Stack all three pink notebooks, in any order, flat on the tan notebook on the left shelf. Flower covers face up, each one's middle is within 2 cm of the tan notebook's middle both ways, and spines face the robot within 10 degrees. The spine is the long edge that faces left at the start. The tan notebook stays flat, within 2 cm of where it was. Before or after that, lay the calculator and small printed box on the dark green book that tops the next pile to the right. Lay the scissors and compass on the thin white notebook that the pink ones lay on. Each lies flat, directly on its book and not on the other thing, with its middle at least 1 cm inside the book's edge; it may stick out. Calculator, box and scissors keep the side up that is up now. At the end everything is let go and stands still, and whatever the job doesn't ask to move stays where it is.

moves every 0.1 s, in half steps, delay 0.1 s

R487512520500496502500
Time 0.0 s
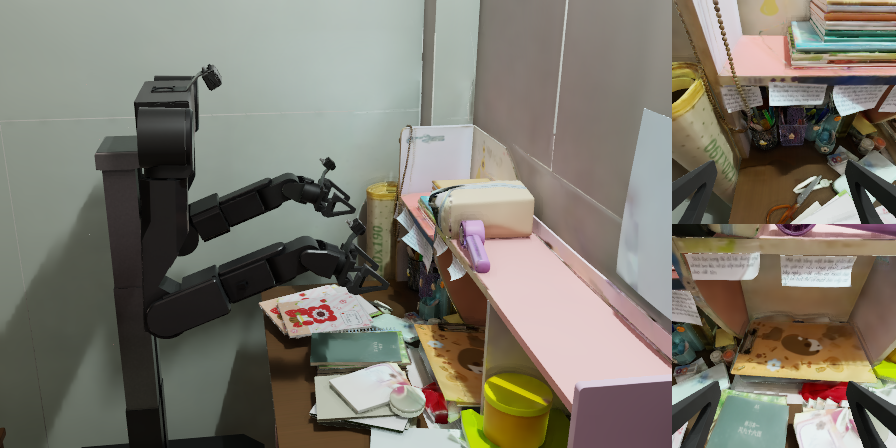C520 R526678642591538514515499401099e412687614 L512673753594533512513500401099e395686749

R475526539499494504500 L498504502
R464538556501492506492 L498504502
R457548563503490508492 L498504502
R459548561501492508495 L498504502
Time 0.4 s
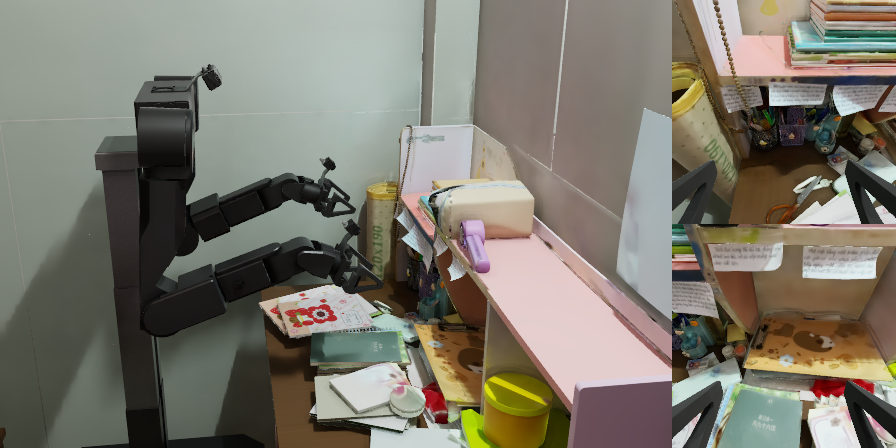C520 R523681650591538518519500402093e410687616 L512673753594533512513500401099e395686749

R473534535499496506500
R470534540501494506494
R468536544499492506494e480498501
R457550561501490510500e477498505
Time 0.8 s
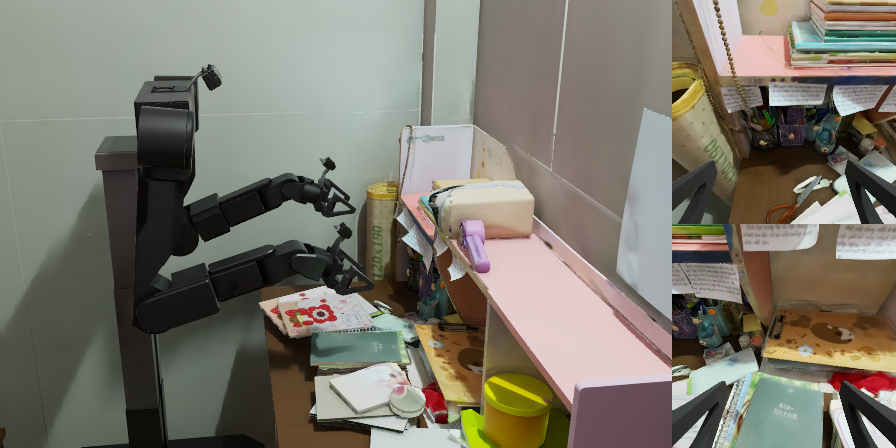C520 R518686658589540522523501403086e405687619 L512673753594533512513500401099e395686749

R470538542499492508500
R471536536499494506494
R468536546501494506494
R455550563503492510500
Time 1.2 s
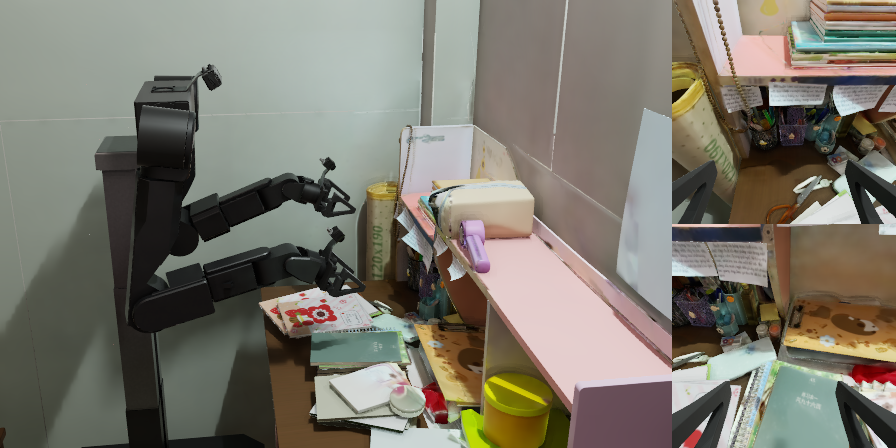C520 R513692667587542527529502404080e403687620 L512673753594533512513500401099e395686749

R468538540501494508500e490498499
R471536536499494508494e497498492
R468538544497490506494
R460546557499490506500
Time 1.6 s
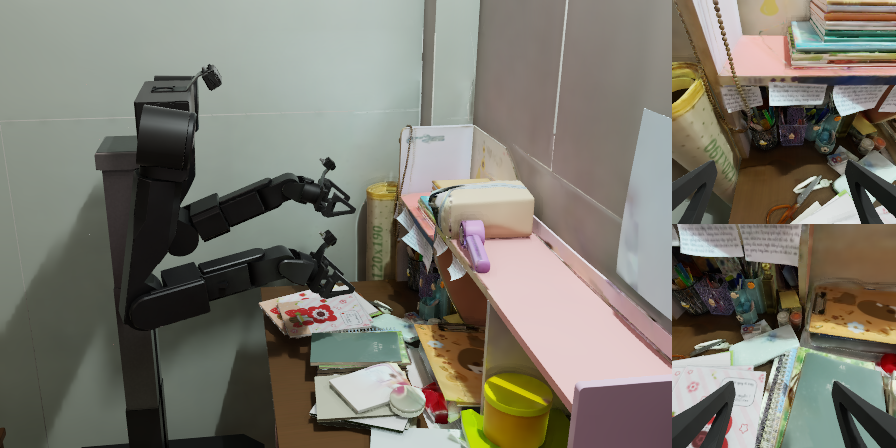C520 R508697676584544531533505406074e401687622 L512673753594533512513500401099e395686749

R467538536499494508500
R466538540501494508494e496500501
R468536546499494506494e502500498
R457546563499488508500
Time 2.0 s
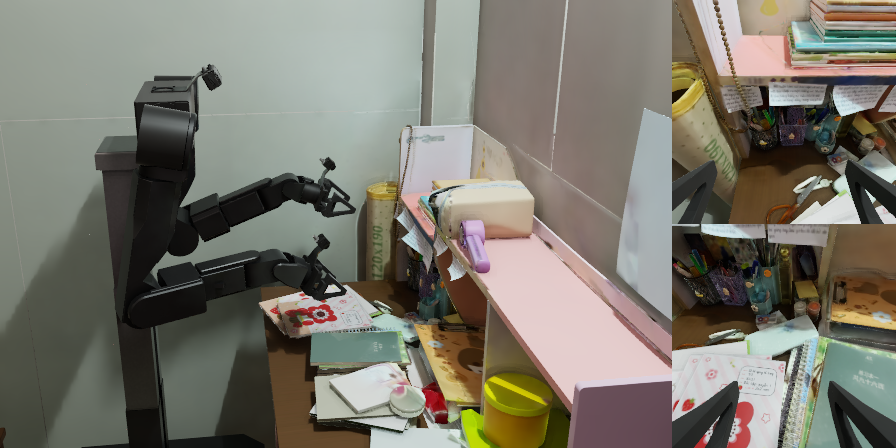C520 R502703685582546535536506407068e400687624 L512673753594533512513500401099e395686749

R473534537497492506500
R475536535499494506495
R469540548501492506495
R461552563501490510500e513502512
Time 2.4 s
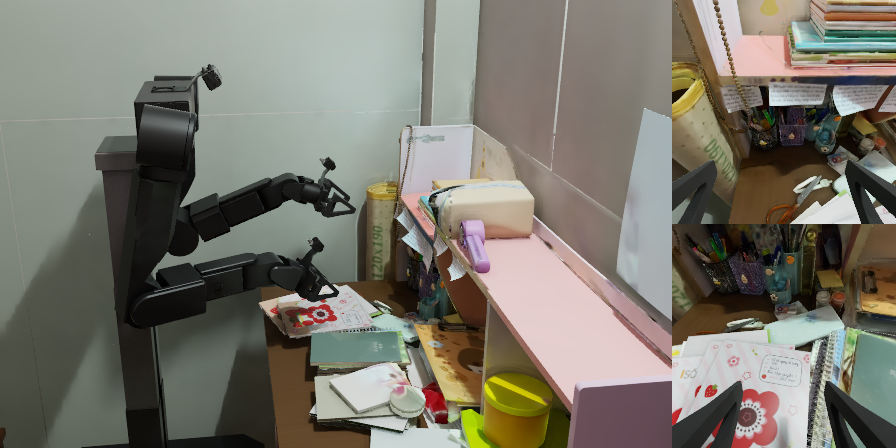C520 R498708693579547539541507409062e400687625 L512673753594533512513500401099e395686749

R470538540499494508500e516502498
R480538544497490506500
R492540541497490504500
R491550549499490506500
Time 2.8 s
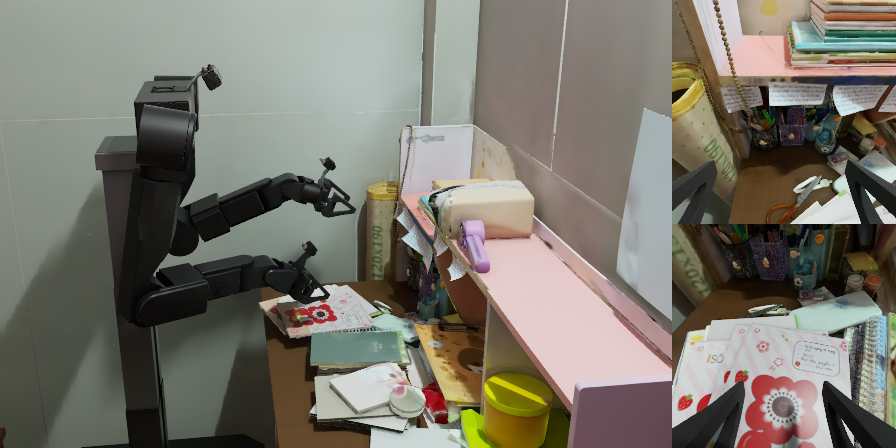C520 R493715703575550543545509411061e402688627 L512673753594533512513500401099e395686749

R487550549501492508500
R489544539501494506500e533504509
R495530520e533502494
R497528508496494501500
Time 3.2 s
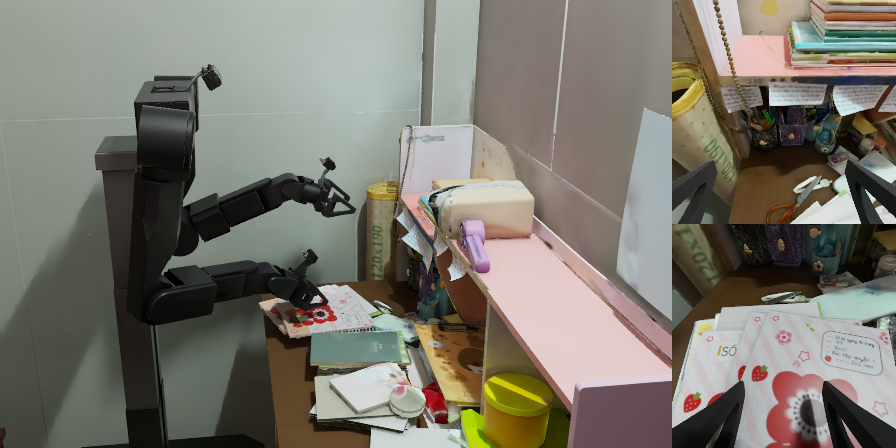C520 R491722711571551548549512414061e407688630 L512673753594533512513500401099e395686749

R499534492
R499536490
R501526490
R501520492e520500487
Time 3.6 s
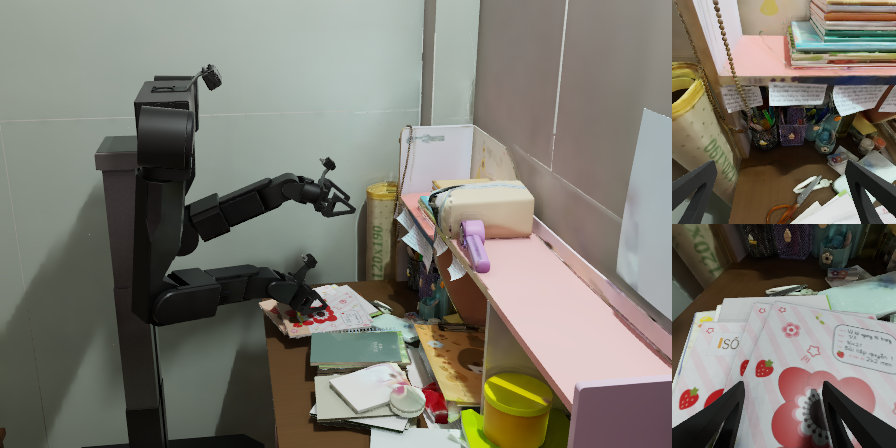C520 R491727712570552548550512414061e410688630 L512673753594533512513500401099e395686749

R503518492e524500485
R503522494
R499524494
R497524496
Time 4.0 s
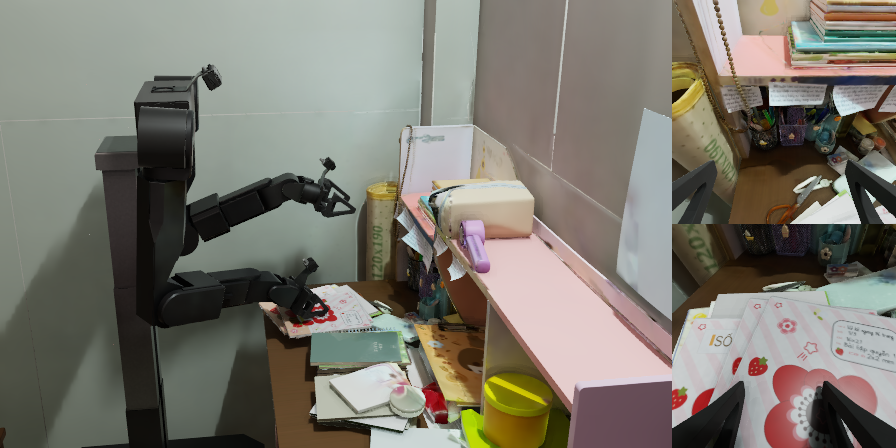C520 R492729712571551548550512414061e412688628 L512673753594533512513500401099e395686749

R497524494
R495524493e511500493
R493522493
R491524493496498503500
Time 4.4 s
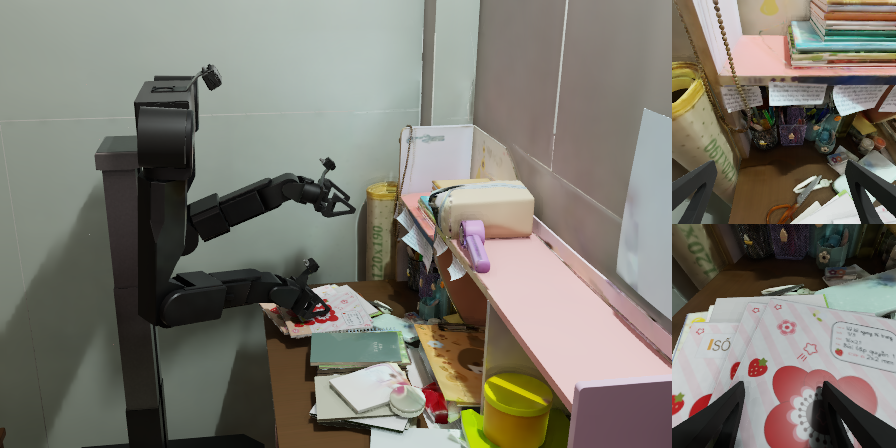C520 R493729712572550548549512414061e413688628 L512673753594533512513500401099e395686749

R489522490
R489524490495500505500
R493520491496500503500
R493520491
R492518503496498503500 L494508503492502501500
R490514515496498503500 L487516506485504504500
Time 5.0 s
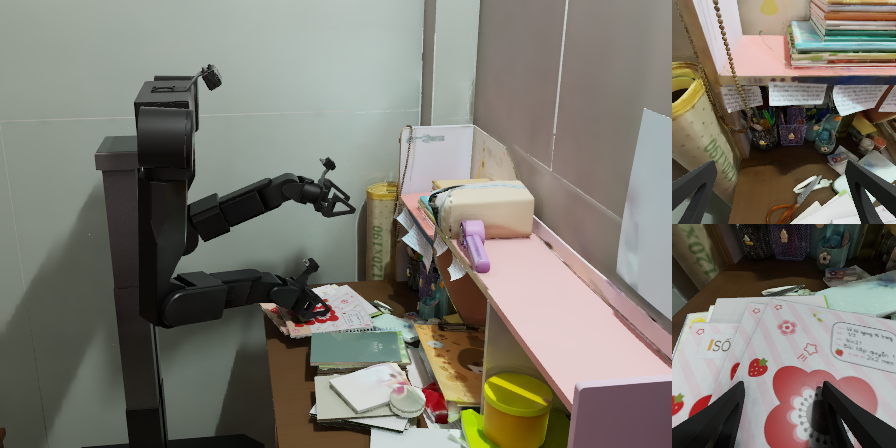C520 R493729712572550548549512414061e414688628 L511673752594534511512498401099e394686750

R486514530496492503500 L477526521481506507500
R482516542497486504500 L472528528475506507500
R479516550497482504500e535500509 L471532536477504509500
R479516548497482504500e537498507 L469538532474506511500
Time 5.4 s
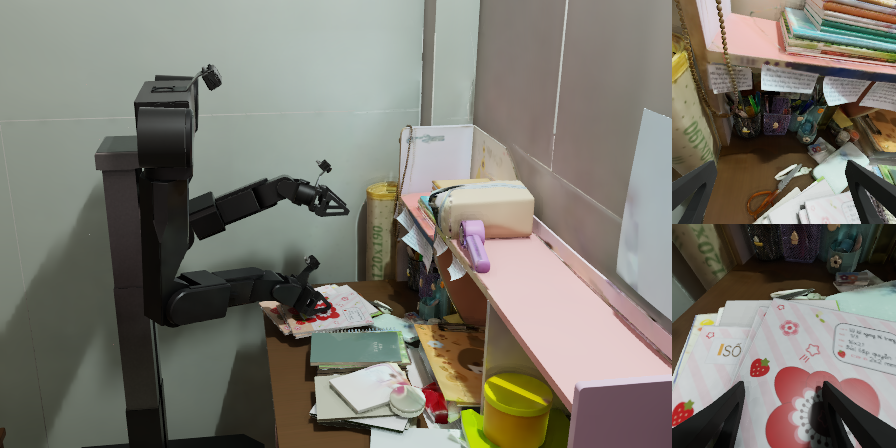C520 R493728717570550551553511416061e417688630 L507677753593537498506481402099e390685752

R477518547498480502500 L469538532473508508500
R481518540498482502500 L469540536475506509500
R478520541497482504500 L469542534474506511500
R478520543497482506500 L470540530472506510500
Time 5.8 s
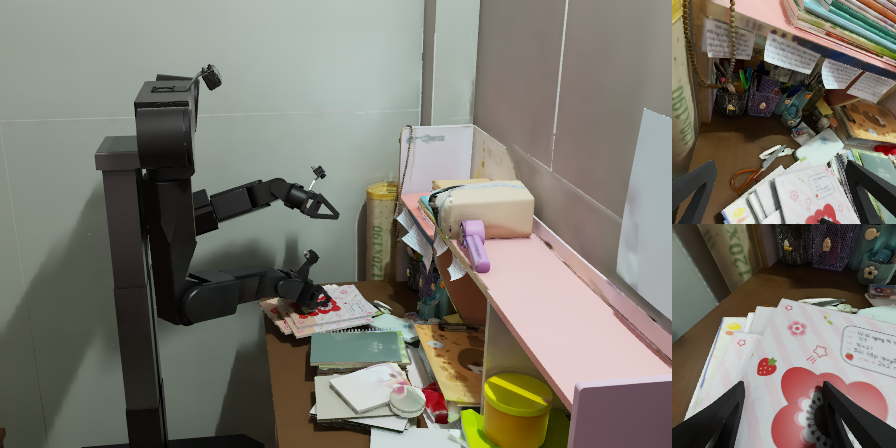C520 R492727725565548559563510423061e424688632 L501684756590540483500460408099e383683757

R476520545497482506500 L471540534474506511500
R473522547497482506500e536494517 L469542534472506512500
R473522547497482506500e538494517 L469542534472506512500
R474524545496480503500 L469540532472506510500
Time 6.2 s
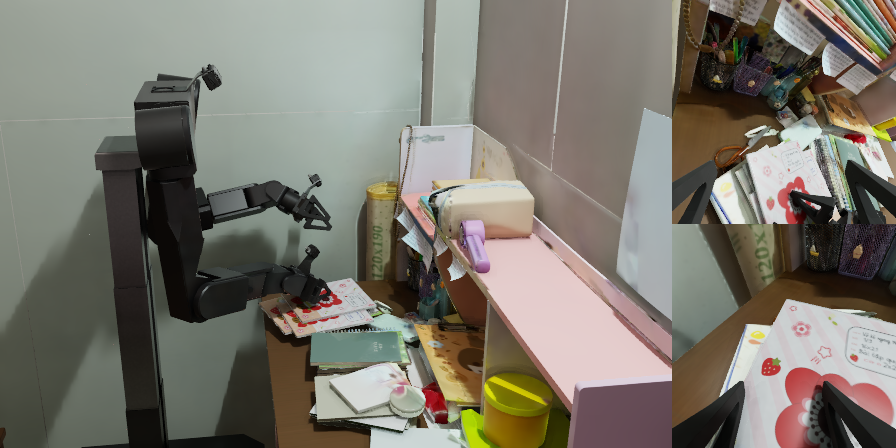C520 R491727734559547566571510430061e430687634 L496690759586539467496441420099e379680761

R474526541496482503500 L469542532472508510500
R474526543496482503500 L472544530474508511500
R474524541495484505500 L474546529474506511500
R477524537495484505500 L475544523470506512500
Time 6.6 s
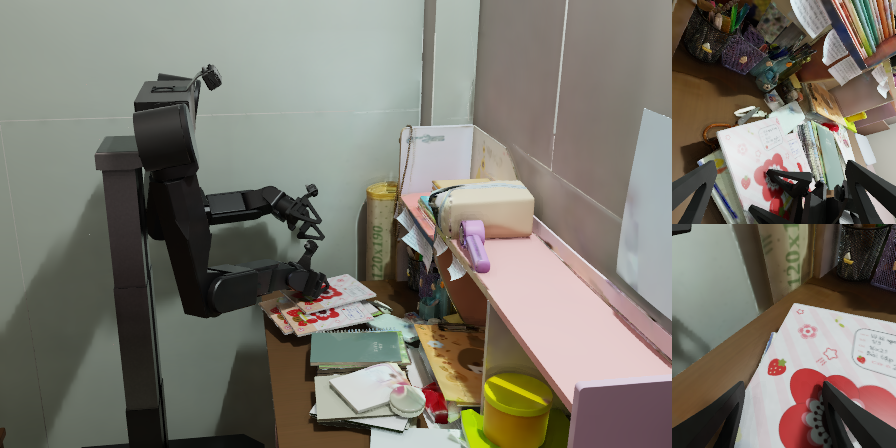C520 R490726743551546573579509439061e436685638 L490696762581535453493425434099e377678765

R479524521495490505500e525492511 L477548519472506514500
R485526506495496505500e520494503 L479550517474506515500
R484498496494496501500 L483550506474508517500
R489474490 L488552498475510519500
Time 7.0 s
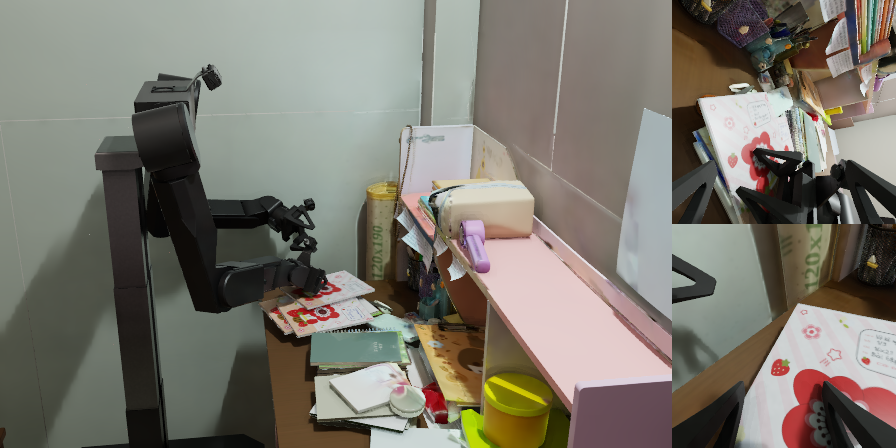C520 R488726748547547575582510443061e440684640 L485704763575530441497412452099e377677768

R499460466498502500500 L498546488478510517500
R509452445502506498500 L506540487480508513500
R511458447503506496500 L506530489485506510500
R518472442503508496500 L506528487485506510500
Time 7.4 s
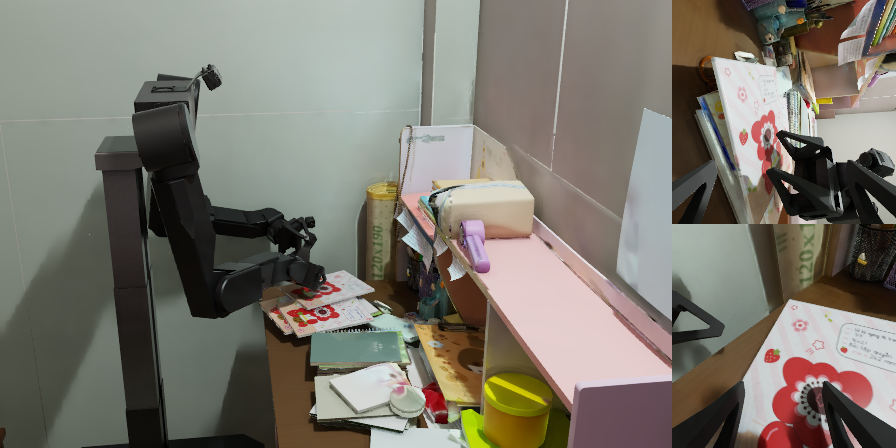C520 R488722741547550573581509442061e439685634 L482713761568529432505406466099e380677769

R518478438502508498500 L508524483485506510500
R520484424500510498500 L511528481485506510500
R514490443500508500500 L512516485489504505500
R511488447502508500500 L512516485489502505500e520498513
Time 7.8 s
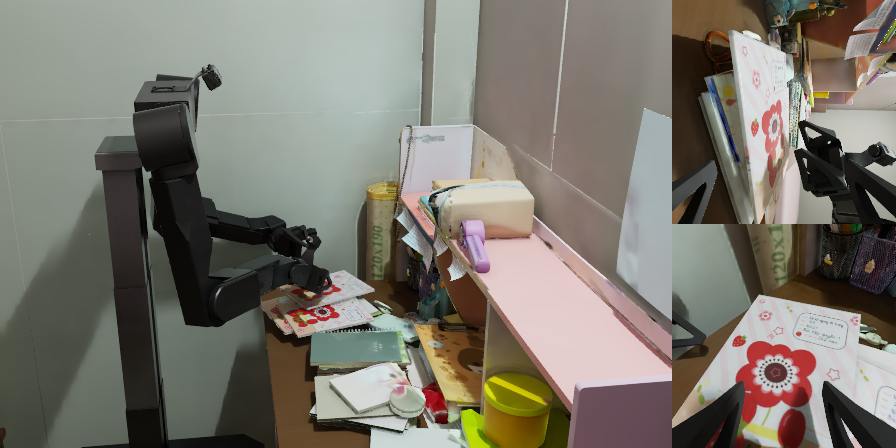C520 R492720729551551569578506438061e438685624 L481718759563527427511404474099e383678769

R514484443502508498500 L510514483489504505500e520496517
R520484426500510498500 L506520487493508507500
R516494438498508500500 L510508499496504503500
R513488445500506498500 L512500502
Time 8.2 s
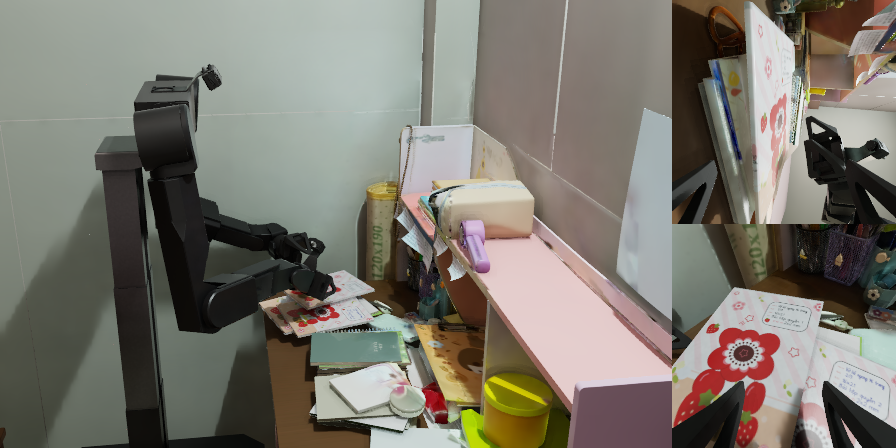C520 R495719717555551566575505434061e436684616 L481722756561524424515403481099e385678771

R514484441502508498500 L512496502
R518484426500510498500 L512494502e509492521
R514492441500508500500 L512494502e509490523
R513488447500506500500 L506498503
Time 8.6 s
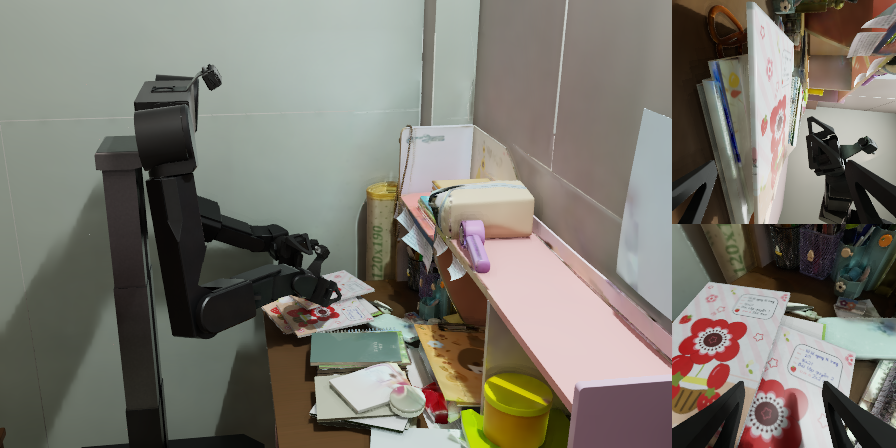C520 R499719706558552563572504430061e435683608 L481722756560523424515403482099e386677772

R514484441500508498500 L504498501
R518484424501510496500
R512492441500506498500
R511490447500506500500
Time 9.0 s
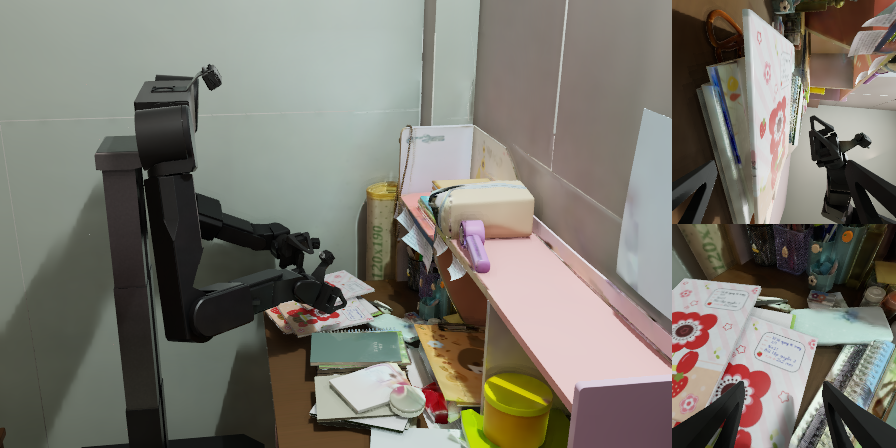C520 R502718694561552559568503427061e433681600 L482722757560524423514403481099e387677773

R516484442500508498500
R518484426499508496500 Le500492514
R512492441498506498500 Le500492516
R511490447500506500500 L496504503
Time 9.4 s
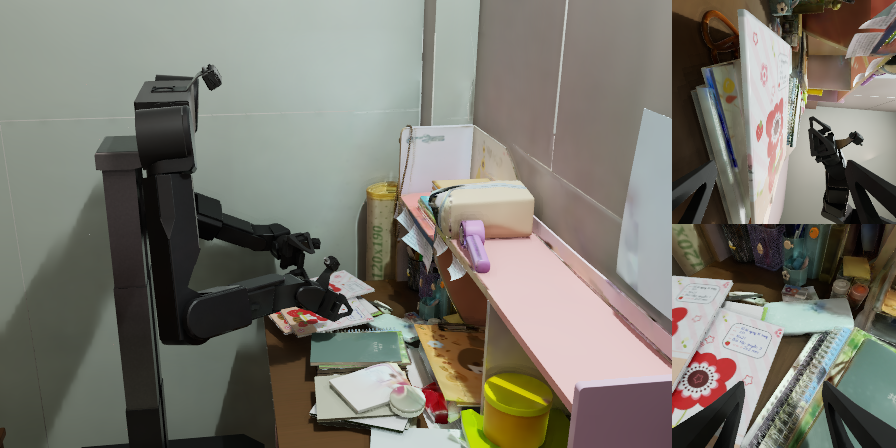C520 R506717682565553555564501423061e432678593 L483721756560523424514403482099e387676774

R511486451502506498500 L497502506
R514486441501506496500
R512492443498506500500
R505490466
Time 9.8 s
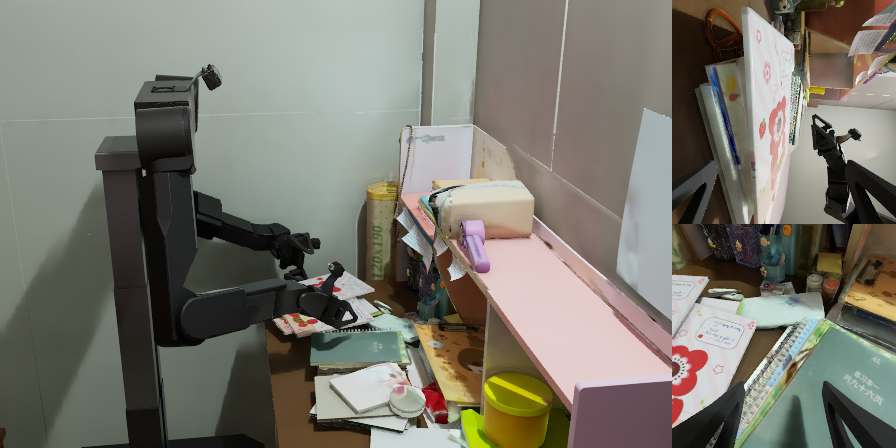C520 R509717672567553552561501421061e431675587 L482722756560524423514403481099e387676775

R503488480502502498500
R501490480502502498500e485498490
R501492476
R503492478500504498500
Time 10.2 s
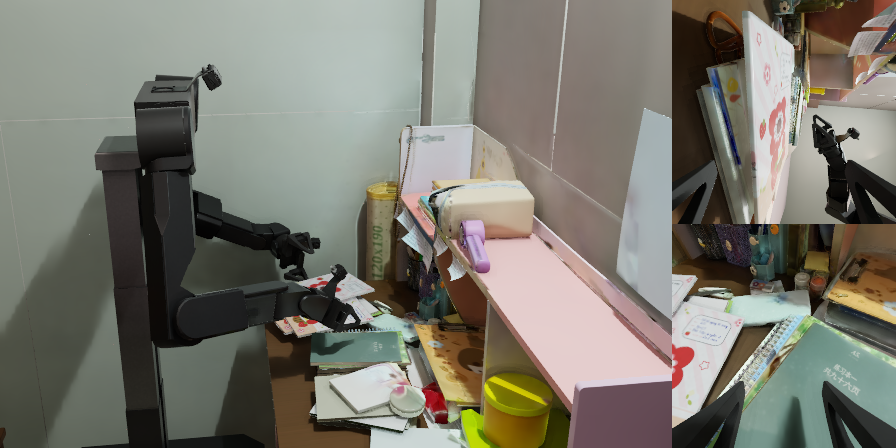C520 R510716667568553551560500420061e430674584 L482722757560524424514403481099e387676775

R502490482
R500490486
R500492482500502500500
R500492482
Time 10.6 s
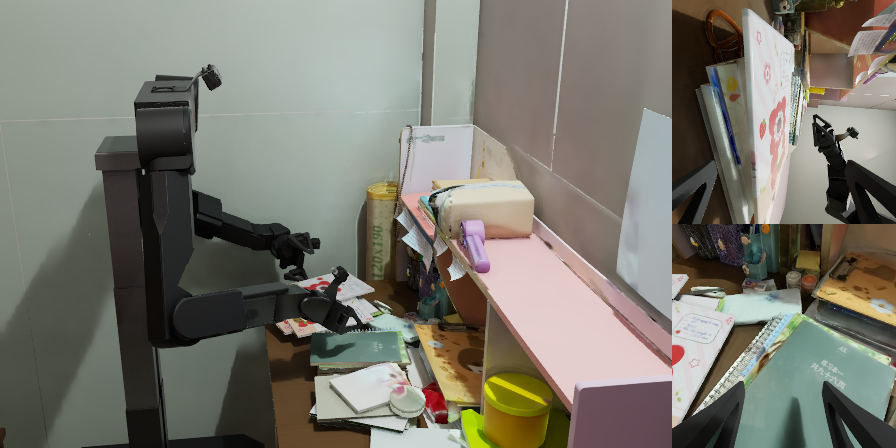C520 R511716664569553549559500419061e429673583 L482722756560524423514403481099e387675775

R499490492
R497492496 Le501494508
R496492499 Le501494508
R496492499
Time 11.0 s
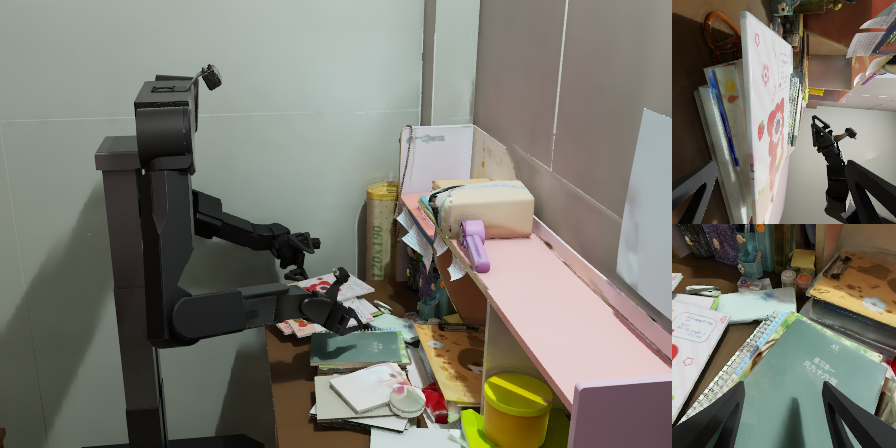C520 R511716662569554549558499418061e429672582 L482721756560523424514403481099e387675776

R496492499
R496492499
R498496500
hold
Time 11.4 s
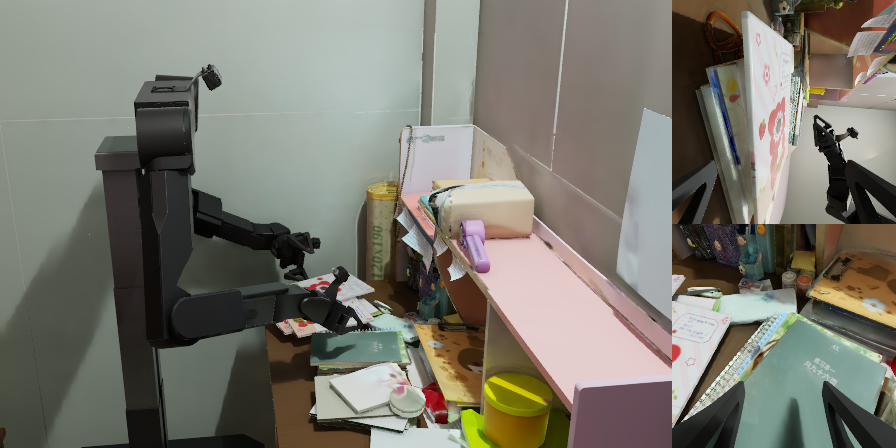C520 R511715662569553549558500419061e429672581 L482721757560524423514403481099e387675776

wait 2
L522500489
L543500482
L551496465
L551490452
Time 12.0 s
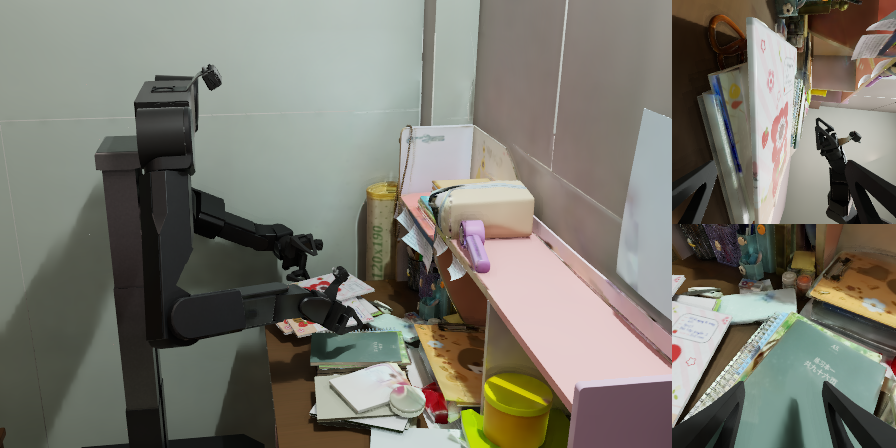C520 R511715662569553549558500419061e428672581 L486722755560525424515403481099e389675776

L530496456
L521494466
L517490482
L514488486
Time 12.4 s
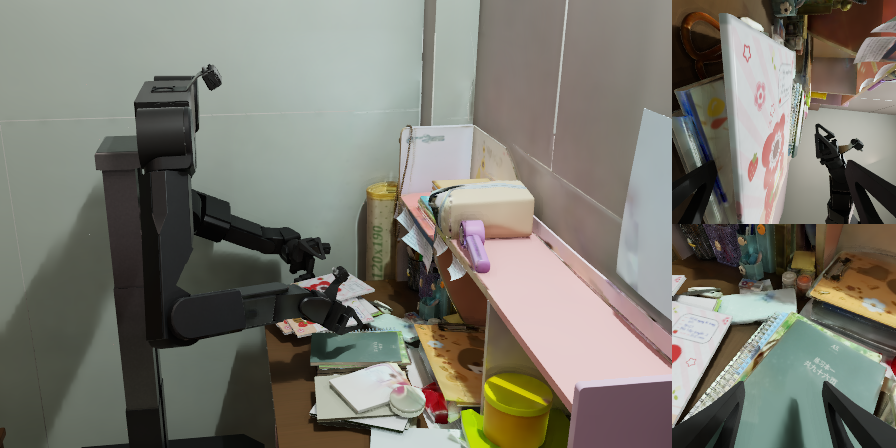C520 R511715662569553549558500419061e428672581 L490723750560525424516403481099e393677774

L512488485499502496460
L512488485499502496460
L512488487499502496460
L504494497500500498460
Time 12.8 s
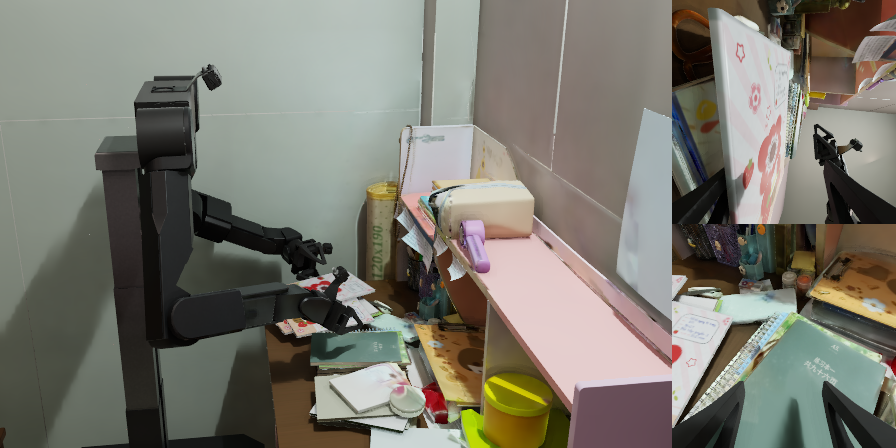C520 R511715662569553549558500419061e428672581 L492722749560524424515403482058e394678773

L499498504500500500460
L497498504500500500466
L499500504500498500486
L499500504500498500495
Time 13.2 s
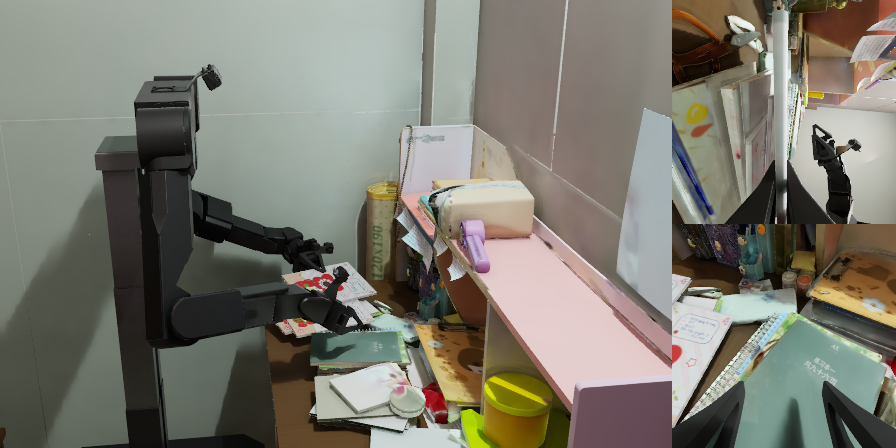C520 R511715662569553549558500419061e428672581 L492722748560523423515403482006e394678773

L497500504500500500495
L497500504500500500495
L500472502500492500495
L500446502500484500495
L499418496501480494495
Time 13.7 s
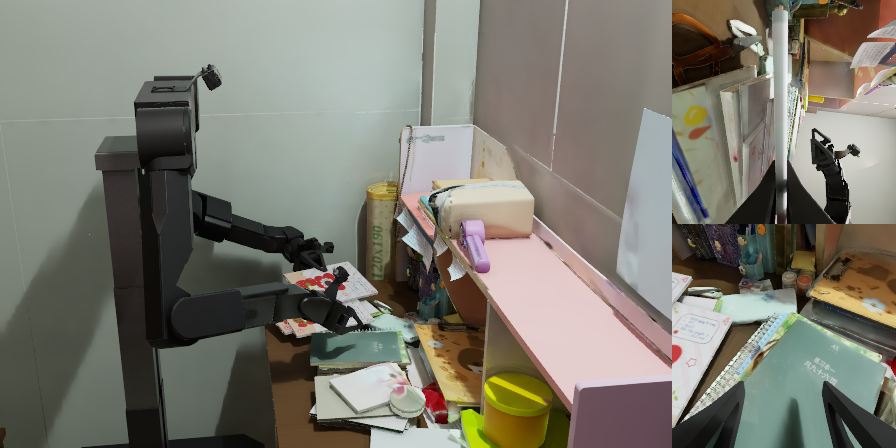C520 R511715662569553549558500419061e428672581 L493720748562524426517403483006e393678772

L501414494501476494495
L505422491499480490495
L509420479498476488495
L511426475495468491495
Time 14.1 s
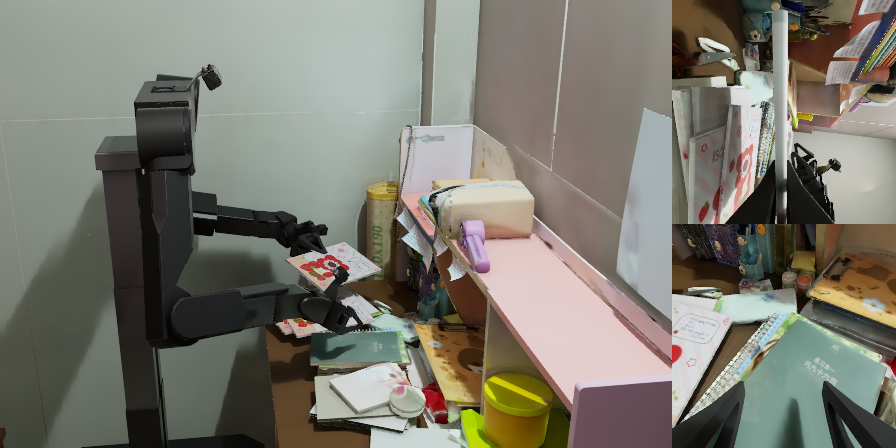C520 R511715662569553549558500419061e428672581 L494706747574523437518403485006e383678769

L501438476495480491495e471516444
L505436476495478489495e478518440
L514432488497468492495
L503440480497478492495
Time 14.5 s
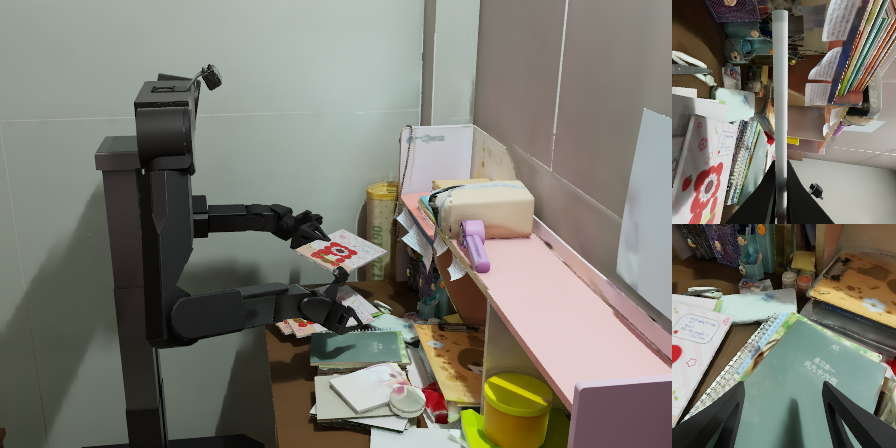C520 R511715662569553549558500419061e428672581 L496696744586520453517402491006e379681760

L505436478497478490495
L510436485497468492495
L505442480495478491495
L509436475495478491495
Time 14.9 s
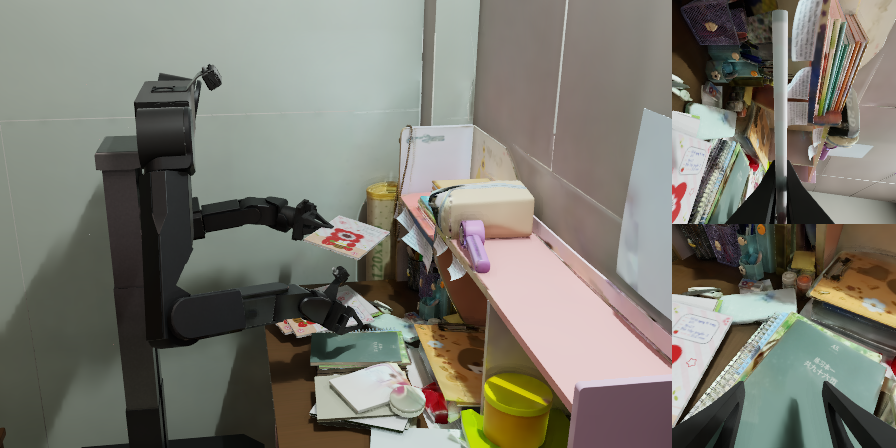C520 R511715662569553549558500419061e428672581 L498686741593516468515401494006e377683750

L517438482499470494495
L514440472493480489495
L521436463495486489495
L532436474501482494495
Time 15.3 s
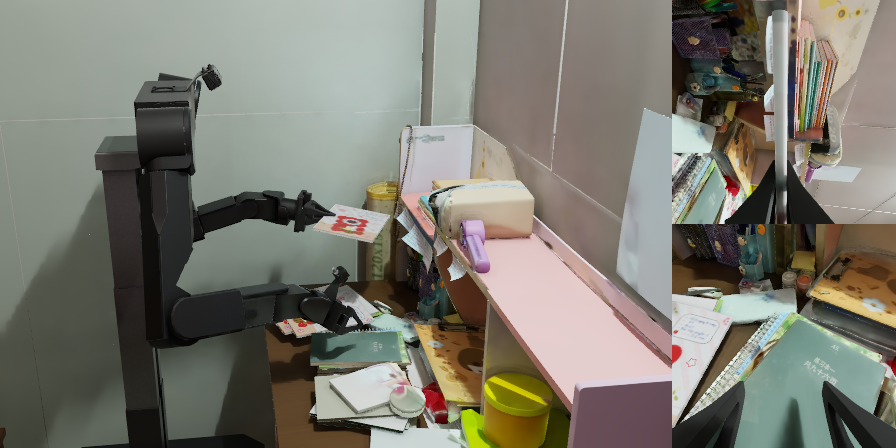C520 R511715662569553549558500419061e428672581 L500676738598513486513401498006e379686737

L541416463498482488495
L531428466496490487495e545508492
R496500516 L530440472497490492495e548508504
R491500533 L533446476505486495495
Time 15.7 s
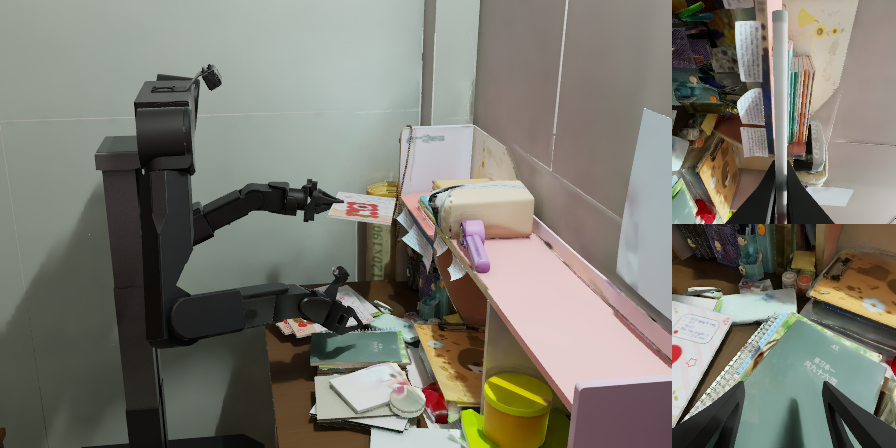C520 R511715662569553549558500419061e428672582 L506666734600510500510400501006e388688730

R487500549504498501500 L547426466501484490495
R485500550506496501500 L535436462495492489495e562504490
R484500556504496501500 L539444469497490490495e564502503
R485500567502496500500 L543454478505484495495
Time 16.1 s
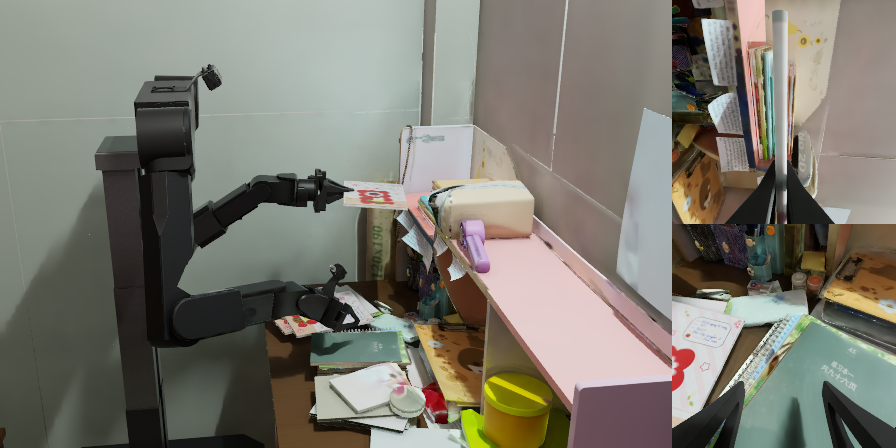C520 R509716667569553550558501419061e428675586 L512656730599507511507400502006e400688727

R480500590506496501500 L559444470501482492495
R487500569506496501500 L546458462495490493495e572494490
R490500561 L552482471e568492521
R492506559502498500500 L567496483506502503495
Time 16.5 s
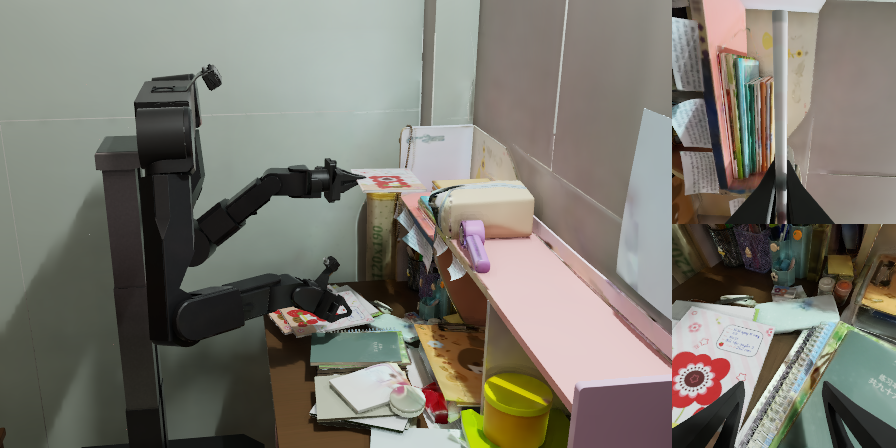C520 R505715680567552553560504420061e428679593 L520647726597503523502400503006e413687725

R487504583506496501500 L582490489
R489500567 L558490486e562486522
R494502560 L558502490e555486528
R493504564500498500500 L568510491
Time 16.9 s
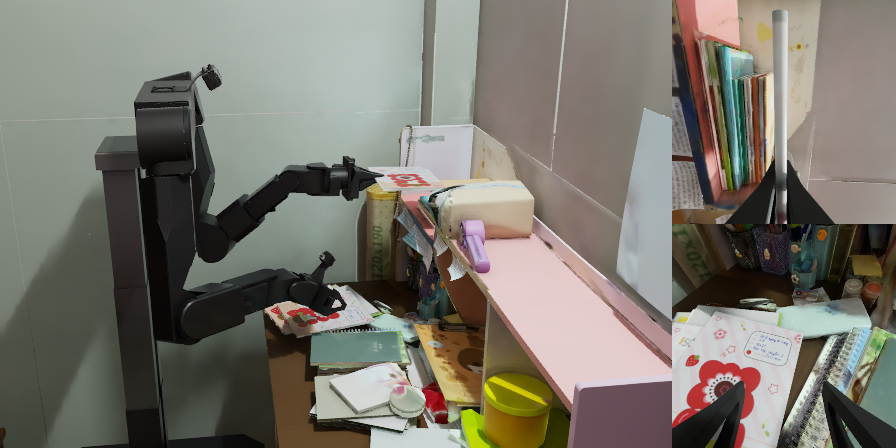C520 R502716691566552555561506421061e428682601 L532645725597503523503400503006e425685729

R487506585504496503500 L585512495
R491498567504496501500 L561510496
R494506560502496500500 L559514496e549480529
R498510556e501512551 L563514498e550478531
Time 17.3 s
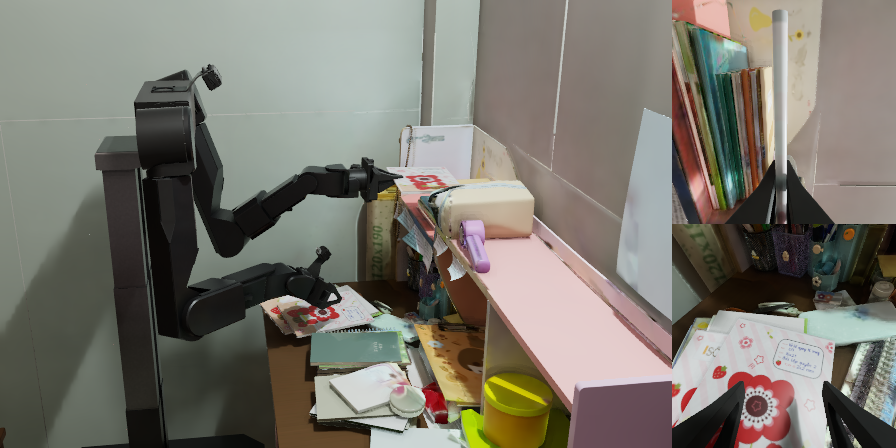C520 R499717702564552557562509422061e428685610 L543646723597503523503400502006e434682732

R495512566502498500500e500512561 L570506501508500501495
R491504563 L557506498
R495508538 L537512495
R500510528498498500500 L531510494e529484524
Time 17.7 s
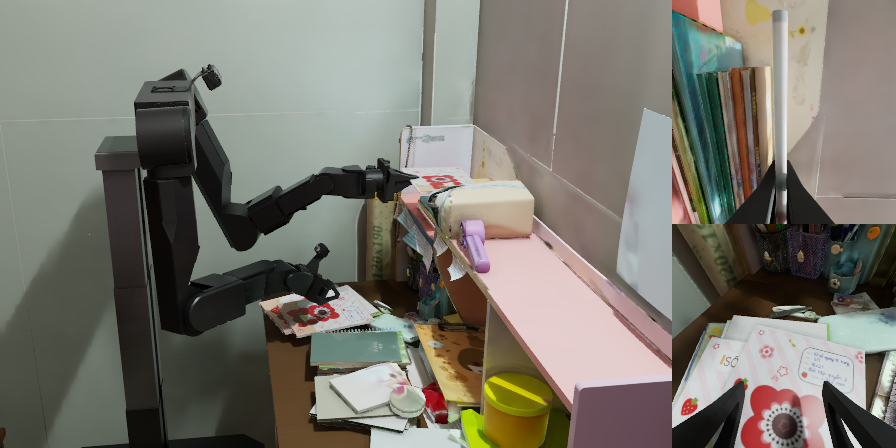C520 R498719711563551558562511423061e428686617 L554647724597502523502400501006e442678736

R502506531 L529504494e528482528
R503502535 L531496496506502499495
R502500531502498498500 L526500501
R502500527 L522506499
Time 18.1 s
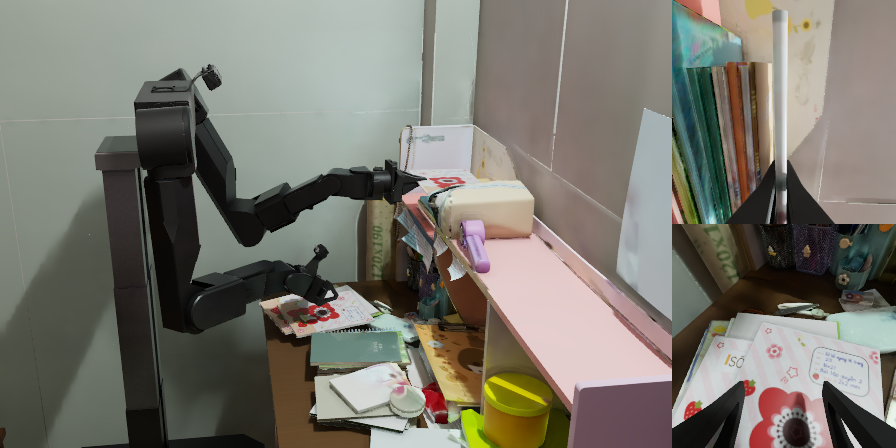C520 R497720715563552558563511423061e428687620 L558647723597502523502400502006e446676739

R503502525 L521504497e521484521
R502500529 L521500497e523482523
R502498529 L522494499
R505496521 L516498502
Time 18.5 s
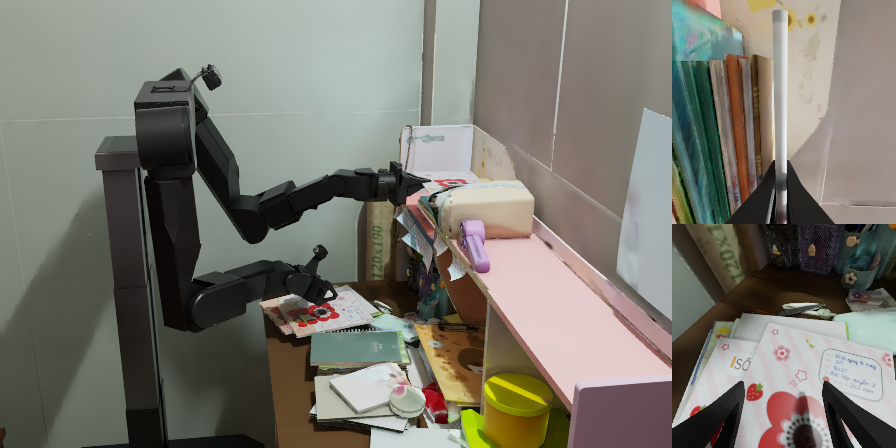C520 R496722717562552559563512423061e428687622 L561648723597503523503400502006e449674741

R506496513 L508502499
R507494511 L504500499
R506494513 L504500499
R505496511 L504500499
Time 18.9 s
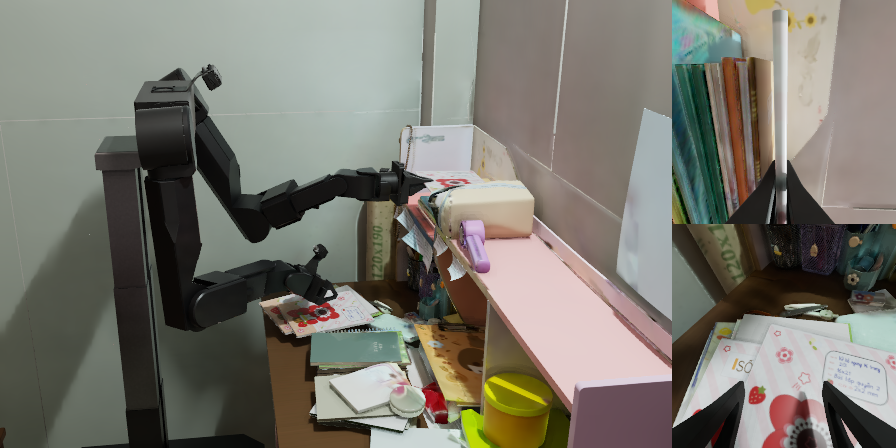C520 R497722718562551559563511423061e429687623 L562648723597503523503400502006e450674741

R501498506 L504500499
L504498499
L504498501
L502496502
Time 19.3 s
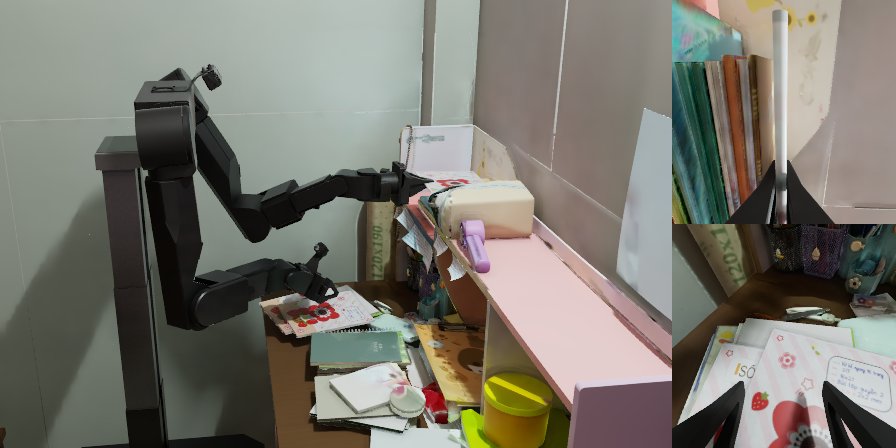C520 R497721719563551559563511423061e429687624 L562648723597503523503400501006e450673741

L500500502
hold
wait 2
L505518491
L512536484
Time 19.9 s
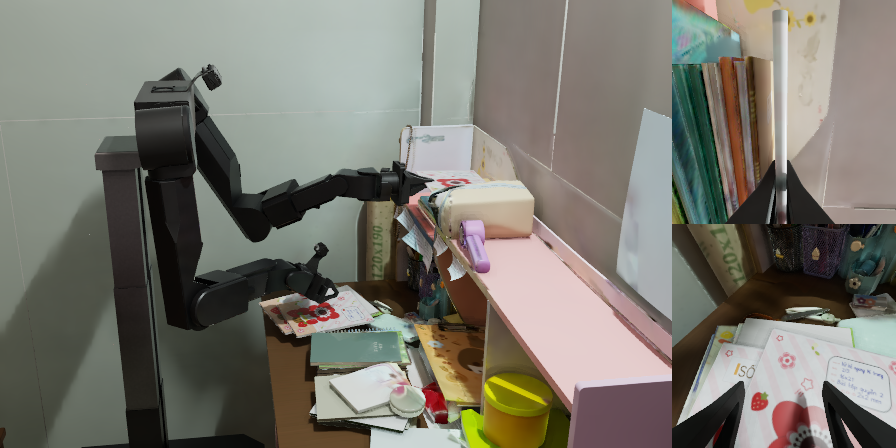C520 R497721719563551559563511423061e429687624 L563648723597502523502400501006e450673742

L511542481
L506532483
L500514486497500504525e504498503
L500512488497500504525e503498504
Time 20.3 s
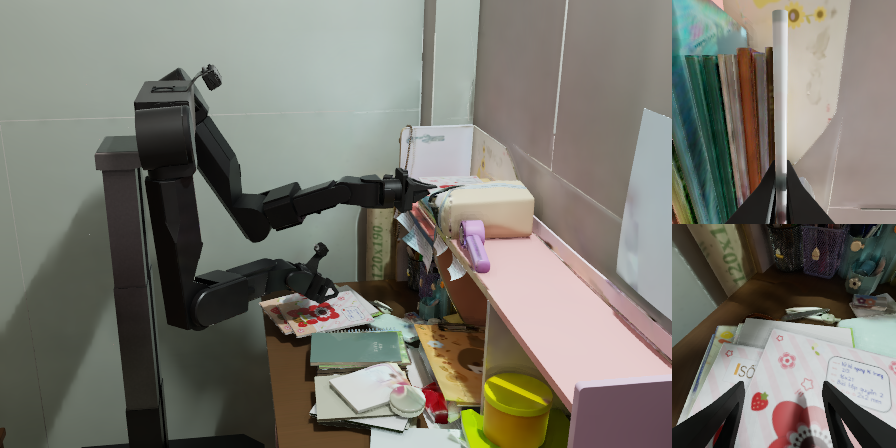C520 R497721719563551559563511423061e429687624 L564652722597502524502400501008e450673741

L501506492502500502520
L499508506
L499510504
L500510502
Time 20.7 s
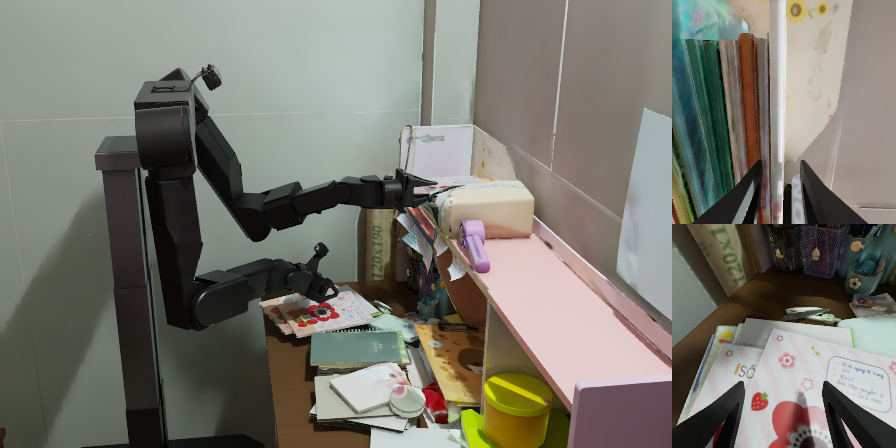C520 R497721719563551559563511423061e429687624 L564652720597503523502400502029e451673741

L500510502
L476508497
L451506491
L442502482
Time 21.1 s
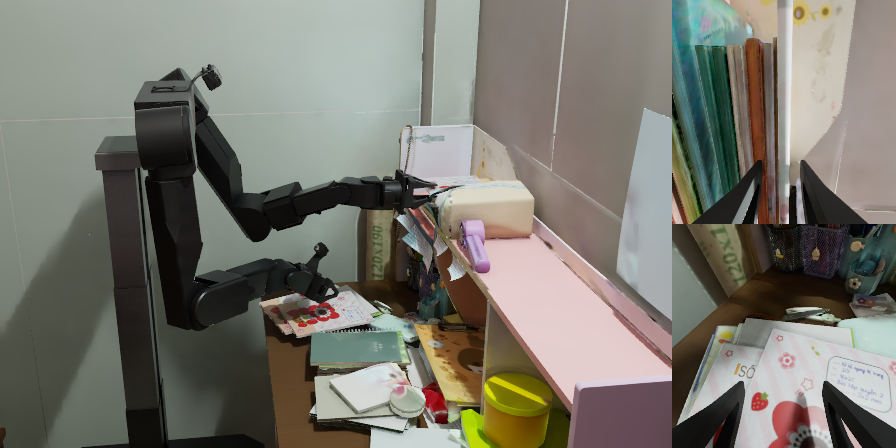C520 R497721719563551559563511423061e429687624 L563653720597504525504400501029e450673741

L446504479
L470498486483502494489e474514499
L485492492467500490489e481512489
L492500499436498483485
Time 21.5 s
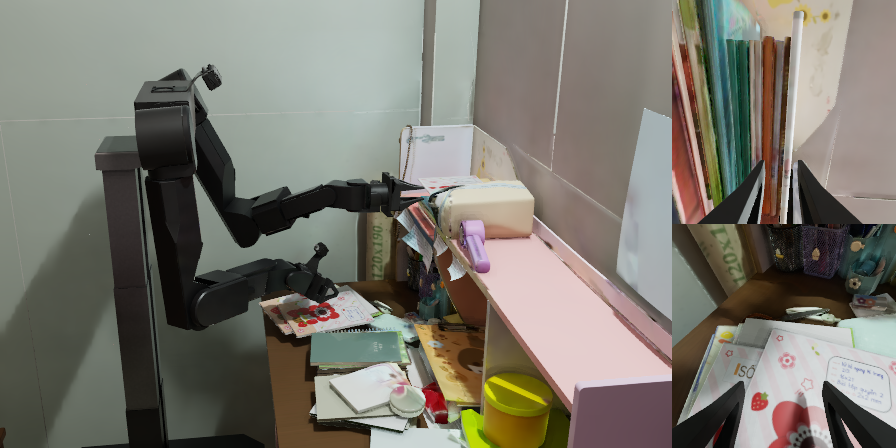C520 R497721719563551559563511423061e429687624 L556653717597503523501400508021e444677740

L494508499402496479493
L498520502435494491500
L506524501479496503500
L520514513e516492518
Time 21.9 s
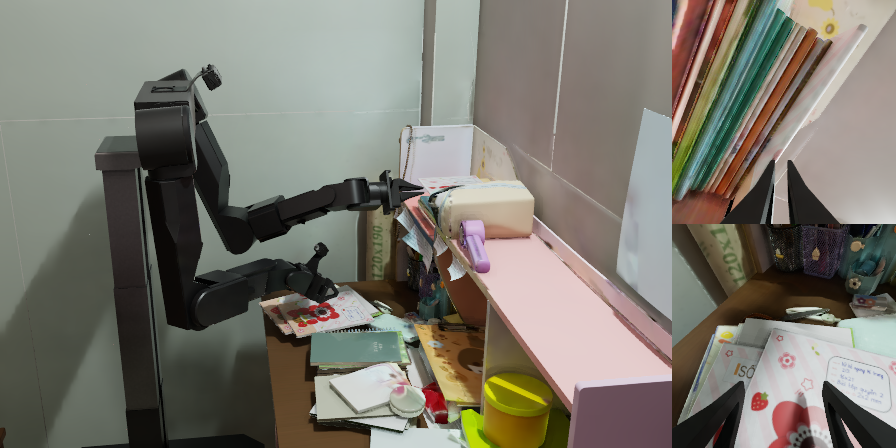C520 R497721719563551559563511423061e429687624 L555652716597502523490414551009e441679730

L530508516e525486522
L525498509
L520496501
L519502496
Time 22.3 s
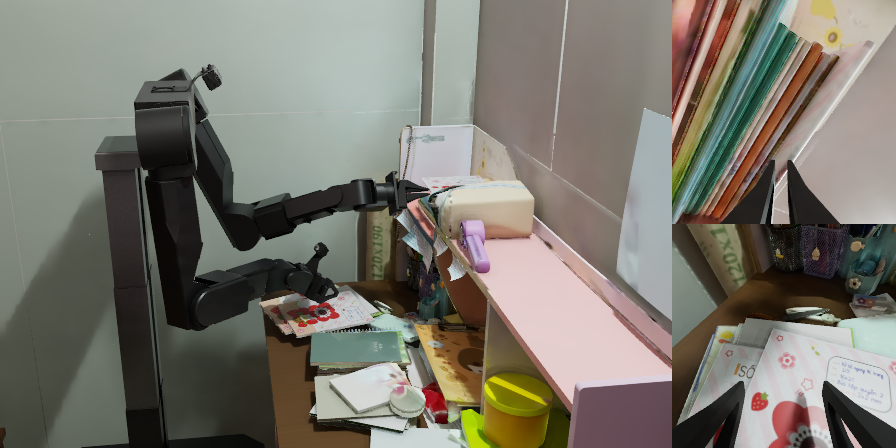C520 R497721719563551559563511423061e429687624 L559653719597503525490414550009e444678733

L523502497
L518498498
L516500498
L516500498
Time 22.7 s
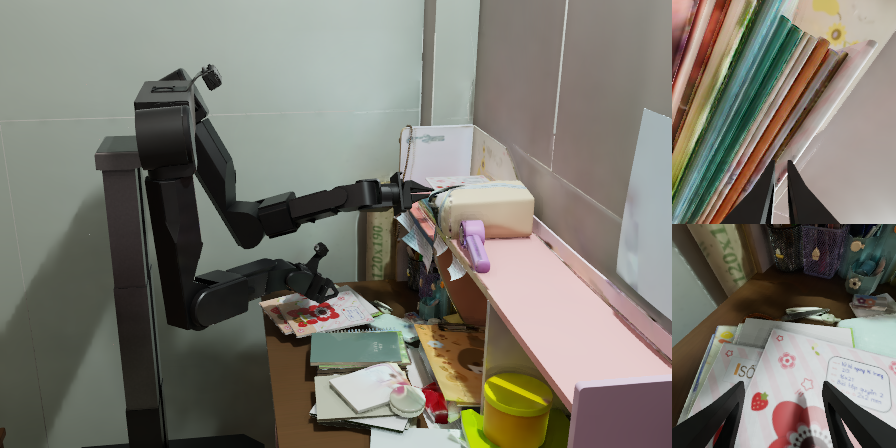C520 R497721719563551559563511423061e429687624 L563654719597503524490414550009e446676733

L516500498
L516498500
L512498500
L508498501
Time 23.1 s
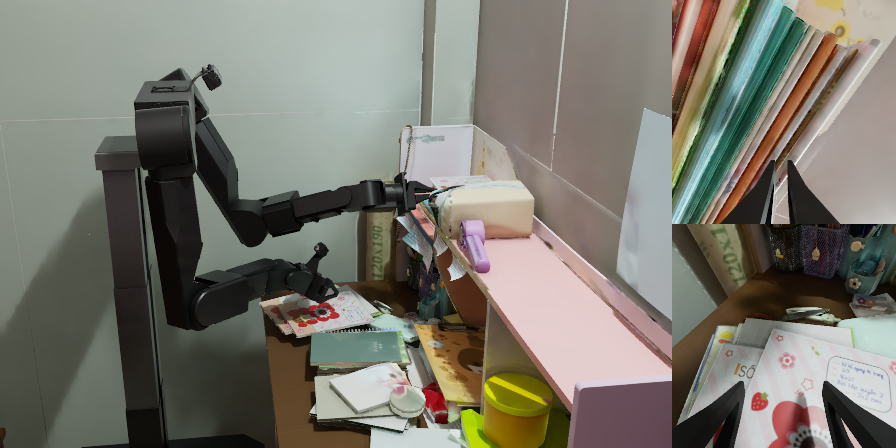C520 R497721719563551559563511423061e429687624 L565654719597503524491413549009e448675733

L504498501
hold
L502496498
L502496498
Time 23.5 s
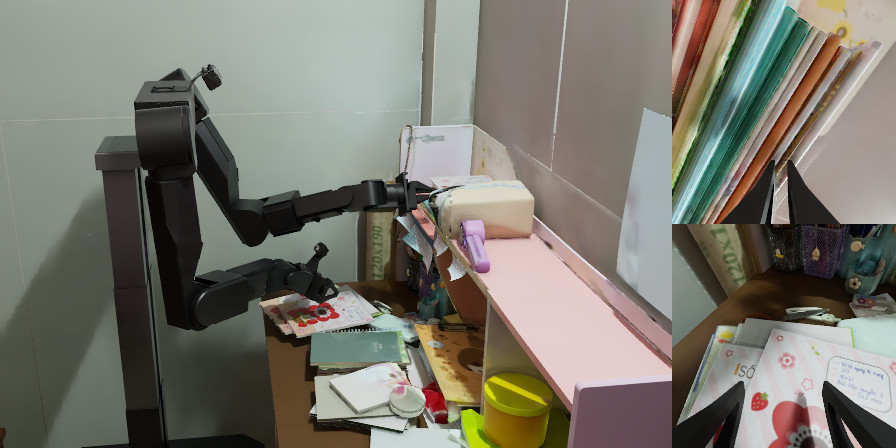C520 R497721719563551559563511423061e429687624 L566654719597504524491414550009e449675733

L500496498
hold
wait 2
R485516492 L494500501500502500500
R472530482500504500500 L490500501
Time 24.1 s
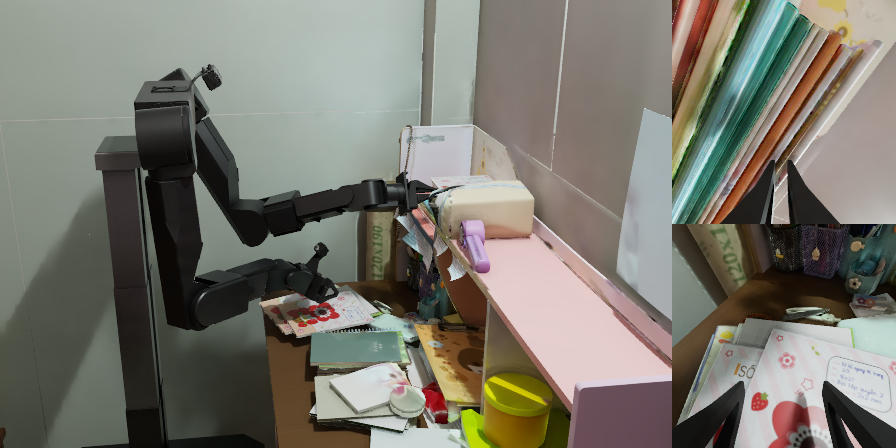C520 R497721719563550559563511423061e429687624 L566654719597504524491414551009e449675733

R463548479497506504500 L483500504500504498500
R455564476497506508500 L481498504
R470560482497502506500 L477508509502502500500
R485552488 L477514509504504503500
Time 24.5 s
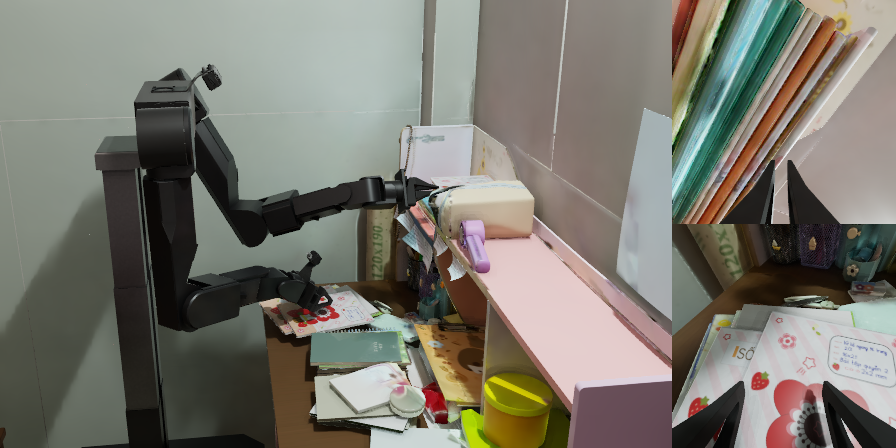C520 R493727717565549557561511421061e425687624 L565652718598503521491415552009e448675733

R491534505498496502500 L477510509
R489518523497492504500 L477506507502504500500
R487516535497490504500 L477508503
R482516544497488504500 L475510505504504501500
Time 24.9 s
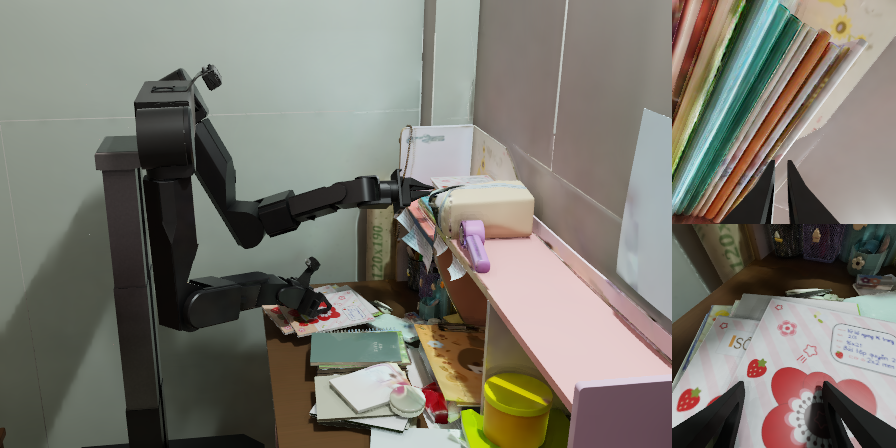C520 R493730718564549559563510423061e426687624 L562652719598503519493415553009e445677734

R478516545499488504500 L471514506504506503500
R476516543497486504500 L468512510502506500500e465518507
R478516541497486504500 L467510508502506500505e463518503
R478516543497486504500 L466512510502504500505
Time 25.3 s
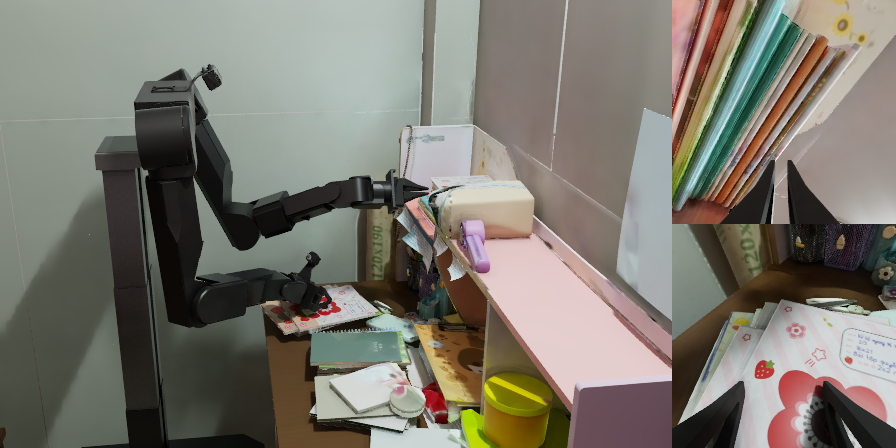C520 R492729726560548564569510428061e430687628 L558653719599504514496415552010e442678736

R478516543497488504500 L469506508502506500500
R476516543497488504500e527494524 L468508512502506500500
R476516543497486504500e529494522 L468510516502504500500e463516503
R474518543497484506500 L466512514502504500500e462516497
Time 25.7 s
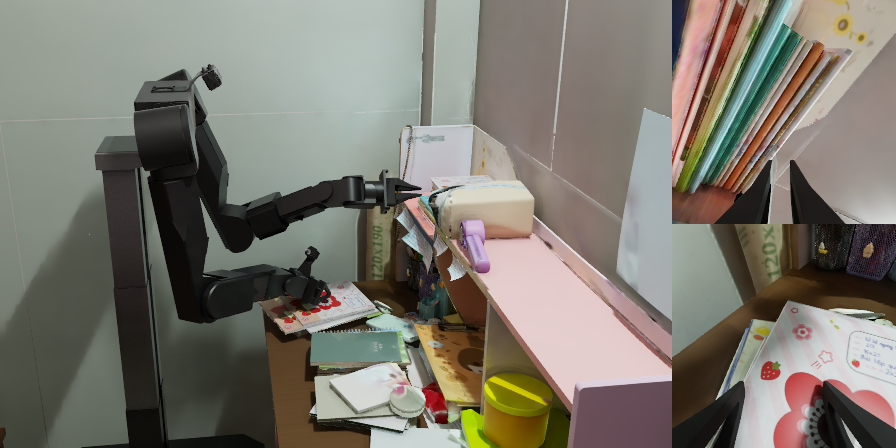C520 R491728734556547569574509433061e434686633 L554654720599504510498415552013e437680737

R479518539497488506500 L468514514500504502505
R476518541497488506500 L471512508500506502505
R476518541497488506500 L472512514502506500506
R477518539497488504500 L471518522504506503500e465512503
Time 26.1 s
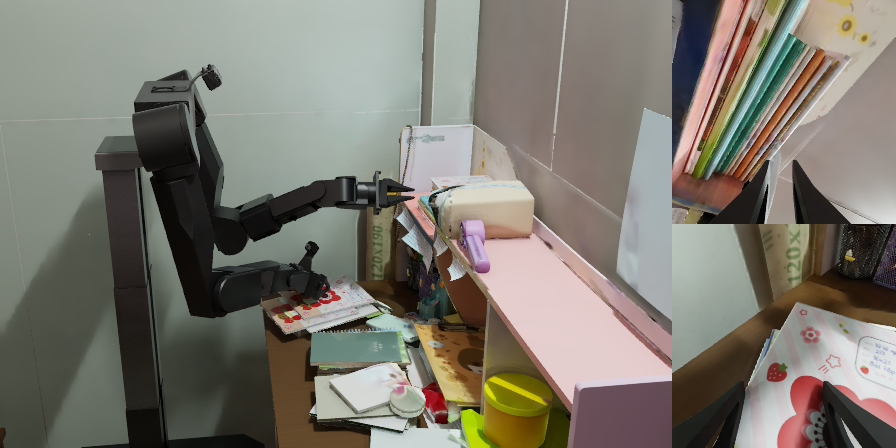C520 R490727742550546573579509440061e439685637 L550655720600504505501415553018e433682737

R479520523497492506500 L471522522503504504506e464512497
R481522507497496506500e513496506 L471518522500502502500
R484498498497498506500e511498491 L473512508500506502506
R482474496496496503500 L472516516502506502500
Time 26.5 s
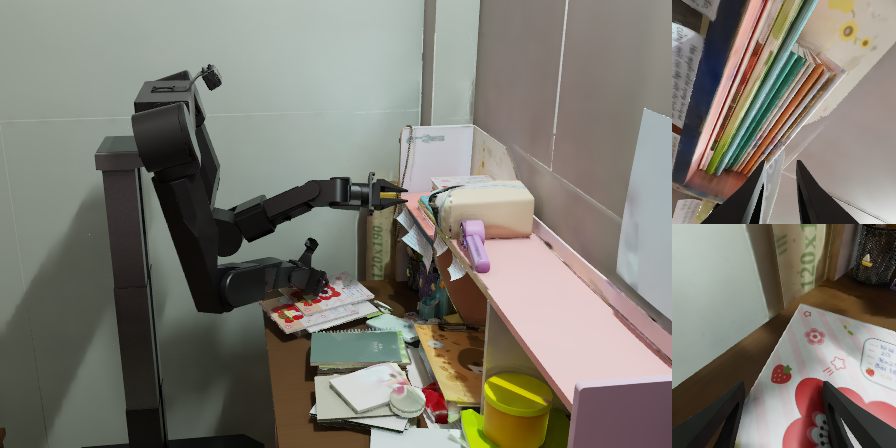C520 R489727747547546575581510443061e442684640 L546657723600506501504415553024e428684738

R499460466498502502500 L473516523504504503505e468510498
R509454447502506500500 L473520523504504503500e469510490
R507466446502506500500 L478512515
R510482439500508500500 L466522516501510504514
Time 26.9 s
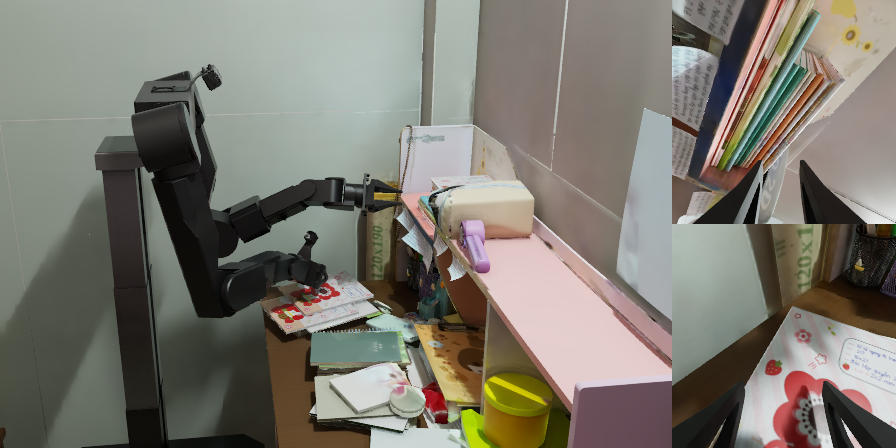C520 R489721741547549573581508442061e442684634 L543660726600506497507415551028e424685738

R511488435500508500500 L450534528501516506514
R514494423500510502500 L437544550505514507509e434510523
R510500441500508502500 L452538544505508507500e450510497
R510496443502508502500 L457526533499508504513
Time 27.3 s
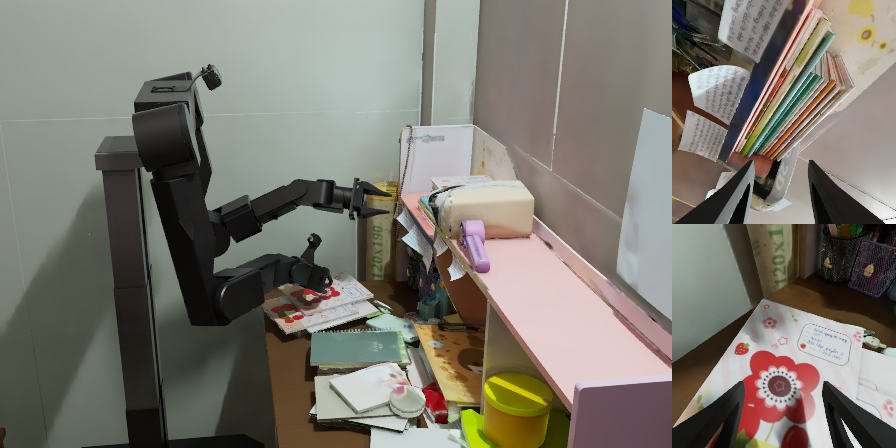C520 R493719729551550570578506438061e441684624 L535666730598510486516415550041e416686743

R510494439502508502500 L453526522501516504513
R515494421500510502500 L440540542505516507508e445504521
R511502437498508502500 L452540544505508507500e456504498
R508496443500508502500 L459532535499506506514
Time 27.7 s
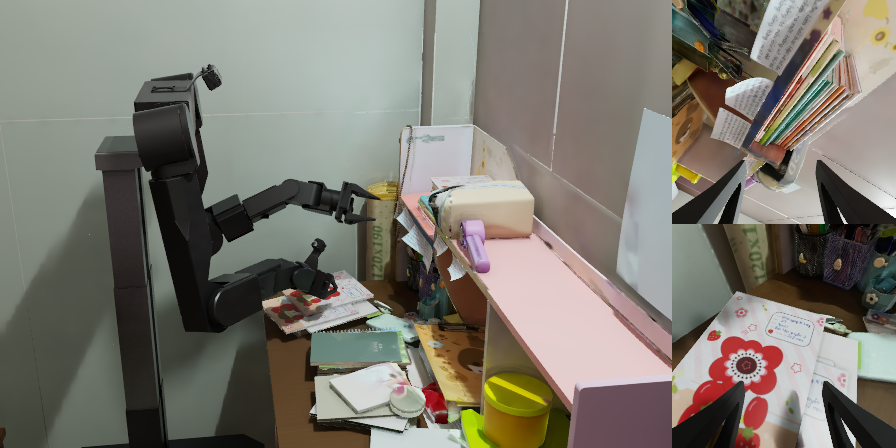C520 R496718717555550567575505434061e439683615 L527671736596513475524415548053e409687745

R508492441500508502500 L453532516499516504514
R514492423500510500500 L441548534505518507508e450498524
R513500437500508502500 L452548538507510509500e461500503
R510500441500506502500 L464536529505506505508
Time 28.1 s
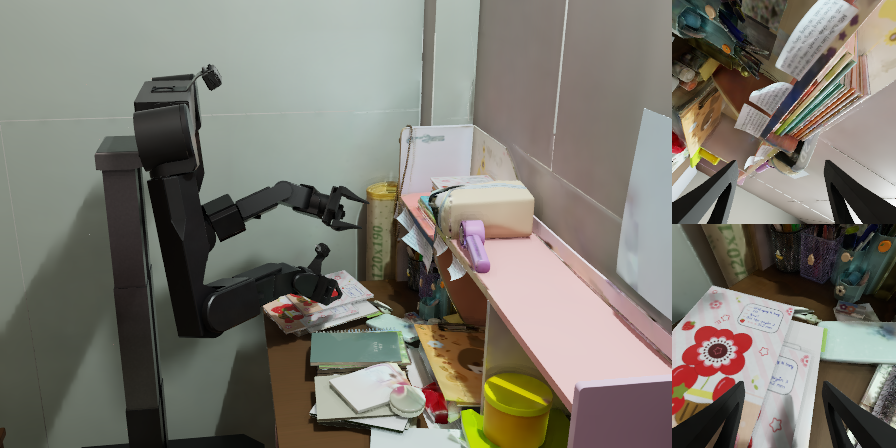C520 R499718706558551563572504431061e438682607 L519677740593515465530416545066e402687748

R510494439500508500500 L462536511508514499508
R515494421498510500500 L453558522514516502505
R506500438500508502500 L461562517513512508500e463494521
R507496445500506502500 L465556507511514506506e470494512
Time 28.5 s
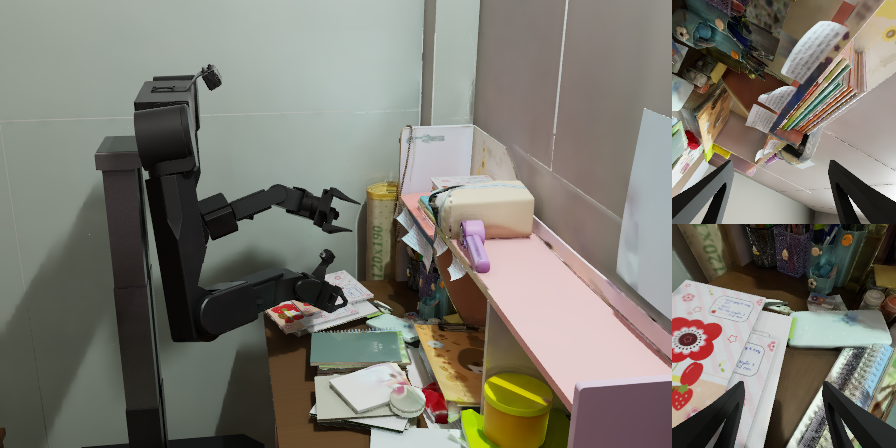C520 R503717694562552559568502427061e436679599 L513681745590514459531413538073e396686752

R510494441500508502500 L467542504509516495505
R515492421498510500500e474484454 L457560518514516498500
R508498439500506500500e477488465 L461562517513512508500
R506498444500506502500 L465558507511514506506
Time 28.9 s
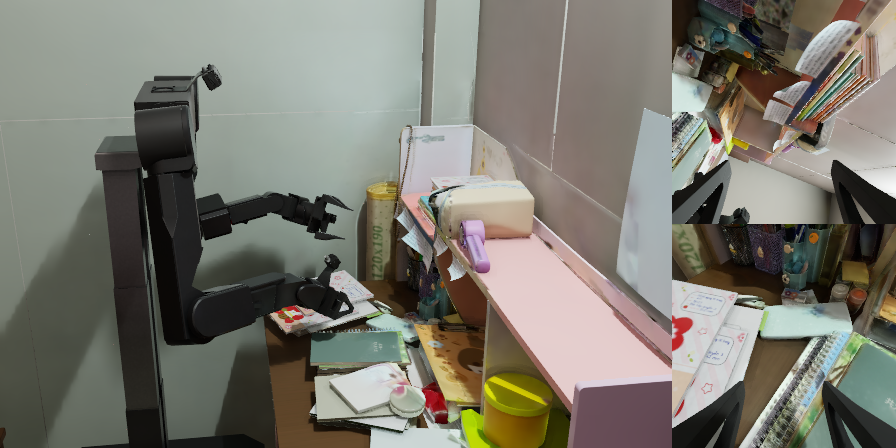C520 R506716682565552555564501424061e434677592 L508687748587512452529409529077e392684756

R510496441500508502500 L464550499514518498506
R515494419498510500500 L454570510518518502500
R508498439498506500500 L461562507511514506500
R505498448500506500500 L459564507514516504506
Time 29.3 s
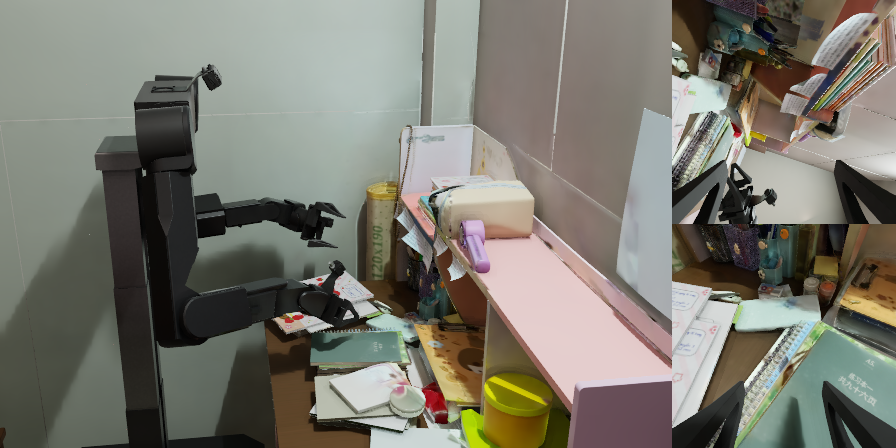C520 R509716671568553551561499421061e432674585 L503693750582513445527406519082e388682761

R507496450502506502500 L453566506519524496506
R504498456 L452572512516518502500
R502498468 L449580515515516506506
R495500493 L446576509518524500506
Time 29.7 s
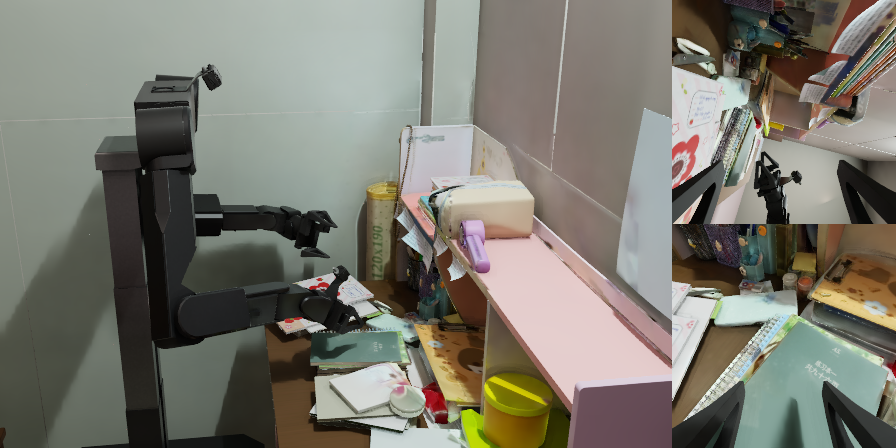C520 R512715663569553549558499419061e431671581 L497701752576514437523403506088e386680766

R492500501 L454568512516518502500
R492500501 L456568514513514506506e494492515
R492500501 L457558504512518502506
R490500501 L462554509510514501500
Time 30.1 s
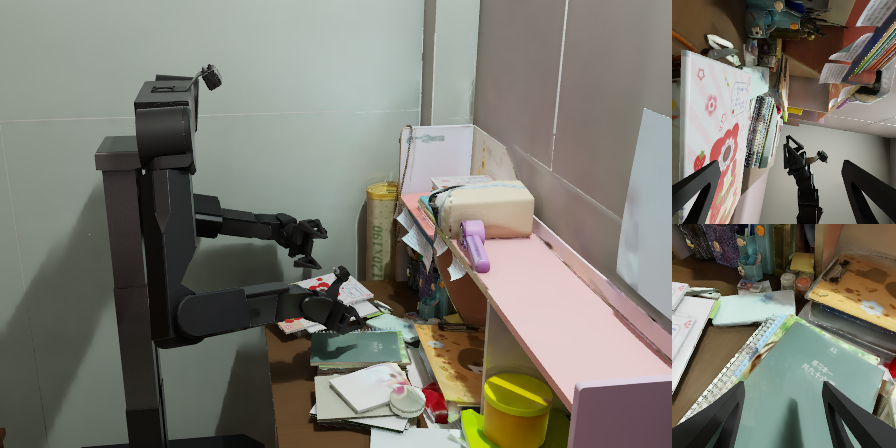C520 R512715662569553549558499419061e431671580 L491710754569517429518402493095e386678769

R494500499 L468546512510510503500
L475534507507508505500
L479528503508510503500
L480526501508510501500
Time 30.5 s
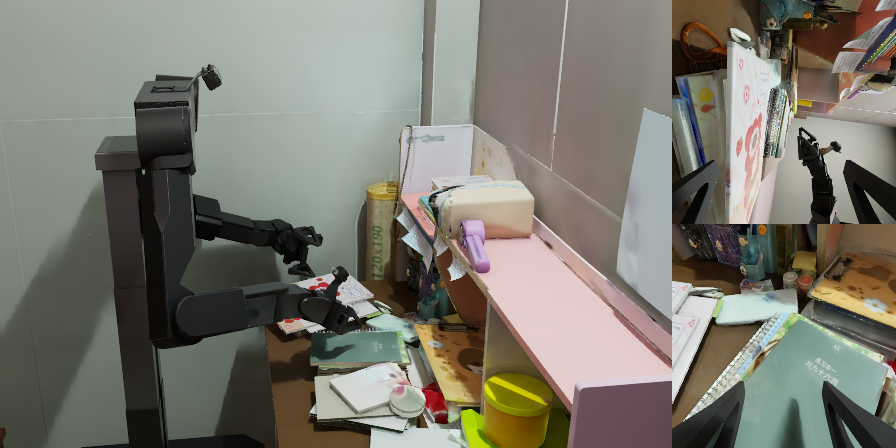C520 R511715662569553549558500419061e431671580 L486716755565519427516402488097e386678770

L483526504508508503500
L485522504508508503500
L487520504508508501500
L487520504506508501500
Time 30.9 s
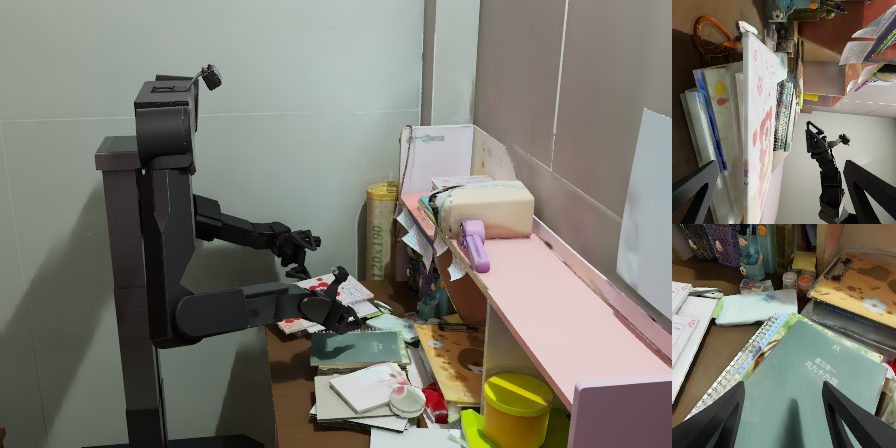C520 R511715662569553549558500419061e431671580 L484719756563521425514402485097e386677771

L488518502506506503500e505488525
L492512501503504504500e503488523
L490506501503506504500
L492506499
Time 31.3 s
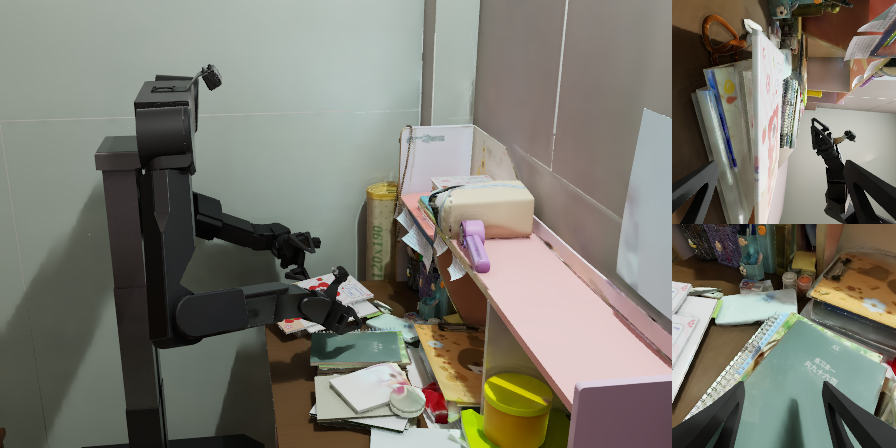C520 R511715662569553549558500419061e431671580 L483721757561523424514403482097e387676774

L492506497
L492506497
L494504499
L496504501
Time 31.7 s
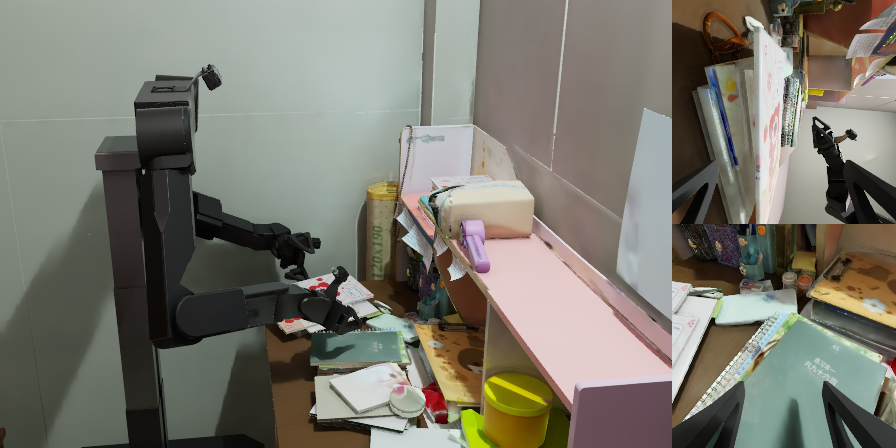C520 R511715662569553549558500419061e431671580 L483721756560523424514403482097e387676774

L496502499
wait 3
L519500482
L539500465
L549496448
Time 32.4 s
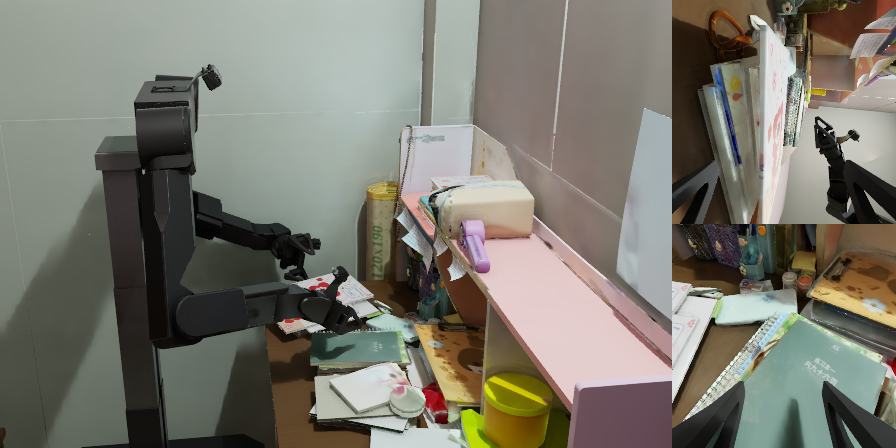C520 R511715662569553549558500419061e431671580 L483722756560526424516403481097e388676774

L554490441497500494500
L535492452497502496500
L523494467
L515494478
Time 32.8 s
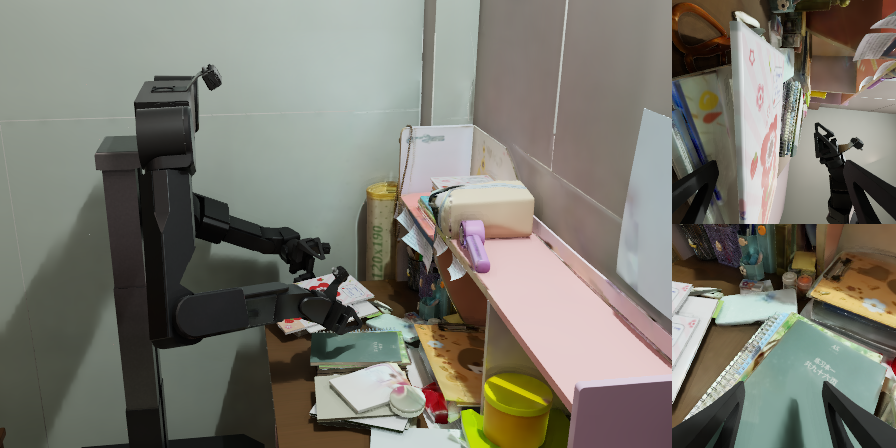C520 R511715662569553549558500419061e431671580 L490722748560525424516403481097e392678771

L513494482
L508494487499500496460
L508492489499500496460
L507494491498500498460
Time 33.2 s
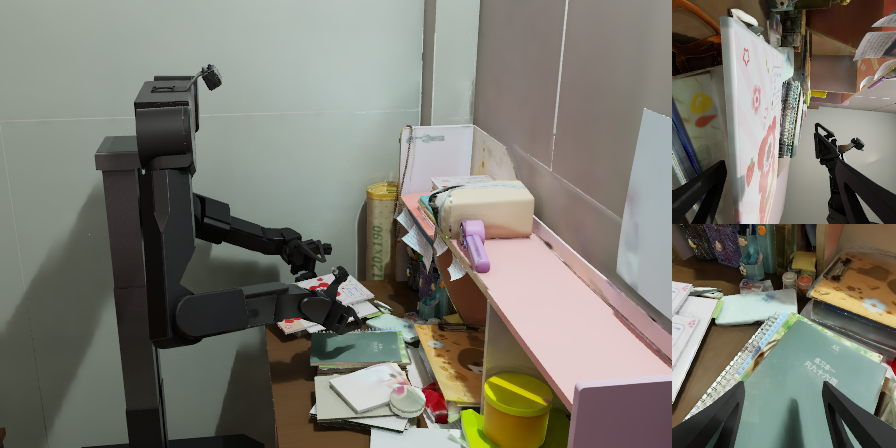C520 R511715662569553549558500419061e431671580 L491722747560525424515403481074e393679771

L508494489498500498460
L507494493498500498460
L506494497500500498468
L506494501500500498488
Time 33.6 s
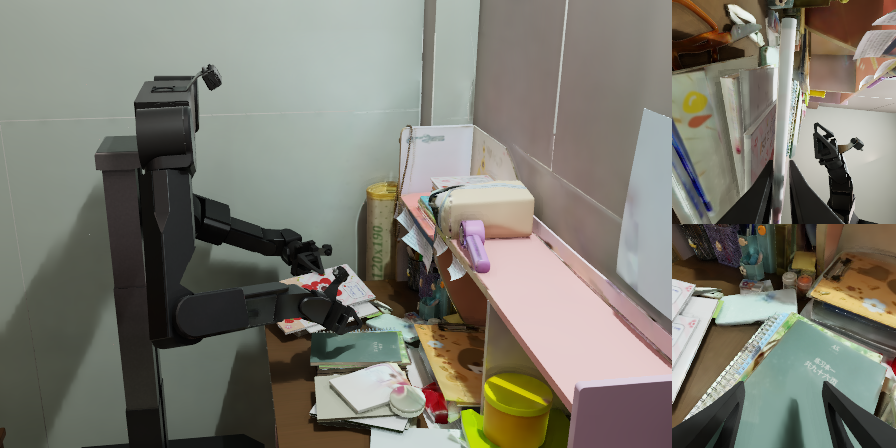C520 R511715662569553549558500419061e431671580 L491722746560524423515403482009e393679770

L504494501500500498495
L504496501500500498495
L502498500500500500495
L502474500500492500495
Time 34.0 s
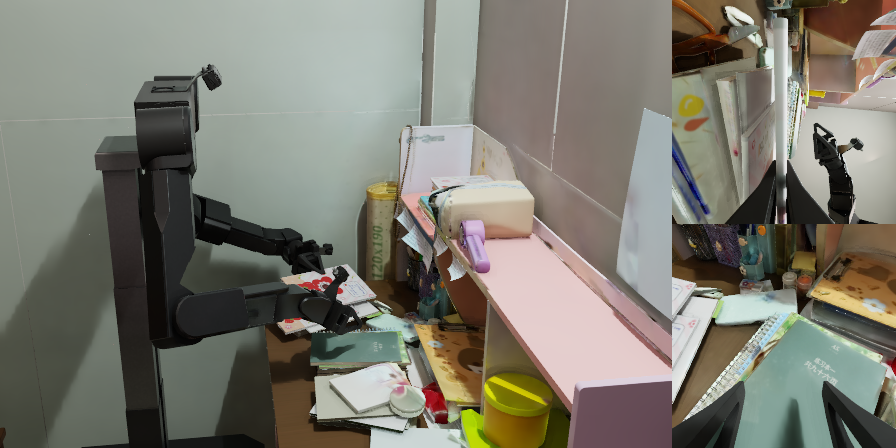C520 R511715662569553549558500419061e431671580 L492722746560524423515403481006e393679770

L500448500500486500495
L495424493499482494495
L491426495499476496495
L493438493499480496495
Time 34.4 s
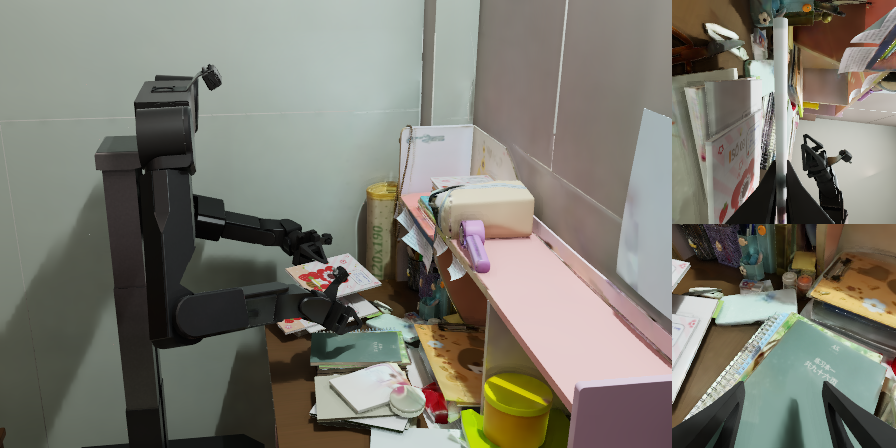C520 R511715662569553549558500419061e431671580 L494713746568524430518403483006e388679768

L500432486499478492495
L506430489497468492495
L496448487497480492495
L496448485497480494495
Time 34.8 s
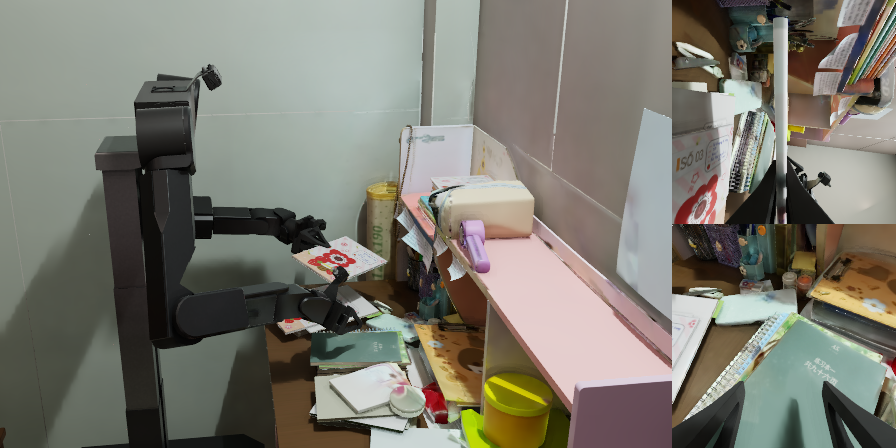C520 R511715662569553549558500419061e431671580 L496700743580520443516402488006e381681762

L503446496498468498495
L497450490499478494495e477510444
L496444481497480492495e484512437
L503444496499468496495
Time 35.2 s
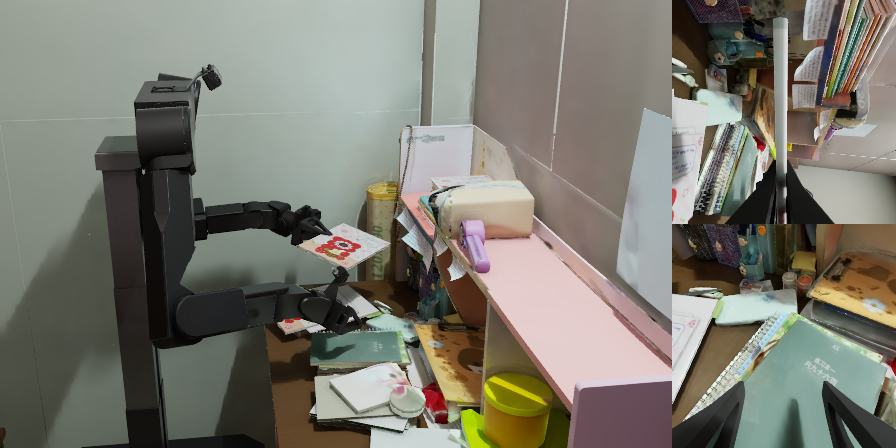C520 R511715662569553549558500419061e431671580 L497690740588517456515401492006e378683752

L497452494497478494495
L500446484497480492495
L507448491498470498495
L502454482497480496495
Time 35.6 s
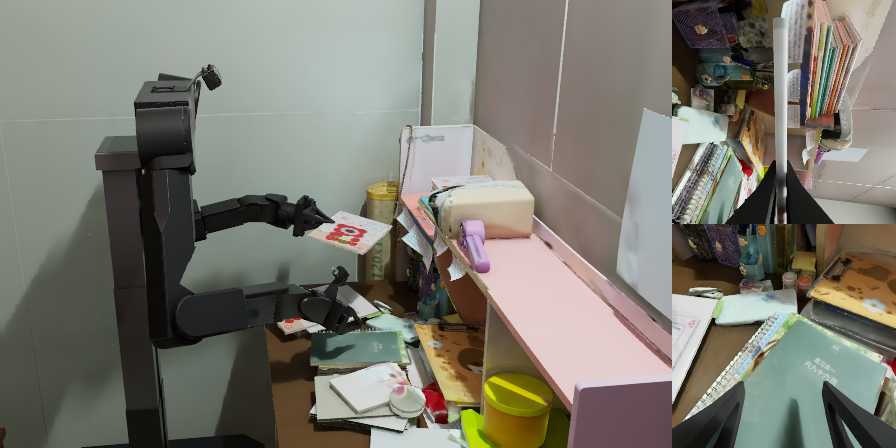C520 R511715662569553549558500419061e431671580 L499681740596514475514401495006e378685742

L509444475497484492495
L517448480501478496495
L520442472497482492495e525506479
R496502518 L529430466496486487495e539508493
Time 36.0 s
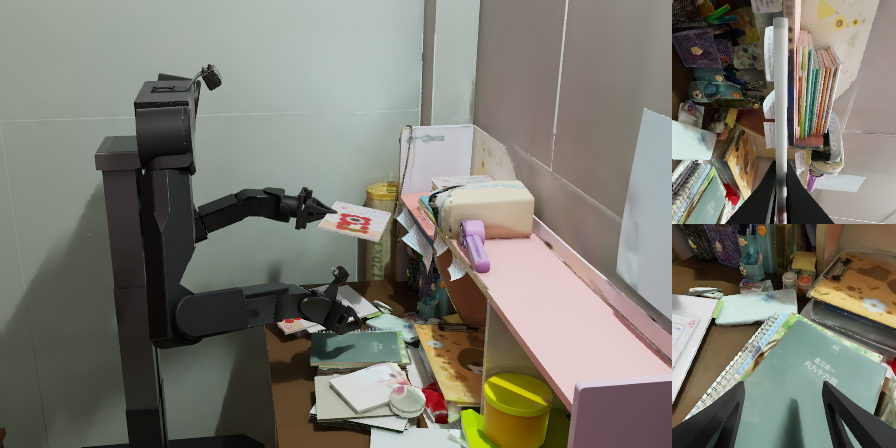C520 R511715662569553549558500419061e431671580 L502673737599512491512401499006e381686732

R493502535 L530440474503486494495
R491502551502496500500 L536434473503482494495
R485500579506492501500 L542424461497482490495
R489502583504492501500 L542428461497482490495e578506490
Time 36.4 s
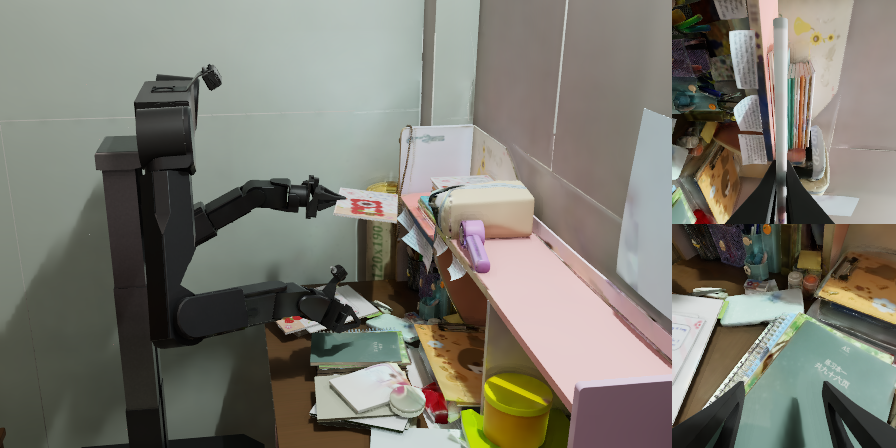C520 R509716667568553550559501419061e431673583 L508662733599509505509400500006e391688728

R494498590504492501500 L543436465499484494495e580502505
R500500559 L526458473504496497495
R499502554502496498500 L532462484503490494495
R497506564502496498500 L543470480500484498495e565494499
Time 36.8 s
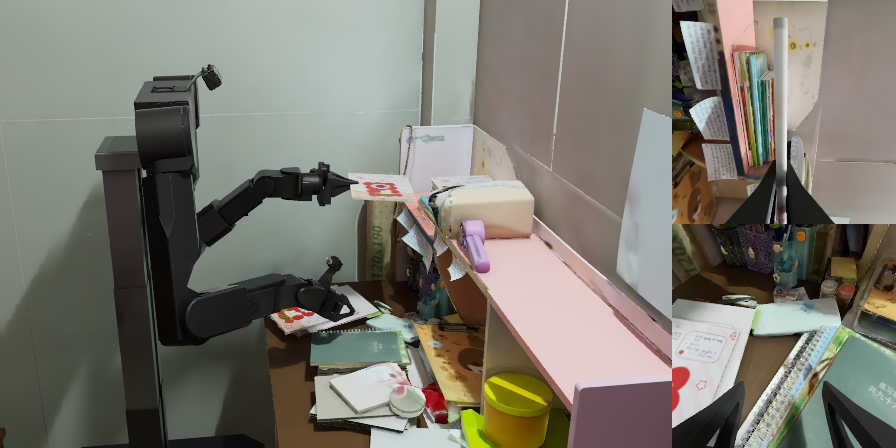C520 R507715680565552555563504422061e432677591 L515651729598505517505400500006e406688725

R492506586504494501500 L563462466499486496495e591490500
R495498568 L546472470
R498500558500496500500 L546502486
R500506563498496500500 L560516488e553490525
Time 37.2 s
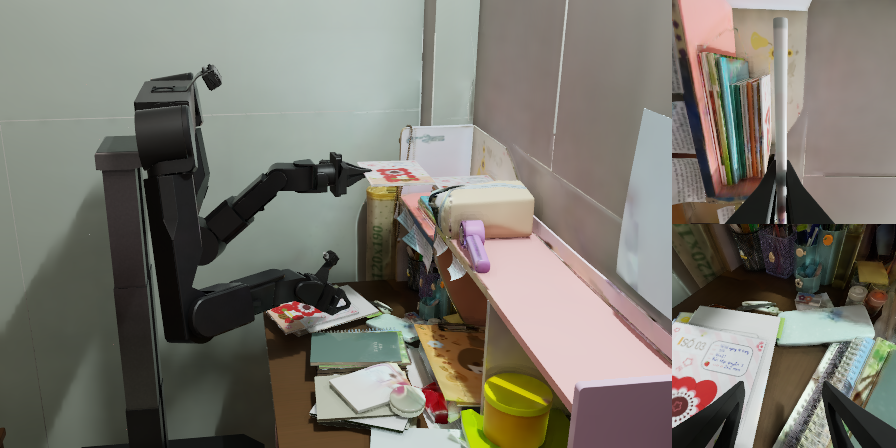C520 R504716691563551558565506424061e434680599 L523643726597501525501400501006e419686725

R494504586504494501500e509522570 L581510487e574484534
R495498568504494501500e503516553 L555498493506502501495
R496502558502496500500 L551514499
R498508558500496500500 L561526496e542486532
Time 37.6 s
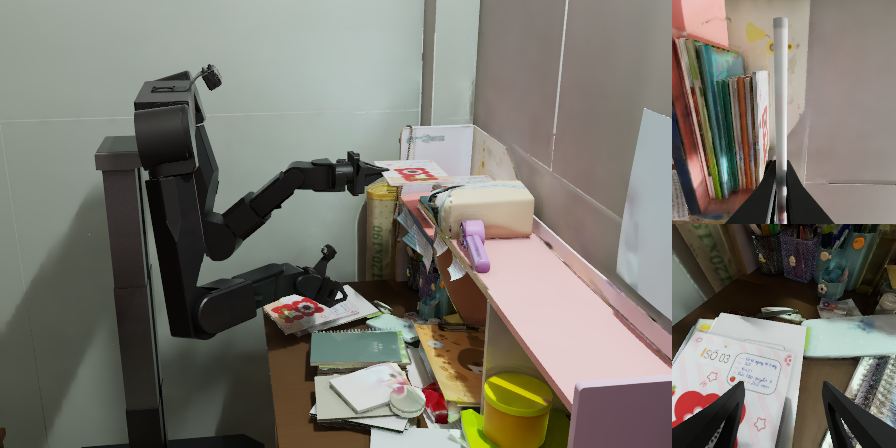C520 R502716703561551561567508426061e434683607 L534641725597501525501400501006e428684728

R495508582502494500500 L579528497501500506495e559478538
R495496568502494498500 L554512503508500503495
R496502560502494500500 L550518501
R501510555 L553524495
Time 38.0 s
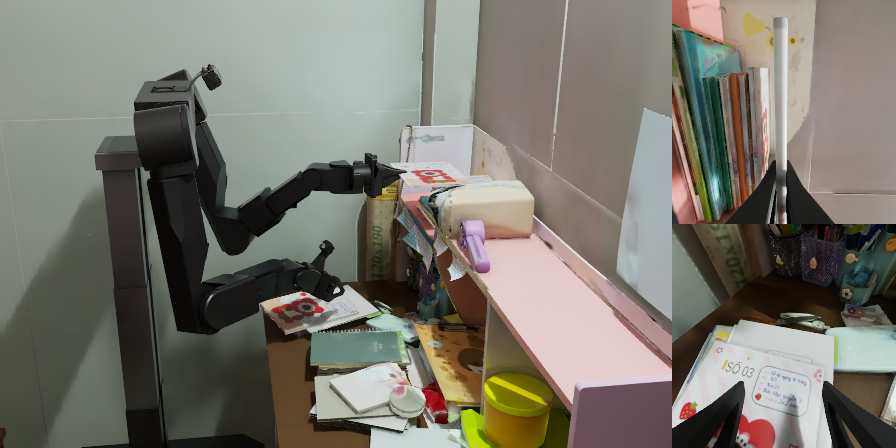C520 R500717714559550563569509429061e436684616 L546643724597501526501400502006e438680733

R500512563500496500500 L561522498e546476530
R495502566502494498500 L551516499e540478534
R500504542 L534514505508500503495
R502508531498496498500 L527520506
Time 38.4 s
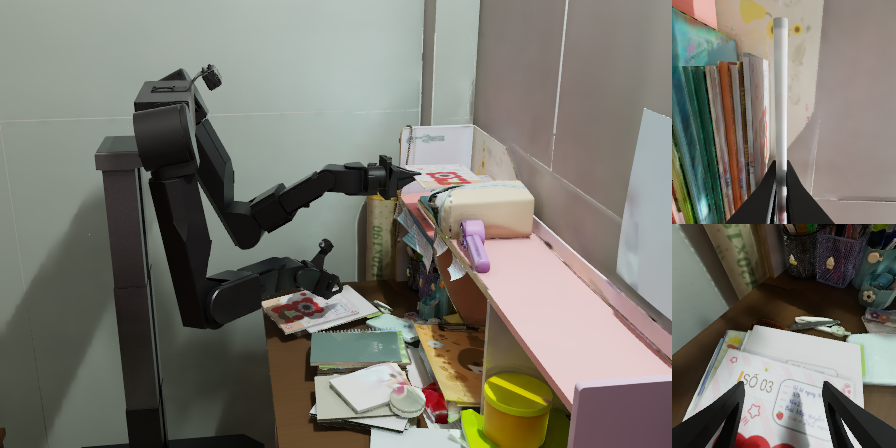C520 R499720723557550565570511430061e437685623 L555644723597502525501400502006e445677736

R502504531 L524520499
R502502533 L524516499e521486527
R502498533500496498500 L520510501e520484533
R502498531 L520508505508502501495
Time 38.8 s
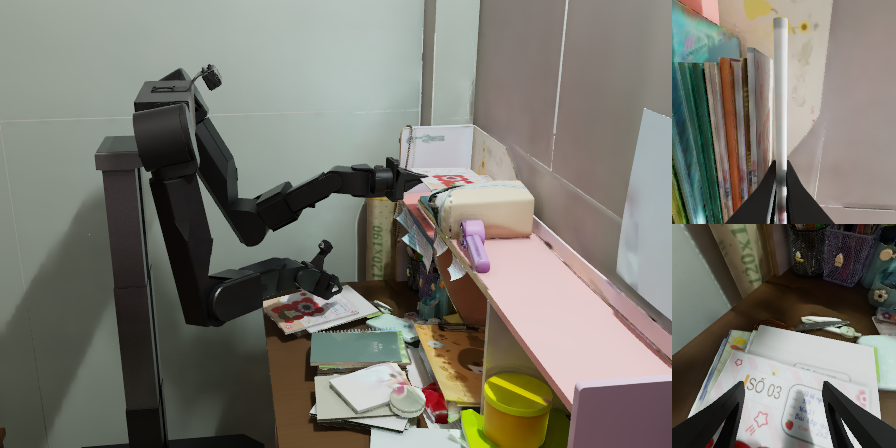C520 R499721726556550565571510431061e438685626 L558645723597503526502400504006e447675737

R504500527 L519512509
R502500527 L518516502
R500498526 L514514502
R503496521 L510510501e509490519
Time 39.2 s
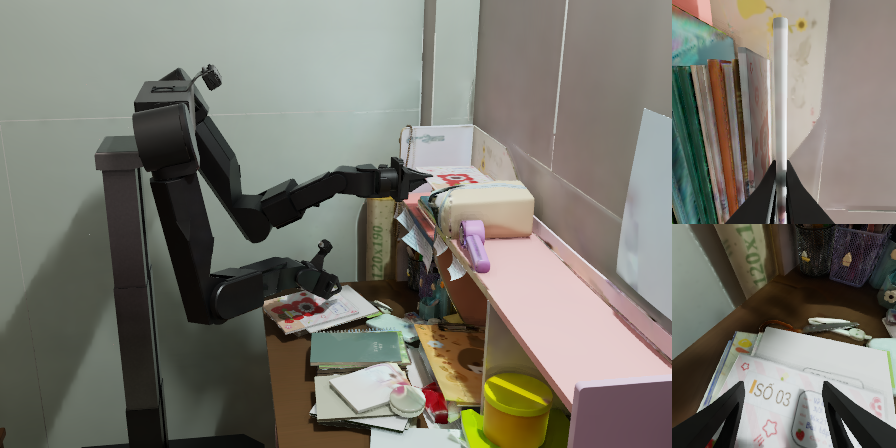C520 R498722729555551566572511431061e439685628 L562645723597502526502400501006e450673740

R506494515 L506510501e507492519
R506494513 L503508504
R504492513 L501510508
R504492513 L501510506
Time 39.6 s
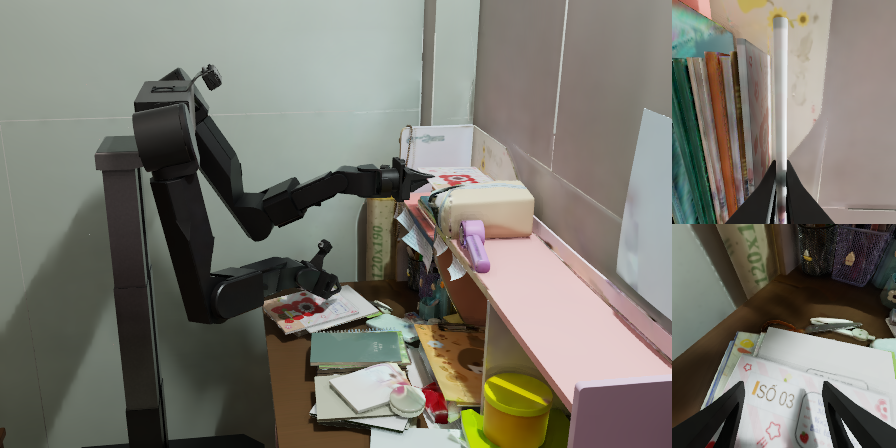C520 R498723730555551566572511432061e439685629 L562645722597502524502400502006e451672742

R503494510 L501510506
R501498506 L501510506
L502506502
hold
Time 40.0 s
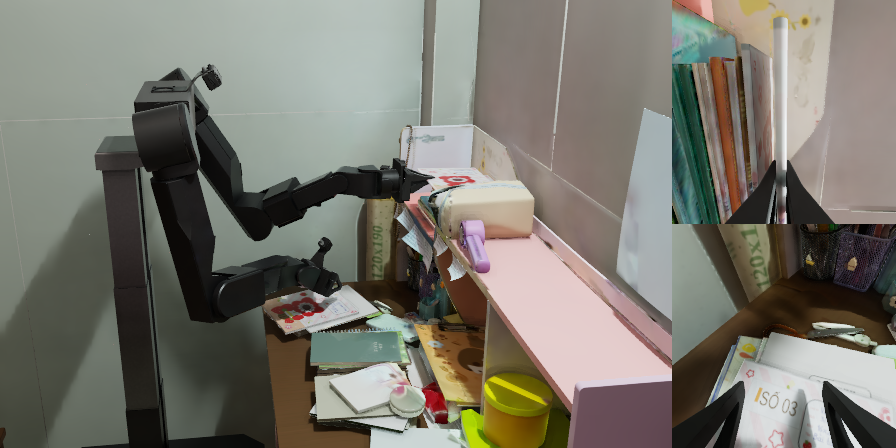C520 R499722731555550567573510432061e440685630 L563646723597503525503400501006e451672742

hold
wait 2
L505516495
L510534487
L508540487
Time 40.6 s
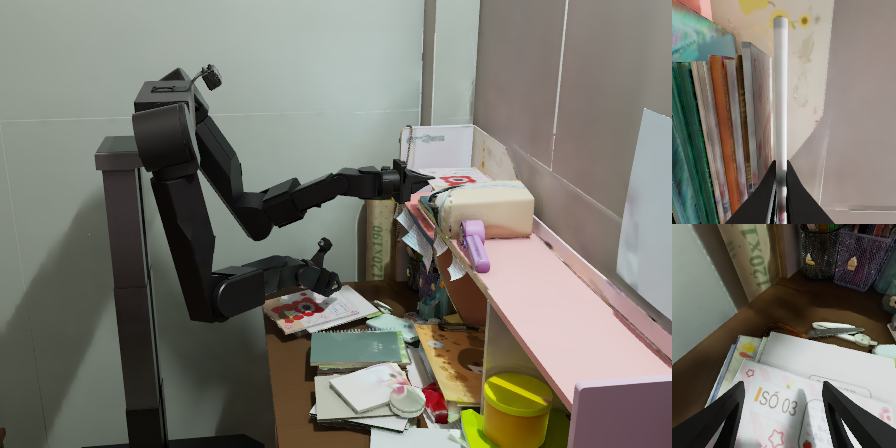C520 R499722731555550566573510432061e440685630 L563647723597501525501400501006e451672742

L504534488499502506495
L500518488497502504525e501498506
L497512490498502502525e501498506
L499510492502502502520
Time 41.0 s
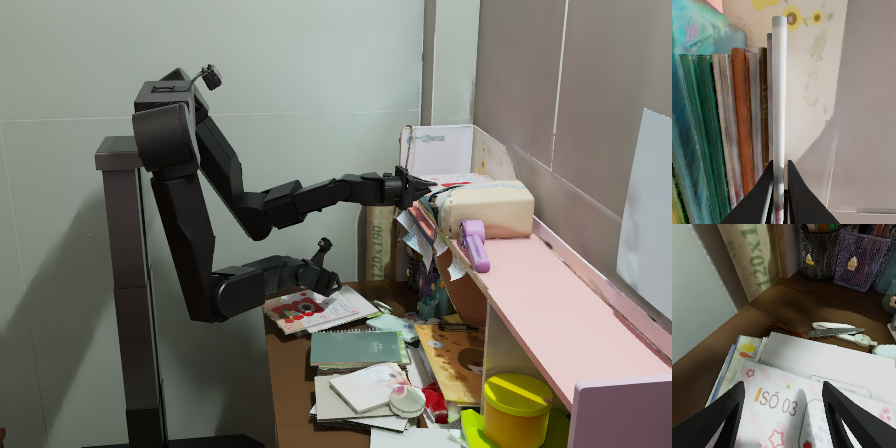C520 R499722731555550566573510432061e440685630 L564651721597502524502400502018e451672742

L499508504
L499506504
L502506502
L500506502
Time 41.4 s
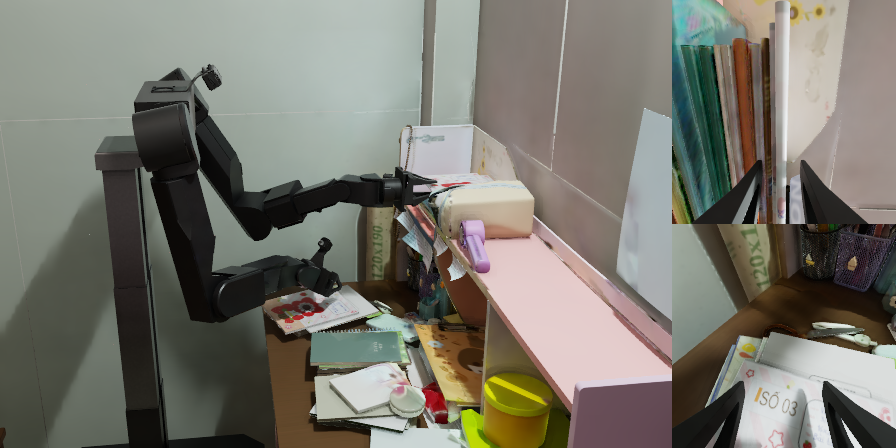C520 R499722731555550566573510432061e440685630 L564651721597503524502400502029e451672743

L480504497
L459502492
L450500483
L451510477
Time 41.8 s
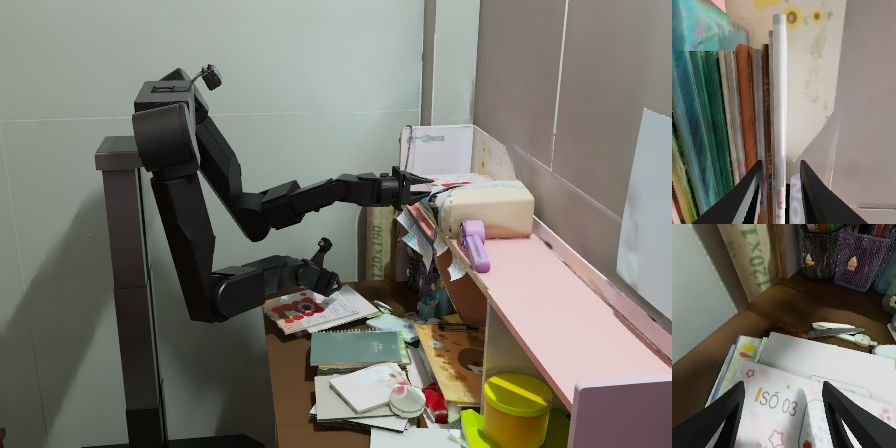C520 R499722731555550566573510432061e440685630 L561651720597503525503400501029e450673743

L470508480484502496489
L484500488469502492489e482512487
L493504491429500484485e474518454
L494502499402496477493
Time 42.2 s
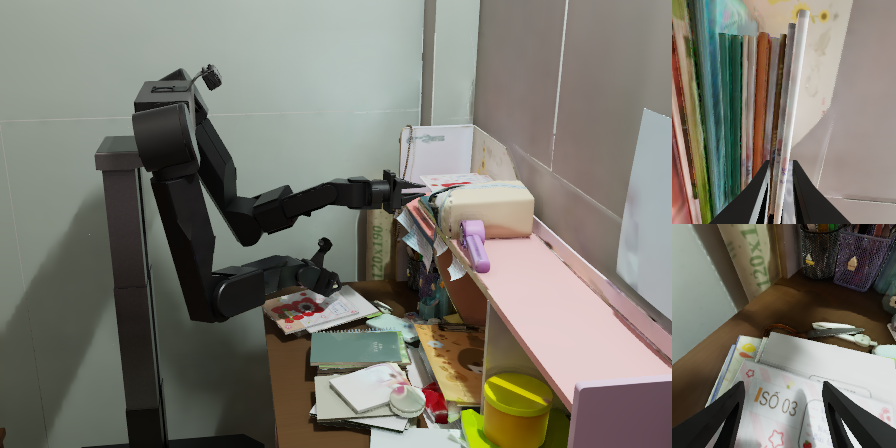C520 R499722731555550566573510432061e440685630 L557650718597501523497402518016e445676740

L498520500437496491500
L504532497481498506500
L517520508
L525512511
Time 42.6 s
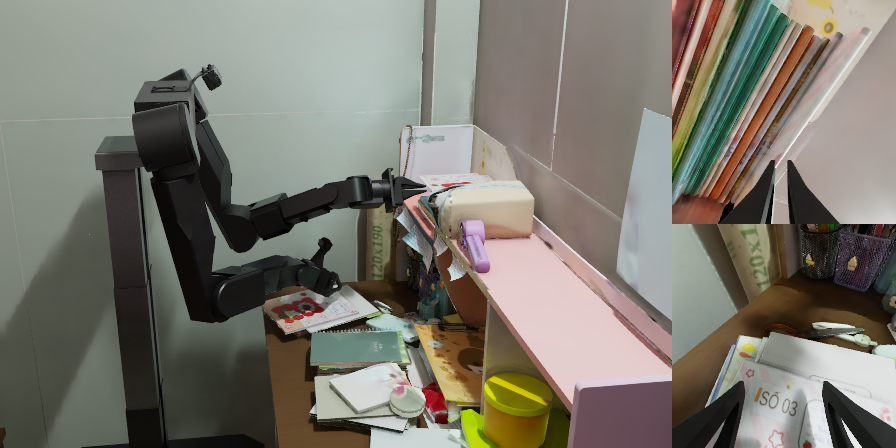C520 R499722731555550566573510432061e440685630 L557651717597503523491414550009e443678731

L521502511
L521498509e520488513
L519502509e518490513
L521504507
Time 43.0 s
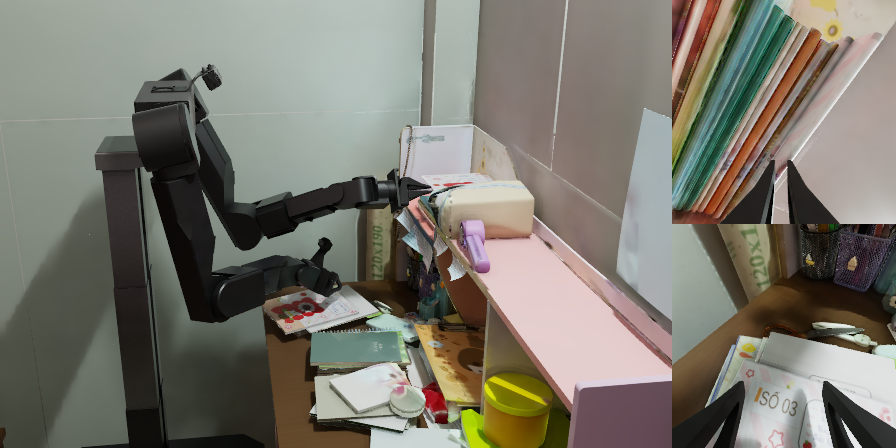C520 R499722731555550566573510432061e440685630 L561651718597503524490415551009e445677732

L512504500
L512506498
L514506498
L516506498
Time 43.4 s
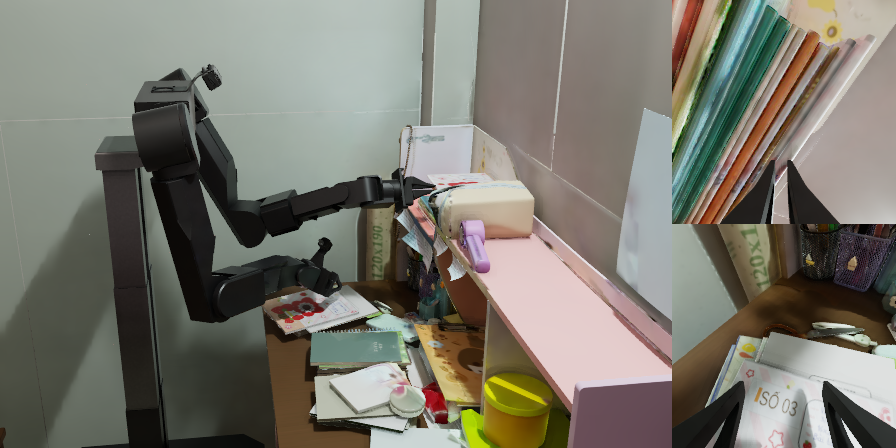C520 R499722731555550566573510432061e440685630 L564651719597503524490414550009e448675733

L514504498
L508504497
L504504497
L502504498
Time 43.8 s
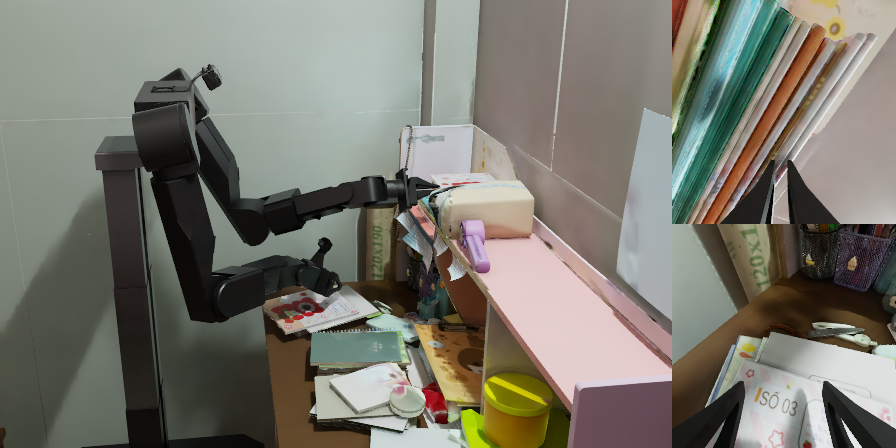C520 R499722731555550566573510432061e440685630 L566651719597503524490414549009e449674734

L502504498
L502504498
L500502498
L500502498
hold
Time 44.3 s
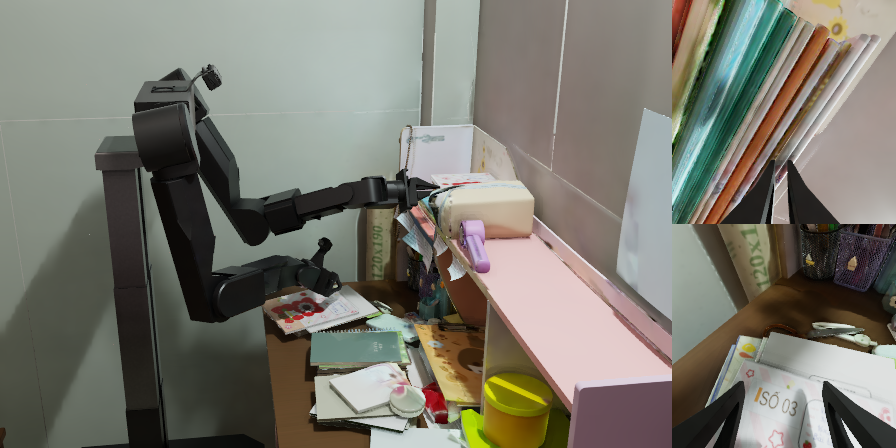C520 R499722731555550566573510432061e439685630 L566652719597503524491414550009e450674734

hold
R483506494 L494500499
R466512485502502500500 L486500500498502500500
R444520478502504502500 L480500499498504500500
R429528472 L475498505500504498500
R430528468499504504500 L473504506500504500500
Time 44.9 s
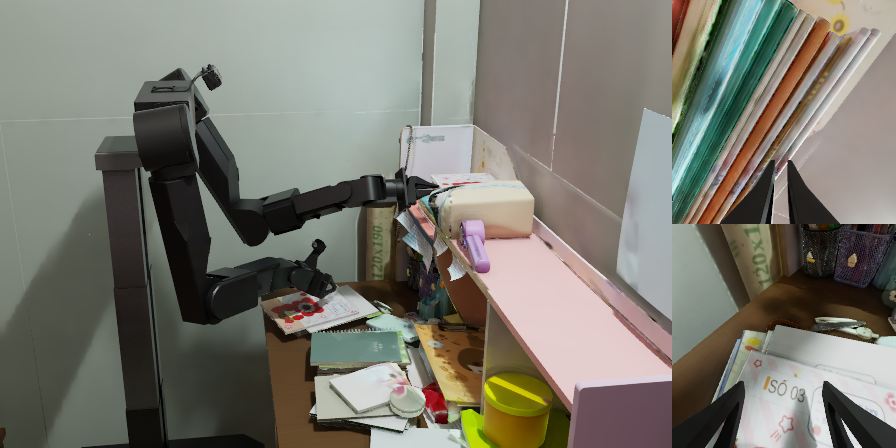C520 R493723730557549566571510431061e435686629 L565651718598504522492415551009e449675734

R438524467 L472506510502504500500
R445524476500504502500 L472502510502504498500
R454528480 L471504508502506498500
R474534484 L467508508502506500500
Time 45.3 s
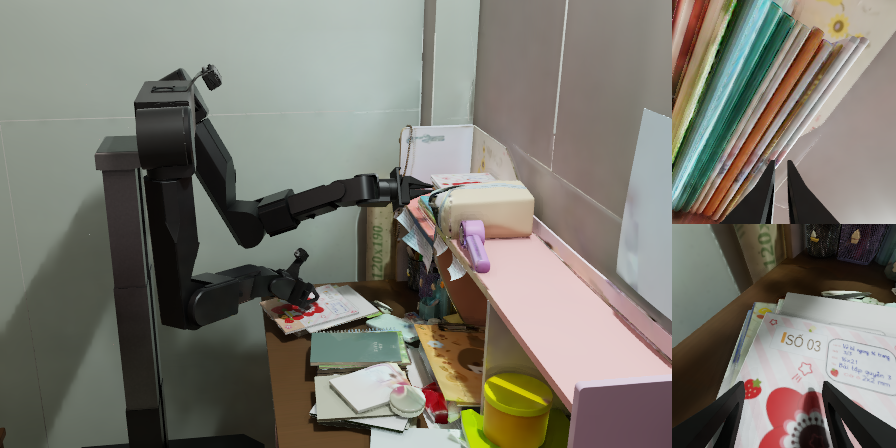C520 R483727726559549564569511429061e426687626 L561651719598504518494415552009e445677735

R488542486 L462510511502506500500e461520505
R494536499496496503500 L460508509502508498505e457520502
R496520516497492504500 L460506515500506498505
R497520526497488504500 L462504511500506500505
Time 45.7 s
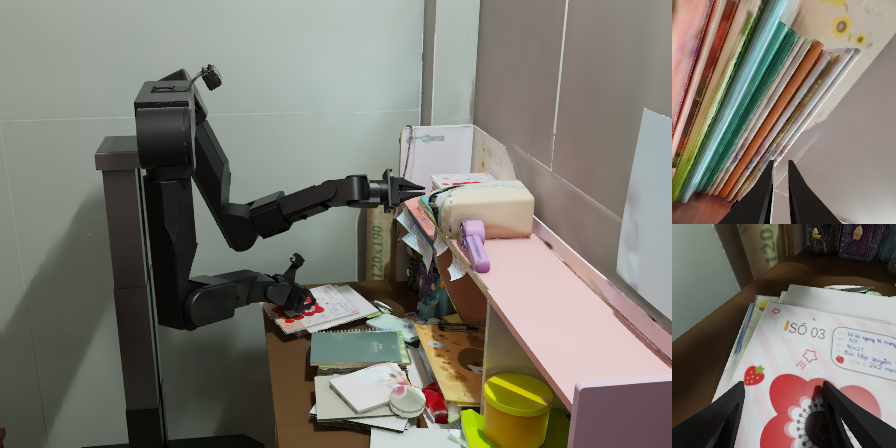C520 R482730727559547565570510429061e426688626 L556653719599504513497415552012e440679736

R494520531497488504500 L461502517502506500500
R492520531497488506500 L463506521502506498505e459516505
R490520531497488506500 L463512521502506500500e458516498
R490522531497488506500 L465518523500504502507
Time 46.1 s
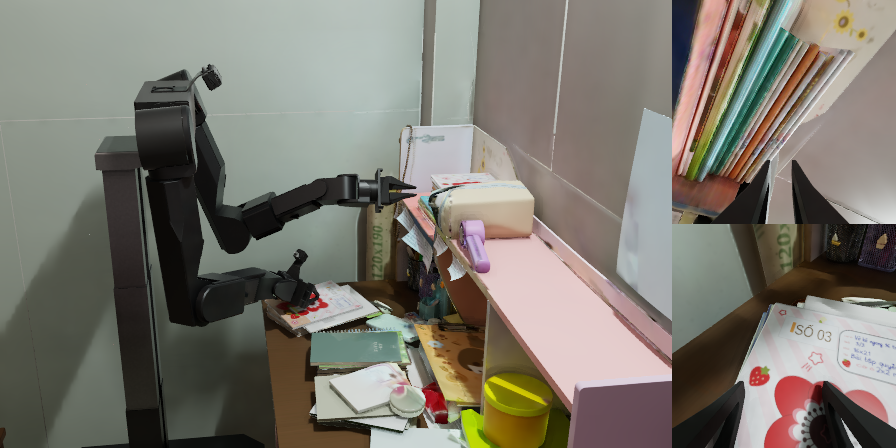C520 R484729733554546570576510435061e431687630 L551654721600505506501414552017e434682738

R490522531495486505500e534492519 L468512514500508500505
R490522529495486505500e536492519 L467514520502508502507
R488524527496486503500 L468518530504506503505e462512501
R490522513497494504500 L466518526504506503507e459514488
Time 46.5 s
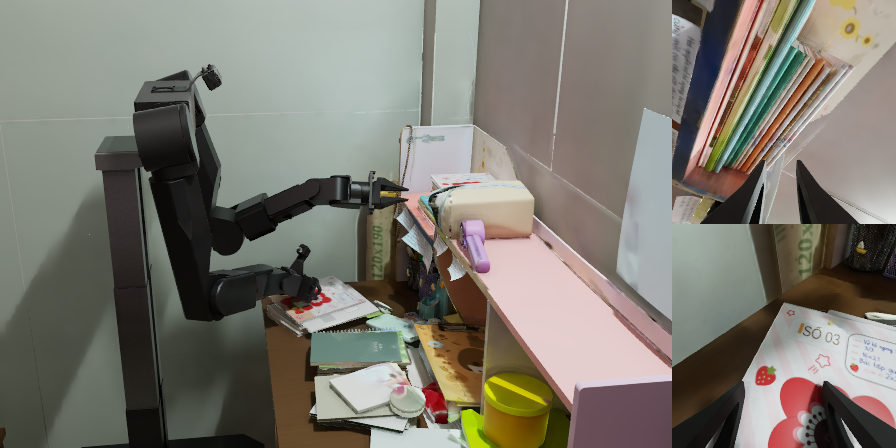C520 R485729741548546575581509442061e437685634 L546657723600506500505415552024e429683740

R486524502497498506500 L467516522498504502500
R485508492495500507500 L455522520500512502515
R485492492495500507500 L443534535501516504513
R487476494 L434546556505514507508e429512521
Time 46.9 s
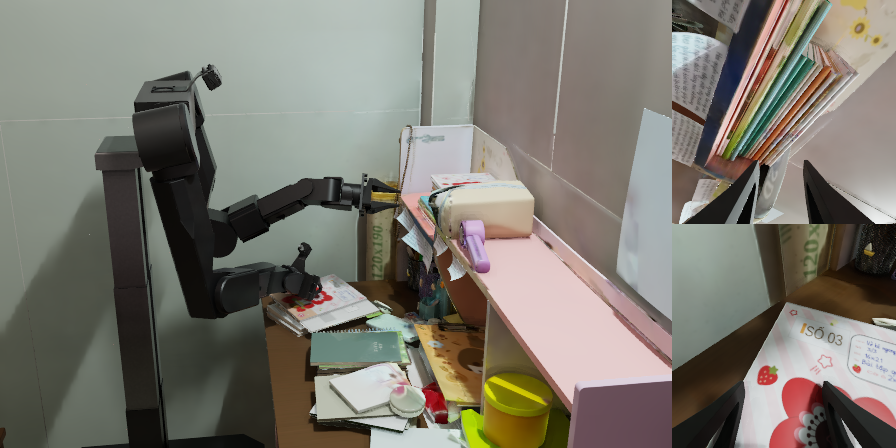C520 R485729742546548575582509443061e439685635 L540661725599508491511416553037e422685740

R495466477502502502500e501500466 L436546554505516507514e432510507
R506466454502504500500e503500450 L440536544499514506513
R510470441498504498500 L440534538501516506508
R517478432498508500500 L437542548505516507514e440500526
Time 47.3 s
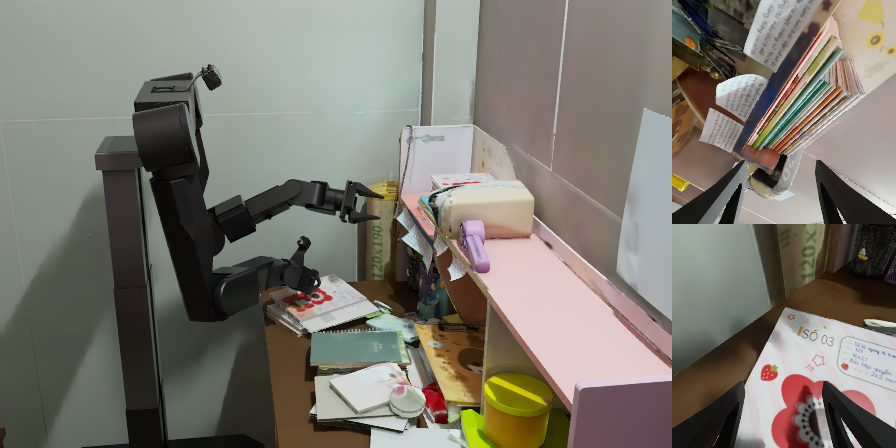C520 R484723738547549573581509442061e439685631 L529669733597512478522416550053e411687744

R518482430502508500500 L438548544505516507514e442500512
R521492418500510502500 L441544536501514506509
R513502437498508502500 L459532519501510504500
R512498443500508502500 L462536529510508503508e464498509
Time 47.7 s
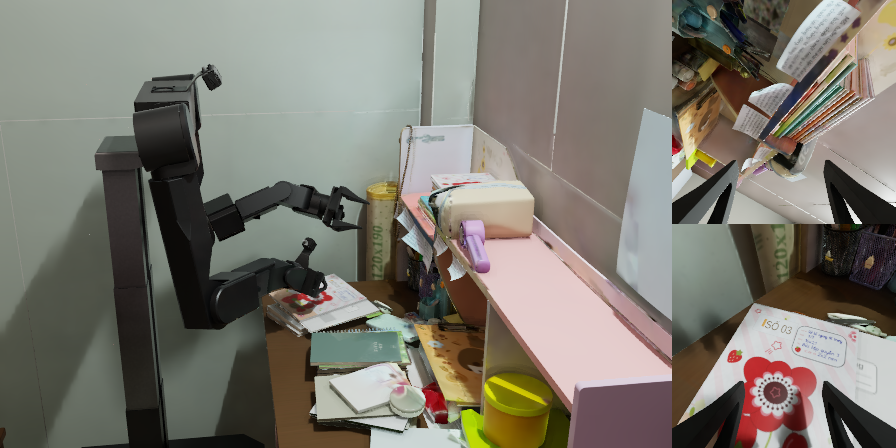C520 R489721726551550570578507438061e439684621 L519676739593515466530417546066e402687749

R512494439500508502500 L459538523510514499508e463498503
R521492420498510502500 L449550521508516499505
R515502433498508502500 L462548515508510503500
R512498441500508502500 L463554519513510506506e465492519
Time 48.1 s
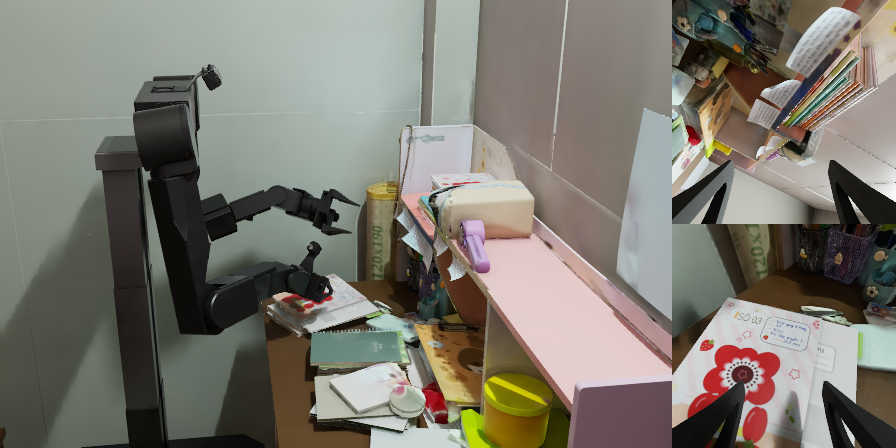C520 R493720715555550567575505434061e438683613 L513681743590513458531414539073e396686752

R511494437500508502500 L462546511514516498506e466492516
R519492420498510500500 L454552514515516496500
R515500433498508502500 L459554519512508504500
R510498441500506502500 L460554513512512504505
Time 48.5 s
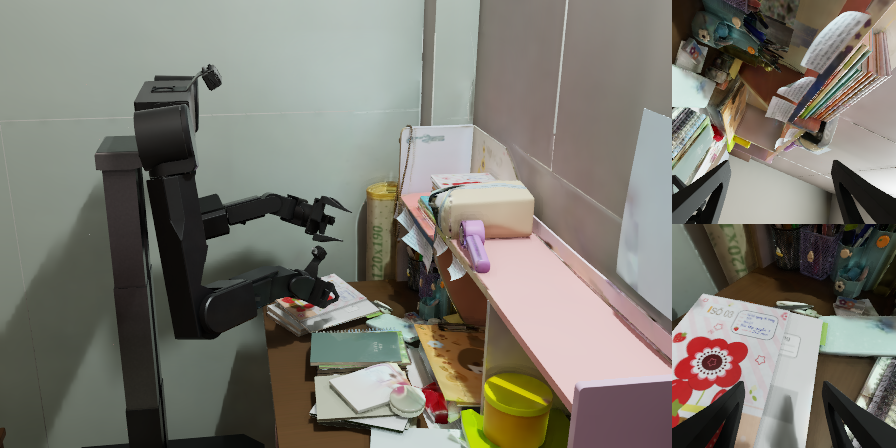C520 R497718704559551563572504430061e437681605 L507687745586513451530409529078e391684756

R511494437500508502500e475490458 L461548503515518496505
R519494418498510500500e475486448 L452564510518518500500
R513500435498508502500 L459556505511512506500
R510496443498506502500 L462552501512514504506
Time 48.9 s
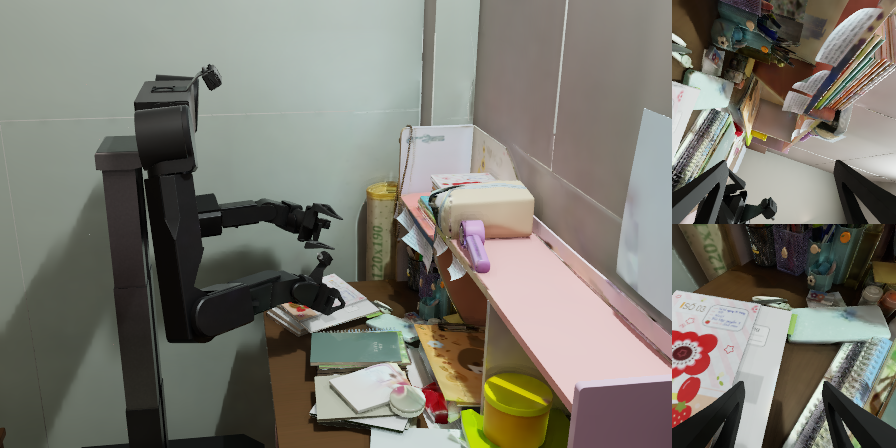C520 R501718693562551559568503427061e434680598 L501694748583514445528406519082e386682761

R512490439500506500500 L458550498514520498506
R519492420498508500500 L451566505516520500500
R513500435496508501500 L459558505511512506500
R510498441498508502500 L460554501509512505506
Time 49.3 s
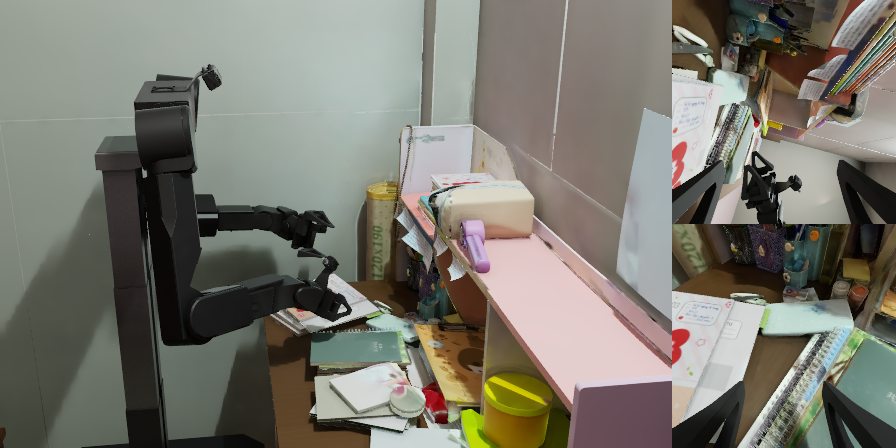C520 R505717682565552556565501424061e434677591 L495701750578515439525403508087e383680765

R510492441500506502500 L456550498514518498506
R517492420498508500500 L447564507516520500500
R515496435496508499500e482484465 L457554504509514505500
R506498456 L459552505512514504506
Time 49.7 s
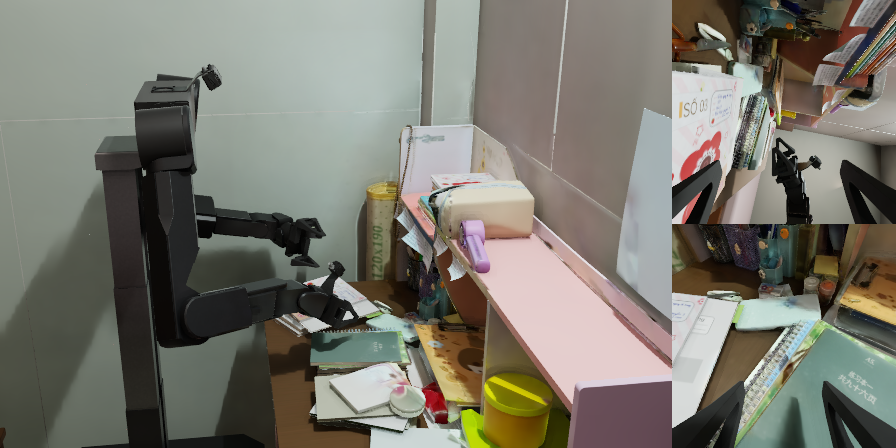C520 R509716670568552552560500420061e433673585 L489707751572516433521402499091e382678767

R500496472502504500500 L460546501514518498506
R503496466 L457552504512514502500e495494509
R501498462 L461546505510512503500e495496507
R500498468498504502500 L471534502506508503500
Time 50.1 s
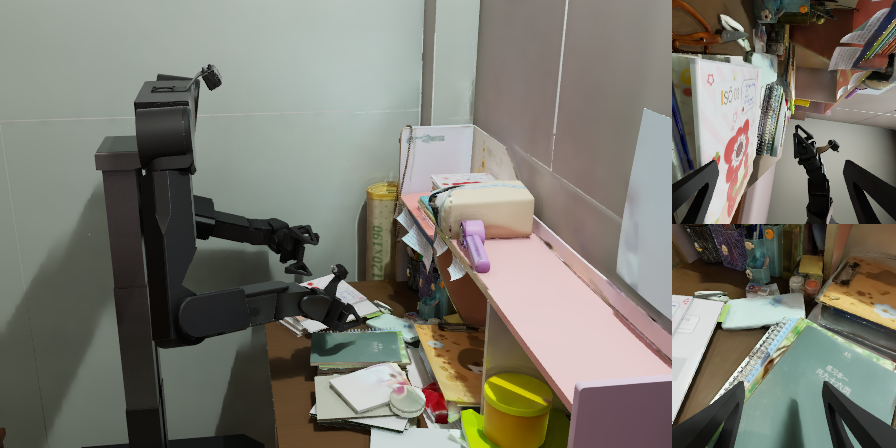C520 R511715666569552550559500419061e431672583 L485713752567519428517402490096e381678769

R496500481 L475530503506508503500
R491500493 L477526503508508503500
R491500495 L479524505508506503500
R493500495 L480520501506508501500
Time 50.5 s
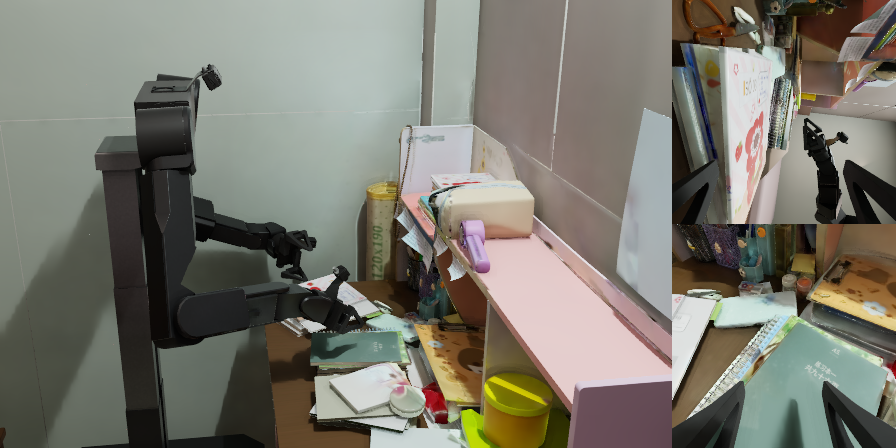C520 R512715663570552549558499418061e431671581 L481718752564521426516402486096e381677770

R493498495 L480520499506508501500
R495500493 L480524499506508503500
R499500494 L480518499506508503500
R501500496 L486514500505506505500
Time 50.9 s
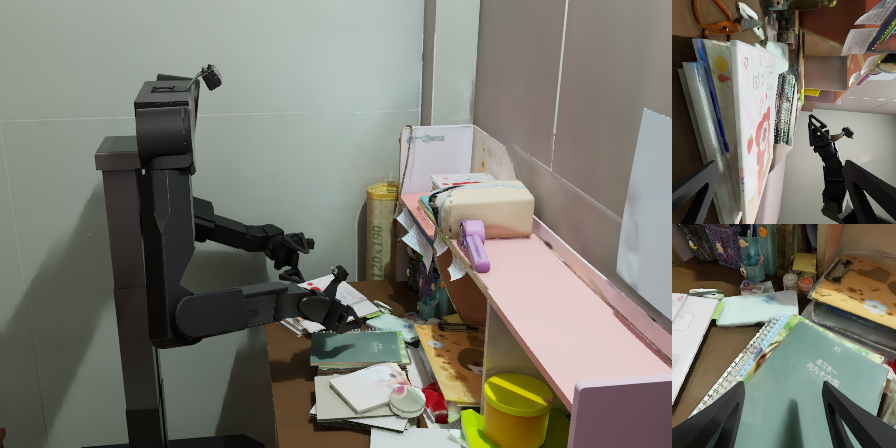C520 R511715663570552549558500418061e430671581 L479720753563521425514402484096e381677770

L490508499504504503500
L490508497
L491508495
L491508495
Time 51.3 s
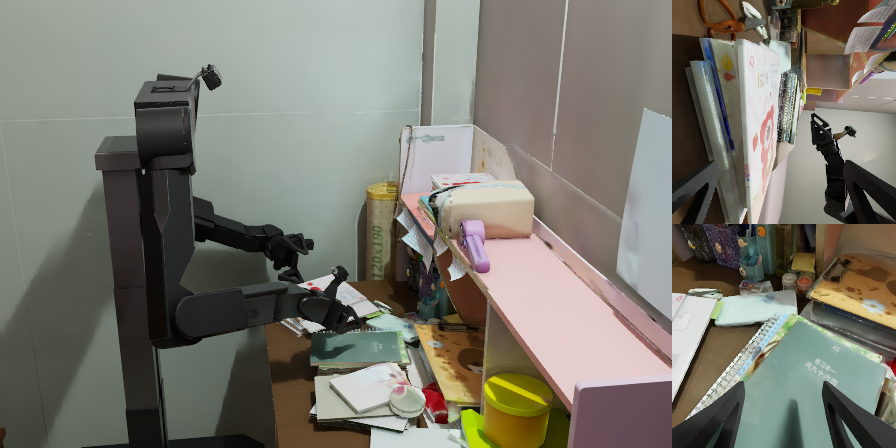C520 R511715663570553549558500418061e430671580 L478721753562522425514402483096e381677771

L492506497
L496502499
L496502499
hold
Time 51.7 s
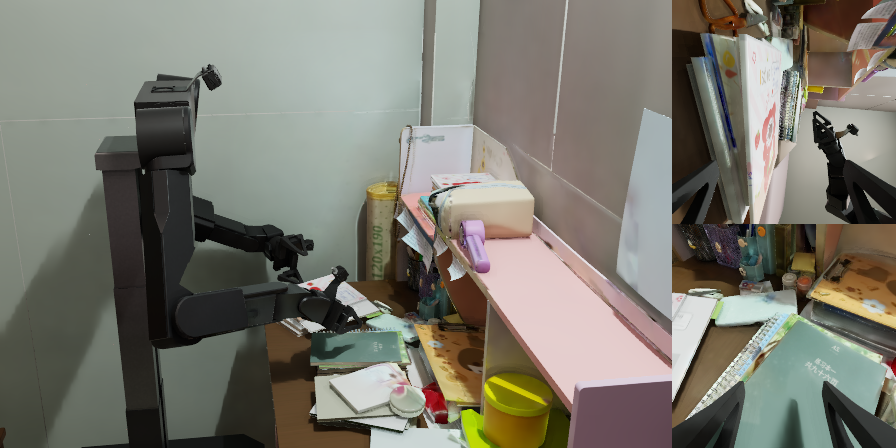C520 R511715663570553549558500418061e430671580 L478721753561523424514403482096e382677771

hold
L511502479
L524502459
L536494444
L545486437497502496500
L545480454497502494500
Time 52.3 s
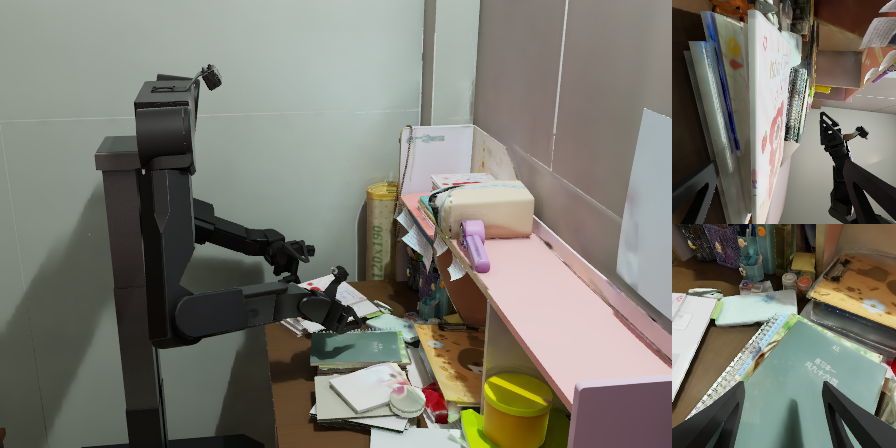C520 R511715663569553549558500418061e430671580 L479724747560527424518404481096e382678769

L538480471497502494500
L524486485
L518488488
L516488488499500496460
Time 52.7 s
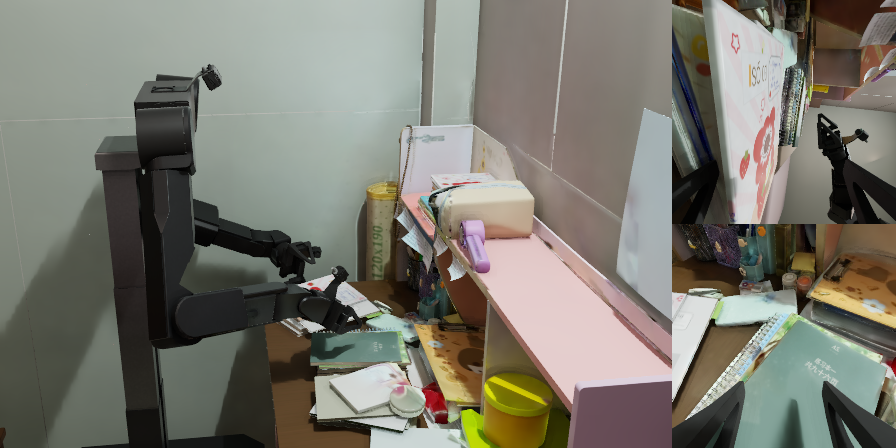C520 R511715663569553549558500418061e430671580 L483723743559526424517403481096e385679767

L516488488499500496460
L513488490499500496460
L506492497498500498460
L502496502500500498460
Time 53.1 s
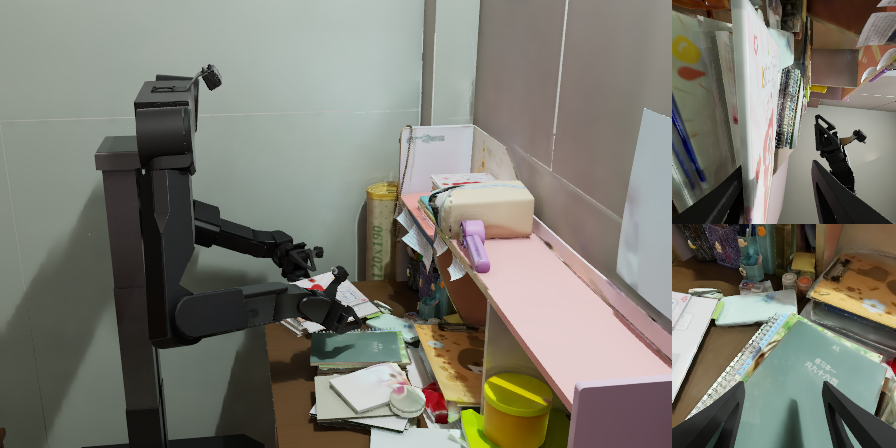C520 R511715663569553549558500418061e430671580 L485722742559524423516403482039e386680767

L502496502500500498468
L502498502500498500489
L502498502500498500495
L502496502500500498495
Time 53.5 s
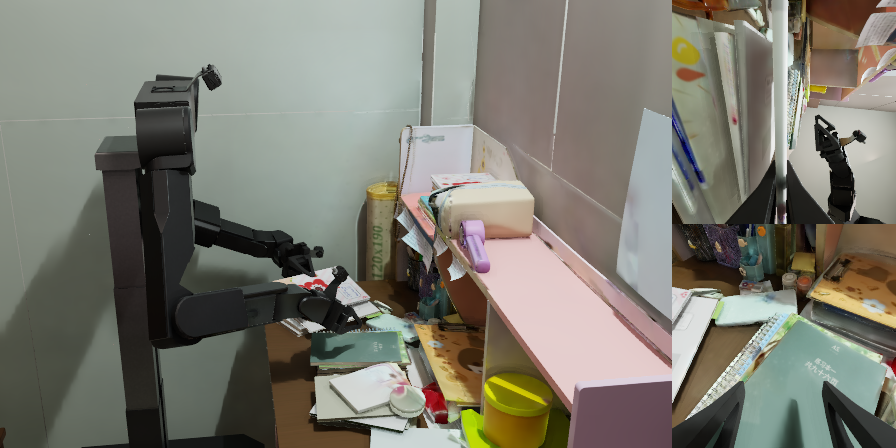C520 R511715663569553549558500418061e430671580 L485722742560524424516403482006e386680767

L500498502500500498495
L502474502500492500495
L502448502500486500495
L501420496501480494495
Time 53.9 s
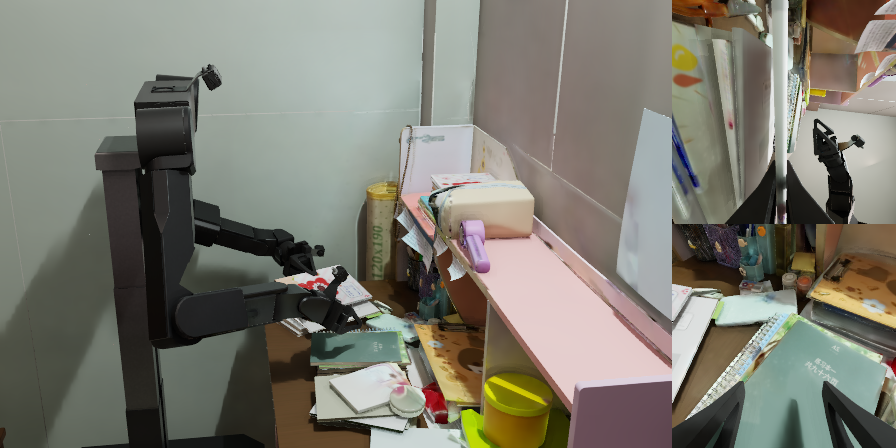C520 R511715663569553549558500418061e430671580 L487719742562525426517403482006e385680766

L499422494499476496495
L501426490497480494495
L511424491497476490495
L517424496499472492495
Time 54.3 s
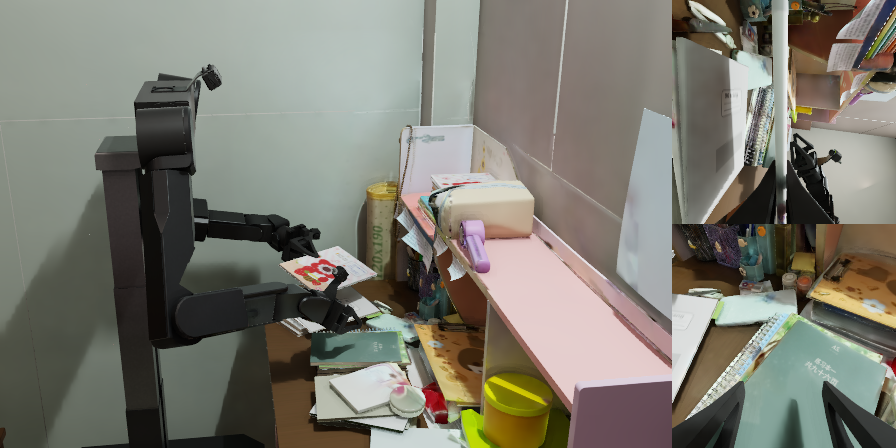C520 R511715663569553549558500418061e430671580 L489706741573523436518403486006e378680761

L509436491499478494495
L510432489497478492495e485512446
L515432496497470492495e488514436
L511436493497474492495
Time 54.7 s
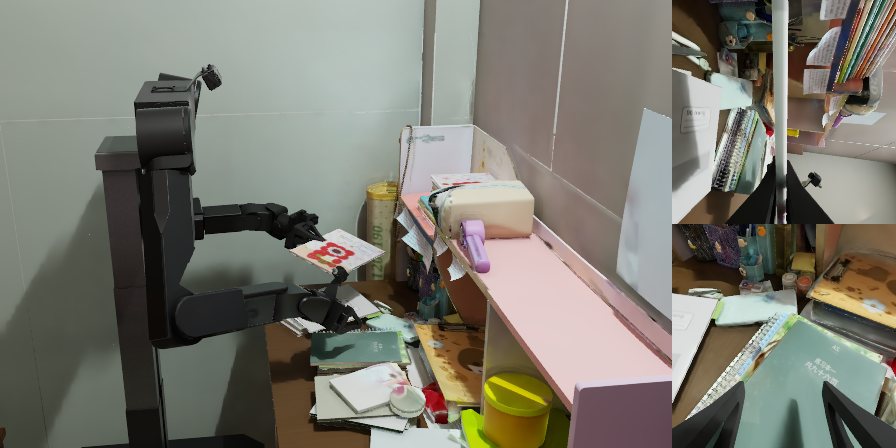C520 R511715663569553549558500418061e430671580 L492695739583520447517402489006e376682754

L510436489499478492495
L515434496499472494495
L513436490495476493495
L518432486497478490495
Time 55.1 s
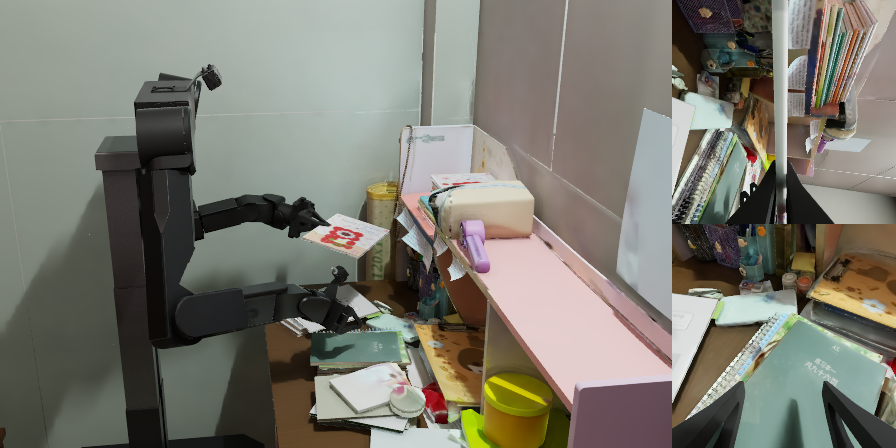C520 R511715663569553549558500418061e430671580 L496682738593516466515401496006e377684742

L526428489499474490495
L527430481495478489495
L530426470497484490495e541510477
L534432474501482494495e549510493
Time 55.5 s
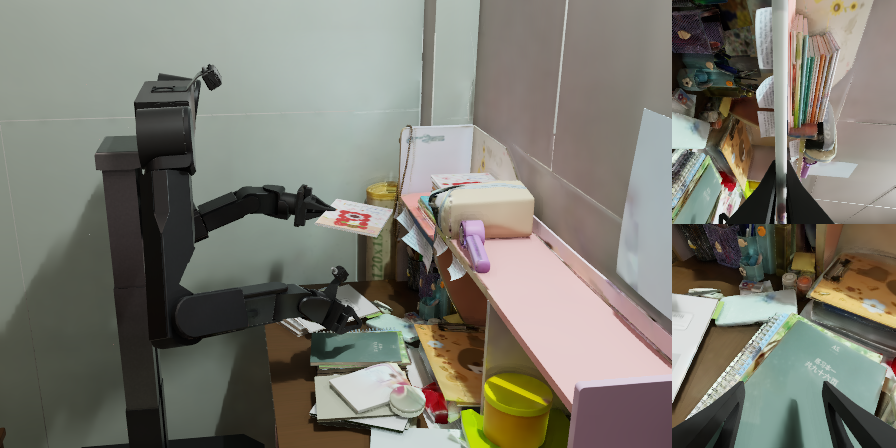C520 R511715663569553549558500418061e430671580 L501672737598512484512401500006e382686732

L538424471503484490495
L525440477501490490495
R504494486500502500500 L526448469497490492495e547506494
R506488473500506498500 L532452474501484496495e556504502
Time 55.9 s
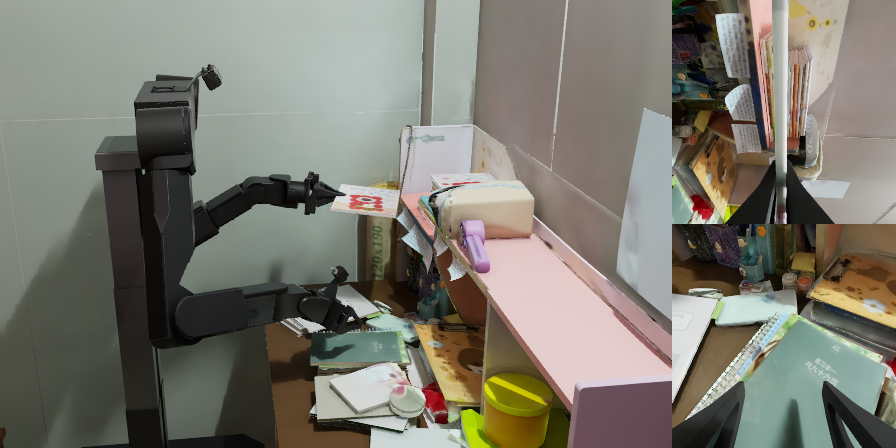C520 R511715662569553549558500418061e430671580 L507661733600509497509400501006e392688728

R509484463501508496500 L543432463501486492495
R505490478 L532440474501492490495
R508486471502508498500 L534452470497490492495e559498496
R512476455503512496500 L543464478500482498495e568496503
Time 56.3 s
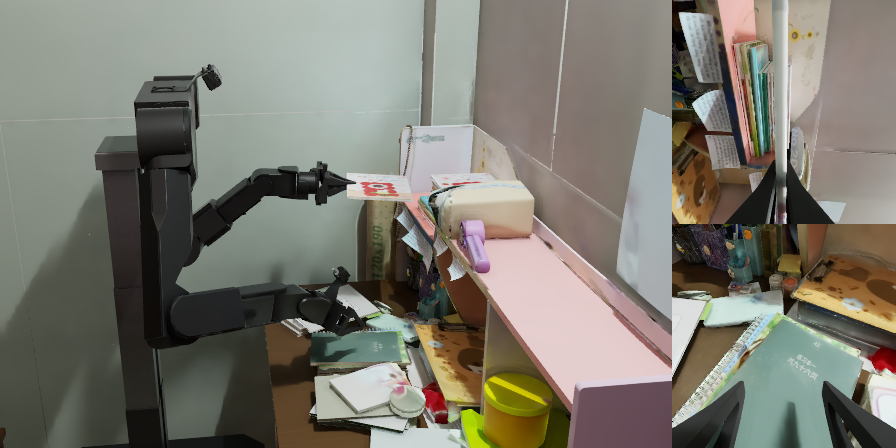C520 R512713657572552546554500416061e428669577 L513651730599506509506400502006e404688725

R515472437501514494500 L559450466503484494495
R510482459501508496500 L544464472501492494495
R509482463503508496500 L548492472e553492513
R512476455504512497500 L563508484e561490539
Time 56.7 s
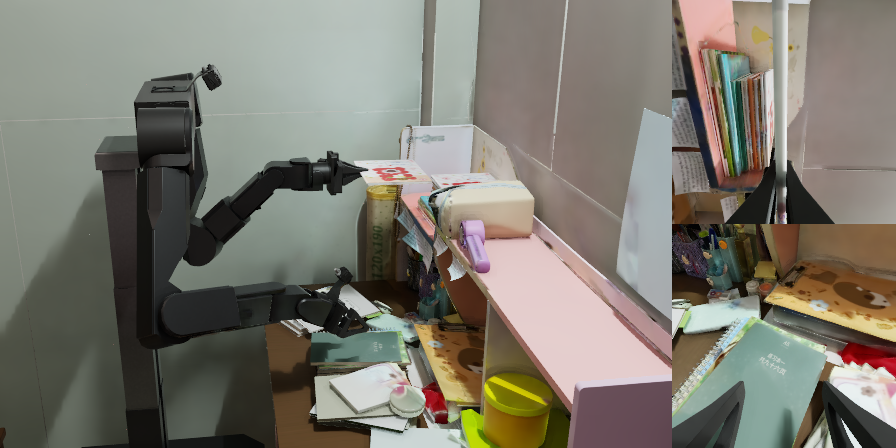C520 R515709647577550541548499412061e426666573 L521643726598502520502400503006e417687724

R517472436501516496500 L582498491508502503495
R512480457501510496500 L556496489
R509480463503508496500 L554510489e545488528
R510478457503512496500 L564520490e548484533
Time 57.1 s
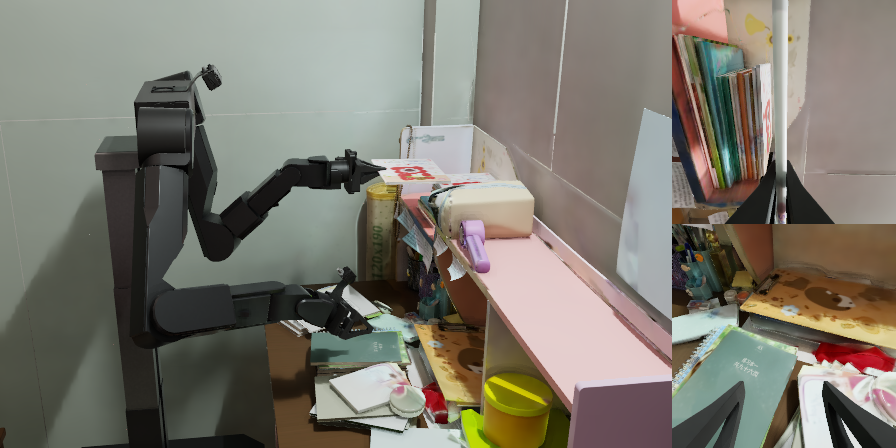C520 R517705638581548535540500408061e423663570 L533641725598502519502400503006e428684728

R516472438501516494500e478488485 L583516495508502503495
R512478459501510496500 L557512500
R509482461503510496500 L555520497
R509480461503508496500 L559522500e542480530
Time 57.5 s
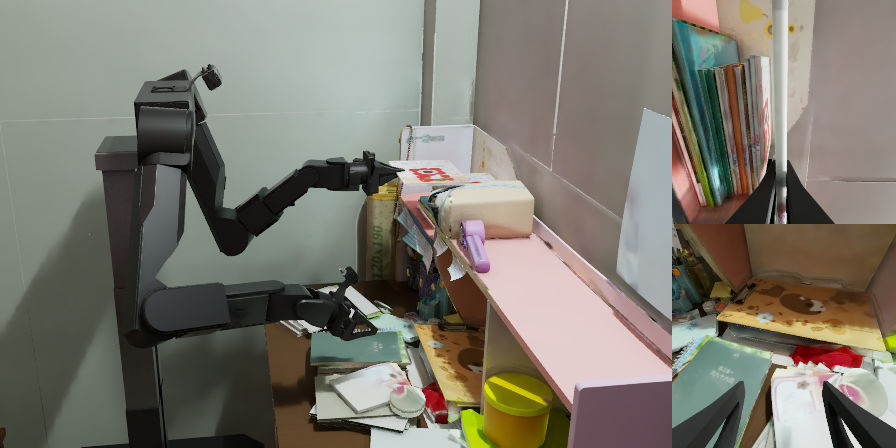C520 R520700629585545529532500405061e421662567 L544642723598502518501400501006e437681732

R510480453500510498500 L565516499e552474535
R512482459500510498500 L554510505508500503495
R507486477501506496500 L534516503
R502492482500504498500 L529520496
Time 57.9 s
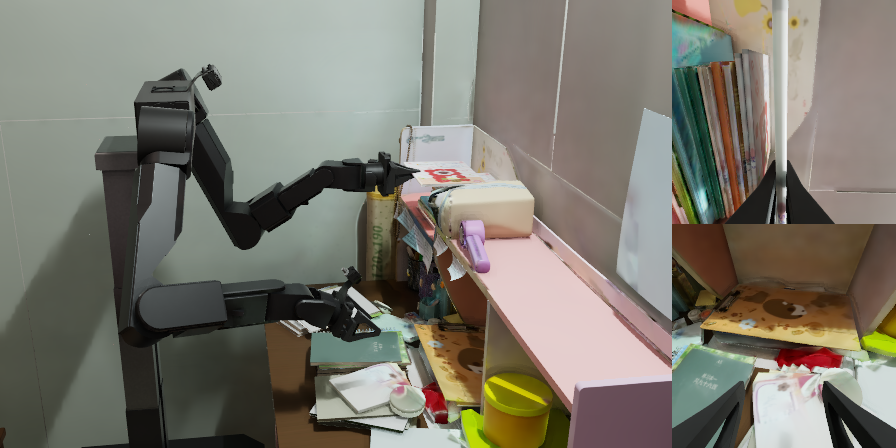C520 R521697621587544524527500404061e419659565 L554642723598502519502400502006e444677736

R502494482500504498500 L527514498e521486527
R504492482 L527508498e524484531
R504494486500504500500 L522504503506500501495
R502494486 L519508507
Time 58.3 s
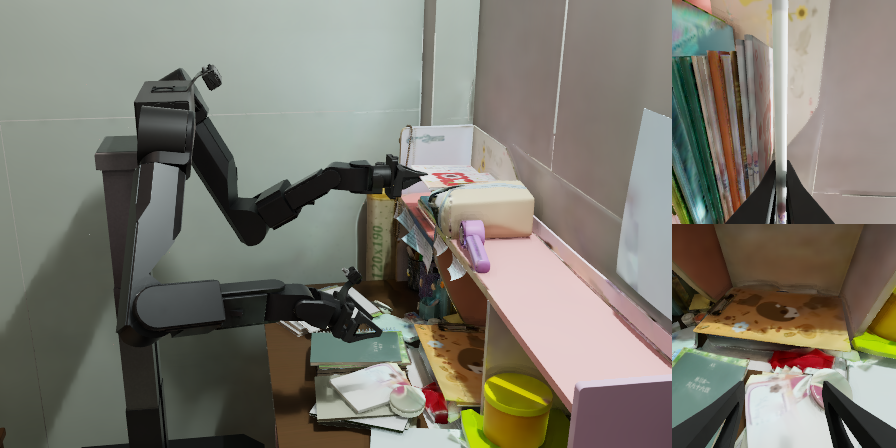C520 R522696618588543522524500403061e418658564 L559644722598503518503400502006e447675739

R502494488502504498500 L518512500
R502494486e492502501 L520508501e517486524
R501496490 L518506500e516486528
R503500496 L512504504508502499495
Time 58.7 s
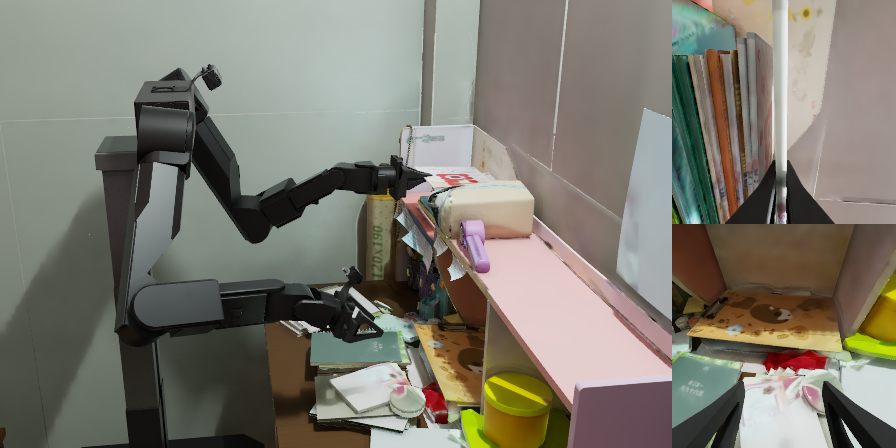C520 R523694615589542520522500402061e418658563 L561644722598504519503400504006e450674740

R500504502 L505508509
L501512504
L502512502
R500504502 L502510502
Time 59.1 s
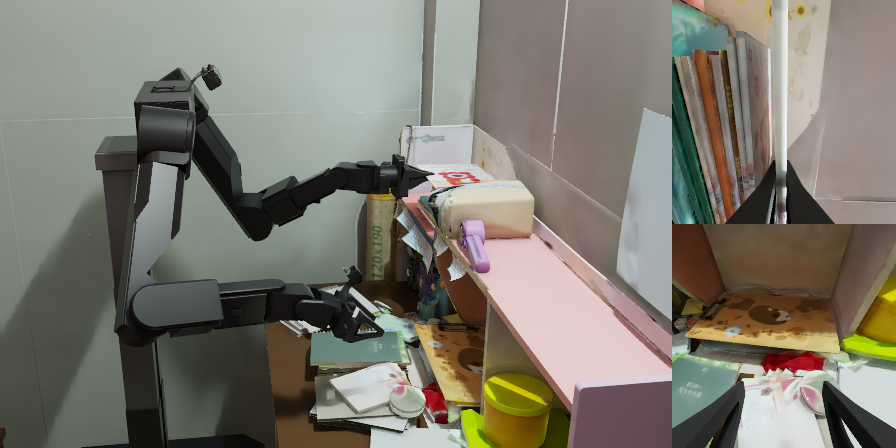C520 R523694615589542520522500402061e417658563 L562644722598503519502400502006e451673742

L501508504
L502504502
hold
hold
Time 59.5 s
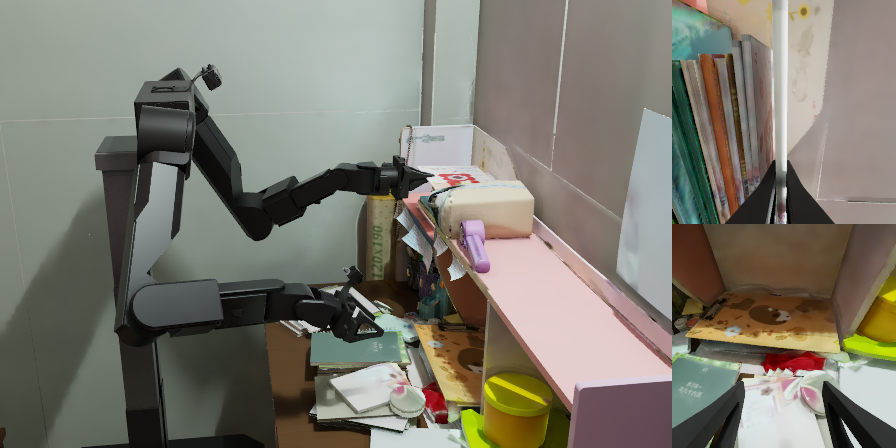C520 R523694615589542520522500402061e417658563 L562645723598503519503400501006e451673743

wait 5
L505516491
L511534481
L509540479
L505534480
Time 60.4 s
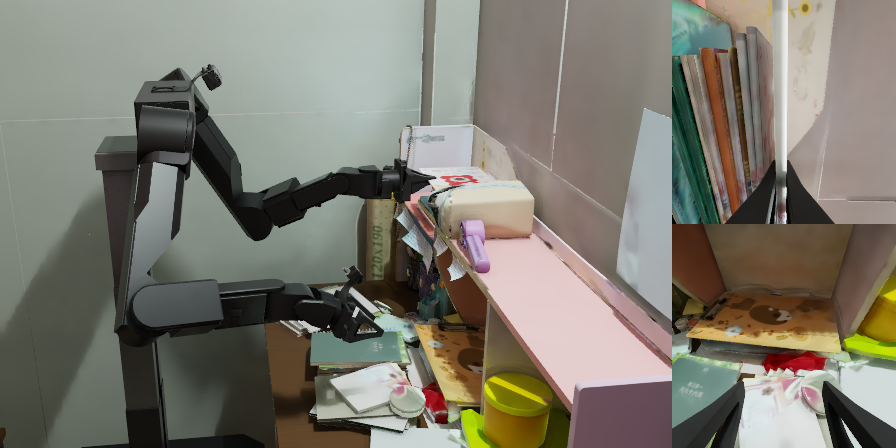C520 R523694615589542520522500402061e417658564 L564647722598502519502400501006e451672743

L500518484497500504525e502498500
L498514488497500504525e502498502
L499508492500502502520
L499506504
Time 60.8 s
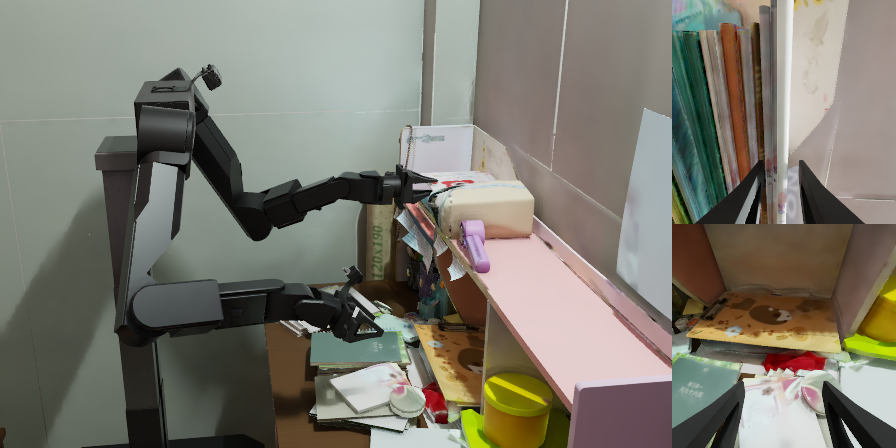C520 R523694615589542520522500402061e417658564 L564649719598503518503400502028e451672742

L499506504
L499506504
L499506504
L478504499
L457504492
L448500483
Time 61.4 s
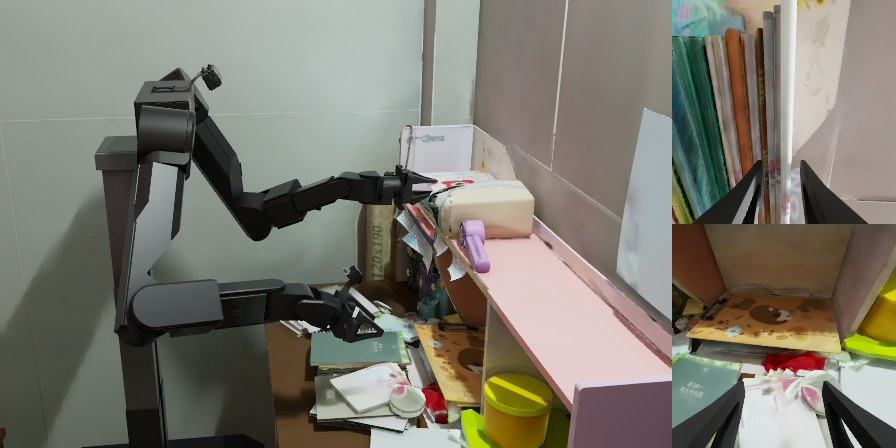C520 R523694615589542520522500402061e417658564 L564650719598504519504400501029e451672742

L451506471
L471502476516502502489
L484498484530502504489e510488534
L493494489565506511485e533464567
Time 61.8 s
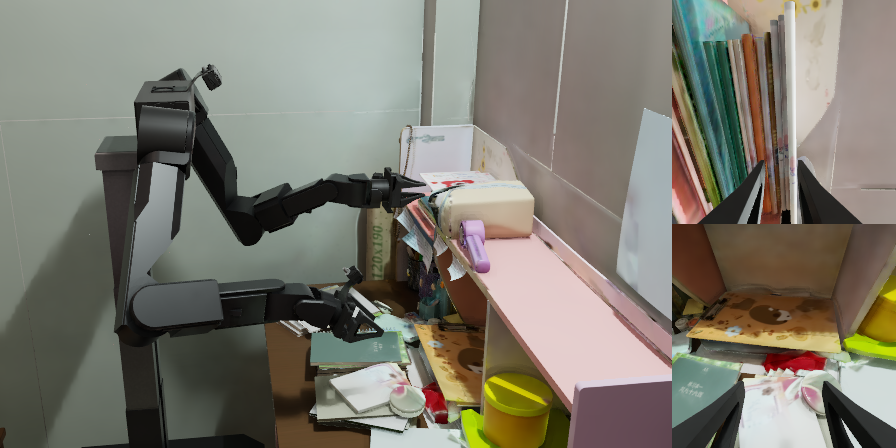C520 R523694615589542520522500402061e417658564 L556652717598505520506400494021e447674744

L499484496599508515493
L505470491560508506500
L508472483515506496500
L515492482
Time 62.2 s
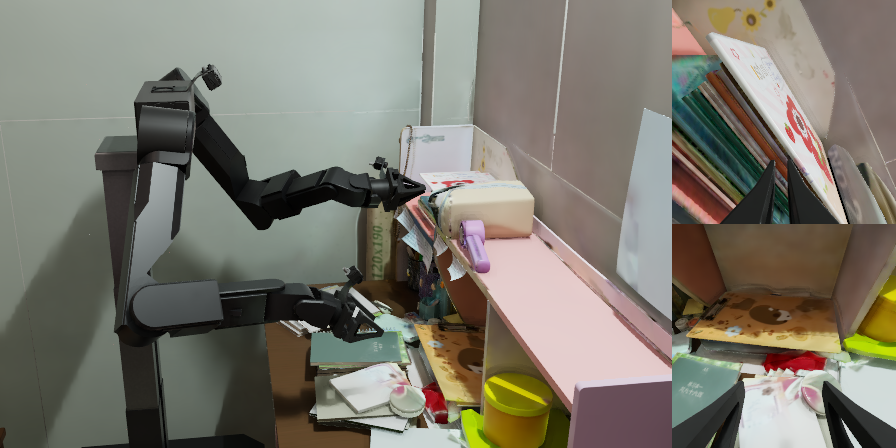C520 R523694615589542520522500402061e417658564 L557651719598503521514415449009e454667756

L522502487
L517504490
L519498493
L520498489
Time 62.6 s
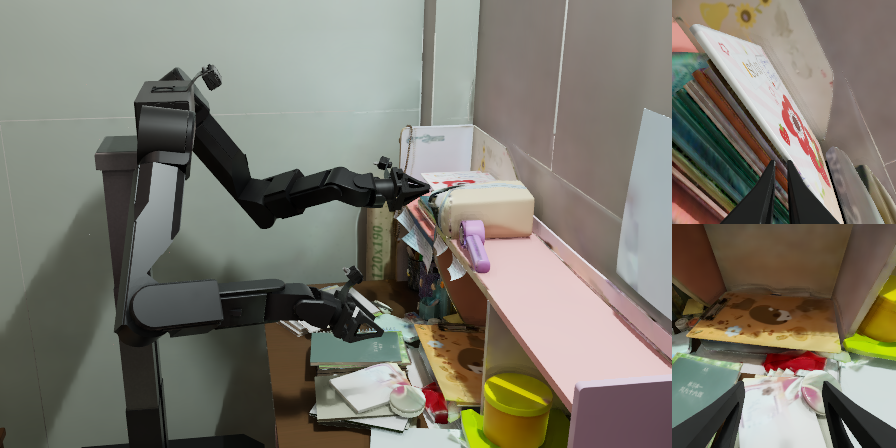C520 R523694615589542520522500402061e417658564 L560651719598502520513415449009e456666755

L519498491
L513498490
L513498492
L515500492
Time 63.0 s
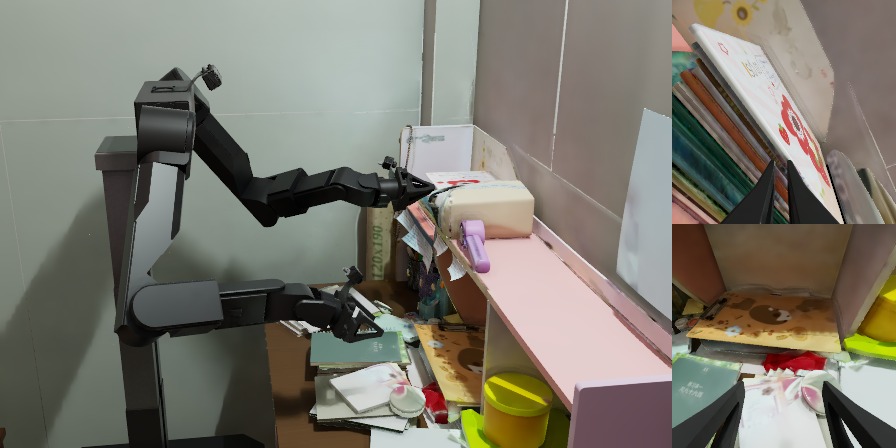C520 R523694615589542520522500402061e417658564 L562651719598502520513415449009e458664755

L517498492
L515498494
L509496491
L505496493
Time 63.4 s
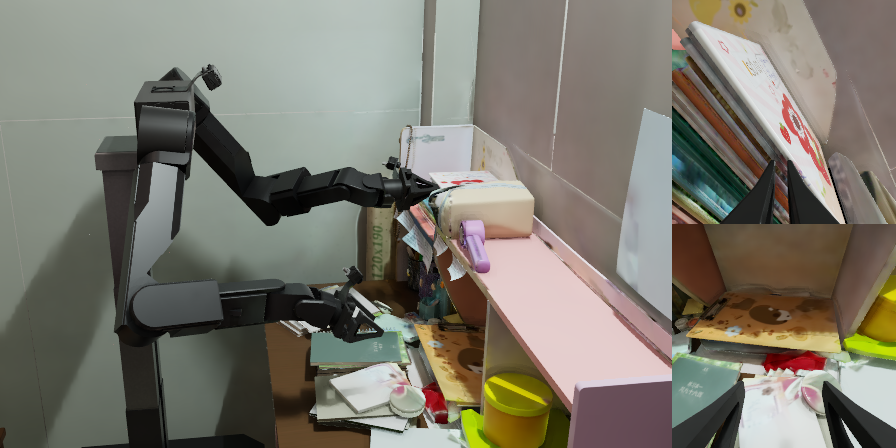C520 R523694615589542520522500402061e417658564 L565651719598503520513415449009e459663754

L503496490
L503496490
L501496490
L501494492
L501496494
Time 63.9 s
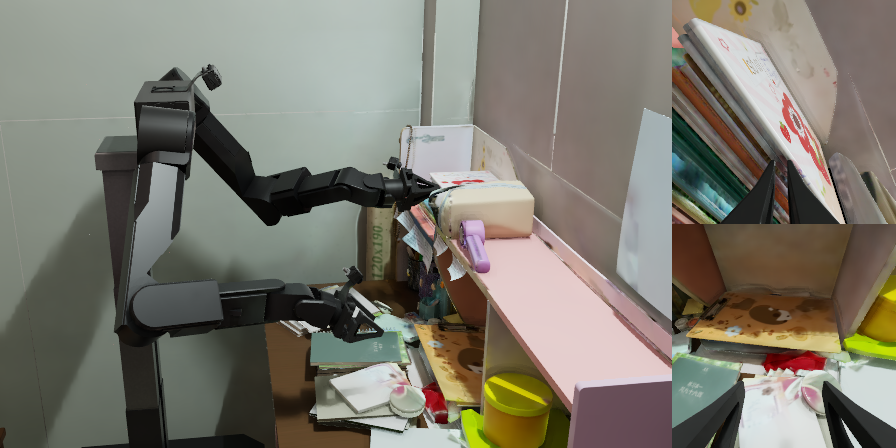C520 R523694615589542520522500402061e417658564 L565651718598503520513415450009e459663754

L500496498
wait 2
L478498495508502501500
L457496492518502502500
L435500485525512505505
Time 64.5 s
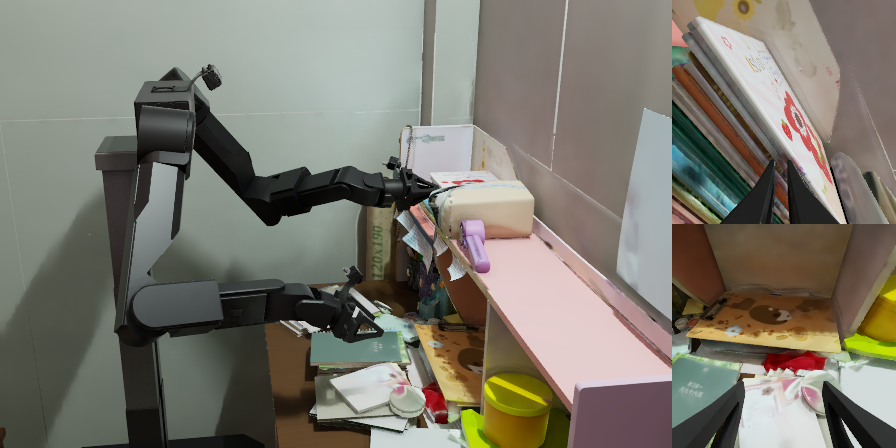C520 R523694615589542520522500402061e417658564 L564651718598504521515416448009e459663755

L424520480529520512505
L422532483530522514510
L426532482528526514508
L432532479526528514512
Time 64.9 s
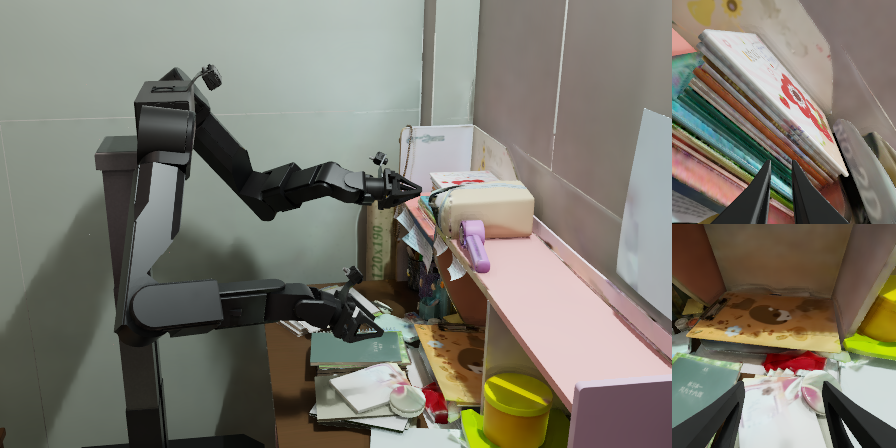C520 R523694615589542520522500402061e417658564 L552653716599510510515427433018e456662763

L436540483528526516508e479486552
L448544485528526514512e485482548
L456548484524528513509
L465554491526530516514
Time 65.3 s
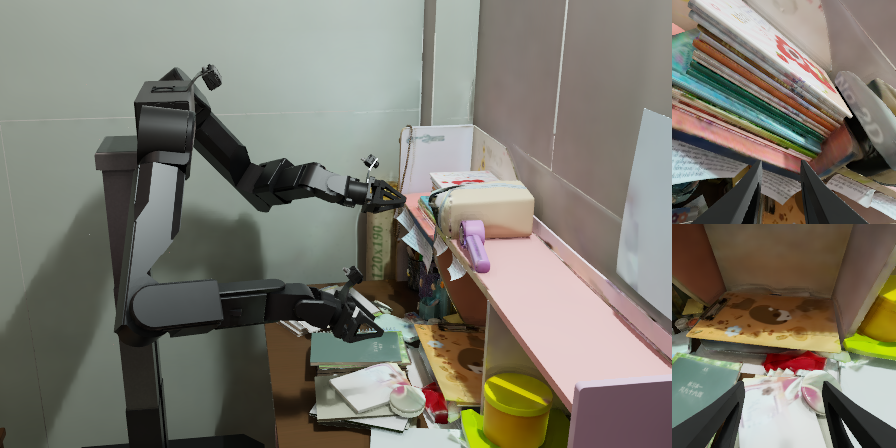C520 R523694615589542520522500402061e417658564 L542660712598521495508441419032e454658773

L476542499526528514510
L484536500525528511515
L482546498525530511510
L483558504526528514515
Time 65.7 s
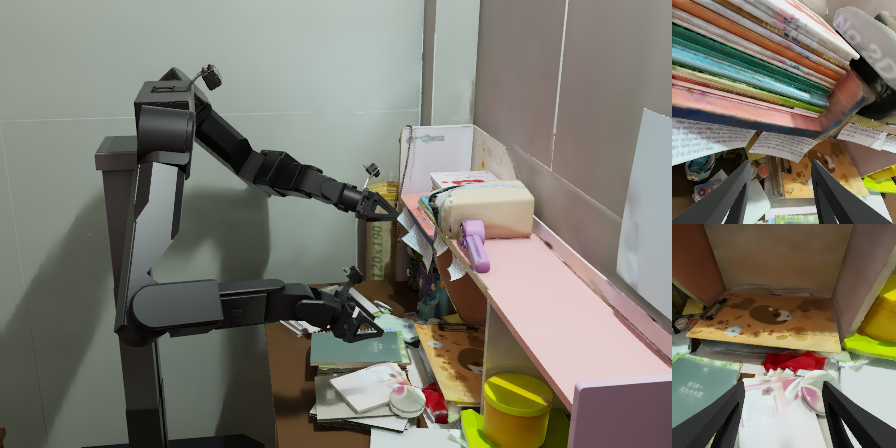C520 R523694615589542520522500402061e417658564 L538668709592532478495454412049e455650781

L488568513528526516510
L490568513528526514515
L492568515528524514510e506472517
L490570517528524514515e507476511
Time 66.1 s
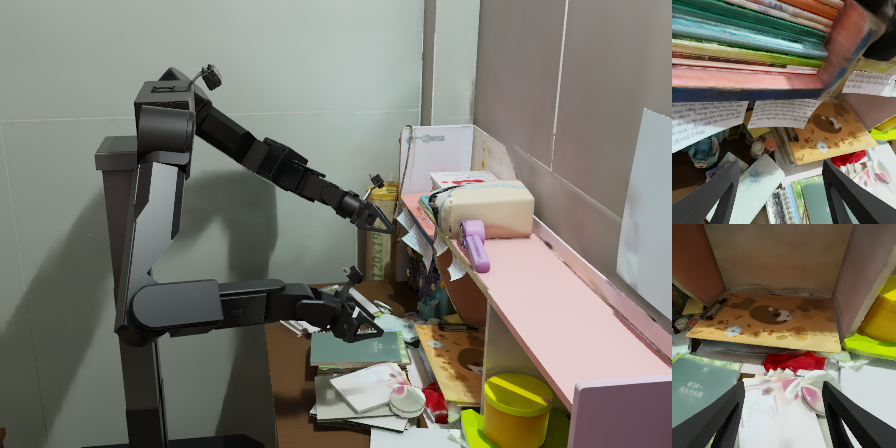C520 R523694615589542520522500402061e417658564 L536677707583544465479467408066e457642786

L490570515526524516510
L491568519528524516514
L495564522528524514510
L495566524528526514515
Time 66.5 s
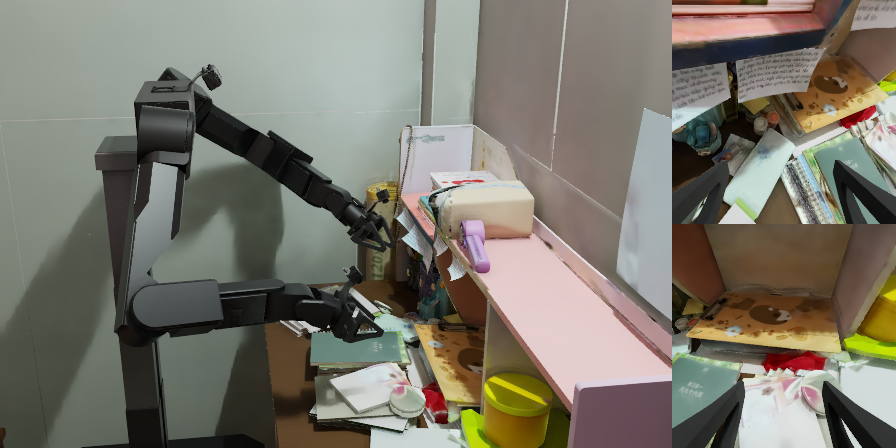C520 R523694615589542520522500402061e417658564 L534687706570557457463478410083e460638786

L493570523528524514510
L495574525528522514511e516490488
L494576517528524516506
L492582511526524518500
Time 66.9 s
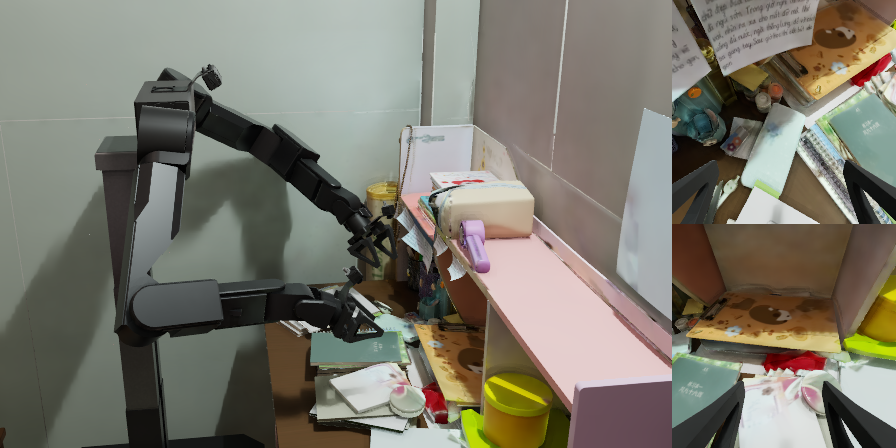C520 R523694615589542520522500402061e417658564 L533698708556571456448488415098e464633785

L494584515528524516500
L499586524530520516500
L496584528528518516500
L499558522521512511500
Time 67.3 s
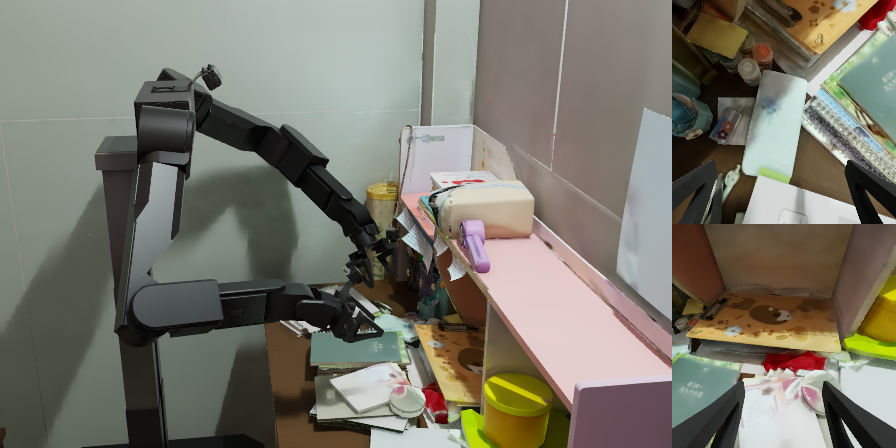C520 R523694615589542520522500402061e417658564 L531712708539583460435494424099e470633778

L501546522517510508500
L499544520517512508500e509510477
L499546520517510508500e509514475
L494542513511506508500
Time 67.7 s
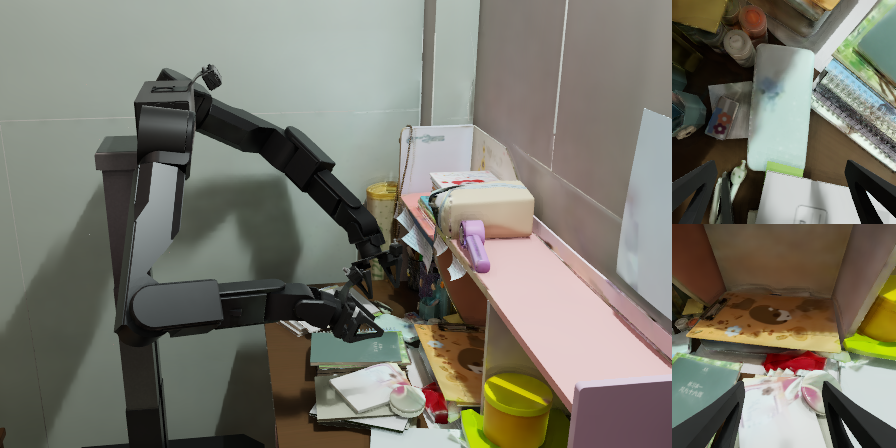C520 R523694615589542520522500402061e417658564 L532720710531589466428498430099e473633773

L492536513509504505500
L488534513509504505500
L484536512509506507500
L484536512509506507500
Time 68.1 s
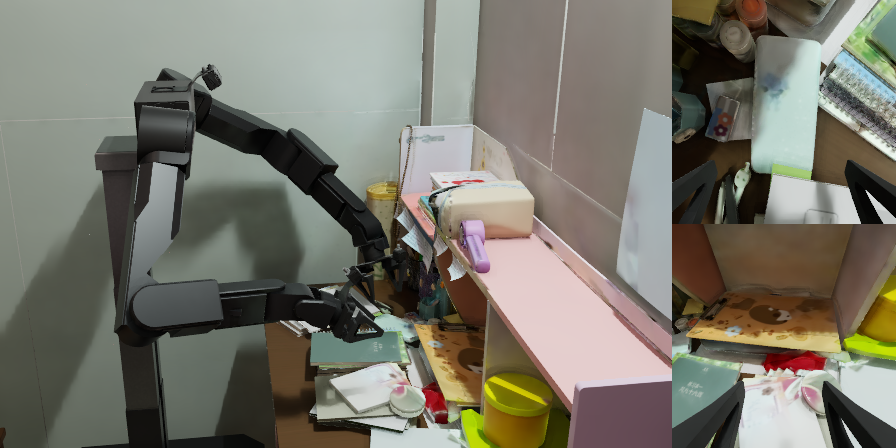C520 R523694615589542520522500402061e417658564 L533723711528591469426499432099e475633769

L488534513509506505500
L488534513509506505500
L488530513509504505500
L488524511508502503500
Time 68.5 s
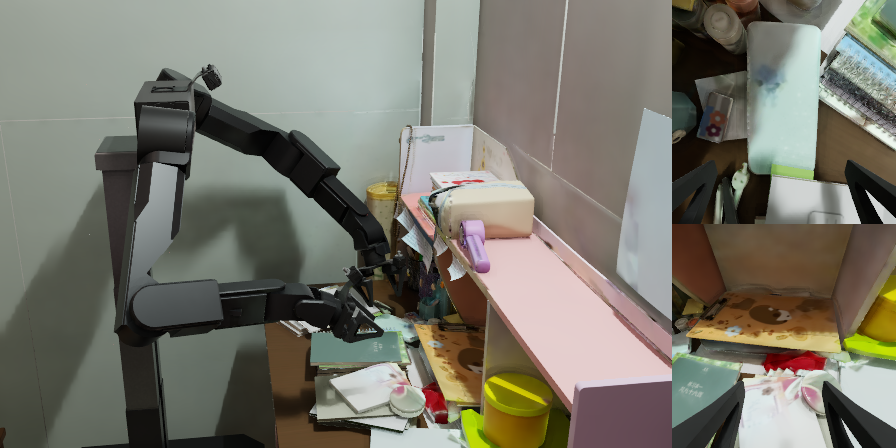C520 R523694615589542520522500402061e417658564 L533726711524593471424499435099e476634767

L489518509
L487518508
L487518508
L487518508
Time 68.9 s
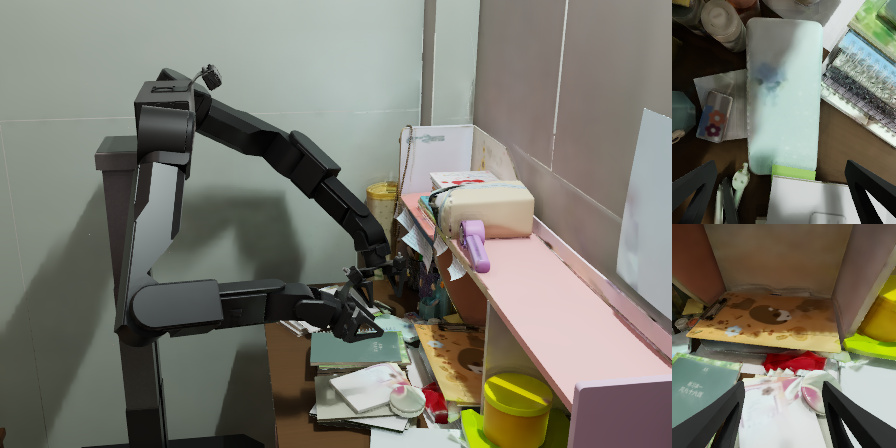C520 R523694615589542520522500402061e417658564 L533726712524593472424500435099e476634766

L489514507
L490510503
L492508503
L494506501
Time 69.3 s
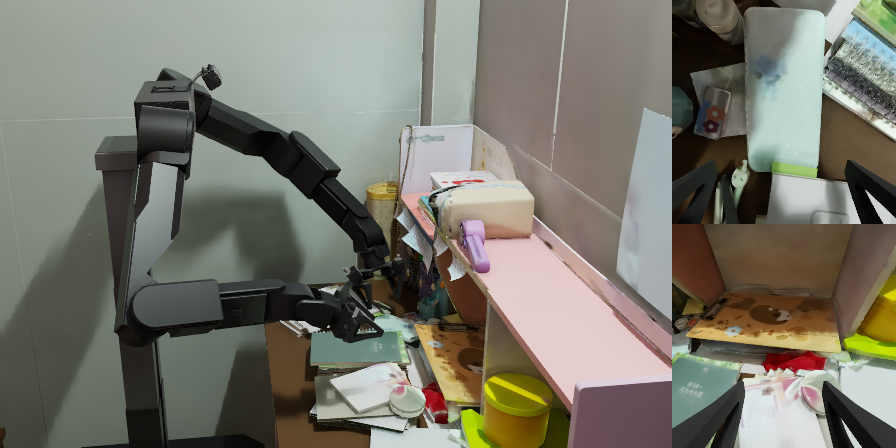C520 R523694615589542520522500402061e417658564 L532728712523594473424500436099e476634766

hold
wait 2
L503520494
L506538487498502502500
L504542484
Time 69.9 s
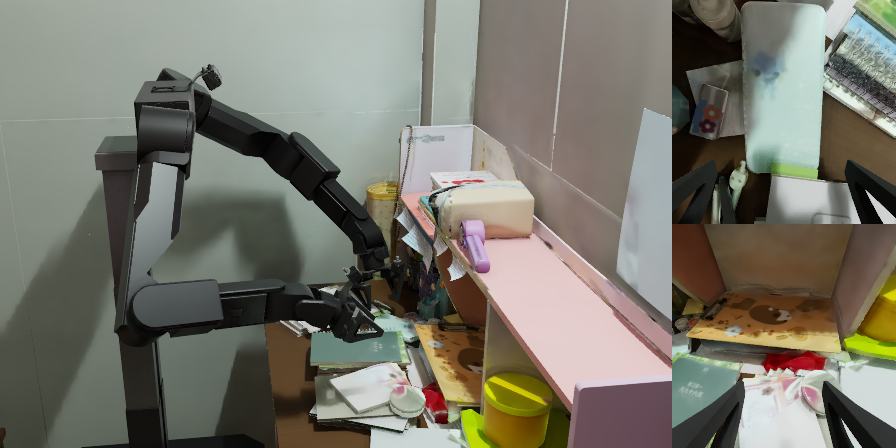C520 R523694615589542520522500402061e417658564 L532730712523593473423500436099e476635764

L505536491
L508526501
L509522505
L506518501
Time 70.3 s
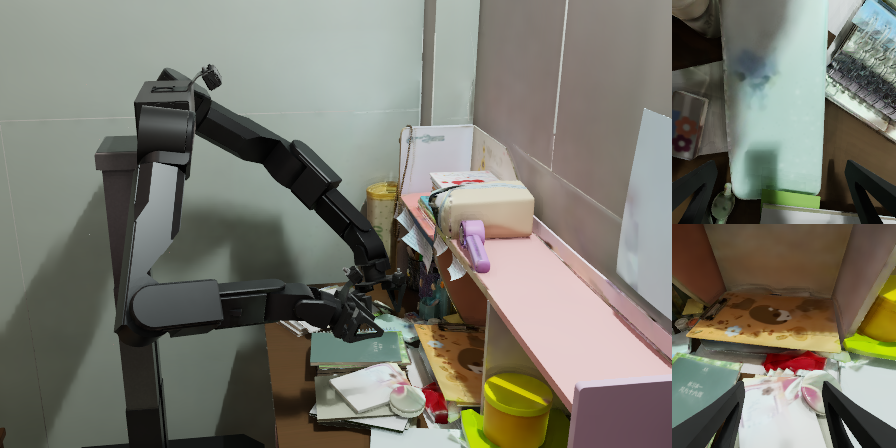C520 R523694615589542520522500402061e417658564 L532737710522594472423499436099e477639758

L506516497
L504510497
L506512497
L506512497
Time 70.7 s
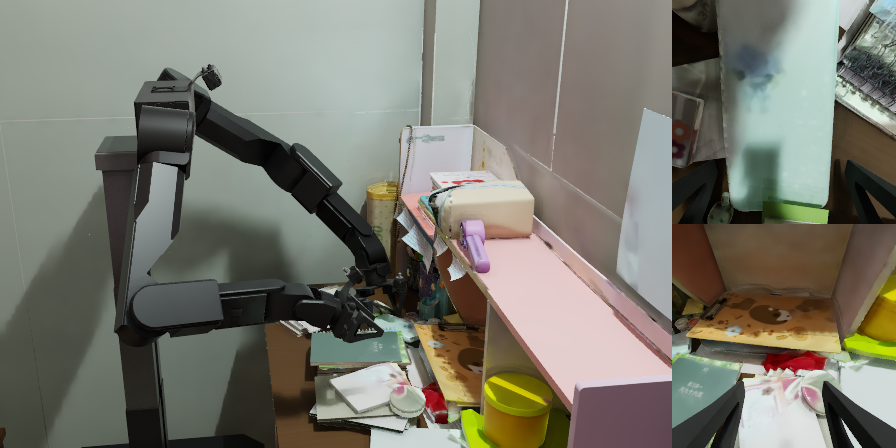C520 R523694615589542520522500402061e417658564 L533739710522594472423499436099e477641755

L504510497
L503508496
L504506499
L504504499
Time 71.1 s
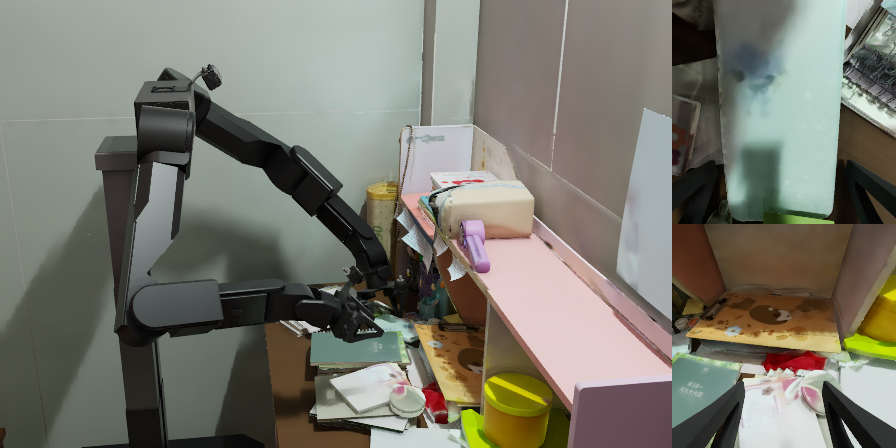C520 R523694615589542520522500402061e417658564 L533741710522594472423499436099e477641753

L503502496
L501500494500500498460
L501500494500500500460
L499500494500502500460
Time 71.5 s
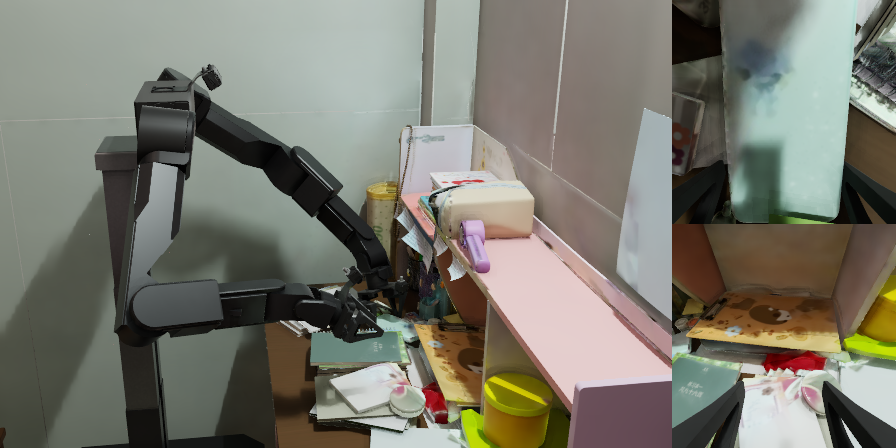C520 R523694615589542520522500402061e417658564 L534742711522594473423500436083e477642752

L499498494500500500460
L499498494500500500460
L501498494498500500460
L499498496
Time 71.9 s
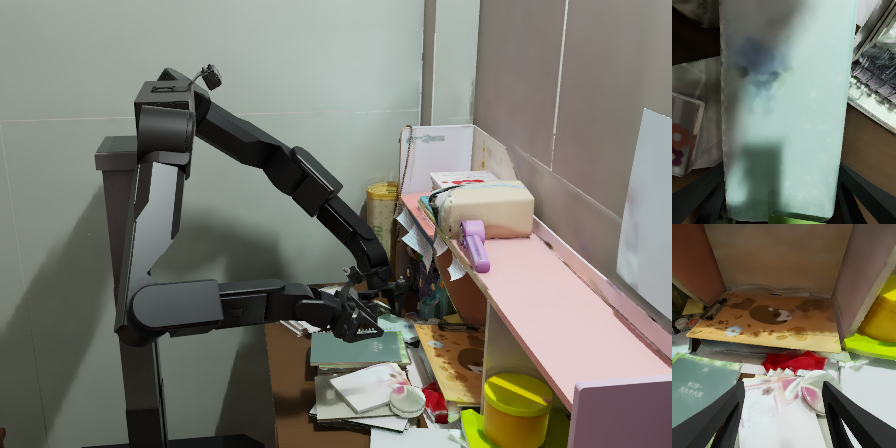C520 R523694615589542520522500402061e417658564 L534742710522594473423500436080e478642752

hold
hold
hold
hold
hold
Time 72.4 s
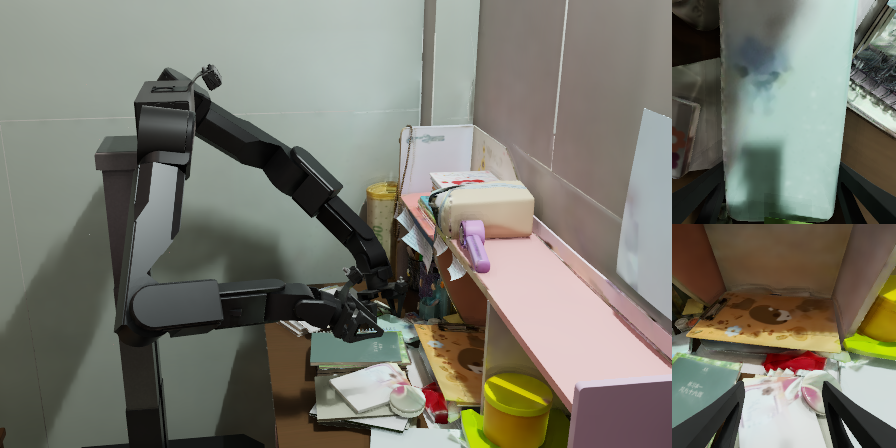C520 R523694615589542520522500402061e417658564 L534742710522594473423500436080e477642752

L504494499487500490490
L508486497477500479490
L505486505473500476490
L505484505471498478490
L513480494472496480490
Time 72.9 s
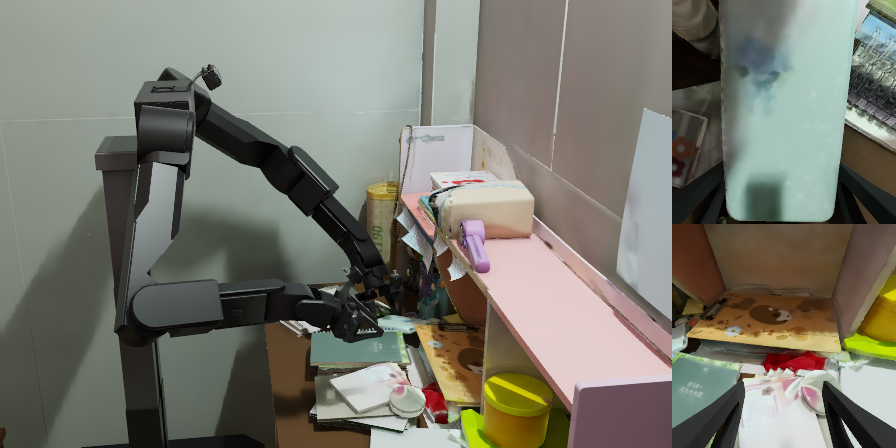C520 R523694615589542520522500402061e417658564 L535740708534584458422501437080e475643757

L518476484473498478490
L522474485480498483490
L521476493489496492490
L516458500498496498490
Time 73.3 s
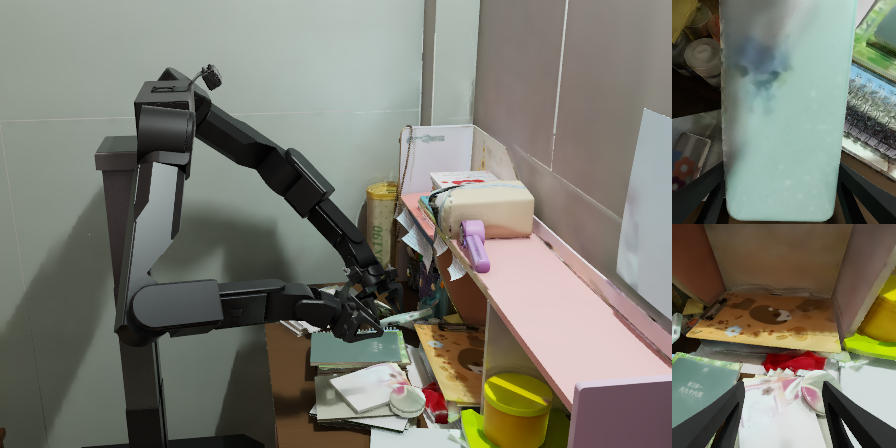C520 R523694615589542520522500402061e417658564 L536737704543572446422500437080e473644760

L508440501506498503490
L476414495511500510490
L463394489517502510490e485458579
L447406461509506509490e484474558
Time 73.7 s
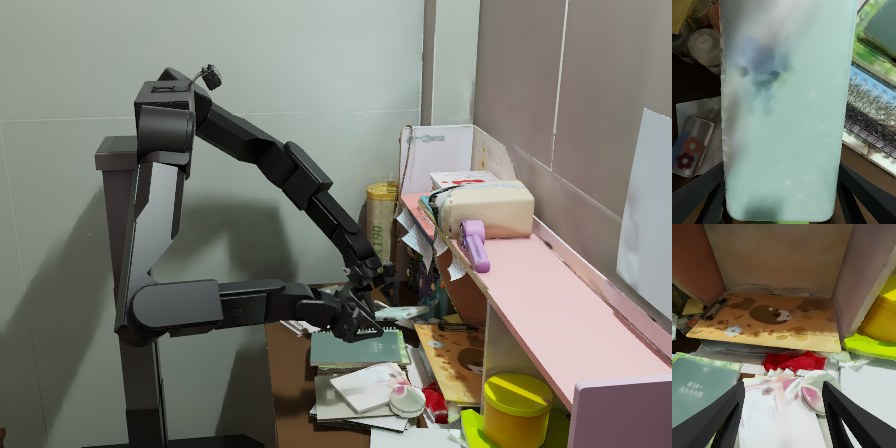C520 R523694615589542520522500402061e417658564 L531731706538581456424501435080e472641767

L446434440503506506490
L444456440505506507490
L447468444505504507490
L447482442507504507490
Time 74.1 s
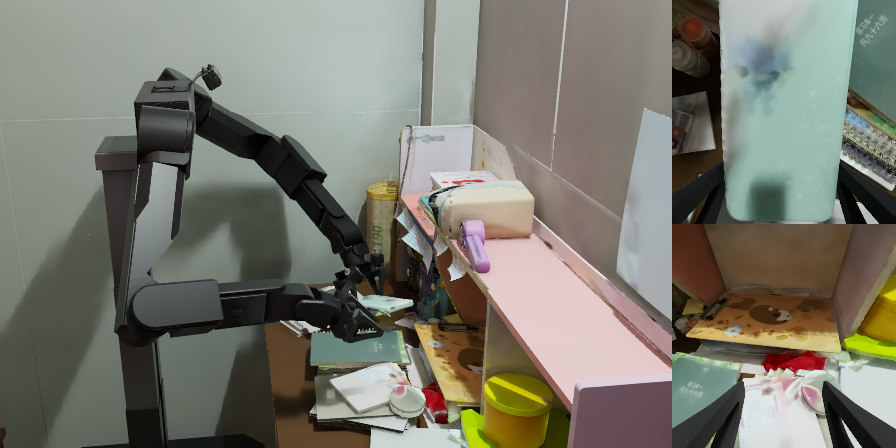C520 R523694615589542520522500402061e417658564 L520721699532587462423500436080e470639772

L446492440507504507490
L439494431507506507490
L434498433507506509490
L438500437507504509490e499532464
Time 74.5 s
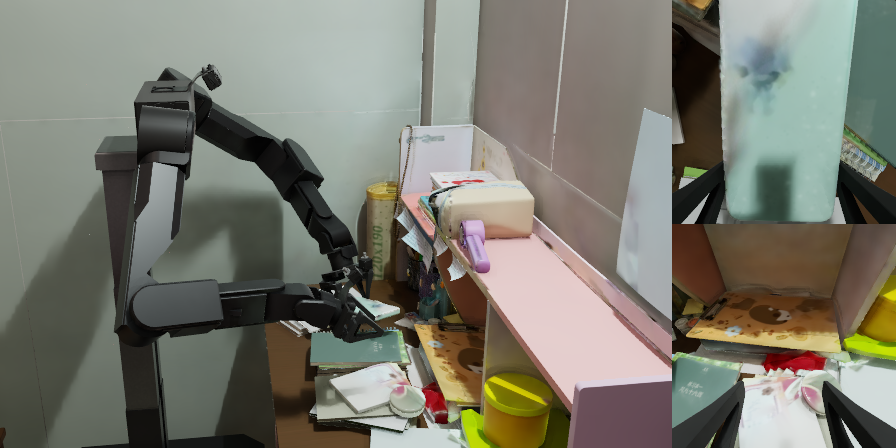C520 R523694615589542520522500402061e417658564 L510719690527591468423501436080e471641768

L442498438509504507490e497532459
L440498435507502509490
L452490435503504506490
L473490458
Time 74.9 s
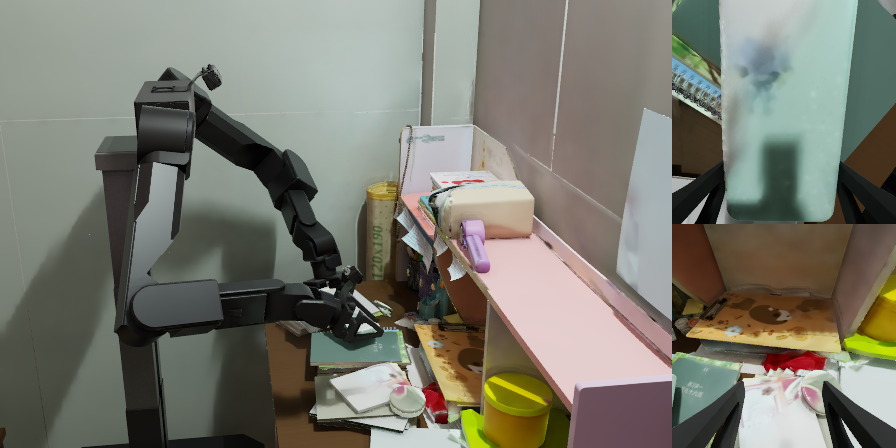C520 R523694615589542520522500402061e417658564 L498720679520595475422500437080e471647761

L477506473502502502490
L476518483506500503490
L473520474
L481514475504502503490
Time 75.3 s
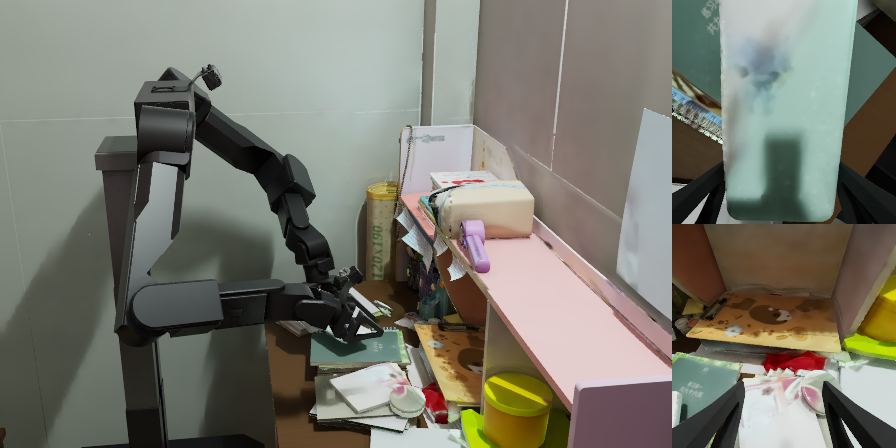C520 R523694615589542520522500402061e417658564 L493721673518595476421499438080e472649756

L495516491
L504518499
L502522500
L498520498
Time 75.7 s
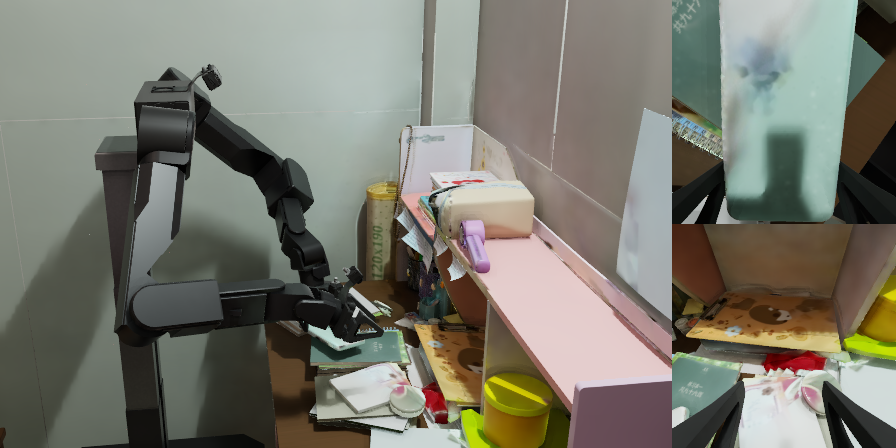C520 R523694615589542520522500402061e417658564 L491723671516596477421499439080e471651752

L499518496
L501516496
L503516496
L502510498
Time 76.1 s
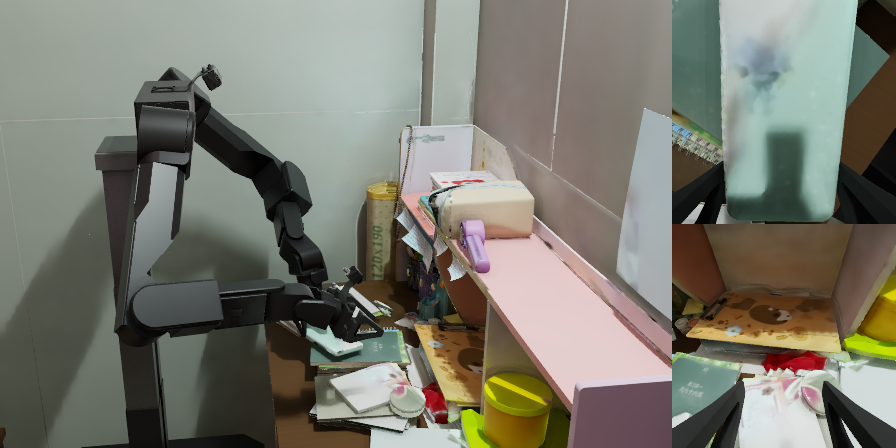C520 R523694615589542520522500402061e417658564 L489726670516596477421499438080e470652751

L504506501e494508499
L506502501500498498521
L504504501500498500521
L512498502498498498520
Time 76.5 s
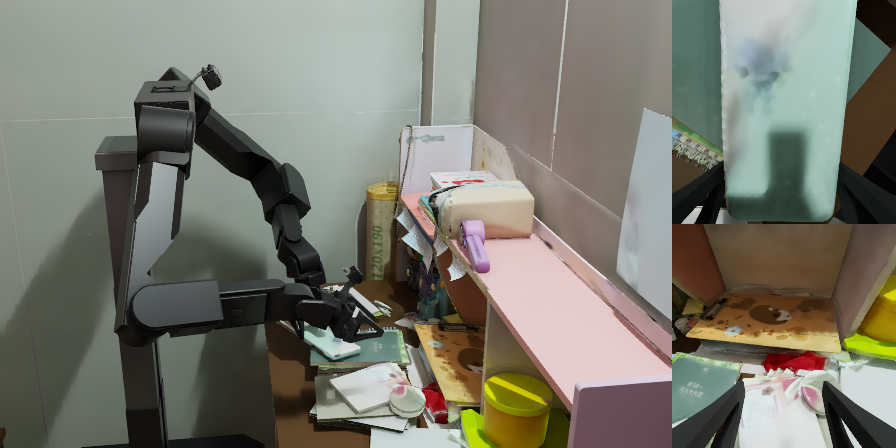C520 R523694615589542520522500402061e417658564 L488728670516596478421499439088e470653751

L514496502
L514498504
L509500505
L505500505
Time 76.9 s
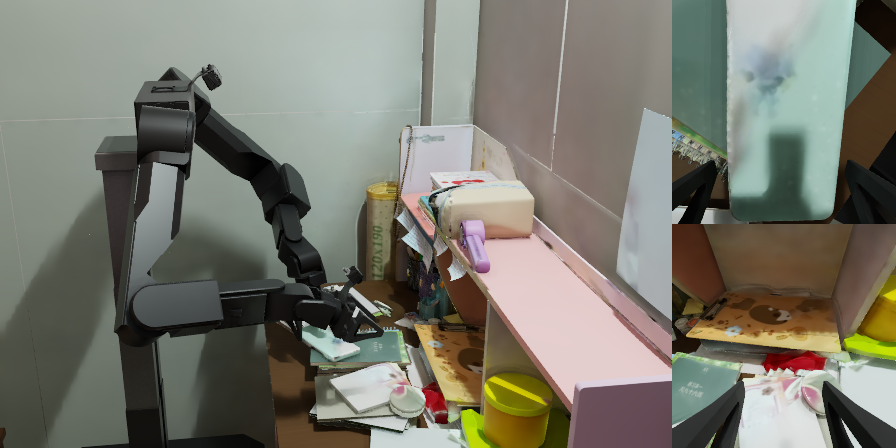C520 R523694615589542520522500402061e417658564 L489727670517596477421499439099e470654751

L504500503
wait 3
L504476503
L507450505
L517428508497492496500
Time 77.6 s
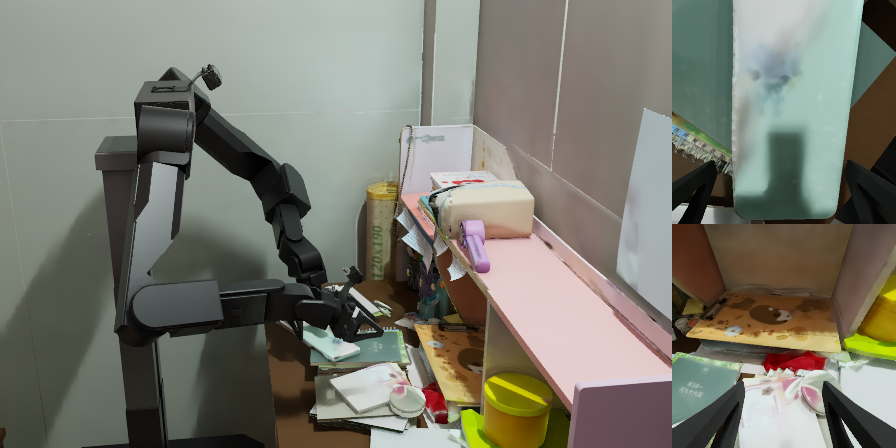C520 R523694615589542520522500402061e417658564 L489726671516596479422500438099e470653751

L527422510495484489500
L524454513493482489500
L520486517493486491500
L536504535495478489500
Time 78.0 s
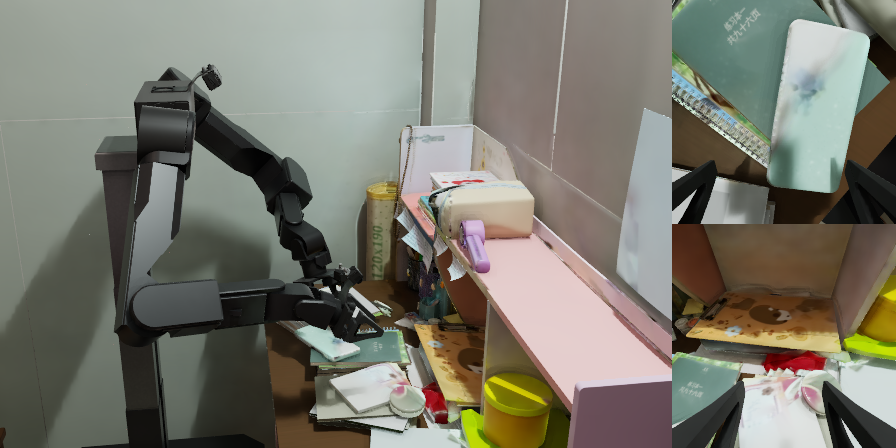C520 R523694615589542520522500402061e417658564 L495716673525594479429503429099e470651755

L542514548495470489500
L544520550495468489494e465530521
L547524555497466490494e465532518
L547524555495464491493
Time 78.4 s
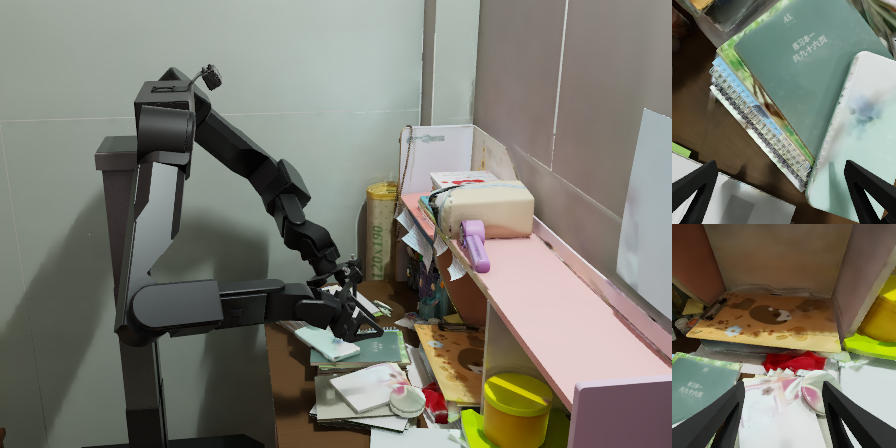C520 R523694615589542520522500402061e417658564 L506716681539590481445507417095e467653759

L549522555495466489500
L551520555496466487500
L549524557497466490500
L547526555497466490494
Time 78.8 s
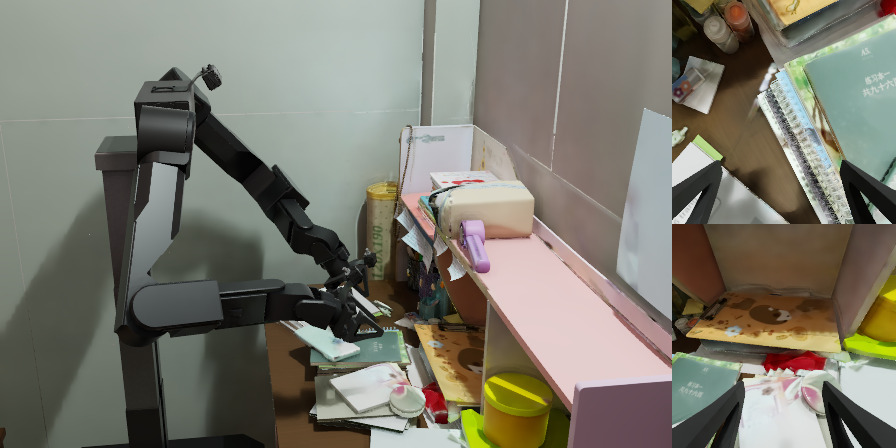C520 R523694615589542520522500402061e417658564 L517718691552585488467507406091e462657760

L550524551495466489494
L546524545495468489494
L545522538493468489500
L542524536493466491500
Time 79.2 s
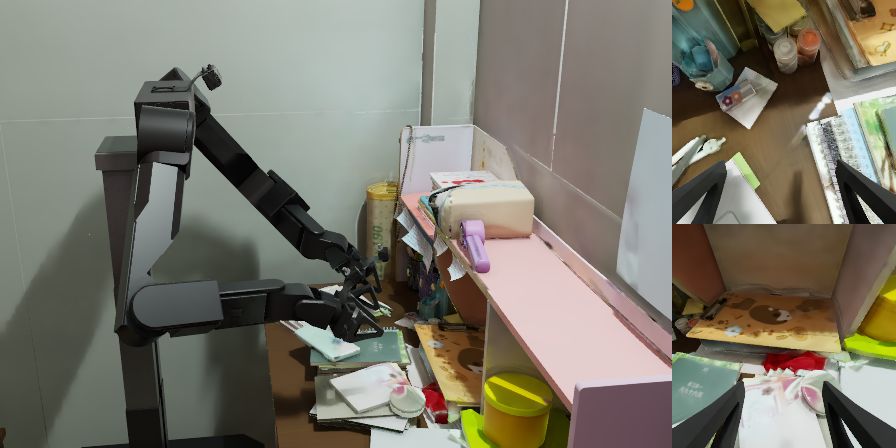C520 R523694615589542520522500402061e417658564 L529720702563578499490507401084e459661759

L539528538493466491500
L534532533493472493500e485528462
L527536528494478497500e486522466
L519534525498482498500
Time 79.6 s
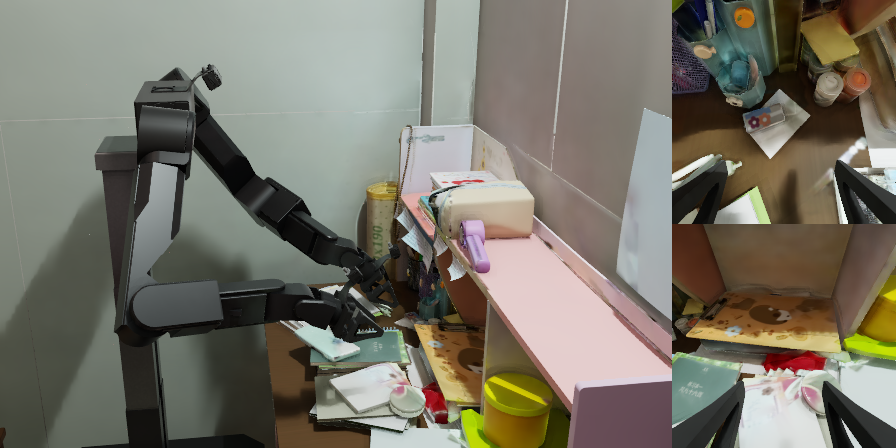C520 R523694615589542520522500402061e417658564 L538723709569572509509503400083e458664755

L516528518498486500500
L509520507496490501500
L507516505498492500500
L508514501498494500500
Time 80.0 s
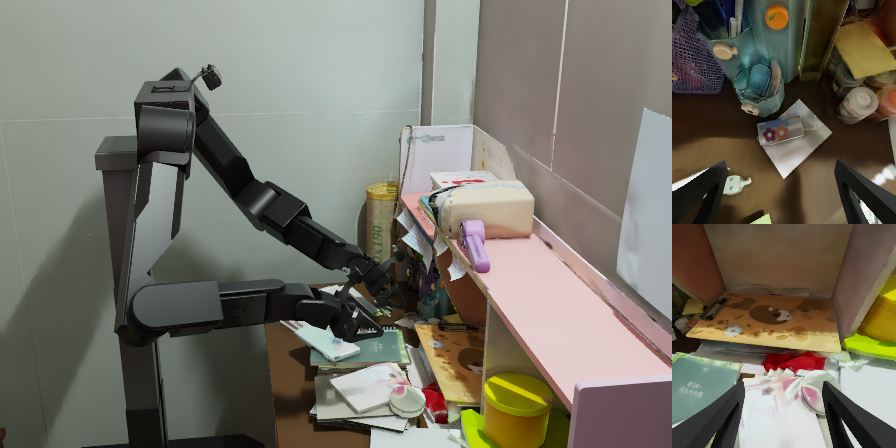C520 R523694615589542520522500402061e417658564 L543727715570570516520502402083e457666751

L506514499496494499500
L508512499496494499500
L506512499496494499500
L506510499
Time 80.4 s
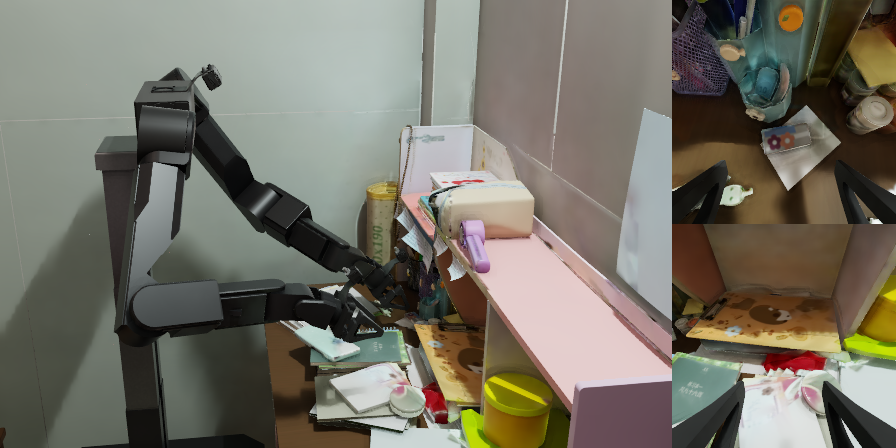C520 R523694615589542520522500402061e417658564 L545729717570569518524501403083e457666749

L504508497498496500500
L503504494
L500502488
L500500488
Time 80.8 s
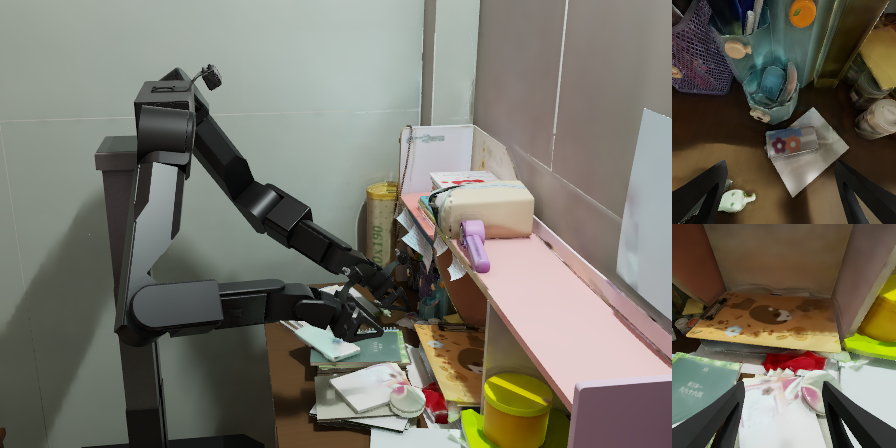C520 R523694615589542520522500402061e417658564 L545730718570569519526501403083e458667747

L501500490
L501498490
L501498494
L503498496
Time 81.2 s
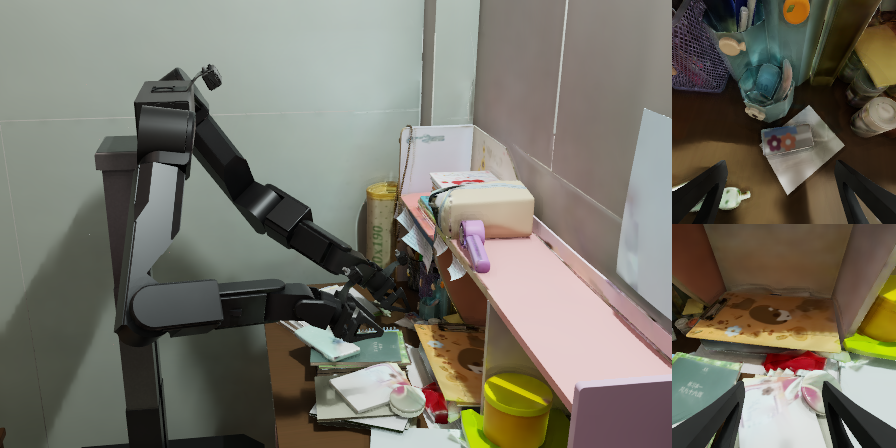C520 R523694615589542520522500402061e417658564 L545731717570569519526500403083e458667747

hold
hold
L522512503
L536524503500496500500
L537524509502492502500
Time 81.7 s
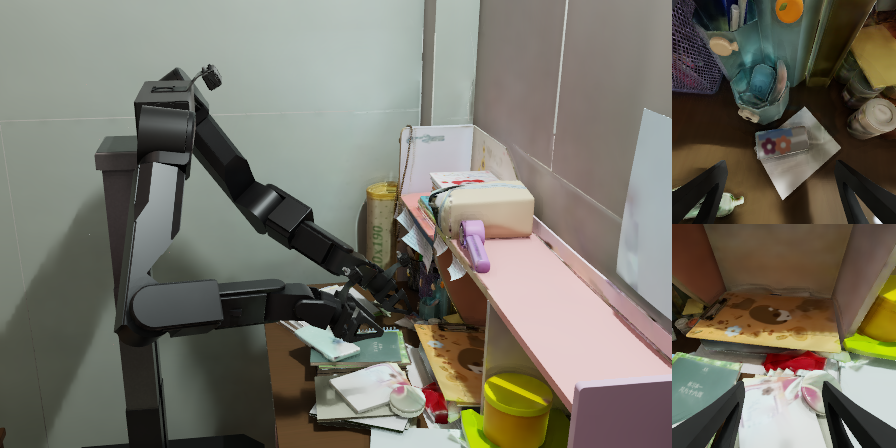C520 R523694615589542520522500402061e417658564 L548732716571569518525499403083e459666745

L523528511502494502500
L508534517
L497534520503496504500
L498526514
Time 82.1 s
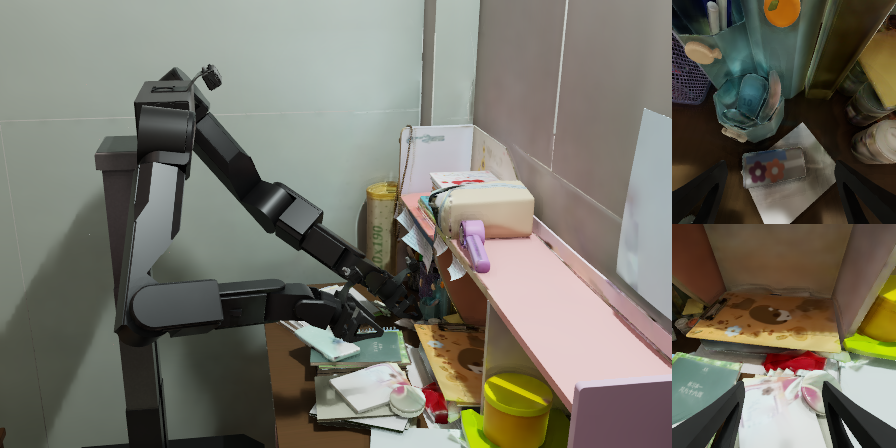C520 R523694615589542520522500402061e417658564 L552736716570569519528499404083e464662737

L507514507
L509508505
L507510505
L505514509
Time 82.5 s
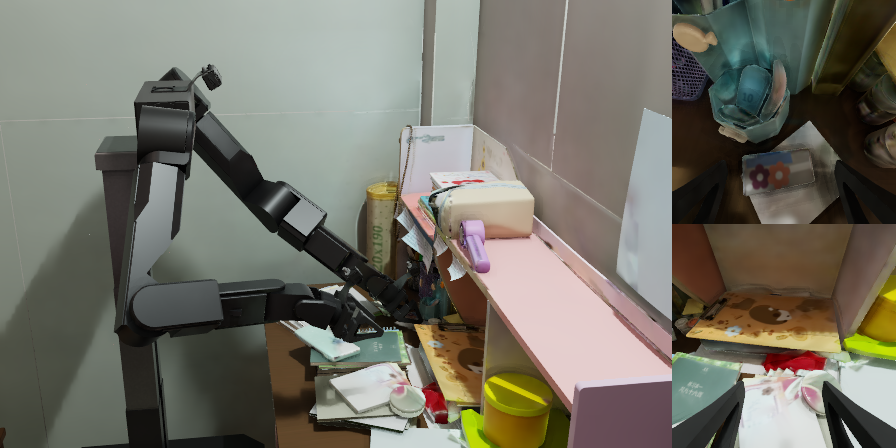C520 R523694615589542520522500402061e417658564 L553739717570569520528499404083e466661734

L501512508
L501508508
L503508506
L503504504
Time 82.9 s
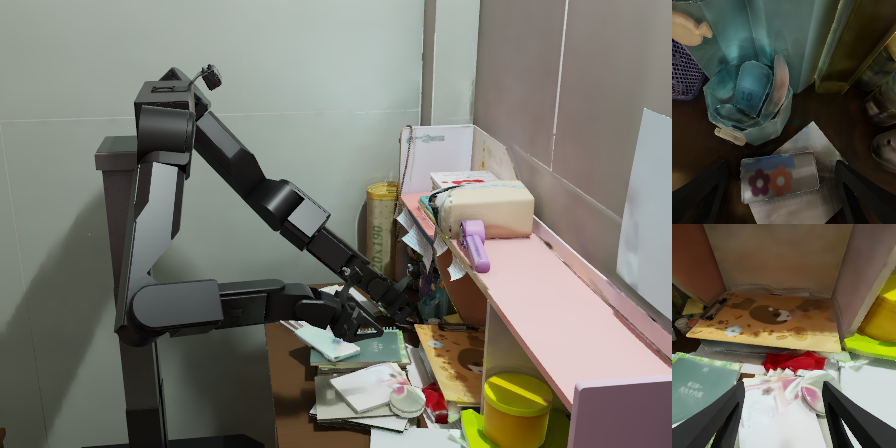C520 R523694615589542520522500402061e417658564 L554741718570569520528499404083e468659730

L501500504
L497502504500500500460
L497504504500500500460
L497504506500500500460
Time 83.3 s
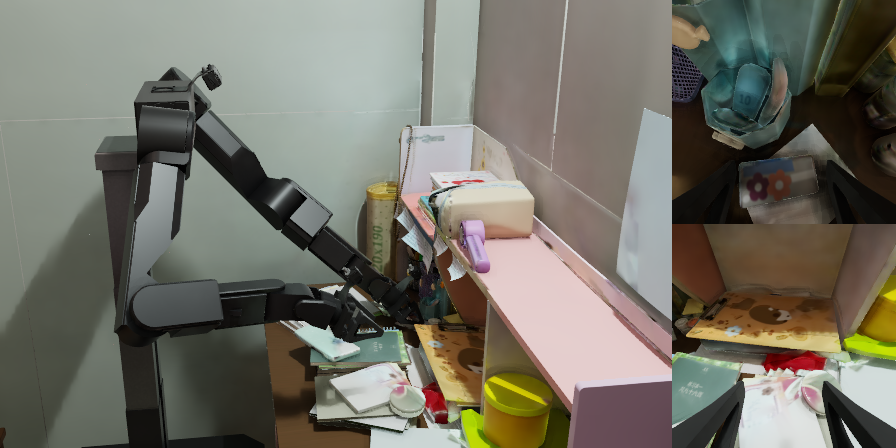C520 R523694615589542520522500402061e417658564 L555741717570569520528500404062e469657729

L497504506500500500460
L497504504500500500460
L499502506500500500460
L499502506
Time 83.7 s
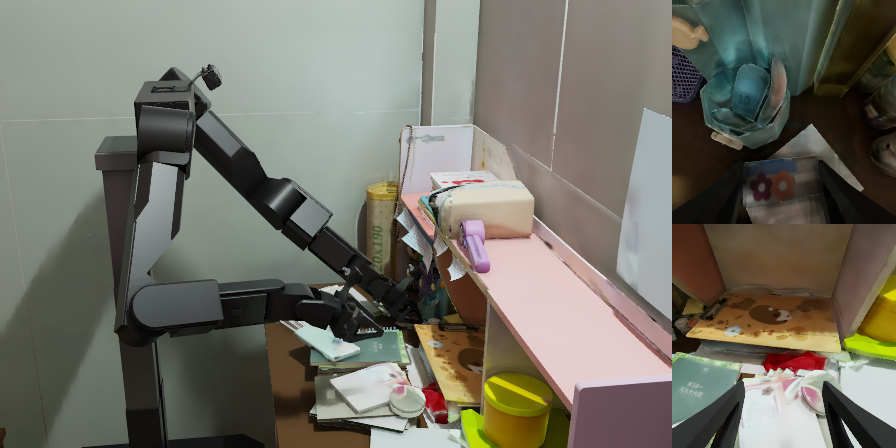C520 R523694615589542520522500402061e417658564 L555741717570569520528500404055e469657729

L499502506
L499500504
hold
hold
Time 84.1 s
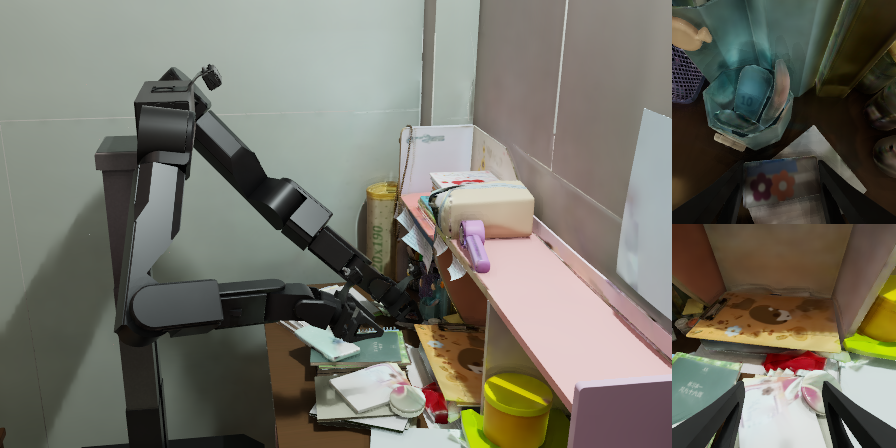C520 R523694615589542520522500402061e417658564 L555741718570569520528500404055e469657729

L499502496
L497502494
L497502494
L499502494
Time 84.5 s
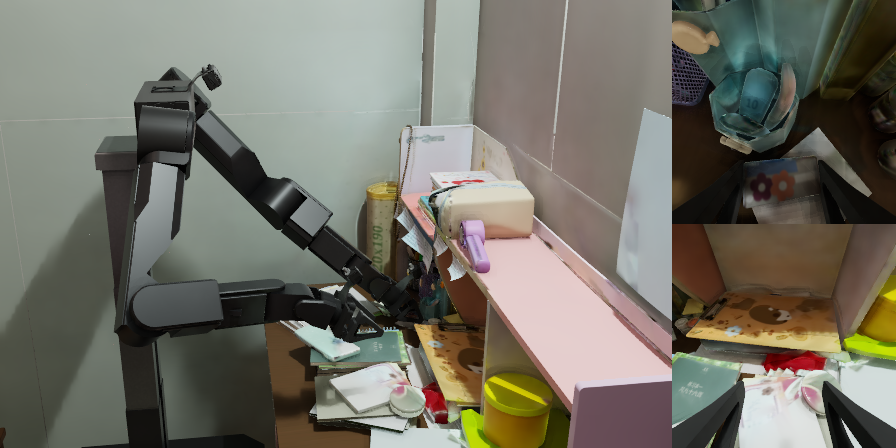C520 R523694615589542520522500402061e417658564 L555741719570568521528500404055e469657730

L499502496
hold
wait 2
L502492498
L504480499
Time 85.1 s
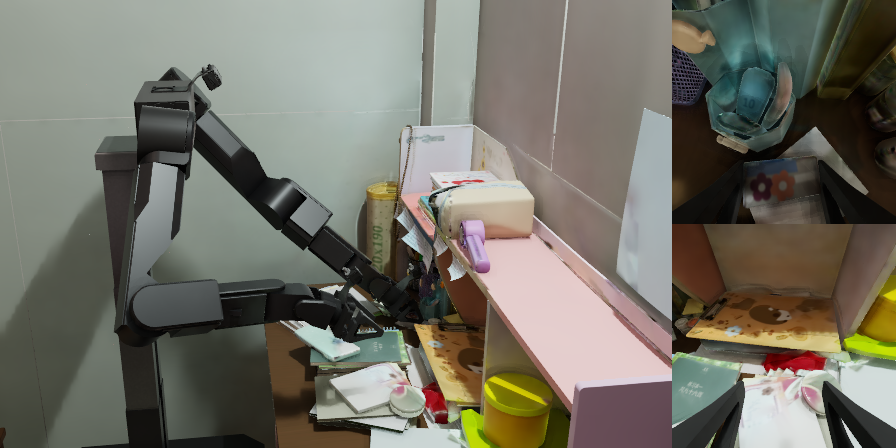C520 R523694615589542520522500402061e417658564 L555741719570569521529500404055e469658731

L511458495500506498490
L514440502501510496490
L508422489501520494490
L500412468499528494490
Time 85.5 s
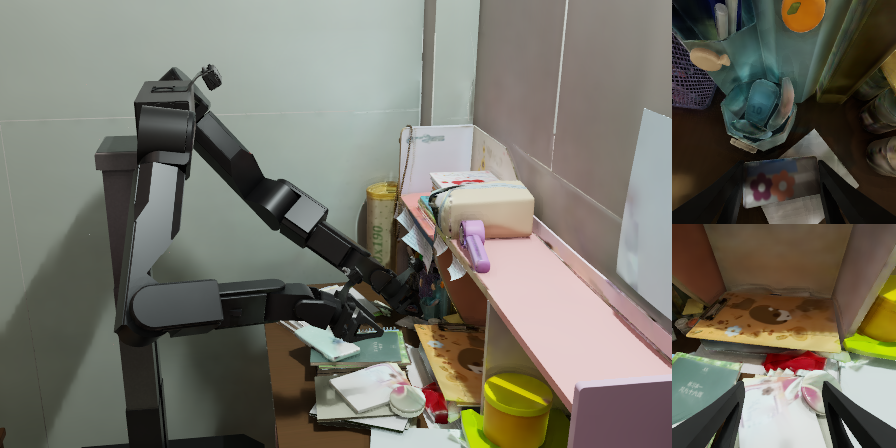C520 R523694615589542520522500402061e417658564 L554735719568571520527501404055e466660738

L483416435497538492490
L471424417499542492490
L461452412499536496490
L461474418498530498490
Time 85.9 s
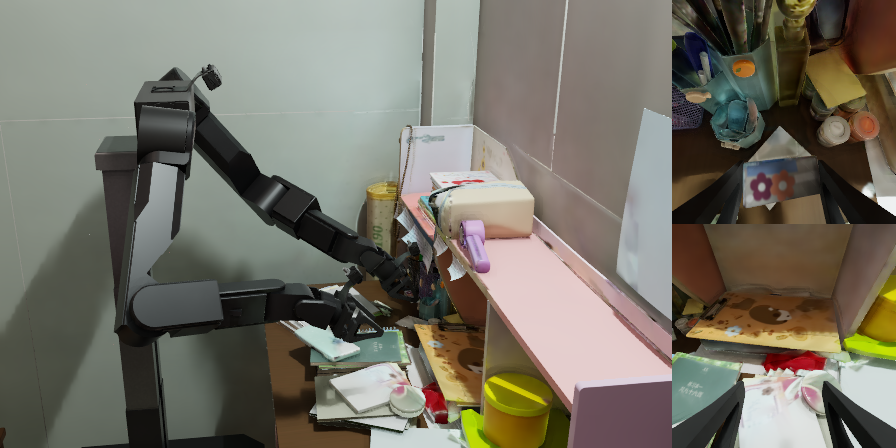C520 R523694615589542520522500402061e417658564 L551721709572570504506500400055e462662750

L463486428500524498490
L464494435502522498490
L462500434502522500490
L463502430500522500490
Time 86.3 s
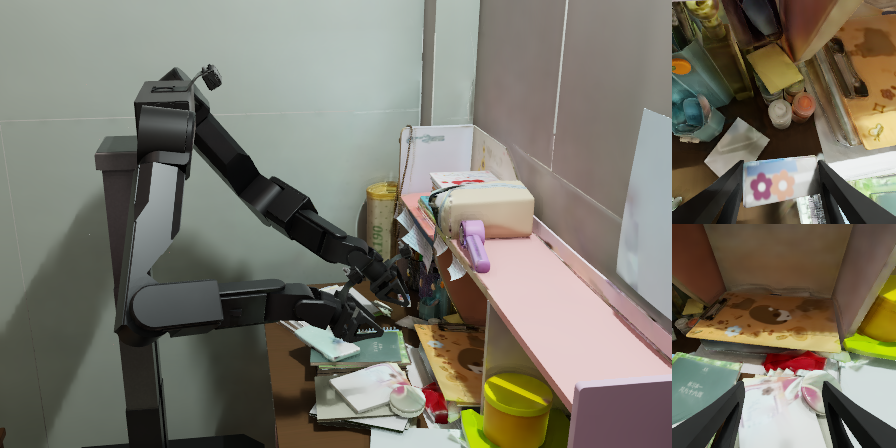C520 R523694615589542520522500402061e417658564 L545718696572569494491500400055e461663750

L462500420500522498490e489516478
L461500414500522498490e490516472
L457502413496520501490
L460500420498522500490
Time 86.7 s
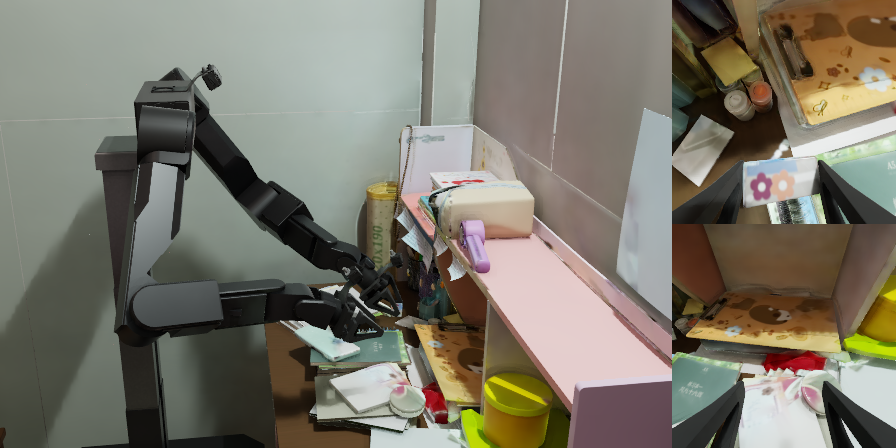C520 R523694615589542520522500402061e417658564 L539719683571569485479500402055e460665746

L462500424500522500490
L462502424500522500490
L464512426500520500490
L467522433500516498490
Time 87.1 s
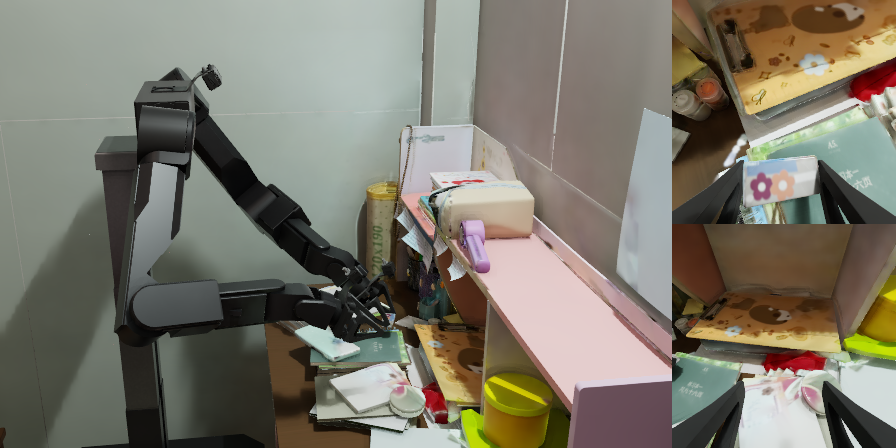C520 R523694615589542520522500402061e417658564 L533720670568569475467499406055e460666742

L474540454502508500490
L477556473
L487544492
L492524501
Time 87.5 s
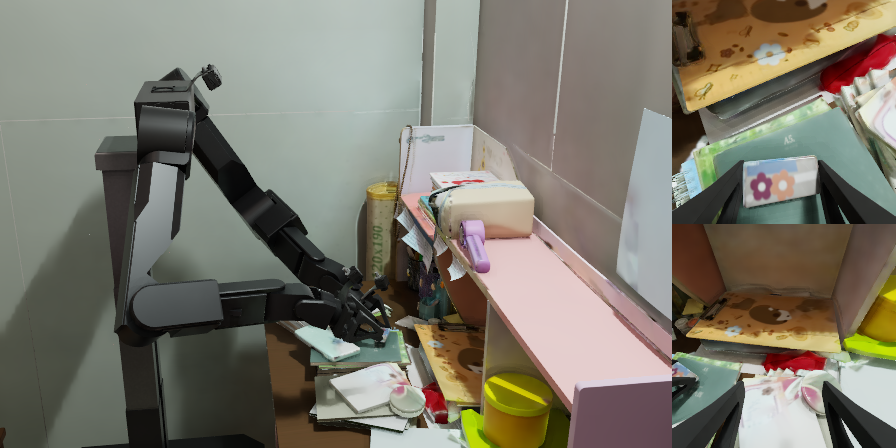C520 R523694615589542520522500402061e417658564 L529725661567569472462499407055e459667735

L496508501502502500518
L498504500502502498518
L498504500502502498517
L496504499
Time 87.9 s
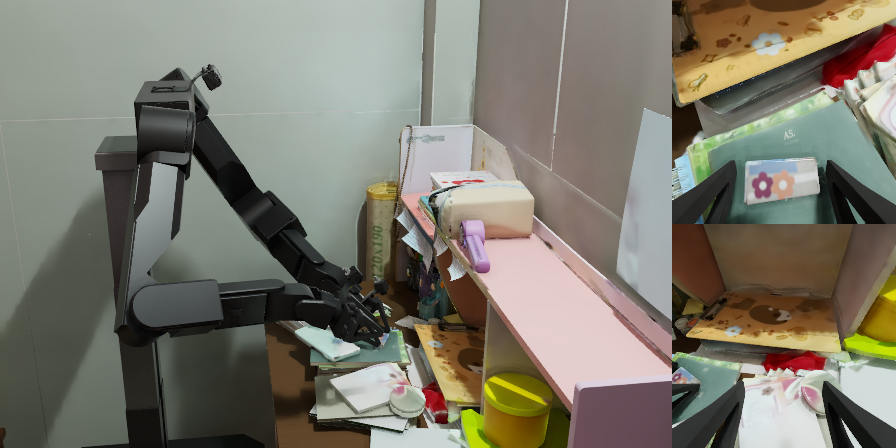C520 R523694615589542520522500402061e417658564 L529726662567569472462499407070e459668734

hold
hold
hold
L501474504
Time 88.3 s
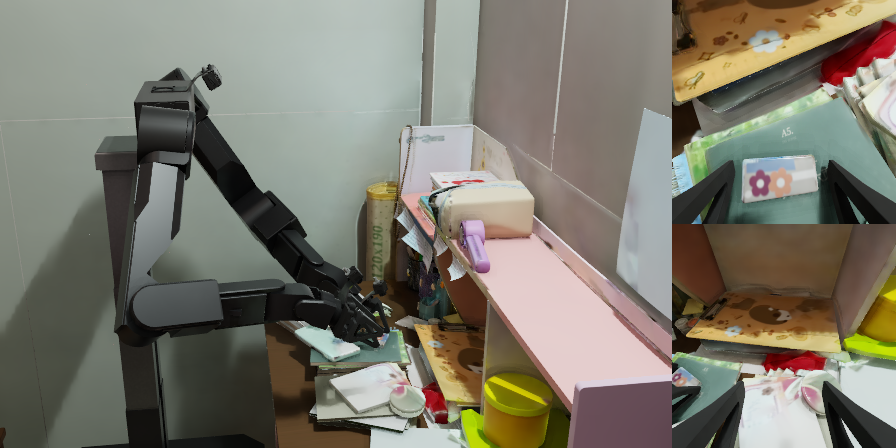C520 R523694615589542520522500402061e417658564 L528727661567569472462500408071e459667735

L503448506
L505426509499506506500
L510416515502510512500
L518436543501510508500
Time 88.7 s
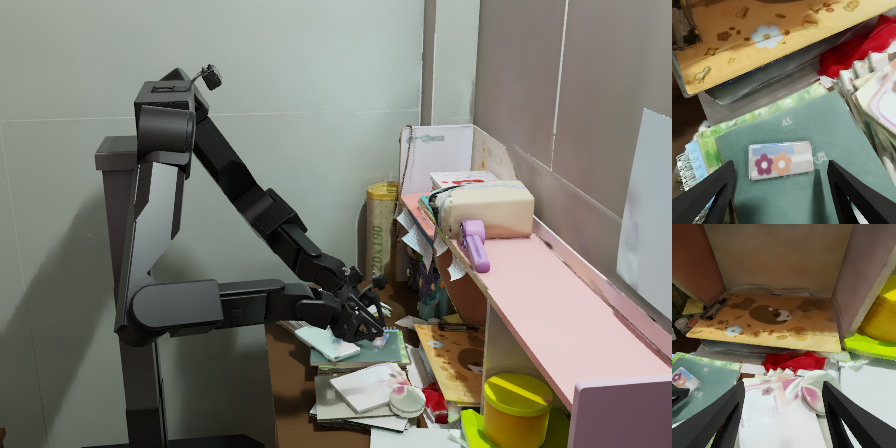C520 R523694615589542520522500402061e417658564 L526721663561575473461499408071e460666739

L512468560501508504500
L501498581503506510492
L499502585502506512492
L505492581503504508494e487490567
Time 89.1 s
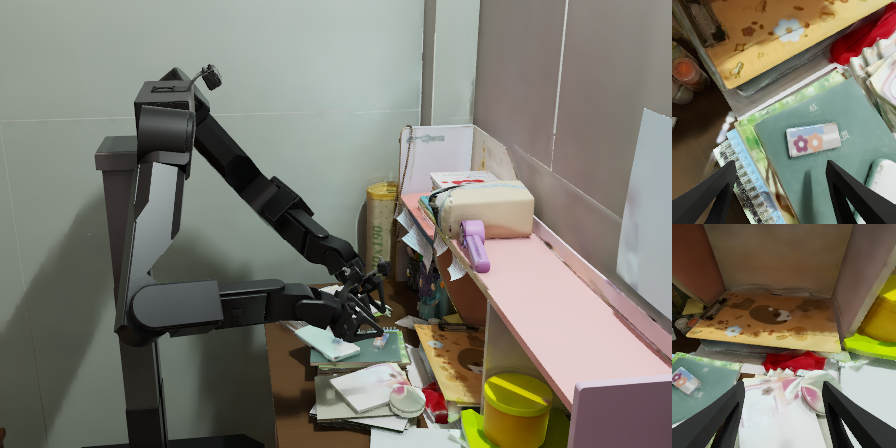C520 R523694615589542520522500402061e417658564 L525719674552581471455497411066e462662750

L515478552e490492541
L515480551499500504494
L502488557501506510494
L509488584503504510500
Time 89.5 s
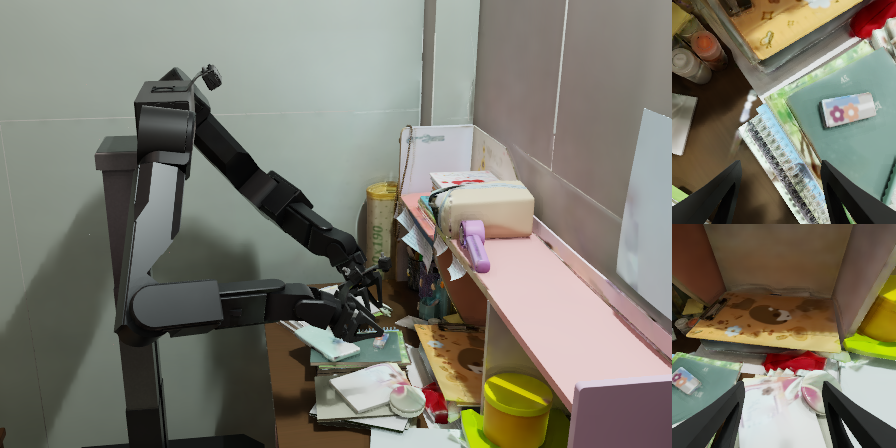C520 R523694615589542520522500402061e417658564 L524720684546584471452496412061e460660758

L522484574
L520482563502500502495
L507486553499506508495
L511488580503504508500
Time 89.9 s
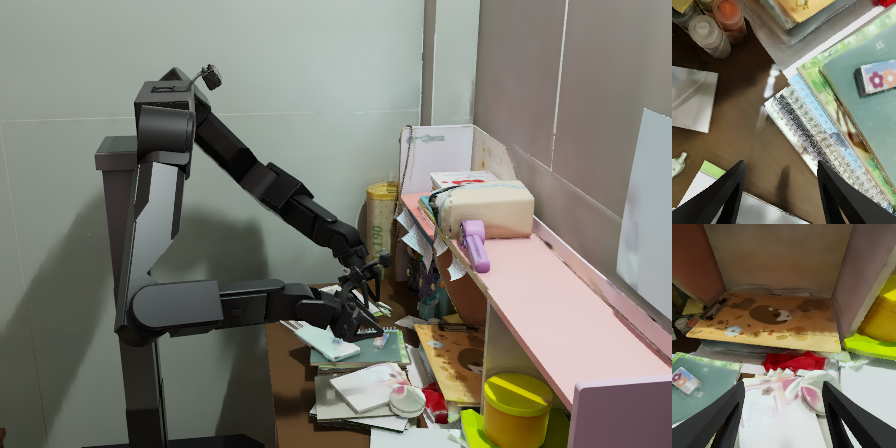C520 R523694615589542520522500402061e417658564 L522721697537588471448493415054e459656768

L518486575503498504500e489484539
L519486569503498504494e490486533
L512492564501502508494
L505500585505502511500
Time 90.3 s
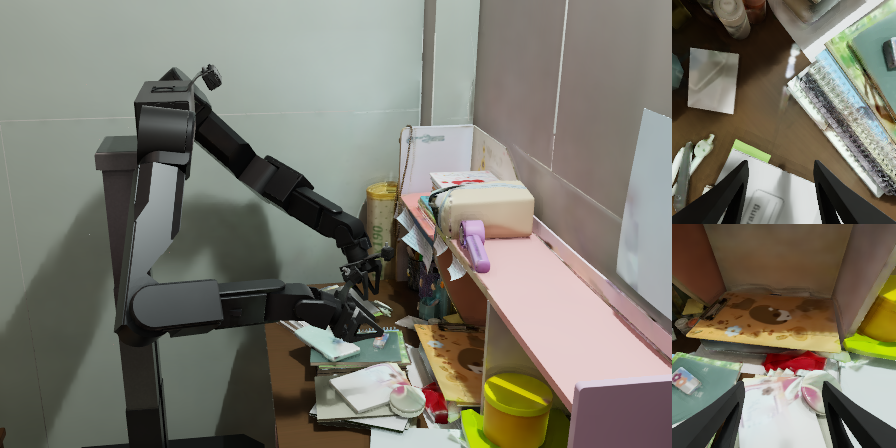C520 R523694615589542520522500402061e417658564 L522721707529591470445491417048e457653775

L517496581507496505500
L520490575505498505494
L514490564501504508494
L515494587505502509500
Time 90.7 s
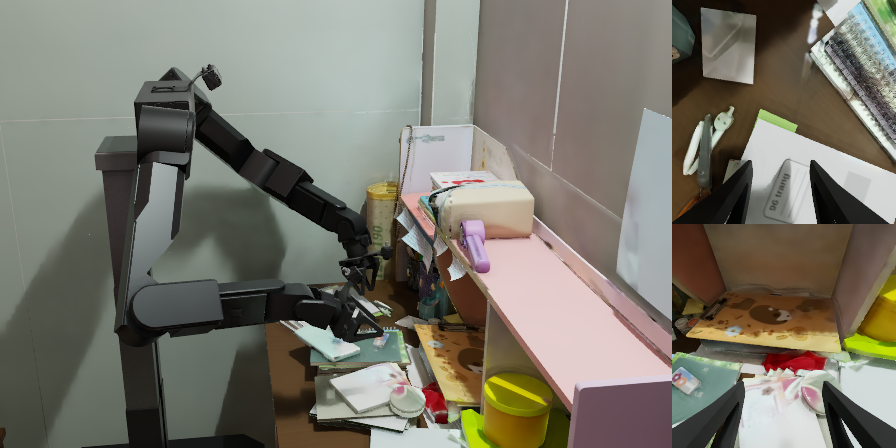C520 R523694615589542520522500402061e417658564 L520723719521594472443488419042e456650781

L517496581507496505500
L514502575505496507500
L506504559503502508500
L511506566505500507500
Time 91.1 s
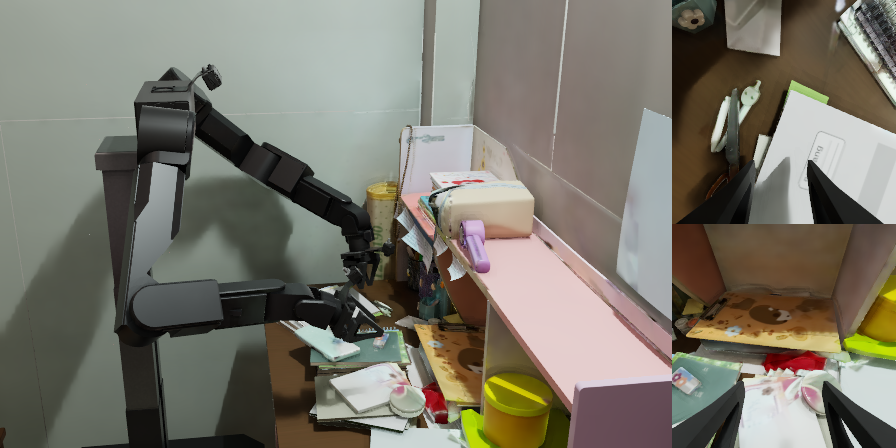C520 R523694615589542520522500402061e417658564 L520724731514595473442486420040e456646785

L511504566505500507500
L507504551505498505500
L509502540503498504500e500498502
L506502531
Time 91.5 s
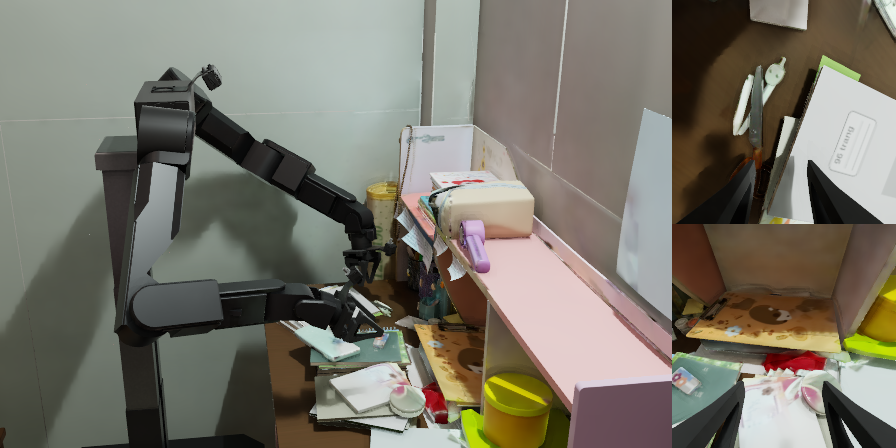C520 R523694615589542520522500402061e417658564 L520726740509596475441485421040e456644786

L512502530502496500500
L507502521
L507502519502500502500
L508502517
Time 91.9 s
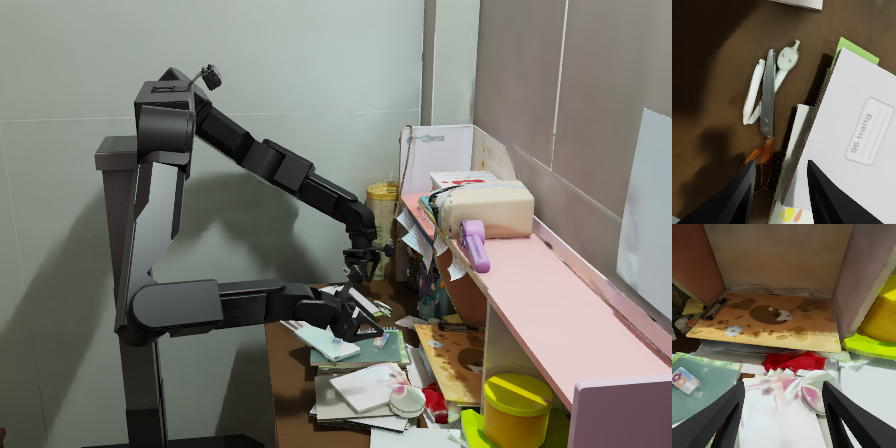C520 R523694615589542520522500402061e417658564 L520728744506597476441484421040e456644786

L512500516
L513496510500500500500
L514492504
L514490500
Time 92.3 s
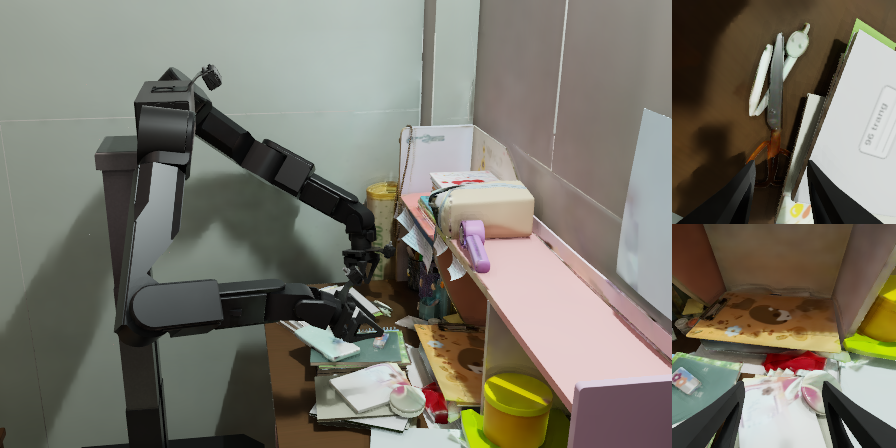C520 R523694615589542520522500402061e417658564 L519730747504597477441483421040e456644786

L513490496
L513490496
L513490496
L511490495
L509492495
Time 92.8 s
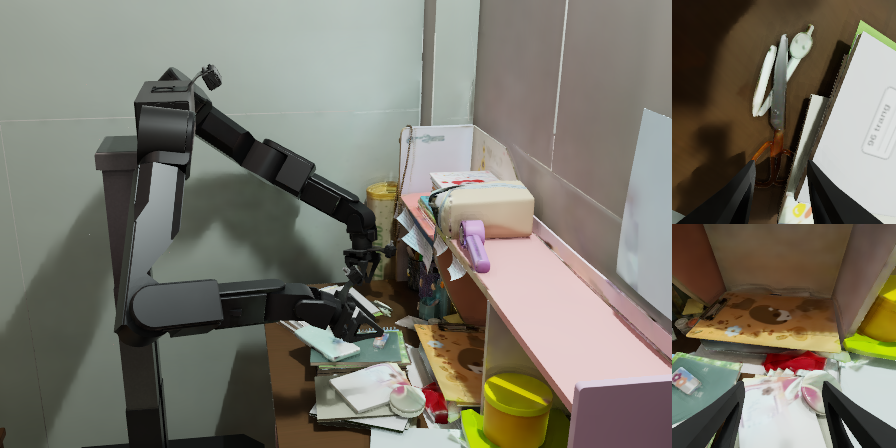C520 R523694615589542520522500402061e417658564 L520729748504597477441484421040e457644785

L504496497
L503496496
L502498498
hold
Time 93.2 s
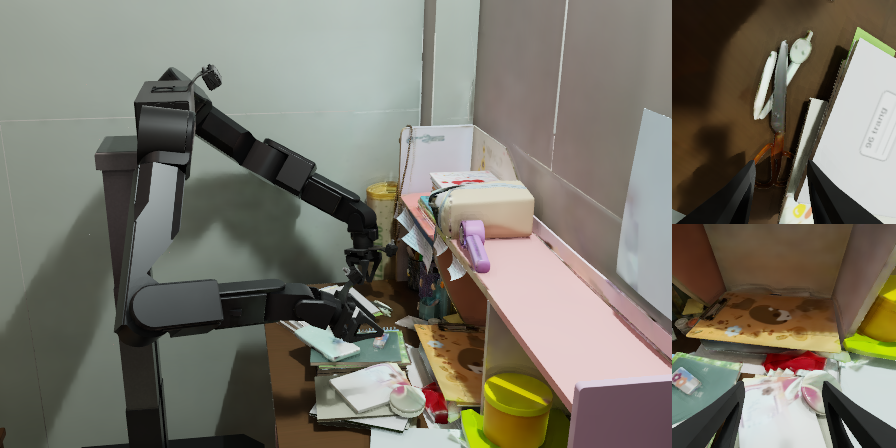C520 R523694615589542520522500402061e417658564 L521729747505597477441484421040e458644785

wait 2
L503514494502506502491
L505528493505510505491
L507528495505506505495
L502526500503504504500
L498526512505502505500
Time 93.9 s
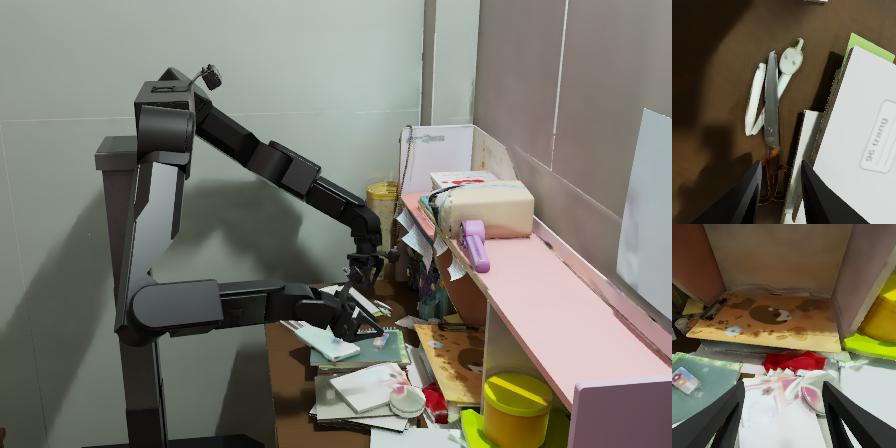C520 R523694615589542520522500402061e417658564 L522732744502597477437483424030e461644780

L500526516507500505500
L499518504
L499516504
L499516506
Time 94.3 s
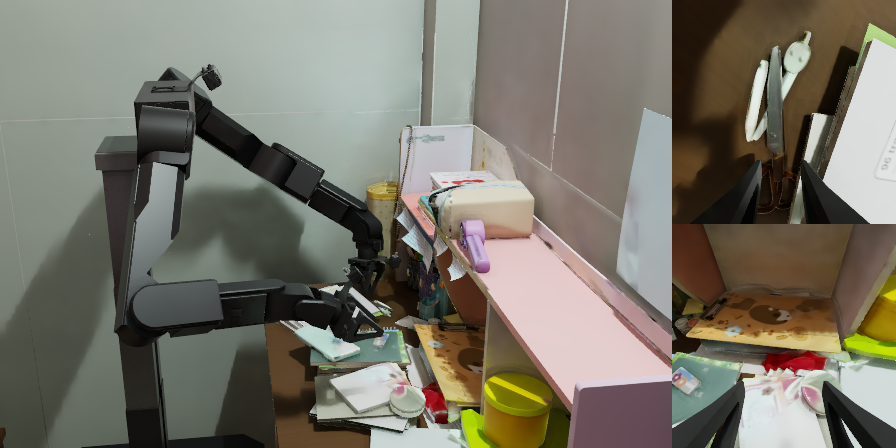C520 R523694615589542520522500402061e417658564 L523735744500598479436484425030e464645777

L497520508
L497520506
L495514505
L495508507
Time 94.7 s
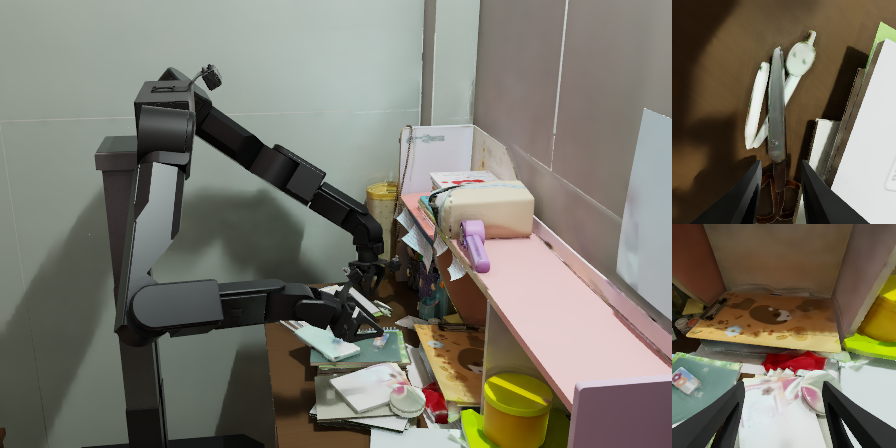C520 R523694615589542520522500402061e417658564 L523738744500598479436484425030e464645775

L495506509
L495506507
L495506509
L497504506
L497504506
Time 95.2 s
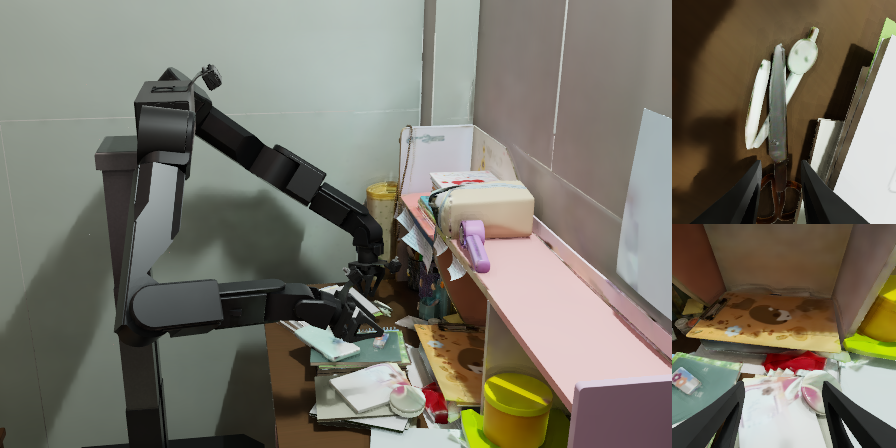C520 R523694615589542520522500402061e417658564 L523738745500598479436484424030e465645774

L497502504
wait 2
L496504501
L496508503
L496512503
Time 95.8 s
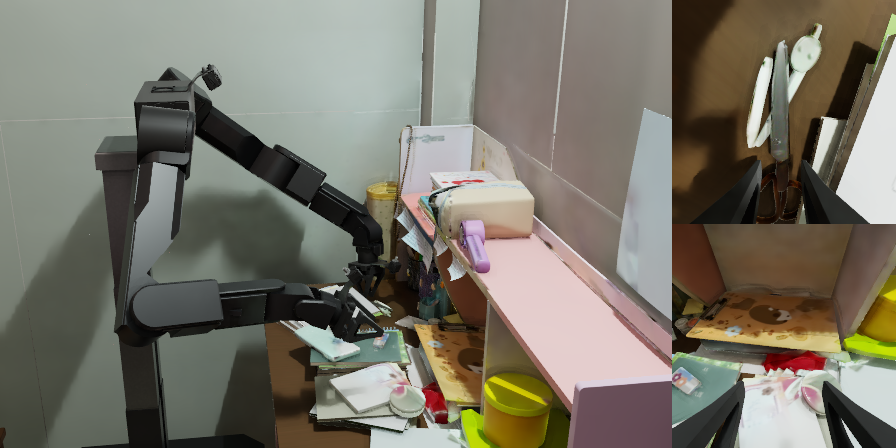C520 R523694615589542520522500402061e417658564 L523739745500598480436484424030e465645774

L497514506
L498512500
L499512494
L499510492
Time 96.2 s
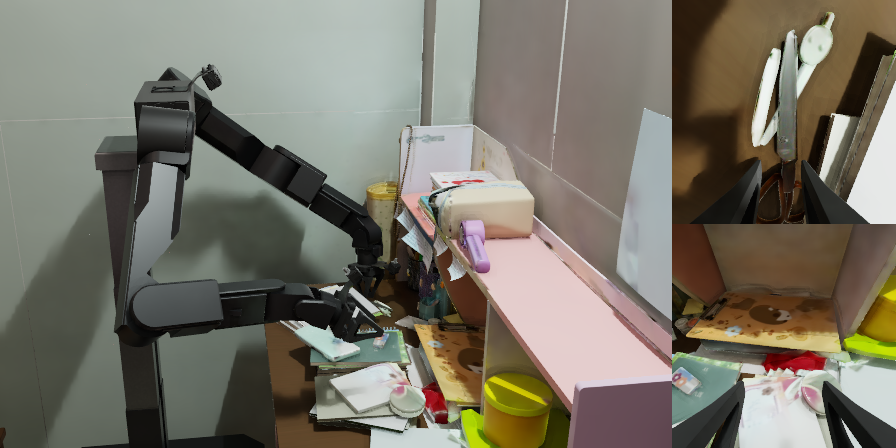C520 R523694615589542520522500402061e417658564 L522740746500598480437485424030e465646773

L497510496
L499510496
L499512496
L499512496
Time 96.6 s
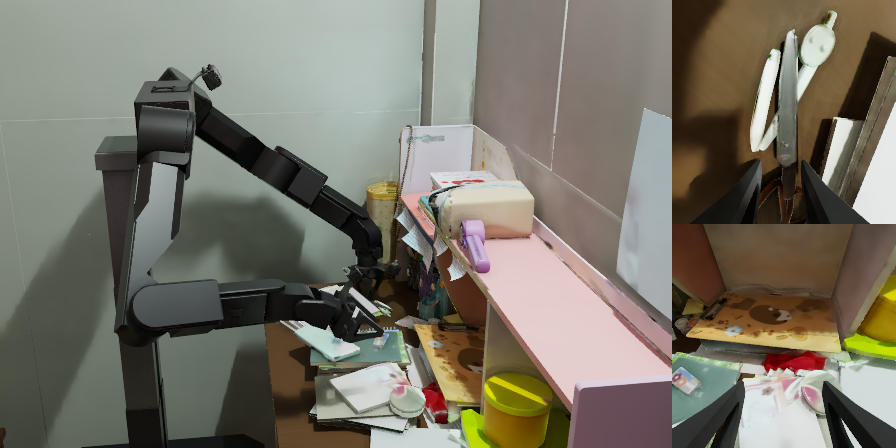C520 R523694615589542520522500402061e417658564 L522742746500598480437485424030e466646772

L497512496
L499512496
L500500500
L500500500500500500500
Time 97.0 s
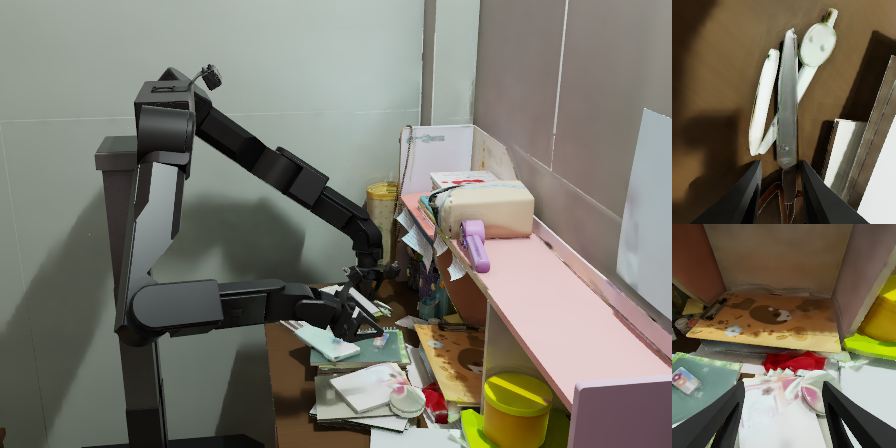C520 R523694615589542520522500402061e417658564 L523742746500598479436484425030e466646771

hold
hold
L498502500500500500489
L498504500500500500489
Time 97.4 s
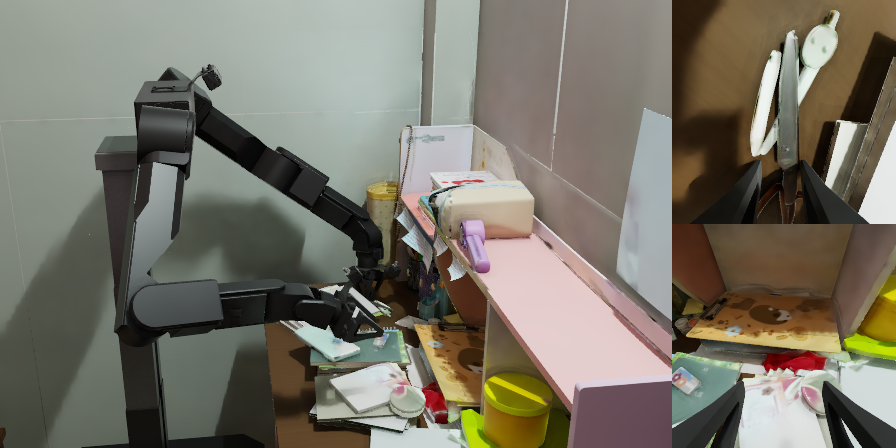C520 R523694615589542520522500402061e417658564 L523742746500598480436484425028e467646771

L498502498500500500474
L498502500500500500482
L498502500500500500485
L498502500500500500485
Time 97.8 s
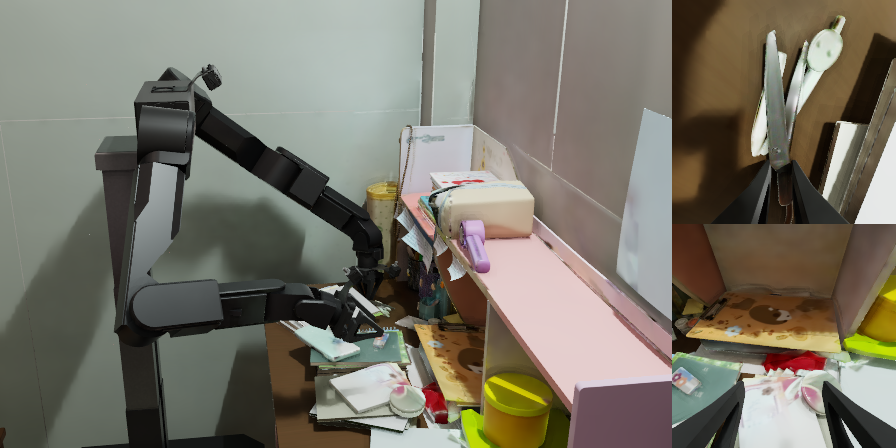C520 R523694615589542520522500402061e417658564 L523742746500598479436484425016e467646771

L498502500500500500485
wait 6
L500496502
L503490506
L509488511
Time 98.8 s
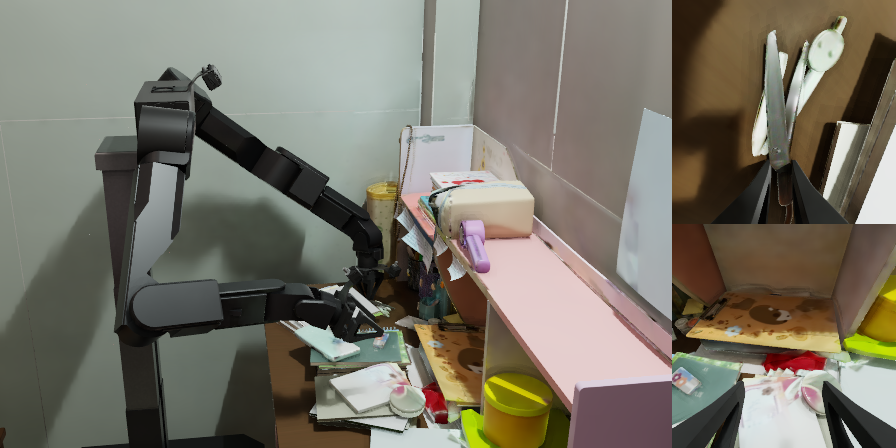C520 R523694615589542520522500402061e417658564 L523742746500598480436485425016e467646771

L518486519
L525478522
L529472524
L527446510
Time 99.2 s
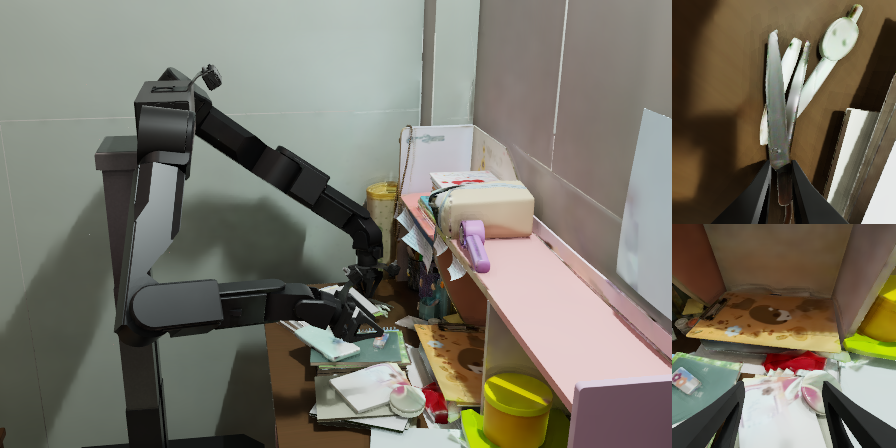C520 R523694615589542520522500402061e417658564 L522742749499598480436484425016e466645772

L525426505
L506408483497500496490
L491402458499498496490
L471426428495504493490
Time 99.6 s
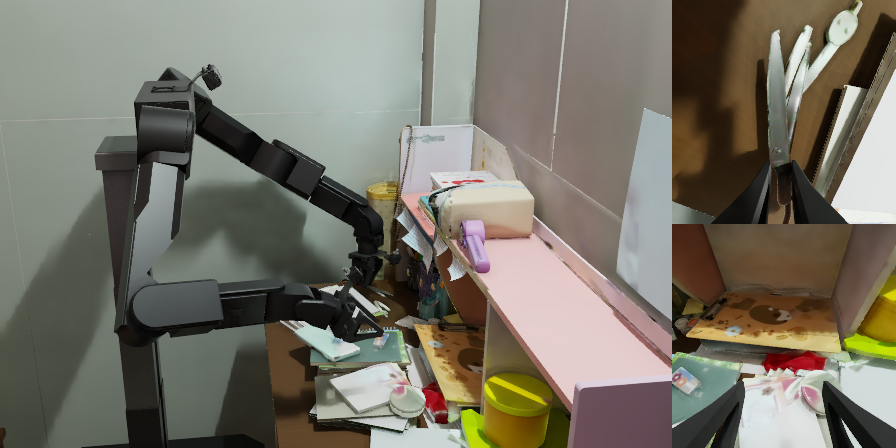C520 R523694615589542520522500402061e417658564 L522732753497599485440486421015e463643779

L451460415494506497490
L440478421496504501490
L469478449494502497490e472520510
L475478460497500496490e475516509
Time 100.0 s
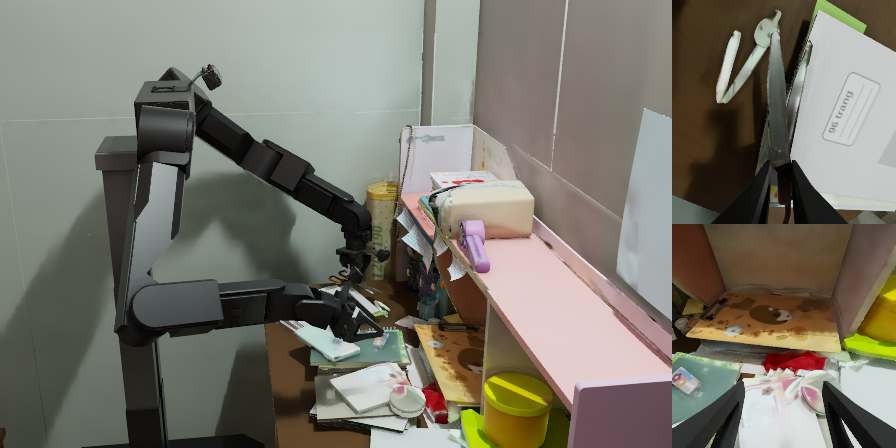C520 R523694615589542520522500402061e417658564 L512726740496599486439486422015e455645786

L467482461500496498490
L445488444500502500490
L463490457
L463490459496502499490
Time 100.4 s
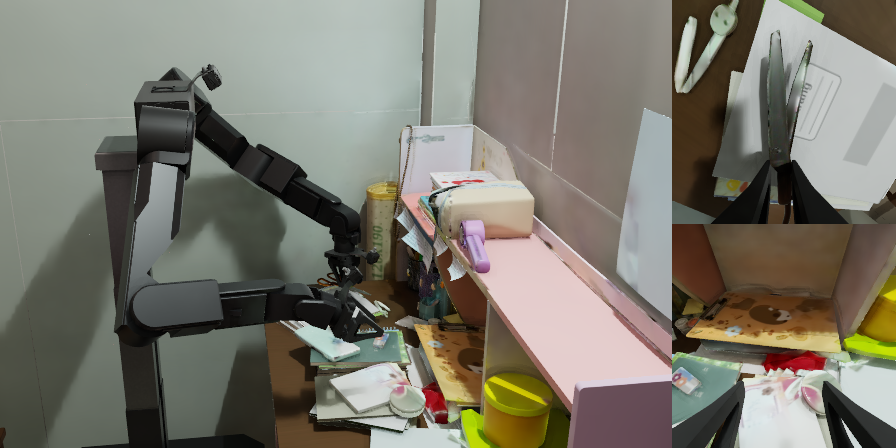C520 R523694615589542520522500402061e417658564 L504725733496599487441487420015e451649787

L461492462502498500490
L440496448500500502490
L456498456
L463506457498504500490e501506492
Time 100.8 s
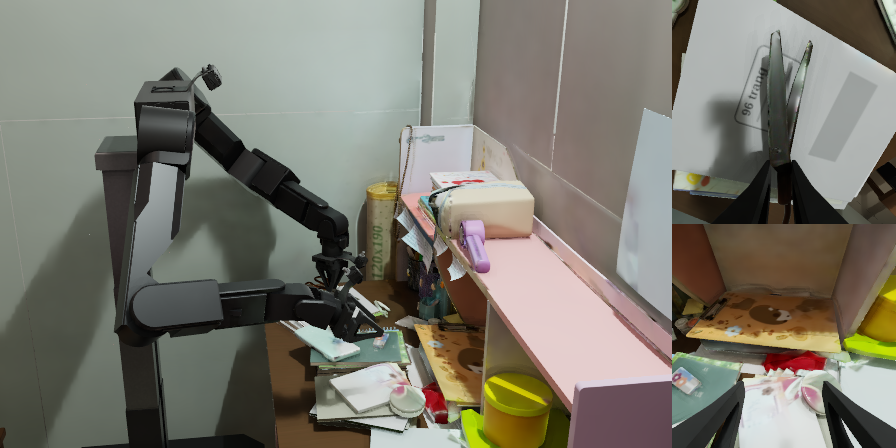C520 R523694615589542520522500402061e417658564 L495726727495599489444488418015e447652786

L467514459e506510487
L465526457
L477534461
L485526476
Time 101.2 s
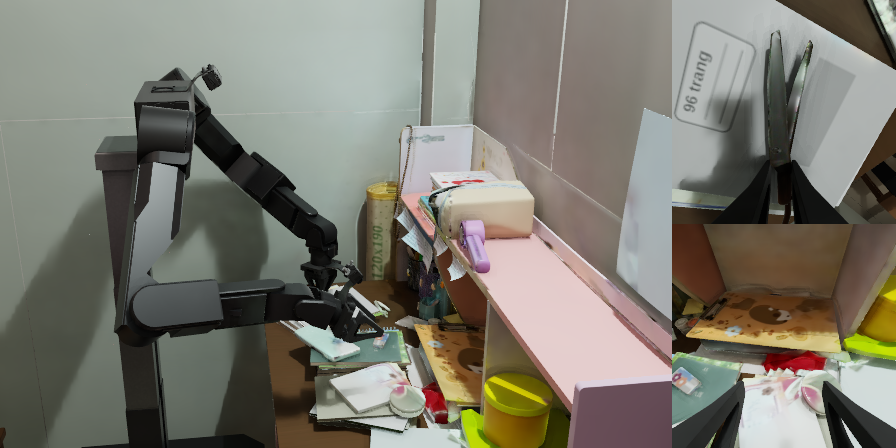C520 R523694615589542520522500402061e417658564 L489730722496599489443489419015e446654785

L495512491
L508500499502500500518
L508498499502500500518
L508498497500500500516
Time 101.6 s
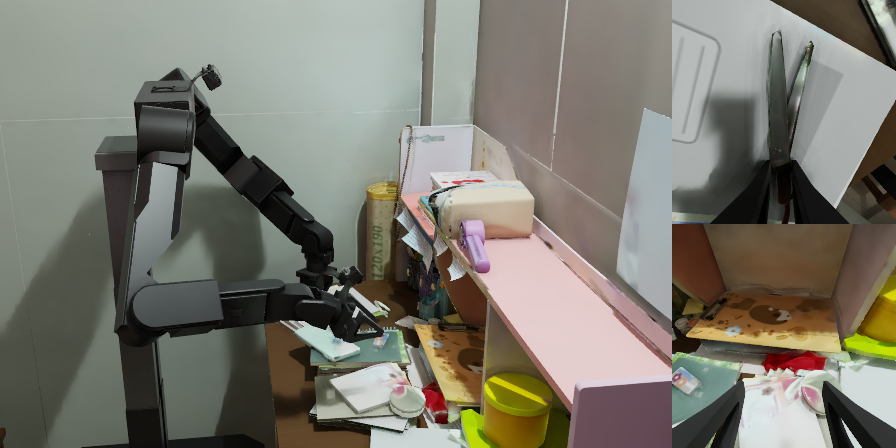C520 R523694615589542520522500402061e417658564 L487733719495599489442488419023e446656783

L508500503
L507500505
L507500507
L507502505
L511476508
L515450508
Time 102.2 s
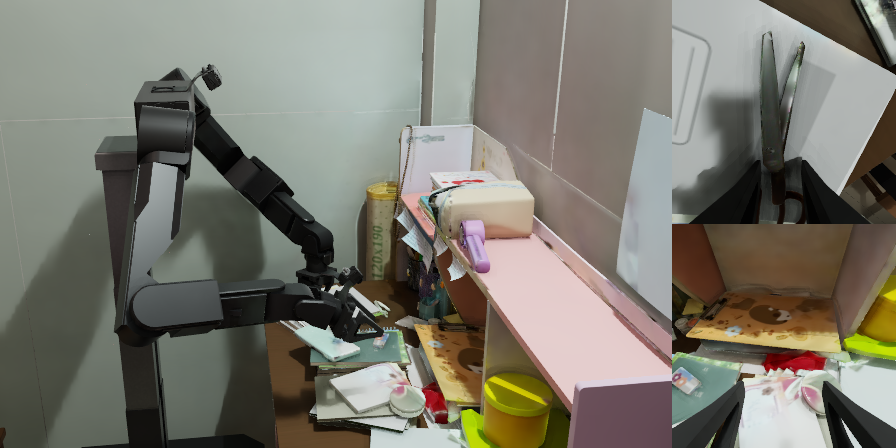C520 R523694615589542520522500402061e417658564 L486732719494599489442488419031e446656783

L529428508495506491500
L542418506488514482500
L552444515486512482500
L556472522488510482500
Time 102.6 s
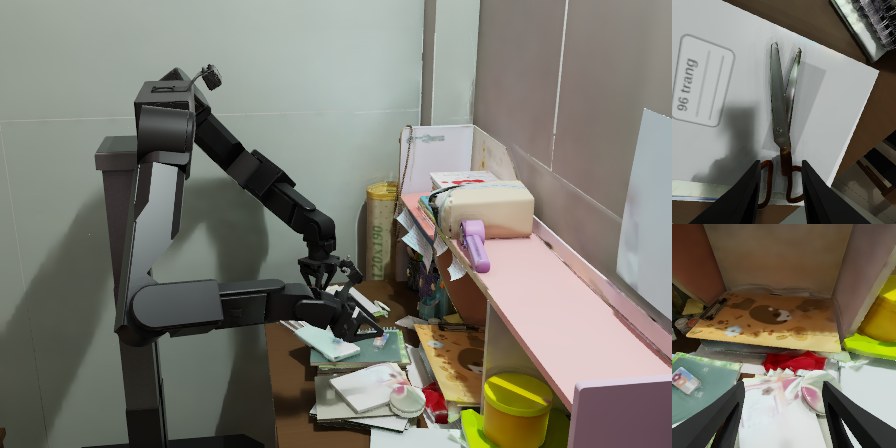C520 R523694615589542520522500402061e417658564 L489724720498599486437488424031e447652787

L566492531490512483510
L577500545491512481510
L568498548496504485507
L566498549496506485508
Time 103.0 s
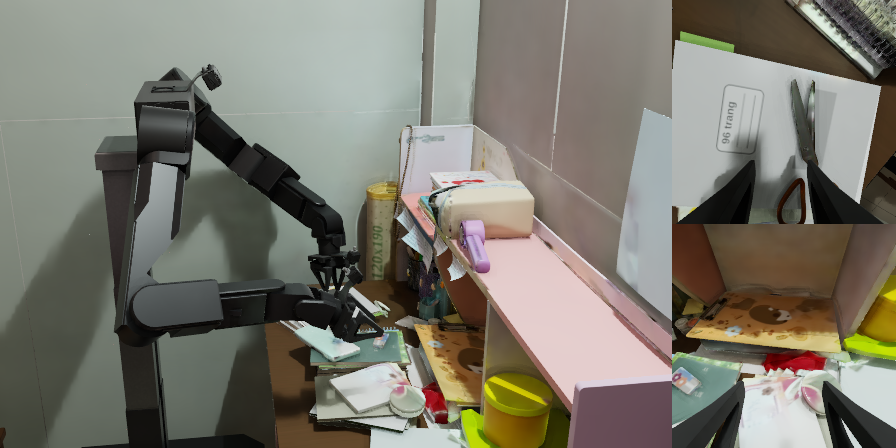C520 R523694615589542520522500402061e417658564 L499723723507597476427489433040e448648789

L571500542489514480507
L567498543494506485500
L568502550496506485507
L571504540489516480507
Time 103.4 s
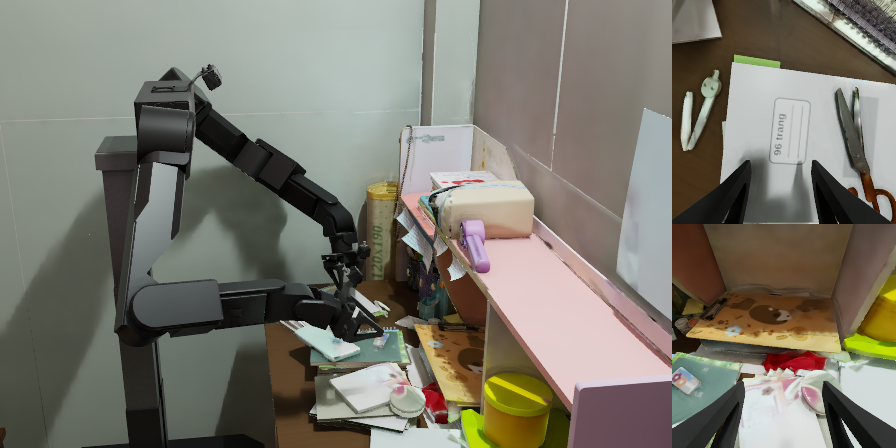C520 R523694615589542520522500402061e417658564 L509725729514594468420492440047e451645790

L558502536496506487505
L554508532501502492500
L545510514495508493500
L550514519497504496500
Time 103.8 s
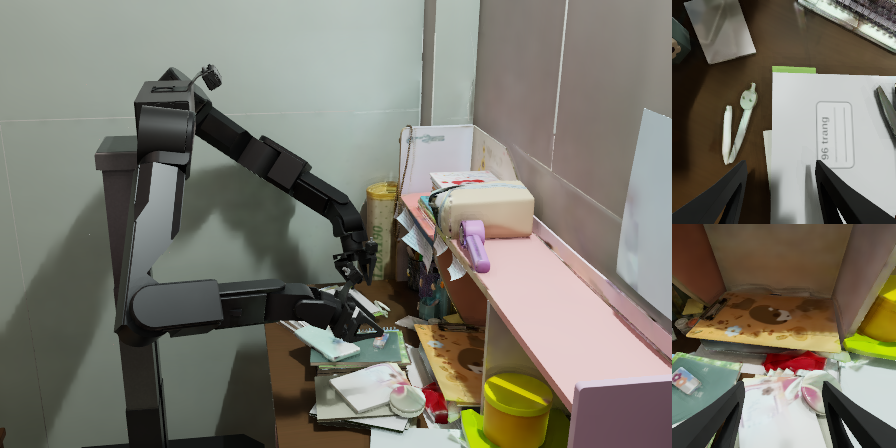C520 R523694615589542520522500402061e417658564 L518727735520590462415496447053e455642789

L547508525501500494500
L536502519501500496500
L525502509
L525502505501502496500
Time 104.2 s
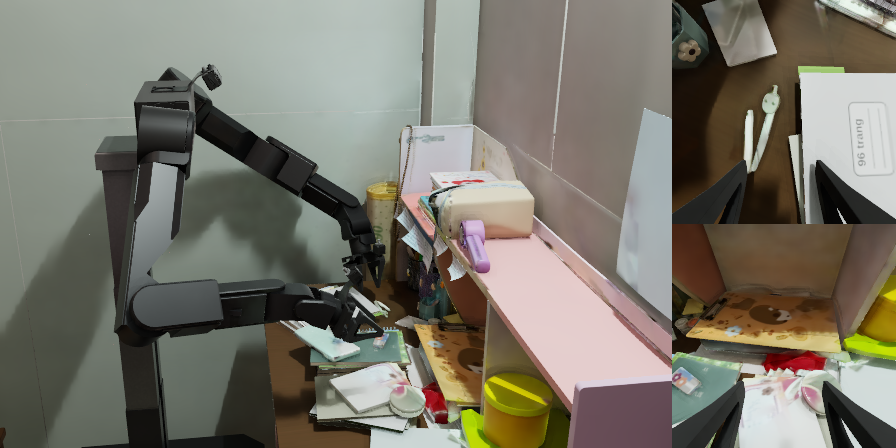C520 R523694615589542520522500402061e417658564 L524730738521589460414497448053e459642785

L526500503
L524498503499502496500
L524498503
L524498505
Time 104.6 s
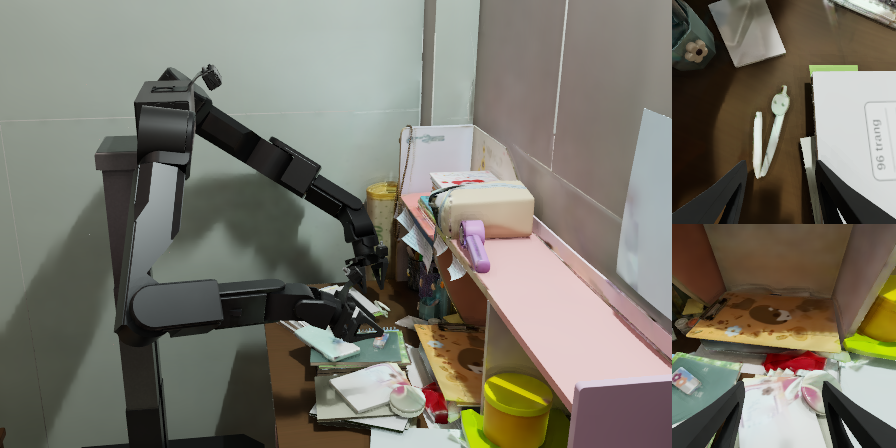C520 R523694615589542520522500402061e417658564 L527731739522588459414498449053e462642782

L524496505501502496500
L518494500
L514492498
L511490493
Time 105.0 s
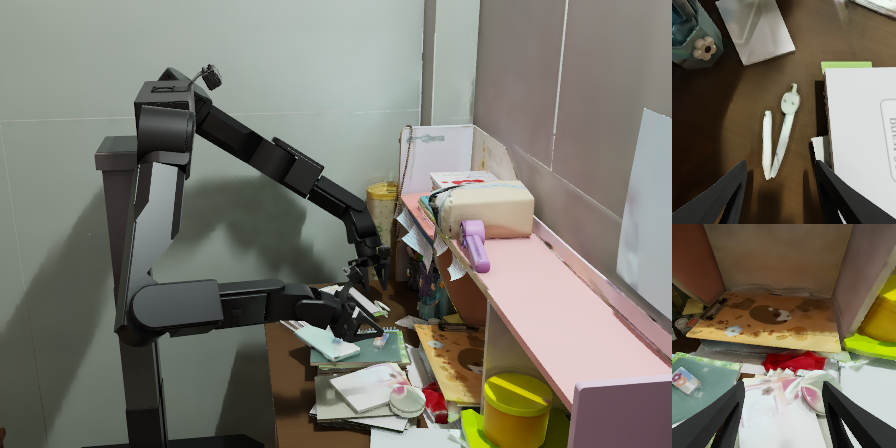C520 R523694615589542520522500402061e417658564 L529733741523588459414499450053e463641780

L511488493
L511488491
L511488493
L509490493
L505494495
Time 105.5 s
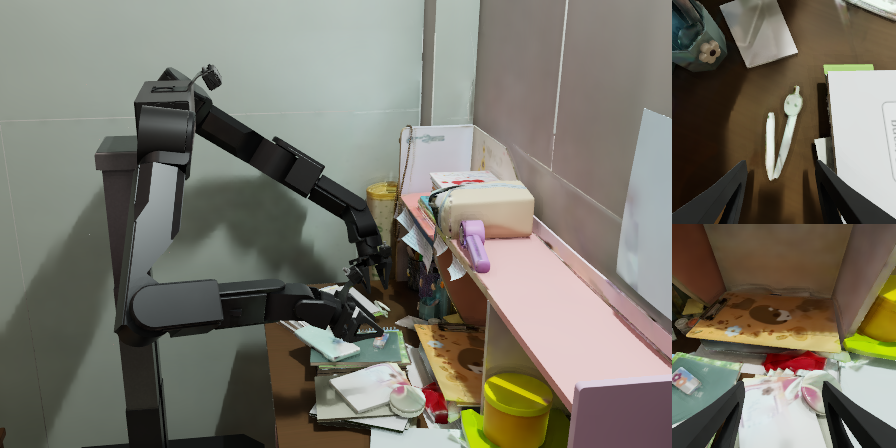C520 R523694615589542520522500402061e417658564 L530732740524588459413500450053e464641780

L501498496
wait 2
L503504494500500500492
L505508493500500500492
L505512491500502500495
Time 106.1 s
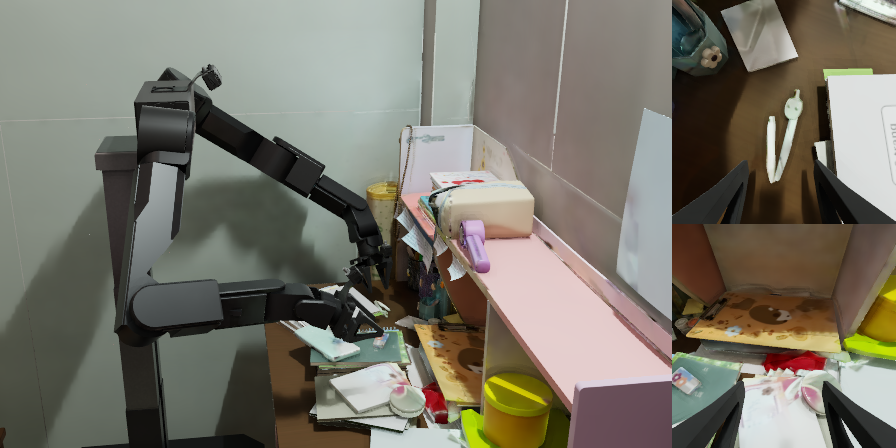C520 R523694615589542520522500402061e417658564 L530732739524588458413500450047e464641779

L506514497
L506514503
L506514503
L506514501
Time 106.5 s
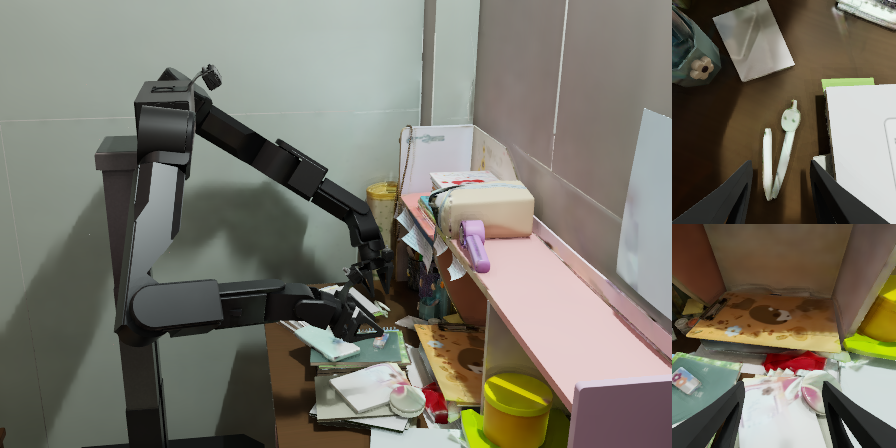C520 R523694615589542520522500402061e417658564 L531734737523587457413500451044e466642775

L506516501
L506512501
L506512503
L506512503
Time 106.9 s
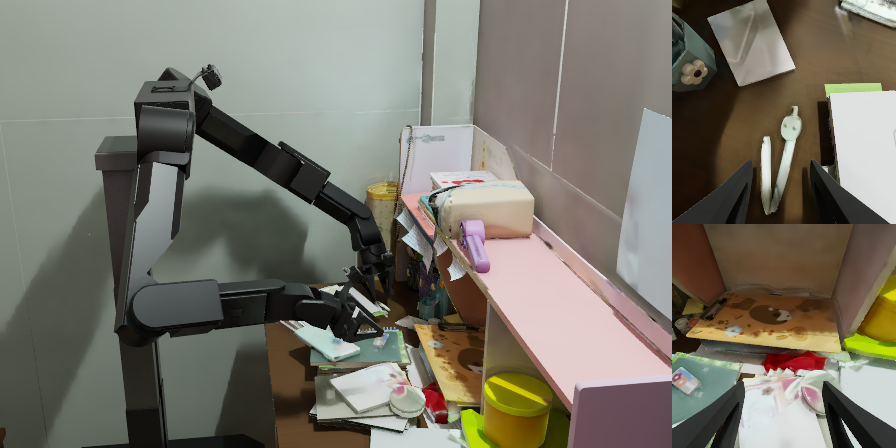C520 R523694615589542520522500402061e417658564 L532736735523587457413500452044e468642772

L506514503
L504512503
L503512506
L501514510
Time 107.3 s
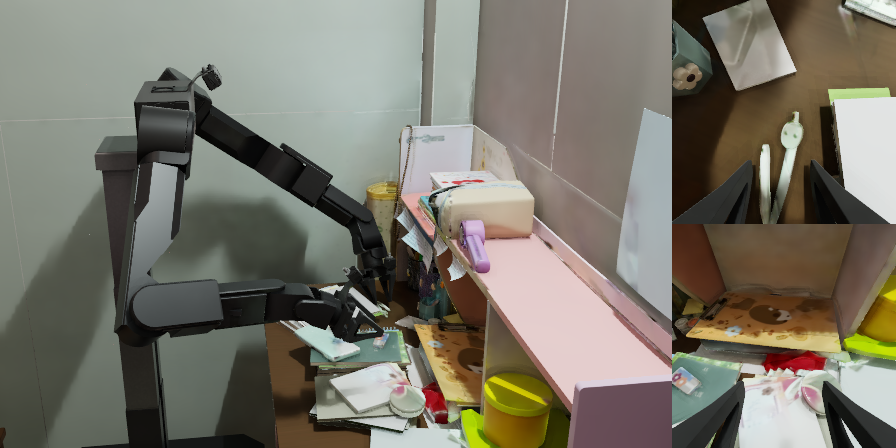C520 R523694615589542520522500402061e417658564 L533738734523587457413500452044e470643769

L500514512
L499512510
L501512508
L499512508
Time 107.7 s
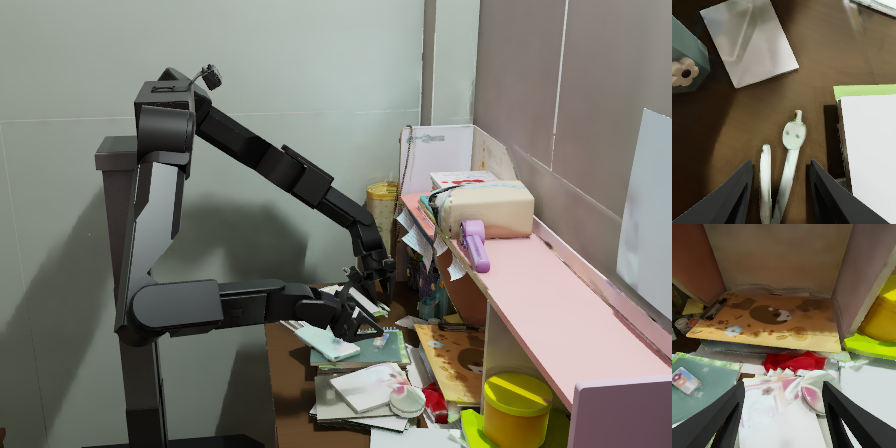C520 R523694615589542520522500402061e417658564 L533740734523587457413500451044e471644766

L499512508
L499510508
L499512510
L499510508
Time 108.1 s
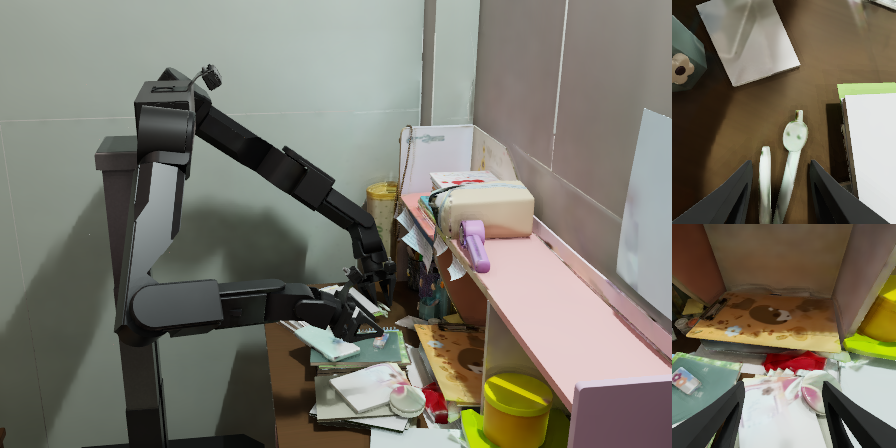C520 R523694615589542520522500402061e417658564 L533741734524587457413500451044e471644764

L499510508
L499510508
L499512508
L499512508
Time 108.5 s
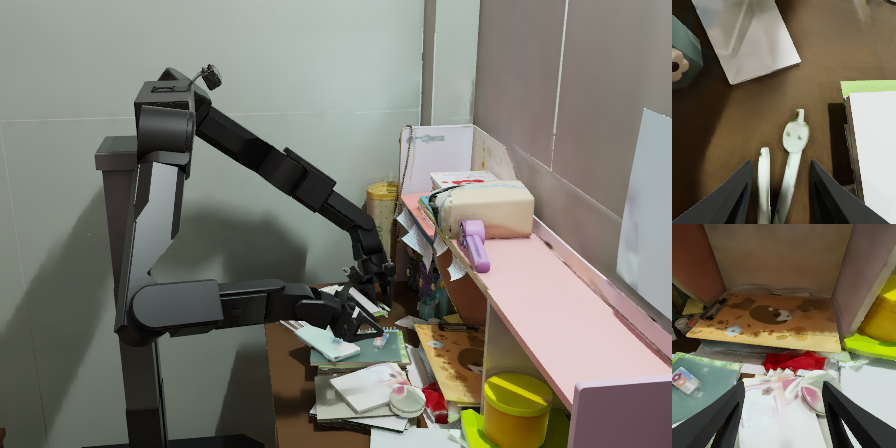C520 R523694615589542520522500402061e417658564 L533743734523587457413500451044e472644762

L500500500500500500500
L500500500
L498498502
L497500506
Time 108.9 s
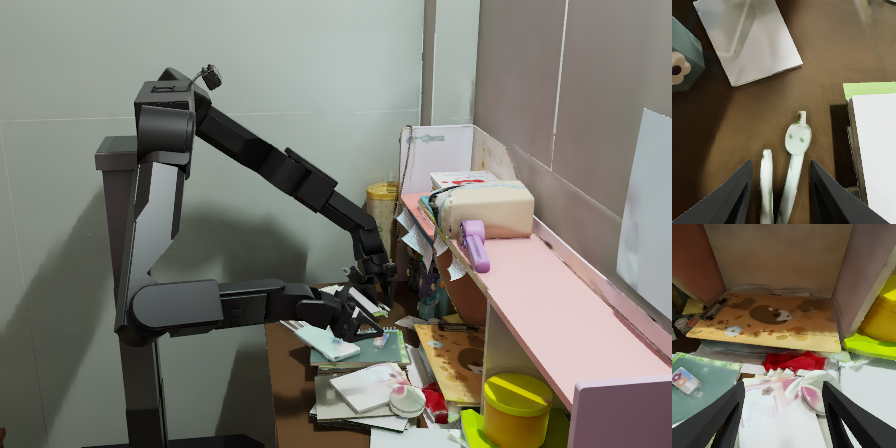C520 R523694615589542520522500402061e417658564 L533743734523587457412500452044e473644761

L497500504498500500480
L499502506498498500480
L498504512502498500465
L498504512502498500478
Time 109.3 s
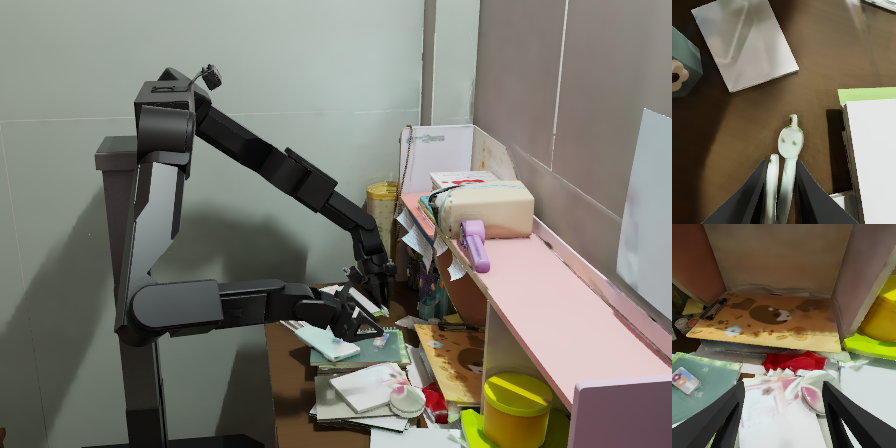C520 R523694615589542520522500402061e417658564 L533742733523587456412500452022e473644761

L499504508500498500480
L497504508500498500480
L497504508502498500480
L499502506
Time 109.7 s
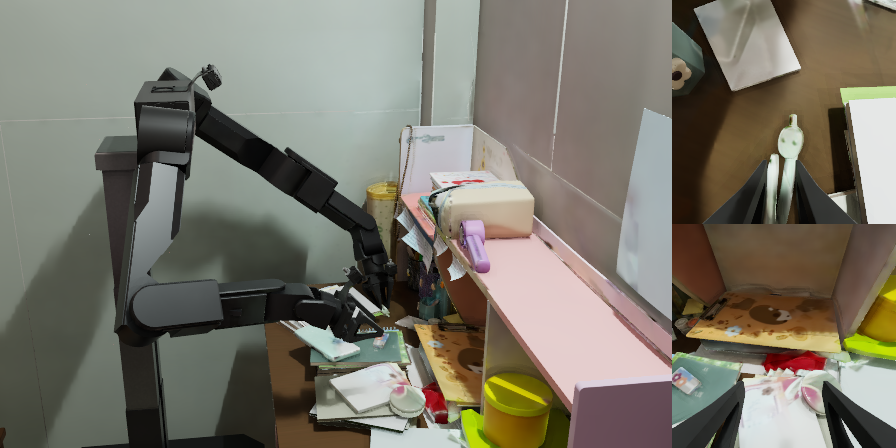C520 R523694615589542520522500402061e417658564 L534742733524587457412500452021e473644761

L499502506
L497502504
L499502506
L497502504
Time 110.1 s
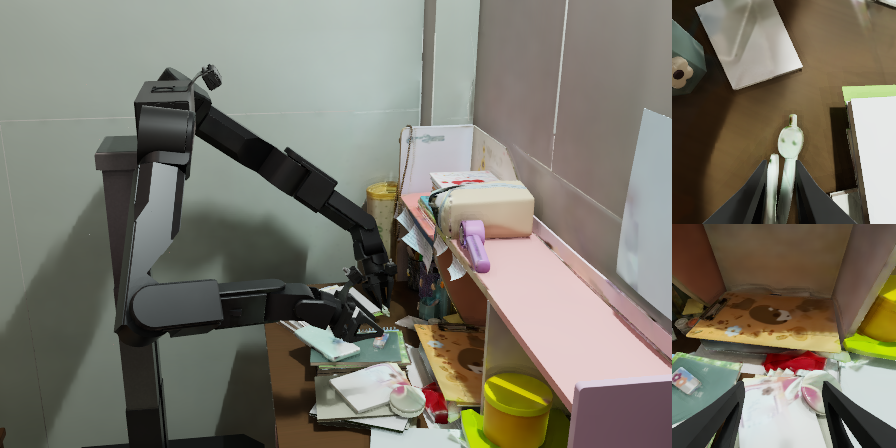C520 R523694615589542520522500402061e417658564 L534742734524587457412501452021e473644761

hold
hold
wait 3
L500492500
L504482501499500504490
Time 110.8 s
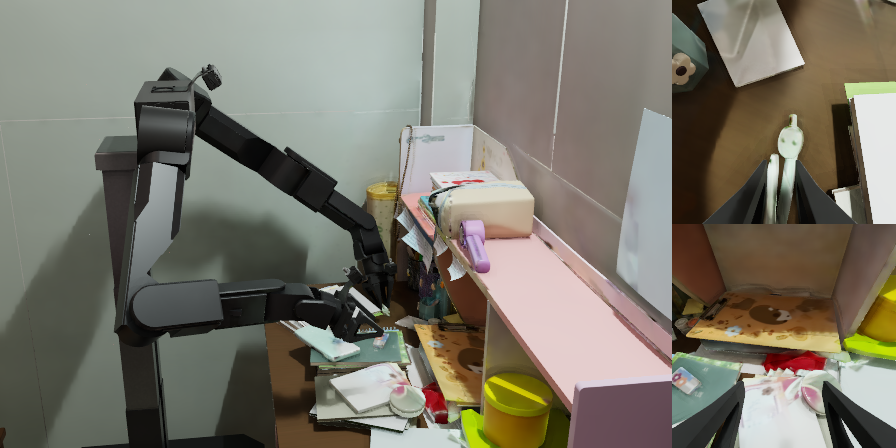C520 R523694615589542520522500402061e417658564 L534742735524587458412501452021e472644762

L506458499500498502490
L517434490498494498490
L501414476495490495490
L484410466498484498490
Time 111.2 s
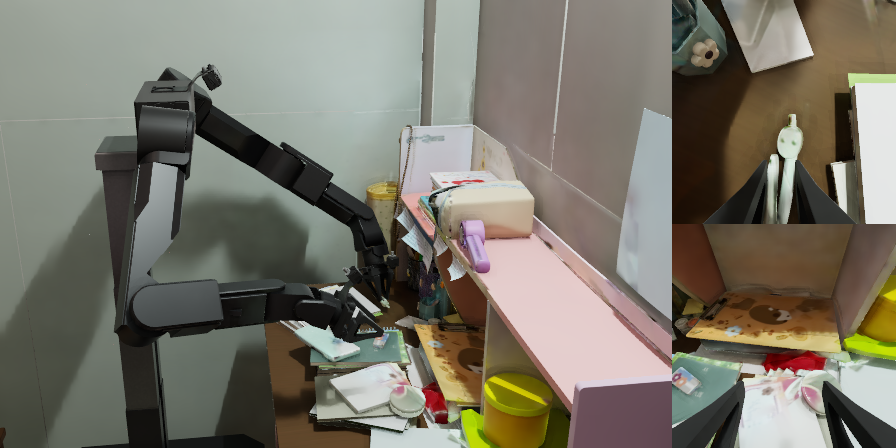C520 R523694615589542520522500402061e417658564 L534736739524590464416500445021e468643772

L449432443496484497490
L430458432496482497490
L440476433492492499490
L443482442494490497490e448538515
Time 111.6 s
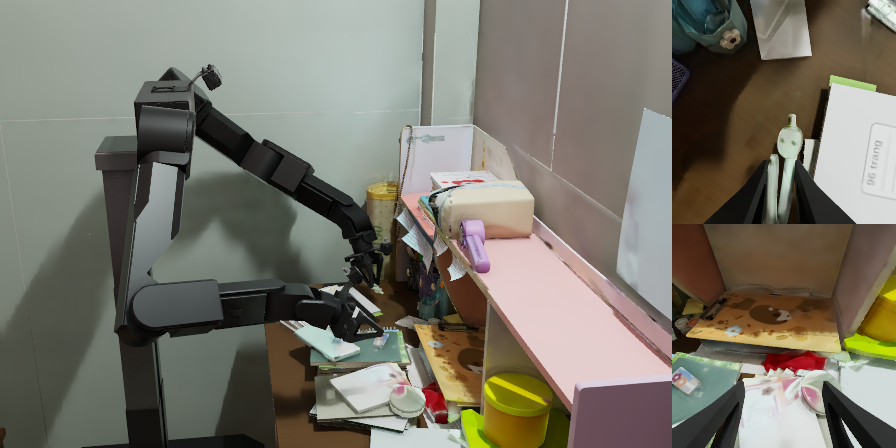C520 R523694615589542520522500402061e417658564 L525727737528592473428502431021e454645786

L447484459501478496490e442542510
L449486459496484497490
L447504459496492499490
L464504465499490496490
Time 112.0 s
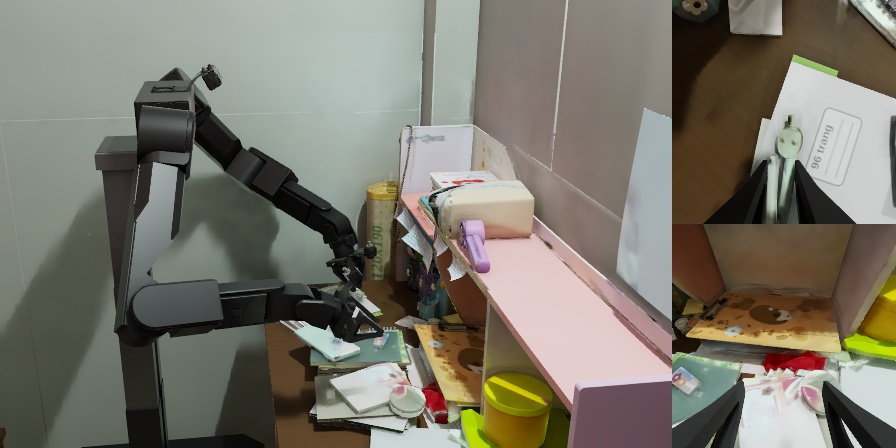C520 R523694615589542520522500402061e417658564 L513728733531593479438503421021e444652789

L472516472
L469536474
L486526482
L498510486
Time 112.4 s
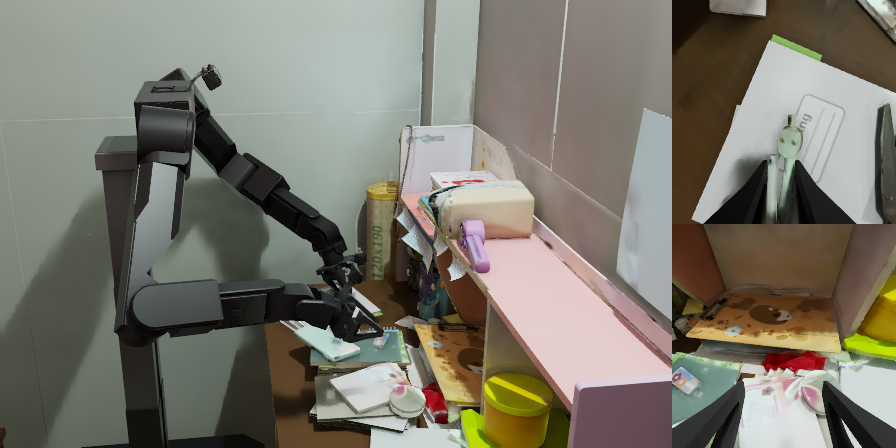C520 R523694615589542520522500402061e417658564 L508732731533592480442504419021e440656788

L500506486500502500520
L500506486500502500520
L500506484498502500518
L498504482
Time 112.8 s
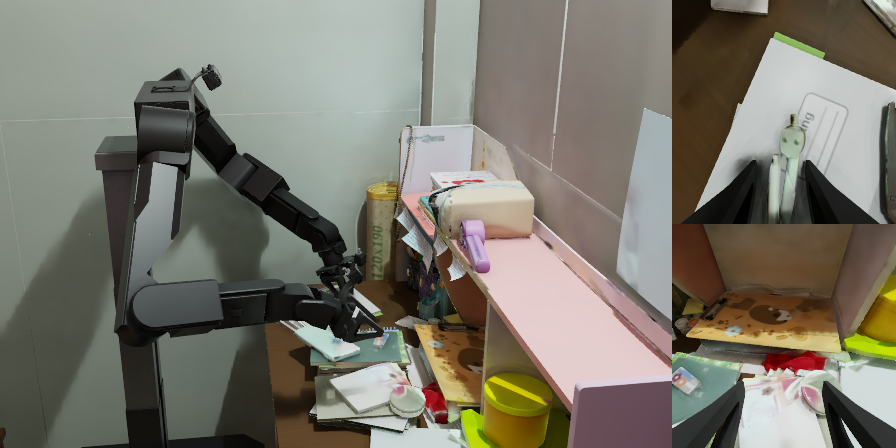C520 R523694615589542520522500402061e417658564 L508732731534592481442504419038e440656788

L498504484
L498504488
L497502494
L500476498
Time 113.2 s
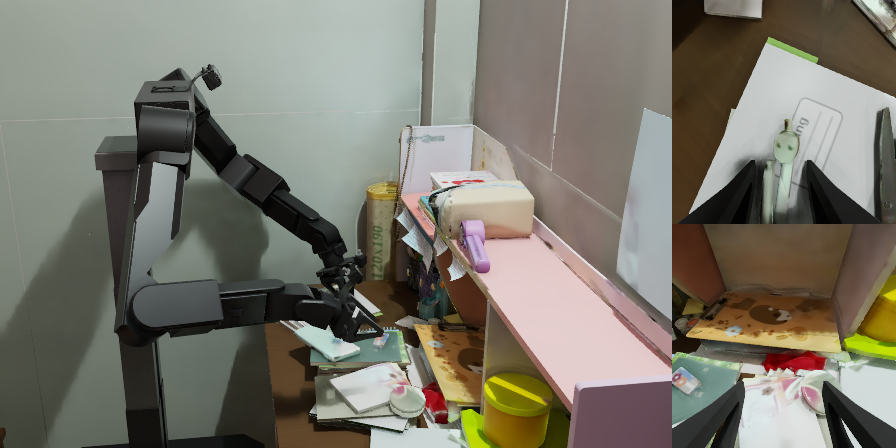C520 R523694615589542520522500402061e417658564 L508732730534592480442504419039e440656788

L502450500
L508422497
L518406500
L541410495497500492500
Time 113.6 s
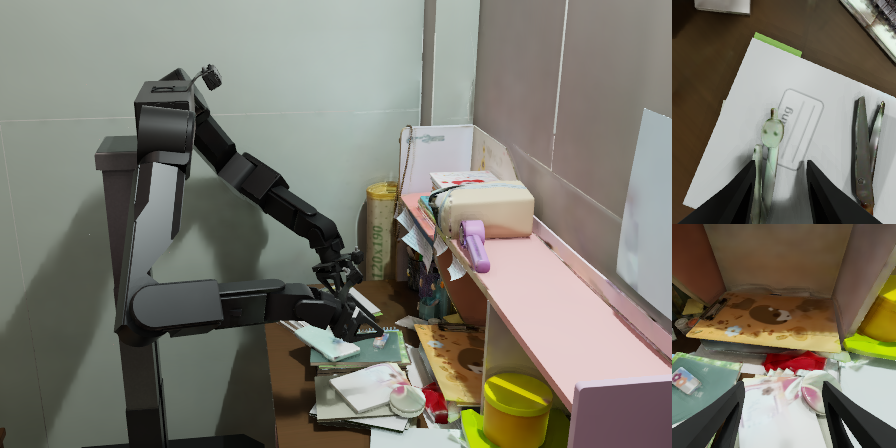C520 R523694615589542520522500402061e417658564 L505728728529594481440502420039e440655789

L556418489497500492500
L545446494499498494500e515494496
L529464492497498494500e504502497
L519476494497498494500
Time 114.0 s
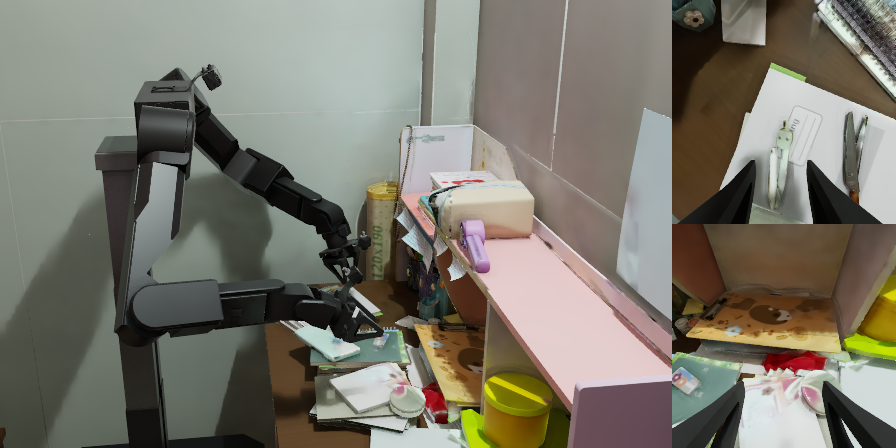C520 R523694615589542520522500402061e417658564 L510718727531593481441503420039e442652790

L510486501
L508486501
L508486503
L506488501
L504492503
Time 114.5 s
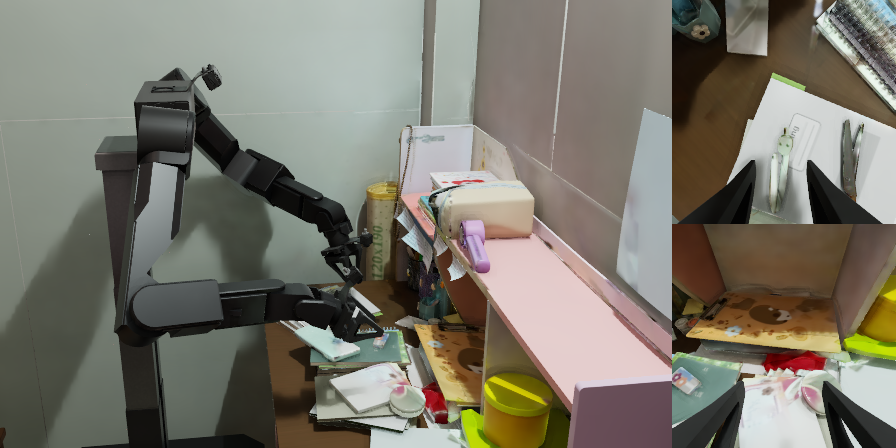C520 R523694615589542520522500402061e417658564 L511716727532593480441503420039e443653789

L504496503
L501498504
L501498504
L501500504
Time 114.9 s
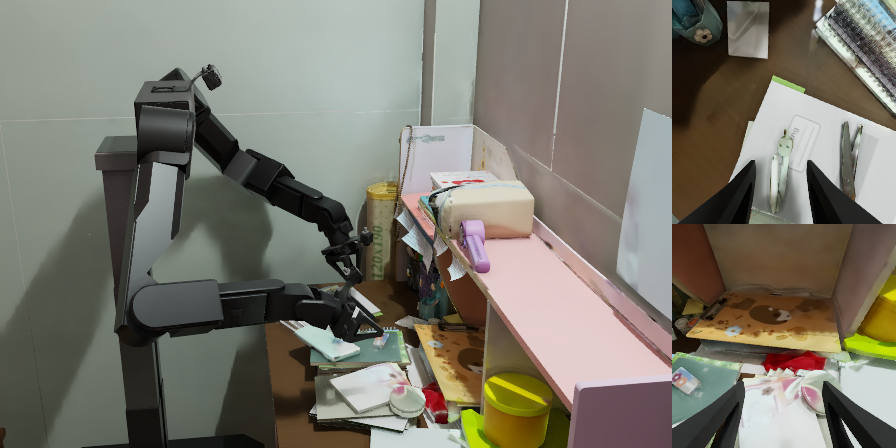C520 R523694615589542520522500402061e417658564 L512716726533592480441503419039e442653790

L501500504
hold
hold
hold
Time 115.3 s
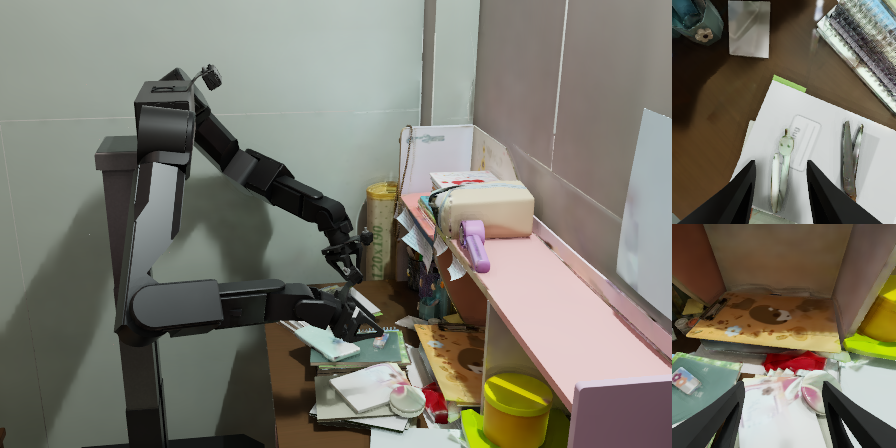C520 R523694615589542520522500402061e417658564 L512716727533592480441503419039e442653790

hold
hold
hold
hold
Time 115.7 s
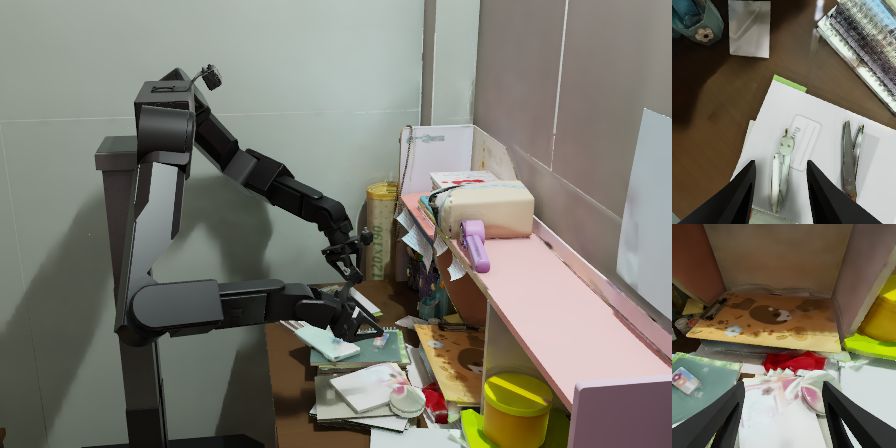C520 R523694615589542520522500402061e417658564 L512716727533592480441503419039e442653790

hold
hold
hold
hold
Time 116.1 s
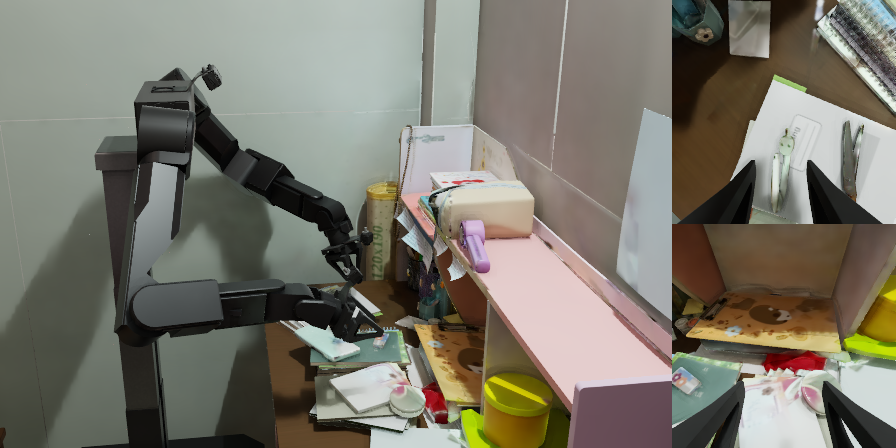C520 R523694615589542520522500402061e417658564 L512716727533592480441503419039e442653790

done
